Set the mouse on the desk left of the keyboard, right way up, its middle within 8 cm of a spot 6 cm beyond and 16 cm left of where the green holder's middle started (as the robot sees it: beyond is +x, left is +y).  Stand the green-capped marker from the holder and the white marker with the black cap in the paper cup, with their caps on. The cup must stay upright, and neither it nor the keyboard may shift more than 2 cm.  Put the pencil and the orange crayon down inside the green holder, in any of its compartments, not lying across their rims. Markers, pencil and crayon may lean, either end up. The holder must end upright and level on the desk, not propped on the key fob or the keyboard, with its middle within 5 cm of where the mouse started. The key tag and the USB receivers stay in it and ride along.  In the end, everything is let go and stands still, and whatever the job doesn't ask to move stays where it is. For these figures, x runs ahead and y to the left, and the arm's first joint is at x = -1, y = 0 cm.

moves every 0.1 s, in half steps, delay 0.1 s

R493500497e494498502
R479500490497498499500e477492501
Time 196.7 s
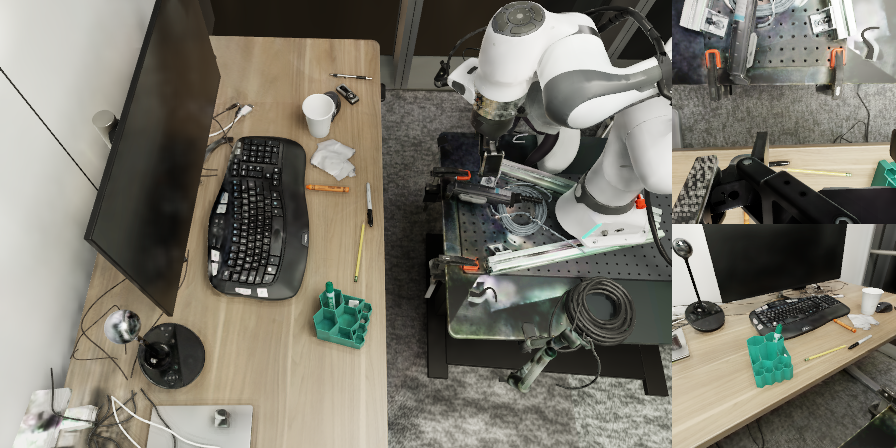C563 R575719399510599499497499400088e686629405

R453502476493498500500e449484503
R419504462488496501500e417476505
R388508445484496501500e381472505
R361520432480494499500e345472505
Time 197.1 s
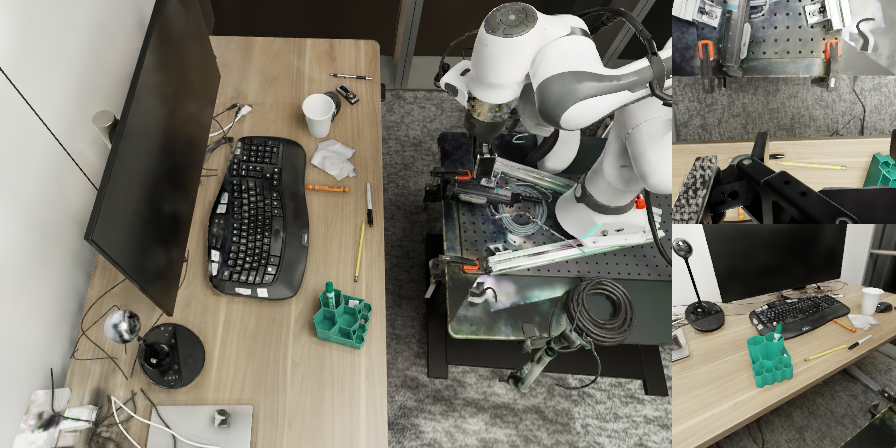C563 R569719396509600497497497400088e680628405

R338534423477494498500e316478503
R321552416474494498500e293490499
R308570412474496498500e278508495
R303590408474498498500e270528490
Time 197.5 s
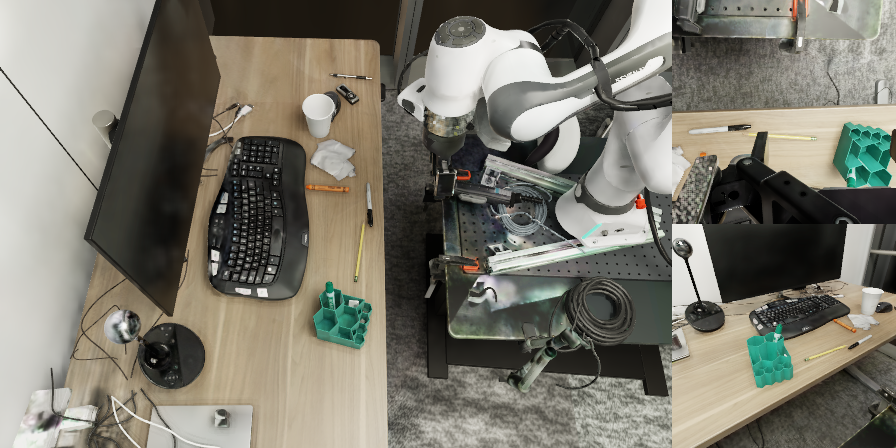C563 R549723386507599487499487401088e659625405

R305608409474498498500e269550486
R312624409476500497500e276572482
R323636416477500498500e290588477
R338644420480502499500e310602475
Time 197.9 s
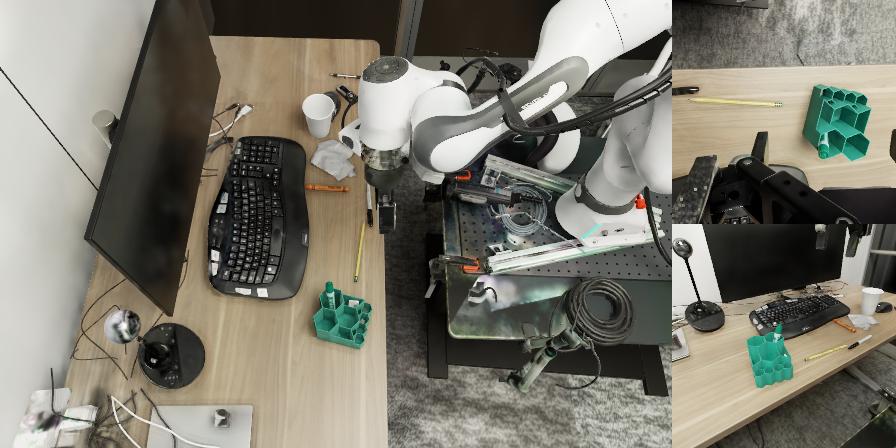C563 R523738373507597476499476403088e630630404

R358642429483502499500e334608474
R378634437486504500500e358606475
R398616448488504501500e386598477
R420592460489502502500e415582480
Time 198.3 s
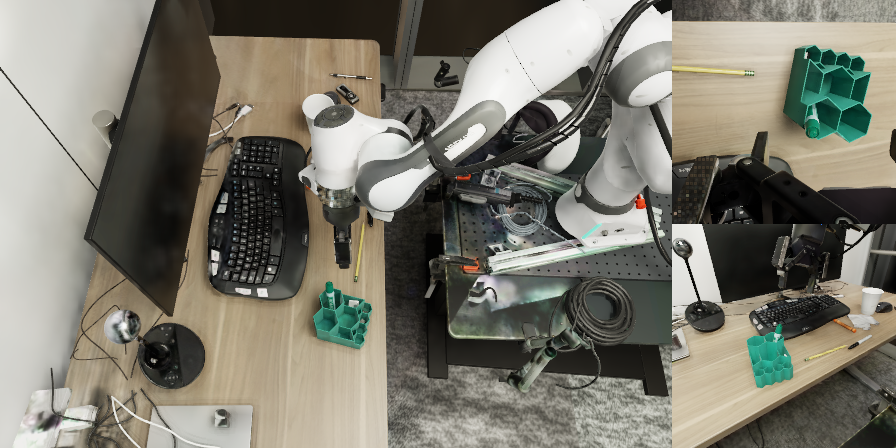C563 R506760363507595469496469405088e607643401

R442562471492502503500e442560486
R462532482494500502500e466536489
R476508492
R483496497
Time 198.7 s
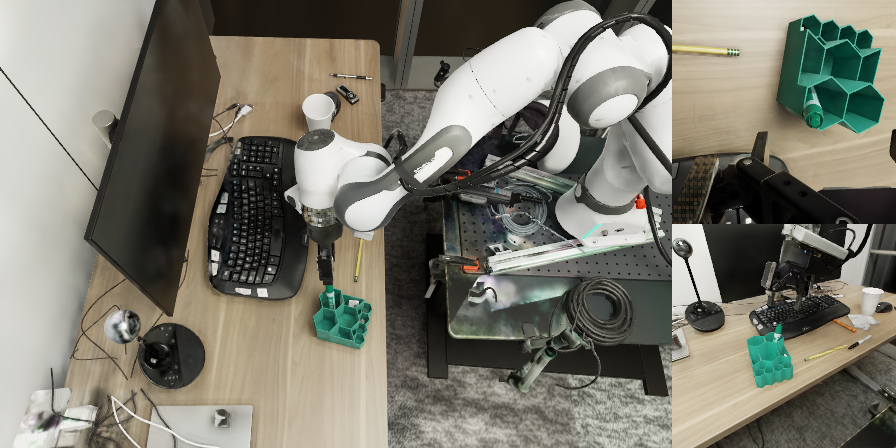C563 R498770359507594466495466406088e598652399

R489494498
R496496498
hold
hold
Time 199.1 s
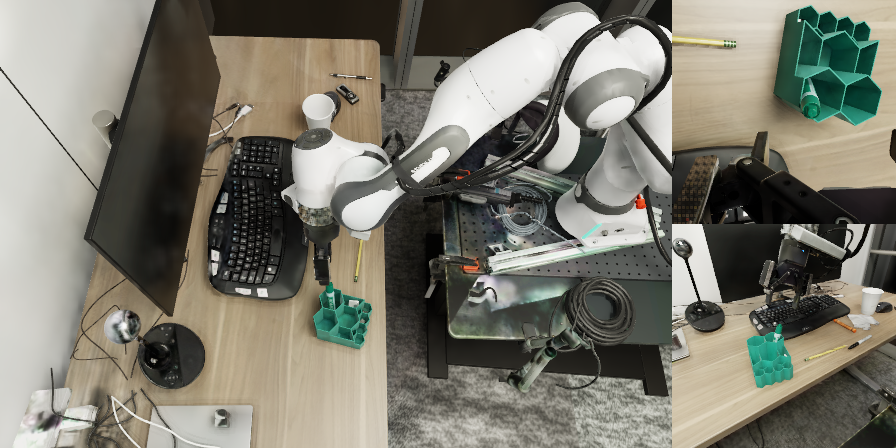C563 R497770358506594465495465406088e598653399

hold
hold
hold
hold
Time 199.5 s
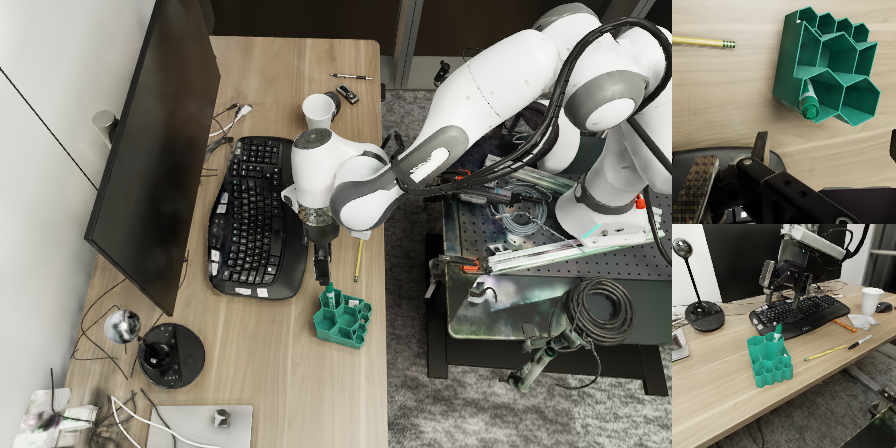C563 R497770358507593465496465406088e598653398

hold
hold
R499516496499500498460
R501534490499500496460
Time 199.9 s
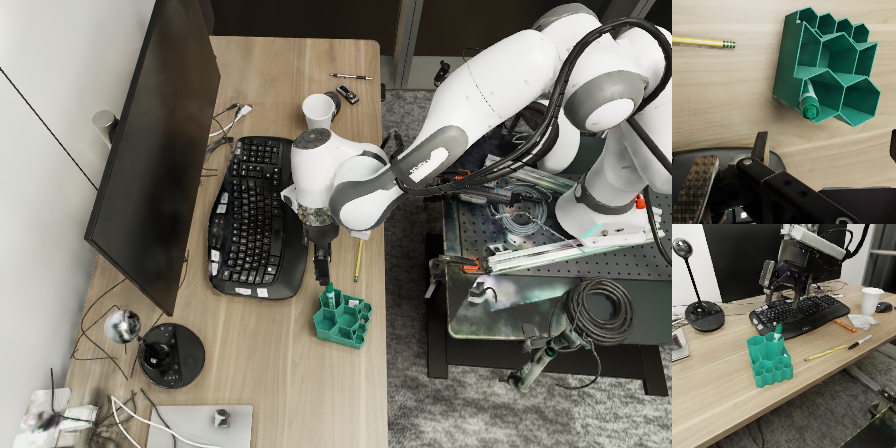C563 R497770358507593465496465407086e597653398

R500550486497502492461
R501556483497502492470
R497546485497502495479
R497538485498502497489
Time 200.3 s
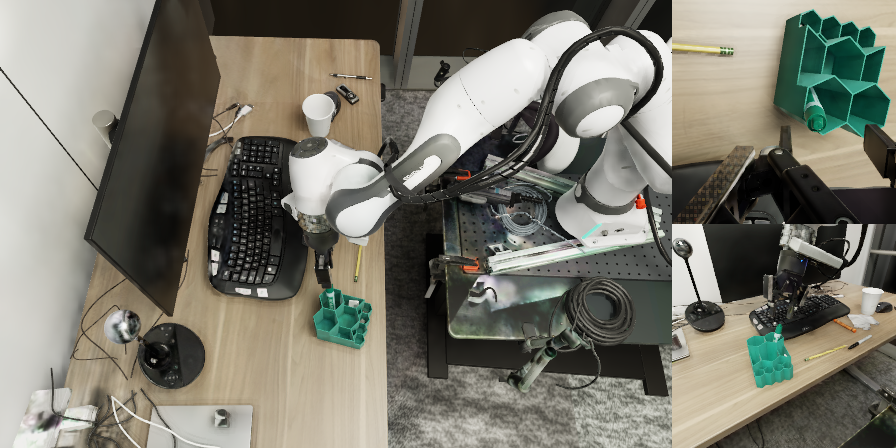C563 R498776357510593464494464407053e595656397

R497528488
R498522487
R497516488
R497514488
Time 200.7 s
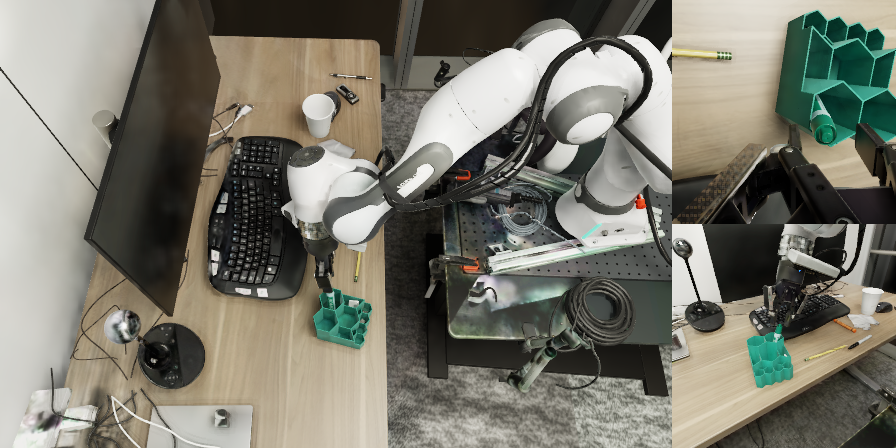C563 R498781356512592463493464407046e592659397

R495516489
R496518491
R498520489
R496516491
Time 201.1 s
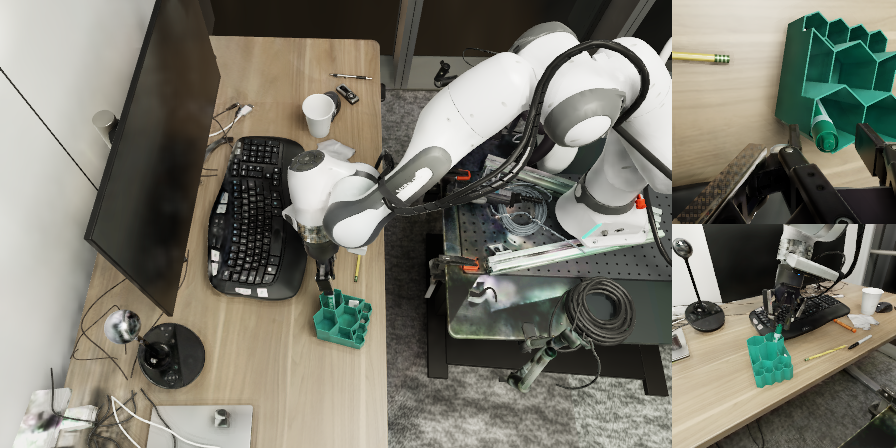C563 R499783355512592463493464407046e592660396

R496510491
R494504492
R494500494
R494500494
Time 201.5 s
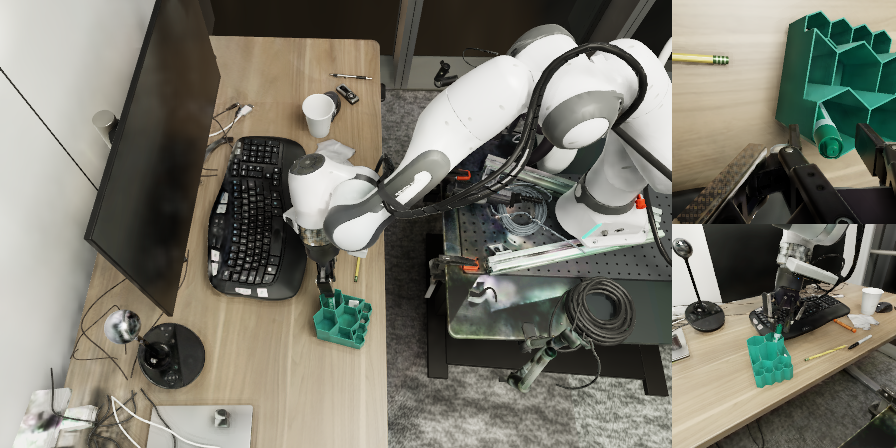C563 R499785354512592463493464407046e591661396

R494500494
R497500495
hold
hold
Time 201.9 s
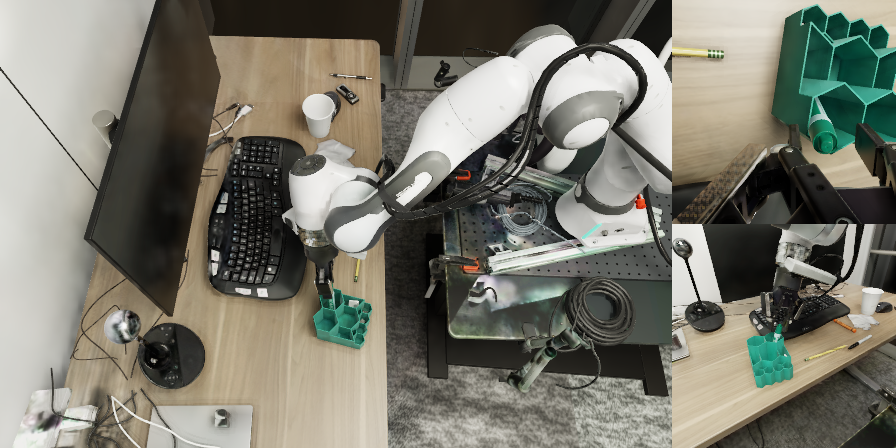C563 R498785353511592463494464407046e591661396

R503500505
R505500504
R505500504
R506500501
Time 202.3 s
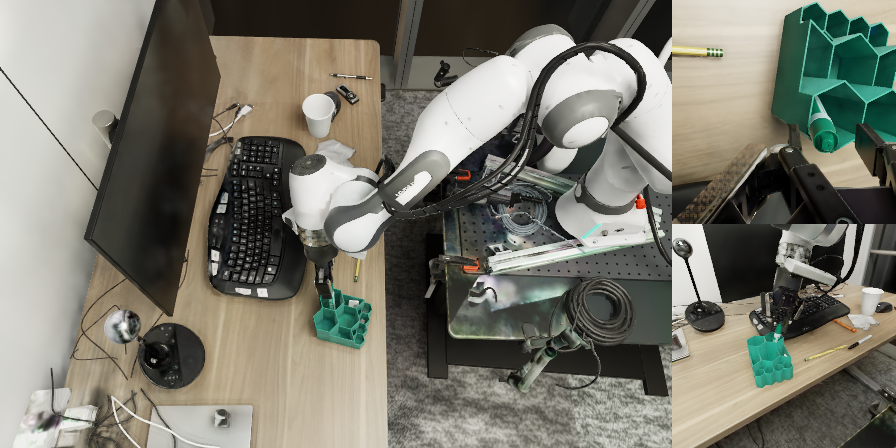C563 R498785353510592463493463407046e591661396

R504498499
R503498501
R503496501
R501496502
R501496502
R501496502
R501496502
R501496502
R501496502
R501498502
hold
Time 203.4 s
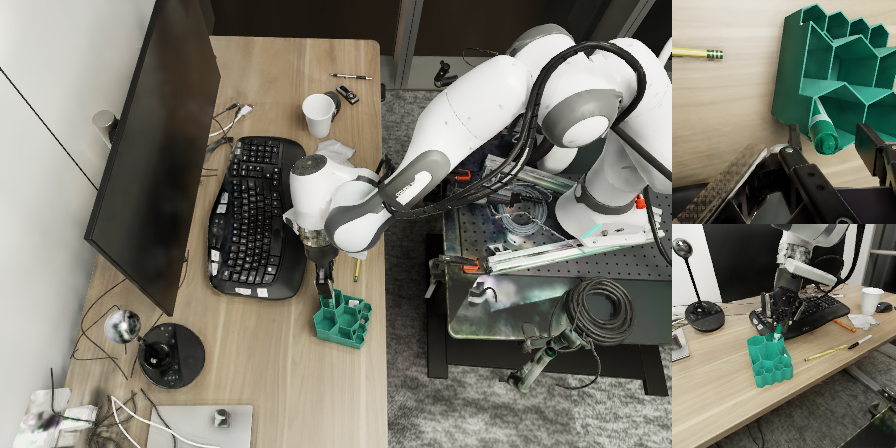C563 R498785353510592463493463407046e591661396

hold
hold
R504500502500500500460
R501500502500500500460
R501498502500500500460
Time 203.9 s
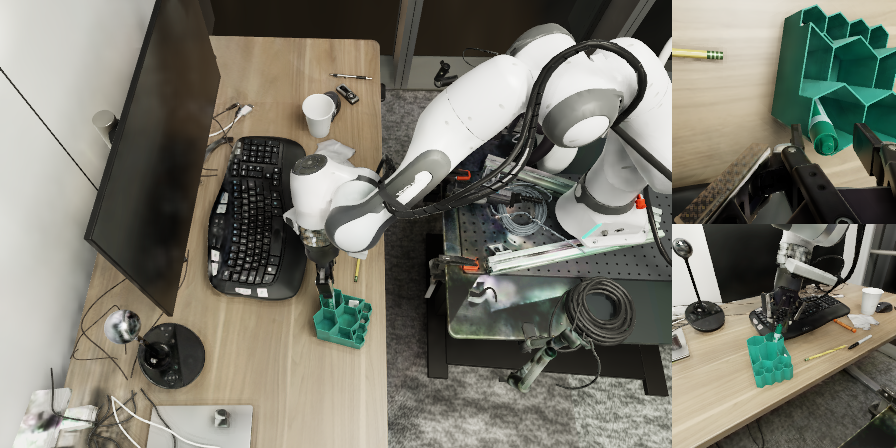C563 R498785353510592463493463407038e591661396

R498498501500500500466
R498500501500500500475
R498500501500500500480
R500500500500500500480
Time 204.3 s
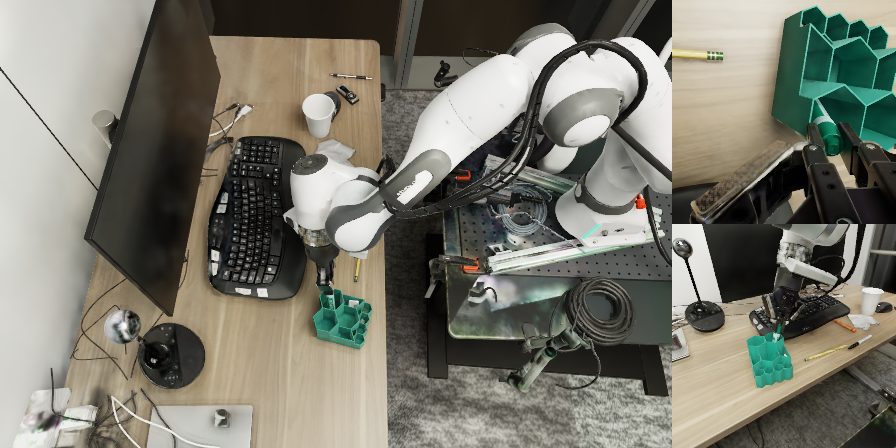C563 R498785353510592463493463407019e592661397

R500500500500500500480
R498484504
R498466508
R497438514
R499416517
R504402521
R506396523
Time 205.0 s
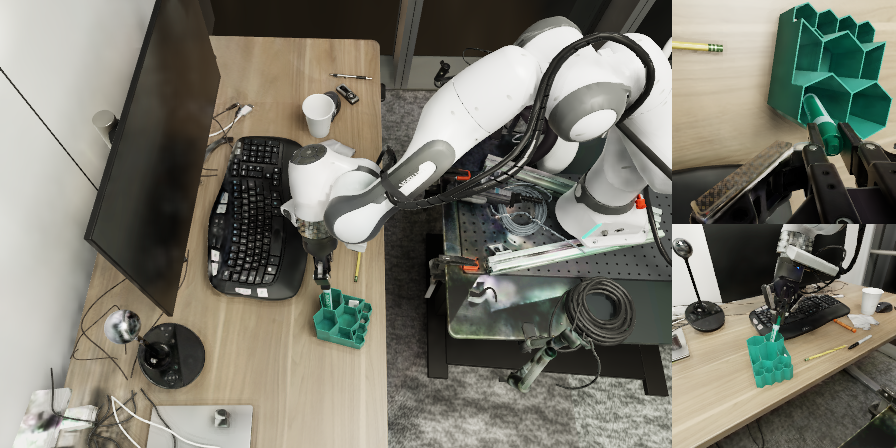C563 R497777355509592462494462408019e594658398

R508398526
R508402526504500495490
R508416538504500495490
R507428546505500497490
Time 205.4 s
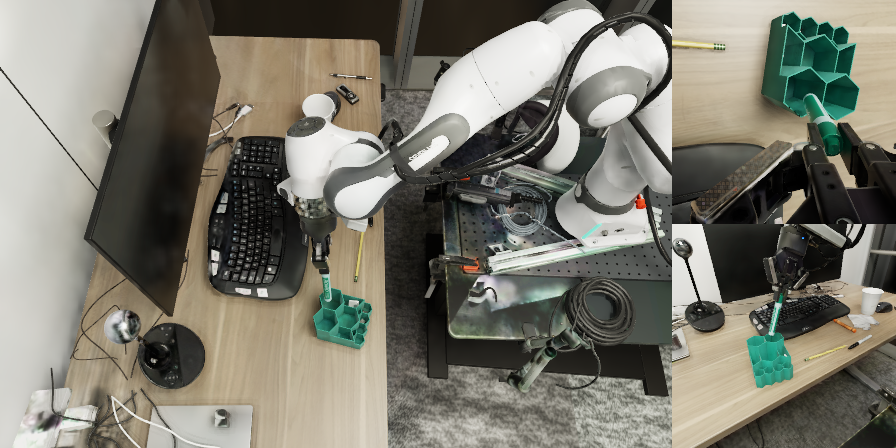C563 R496761358509592462494462408019e599651399

R505450562506498498490
R506466570510496501490
R509484578508496502490
R510494580509492503490
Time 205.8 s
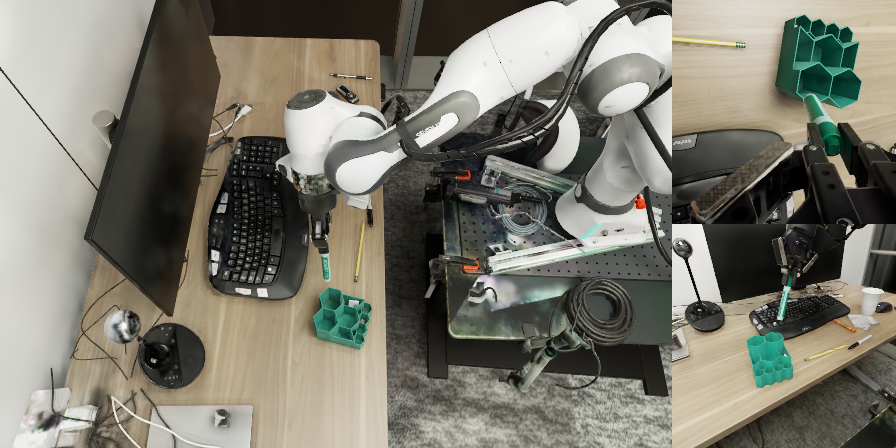C563 R496753367508593464494464407019e602647402

R513498580508492504490
R511498582508490504490
R510496580508490504490
R508496581509490506490
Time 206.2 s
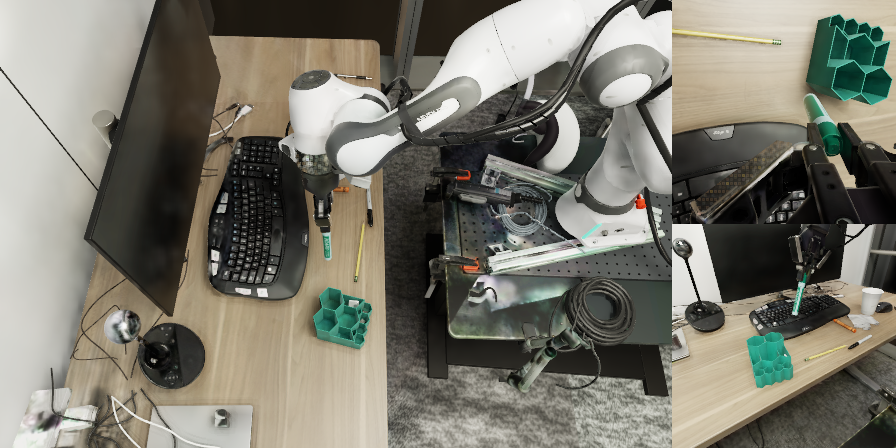C563 R497753379507594467496468405019e604645405

R507496579509490506490
R506496580508490509490
R505496579508490509490
R503496580508492509490
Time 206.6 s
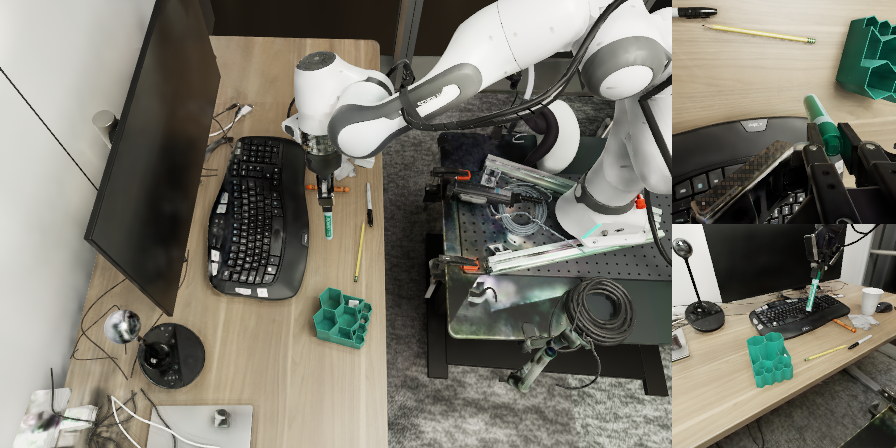C563 R498752391505596471500471404019e606644407

R503496580508492509490
R501496581508490509490
R501496581508490509490
R501496581508490509490
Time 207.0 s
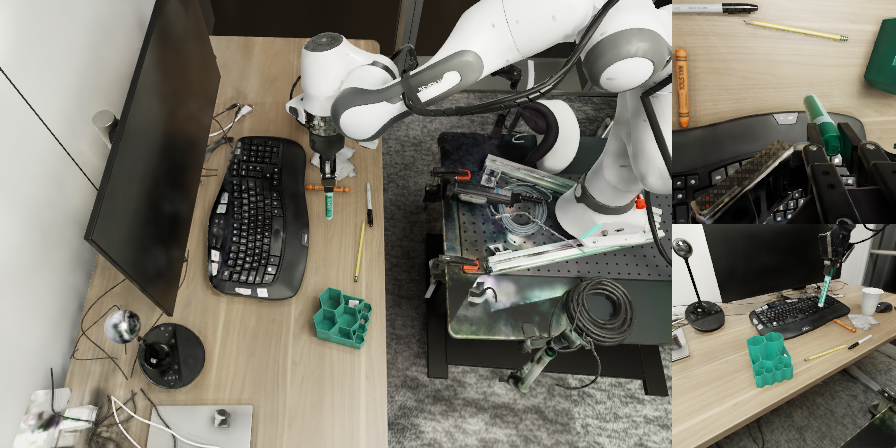C563 R498752404502597474503474403019e608642410

R500496579508490509490
R500496579508490509490
R500496579508490509490
R500496579508490509490
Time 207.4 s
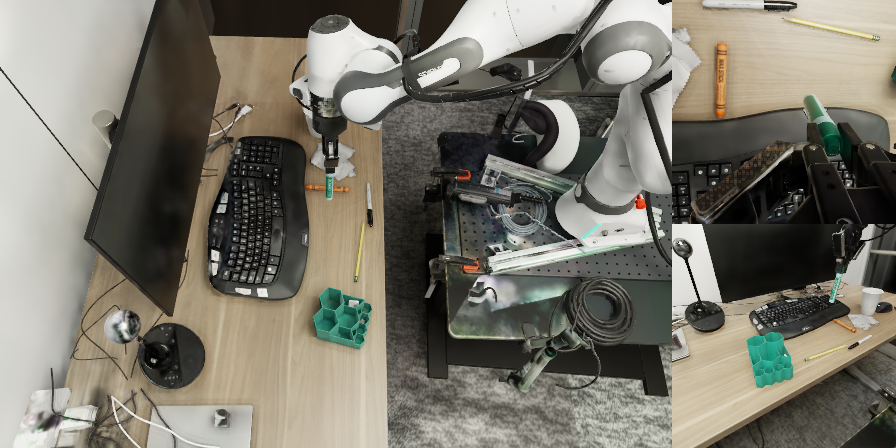C563 R499751416500597477506477403019e609642412

R499496580509490511490
R499496580509490511490
R499496580508490509490
R499496580508490509490
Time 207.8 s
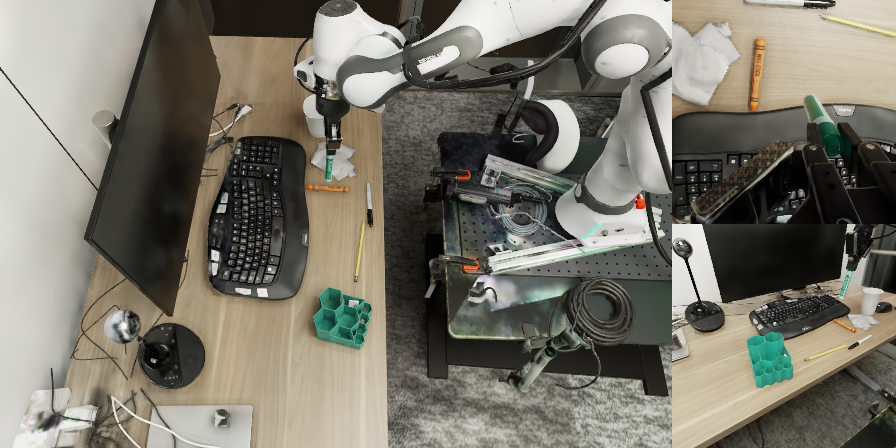C563 R499751428496598480509481402019e610641415

R497494579508490509490
R497496579508490509490
R497496579508490509490
R496496580508490509490
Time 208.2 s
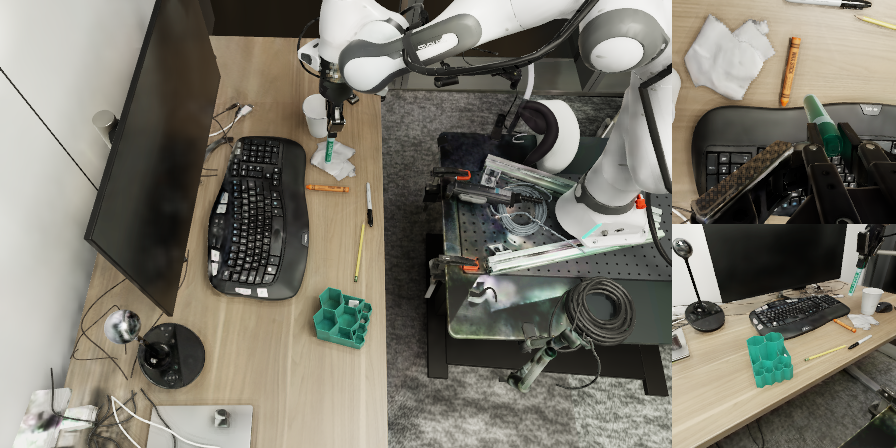C563 R500750440493598483512484402019e611641418

R497496582509490511490
R495496583509490511490
R494496581508490509490
R496496580508490509490
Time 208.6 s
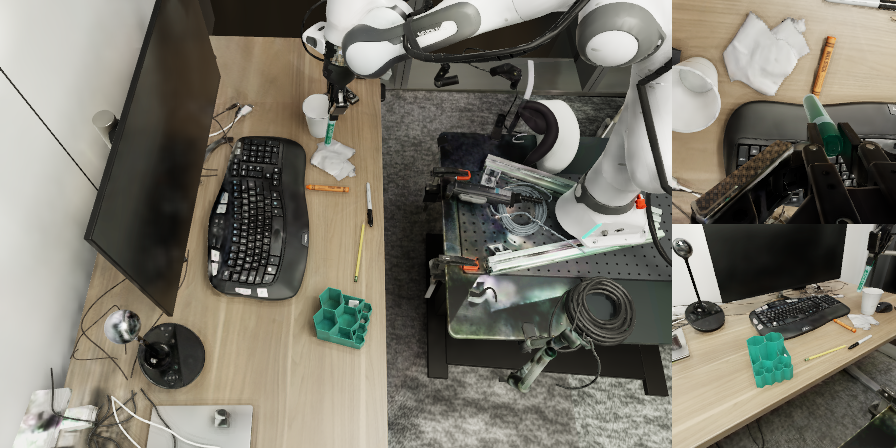C563 R501750453489598486515488402019e612641420

R493498579508490509490
R489498580508490509490
R487498581507490510490
R484500583506490508490
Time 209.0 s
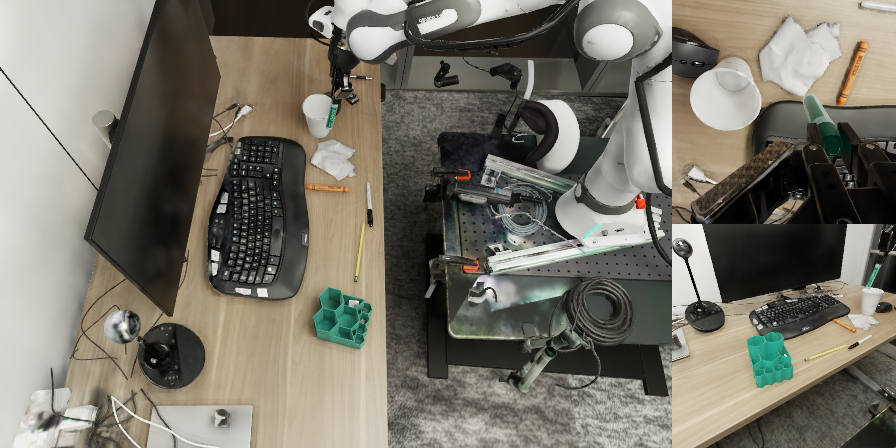C563 R502749463486598489517491402019e612641423

R479504584506492508490
R474506580506492508490
R471510561503492508490
R467514551503492508490
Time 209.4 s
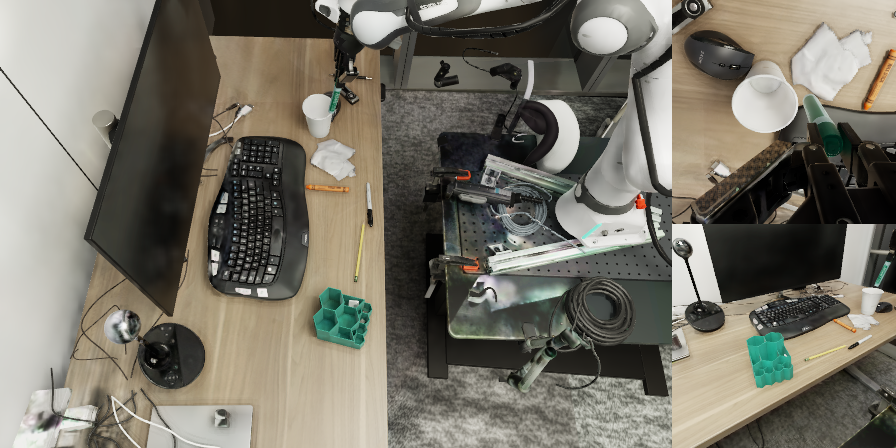C563 R504748476483598492520495402019e613642426

R465518545503492508490
R466518542503492508490
R468518538503494508490
R468514531502494506490
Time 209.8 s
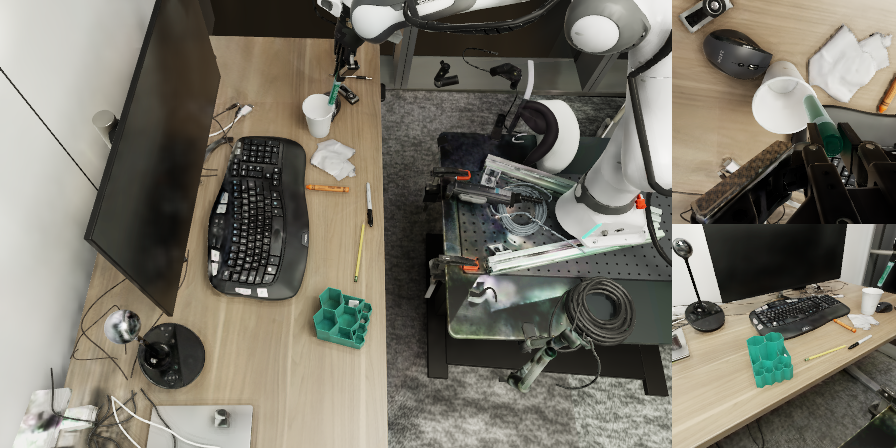C563 R504750482481598493522497402019e612643428

R469514526502494506490
R468516524502494506490
R468518521501494509490
R470522523501494509490
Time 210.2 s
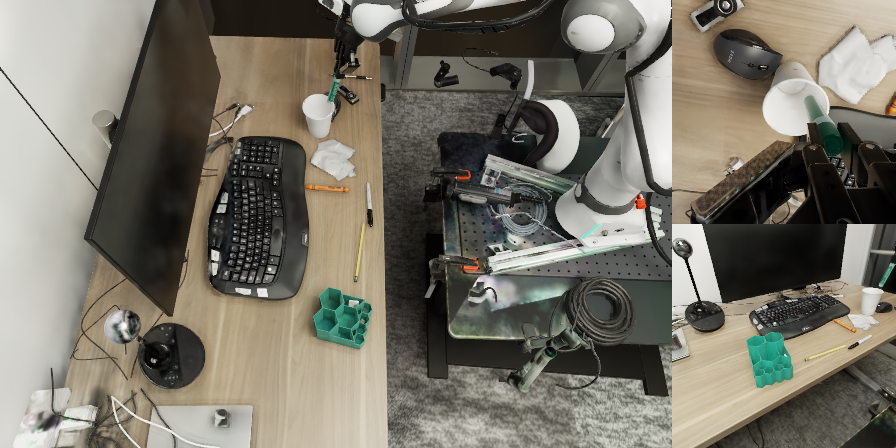C563 R504751485480598494523498403019e612644429

R470522520502494506490
R472518516502494506490
R472514509501494504490
R471510507501494504490
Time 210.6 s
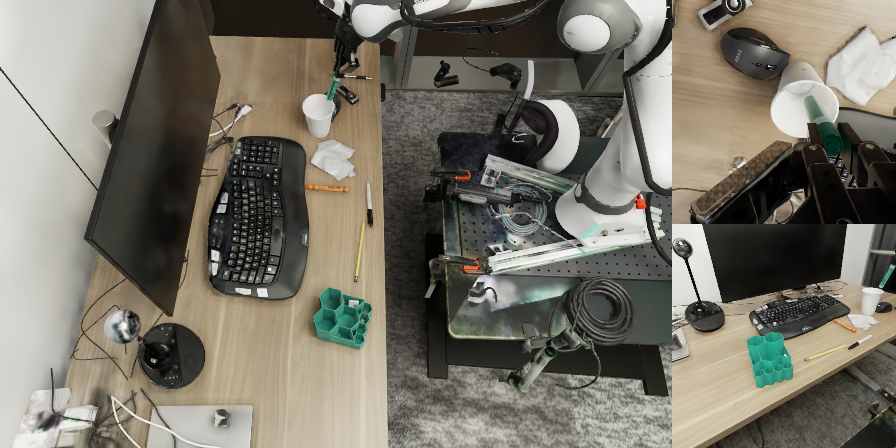C563 R504753487478597494524500403019e611644430

R472508504499496506490
R472506504499496506490
R472508504
R476508504
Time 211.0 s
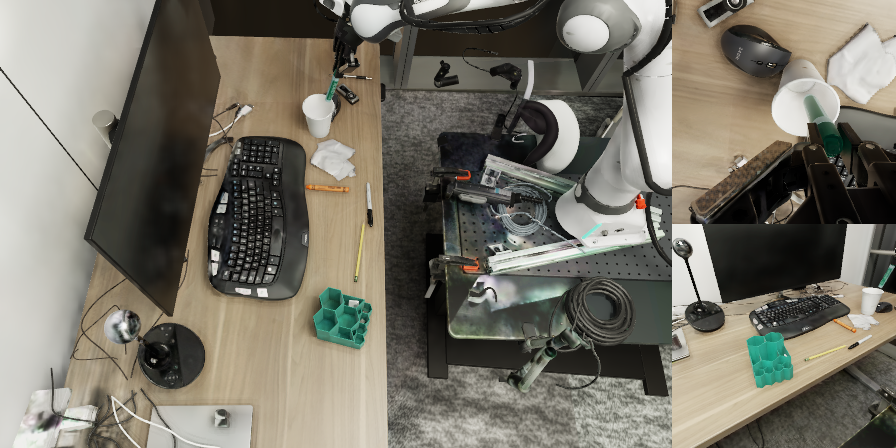C563 R503753487477597494524500403019e610645430

R479506504
R488504503
R494500502
hold
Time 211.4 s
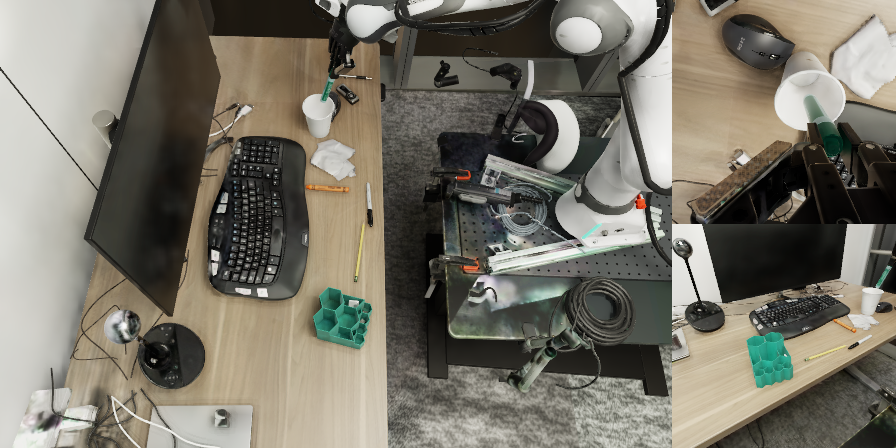C563 R500754488476597494526500403019e609647431

R502496499
R503496498
R505498497
R505498497
R505498497
R505498497
R505498497
R505498497
R505498497
R505498497
R505498497
R505498497
R505498497
R505498497
R500514500
R495530503
R488548503
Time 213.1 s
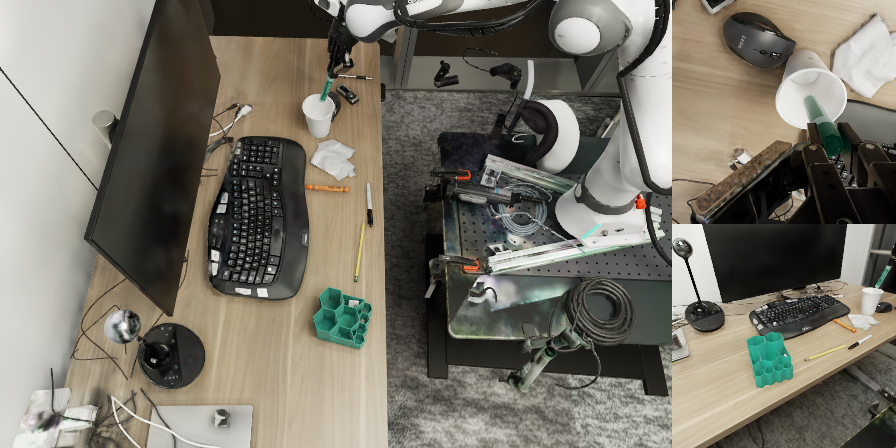C563 R500754488476597494526500403019e608647431

R481564503
R473576506
R468580509
R466580511
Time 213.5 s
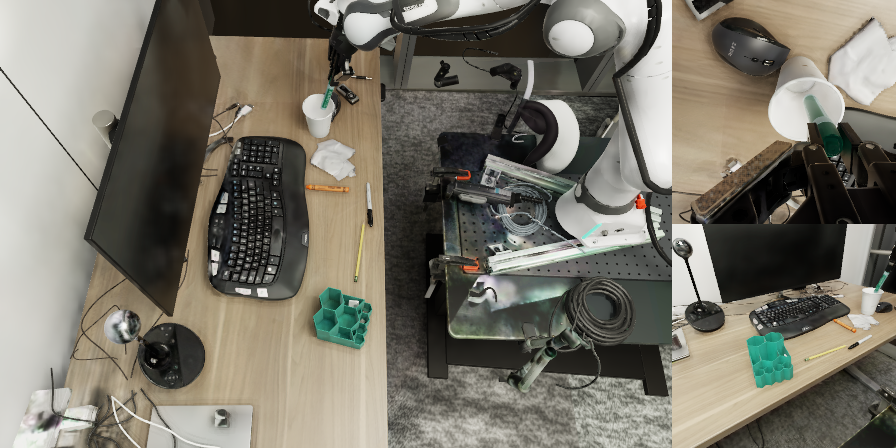C563 R500761486477597492525498403019e606649432

R463576513
R464556514
R464550514
R465544516
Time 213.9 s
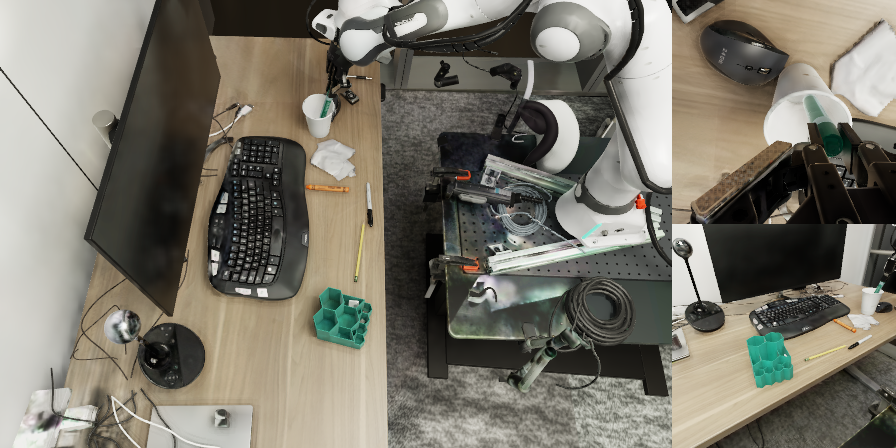C563 R499770486478597492525498403019e603653433

R465544516
R467540515
R470538516
R470534516
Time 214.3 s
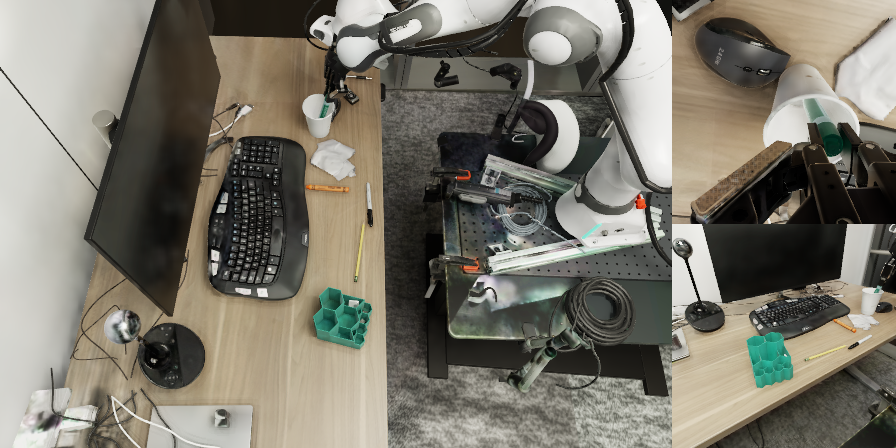C563 R497774485478597492525498403019e601656434

R470534516
R471532514
R471534514
R474528515
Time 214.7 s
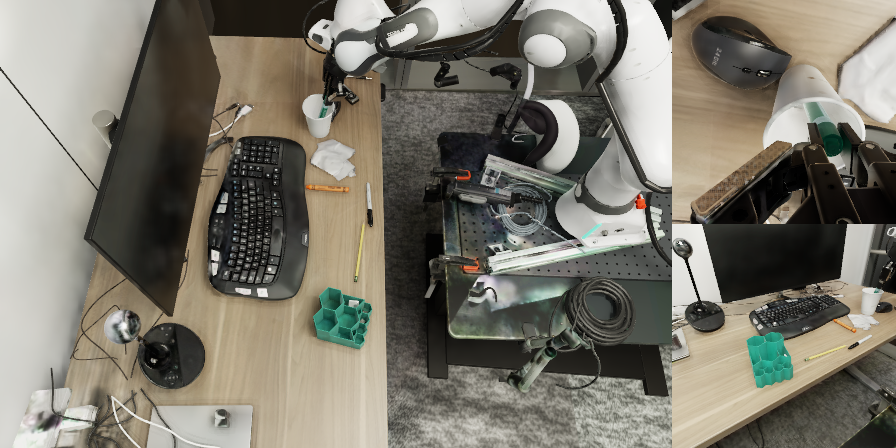C563 R497777485478597492525498403019e599658435

R474524515
R476518514
R477514516
R477514516
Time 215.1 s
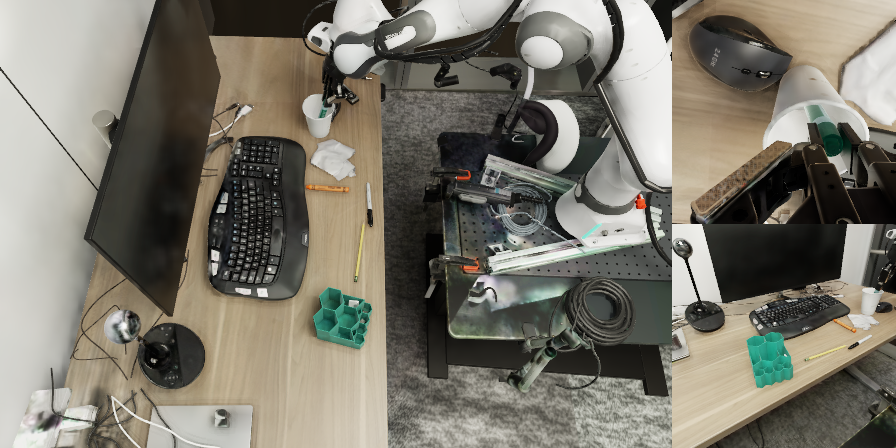C563 R496779485478597492525498403019e599659435

R478514514
R482514512
R486512507
R491506504
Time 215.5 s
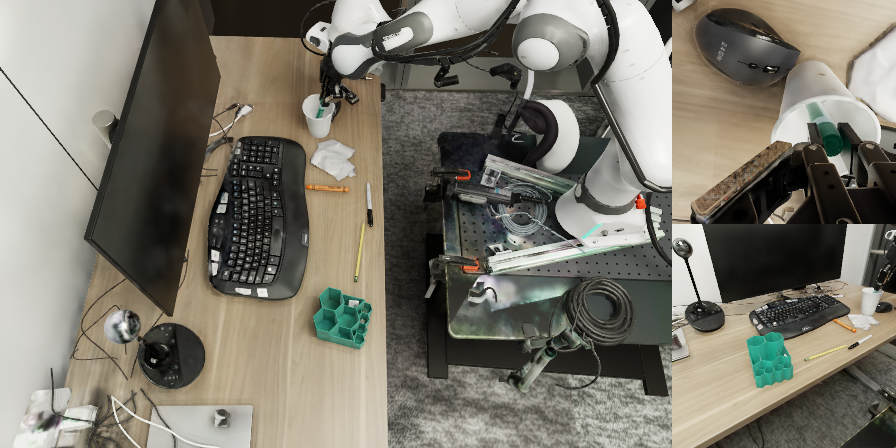C563 R494780487476597493525500403019e598661435

R496500501
hold
R502496499
R503496498
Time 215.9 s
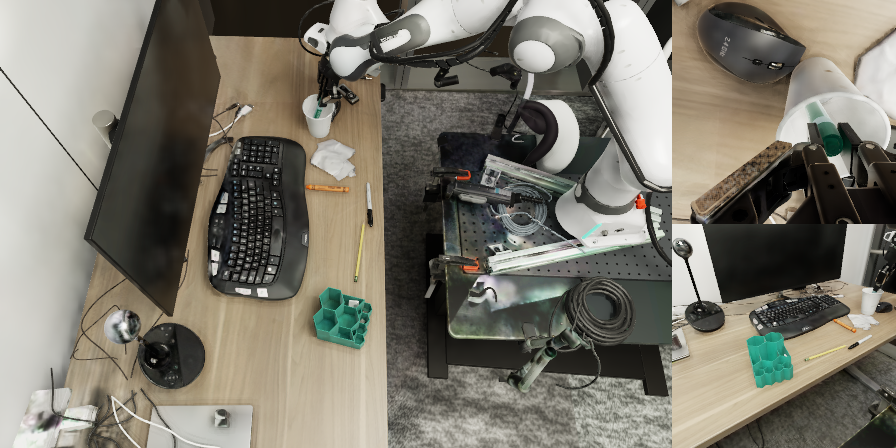C563 R493781487476597494526500403019e597662436

R506498498
R506498498
R506498498
R505498497
R505498497
R505498497
R505498497
R505498497
R505498497
R505498497
R505498497
R505498497
R503498498
R503496498
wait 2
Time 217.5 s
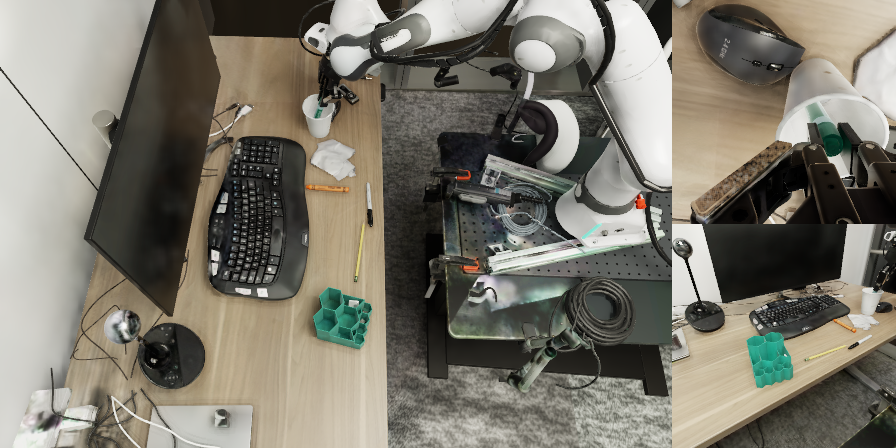C563 R493781487476597494525500403019e597662436

hold
hold
hold
hold
R498500501502500499540
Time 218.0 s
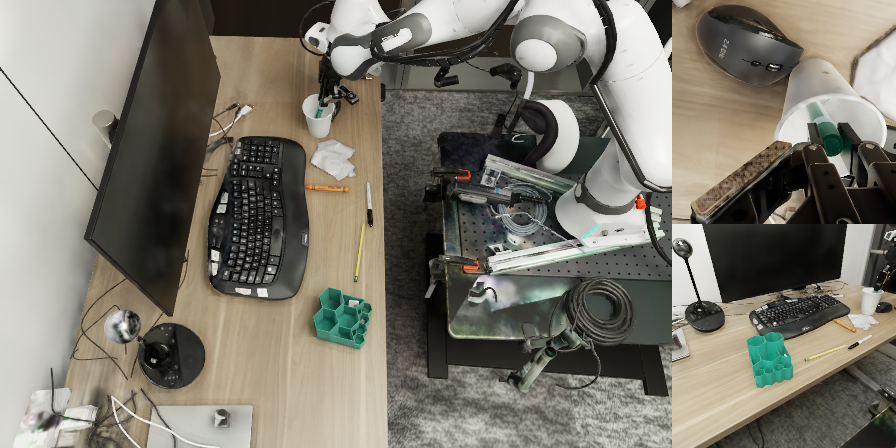C563 R493780487476597494525500403019e597661436

R498500501502500499540
R500486500502500499540
R500472500502500499540
R503436501501500497540
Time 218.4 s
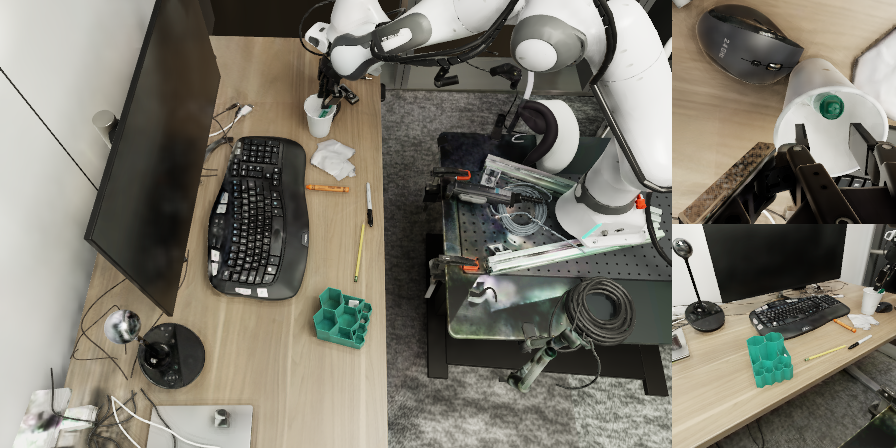C563 R493780487476597494526500403041e598661436

R506406501501500497540
R512394507501500497534
R515394512502502496526
R518426519504494495517
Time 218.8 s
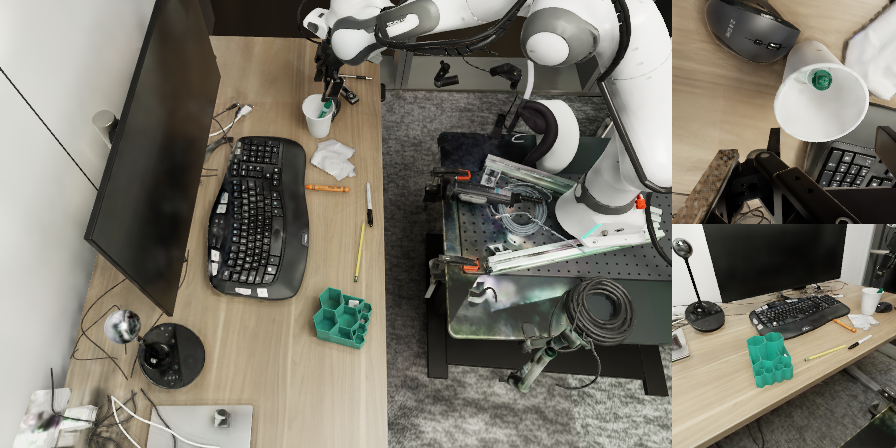C563 R492767487474596492527499404076e601656434

R517460522504486492508
R516500528506470491500
R512528535506458491500
R506548544506450491500
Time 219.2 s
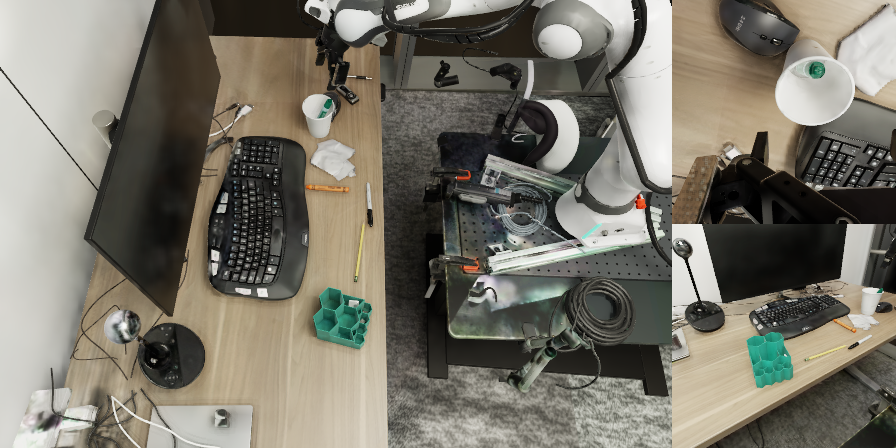C563 R495759488477597490535499406088e604653434

R496564551506446491500
R488578554507444493500
R483588554507444493500
R482592556507444493500
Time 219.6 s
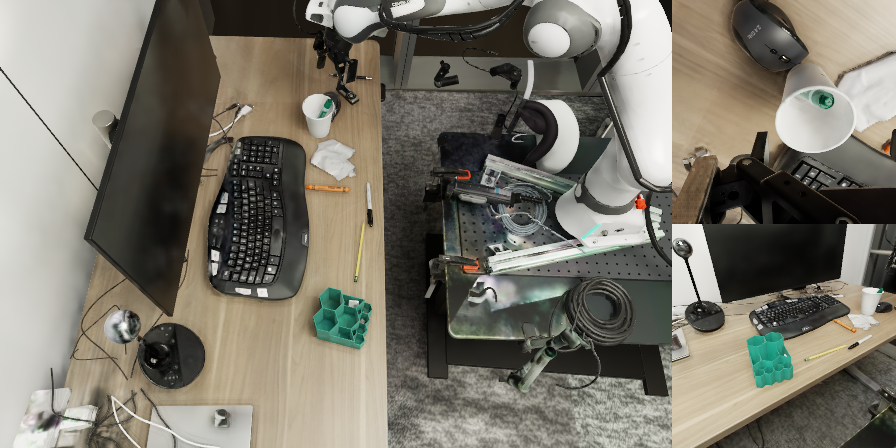C563 R498766492483598487559499419088e602657439

R482592556507444496500
R482590556507446496500
R483586554507450496500
R483568547507462496500
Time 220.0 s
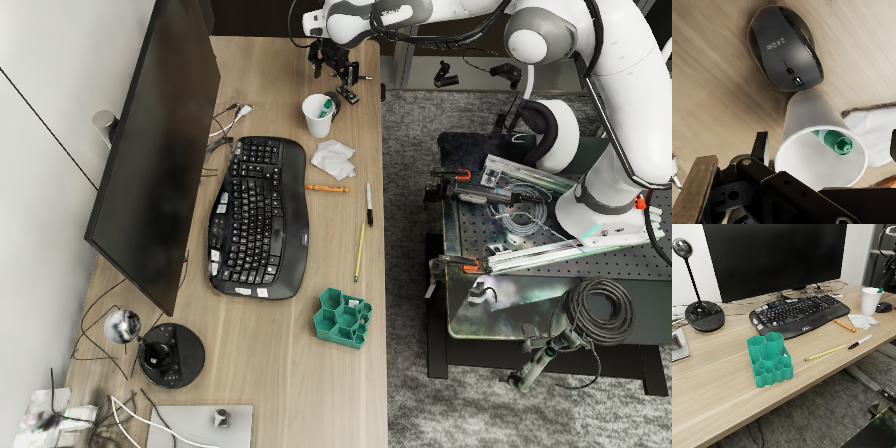C563 R498777496489598485579499439088e598667444

R483560543506468498500
R484552537506472498500
R487548535506474498500
R490544531505478497500
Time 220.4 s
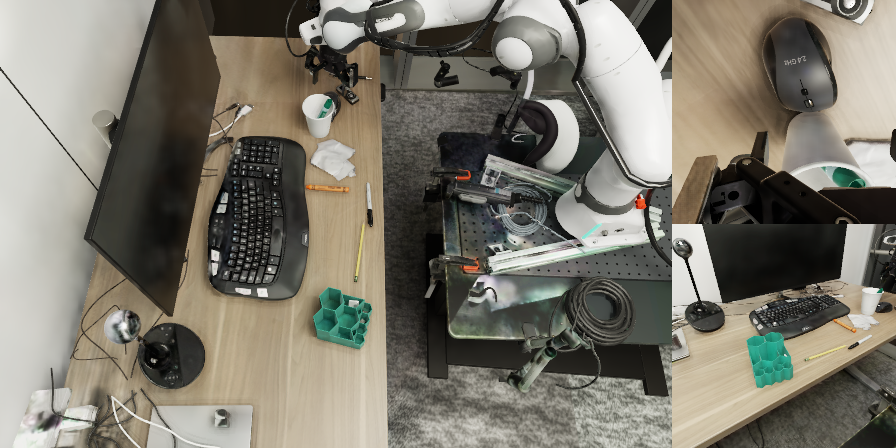C563 R498784500492599485589500454088e596675447

R490540528503482498500
R490538528503486498500
R492536527503488498500
R492536527503488498500
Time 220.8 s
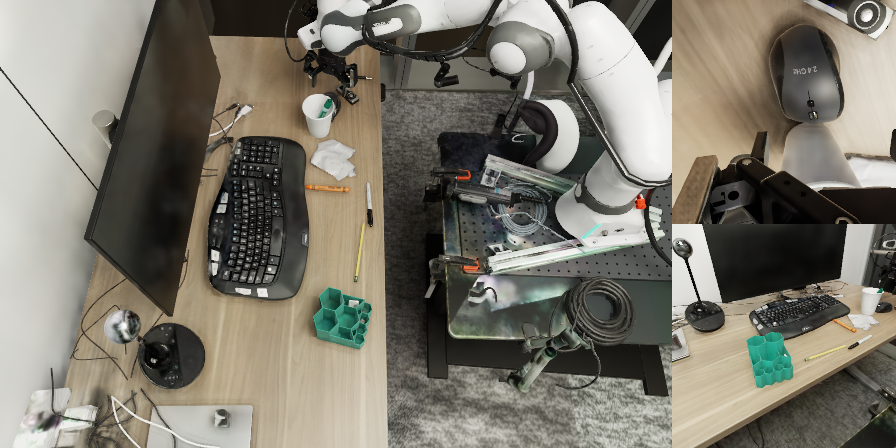C563 R498788502494599485592500462088e595679449

R493536526503488498500
R494532523503490498500
R493526522503494498500
R493522519
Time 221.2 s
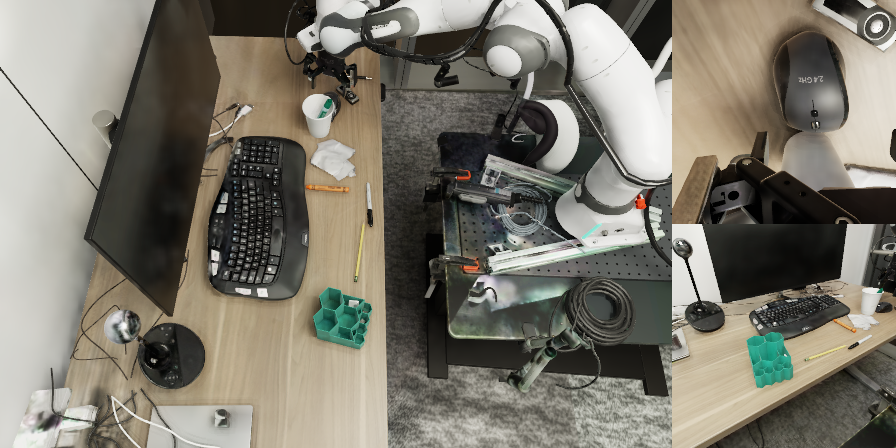C563 R498790503495599485594500467088e594682450

R495518518
R495518518
R497518517
R494516516
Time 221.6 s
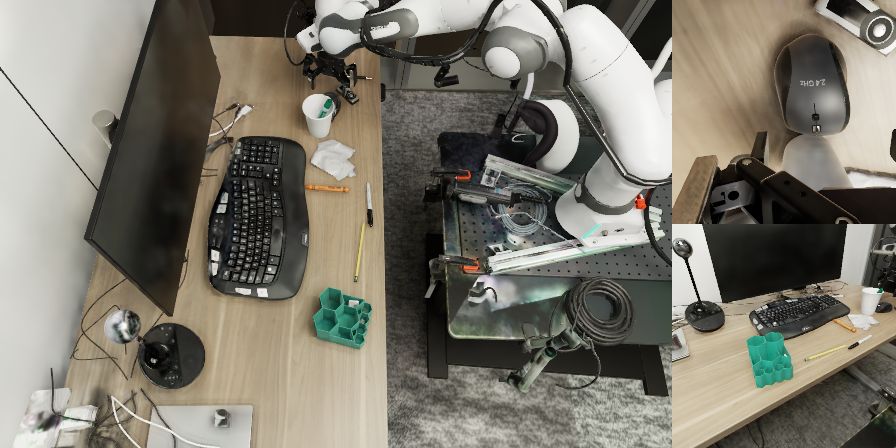C563 R498791503496599485595499468088e594683450

R492508513
R491500508
R492494503
R497494499
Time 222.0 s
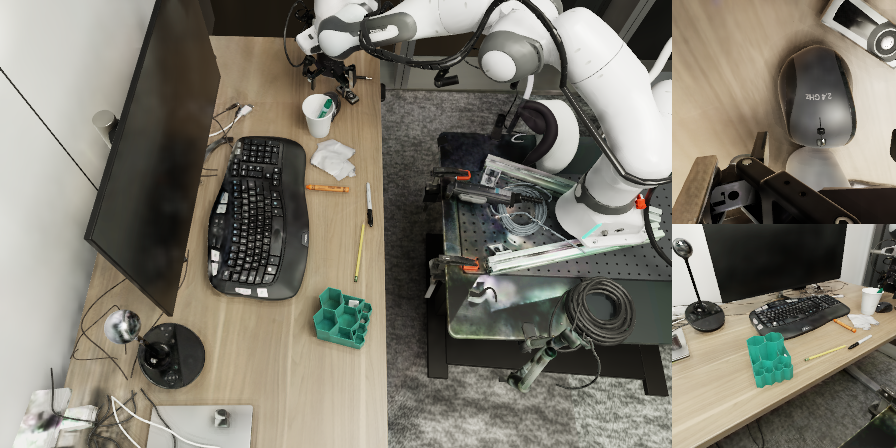C563 R497793505496599486595499469088e593687451

R501494497
R503498498
R505500497
R503500498
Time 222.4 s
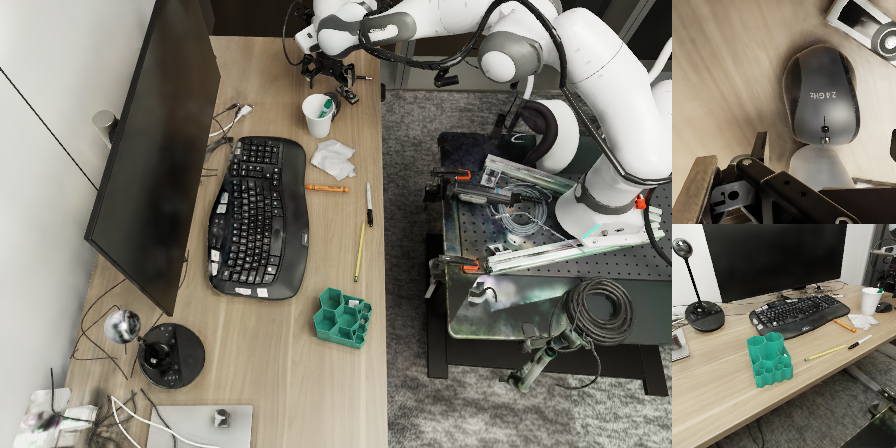C563 R496793505496599486595500468088e593687451

R503500498
R503500498
R502500496
R502498496
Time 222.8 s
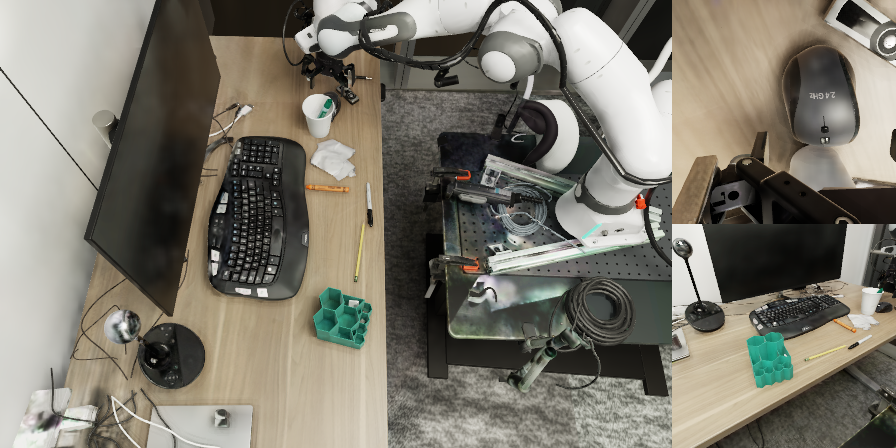C563 R497793505496599486595499468088e593687451

R503498498
R503500498
R503500498
R503498498
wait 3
R500512500498494501500
R498528504497488502500
R498544504497482502500
R496554508495480503500
R492550510495482503500
R490546514496488505500
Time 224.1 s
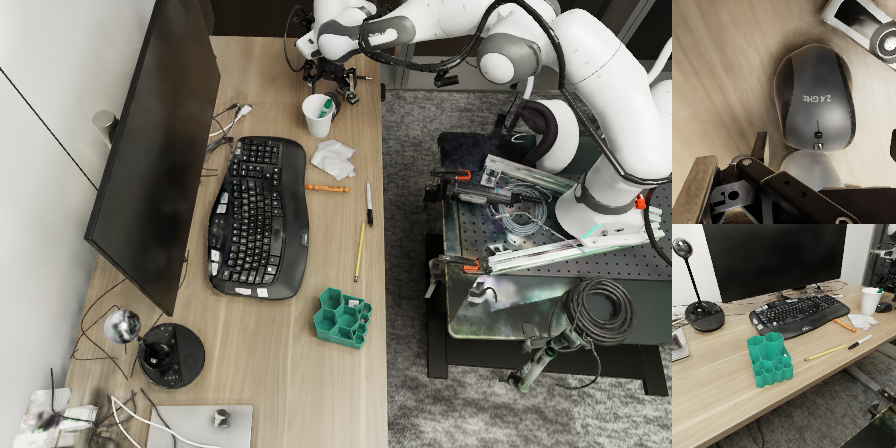C563 R498797504498599485596498473088e593689451

R488540515496490505500
R487536513497492507500
R487530513497494507500
R486528512499494506500
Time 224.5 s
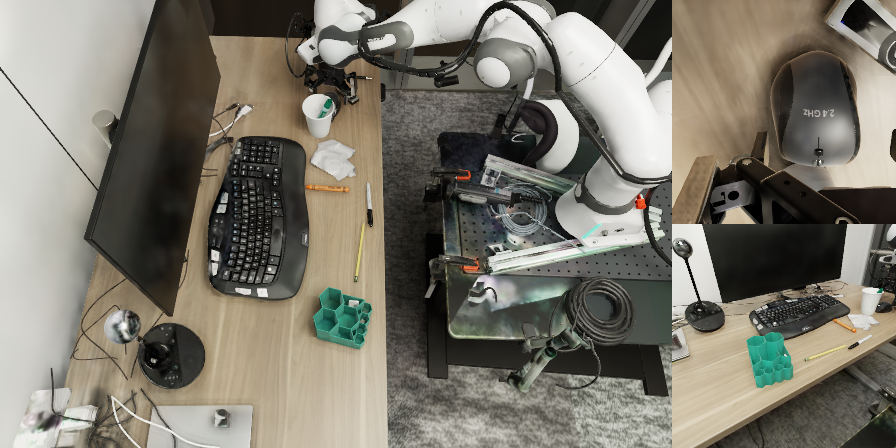C563 R499802504499599484597497475088e593693452

R486528512499494506500
R486530512500494507500
R487532513500494507500
R486526514500494507500
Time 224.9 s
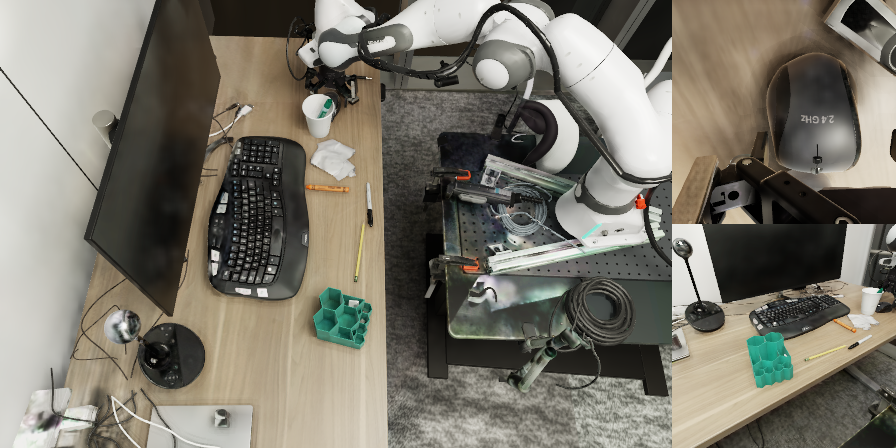C563 R499804504499599483597497475088e592694452

R484522516500494507500
R482516517500494507500
R482514517500494507500
R482514517500494507500
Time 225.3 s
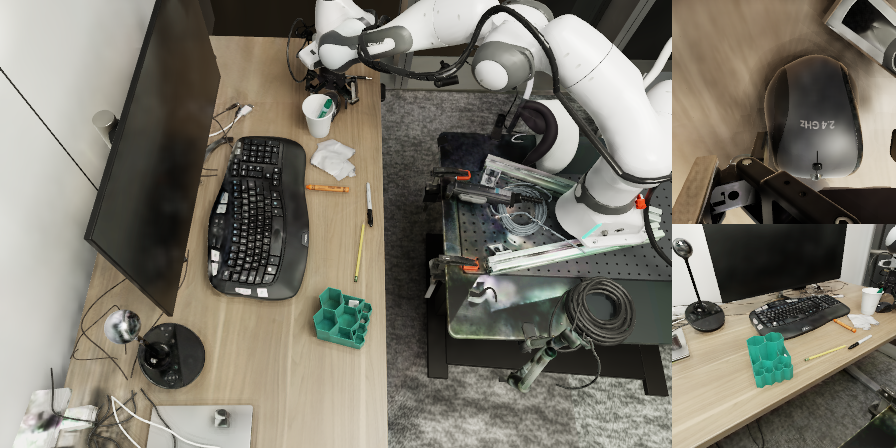C563 R499805503499599483597497475088e592695452

R484514516500494507500
R486512514500496507500
R484504513502498506500
R485494510
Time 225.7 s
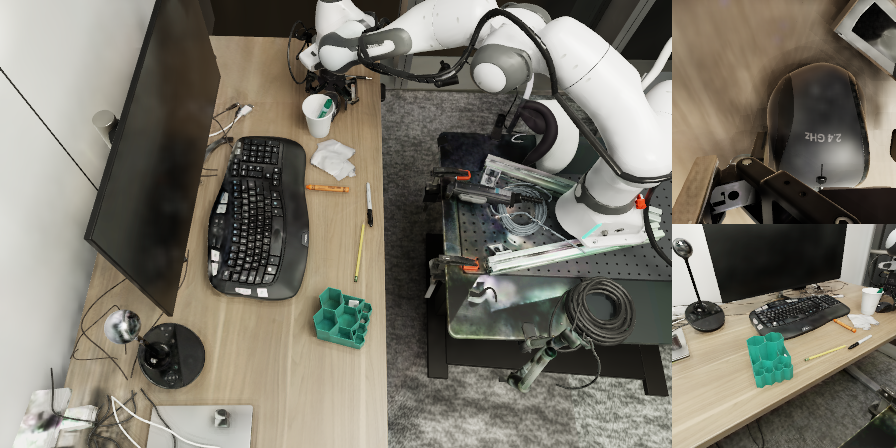C563 R499808504498598482597498477088e592698453

R487488506
R491490501
R496494498
hold
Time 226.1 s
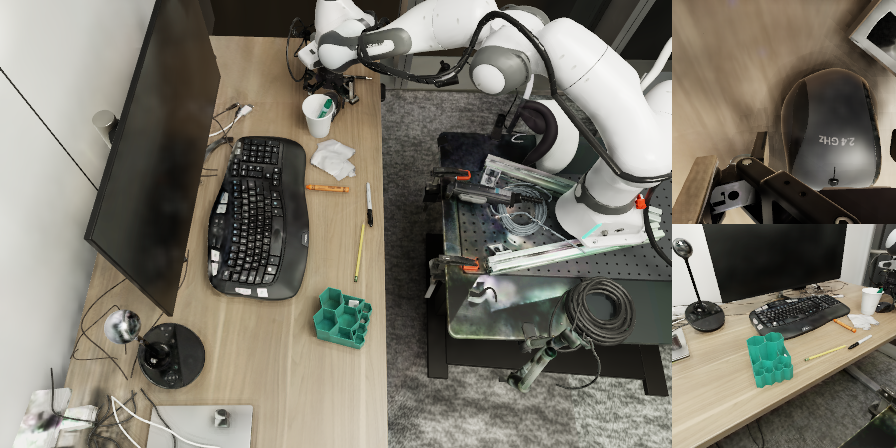C563 R497807506496599483597500477088e592699453

R502500496
R503500498
R503500498
R503500498
R503500498
R503500498
R503500498
R503500498
R503500498
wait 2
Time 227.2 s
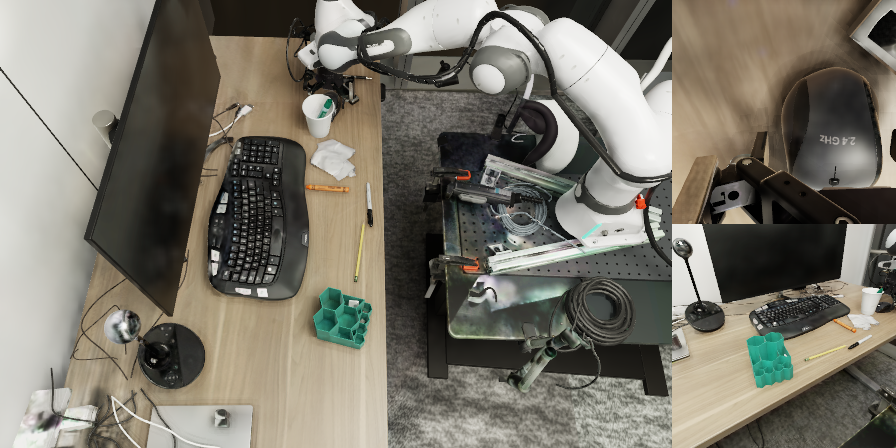C563 R497808505496599483597500477088e592699453

R502496499
R502496499
R502496499
R502494499499500498460
R502494499499500498460
R502496499499500498460
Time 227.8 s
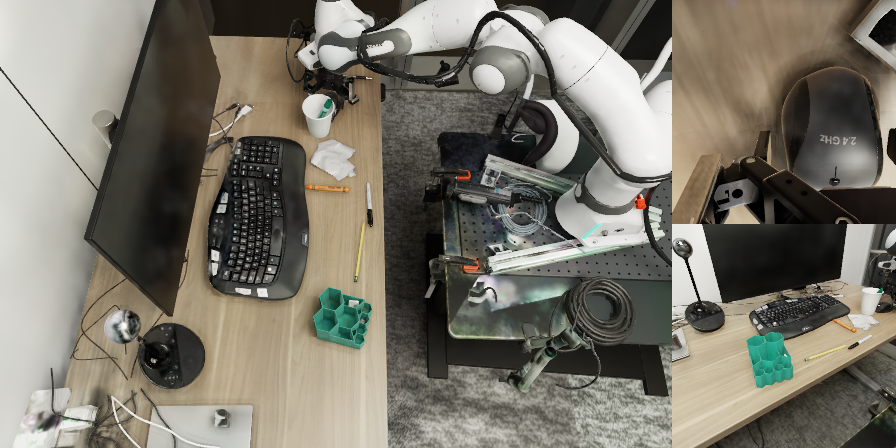C563 R497808505496599484597500478080e592699453

R503496498499500498460
R503498498499500498460
R503498498499500498460
R503498498497500499460
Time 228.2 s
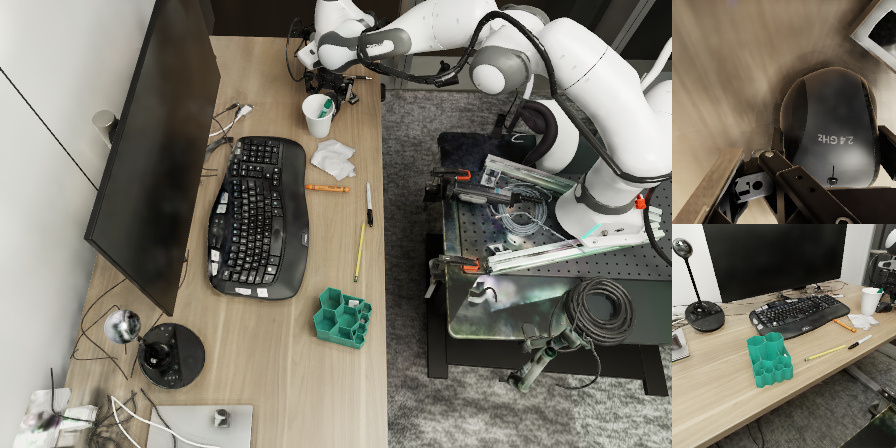C563 R497807506496599484597500478067e592699453

hold
hold
hold
hold
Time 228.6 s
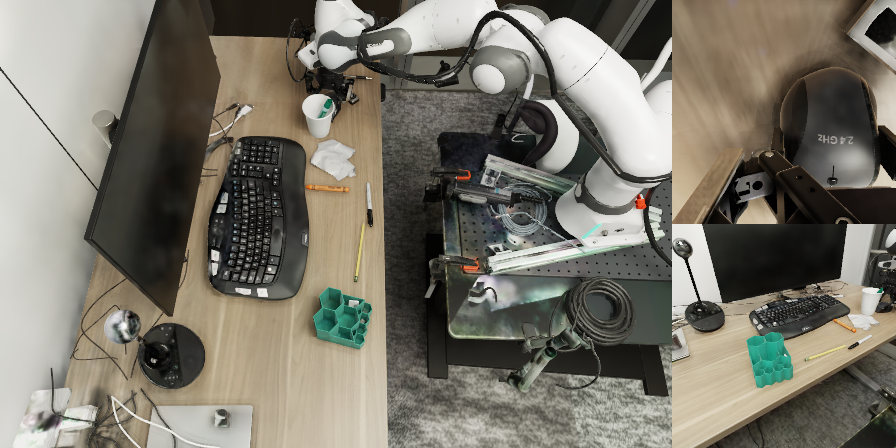C563 R497807505497598483597499477067e592698453

hold
R501484509
R502468518
R504448524
R502434528
R503414529
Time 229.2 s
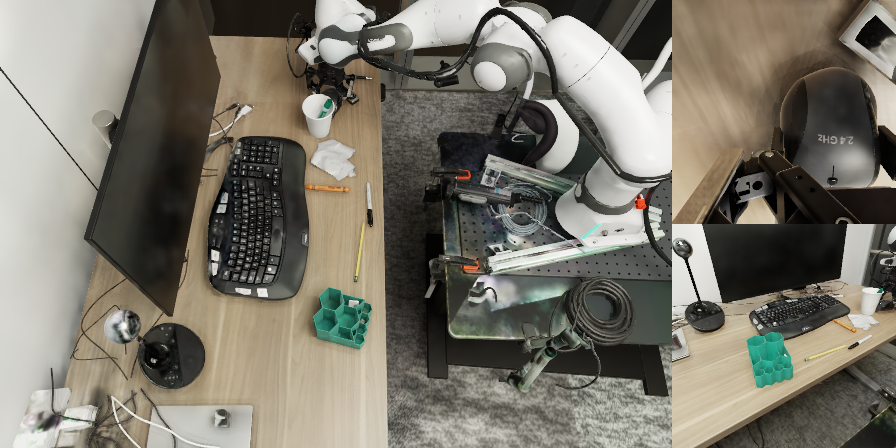C563 R498803507497598483597499477067e593696454

R500400529
R502390528
R502384528
R501392509501500502490
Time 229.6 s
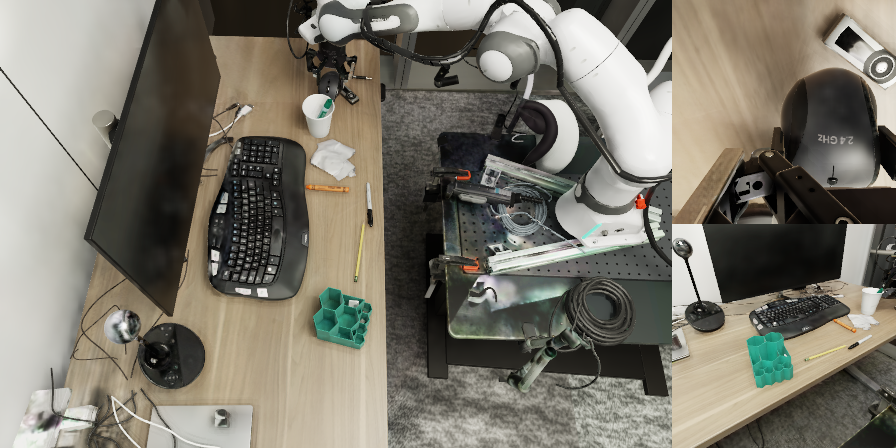C563 R499788511497598482597499476067e595690454

R500400493503502501490
R499424467503508501490
R501444444502516499490
R500462421501522497490
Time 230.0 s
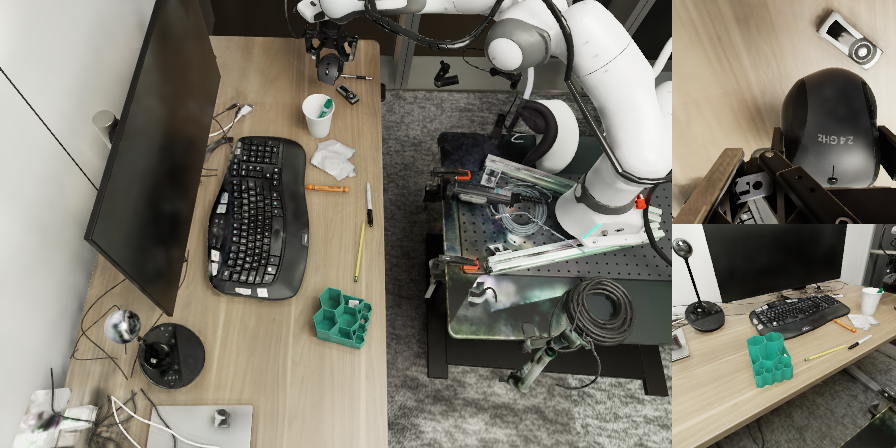C563 R498773510496598483597500475067e597681453

R498472407502524499490
R499478402503524501490
R504484423503520501490
R506482423504520499490
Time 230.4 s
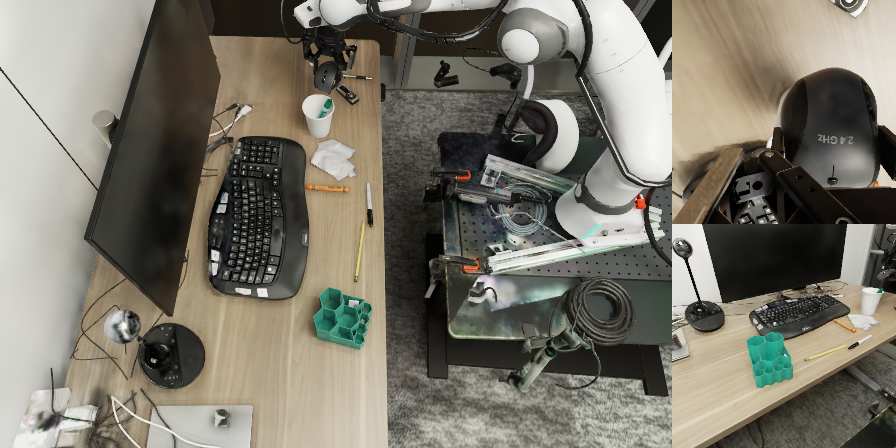C563 R497769497495598482594499467067e598670447

R504478423506522501490
R501476415506524501490
R498478429505520504490
R499476426505520504490
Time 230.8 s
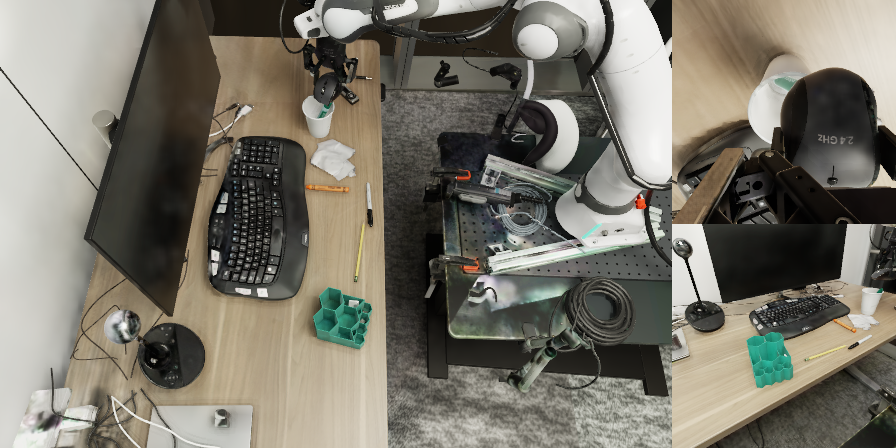C563 R498766485494598482591498458067e600662441

R498476425505522504490
R496474418505524504490
R495478431507520503490
R493478428507520503490
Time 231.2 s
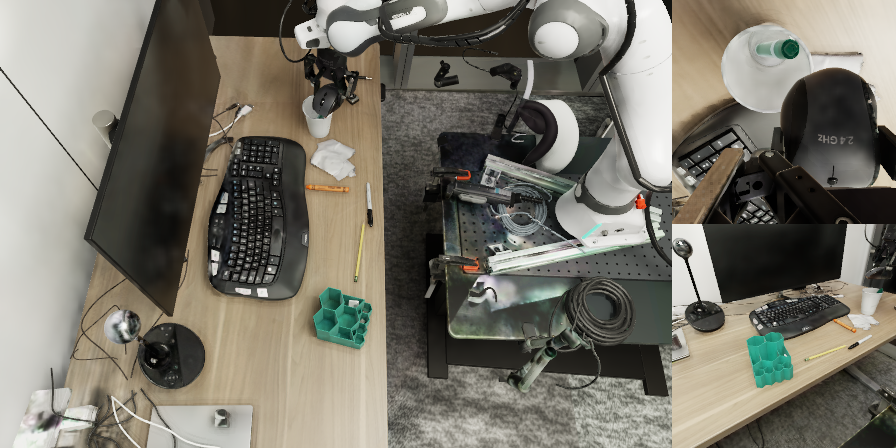C563 R498763473493598483587497450067e603655435

R490478425505522504490
R489478416505524504490
R489480433505520504490
R488480428505520504490
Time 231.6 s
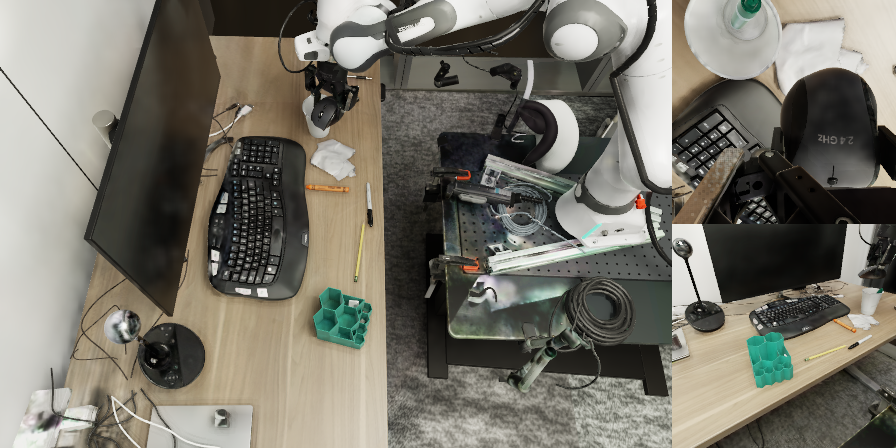C563 R498761461492598484582497443067e605650430

R487482427505520504490
R485482416506522506490
R485486431506518506490
R484486426506520506490
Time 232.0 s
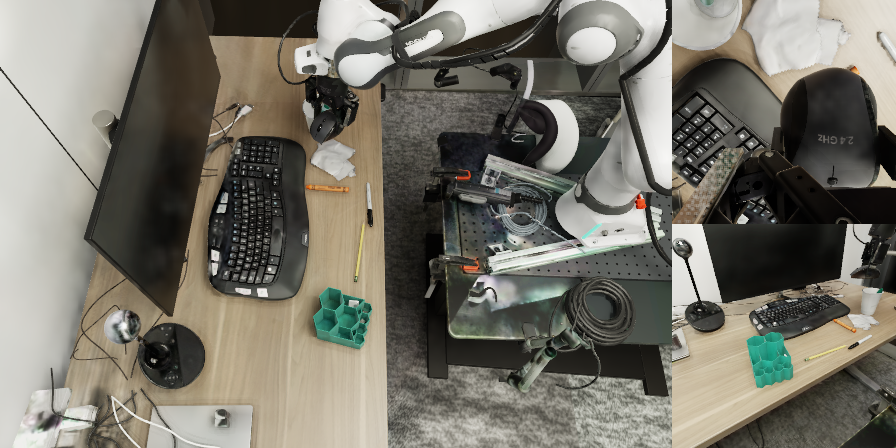C563 R497759449491598484576496436067e607646425

R485488423506522506490
R483490417506522506490
R483490432506518506490
R482492430506518506490
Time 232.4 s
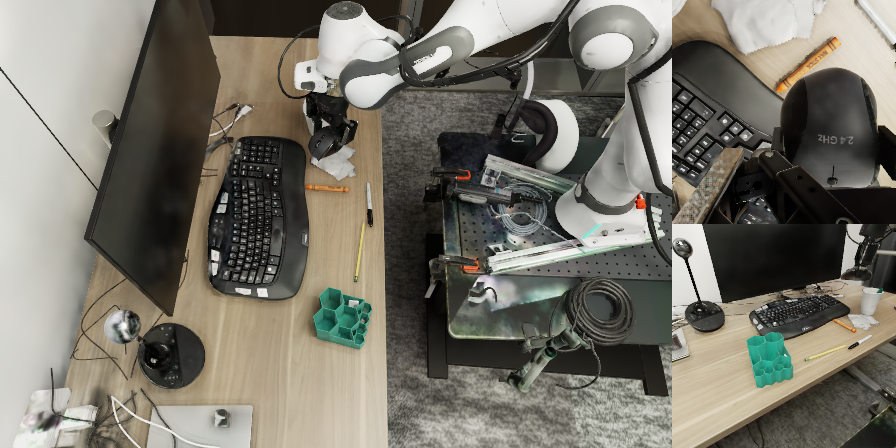C563 R497759437490598485570496429067e608643420

R483492427506520506490
R482494418506522506490
R482494433506518506490
R479494430508518504490
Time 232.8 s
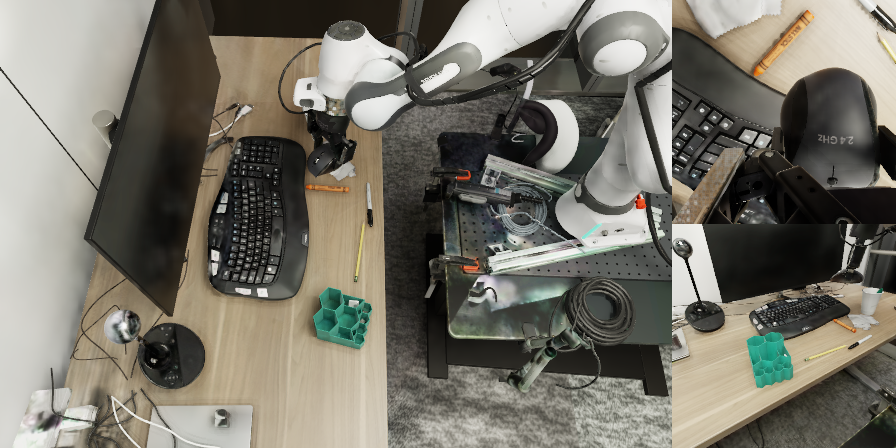C563 R497760425489598486563496423067e609642416

R478494428509518506490
R477494419509520506490
R479494432509516506490
R479494430507516507490
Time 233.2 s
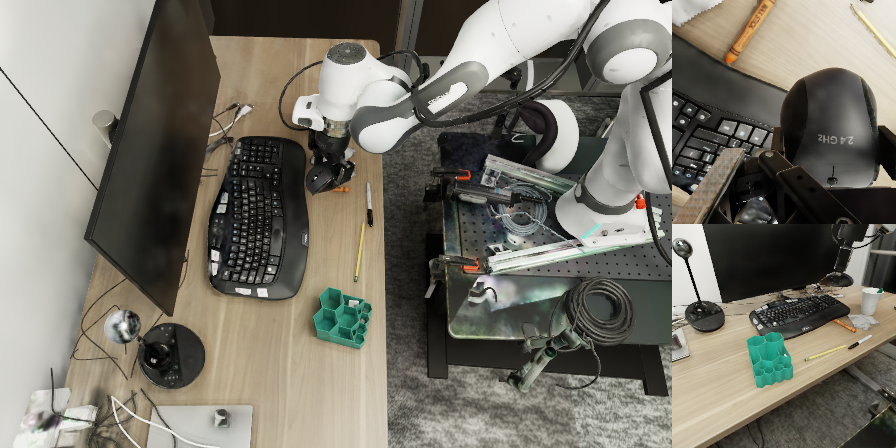C563 R496760412489599487556496417067e609641411

R478492428507518507490
R477494419507520507490
R478492431507516507490
R476492432507516507490
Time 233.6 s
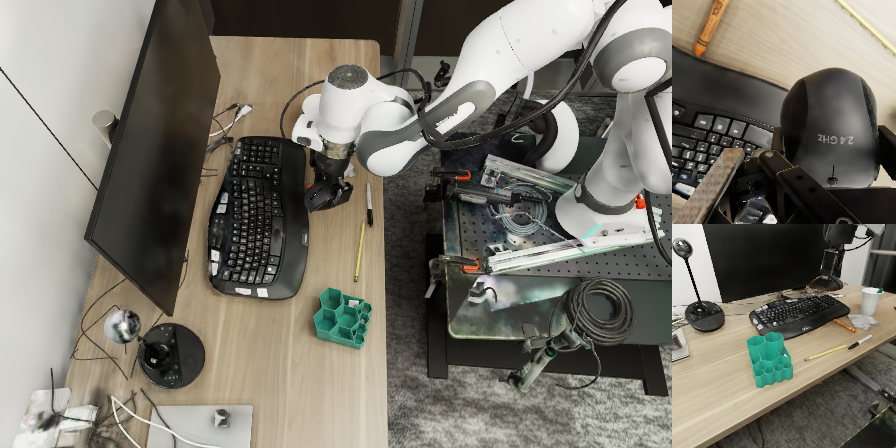C563 R496761401488599489548496412067e609641407

R475494435506516506490
R474494433506516506490
R472496425507516507490
R469500422507516507490
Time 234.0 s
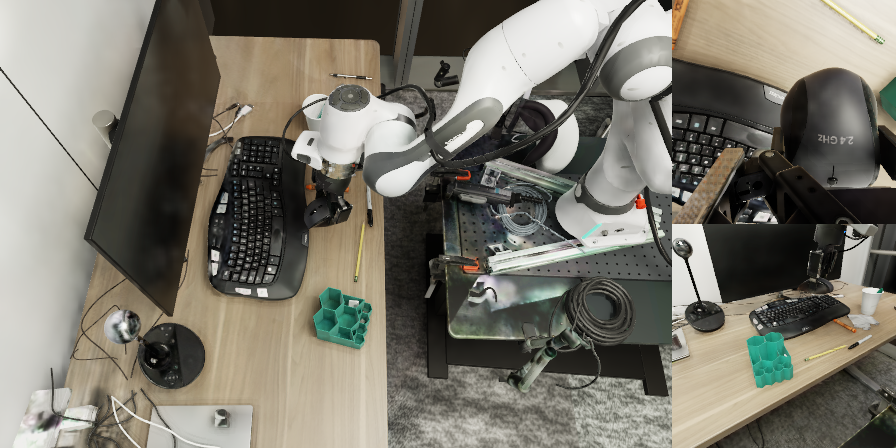C563 R497761390488599490541496409067e609641403

R467502419507518507490
R464506418507518507490
R461510420506518508490
R457514418506516508490
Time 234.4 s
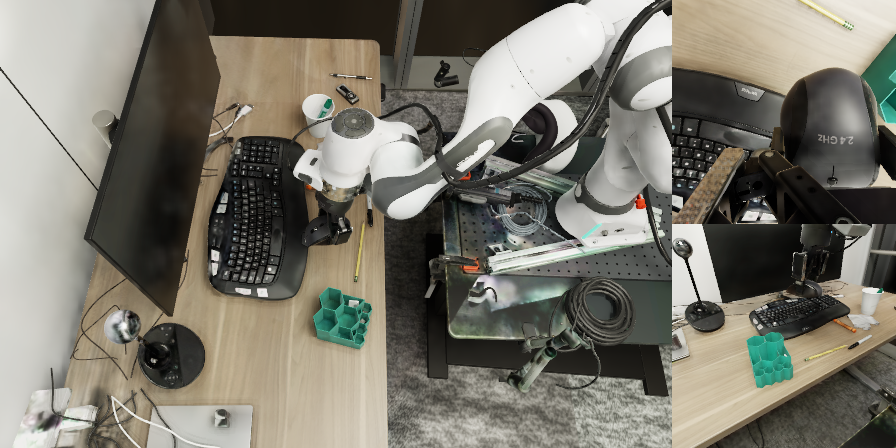C563 R498761379487599492532497405067e610641399

R453516419506516508490
R452518417506516508490
R450520415506516508490
R449522414506518508490
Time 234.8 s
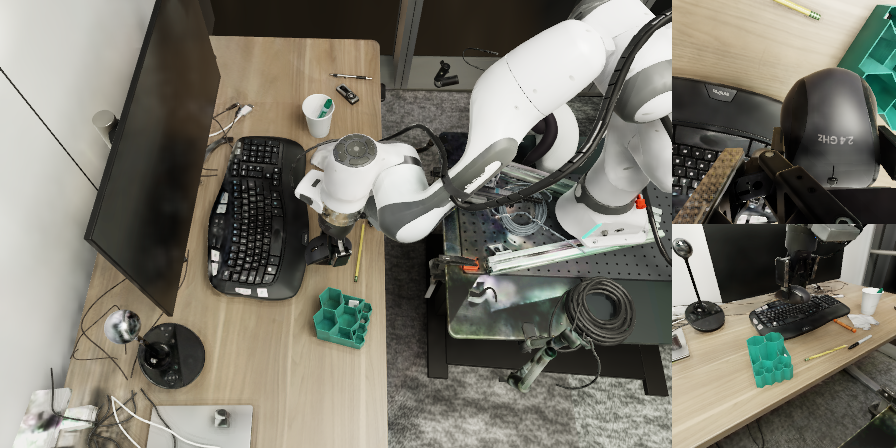C563 R498763367487599494524497403067e609643394

R449522414506518508490
R449524414506516508490
R451526412506516508490
R451530412506516508490
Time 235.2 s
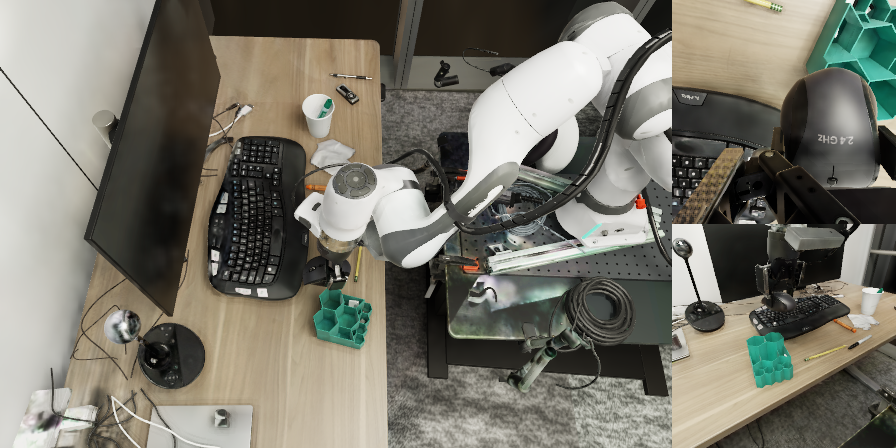C563 R497766356487599495515497401067e606646389

R453532411506516508490
R453532411506516508490
R454534410506516506490
R455534412506516506490
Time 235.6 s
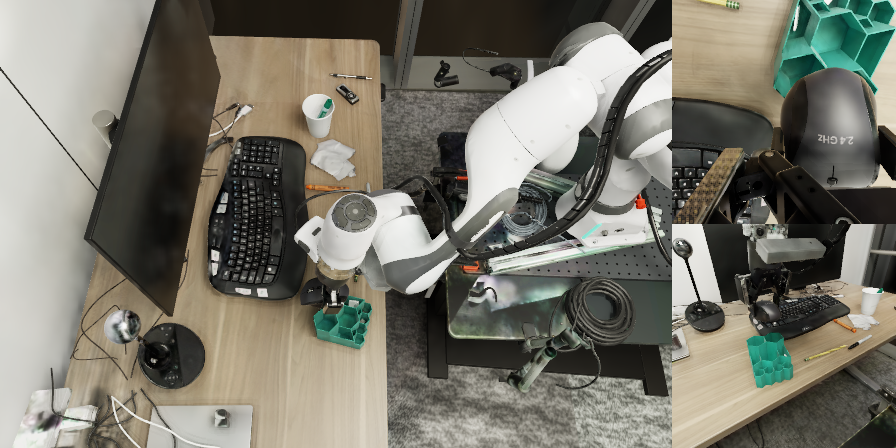C563 R496770345486599497506498400067e604650383

R457534411506516506490
R459534410506516506490
R459536410506516506490
R460536409506516506490
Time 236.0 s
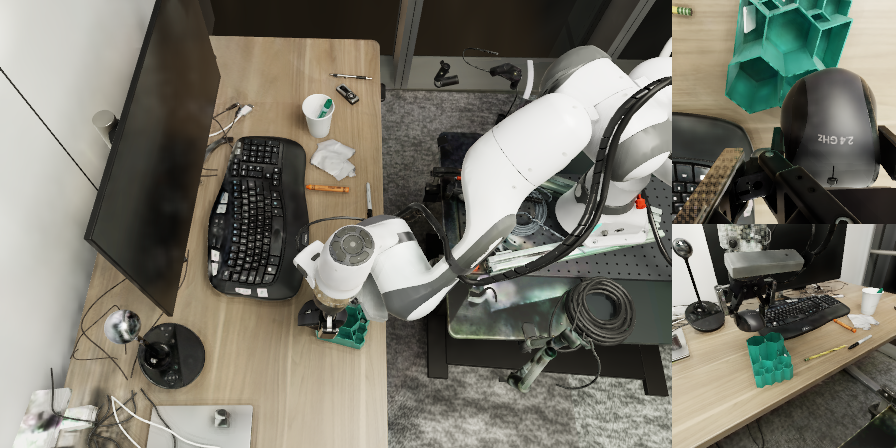C563 R495774334486599498498498400067e602656376

R460536409507516507490
R460536409507516507490
R462538407507516507490
R463540409506516506490
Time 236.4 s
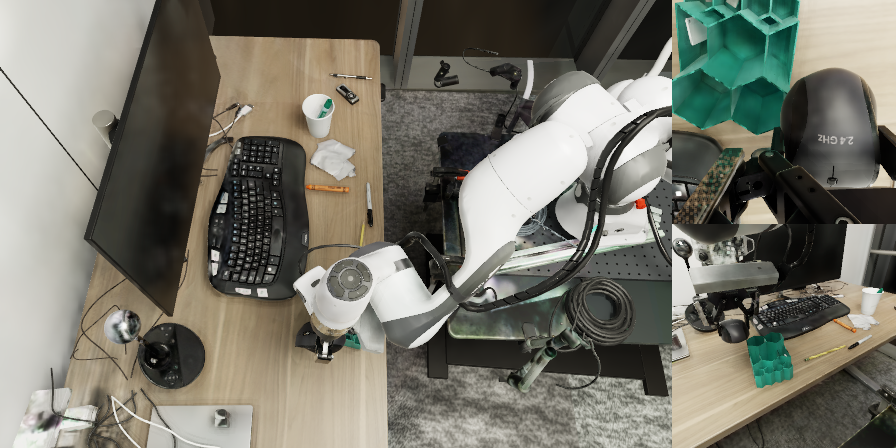C563 R494778322486599500489498401067e600662370

R463542409506516506490
R464550414504518507490
R466558417504518507490
R469564429504514507490
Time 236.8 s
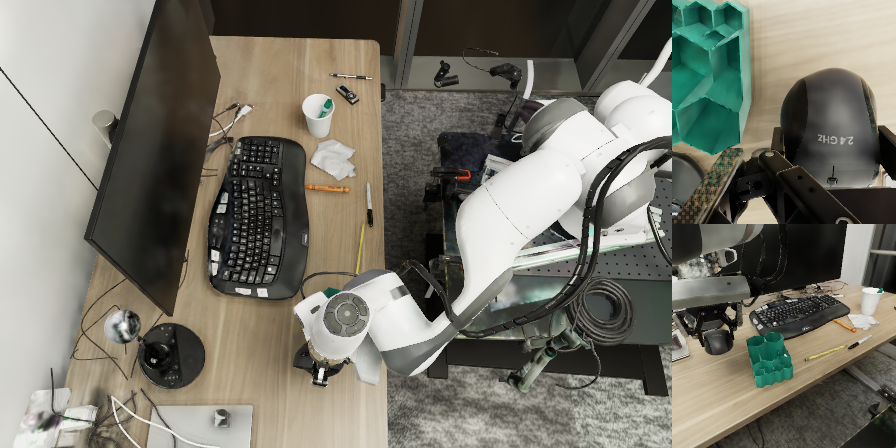C563 R493782312486599502480499402067e598671364

R472568440504510507490
R474570450504504507490
R476570461504502507490
R479570468502500506490
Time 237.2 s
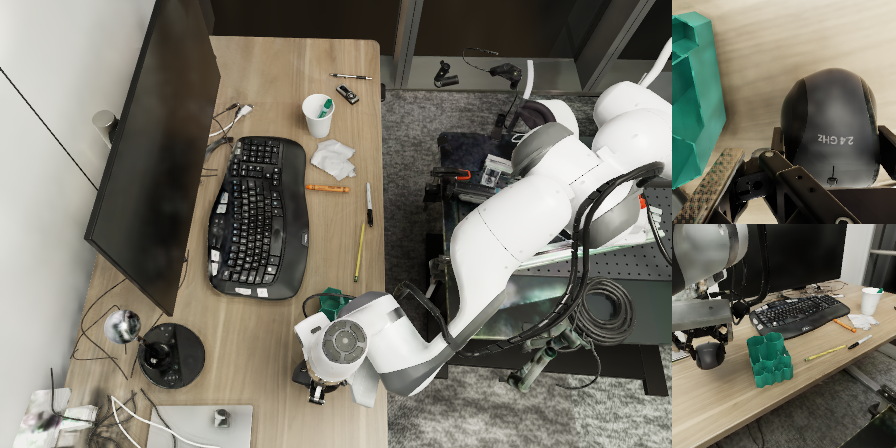C563 R492790306486599504475500403067e597680360

R481566475502500506490
R481552475502500506490
R479546476500500507490
R479540476500500507490
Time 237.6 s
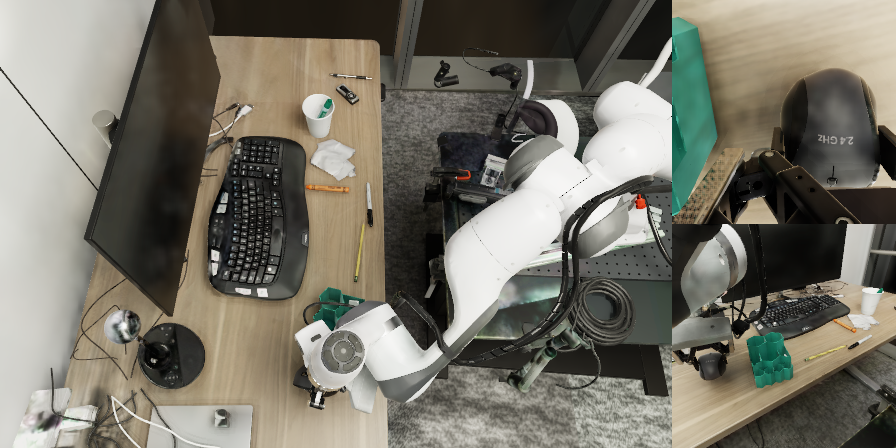C563 R492798306487599505475502403067e595686359

R481538475498500508490
R482536476498500508490
R483534478498500508490
R487532480498500508490
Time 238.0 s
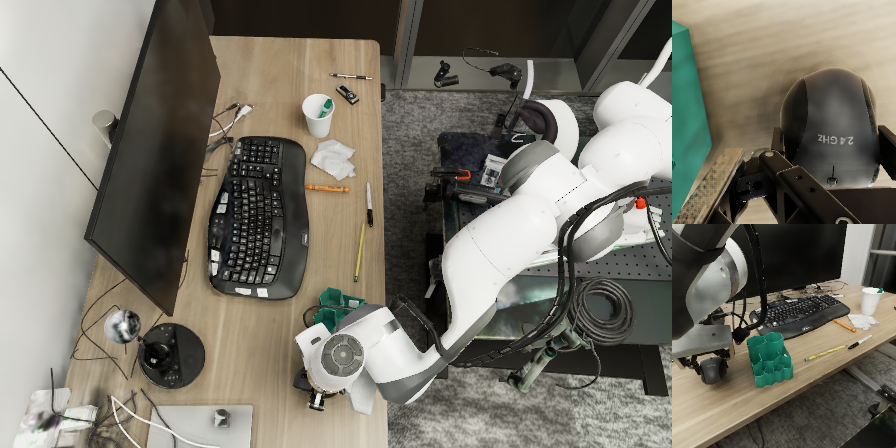C563 R492802305487599505475502403067e595689359

R488532482498500508490
R491530482499500506490
R491526482499500506490
R489522481499500506490
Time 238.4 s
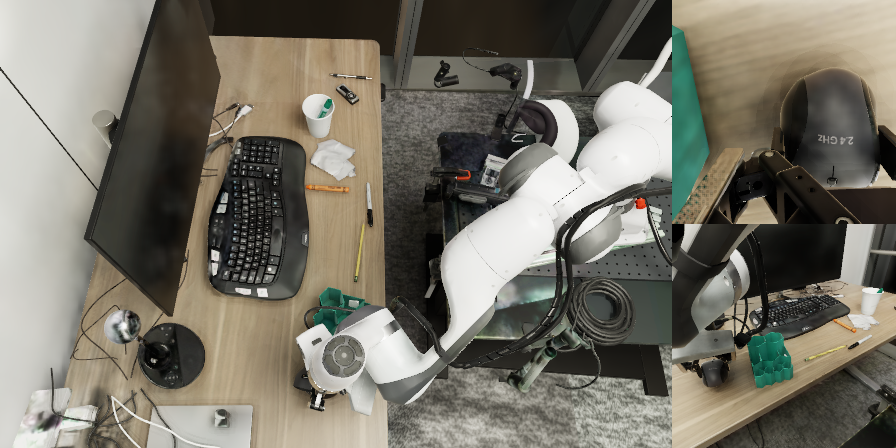C563 R492804306486599505475502403067e595690358

R488516479497500507490
R488514479497500507490
R488514479497500507490
R488516479499500506490
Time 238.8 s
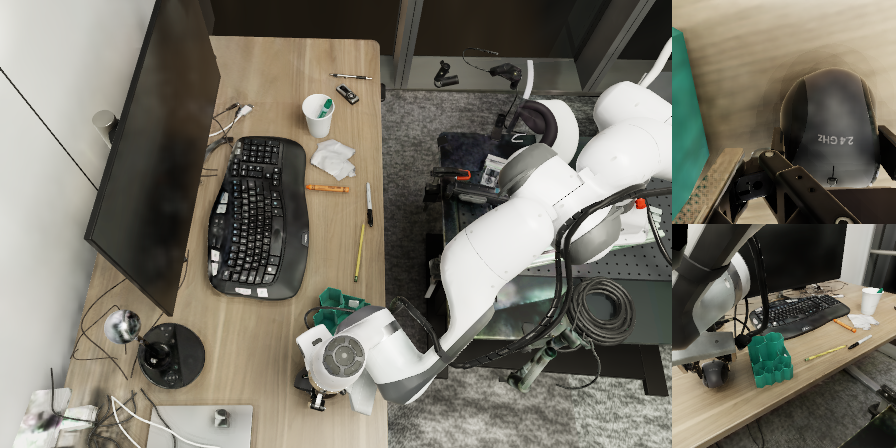C563 R492805306486599505475501403067e594691358

R491514482
R492512484
R493506490
R494502494
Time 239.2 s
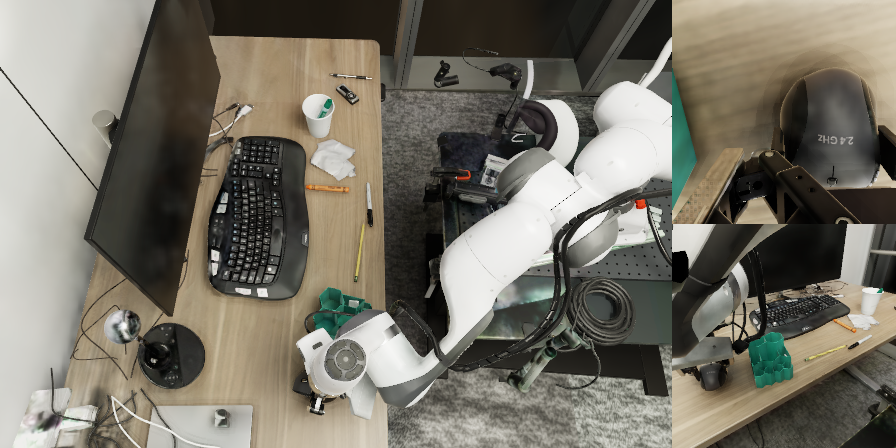C563 R492807304485599504475500403067e594693358

R496498501
R498496504
R499496506
R502498506
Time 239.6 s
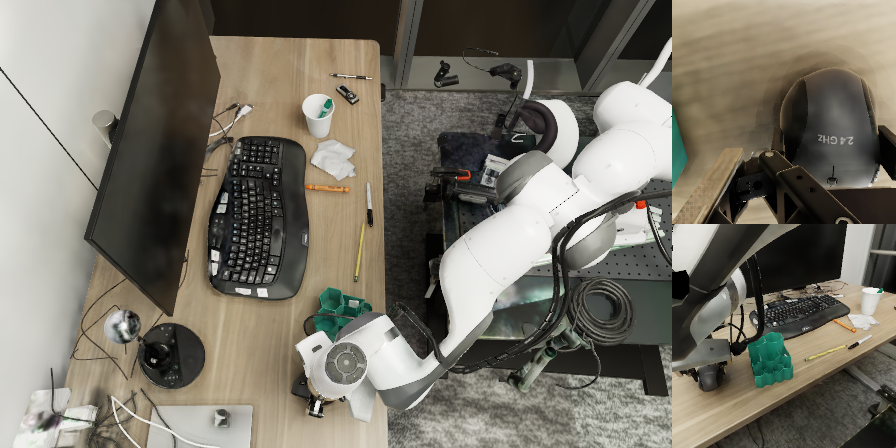C563 R491807302483599504475500403067e594694357

R502498506
R503498505
R503498505
R503498505
R503498505
R505498504
R504498502
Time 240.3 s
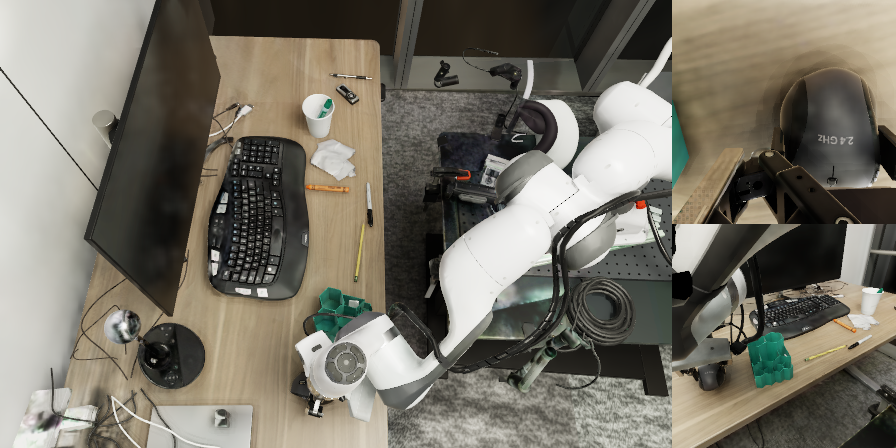C563 R490807303483598505475500403067e594694357

R504498502
R503498501
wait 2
R503496501500500500514
R503496501500500500513
R503482501500500500513
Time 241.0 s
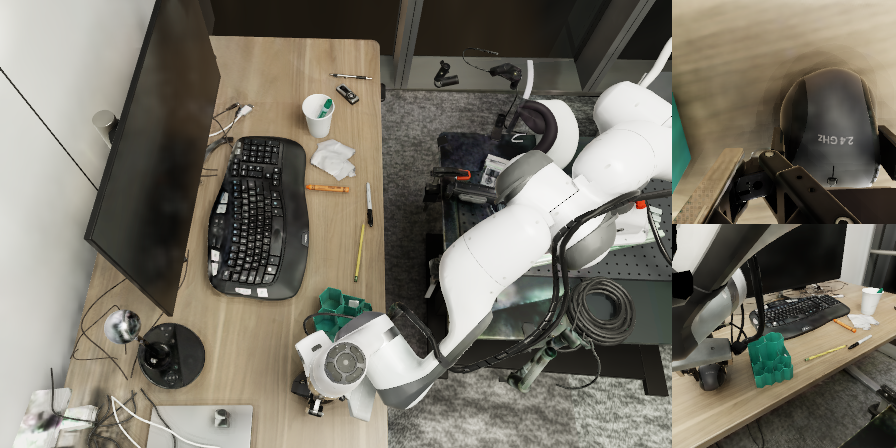C563 R491807303484599505475501403069e594694358

R503468501500500500508
R505436504
R508408504
R514396517
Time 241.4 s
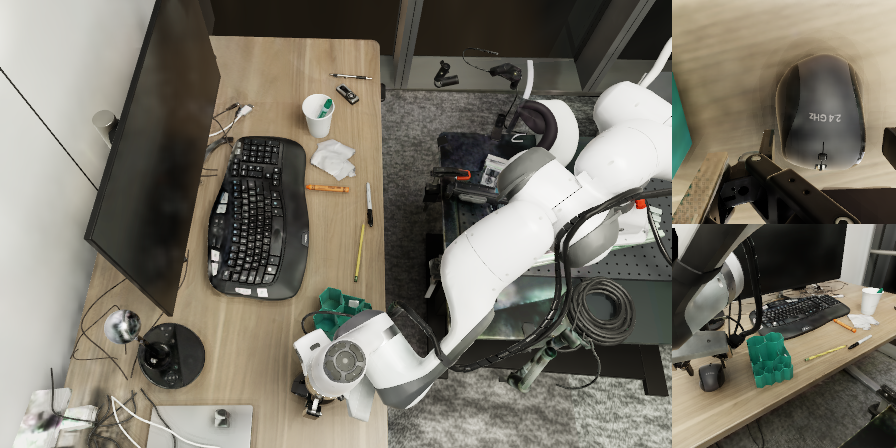C563 R489801302483598504475500403080e595691358

R519392528
R525414548
R531436564
R534458576502496499500
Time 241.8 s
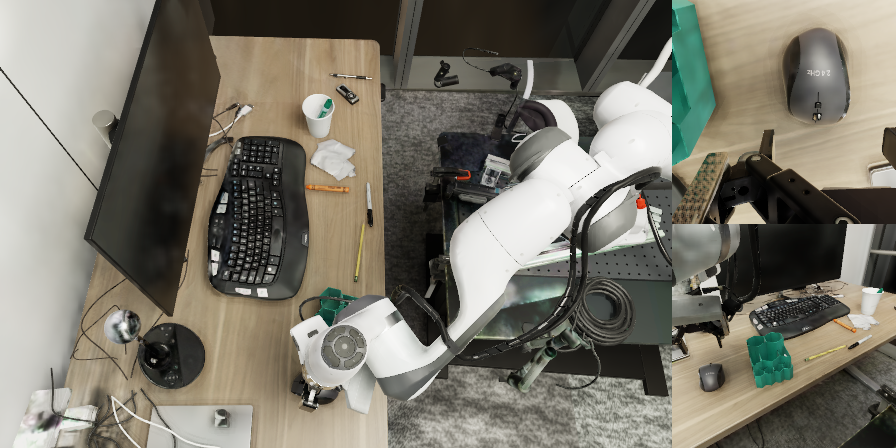C563 R489785305482598504473499404080e597680360

R533468579503494501500
R530474581501494502500
R530476581499492503500
R528480582499492503500
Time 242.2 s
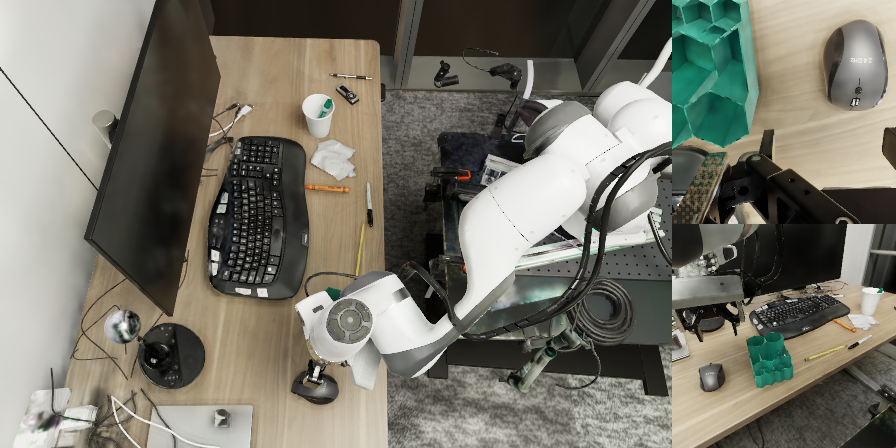C563 R491780316483598507472501404080e600669364

R528484582498492504500
R527492583498492504500
R525500577498492504500
R519502557497492502500
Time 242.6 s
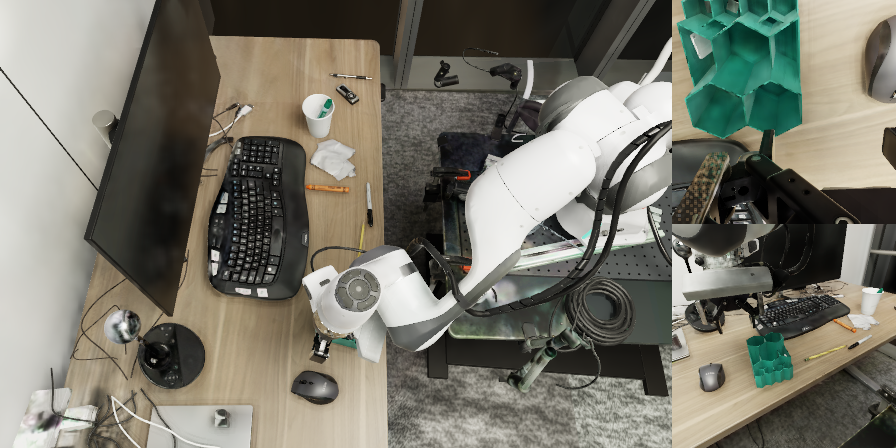C563 R494778328482598507472502404080e603661368

R517504547497494502500
R511504538498494504500
R509504535498494504500
R507504532498492504500
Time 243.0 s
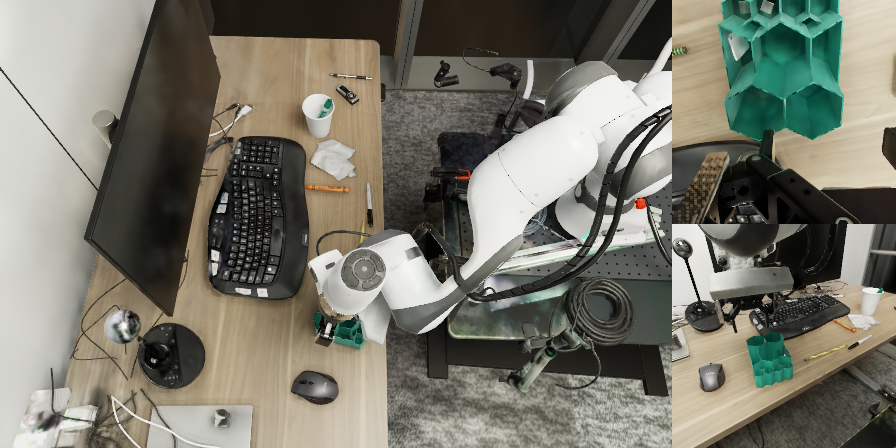C563 R497778336482598507472502404080e604657371

R503502527498492504500
R501502523498492504500
R499500520498494504500
R497502521498494504500
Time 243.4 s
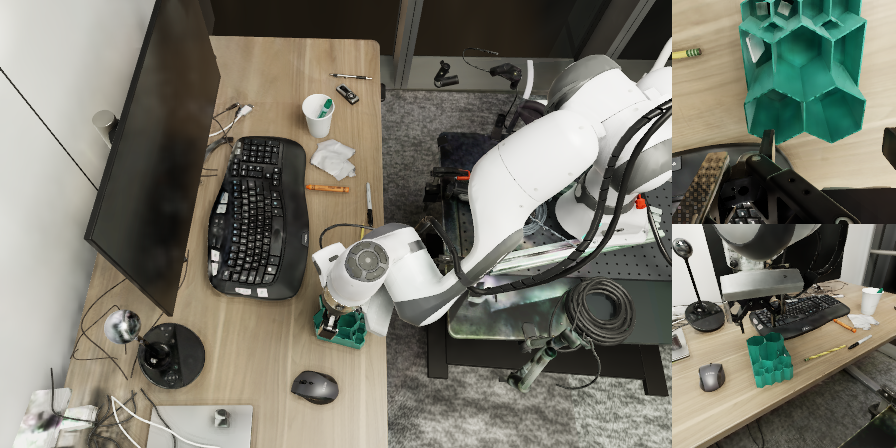C563 R498779340482598507472502404080e604655372

R497502521498494504500
R495500518498492504500
R495498511498492504500
R493496504498494504500
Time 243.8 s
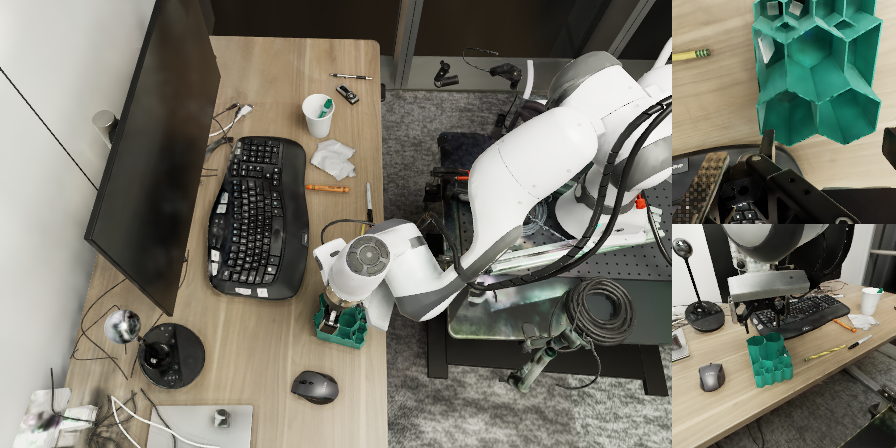C563 R499780342482598507472502404080e604655373

R494496502498494504500
R493496500498494504500
R493498500498494504500
R494498502498494504500
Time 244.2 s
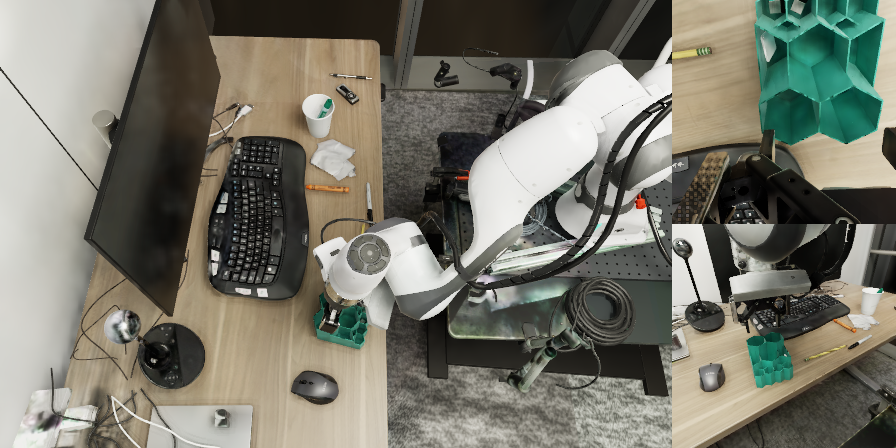C563 R499780342482598506473501404080e605655374

R497498502
hold
hold
hold
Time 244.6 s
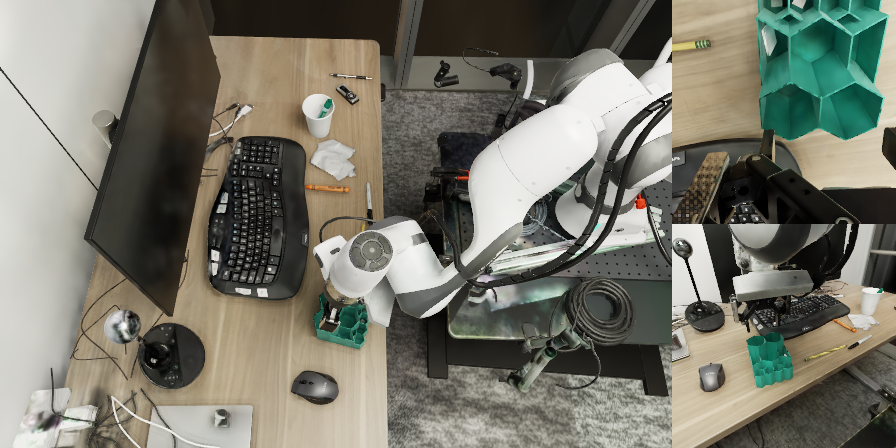C563 R498780343480598505475500403080e605654374

hold
hold
hold
R498512497500502500460
R495522496500502500460
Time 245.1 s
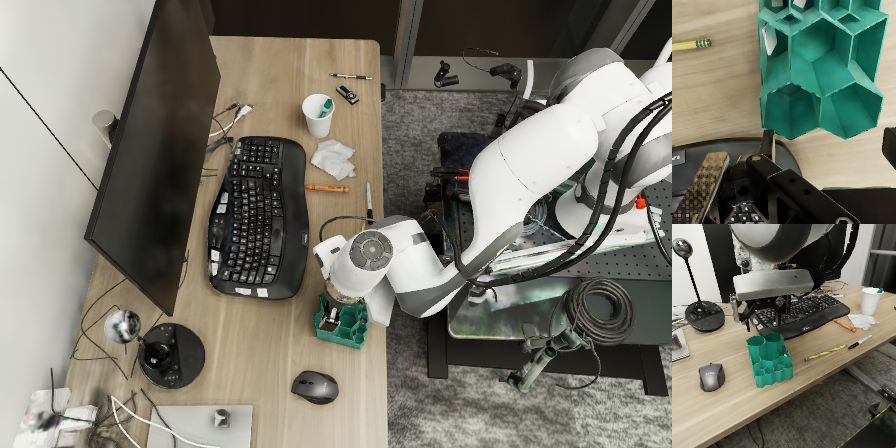C563 R498780343480598505476500403078e605654374

R493536497500502500460
R492548496500502500461
R489548495500500500470
R489548495500500500479
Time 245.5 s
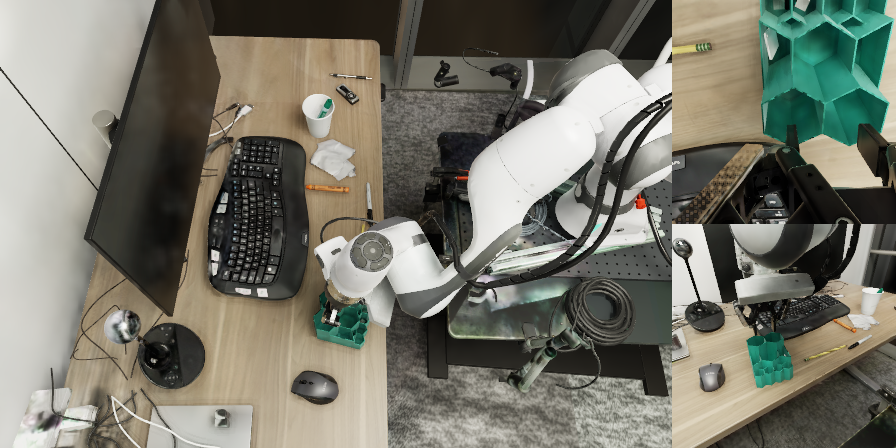C563 R499782343480598506475501403044e604655374

R489544495500500500488
R489538495
R490536492
R488530493
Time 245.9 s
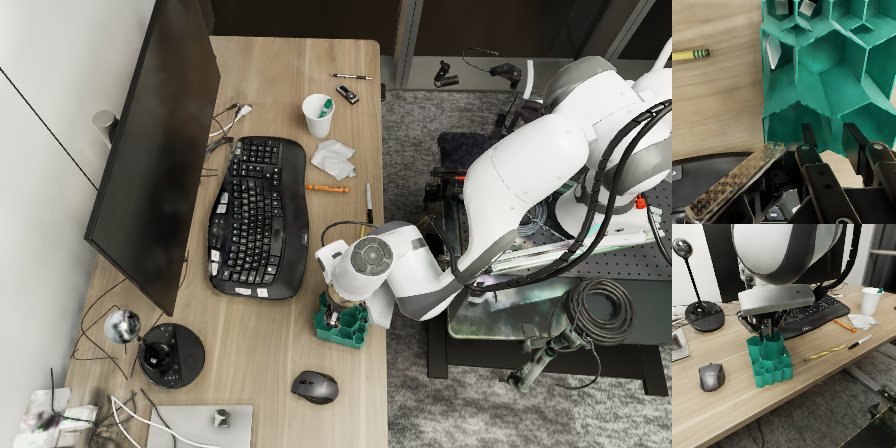C563 R499787344480598506476501403028e603657373

R490530492
R490530492
R490530492
R490526492
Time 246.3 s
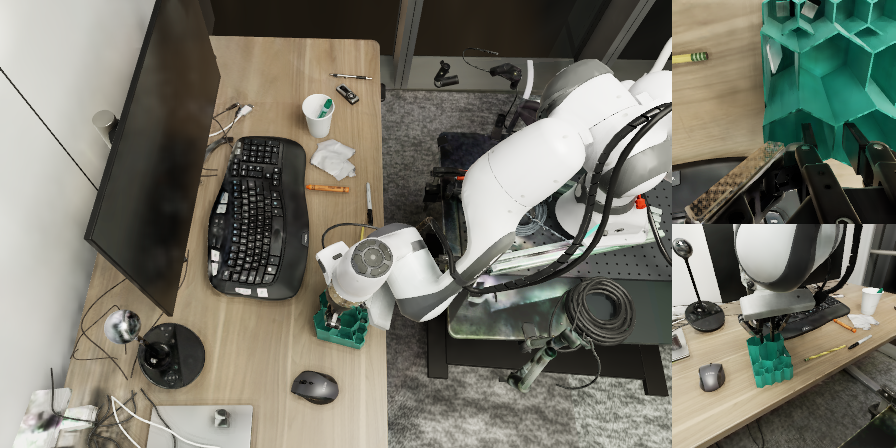C563 R499789344480598506476501403028e602658372

R490522492
R489518491
R489516491
R489514491
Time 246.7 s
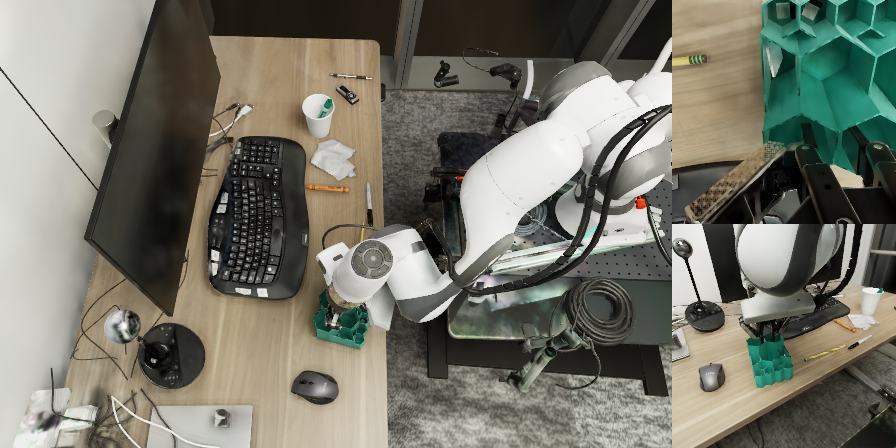C563 R499790344480598506476501403028e602659372

R488510493
R489506495
R493502497
hold
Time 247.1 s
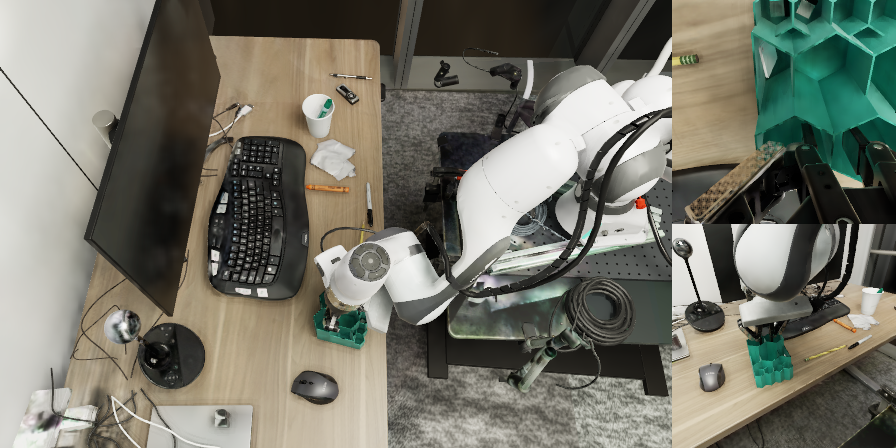C563 R498792343480598506475501403028e601660372

hold
hold
hold
R504498502
R504498502
R504498502
R504498502
R504498502
R504498502
R504498502
R504498502
R504498502
R504498502
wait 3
R503498501500502500472
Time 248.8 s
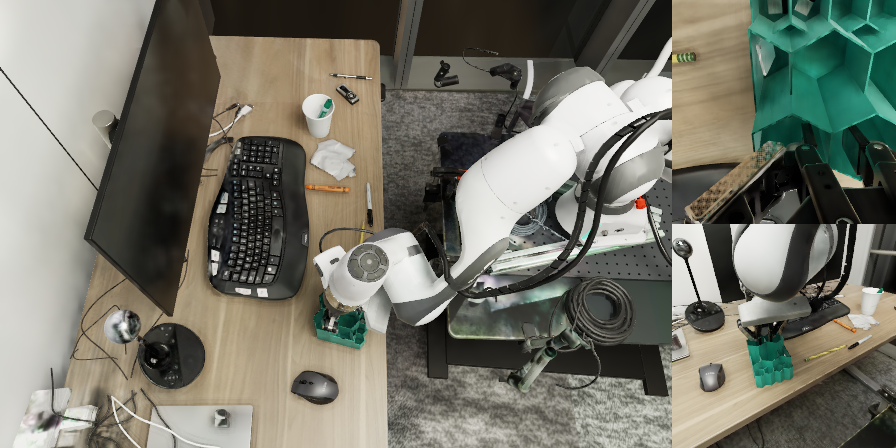C563 R498792343480598506475501403028e600661371

R503496501500500500472
R503496501500500500475
R503496501500500500484
R503498501500500500494
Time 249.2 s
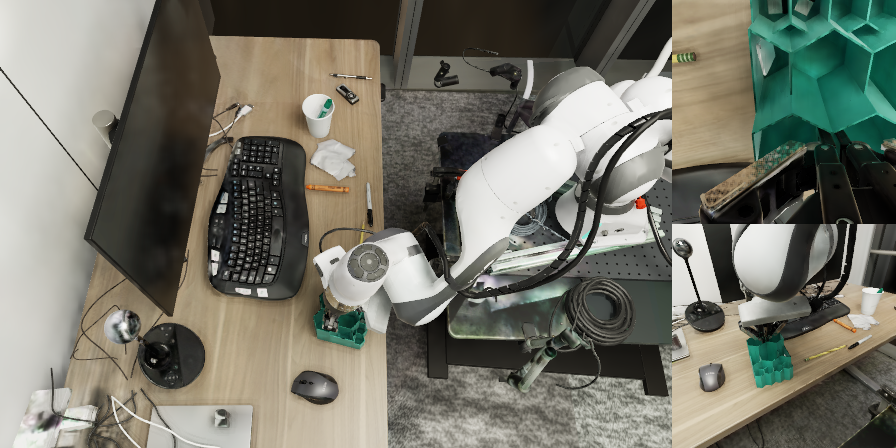C563 R498792343480598506475501403005e600661371

hold
hold
hold
hold
hold
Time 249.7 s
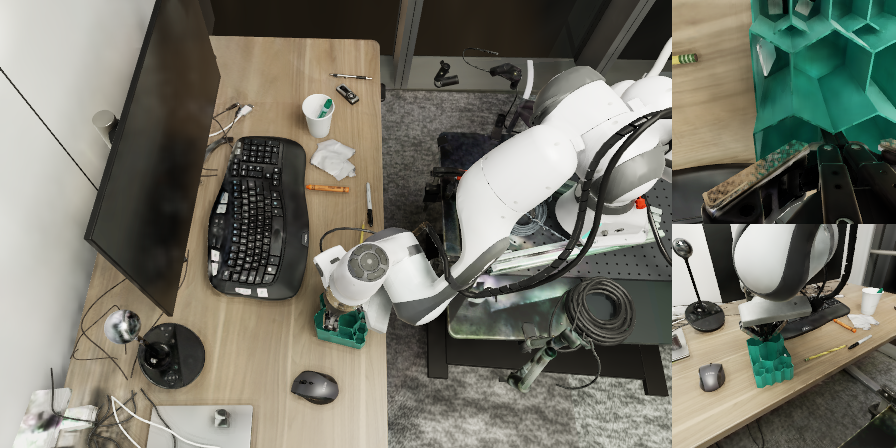C563 R498792343480598506475501403003e601660372

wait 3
R500484500
R503470501
R505444511
R509426521
R507428543502498499497
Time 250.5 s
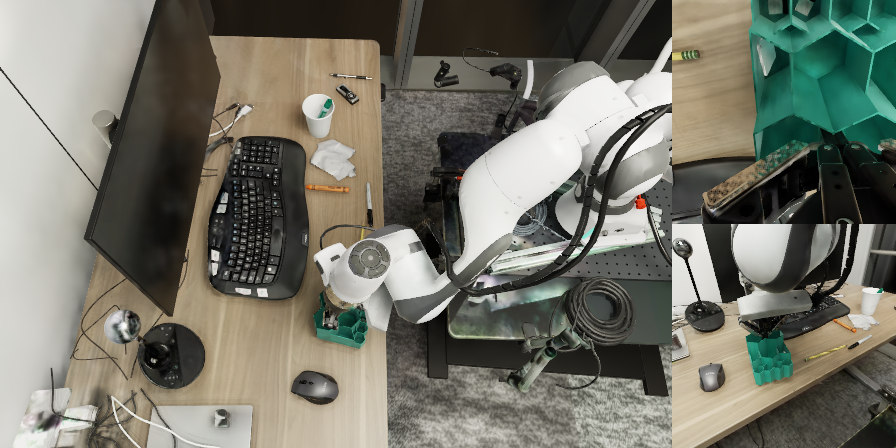C563 R498788343480598505475500403003e602658373

R505438562502494499497
R501456577502492499497
R497470586502490499497
R496478587502490499497
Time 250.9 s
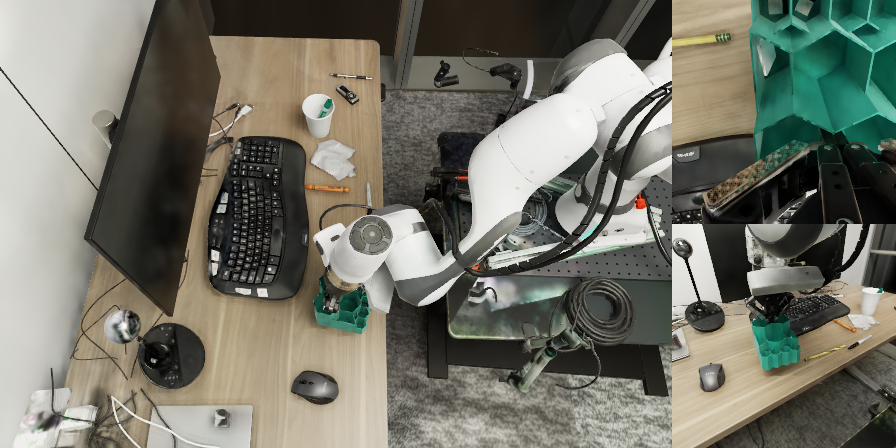C563 R498778350480598505477500403003e605652377

R494480584500490500497
R492480578501490502497
R491478573499490503497
R490476572499490503497
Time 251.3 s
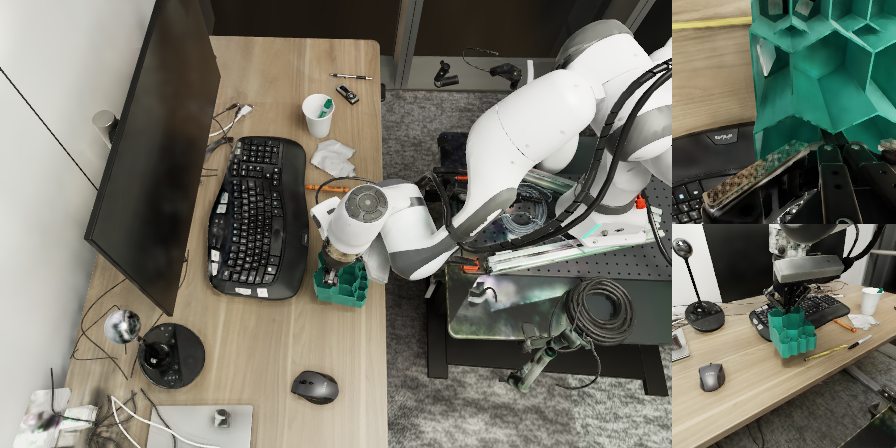C563 R497776364481598505480501402003e606648383

R490476572497490502497
R487476571497490502497
R486476572497490502497
R486476572498490504497
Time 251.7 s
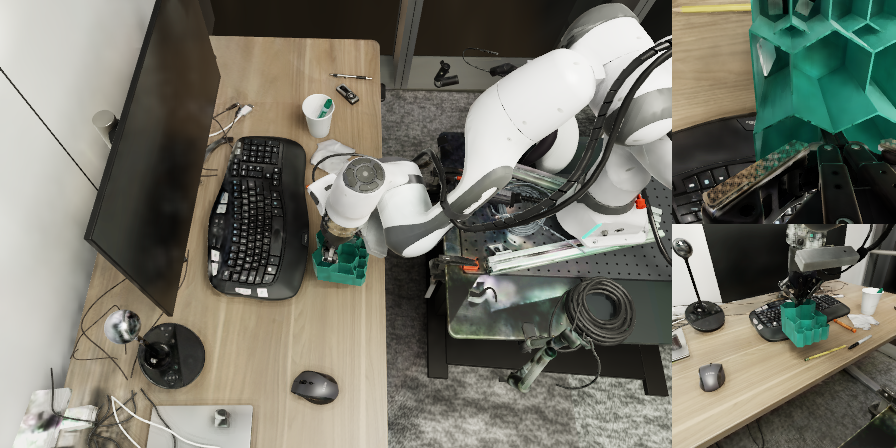C563 R497772375481598505484502401003e607646388

R486478572498490504497
R487478571498490504497
R486478572498492504497
R486480572498492504497
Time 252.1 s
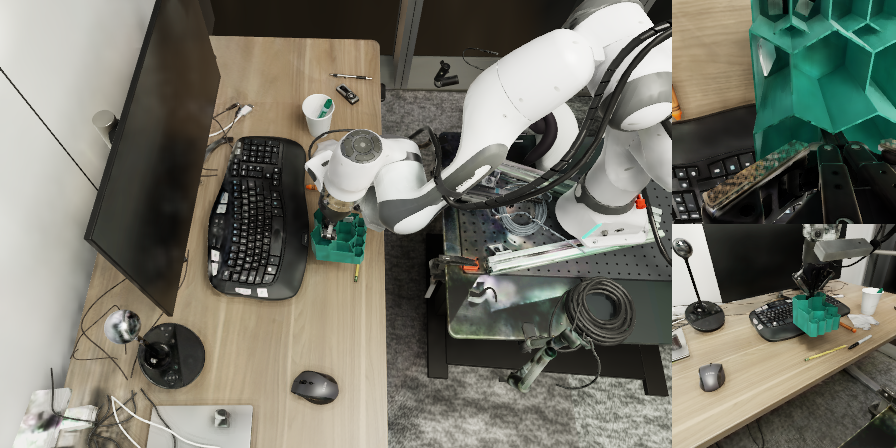C563 R495769387481598504488501401003e607644394

R484480573497492502497
R485480575497490502497
R485482575498490501497
R485482575498490501497
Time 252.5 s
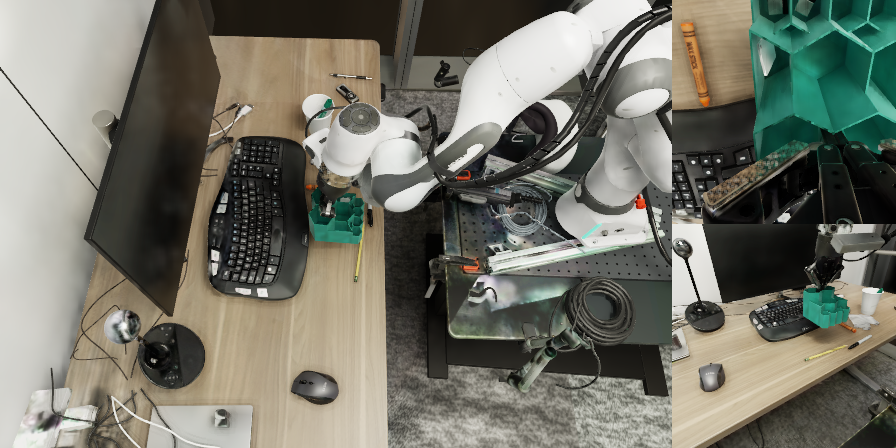C563 R494767399480598502492501400003e608643399

R487482574498490501497
R484482573498490501497
R482482574498492501497
R481482575500492500497
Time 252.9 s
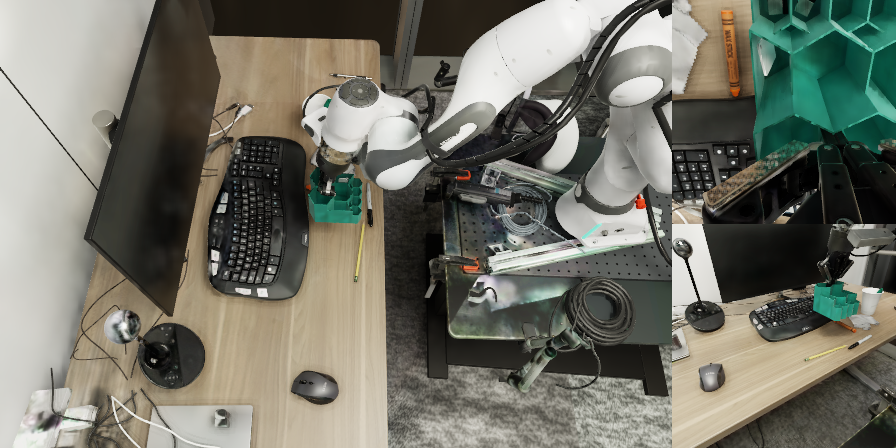C563 R494765411480598501496501400003e608642403

R478482575500492500497
R475482577498490501497
R472484577498490501497
R471484579498490501497
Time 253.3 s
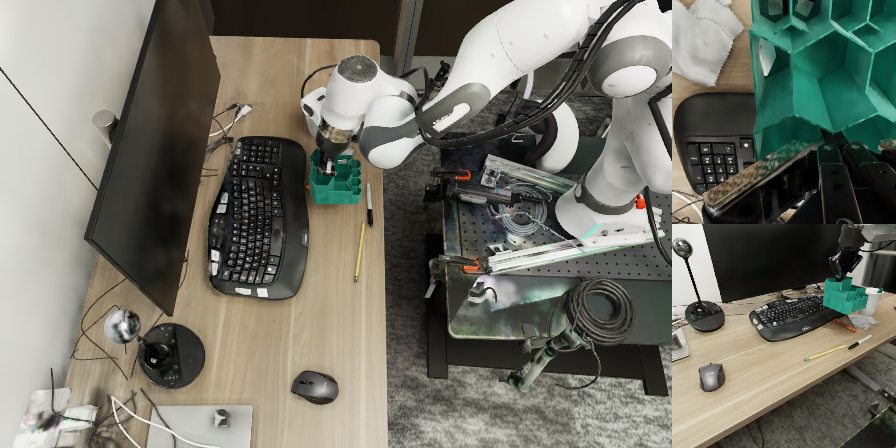C563 R493763422480598501500501400003e609642407

R471486579498492501497
R469488579498492501497
R467490580498492501497
R465492581500490500497
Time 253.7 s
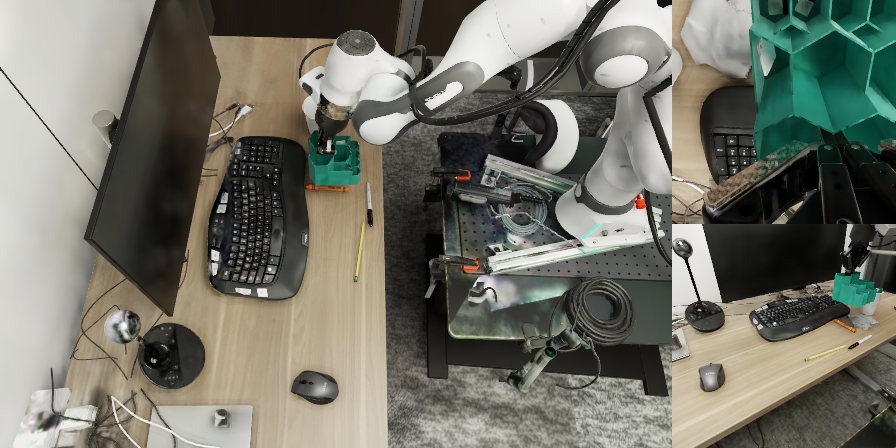C563 R493760434480598500503500400003e609642411

R464494582500490500497
R462498583500492500497
R460502584498492501497
R460504587498492501497
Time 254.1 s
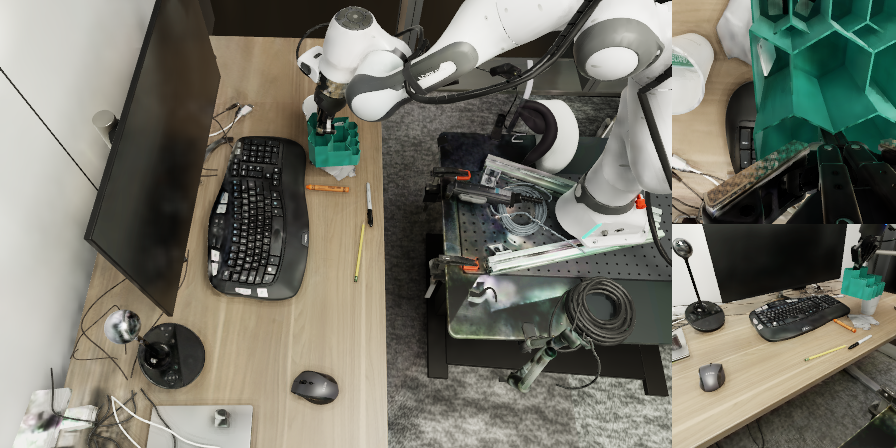C563 R492757445480598499507500400003e608643415

R460504587498492501497
R459504590501492502497
R458504588501490502497
R460506587501490502497
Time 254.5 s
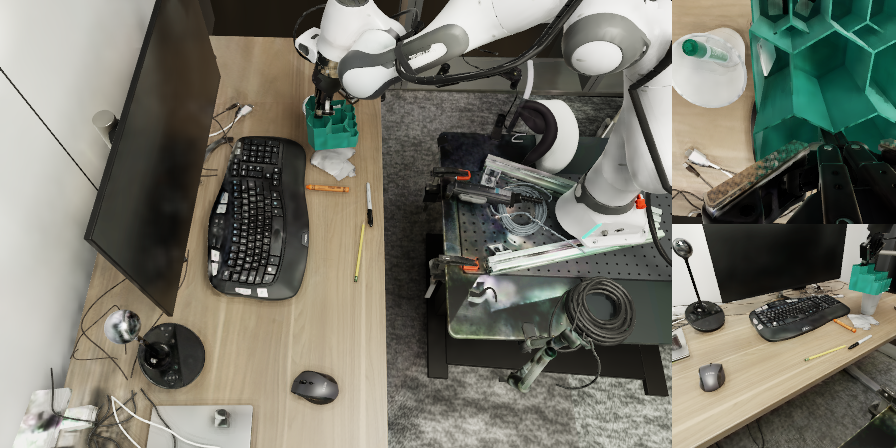C563 R491755457480598498511500401003e607645420

R460508587498490501497
R459508590498492501497
R460510592498492501497
R459510593499492503497
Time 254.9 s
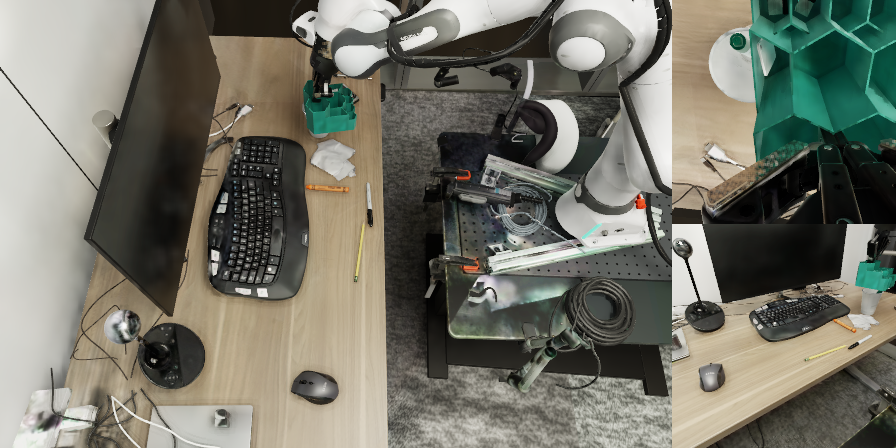C563 R490754469480598497515500401003e605648424

R459512590499492503497
R459512590501492502497
R460514592500492500497
R459514593498492501497
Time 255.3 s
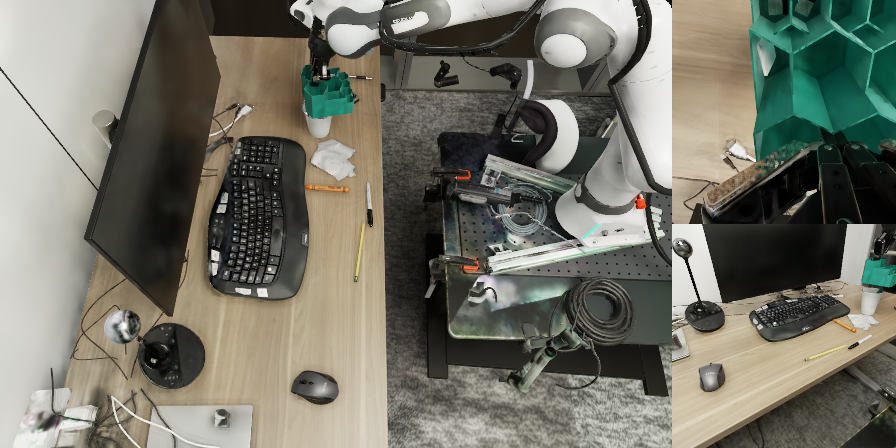C563 R489753481481598496519500402003e602652430

R460514594499490503497
R461516596499490503497
R461516596499492503497
R461516596499492503497
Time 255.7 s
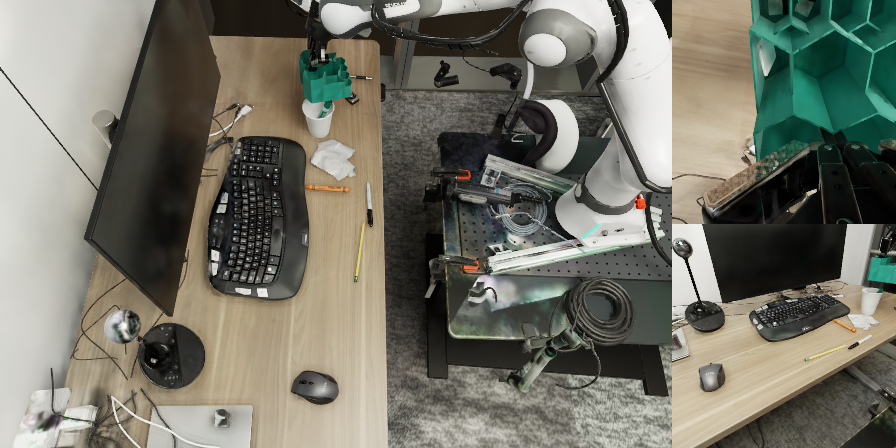C563 R487753492481598495523500403003e600658436

R460518594499492503497
R460526594499490503497
R460534594501490502497
R461556582501492502497
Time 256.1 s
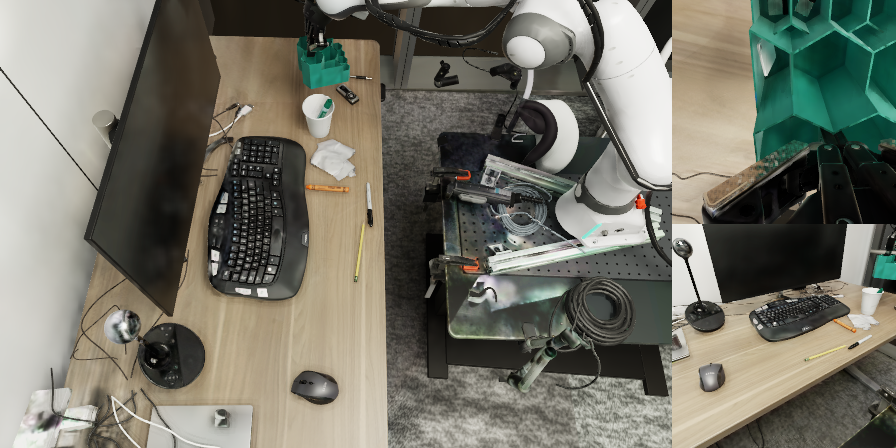C563 R486752504482598494527499404003e597667442

R460574570502494503497
R463592549
R467600529
R471602514
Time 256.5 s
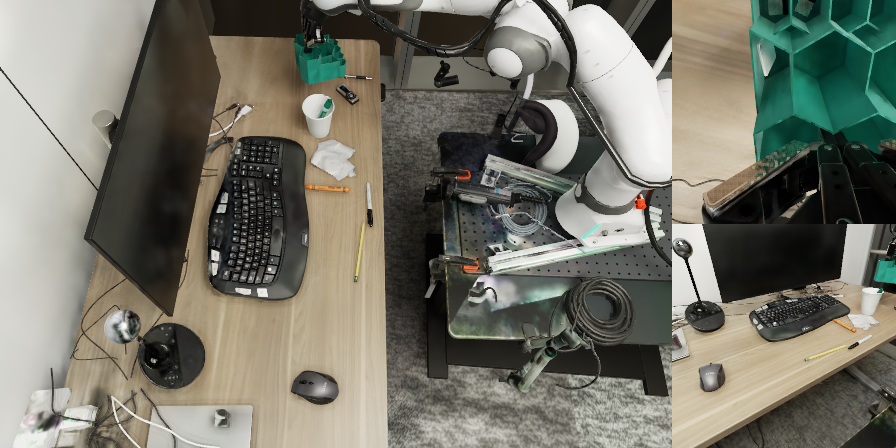C563 R483760512482598493529499404003e594680448

R472598509
R474592508
R478584507
R479566509
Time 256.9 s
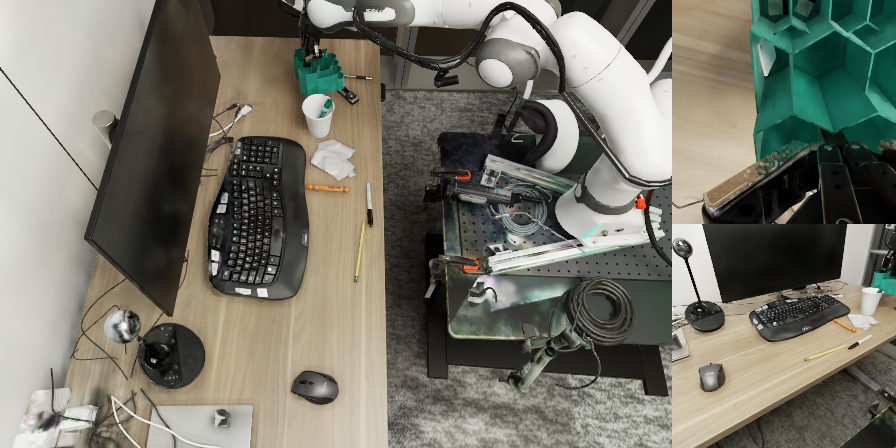C563 R482772511483598493530498405003e592687449

R483556507
R484550506
R484548506
R486548504
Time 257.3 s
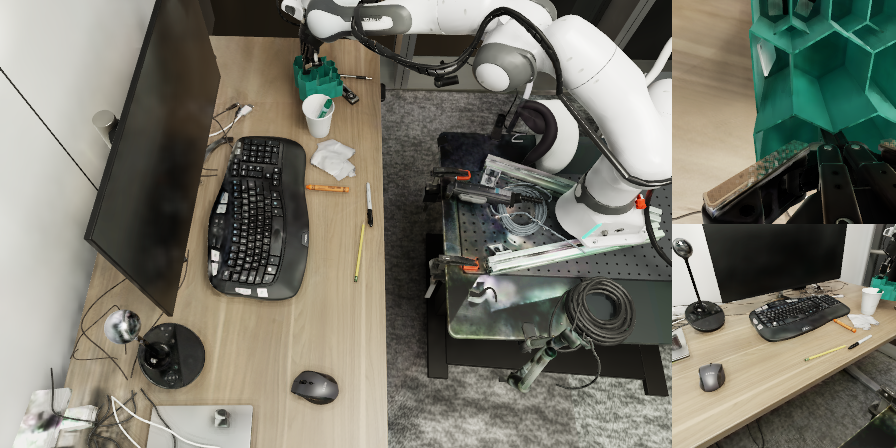C563 R482778511482598493530498405003e591690449

R488544503
R488542503
R488540503
R489542502
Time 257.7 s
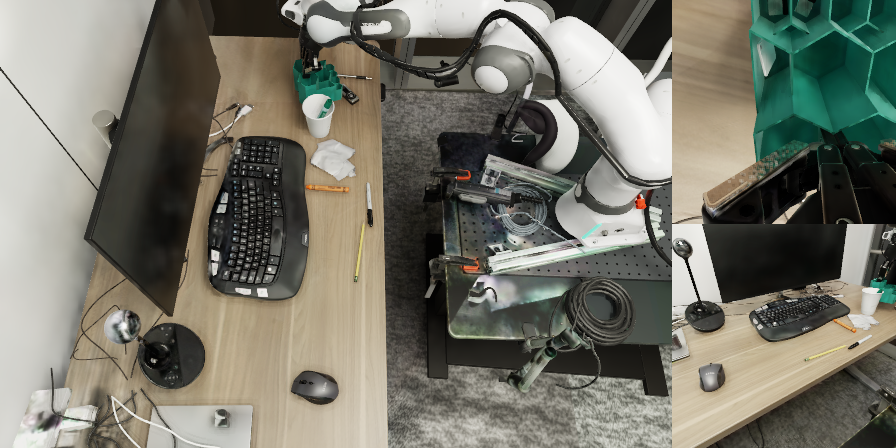C563 R481781511482598493530499405003e591692449

R491542504
R491538504
R492534506
R492528506
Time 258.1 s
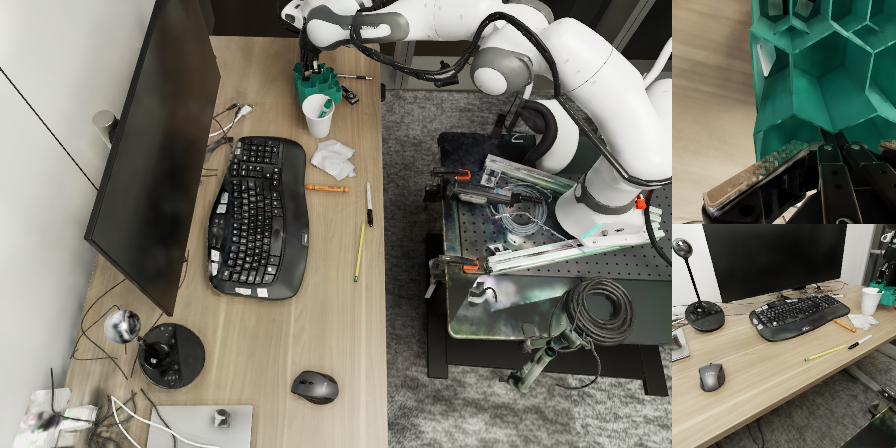C563 R481783510482598493530499405003e591693449

R492526506
R492524506
R492524506
R493522504
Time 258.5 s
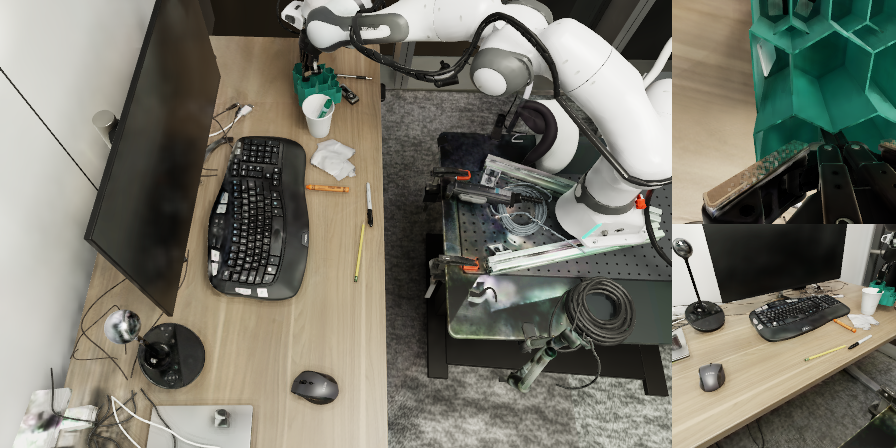C563 R481784510481598493530499405003e590693449

R495516503
R497508502
R497500502
R498494504
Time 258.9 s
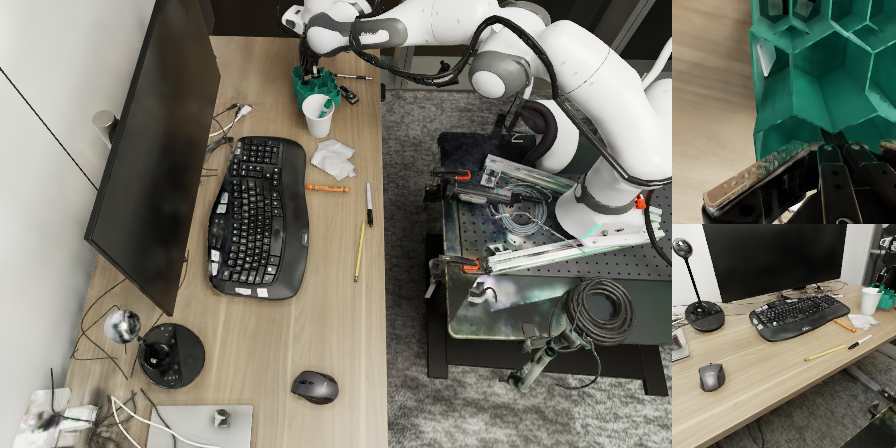C563 R480787510480598494530500405003e590695449

R498494504
R499496503
hold
hold
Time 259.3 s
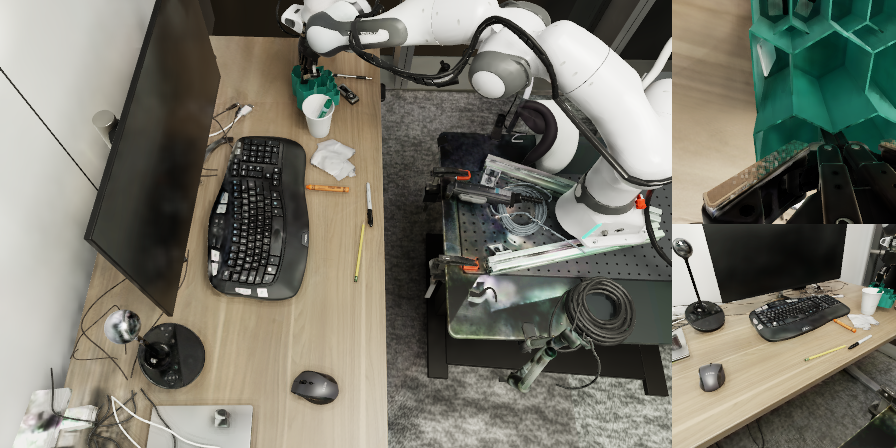C563 R480786511480598494530501405003e590695449

hold
hold
hold
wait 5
R502508496
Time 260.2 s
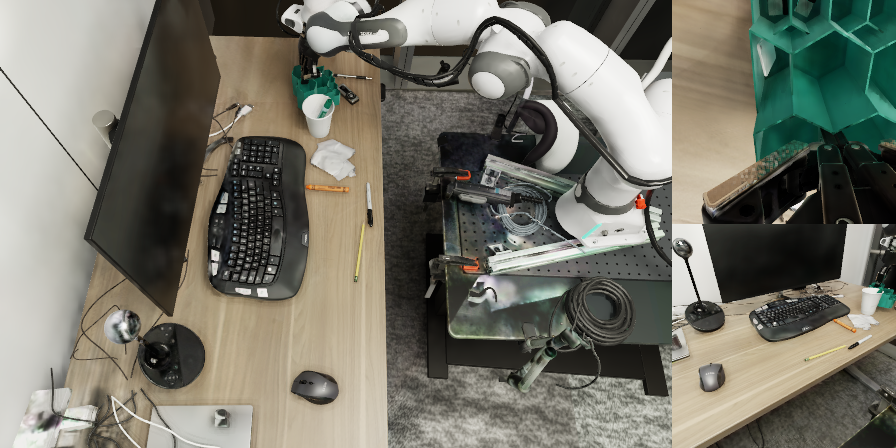C563 R480787511480598494530500405003e590695449

R503514493
R503520491
R504518492
R504518492
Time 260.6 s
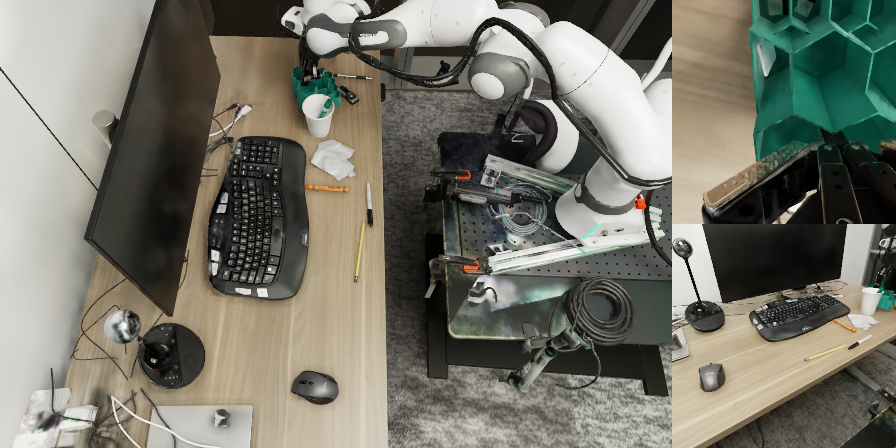C563 R480788510481598494530500405003e590695449

R506516494
R505514497
R507514496
R507516496
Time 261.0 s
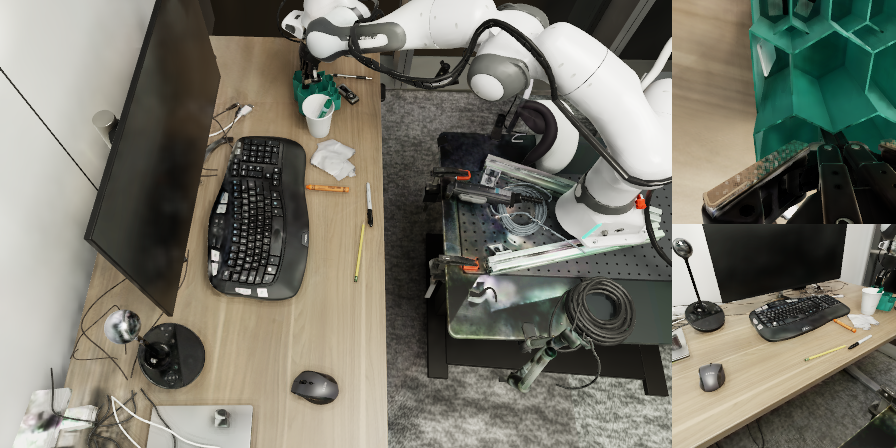C563 R481790509481598493530499405003e590696448

R507512496
R505508497
R505504497
R505504497
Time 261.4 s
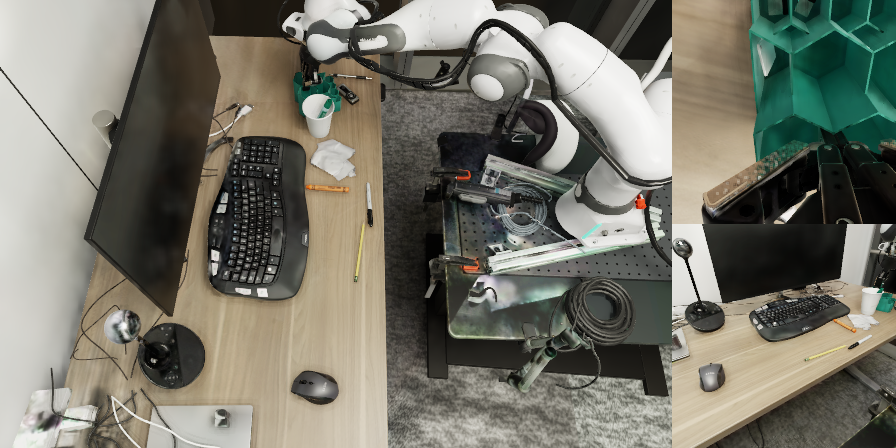C563 R481791509481598494530499405003e590696448

R505504497
R505504497
R508504494
R510504493
R512504492
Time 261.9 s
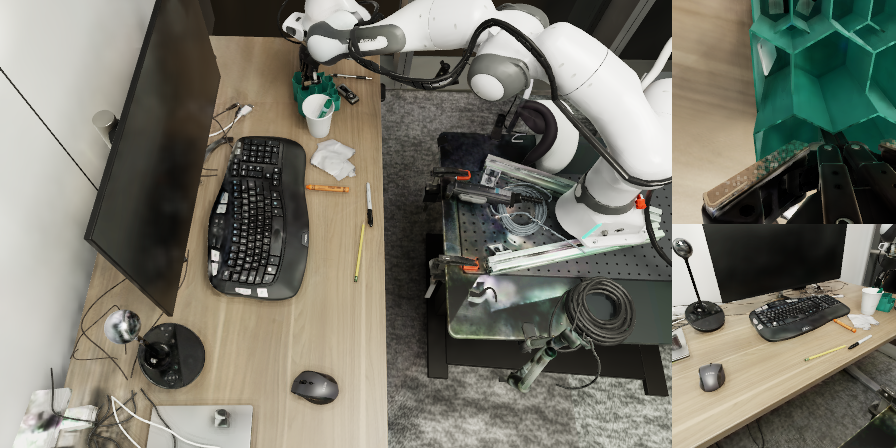C563 R480791510480598495530501405003e590695448

R510504493
R507504493
R506504494
R502504496
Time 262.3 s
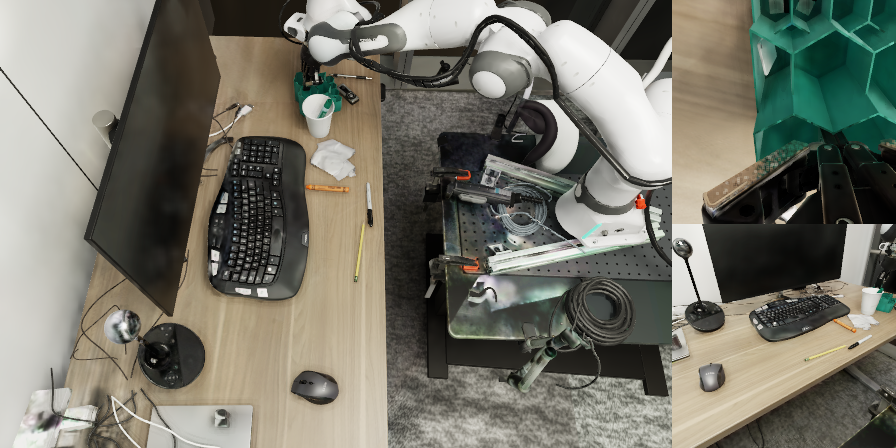C563 R481791509480598495530501405003e590693448

R501504497
R501504497
R501504497
R501502497497500499523
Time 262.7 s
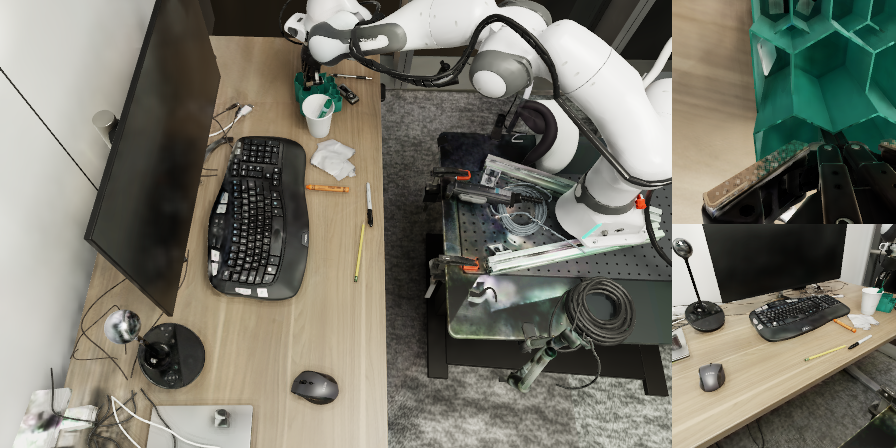C563 R481792509480598495530501405003e590693448

R501502497497500499523
R502488499497500499521
R503470505500500500512
R508432509
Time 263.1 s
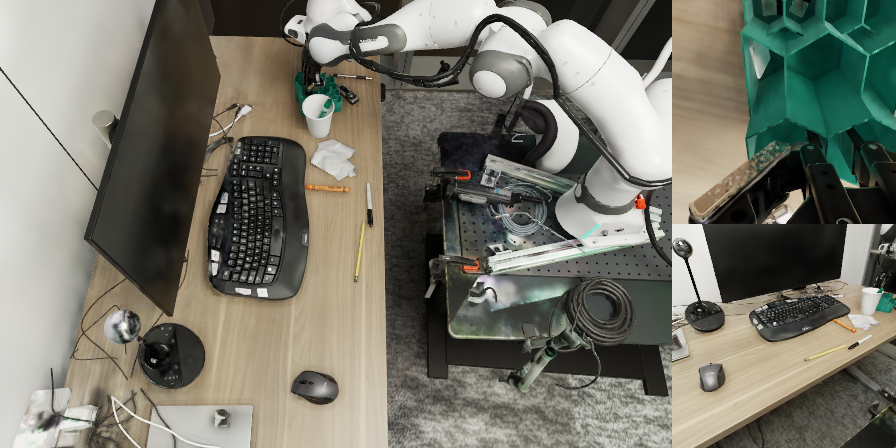C563 R482792508481598494530500405024e590692448

R517400511
R524386501499494496500
R529386490502488492500
R534414468504482488500
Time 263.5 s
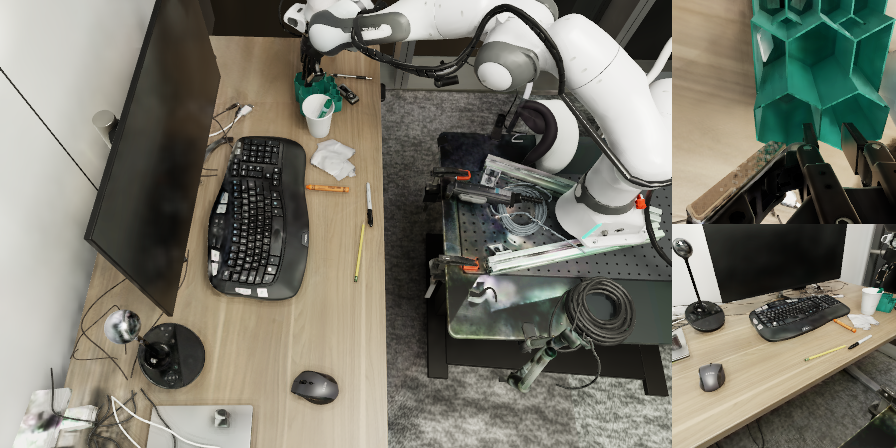C563 R482782508480598493531499405026e591686447

R534444451507478486500
R534472436509480484500
R534486429510482486500
R537490429511482488500
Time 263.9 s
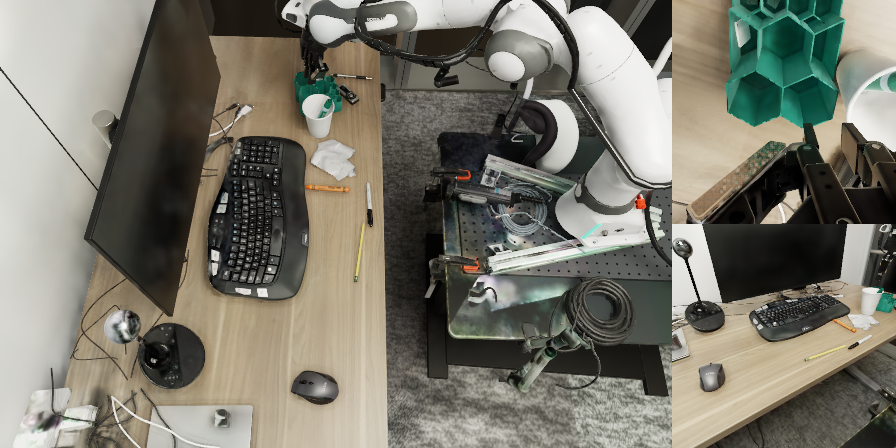C563 R485774499486599491540498408026e593677443

R536488435512482489500
R535486441512482489500
R534486443515482490500
R531488446516482492500
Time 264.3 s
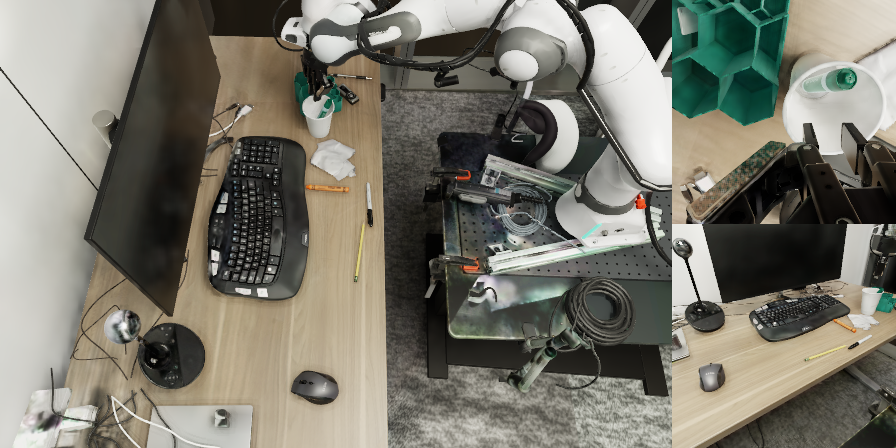C563 R489775486493599492549496413026e593669438

R529488447516482492500
R528490445516482492500
R525488447514482493500
R523490448516482494500
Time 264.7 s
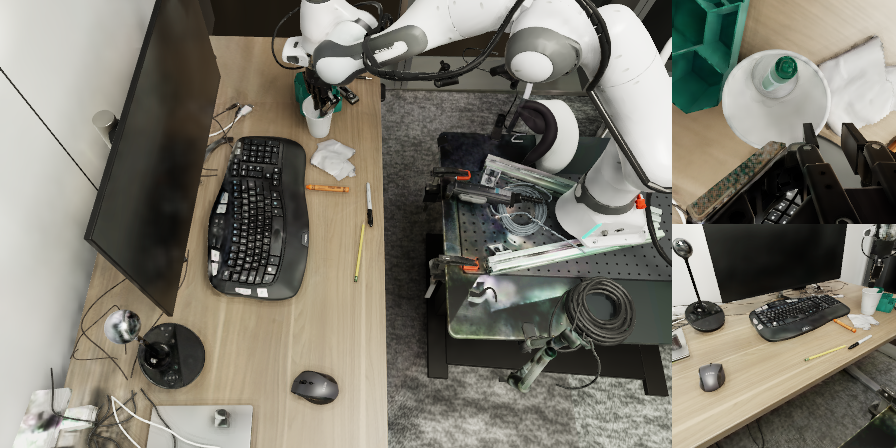C563 R493776474500600494557496418026e594663432

R522490449516480494500
R520490451518480495500
R519490449518480495500
R517492450517482496500
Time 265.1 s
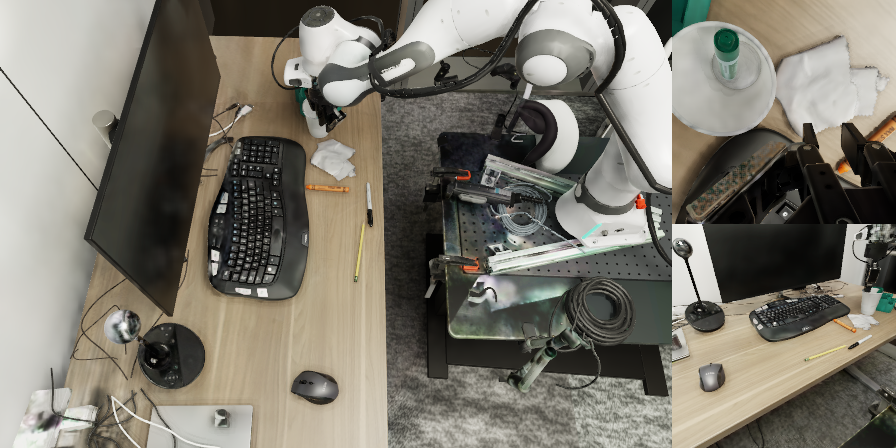C563 R497777462505600498565495424026e595659426

R514492449517484496500
R514494452518484498500
R511494452518484498500
R510494450519486499500
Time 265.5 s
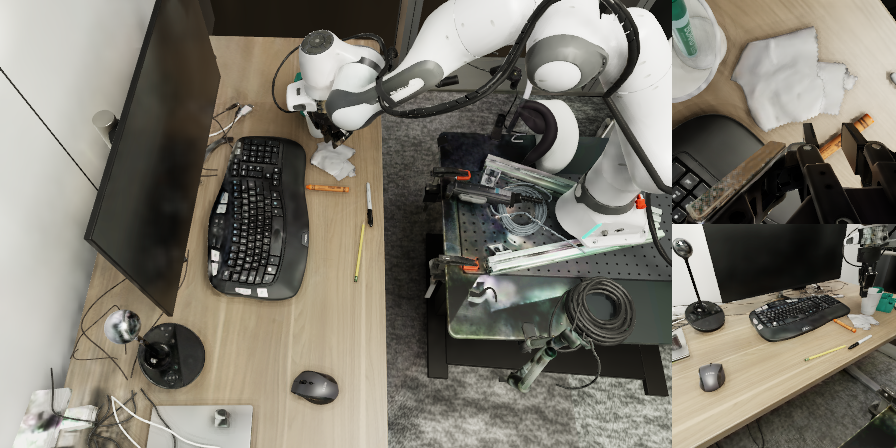C563 R501779451509600503574495433026e596656420

R507494450519488499500
R505494451519488499500
R505494451517488501500
R504494452518488502500
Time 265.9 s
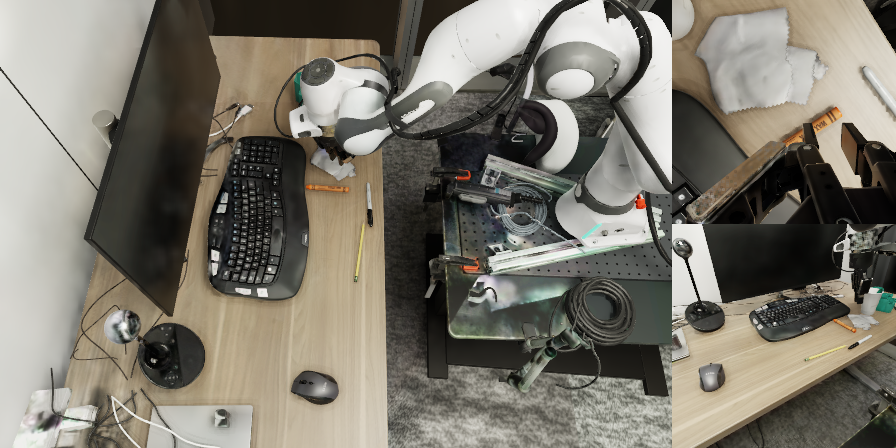C563 R504781439513599509580495440026e597654415

R502494453518486502500
R501496451518486502500
R499496448518486502500
R496498447519488504500
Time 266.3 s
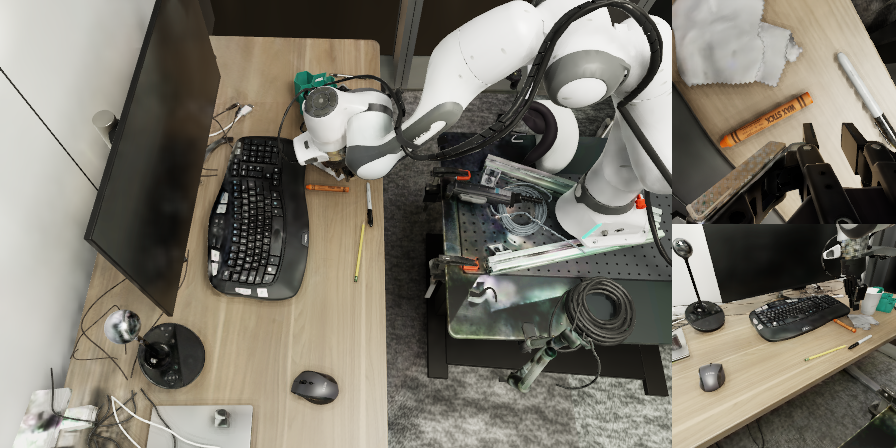C563 R508784428515598515586494449026e597653410

R494498448518488505500
R494500448518486505500
R493500450518486505500
R492502448518486505500
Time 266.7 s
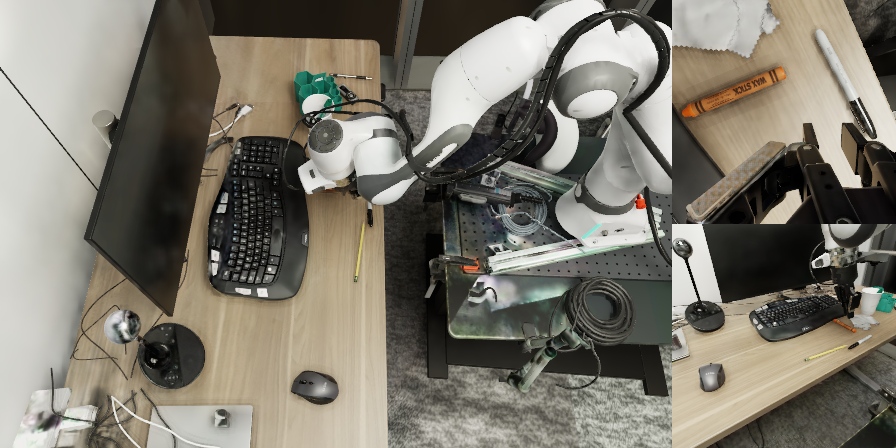C563 R512786417517596522590494457026e598652404

R490502446517486508500
R489506445517486508500
R487508444517486508500
R485510442517486508500
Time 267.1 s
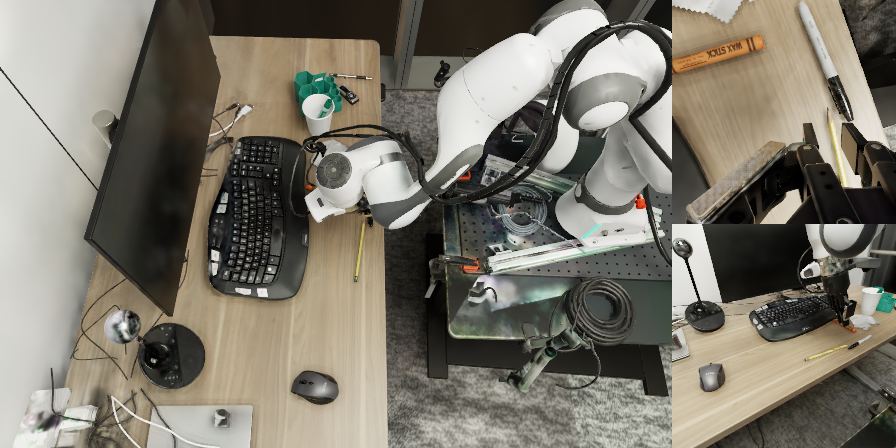C563 R515789407516594529594494466026e598652398

R483514442517486508500
R481518443517486508500
R479520447516488509500
R474516462513492508500
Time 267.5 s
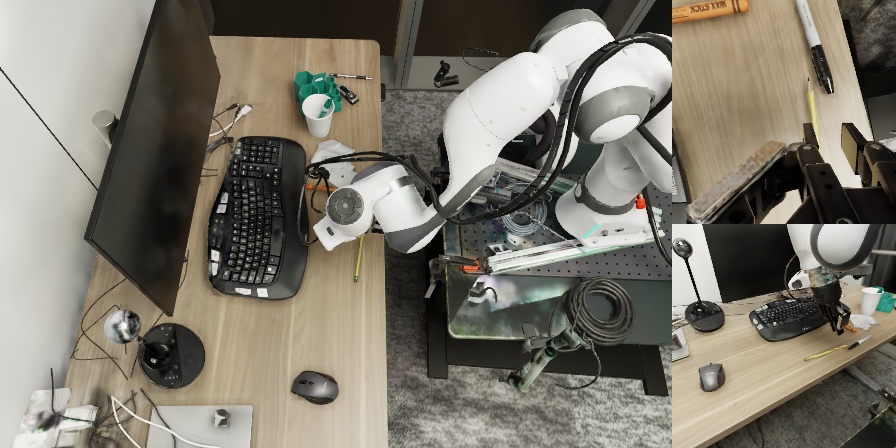C563 R519792396514592536597495476026e599653393

R472512468511494509500
R469508475511496509500
R468506478511498509500
R467506479511498509500
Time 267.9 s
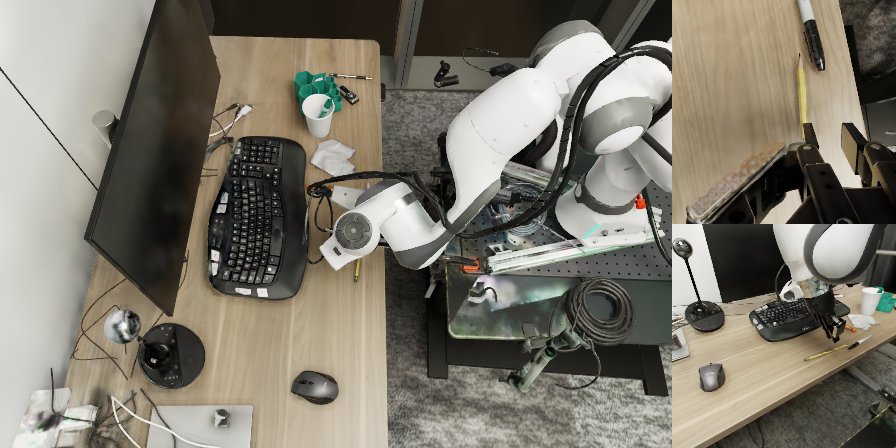C563 R521794390512591539598495482026e598654389

R466504482509498511500
R463500488508500509500
R462500490508502509500
R462500490508502509500
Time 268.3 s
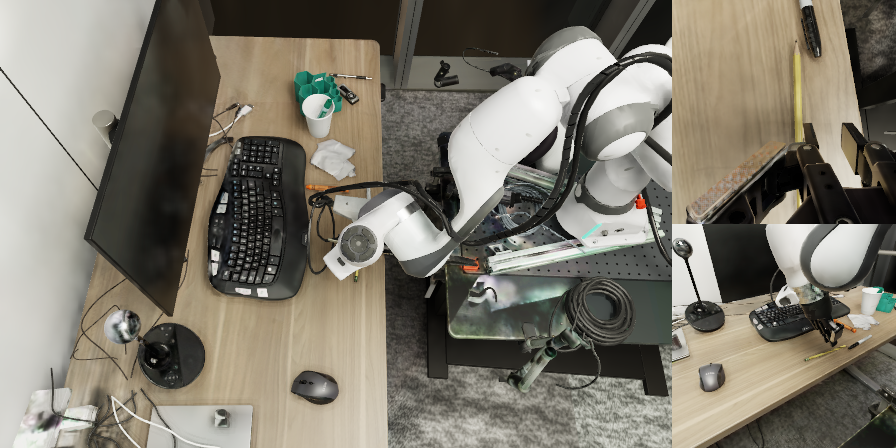C563 R522796387511590541599495485026e598655387

R462500487509502511500
R461500485509500511500
R462498490509502511500
R459498493507504510500
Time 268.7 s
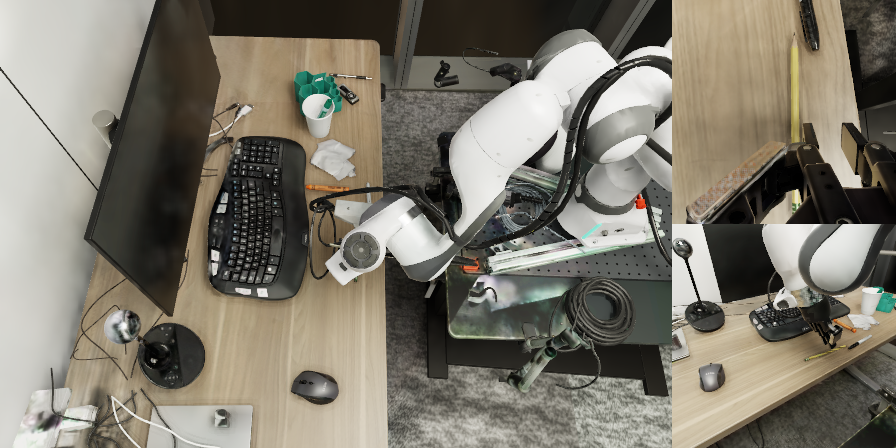C563 R522796385510590543599495487026e598655385

R458496499507504510500
R456494503507504510500
R456494503507504510500
R456494503507506510500
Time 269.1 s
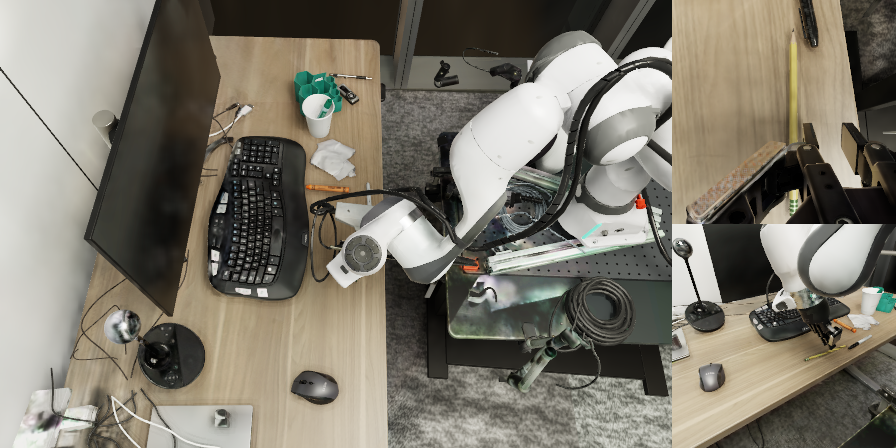C563 R522796385510590543599495487026e598656385

R460496501504504509500
R468498500503504508500
R478498500
R489498502
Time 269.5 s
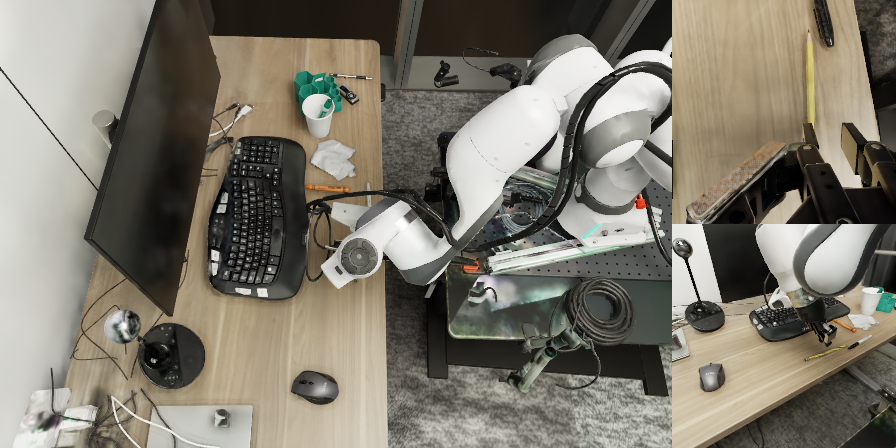C563 R518796385507589545599500485026e597657384

R497498502
hold
hold
hold
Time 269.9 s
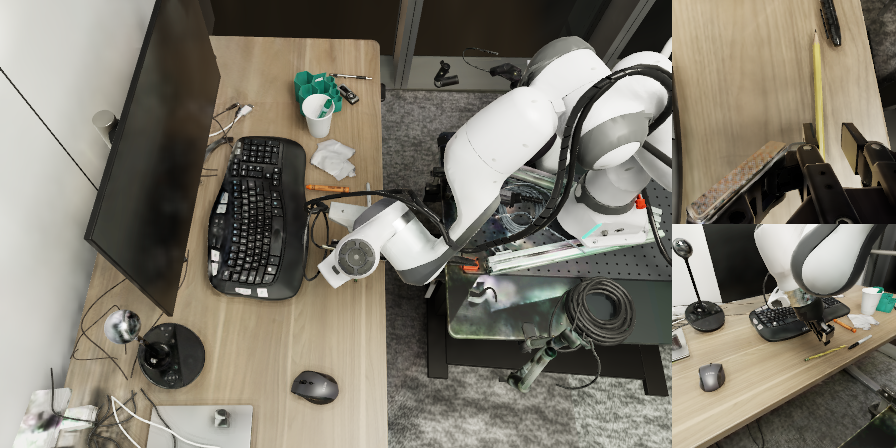C563 R517796385507589545599500485026e597658384

hold
hold
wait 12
R498502501500498500510
R498510501500498500510
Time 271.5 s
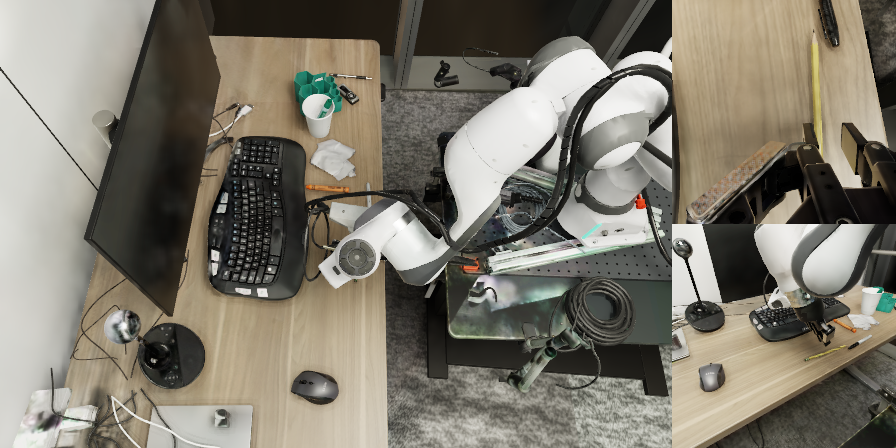C563 R517796385507589545599500485027e597658384

R497516502500498500508
R495520503
R492524503
R489530502
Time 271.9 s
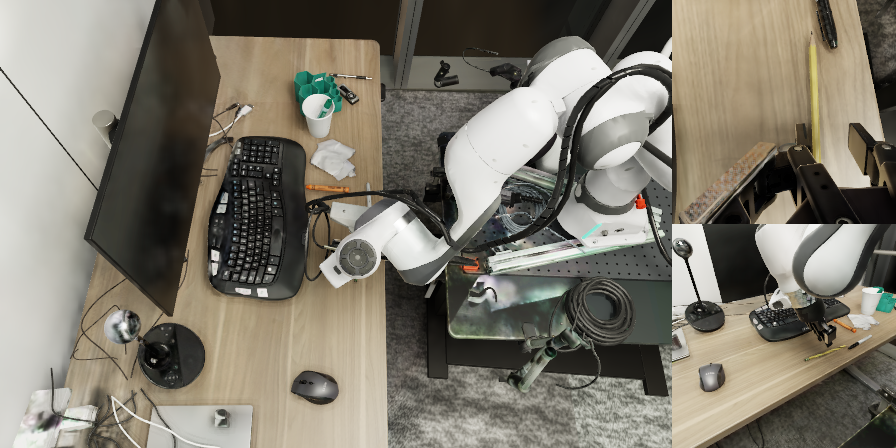C563 R518797385507589546599500485036e597658384

R488536501
R487540499
R487540499
R484540498
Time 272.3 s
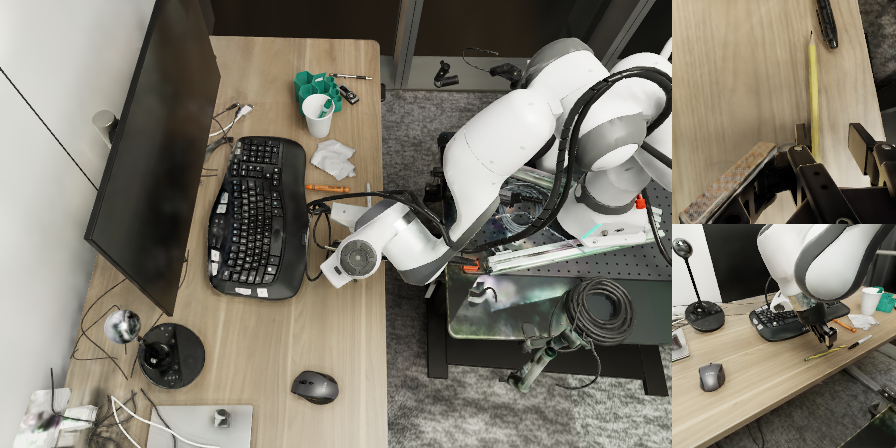C563 R518799386507589546599499485036e596658384

R484534498
R482534498
R481534496
R481536496
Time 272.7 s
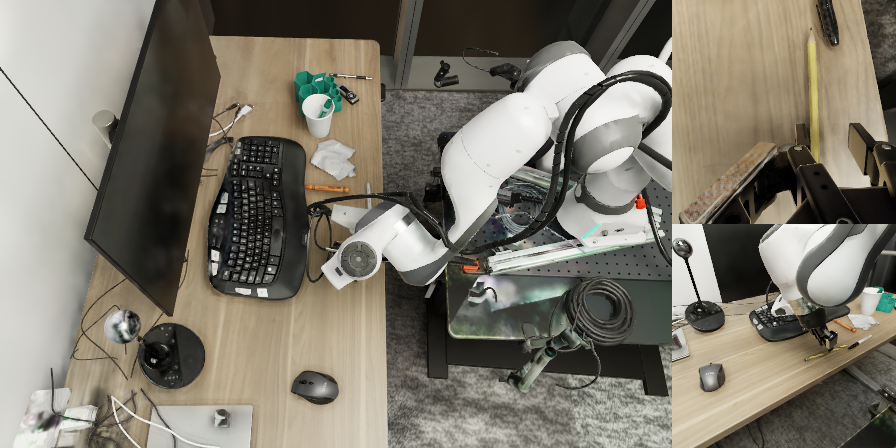C563 R519801386508589546599499486036e595660384

R481536496
R479538494
R478540496
R478540496
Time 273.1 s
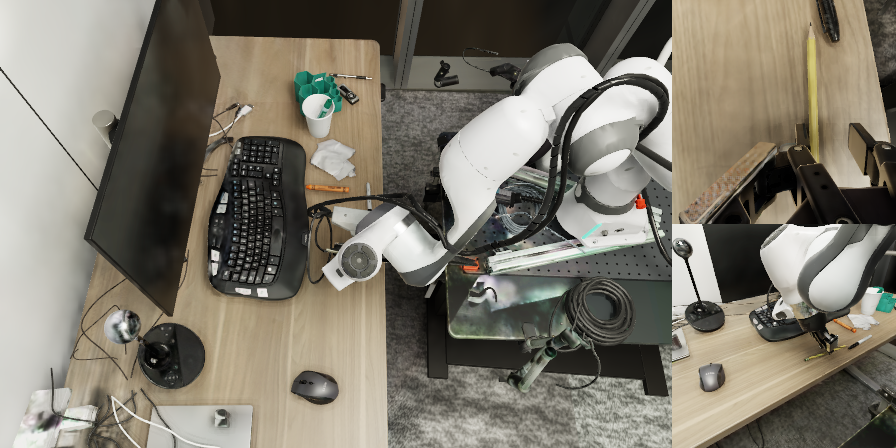C563 R519803386508589545599499486036e595661384

R476542497
R475536495
R475536495
R477536494
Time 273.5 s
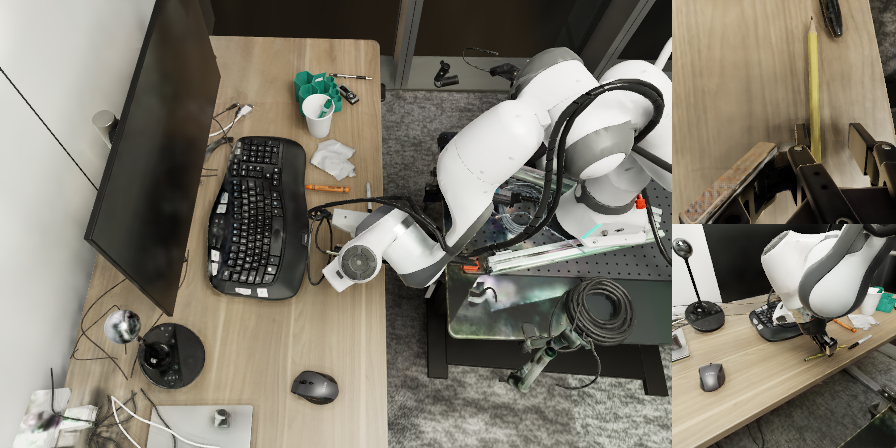C563 R519806386508589545599499486036e594663383

R477538494
R478540496
R478542496
R478544496
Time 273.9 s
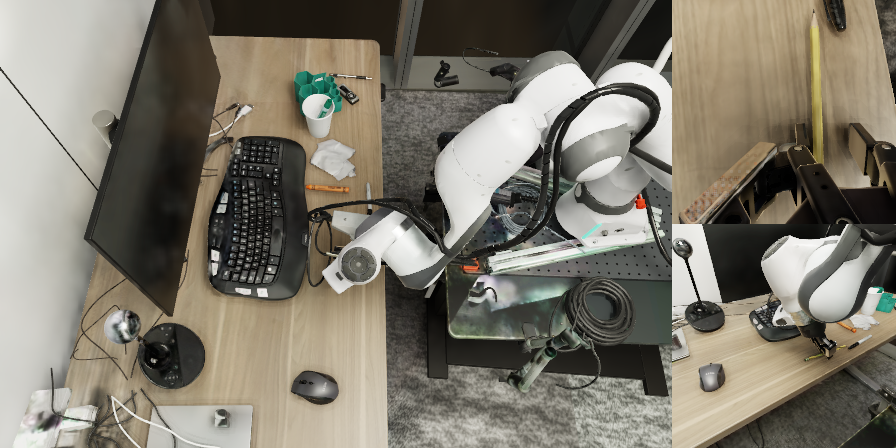C563 R519808386508589545599499486036e593664383

R478544496
R478550496
R481556496
R500500500500500500500
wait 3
R500500500500500500464
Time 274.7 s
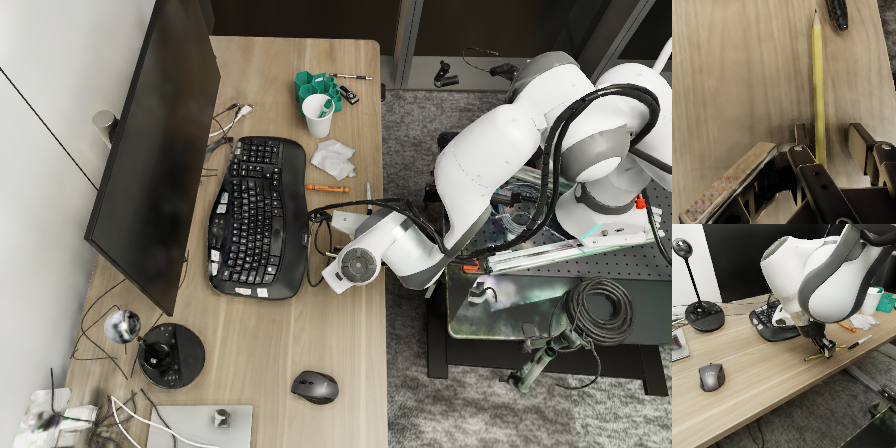C563 R519808386507589546599499486036e593664383

R500498500500500500464
R500498500500500500467
R503500501500500500476
R500500500500500500485
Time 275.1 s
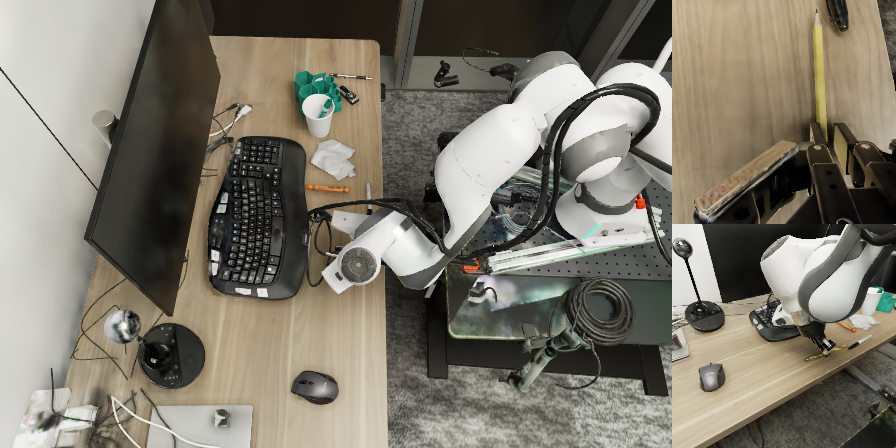C563 R519808386507589546599500486010e593664383

R500500500500500500494
R500500500500500500494
R500500500500500500494
R503484501
R504468499
R504440507
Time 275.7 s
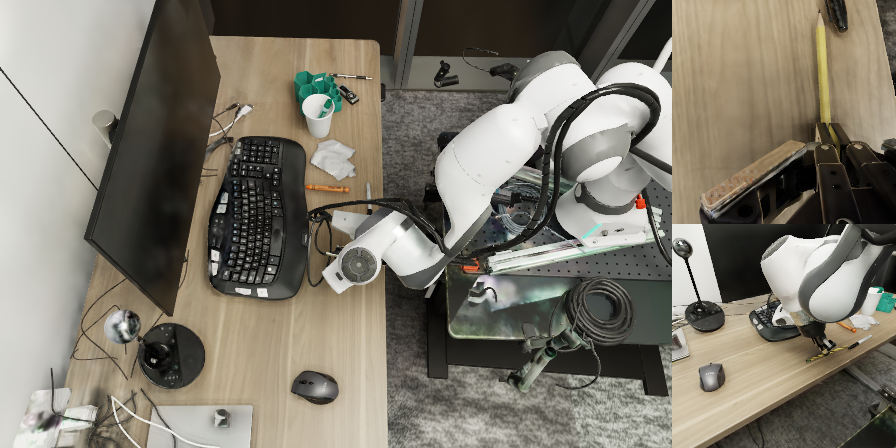C563 R519807386507589546599500486006e593663383

R506418516
R502414528491506501494
R497420543484510501494
R493434558478512500494
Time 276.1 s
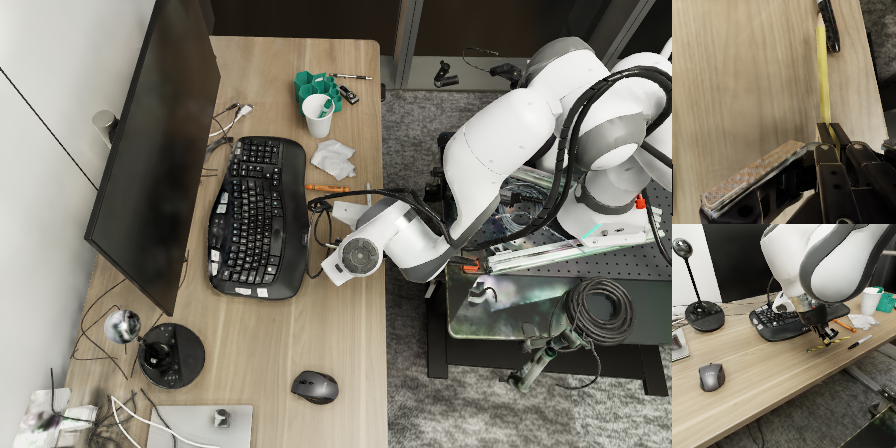C563 R518797388506589545599502484006e597657385

R491448562474514498494
R486456558471514500494
R483460550471514503494
R481462547470512506494
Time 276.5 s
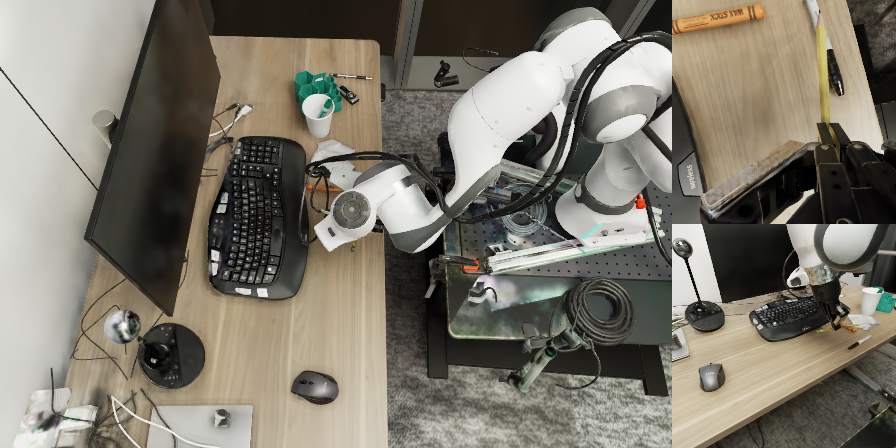C563 R516788399509592537597501475006e600651393

R480460545470512506494
R478460543470512506494
R477458544471512507494
R473460547472512509494
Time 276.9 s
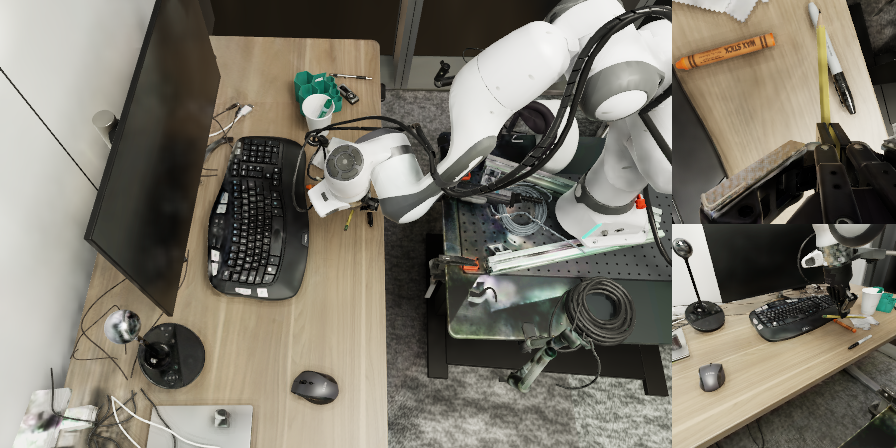C563 R513782409509596526594500467006e603647401

R473460547472512509494
R472462548472512509494
R470462549473512511494
R467462551475512512494
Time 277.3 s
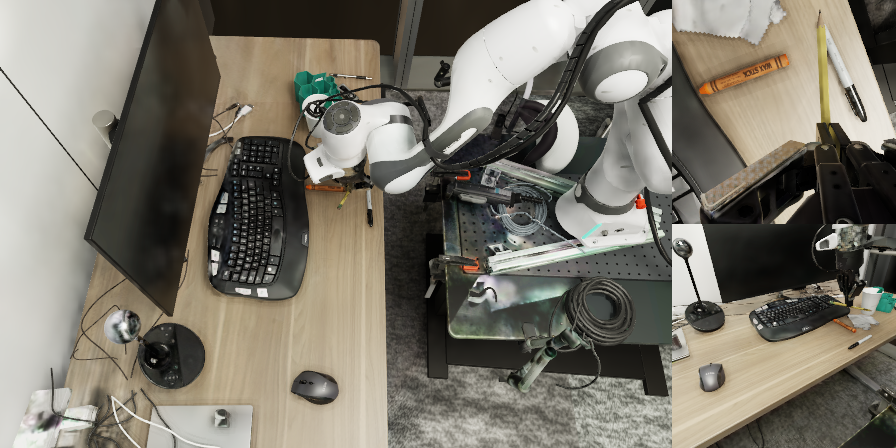C563 R511776418507599515591500459006e605645407

R462462552473512513494
R459464554473512513494
R456464556474512515494
R452466558476512514494
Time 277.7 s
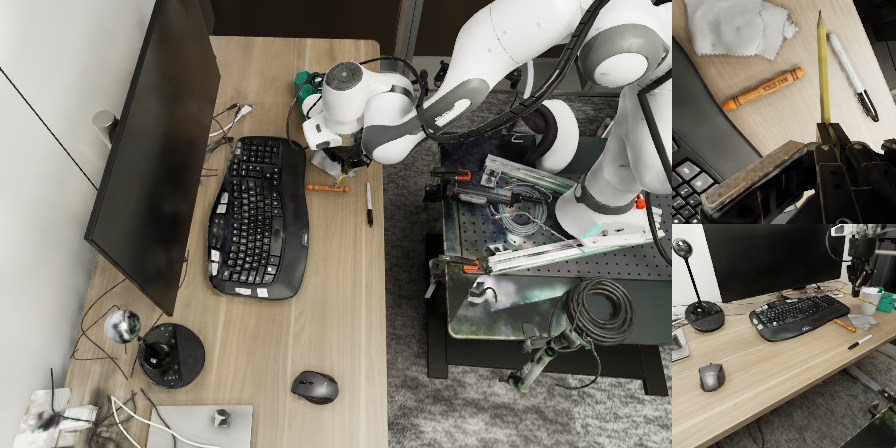C563 R508770427503600504588499452006e608643412

R452466558477512516494
R450468558477512516494
R451468559477512516494
R451470559475512517494
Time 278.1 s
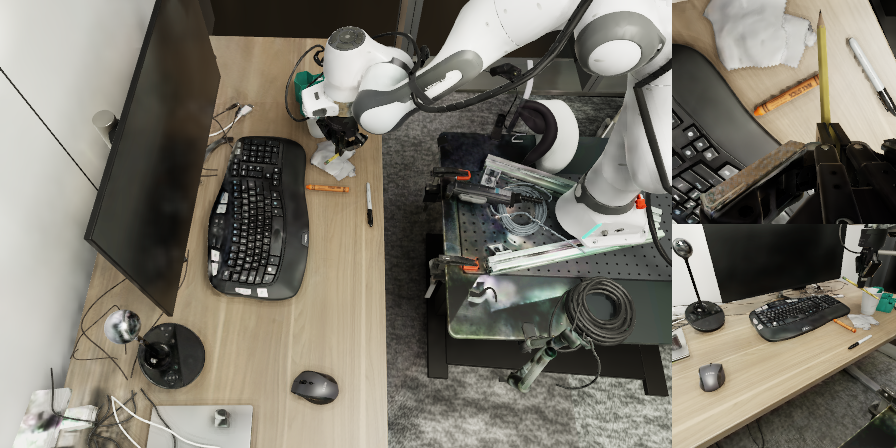C563 R504765437497600495583500444006e609643417

R450470562475512517494
R450474562477510516494
R450476565477510516494
R447478564477510516494
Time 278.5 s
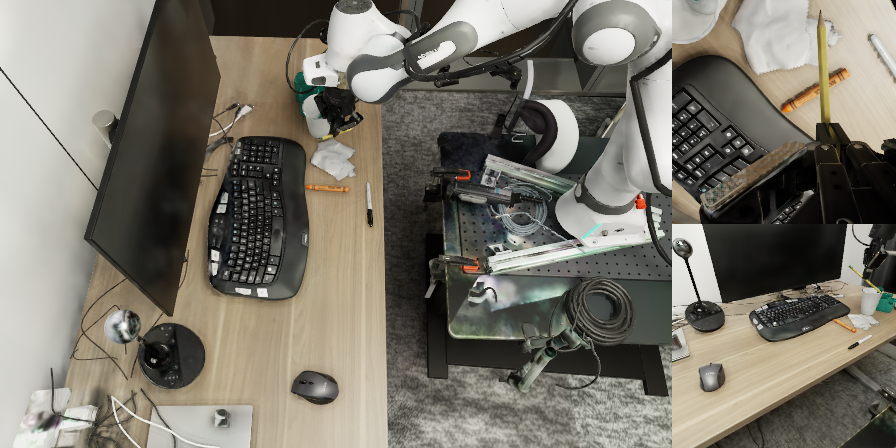C563 R501760447489599487578501438006e610643422

R445482566478510517494
R442484568478510517494
R442486568478510517494
R440486569479510519494
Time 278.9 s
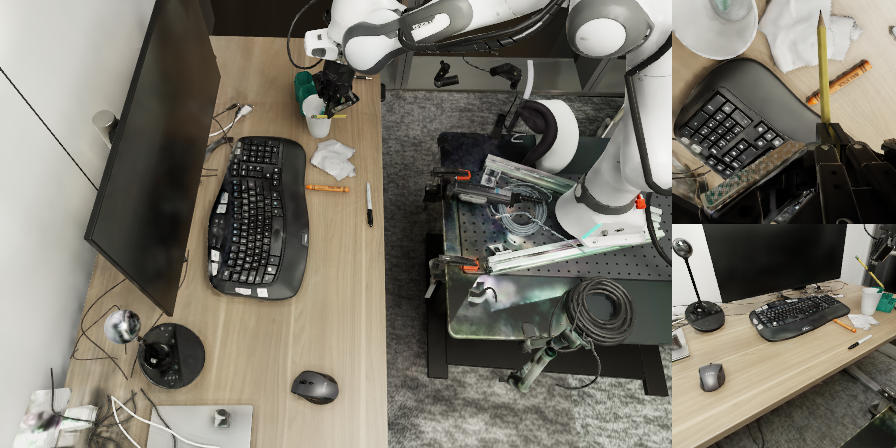C563 R498756458481596481573501432006e610644427

R440486572477510520494
R440488572478510522494
R439488574478512522494
R440490576480512521494
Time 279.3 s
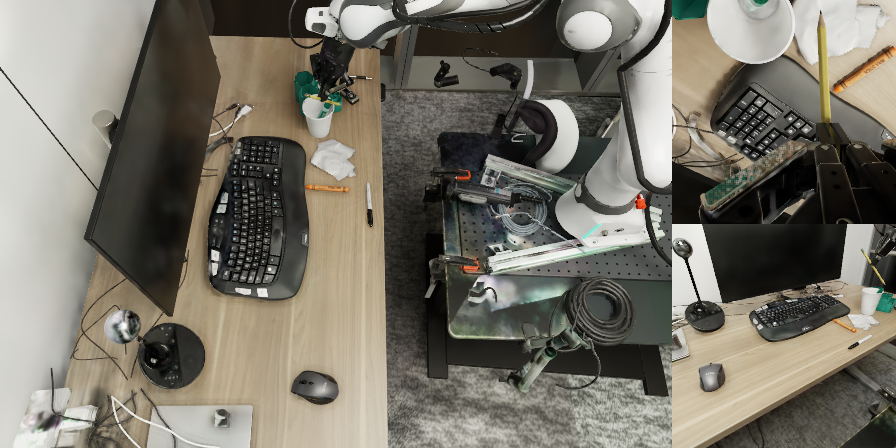C563 R493752468472593475567500426006e610647432

R440492576481510522494
R439494577480510523494
R440496579481510525494
R441496581481512525494
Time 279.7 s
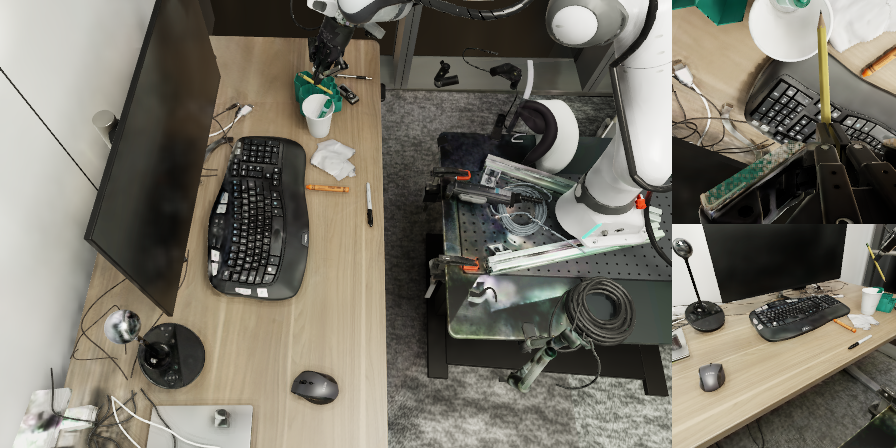C563 R489750479463588471561500420006e609650438

R441498581483512526494
R439498582483510526494
R440500583483510526494
R440504586485510527494
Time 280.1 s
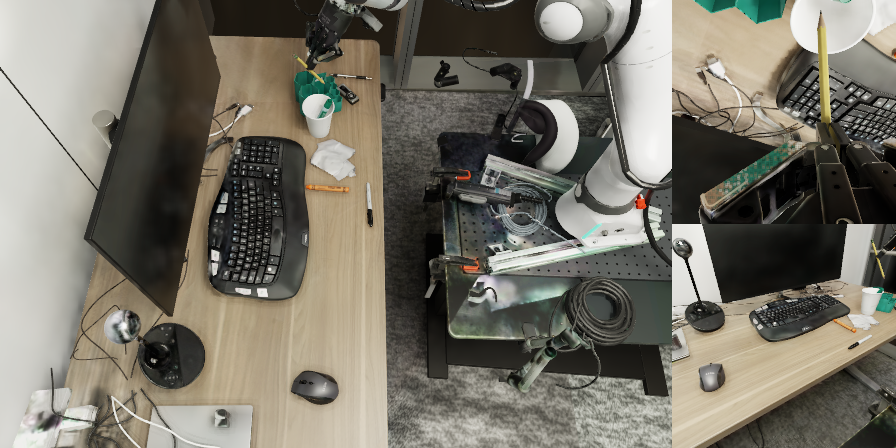C563 R485748489453583469554499416006e608655444

R441508588485512527494
R442518587486512529494
R445524583486512529494
R452522566490508524494
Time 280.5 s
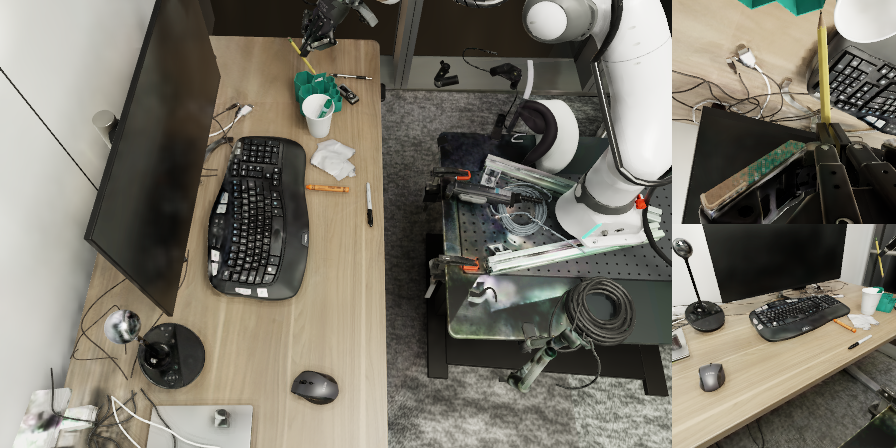C563 R480749500444576469547499412006e606662450

R456526556492508524494
R459526549492508524494
R461526546494510523494
R467528544496510522494
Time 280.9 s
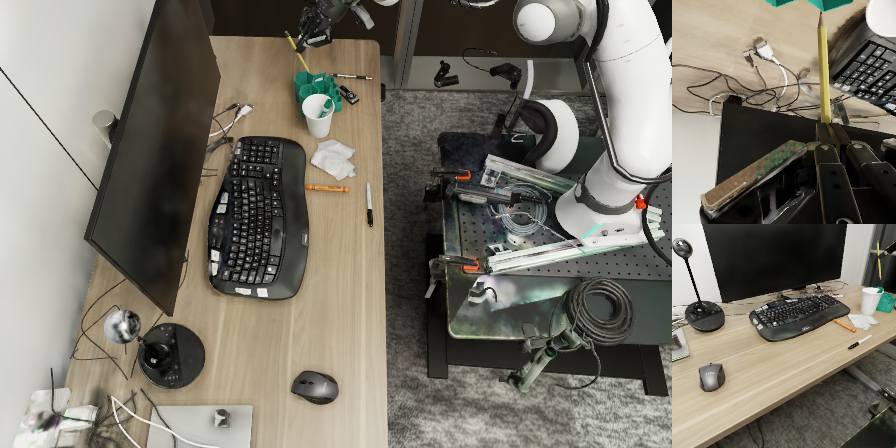C563 R477752506437571468543498410006e605668455

R472524541496508519494
R473522535498506518494
R475520534498506518494
R476522533499506517494
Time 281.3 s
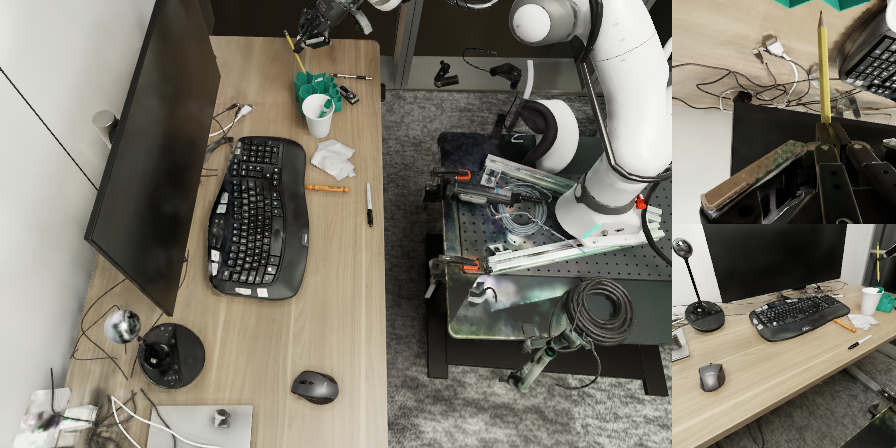C563 R475754509433567469540497408006e605671457

R478524532499506517494
R480522531498506516494
R483516528500504514494
R483512526501504512494
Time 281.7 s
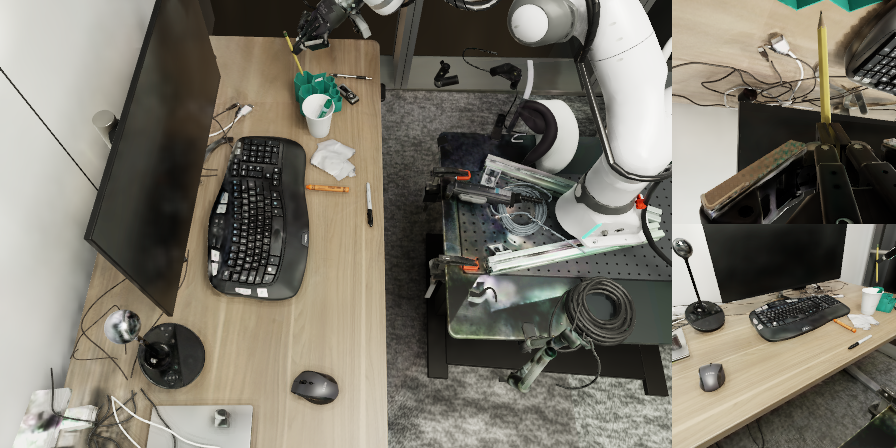C563 R474756510430565469539498408006e605673458

R483508526501504512494
R482508524501504512494
R484508523501502512494
R487510521501502509494
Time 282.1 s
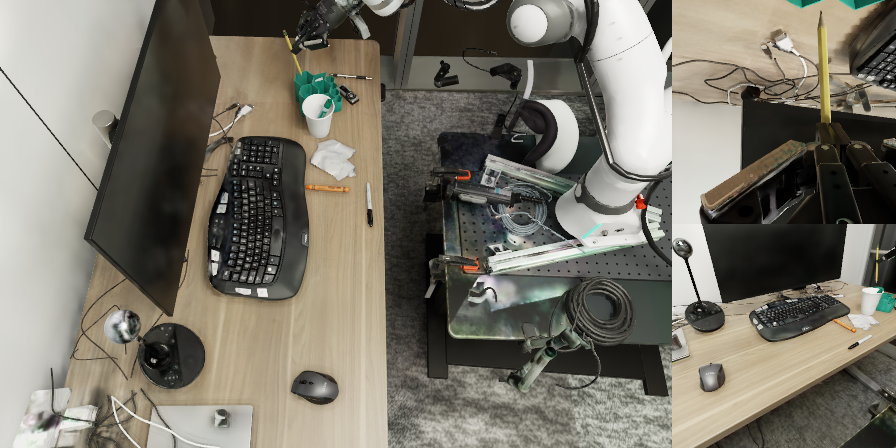C563 R474757511428563470538498407006e605674458

R491508516
R494504509
R497498502
R499496498
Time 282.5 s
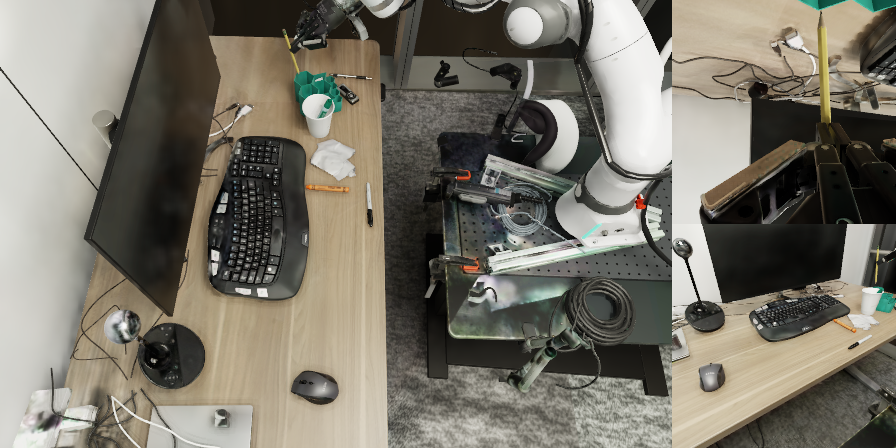C563 R472758513426561471537500407006e605677460

R501496497
R502498496
R505500497
R505500497
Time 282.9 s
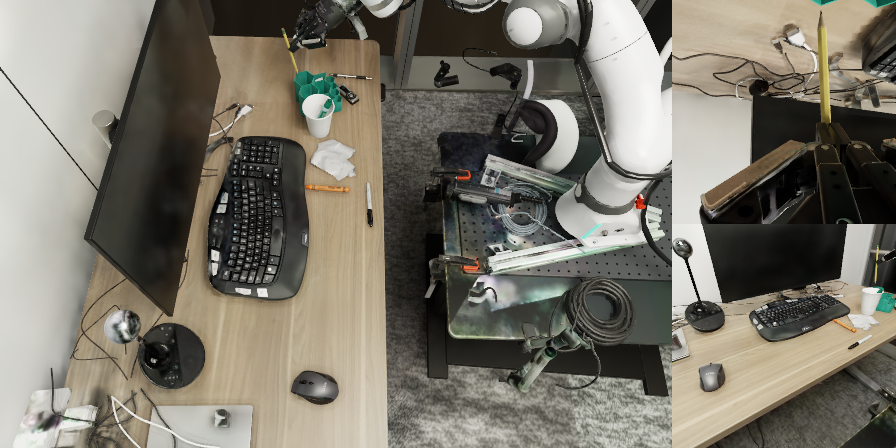C563 R472758513426560471537500407006e604677460

R505500497
R505500497
R505500497
R505500497
R505500497
R505500497
R505500497
R505500497
R503500498
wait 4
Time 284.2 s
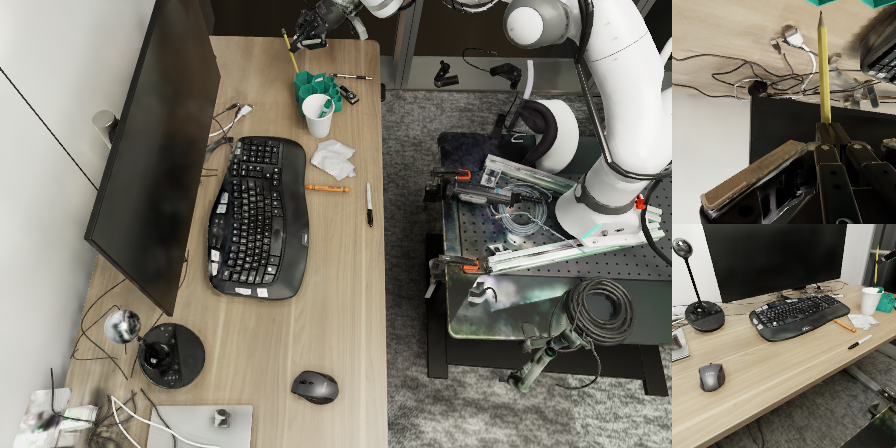C563 R472758513426560470537500407006e604677460

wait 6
R500510500
R503520501
R506538501
R508554504
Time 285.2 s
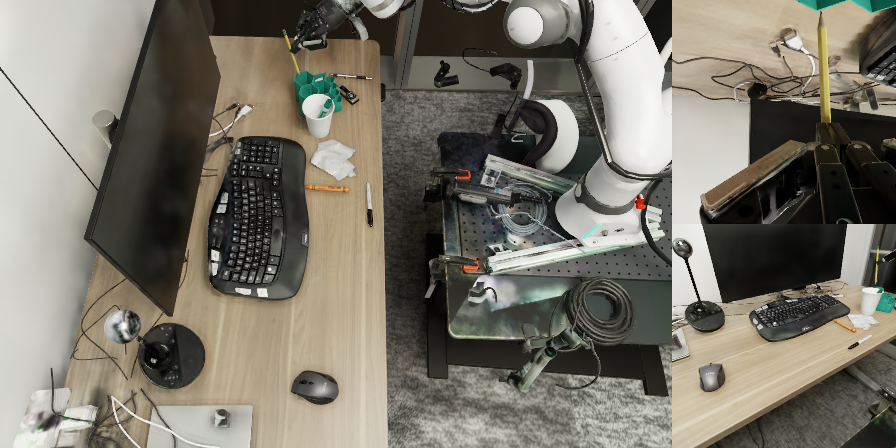C563 R473759513427561471537500407006e604677460

R506566506
R504572509
R503574512
R502568513
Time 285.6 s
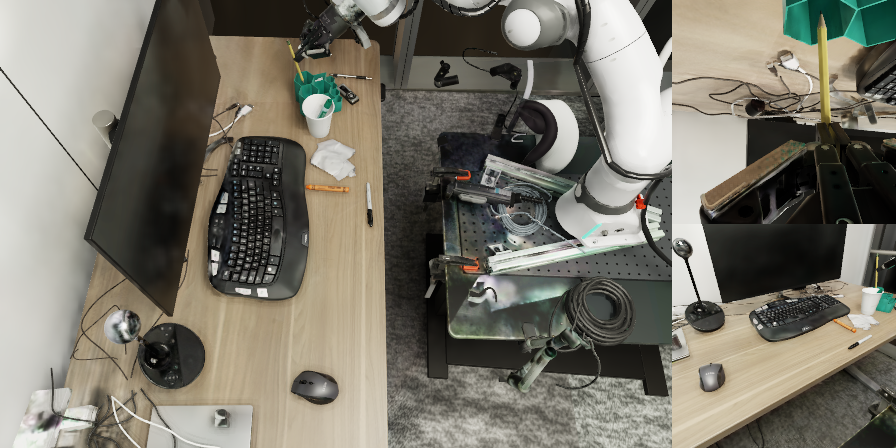C563 R475767512428563471537499407006e604679460

R497552514499500506494
R494542513500500507494
R491532516498500508494
R488528515499500510494
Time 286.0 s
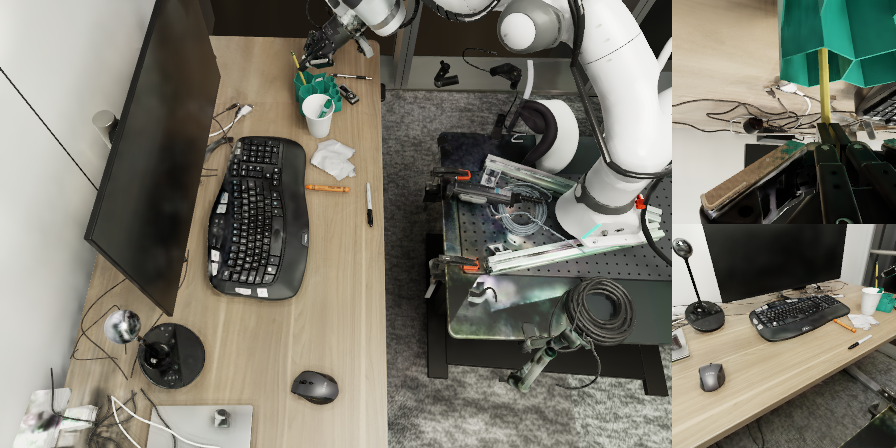C563 R477775512429564470537499407006e604682461

R487526516498500508494
R485524517499500510494
R485522517499502510494
R485522517499502510494
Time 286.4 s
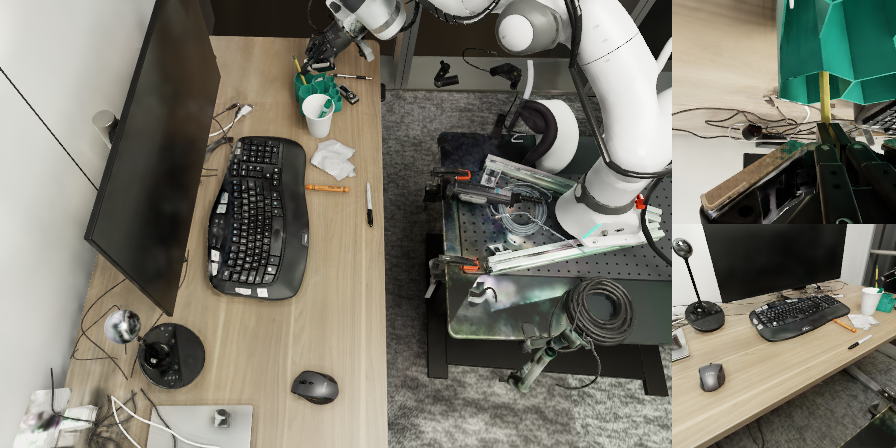C563 R478779512429564470538499407006e603684462

R485520517499502510494
R484514516498500508494
R481508515498500508494
R481504515499500510494
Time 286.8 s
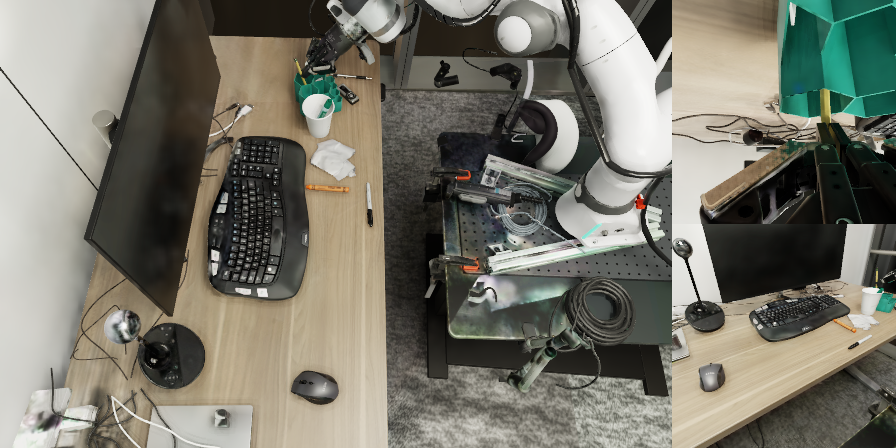C563 R479781513429564471537499407006e603685462

R480504513498500508494
R482504512498500508494
R482504512498500508494
R483502511498500508494
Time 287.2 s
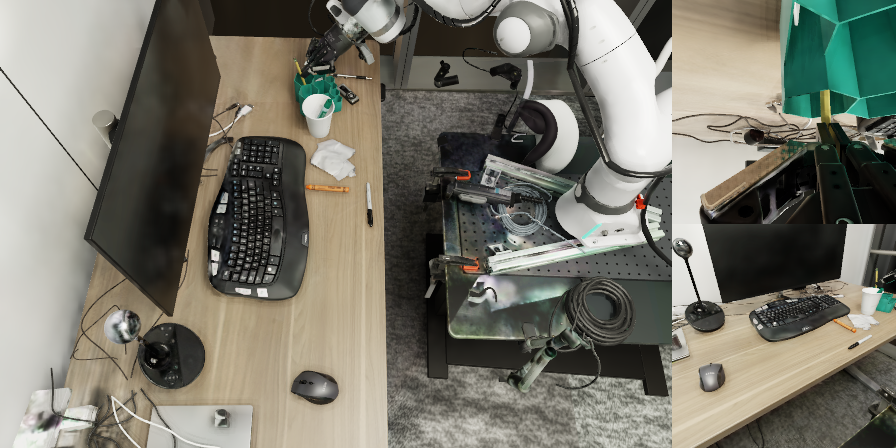C563 R478782513428563471537499407006e603686462

R486498512500500507494
R491494511
R494492506
R498492501
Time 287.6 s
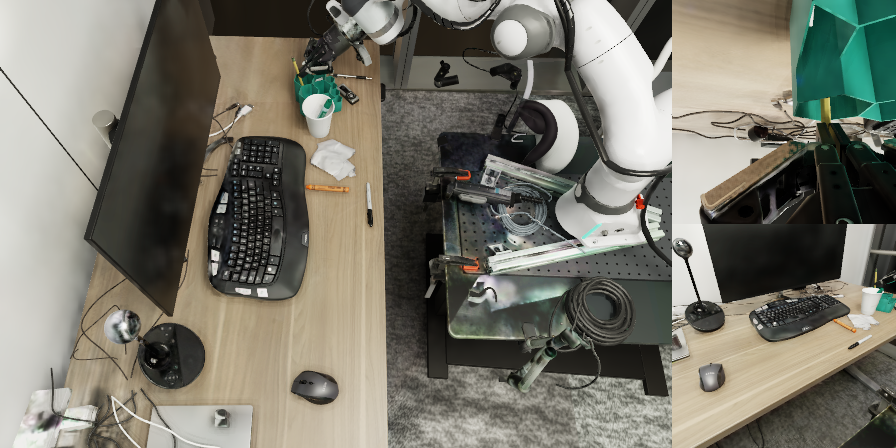C563 R476783515426561471537500407006e603689463

R501494494
R503498493
R504500495
R504500495
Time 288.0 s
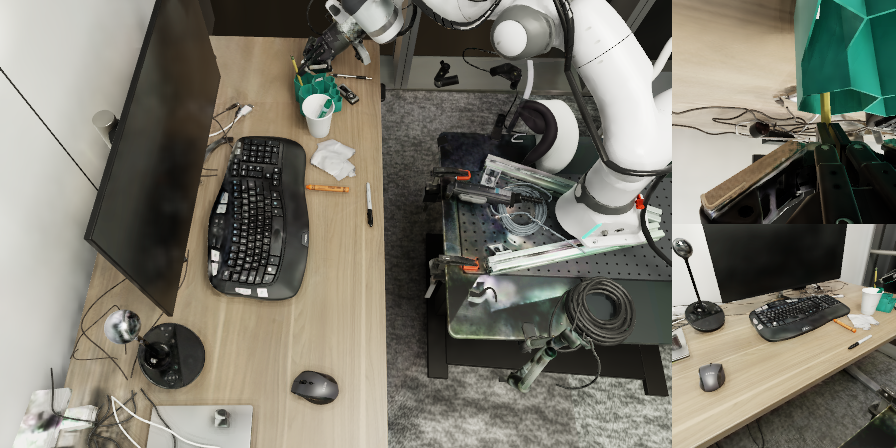C563 R476782515426560471537500407006e603690464

R505500497
R505500497
R505500497
R505500497
R505500497
R505500497
R505500497
R503500498
R504498499
R504498499
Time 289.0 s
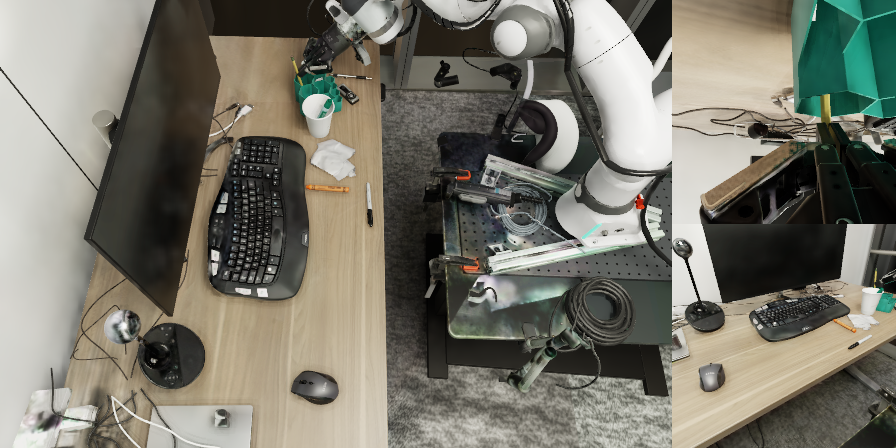C563 R476782514426561470537500407006e603690464

R503496501
hold
hold
hold
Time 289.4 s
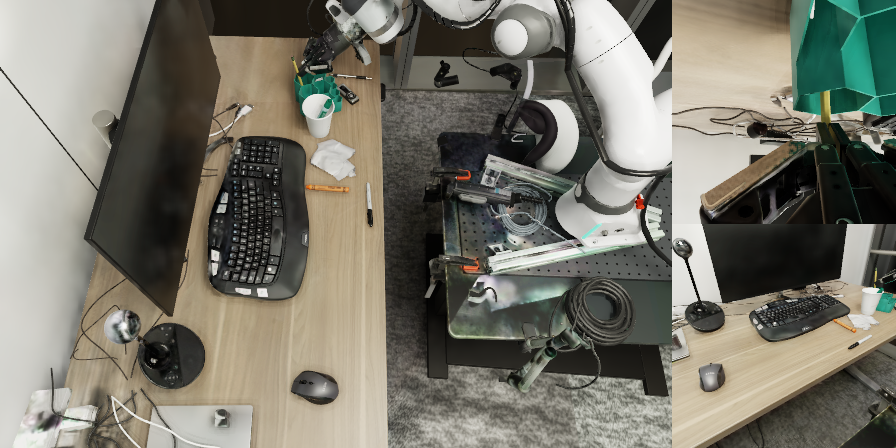C563 R476782514426561470537500407006e603689463

hold
hold
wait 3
R500500500500500500514
R498500501500500500513
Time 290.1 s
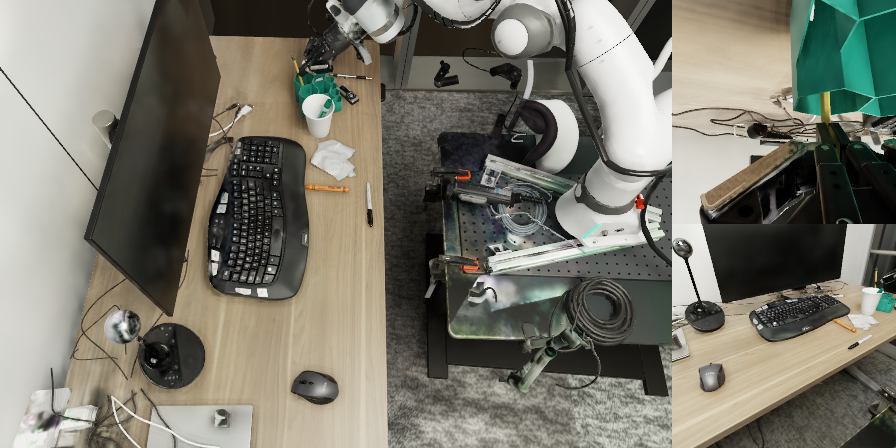C563 R476782514426561470537500407006e603689463

R507492503500500500513
R513482506500500500510
R526468509
R535454513
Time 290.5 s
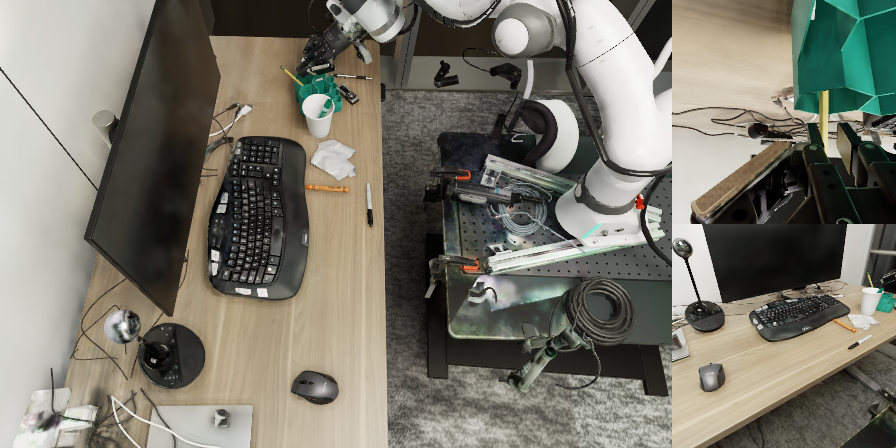C563 R477781515426561471537500407019e604688463

R542448501501502497500
R545446484500502493500
R537460454504504485500
R526472432506508477500
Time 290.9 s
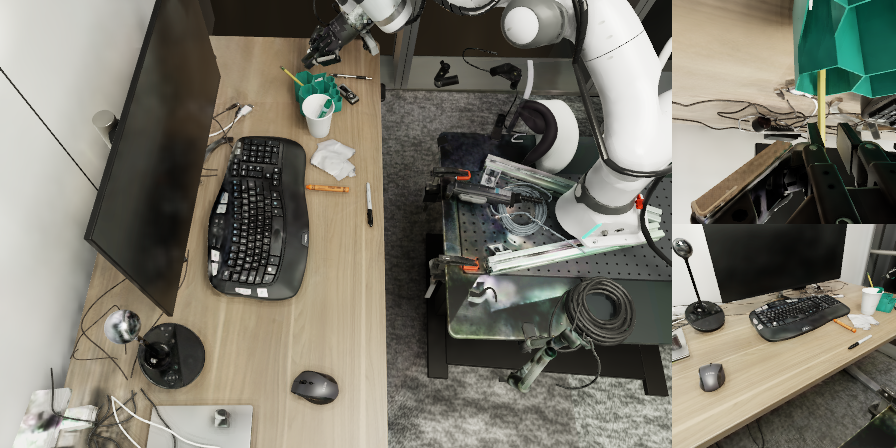C563 R481774516427562472537501407019e606680463

R519484417507512471500
R514492409508514468500
R514496409509516467500
R516498412511516466500
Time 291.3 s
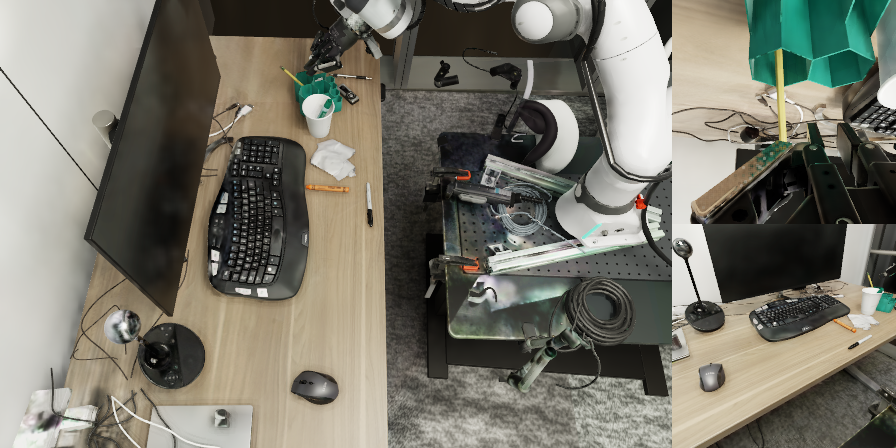C563 R483772506433571477533500406019e605669455

R516498417510516464500
R518498418508516466500
R513498419509516467500
R510500418509516467500
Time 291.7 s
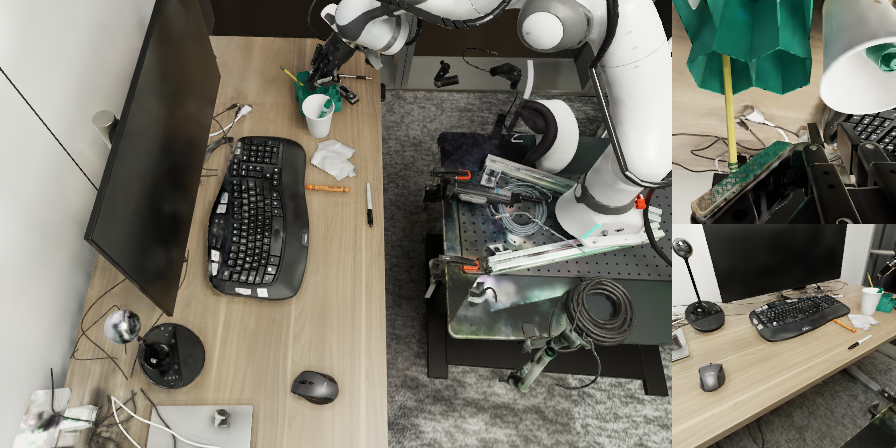C563 R485772493445582484528499404019e602661444

R508502418509516467500
R505504417509516467500
R502506417509516467500
R500508418508514468500
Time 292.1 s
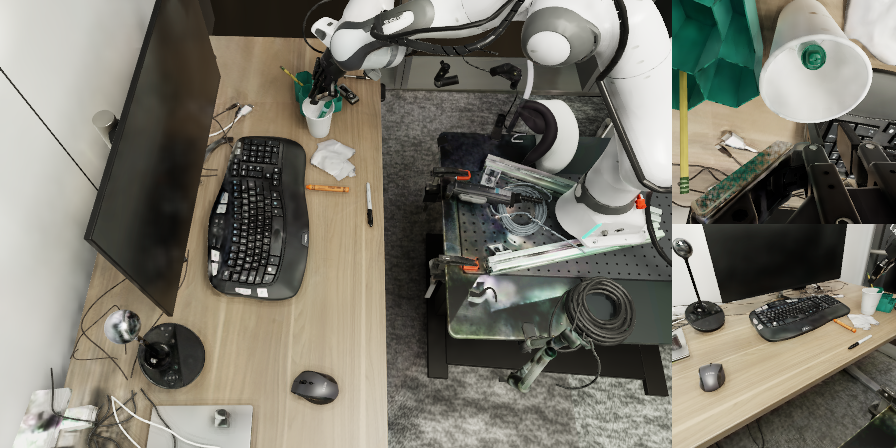C563 R487773481458590490521499402019e600657433

R501512415506514469500
R499514416504514471500
R499516416504514471500
R498518415506512469500
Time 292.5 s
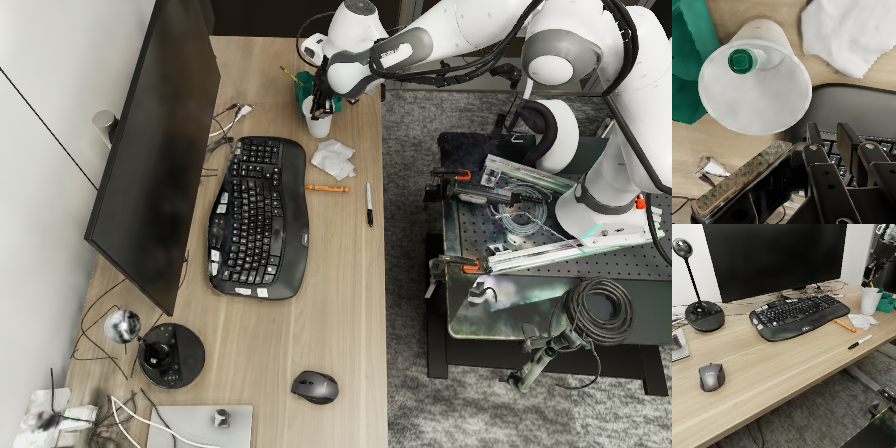C563 R488775470472596495515499401019e597656424

R495522417506512469500
R490526417508512468500
R485530421507514467500
R478536423508514466500
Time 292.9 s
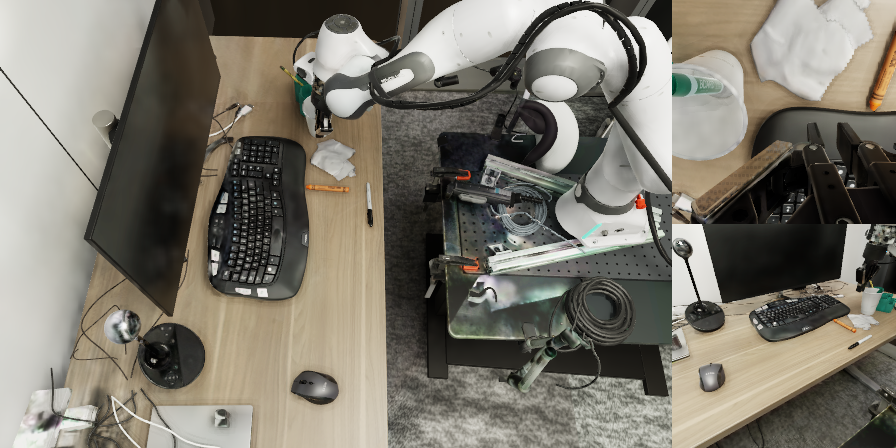C563 R492777457487599496509497400019e595656416

R472544430508514466500
R469550432509512467500
R468560437509512467500
R468564445509512470500
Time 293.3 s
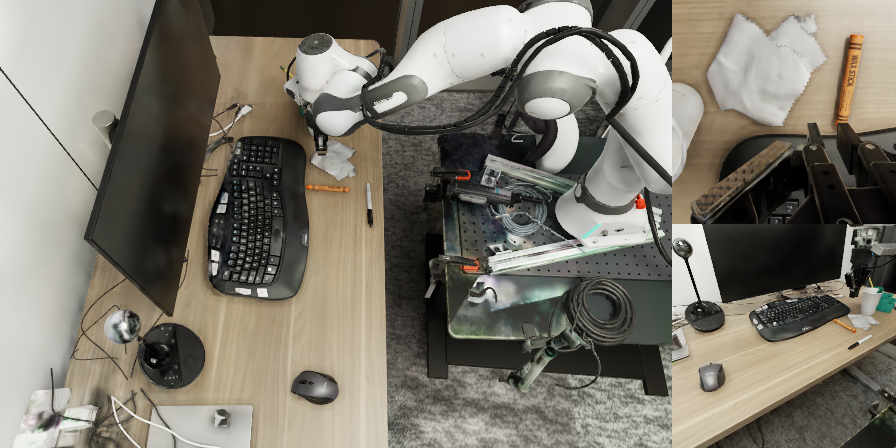C563 R494781446504600496502496400019e591661411

R466556463509508477500
R465554473508506480500
R468550478509506482500
R469546480509506484500
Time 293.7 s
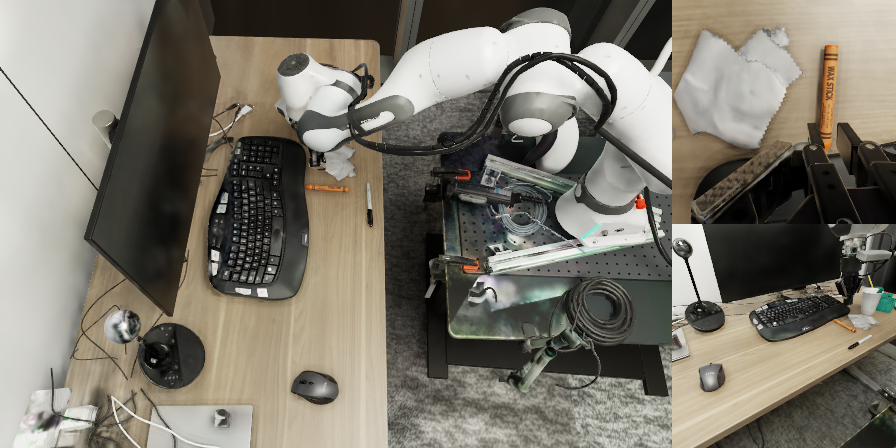C563 R494787440516599495497496400019e586669409

R469544480508504487500
R472540483509504489500
R472532487509502492500
R473530489507502493500
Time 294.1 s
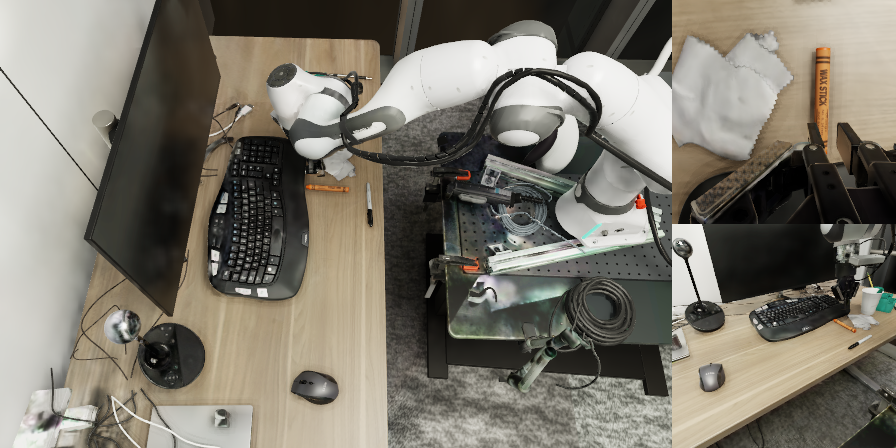C563 R493791437523597495494497400019e583675409

R475530488507502493500
R475534488506502491500
R476534490507502493500
R476532492507502496500
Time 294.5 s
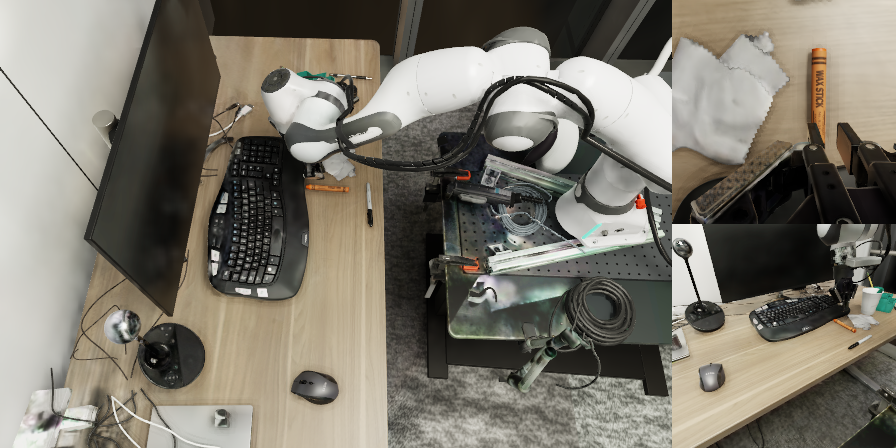C563 R493792436526596495494497400019e582679409

R477526494507502496500
R478522493506502498500
R478518493506502498500
R480518492506500498500
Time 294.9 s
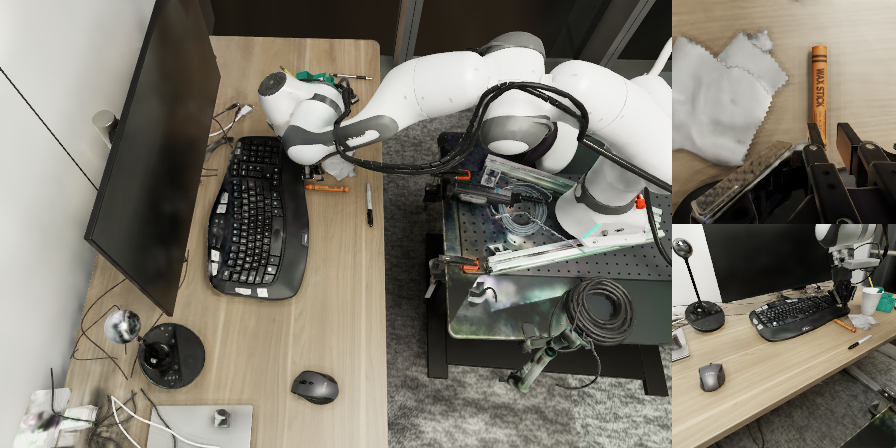C563 R493794436528596496493498400019e581682410

R477514491
R476506492
R477496494
R481488496
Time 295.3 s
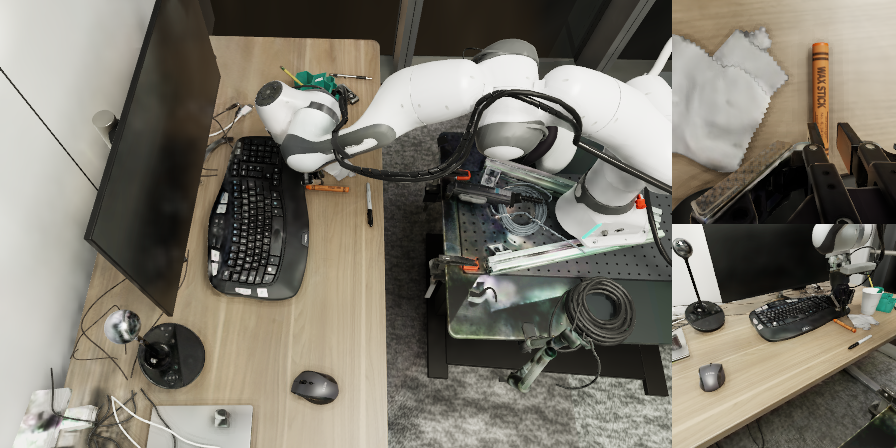C563 R492798435529596498493500400019e580686409

R489486498
R496490501
R502496499
R506500498
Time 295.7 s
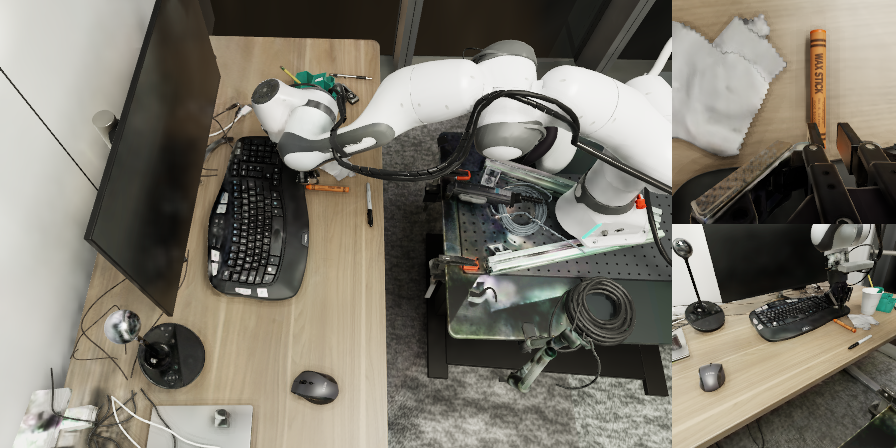C563 R489796436528596498493500400019e580687410

R505500497
R505500497
R506500498
R506500498
R504500499
R504500499
R504498499
R504498499
hold
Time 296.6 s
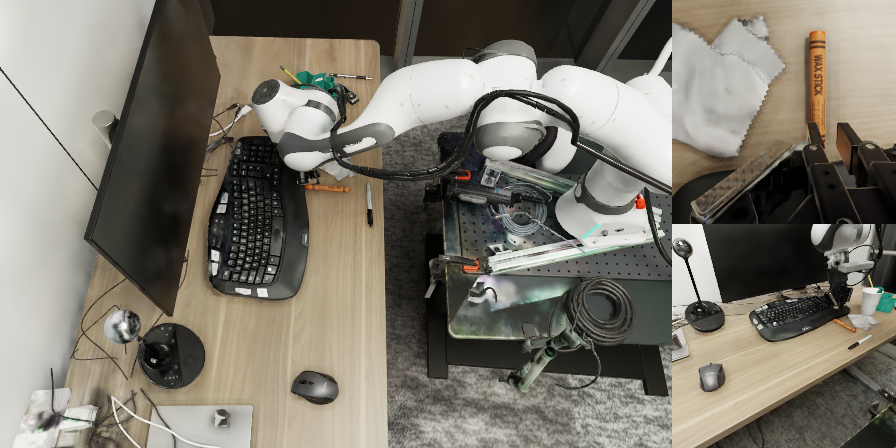C563 R490796435528596498493500400019e580687410

R502496499
R500496500
R499494498
R499496498
hold
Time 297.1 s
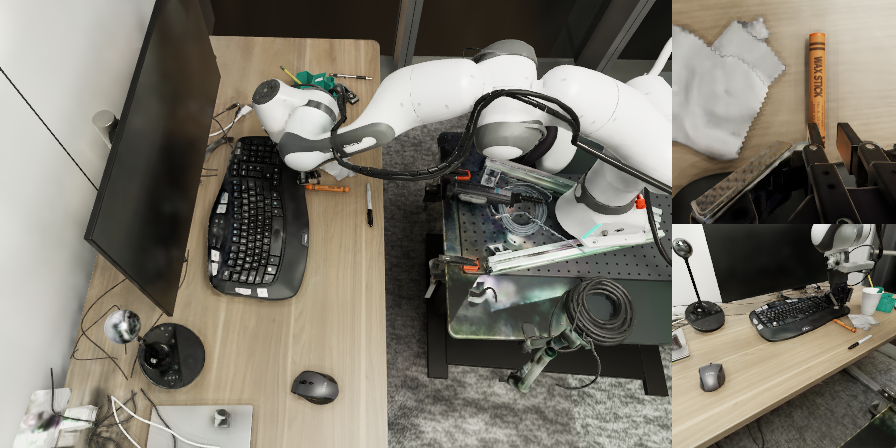C563 R490796435528596498493500400019e580687410

hold
hold
hold
hold
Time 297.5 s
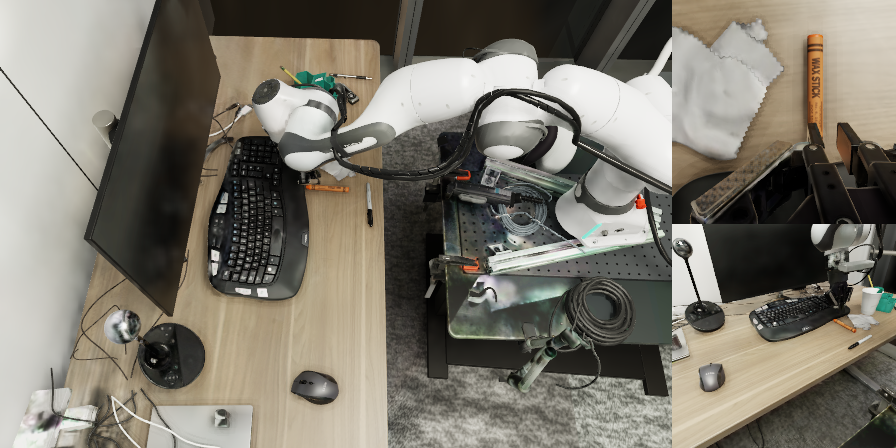C563 R490796435528596498493500400019e580686410

hold
hold
hold
R499506503500500500523
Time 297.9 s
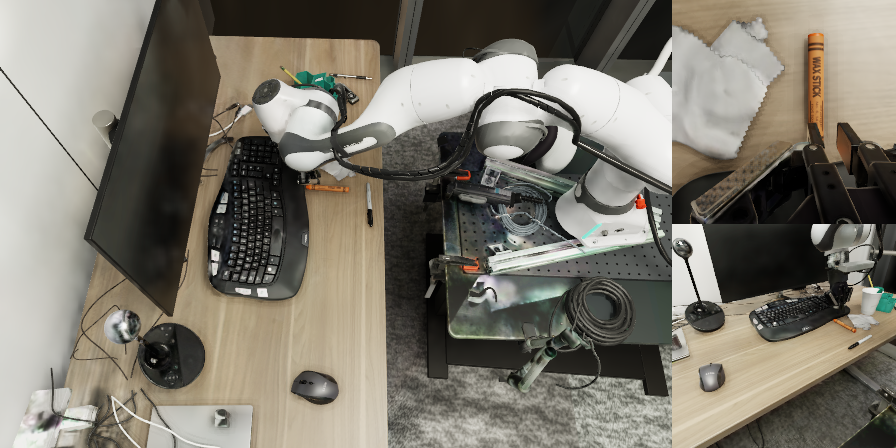C563 R490796435528596498493500400019e580686410

R499512503500500500523
R498518504500500500521
R497522502500500500512
R495526503
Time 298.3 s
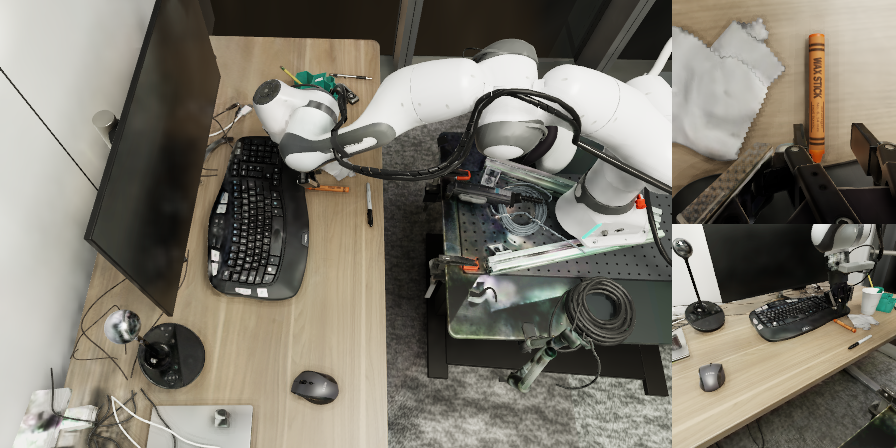C563 R490796435528596498493500400041e580686410

R494526502
R492530503
R491532501
R491534501
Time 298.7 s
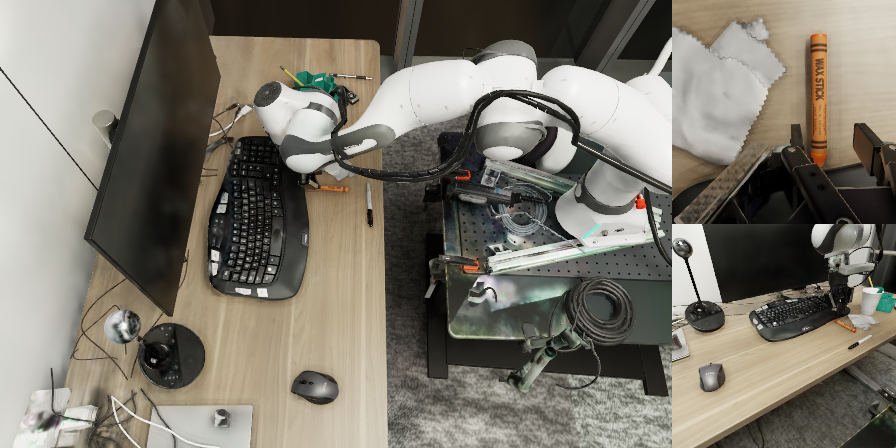C563 R491798435528596498493500400043e580687410

R488536501
R488536501
R486530500
R486530500
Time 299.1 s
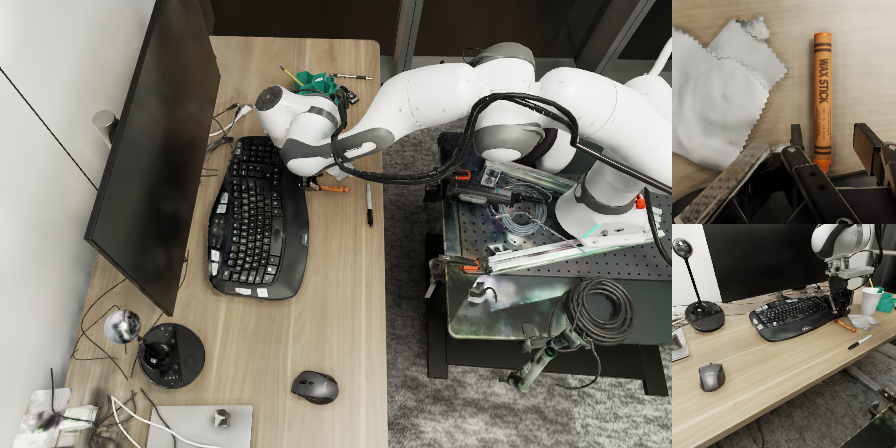C563 R491801436529596499493501400043e579688410

R484530498
R483532499
R482532498
R482534498
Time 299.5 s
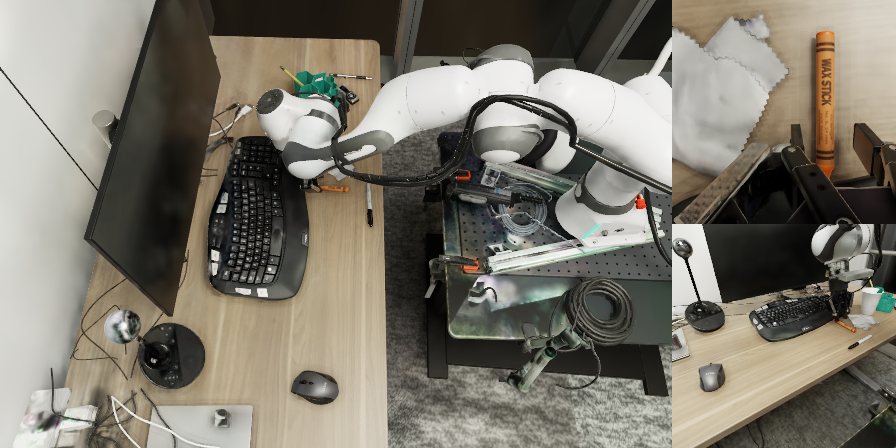C563 R492804436529596499493501400043e579689410

R482534498
R480536499
R480536499
R480536499
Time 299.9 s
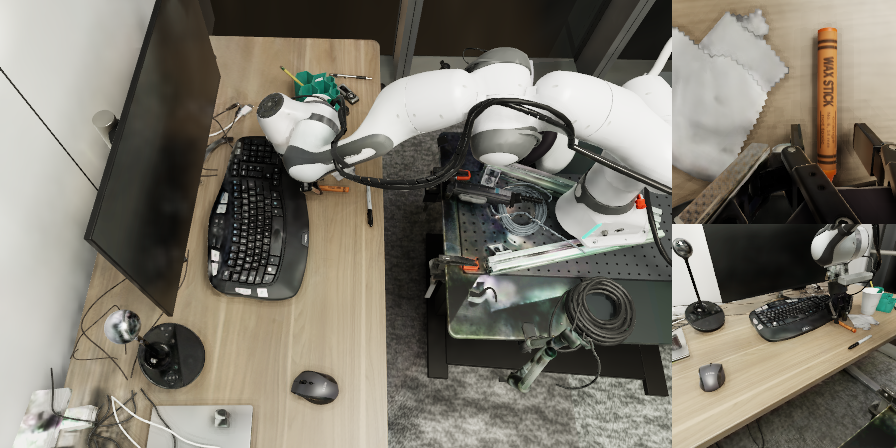C563 R492806436529596500493501400043e579691410

R481536501
R481536501
R481536501
R500500500500500500500
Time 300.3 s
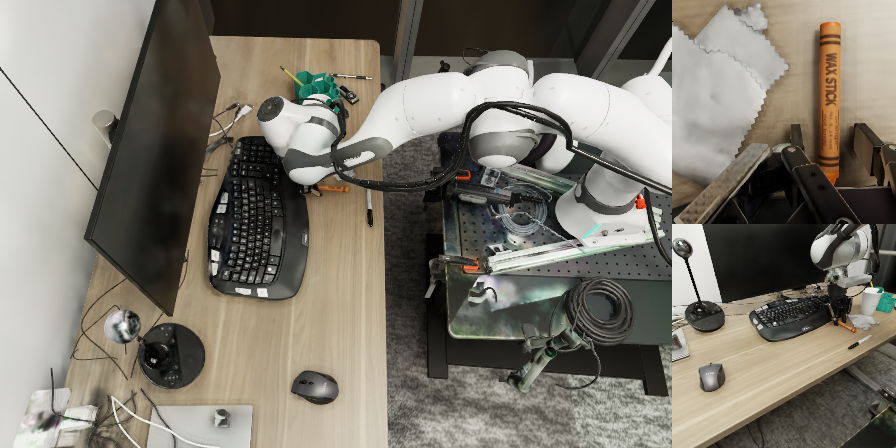C563 R492808436529596500494502400043e578693410

hold
hold
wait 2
R502498499500500500460
R502494499500500500460
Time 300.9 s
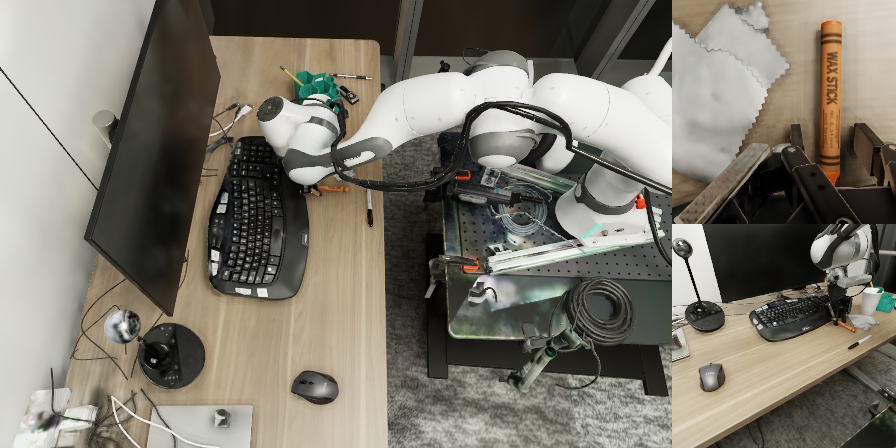C563 R491808436529596500494502400041e578693410

R502496499500500500460
R500498500500500500470
R500498500500500500479
R500498500500500500486
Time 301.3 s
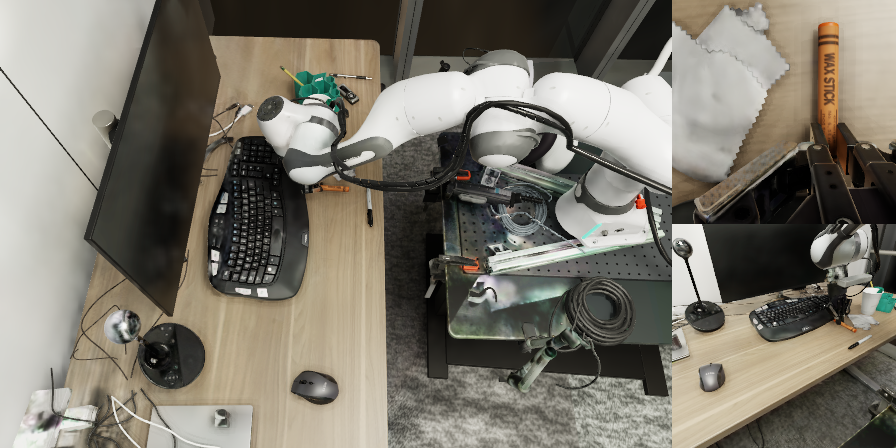C563 R492808436529596500494502400014e578692410

R500500500500500500486
R500498500500500500486
R502480499
R503460498
R506432501
R509412503
R513398516499498506490
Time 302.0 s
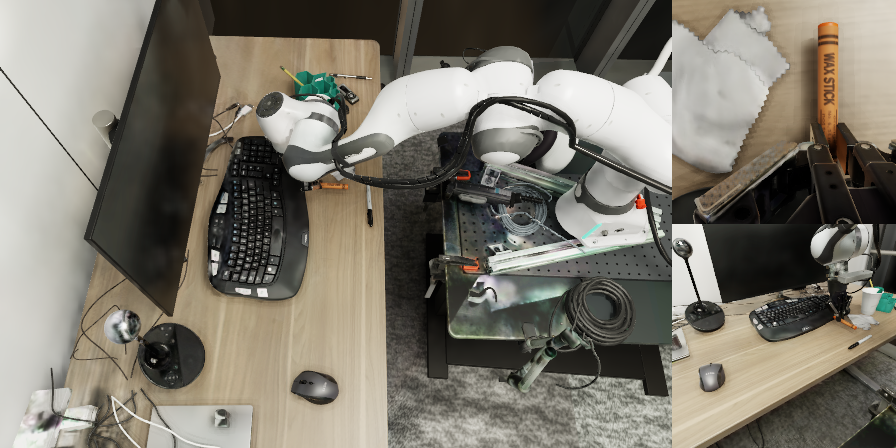C563 R491803436528596501494502400014e579688409

R518394527499496513490
R518404538498492523490
R518416545500490529490
R522430550498490530490
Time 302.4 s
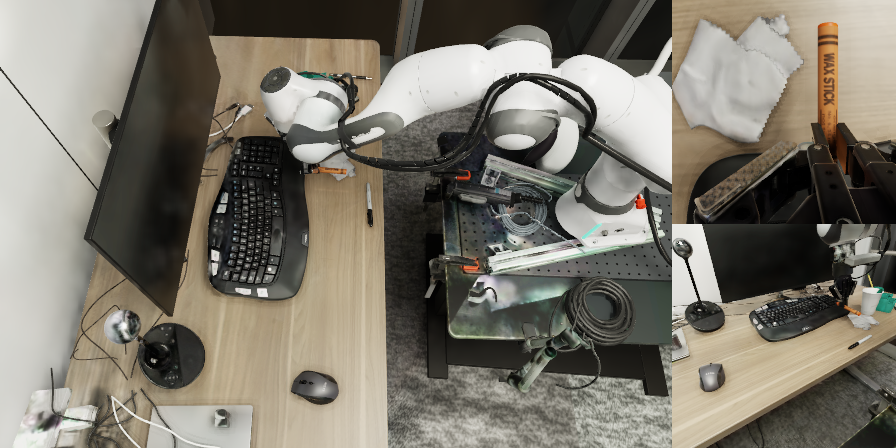C563 R489788440519598502496502400014e583676409

R523436552498490530490
R520440552497490531490
R514440553495490532490
R511440555495490535490
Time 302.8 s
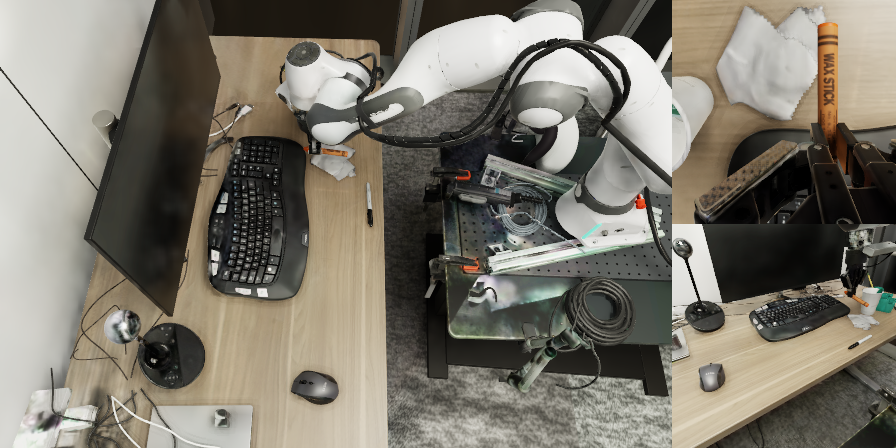C563 R491779449504600504502504400014e590662410

R507440558493490536490
R503442558491490537490
R500444558490490538490
R497444560491490540490
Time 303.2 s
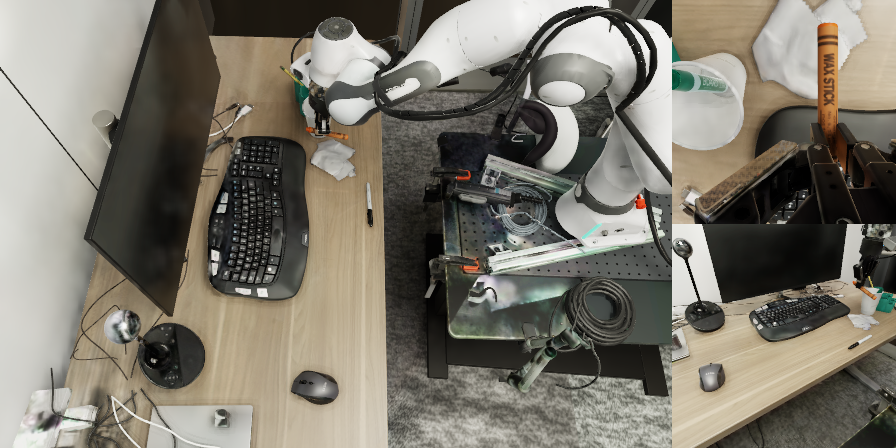C563 R491772458486599503507504400014e597653414

R496444563491488540490
R494446567491488540490
R493446569490488543490
R492448575491490540490
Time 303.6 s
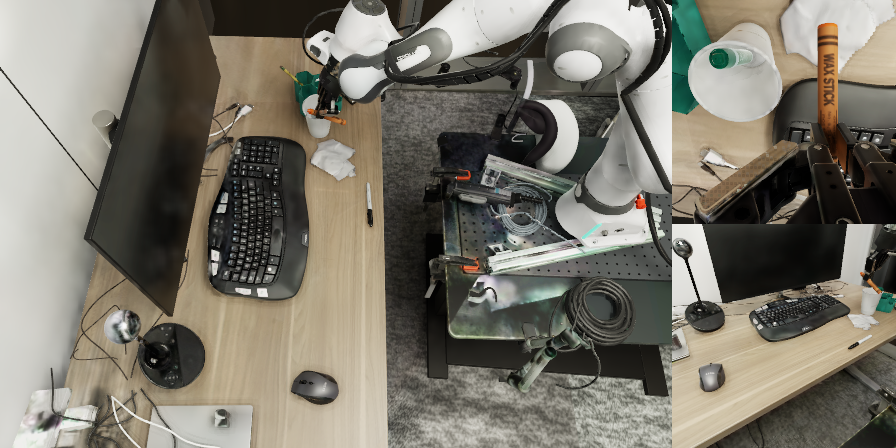C563 R491765467468595498513502401014e604648421

R492450578491490540490
R490454582491490537490
R487456581491490537490
R485460585491490537490
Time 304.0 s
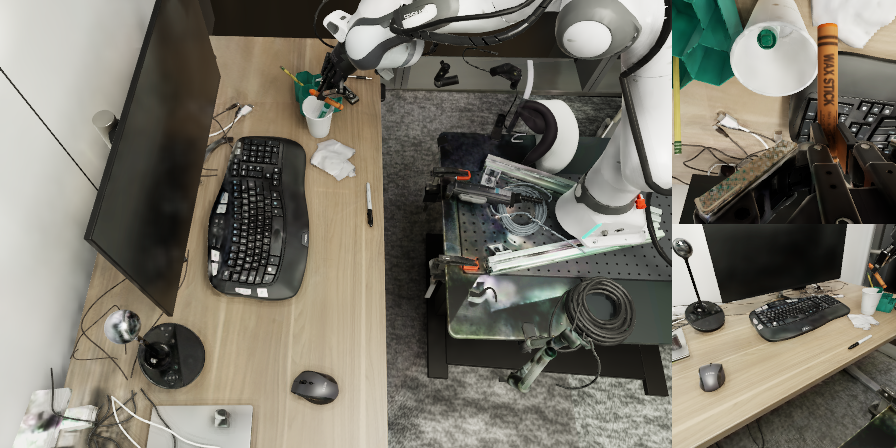C563 R492760477452587492518501402014e609646429

R480460588491490540490
R475462592487490542490
R470466595487488545490
R466474600485488549490
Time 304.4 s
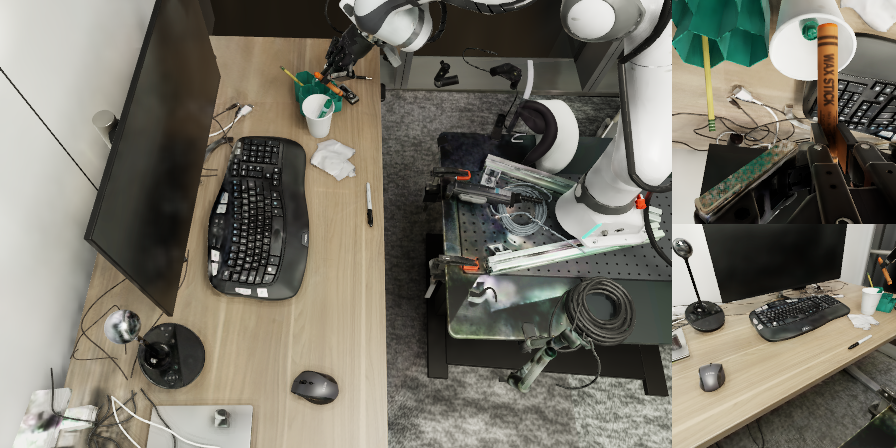C563 R494756486439578486524501403014e613646437

R462484605483488550490
R460500606482488553490
R459508604483490550490
R458508588487494542490
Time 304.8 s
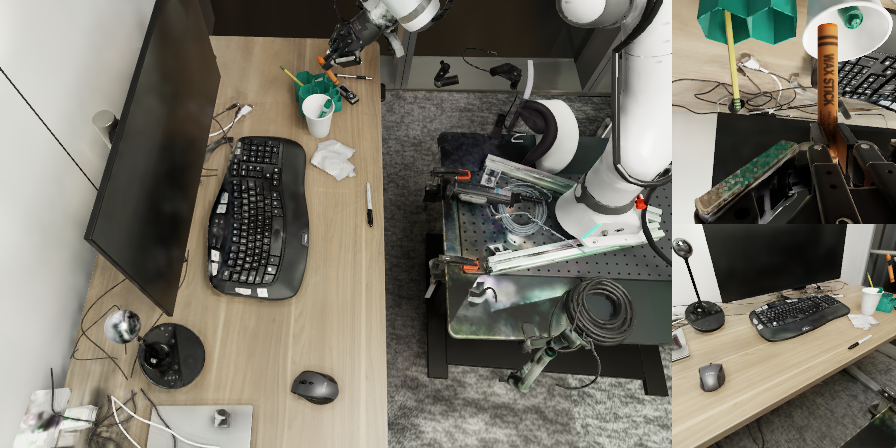C563 R494754496427564476531499405014e616650447

R459512578488496537490
R458512567490496536490
R460510563489496534490
R465510562490498531490
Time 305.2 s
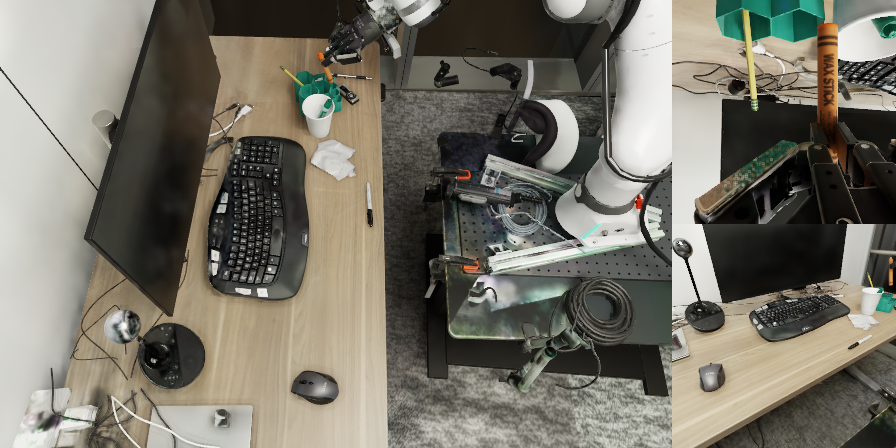C563 R493759502421553469535499406014e616658456

R470504559493502526490
R473500557494502523490
R474498551494502523490
R476498550494502523490
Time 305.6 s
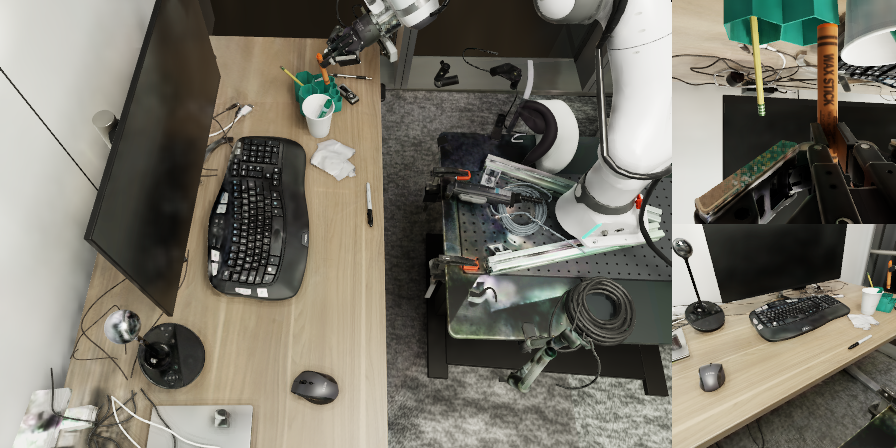C563 R492762505418547466537499407014e615663460

R478500551494502523490
R481504554493502522490
R481500551494504521490
R481494551495504518490
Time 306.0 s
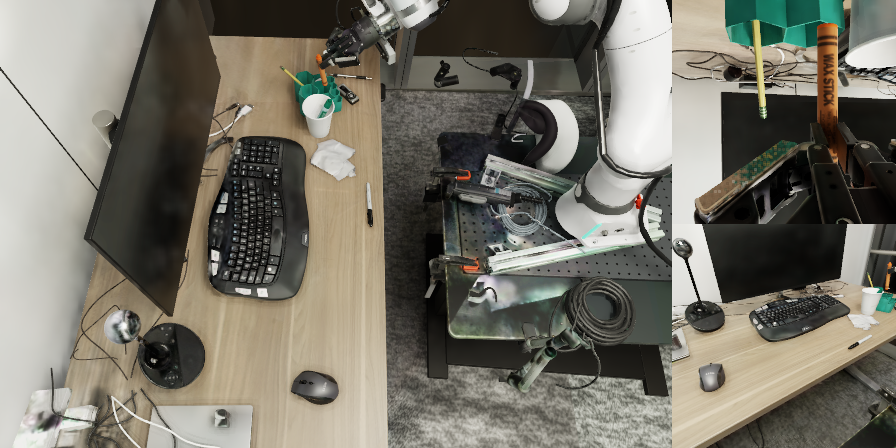C563 R491764506417543464539498408014e615666463

R481490547497506517490
R481486544497506517490
R483484543497506514490
R486486543497504514490
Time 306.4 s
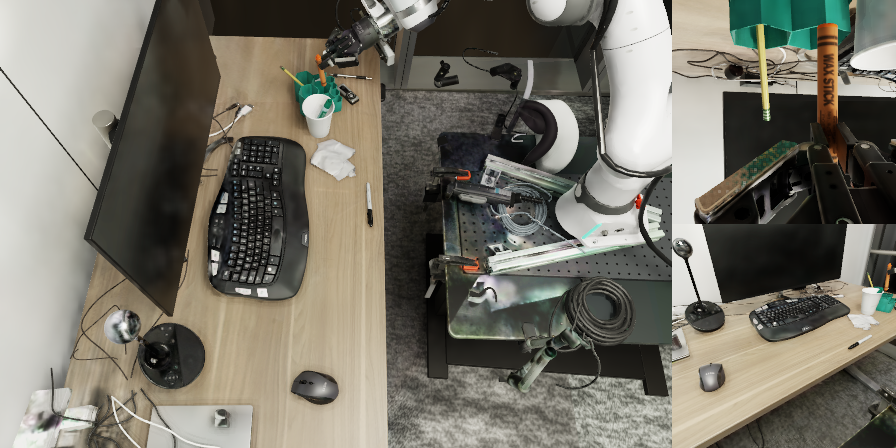C563 R491765507416541464539498408014e615669464

R488488539499504513490
R491488533499504510490
R490490521500502507490
R491490508
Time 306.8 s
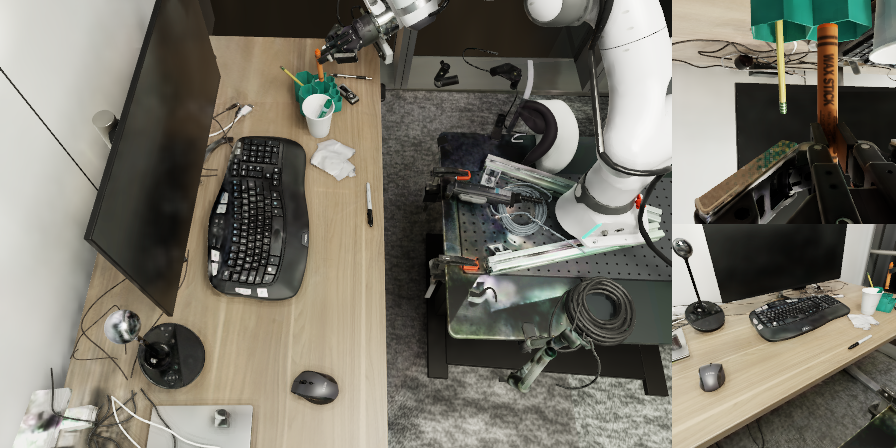C563 R490764511413536465537499407014e615671466

R493494500
R497496495
R501500494
R504502495
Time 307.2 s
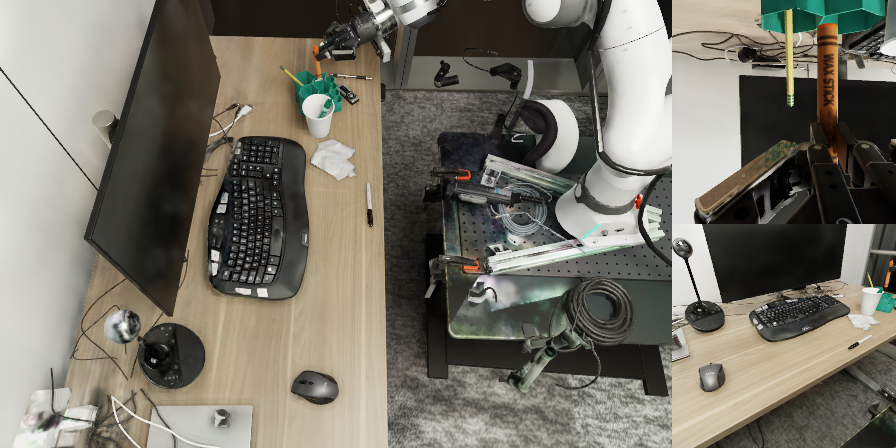C563 R488763512413534465537500407014e615673467

R505504497
R505504497
R505504497
R505504497
R505504497
R505504497
R505502497
R503502498
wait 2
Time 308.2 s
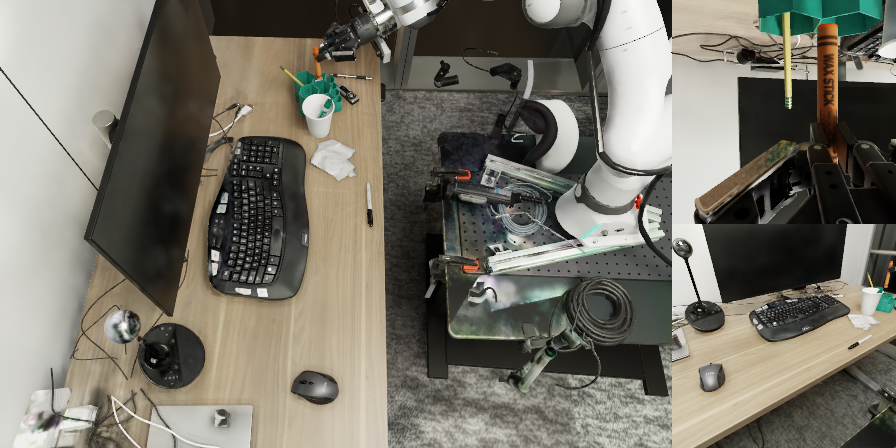C563 R489763512413534465537500407014e615673466

R503496501
R503496501
R504514499
R504532499
R504550499
R501564502
R499574506
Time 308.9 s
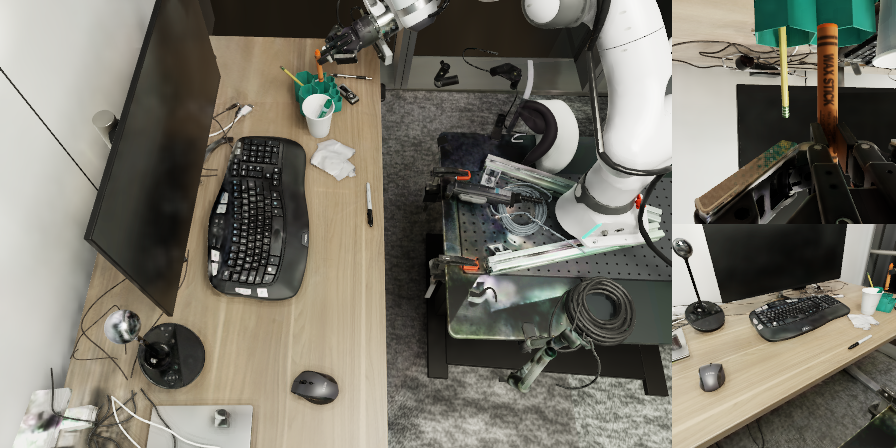C563 R490766511414536465537499407014e615673467

R496578508
R491560511
R486552514
R483544518
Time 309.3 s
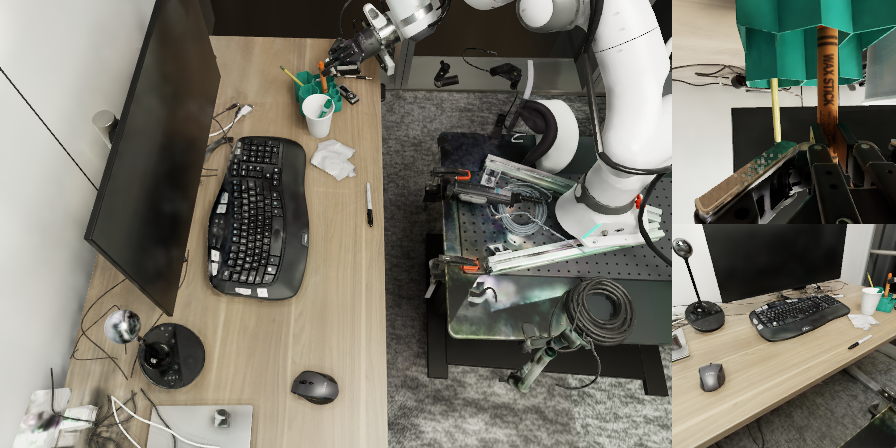C563 R492776510414537464538498408014e614677468

R482540519
R482536519
R482534517
R482530517
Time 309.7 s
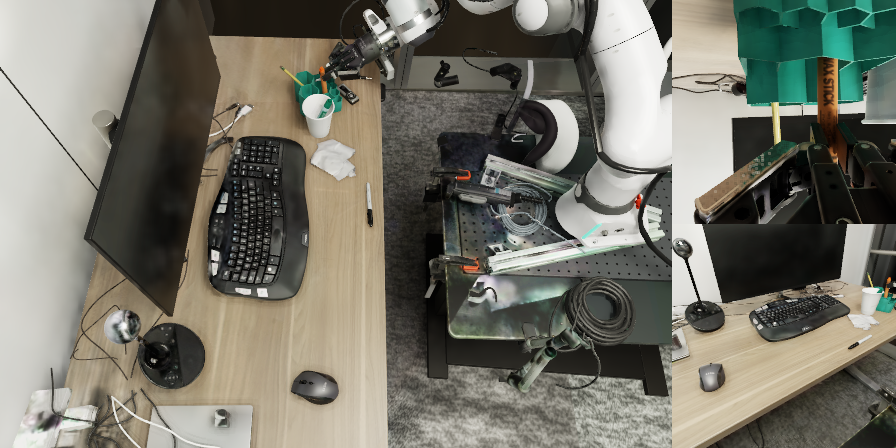C563 R493780510414537464538498408014e614680469

R482530517
R482530517
R482530517
R482526517
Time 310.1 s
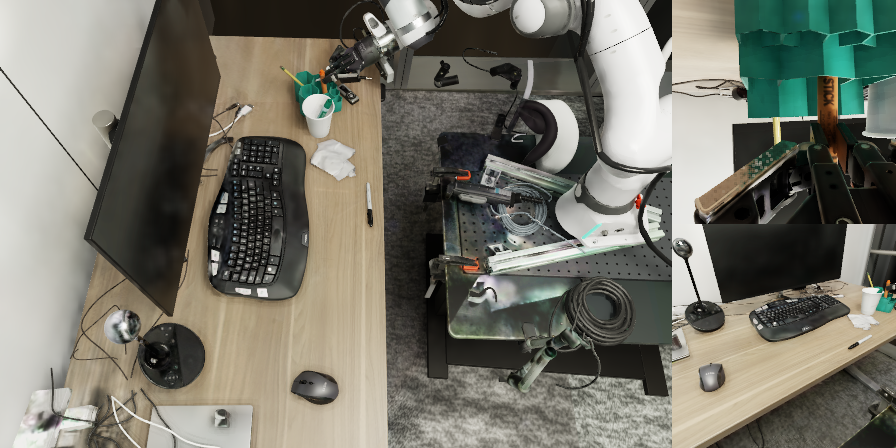C563 R493783510414537464538498408014e613683470

R482520517
R484516516
R484512516
R483510514
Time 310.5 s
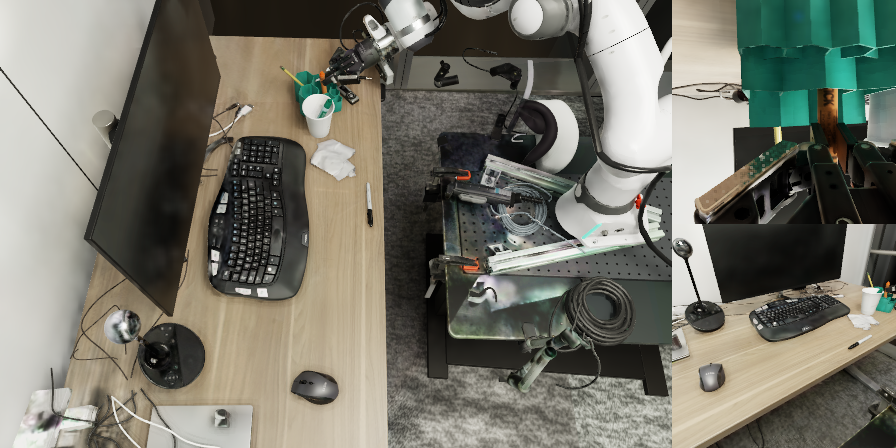C563 R493785511414537464538499408014e613684470

R484510513
R488506511
R492502506
R495498503
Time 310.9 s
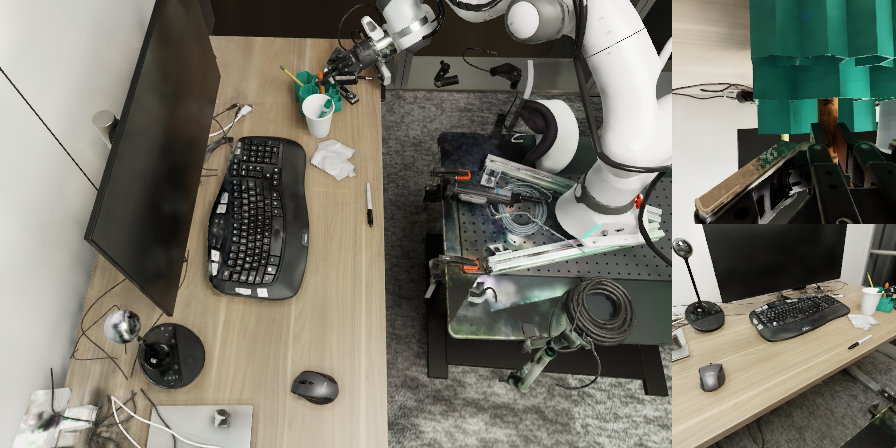C563 R491787512413536465537500407014e612687470

R498496501
R502494499
R502496496
R502496496
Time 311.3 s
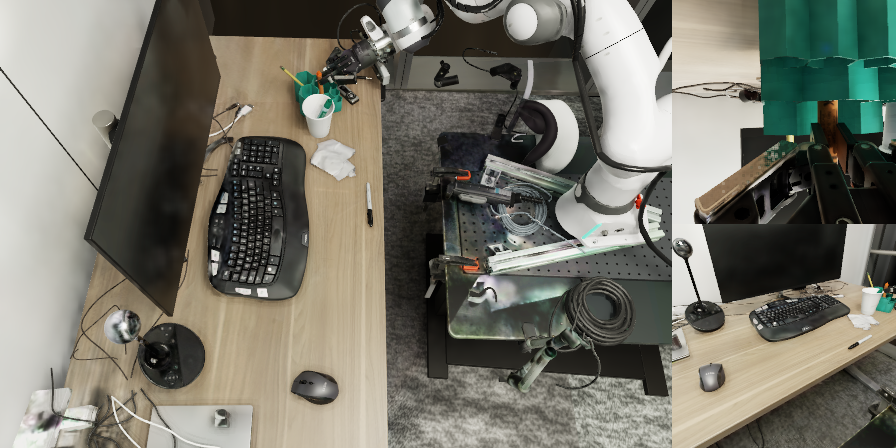C563 R490787513413535465537500407014e612688471

R502496496
R502496496
R502496496
R503498498
R503498498
R505498497
R505498497
R505498497
R505498497
R503498498
R503498498
R504496499
R504496499
R502496499
R502496499
hold
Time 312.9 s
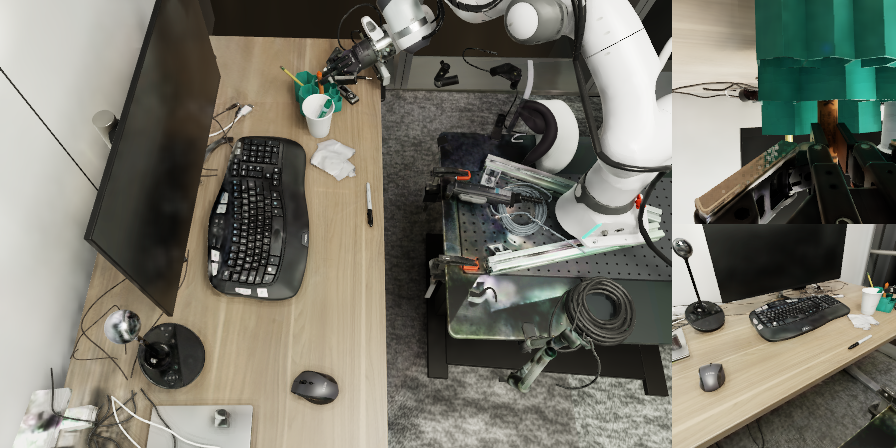C563 R490787512413535465537500407014e612688471

hold
hold
hold
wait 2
R500500500500500500514
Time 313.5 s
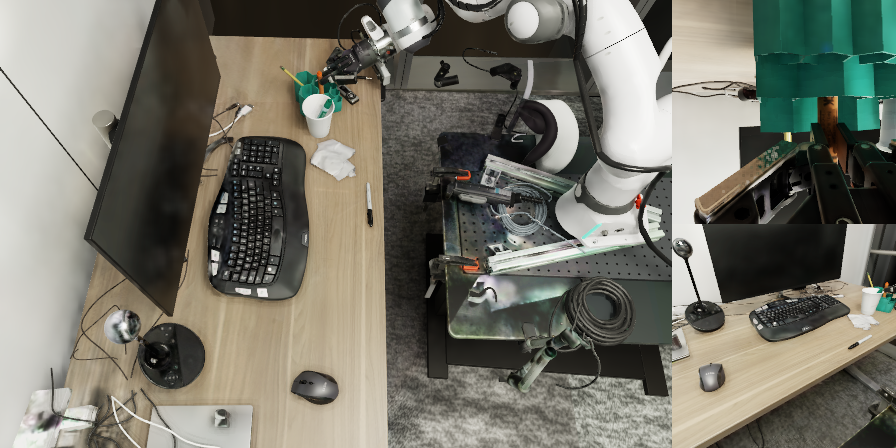C563 R491786512413535465537500407014e612687471

R500500500500500500513
R513490506500500500513
R528478513500500500506
R543468514
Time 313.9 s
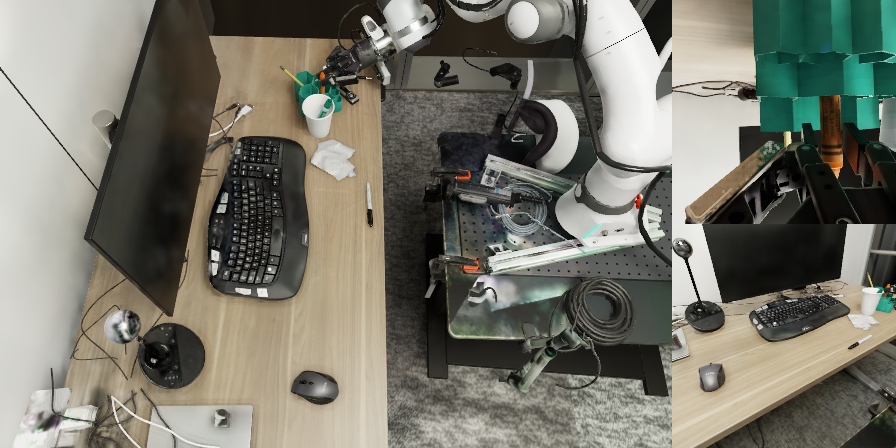C563 R491786512413535465537500407027e613687471

R552460513
R549466501506502487500
R544472487510504476500
R533480471515508461500
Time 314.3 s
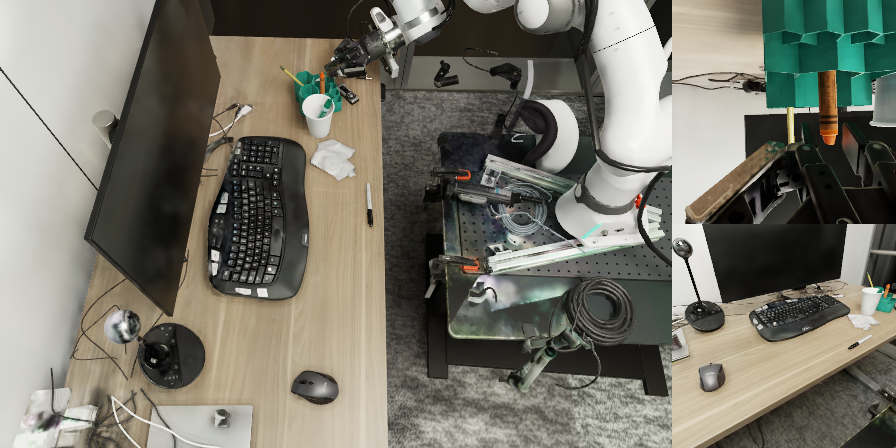C563 R497780515413535466536499407027e616680471

R527486458517512450500
R524490450519514442500
R524490446518514437500
R524488450517516438500
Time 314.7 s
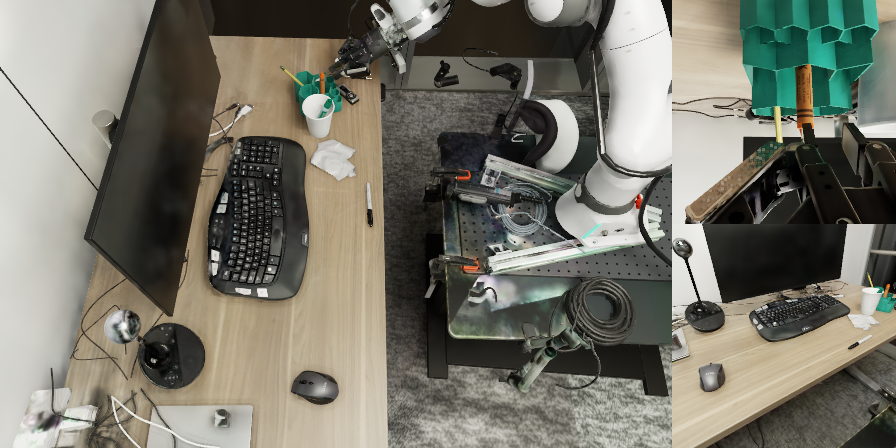C563 R500779510420554474531500405027e615668463

R525486454515516440500
R525486459514518442500
R525488462514520442500
R520488462514520442500
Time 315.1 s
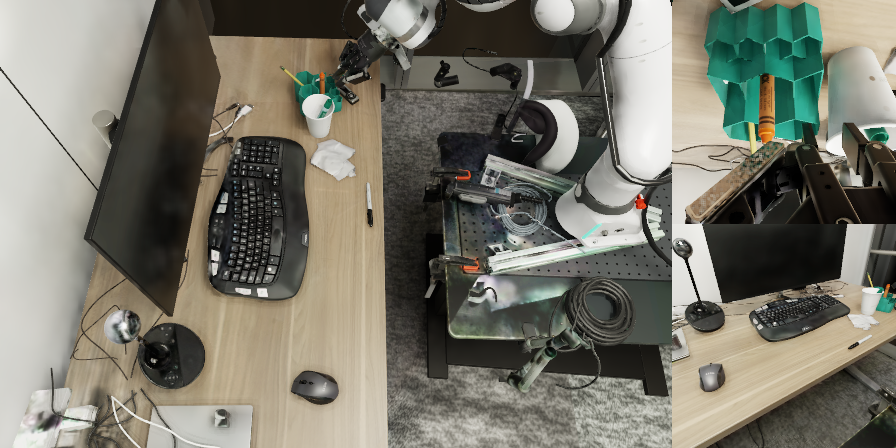C563 R503777502439577482526499404027e610658450

R516488463515520444500
R512488463514522445500
R509490463515522447500
R507492459512524449500
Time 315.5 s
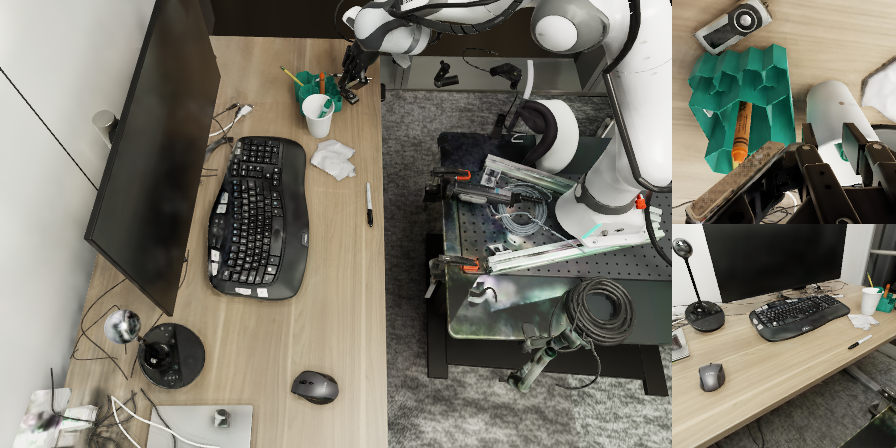C563 R507777496463592491519498402027e605653437

R505494458510526454500
R502494456507536464500
R497494452507544471500
R497500449505550475500
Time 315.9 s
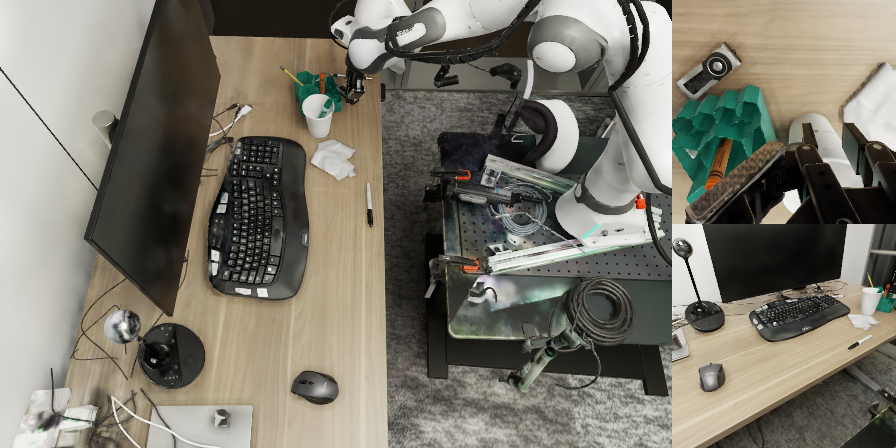C563 R512777488484599496505497400027e601652427

R498506443506552477500
R499512441504552478500
R499514441504554478500
R497518442503554479500
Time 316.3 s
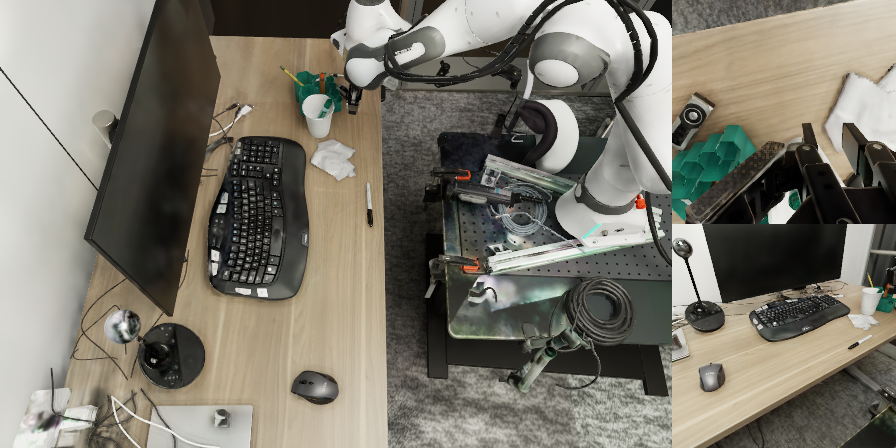C563 R514778480494600497482496402027e600652421

R495520446503554479500
R493522447503552479500
R492524445501552480500
R489524445499552481500
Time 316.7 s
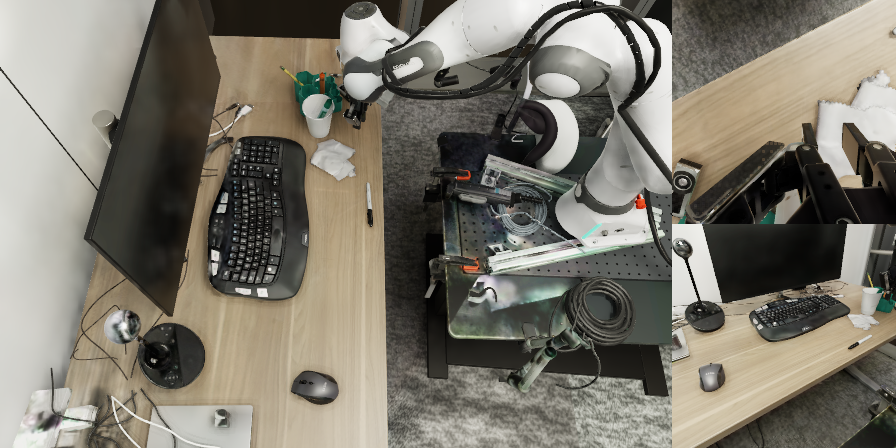C563 R519781468505600492453496412027e598652416

R485522442498554482500
R484522441496554483500
R482522440494554484500
R482524440494554484500
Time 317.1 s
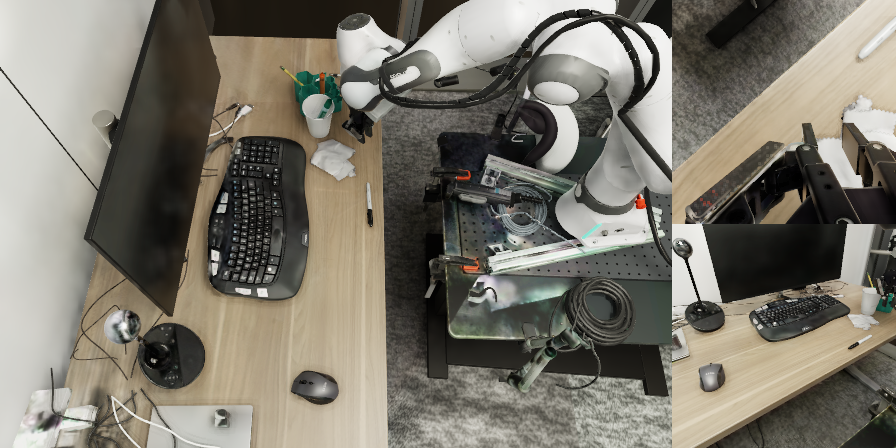C563 R523785459512598484432497427027e597653413

R480526438494554487500
R480526438492554488500
R484528436492554488500
R487528434491554489500
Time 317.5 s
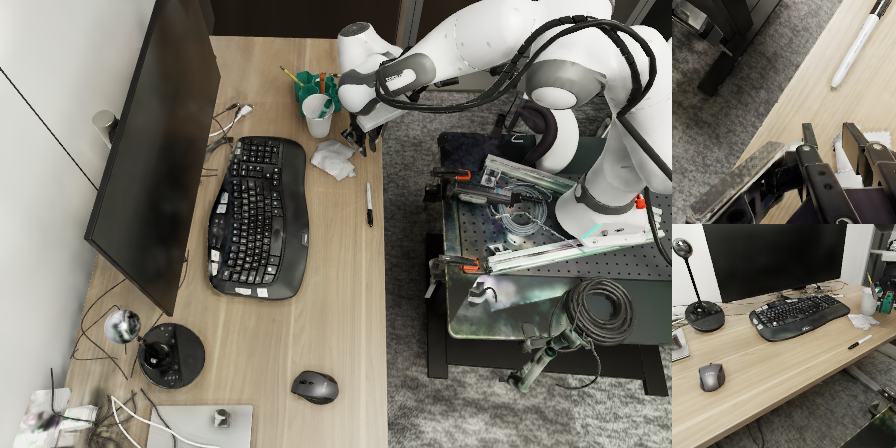C563 R524788450514595474415498448027e596654412

R488526431489554491500
R483520449493540493500
R483516453494536494500
R481514457495534496500
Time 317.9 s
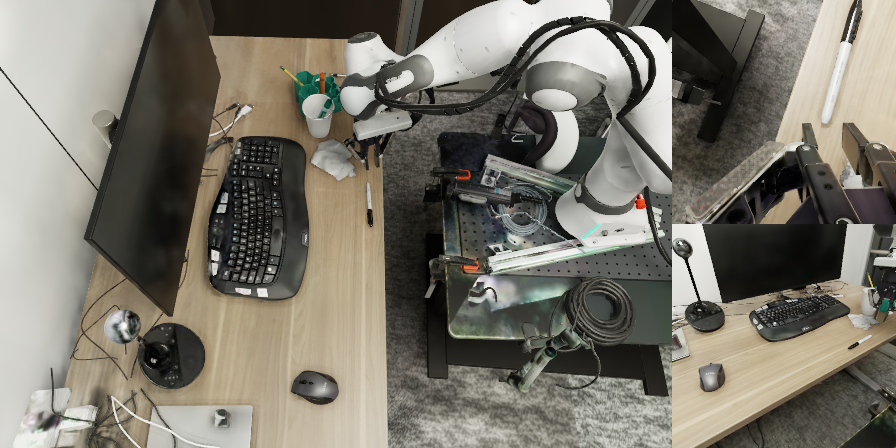C563 R527791441511593464405499470027e596655412

R481512457493532497500
R481510465496526498500
R478506471497524499500
R476504475500522500500
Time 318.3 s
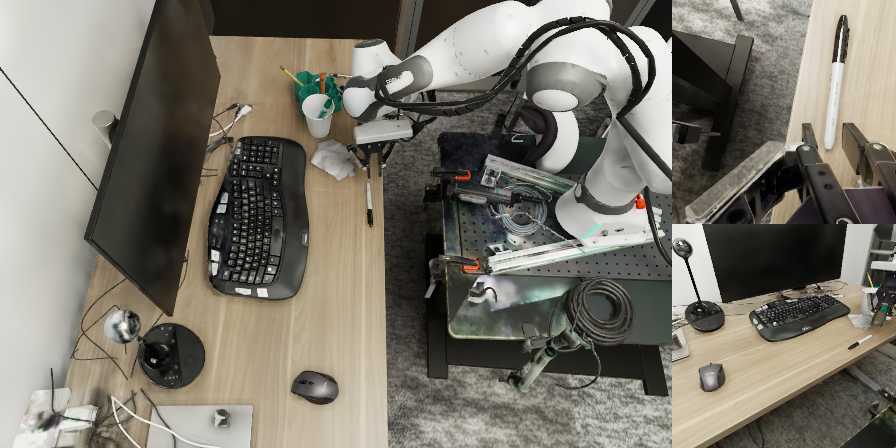C563 R528794436508590457402500483027e596655411

R474502476500520500500
R476500478501520502500
R476500478499520503500
R475498481501518502500
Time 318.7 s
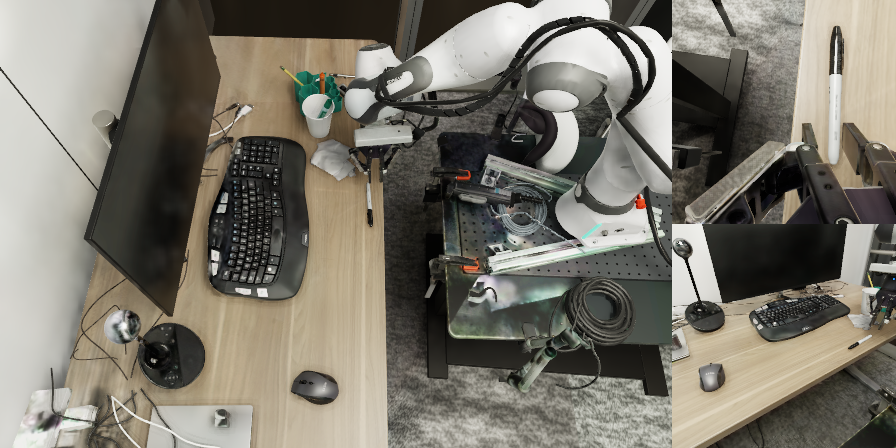C563 R529795433505589454400501491027e596655411

R474496486501514502500
R473494492504510502500
R471494496504508502500
R472494497505506504500
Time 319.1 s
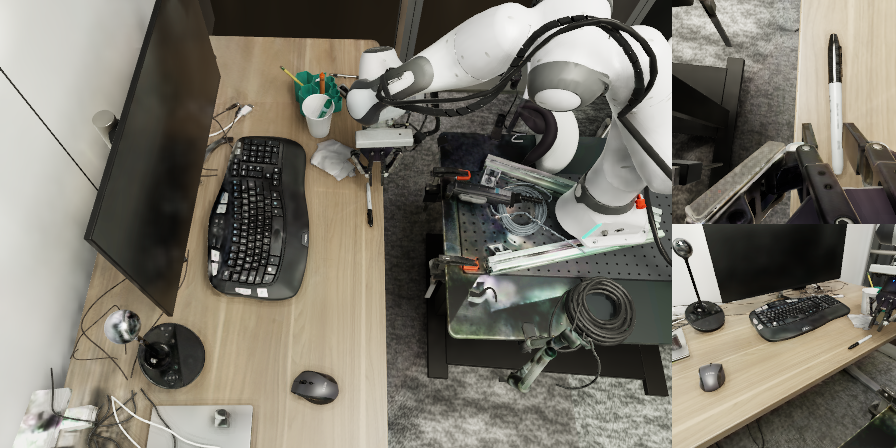C563 R529796431504588453400501495027e596654411

R470494498505506504500
R470494498506506501500
R474494498504504502500
R482496498
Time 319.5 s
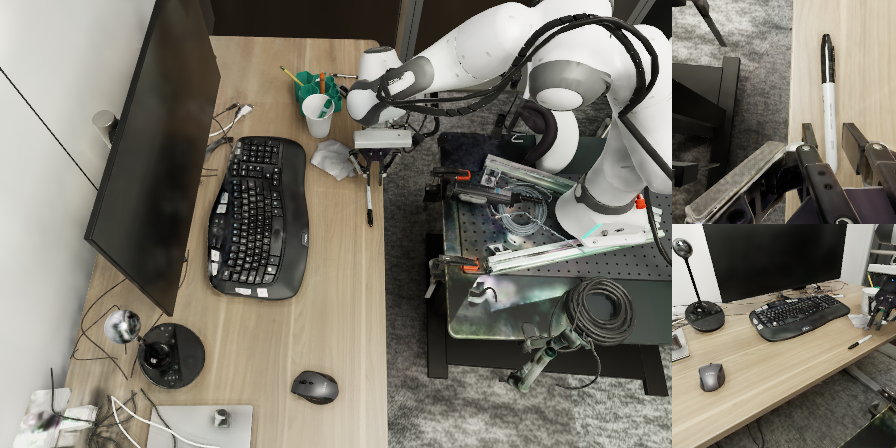C563 R527795431502589454400500497027e596654411

R488498503
R493502504
R496504505
R499504503
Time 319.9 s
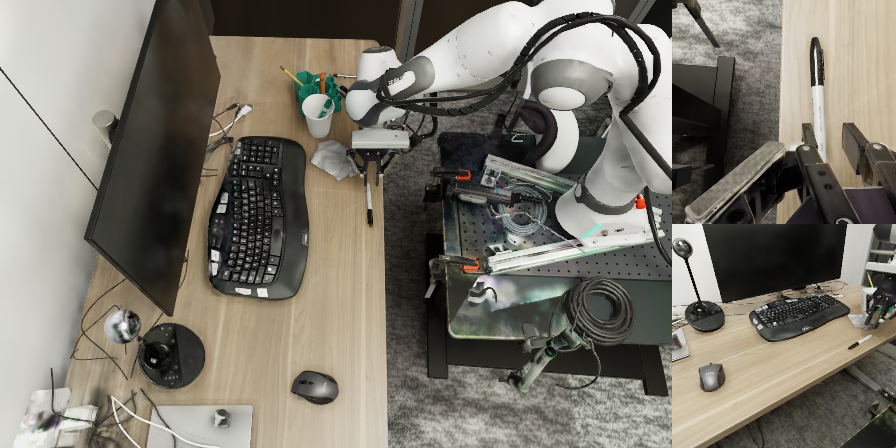C563 R526794430500589454400499498027e597653411

R501506502
R501506502
R501506502
R501506502
R501506502
R501506502
R501504502
hold
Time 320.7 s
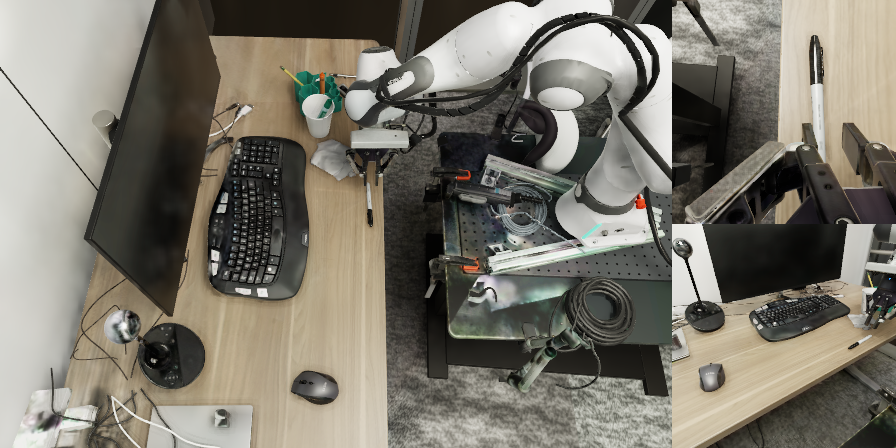C563 R525795431501589454400499498027e596654411

hold
hold
hold
hold
R500504500499500498515
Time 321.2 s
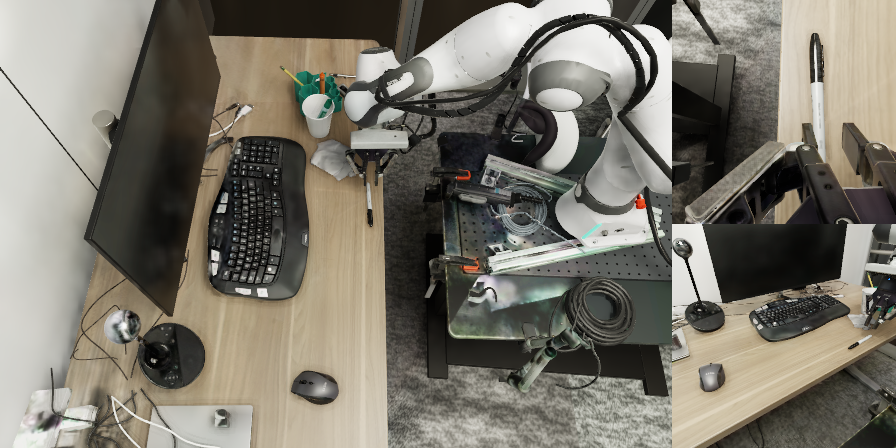C563 R525795431501589455400500497027e596654411

R499510498499500498515
R497516499499500498512
R494520499
R493520500
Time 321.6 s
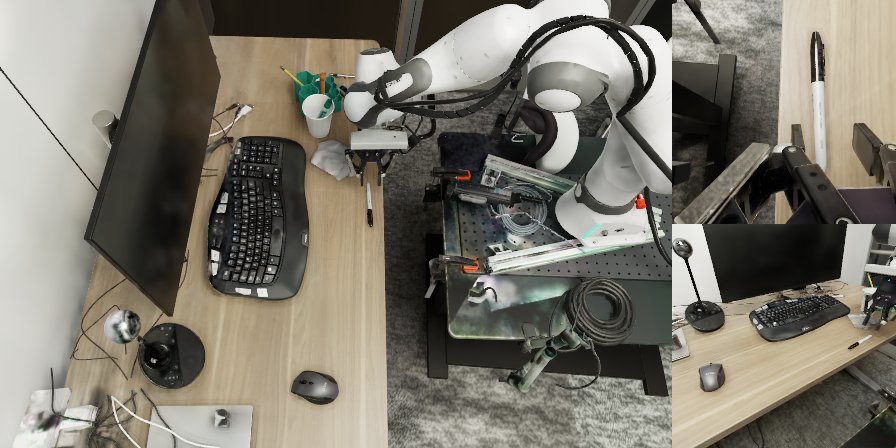C563 R525796431502589455400500497042e595655411

R492516498
R492516498
R492518498
R492520498
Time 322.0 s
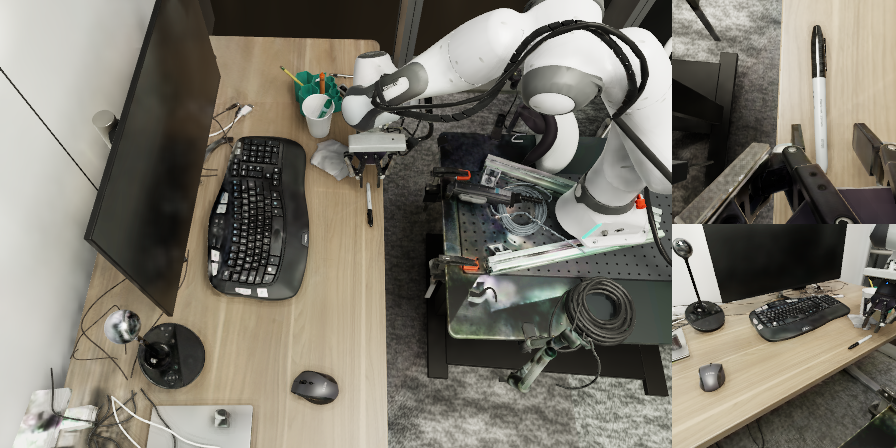C563 R525799431503589455400501497042e594657411

R492522498
R491522497
R491518497
R491518497
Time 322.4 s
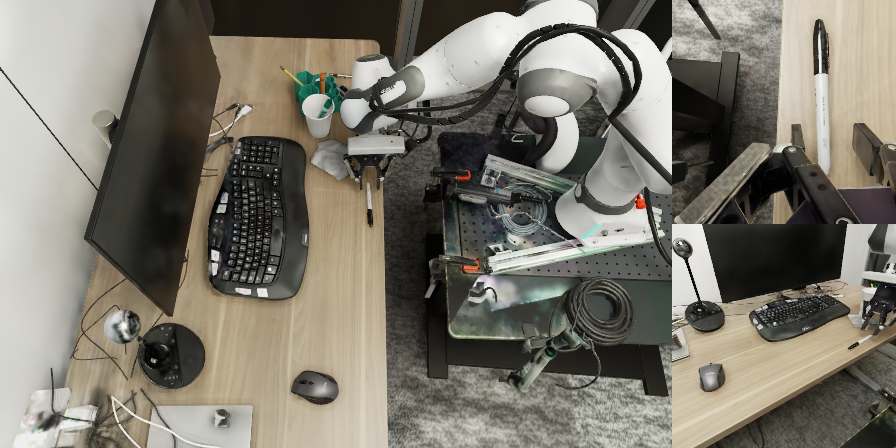C563 R525801431504589455400502496042e593659412

R489518498
R489520498
R489522498499502506500
R489524498500502507500
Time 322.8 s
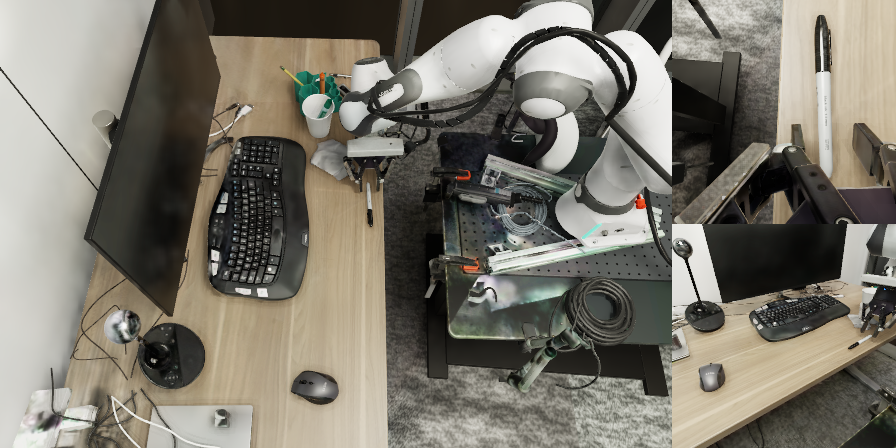C563 R525803431504589455400503496042e591660412

R487524499500502507500
R488526501500500507500
R488526501500500507500
R489520502500500507500
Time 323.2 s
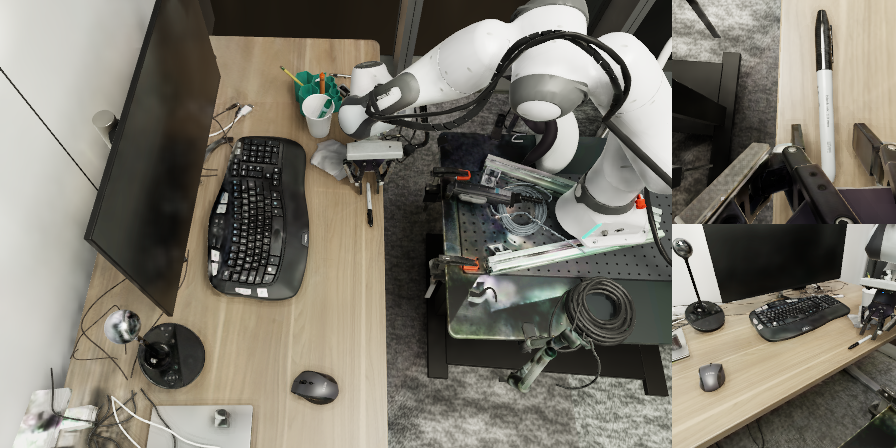C563 R525806431505589454400504497042e590662412

R489520502500500507500
R488522501501500509500
R488524501501500509500
R490530499501500509500
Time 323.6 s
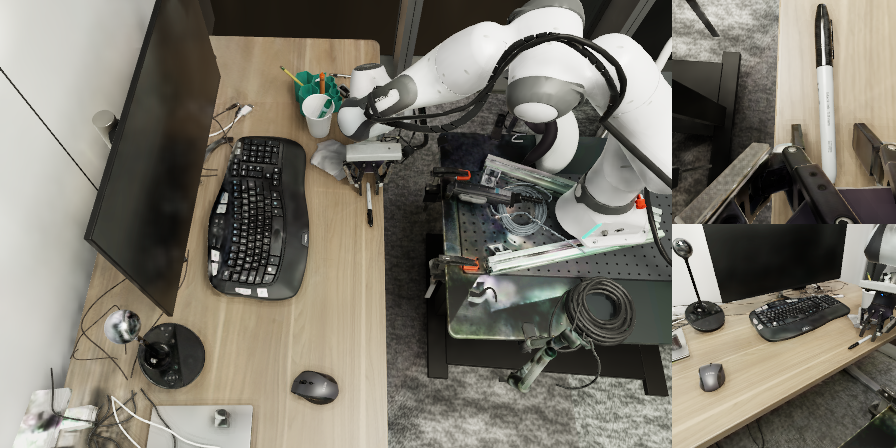C563 R525808431505589454400504497042e590663413

R500500500500500500500
hold
hold
hold
R500498500500500500460
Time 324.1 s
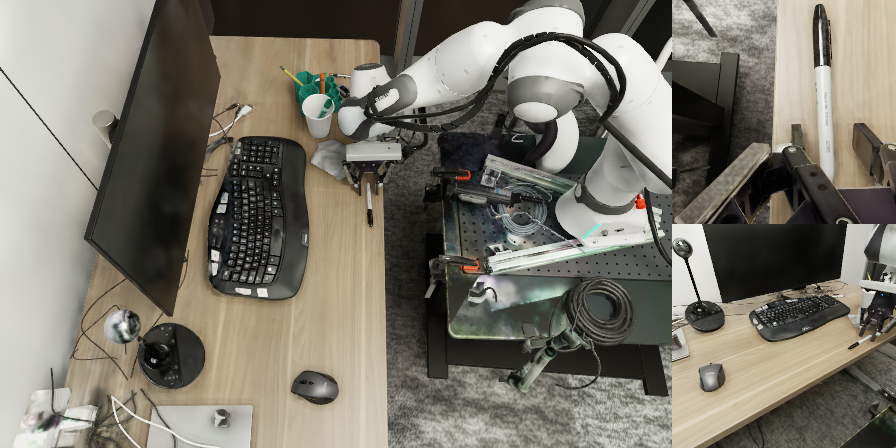C563 R525808431504589454400503497042e590663413

R500496500500500500460
R500496500500500500461
R503498501500500500470
R504498502500500500479
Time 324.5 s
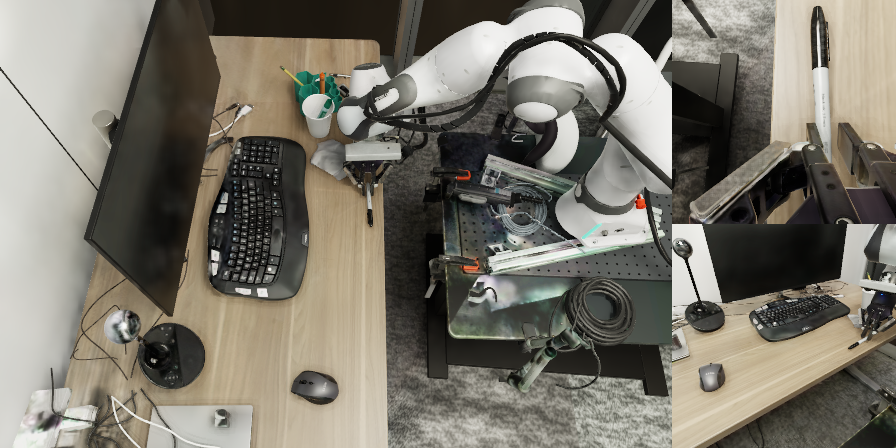C563 R524807431504589454400503497016e590663413

R504498502500500500488
R503498501500500500489
R503498501500500500489
R502498499500500500489
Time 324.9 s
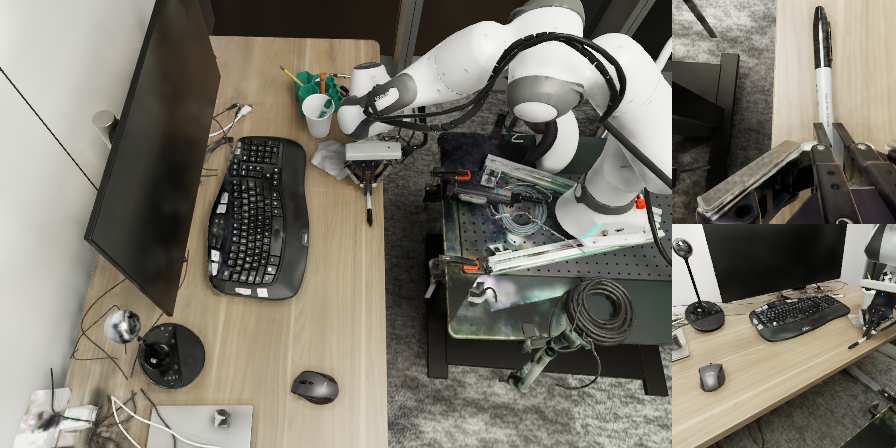C563 R525807431504589454400503498010e590663413

hold
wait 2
R502488496
R505476497
R506446501
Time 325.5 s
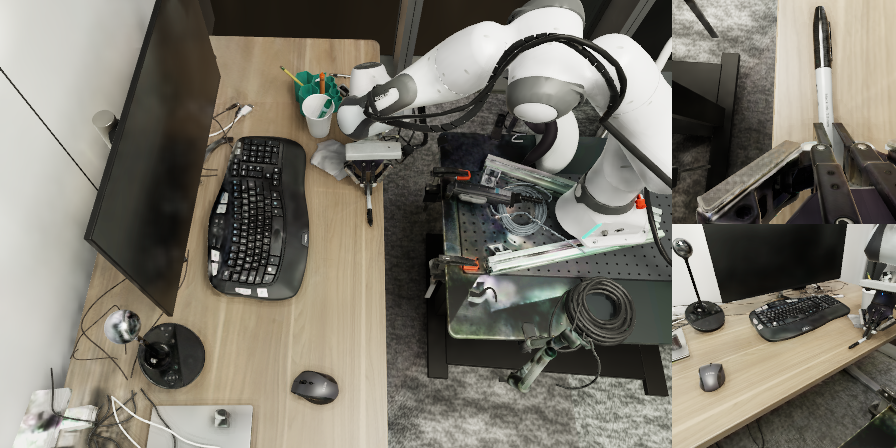C563 R525807431504589454400503497010e590663412

R505418504
R498404518511500502490
R493402529523498502490
R487414535530498502490
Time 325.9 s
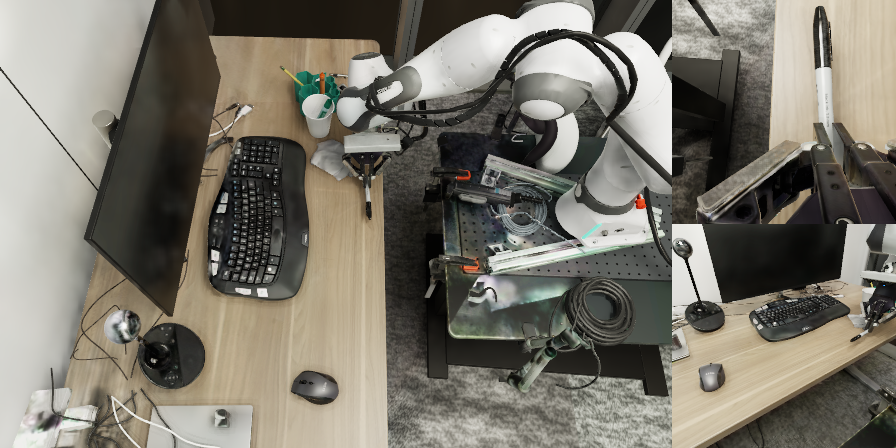C563 R523799434505590457400503496010e592659411

R481428539534496501490
R477440544536496503490
R476448550537496504490
R471450553537498504490
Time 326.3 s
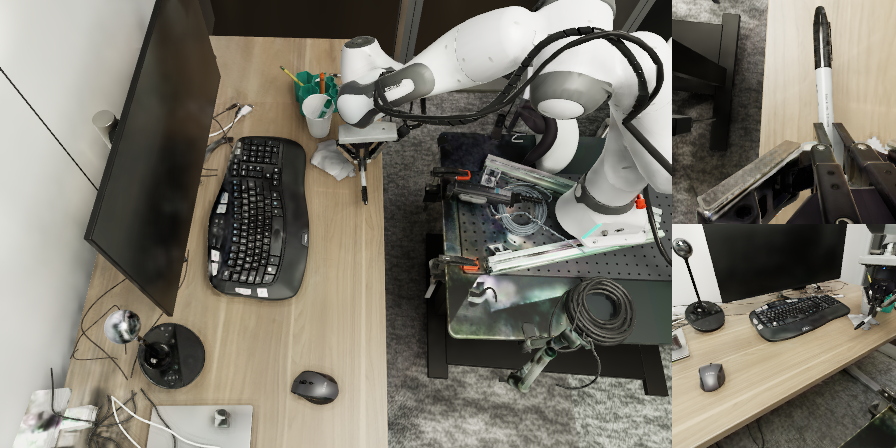C563 R519788440506596472400504494010e596654407

R467448556535498505490
R463446556536496507490
R460444556536496507490
R459444557536496507490
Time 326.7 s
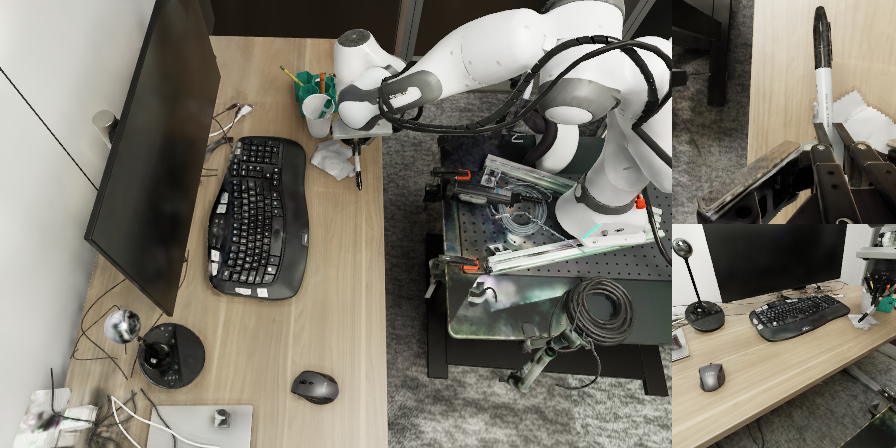C563 R515782449505599490400504492010e598652403

R457444555536494507490
R456446556534494508490
R456448556534494508490
R454450557536494507490
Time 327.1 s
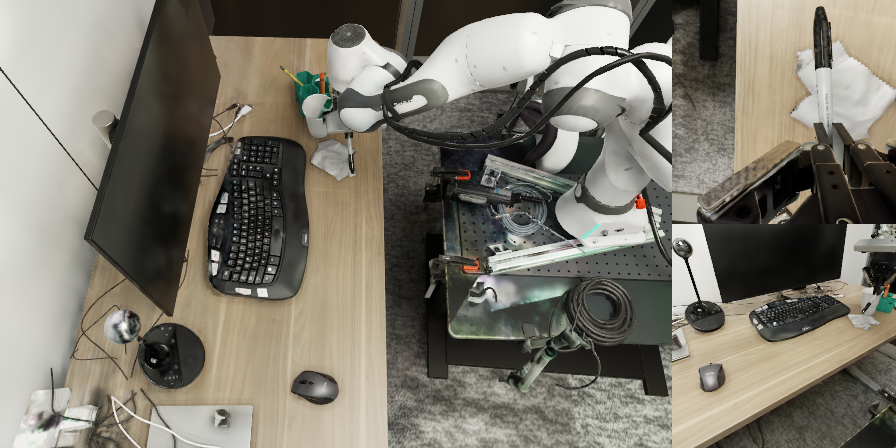C563 R510774457502600507401503490010e599651399

R454452560536494507490
R451454559538494506490
R449458561539494508490
R447458562539494508490
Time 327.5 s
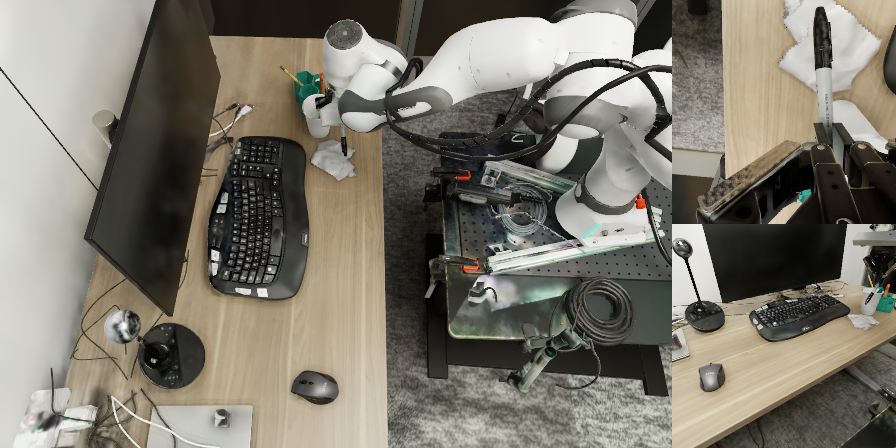C563 R505766465499597523401502488010e599652396

R447458562539492508490
R446458563539492508490
R446456563539492508490
R446456563536492507490
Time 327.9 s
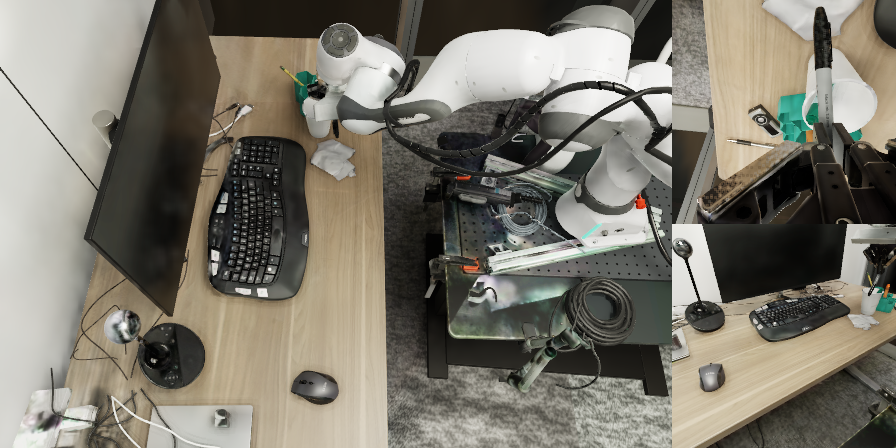C563 R500759474496592540401502486010e597654392

R446456560535494505490
R446460560533494507490
R446464556532494508490
R454474546528492505490
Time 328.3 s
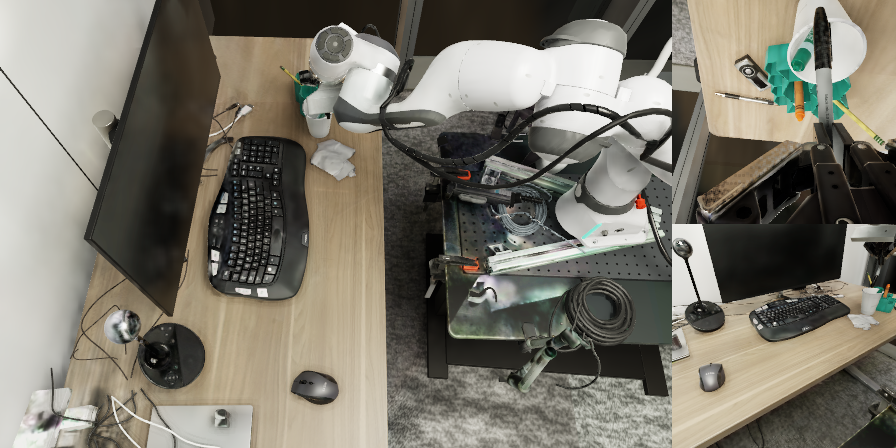C563 R494752482492584553401501484010e595658389

R457484541528492505490
R460490534528492505490
R464496529525494505490
R468498524522494504490
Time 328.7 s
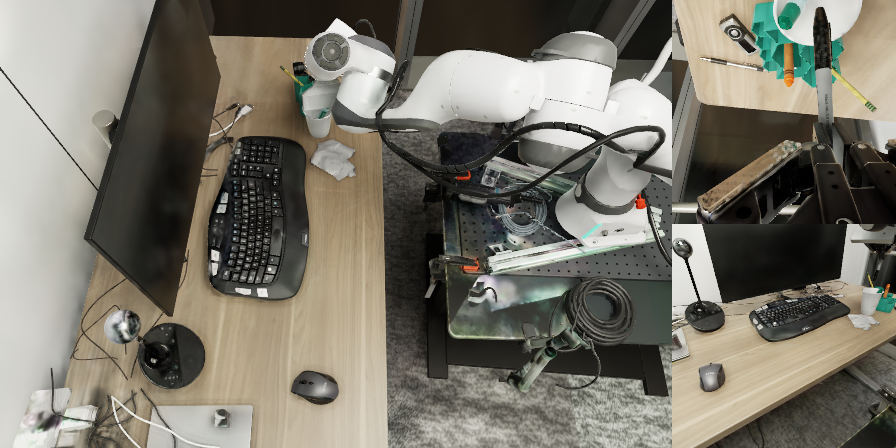C563 R490748488489577563402501482010e592663387

R468498521521494506490
R472498516517494503490
R476504514518494505490
R476510514519492504490
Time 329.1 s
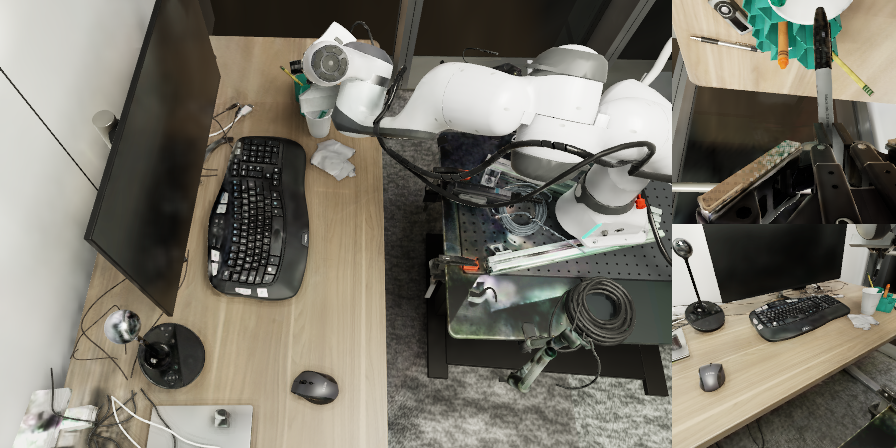C563 R488748491488571569402501482010e590667385

R477514513522492504490
R482514509517494503490
R486512504513494501490
R489508502508494502490
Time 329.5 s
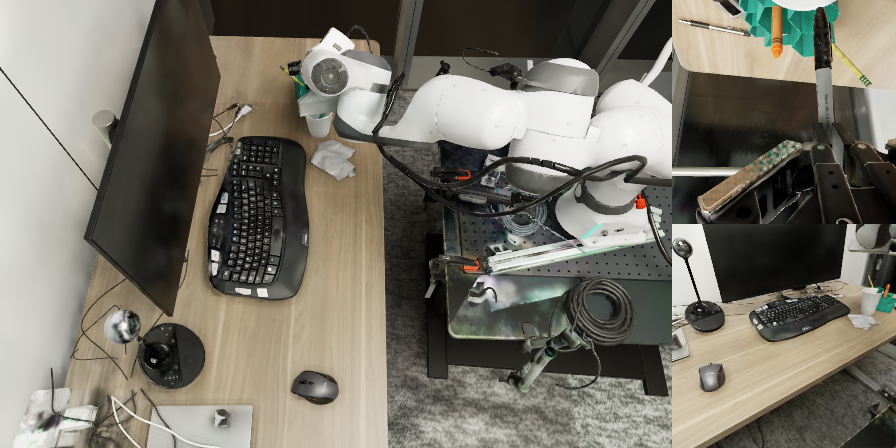C563 R487748493486566574402500481010e589672382

R489504502506494501490
R491504501
R493506500
R494508499
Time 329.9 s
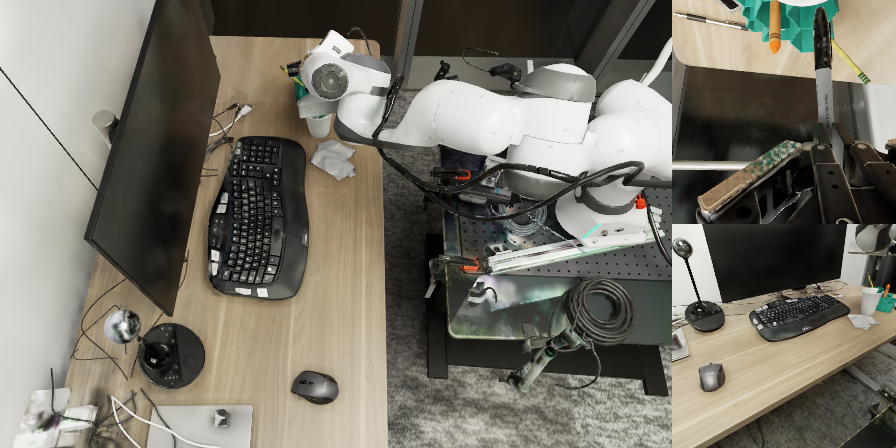C563 R486748493485564575402501479010e588673381

R497508499
R500508500
R500506500
R499504498
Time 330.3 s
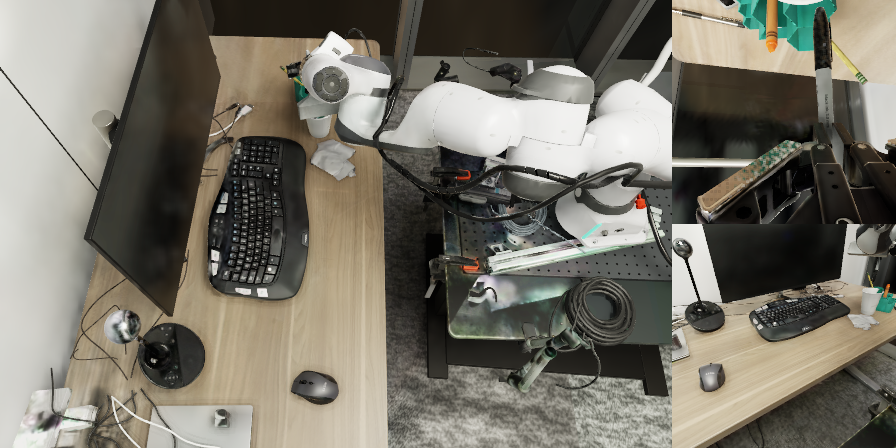C563 R485749493484563576402501478010e588674381

R499504498
hold
R499514496
R501526494
R502542492
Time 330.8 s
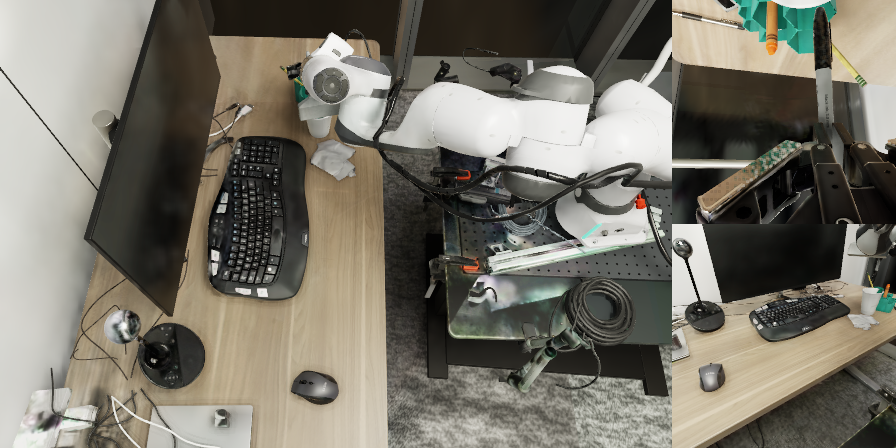C563 R485750493483563576402501478010e588675381

R502554492
R502564492
R502566492
R503566493
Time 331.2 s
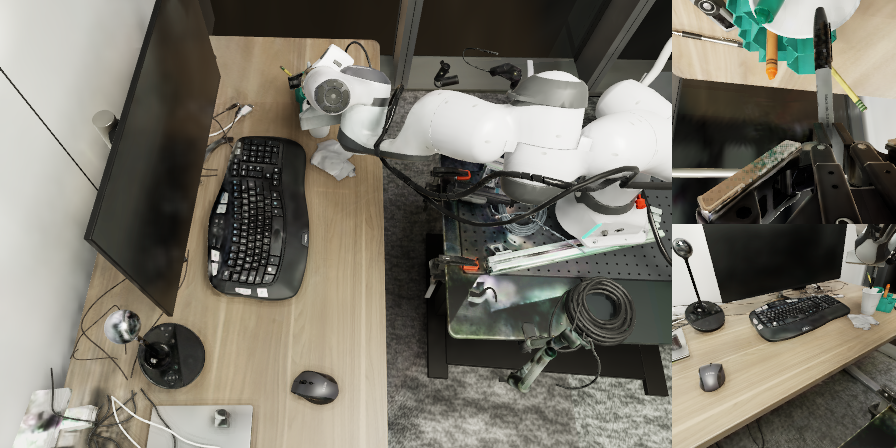C563 R486758491483564575403501478010e587677380

R501566494
R501564494
R501560494
R499544498
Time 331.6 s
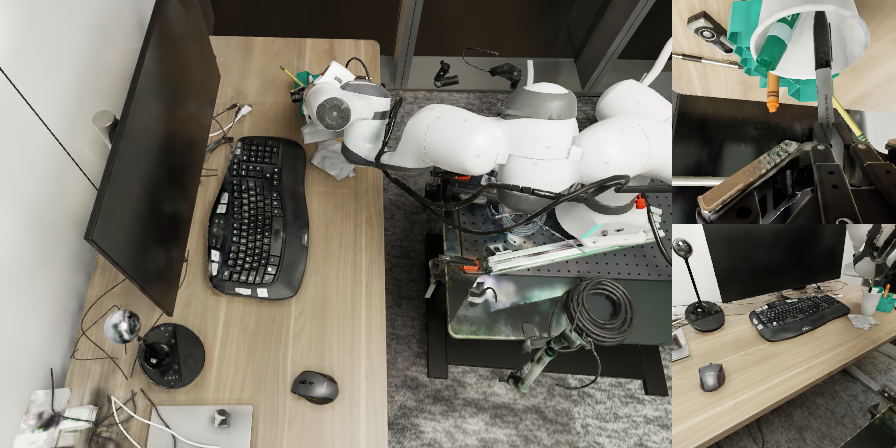C563 R487767489483563576403502477010e586682379

R497538499
R497532499
R494530499
R494528499
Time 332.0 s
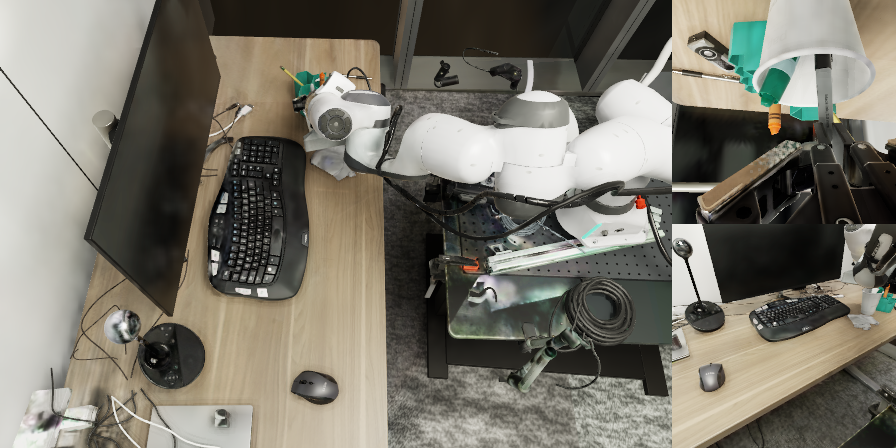C563 R487773488483563576403502477010e585686378

R493522500
R493520500
R491520501
R491520501
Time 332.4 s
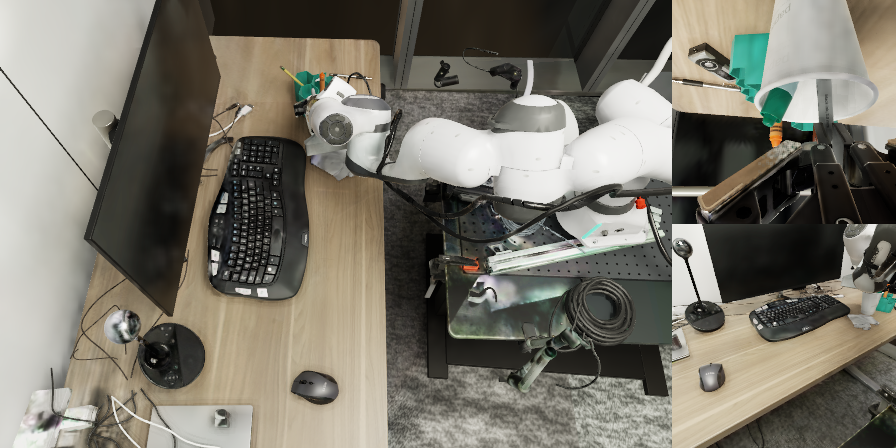C563 R488776487484563576403502477010e584688378

R491520501
R489514502
R489510502
R488504503
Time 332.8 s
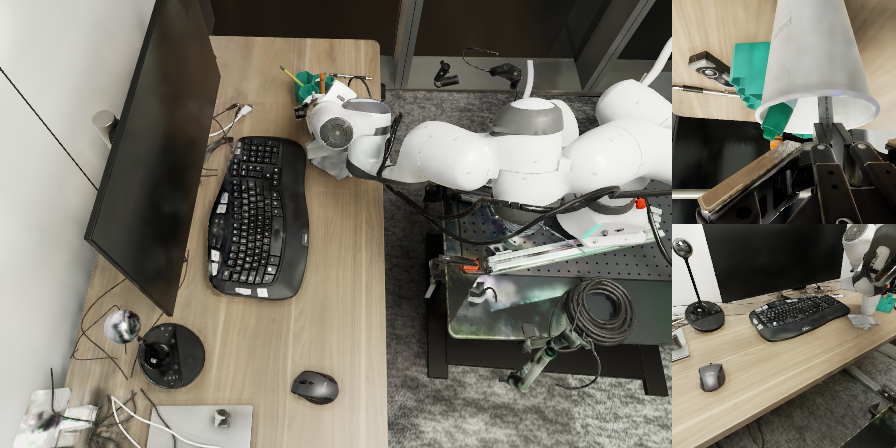C563 R488779486484563576403502477010e584689378

R489502505
R491502504
R491502504
R492502506
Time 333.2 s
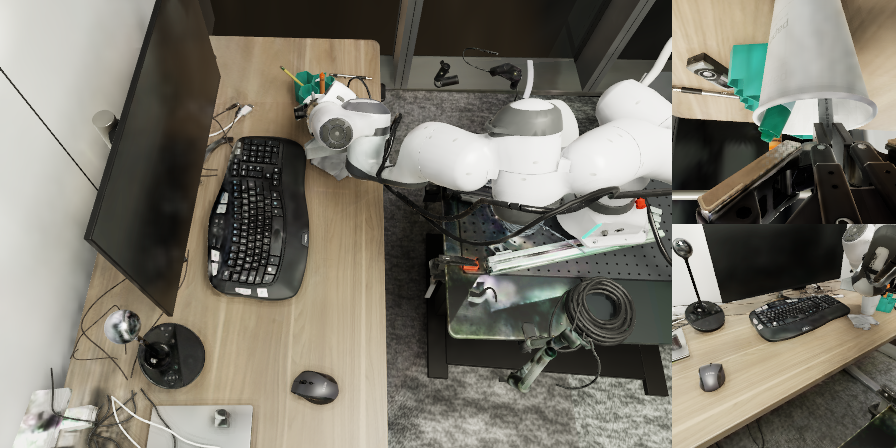C563 R488779486483563576403501478010e584690378

R494502506
R498500504
hold
hold
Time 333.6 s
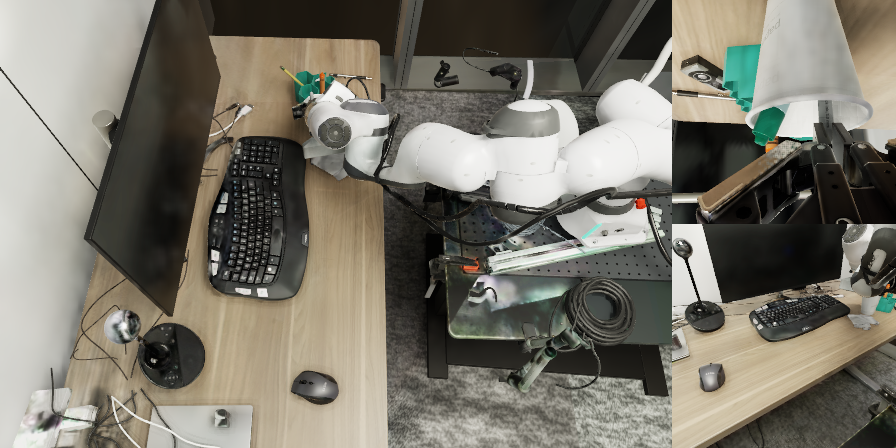C563 R486780487483563575402499478010e584691378

hold
R504498499
R504498499
R503498501
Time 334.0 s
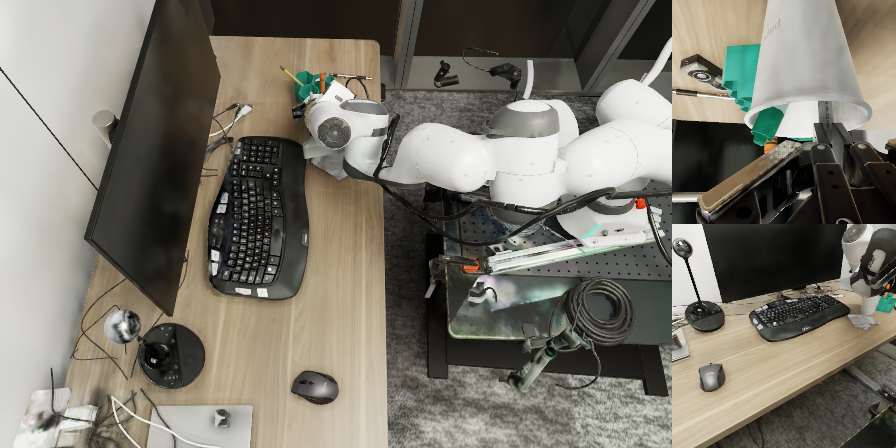C563 R486780487483563575403500478010e584691378

hold
hold
hold
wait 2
R502498499498500501515
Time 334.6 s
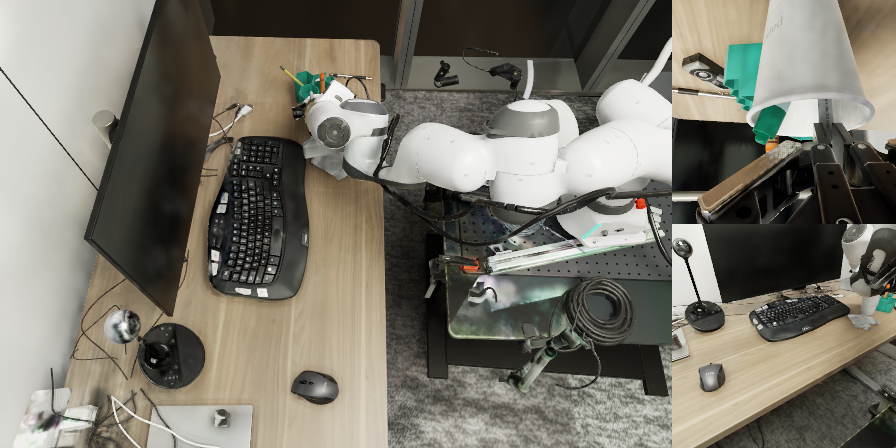C563 R487780487483563576402501478010e584691378

R502498499498500501515
R503488491500500500515
R505478482500500500507
R508464468
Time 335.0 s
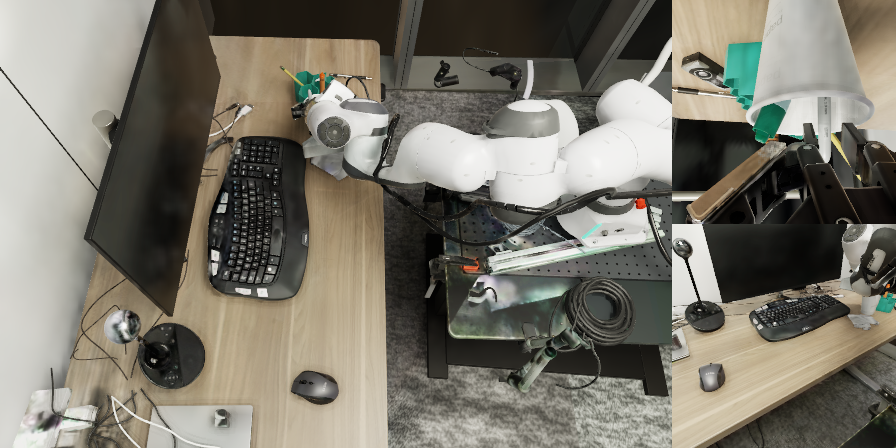C563 R486779487483563576402500478025e584691378

R514454459
R521448452
R527446451
R530442448494502499500
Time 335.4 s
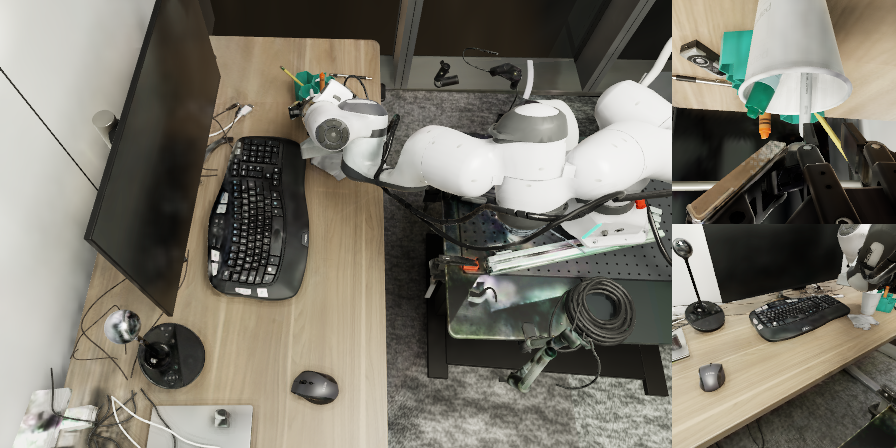C563 R485773483483562577403500477025e586688374

R534440446494502499500
R533438444494502499500
R534438443494502499500
R534438443494500499500
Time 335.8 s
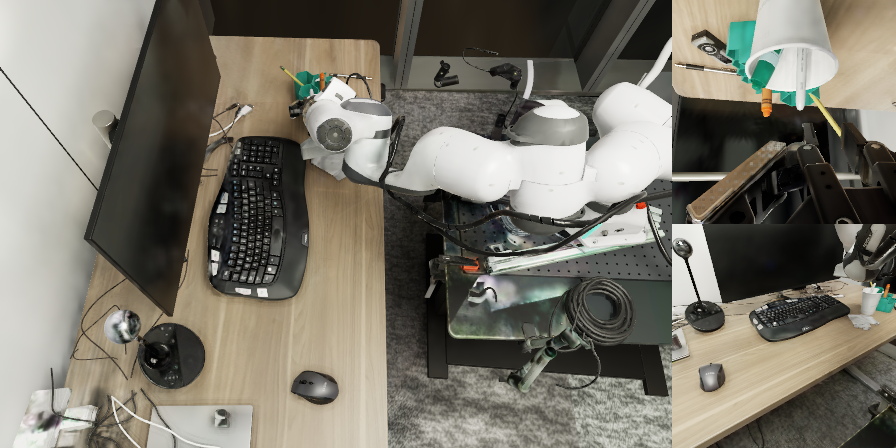C563 R486763476483562577402500478025e590683369

R533438444494500499500
R531448453494500499500
R528456459
R525474473
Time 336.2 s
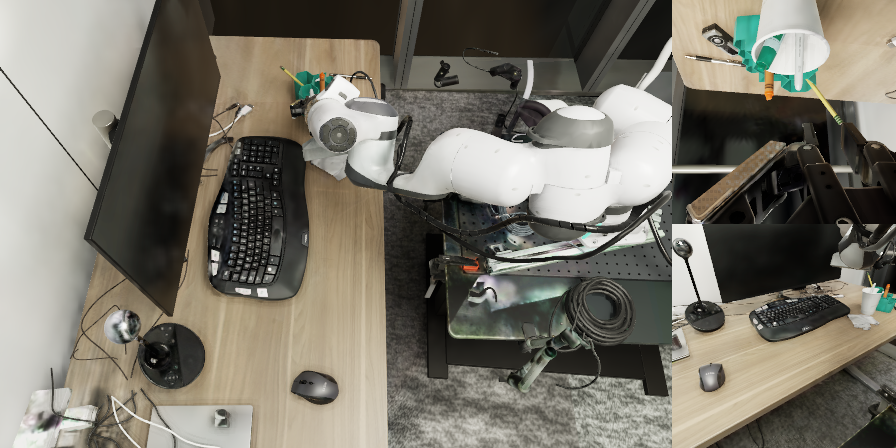C563 R488754469483562577402500478025e595677364

R522486486
R519496492
R515498497
R514498496
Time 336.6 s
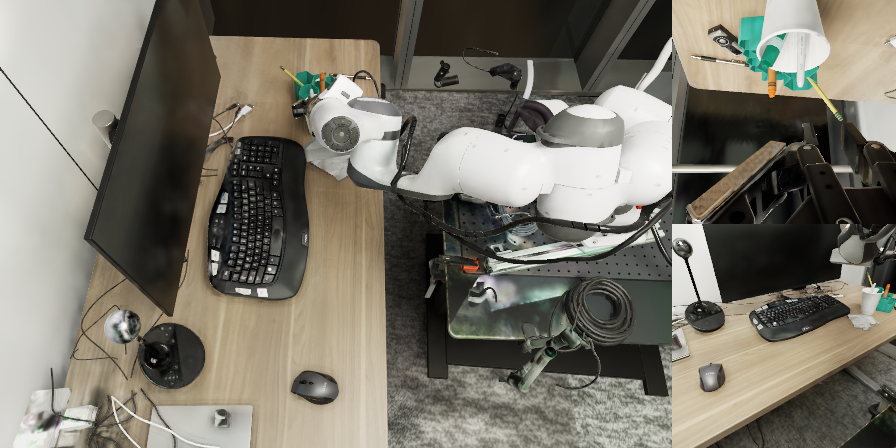C563 R490752467483563576402500479025e597675363

R510496493
R506496494
R501496494
hold
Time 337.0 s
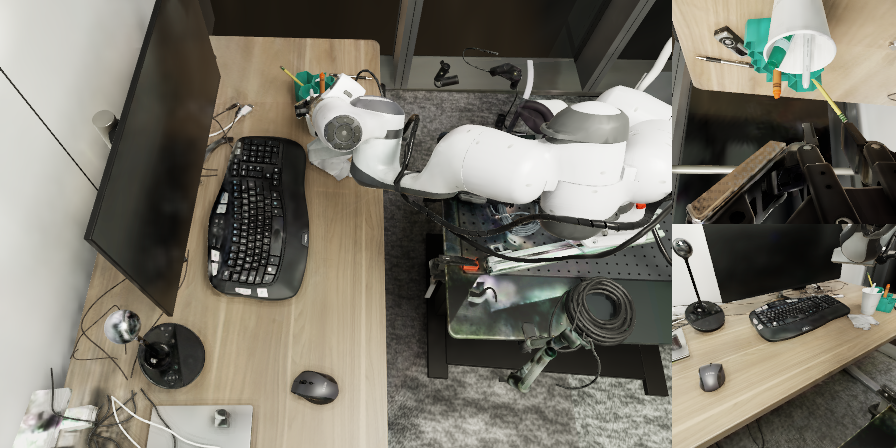C563 R491752466484563576402501479025e598673363

hold
R497502502
R497504502
R497504502
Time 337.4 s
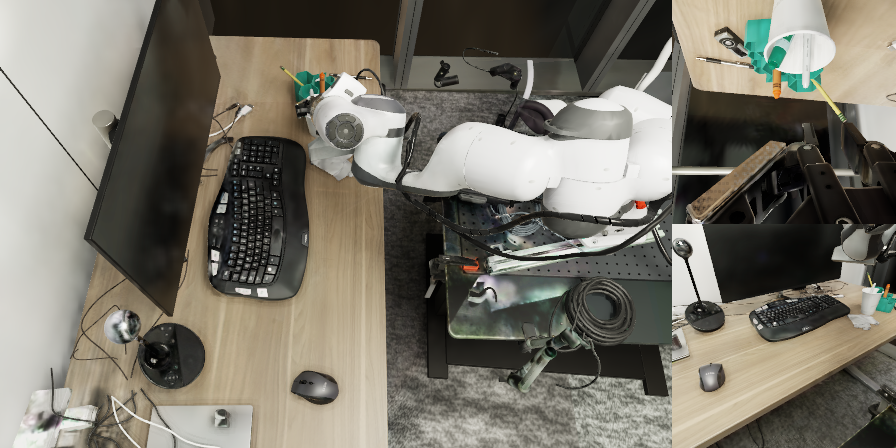C563 R492751466484564575402501478025e599672363

R496504501
R496504501
R497502502
R497502502
R497500502
R497500502
R497500502
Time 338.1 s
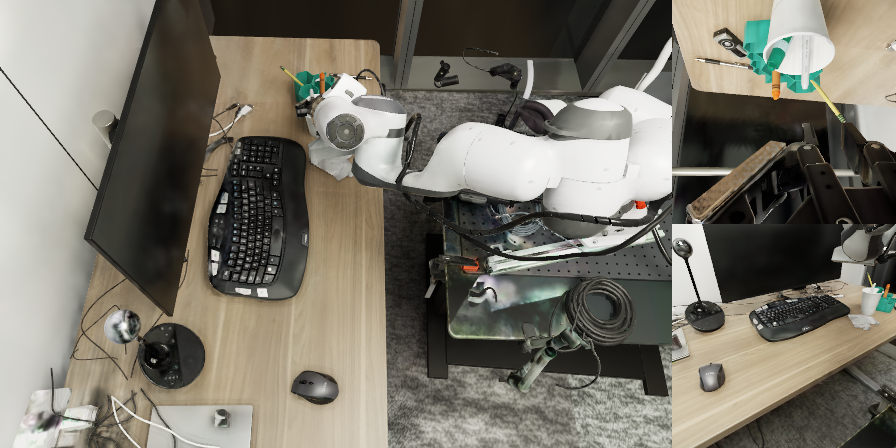C563 R492752466483564575402500478025e599672363

R497500502
R497500502
R497500502
R497500502
R497500502
R497500502
R497500502
R497500502
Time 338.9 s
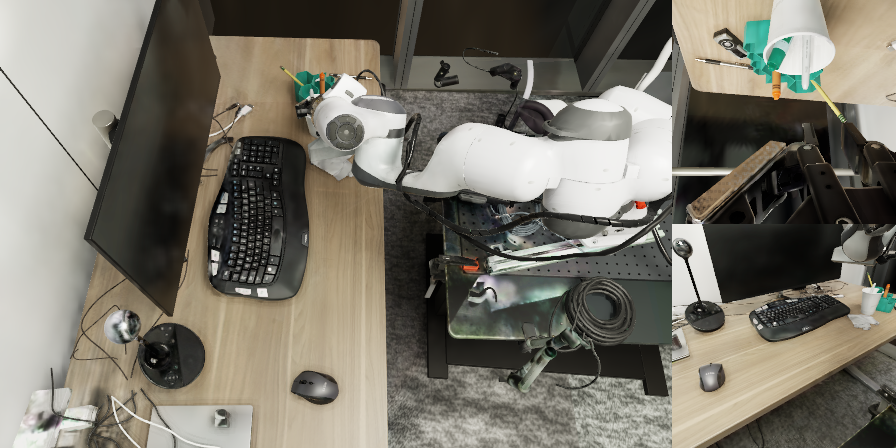C563 R492752466483564575402500478025e599672363

hold
hold
hold
hold
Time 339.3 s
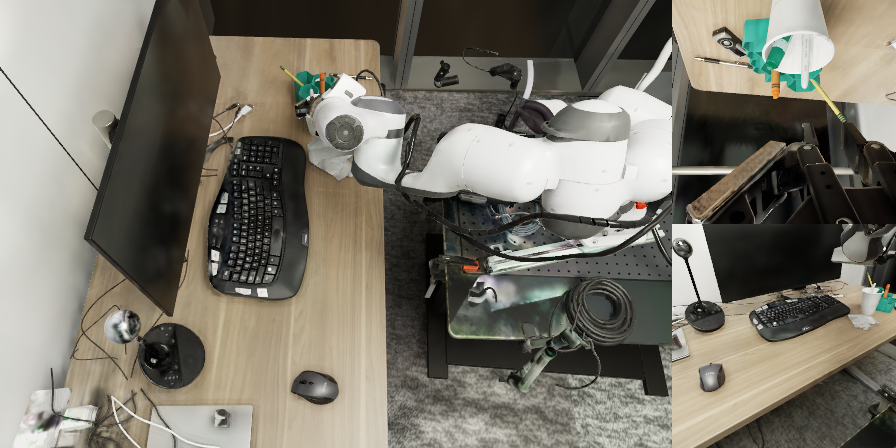C563 R491752466483563576402500478025e598673363

hold
hold
hold
hold
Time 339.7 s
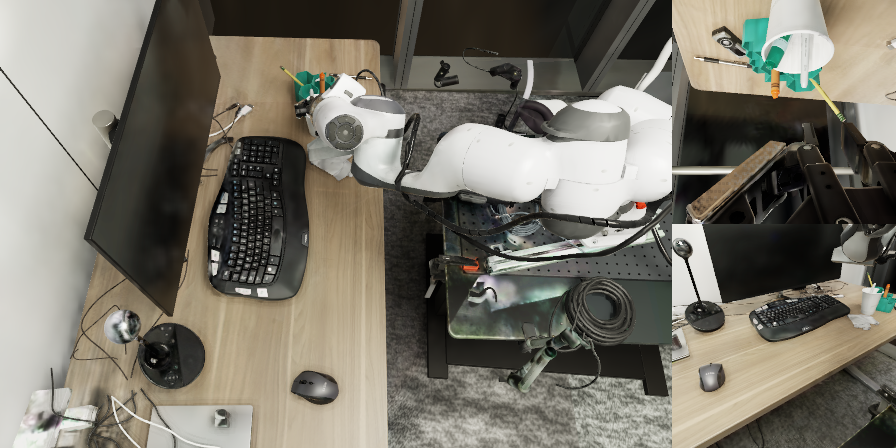C563 R491752466483563576402500478025e598673363

done
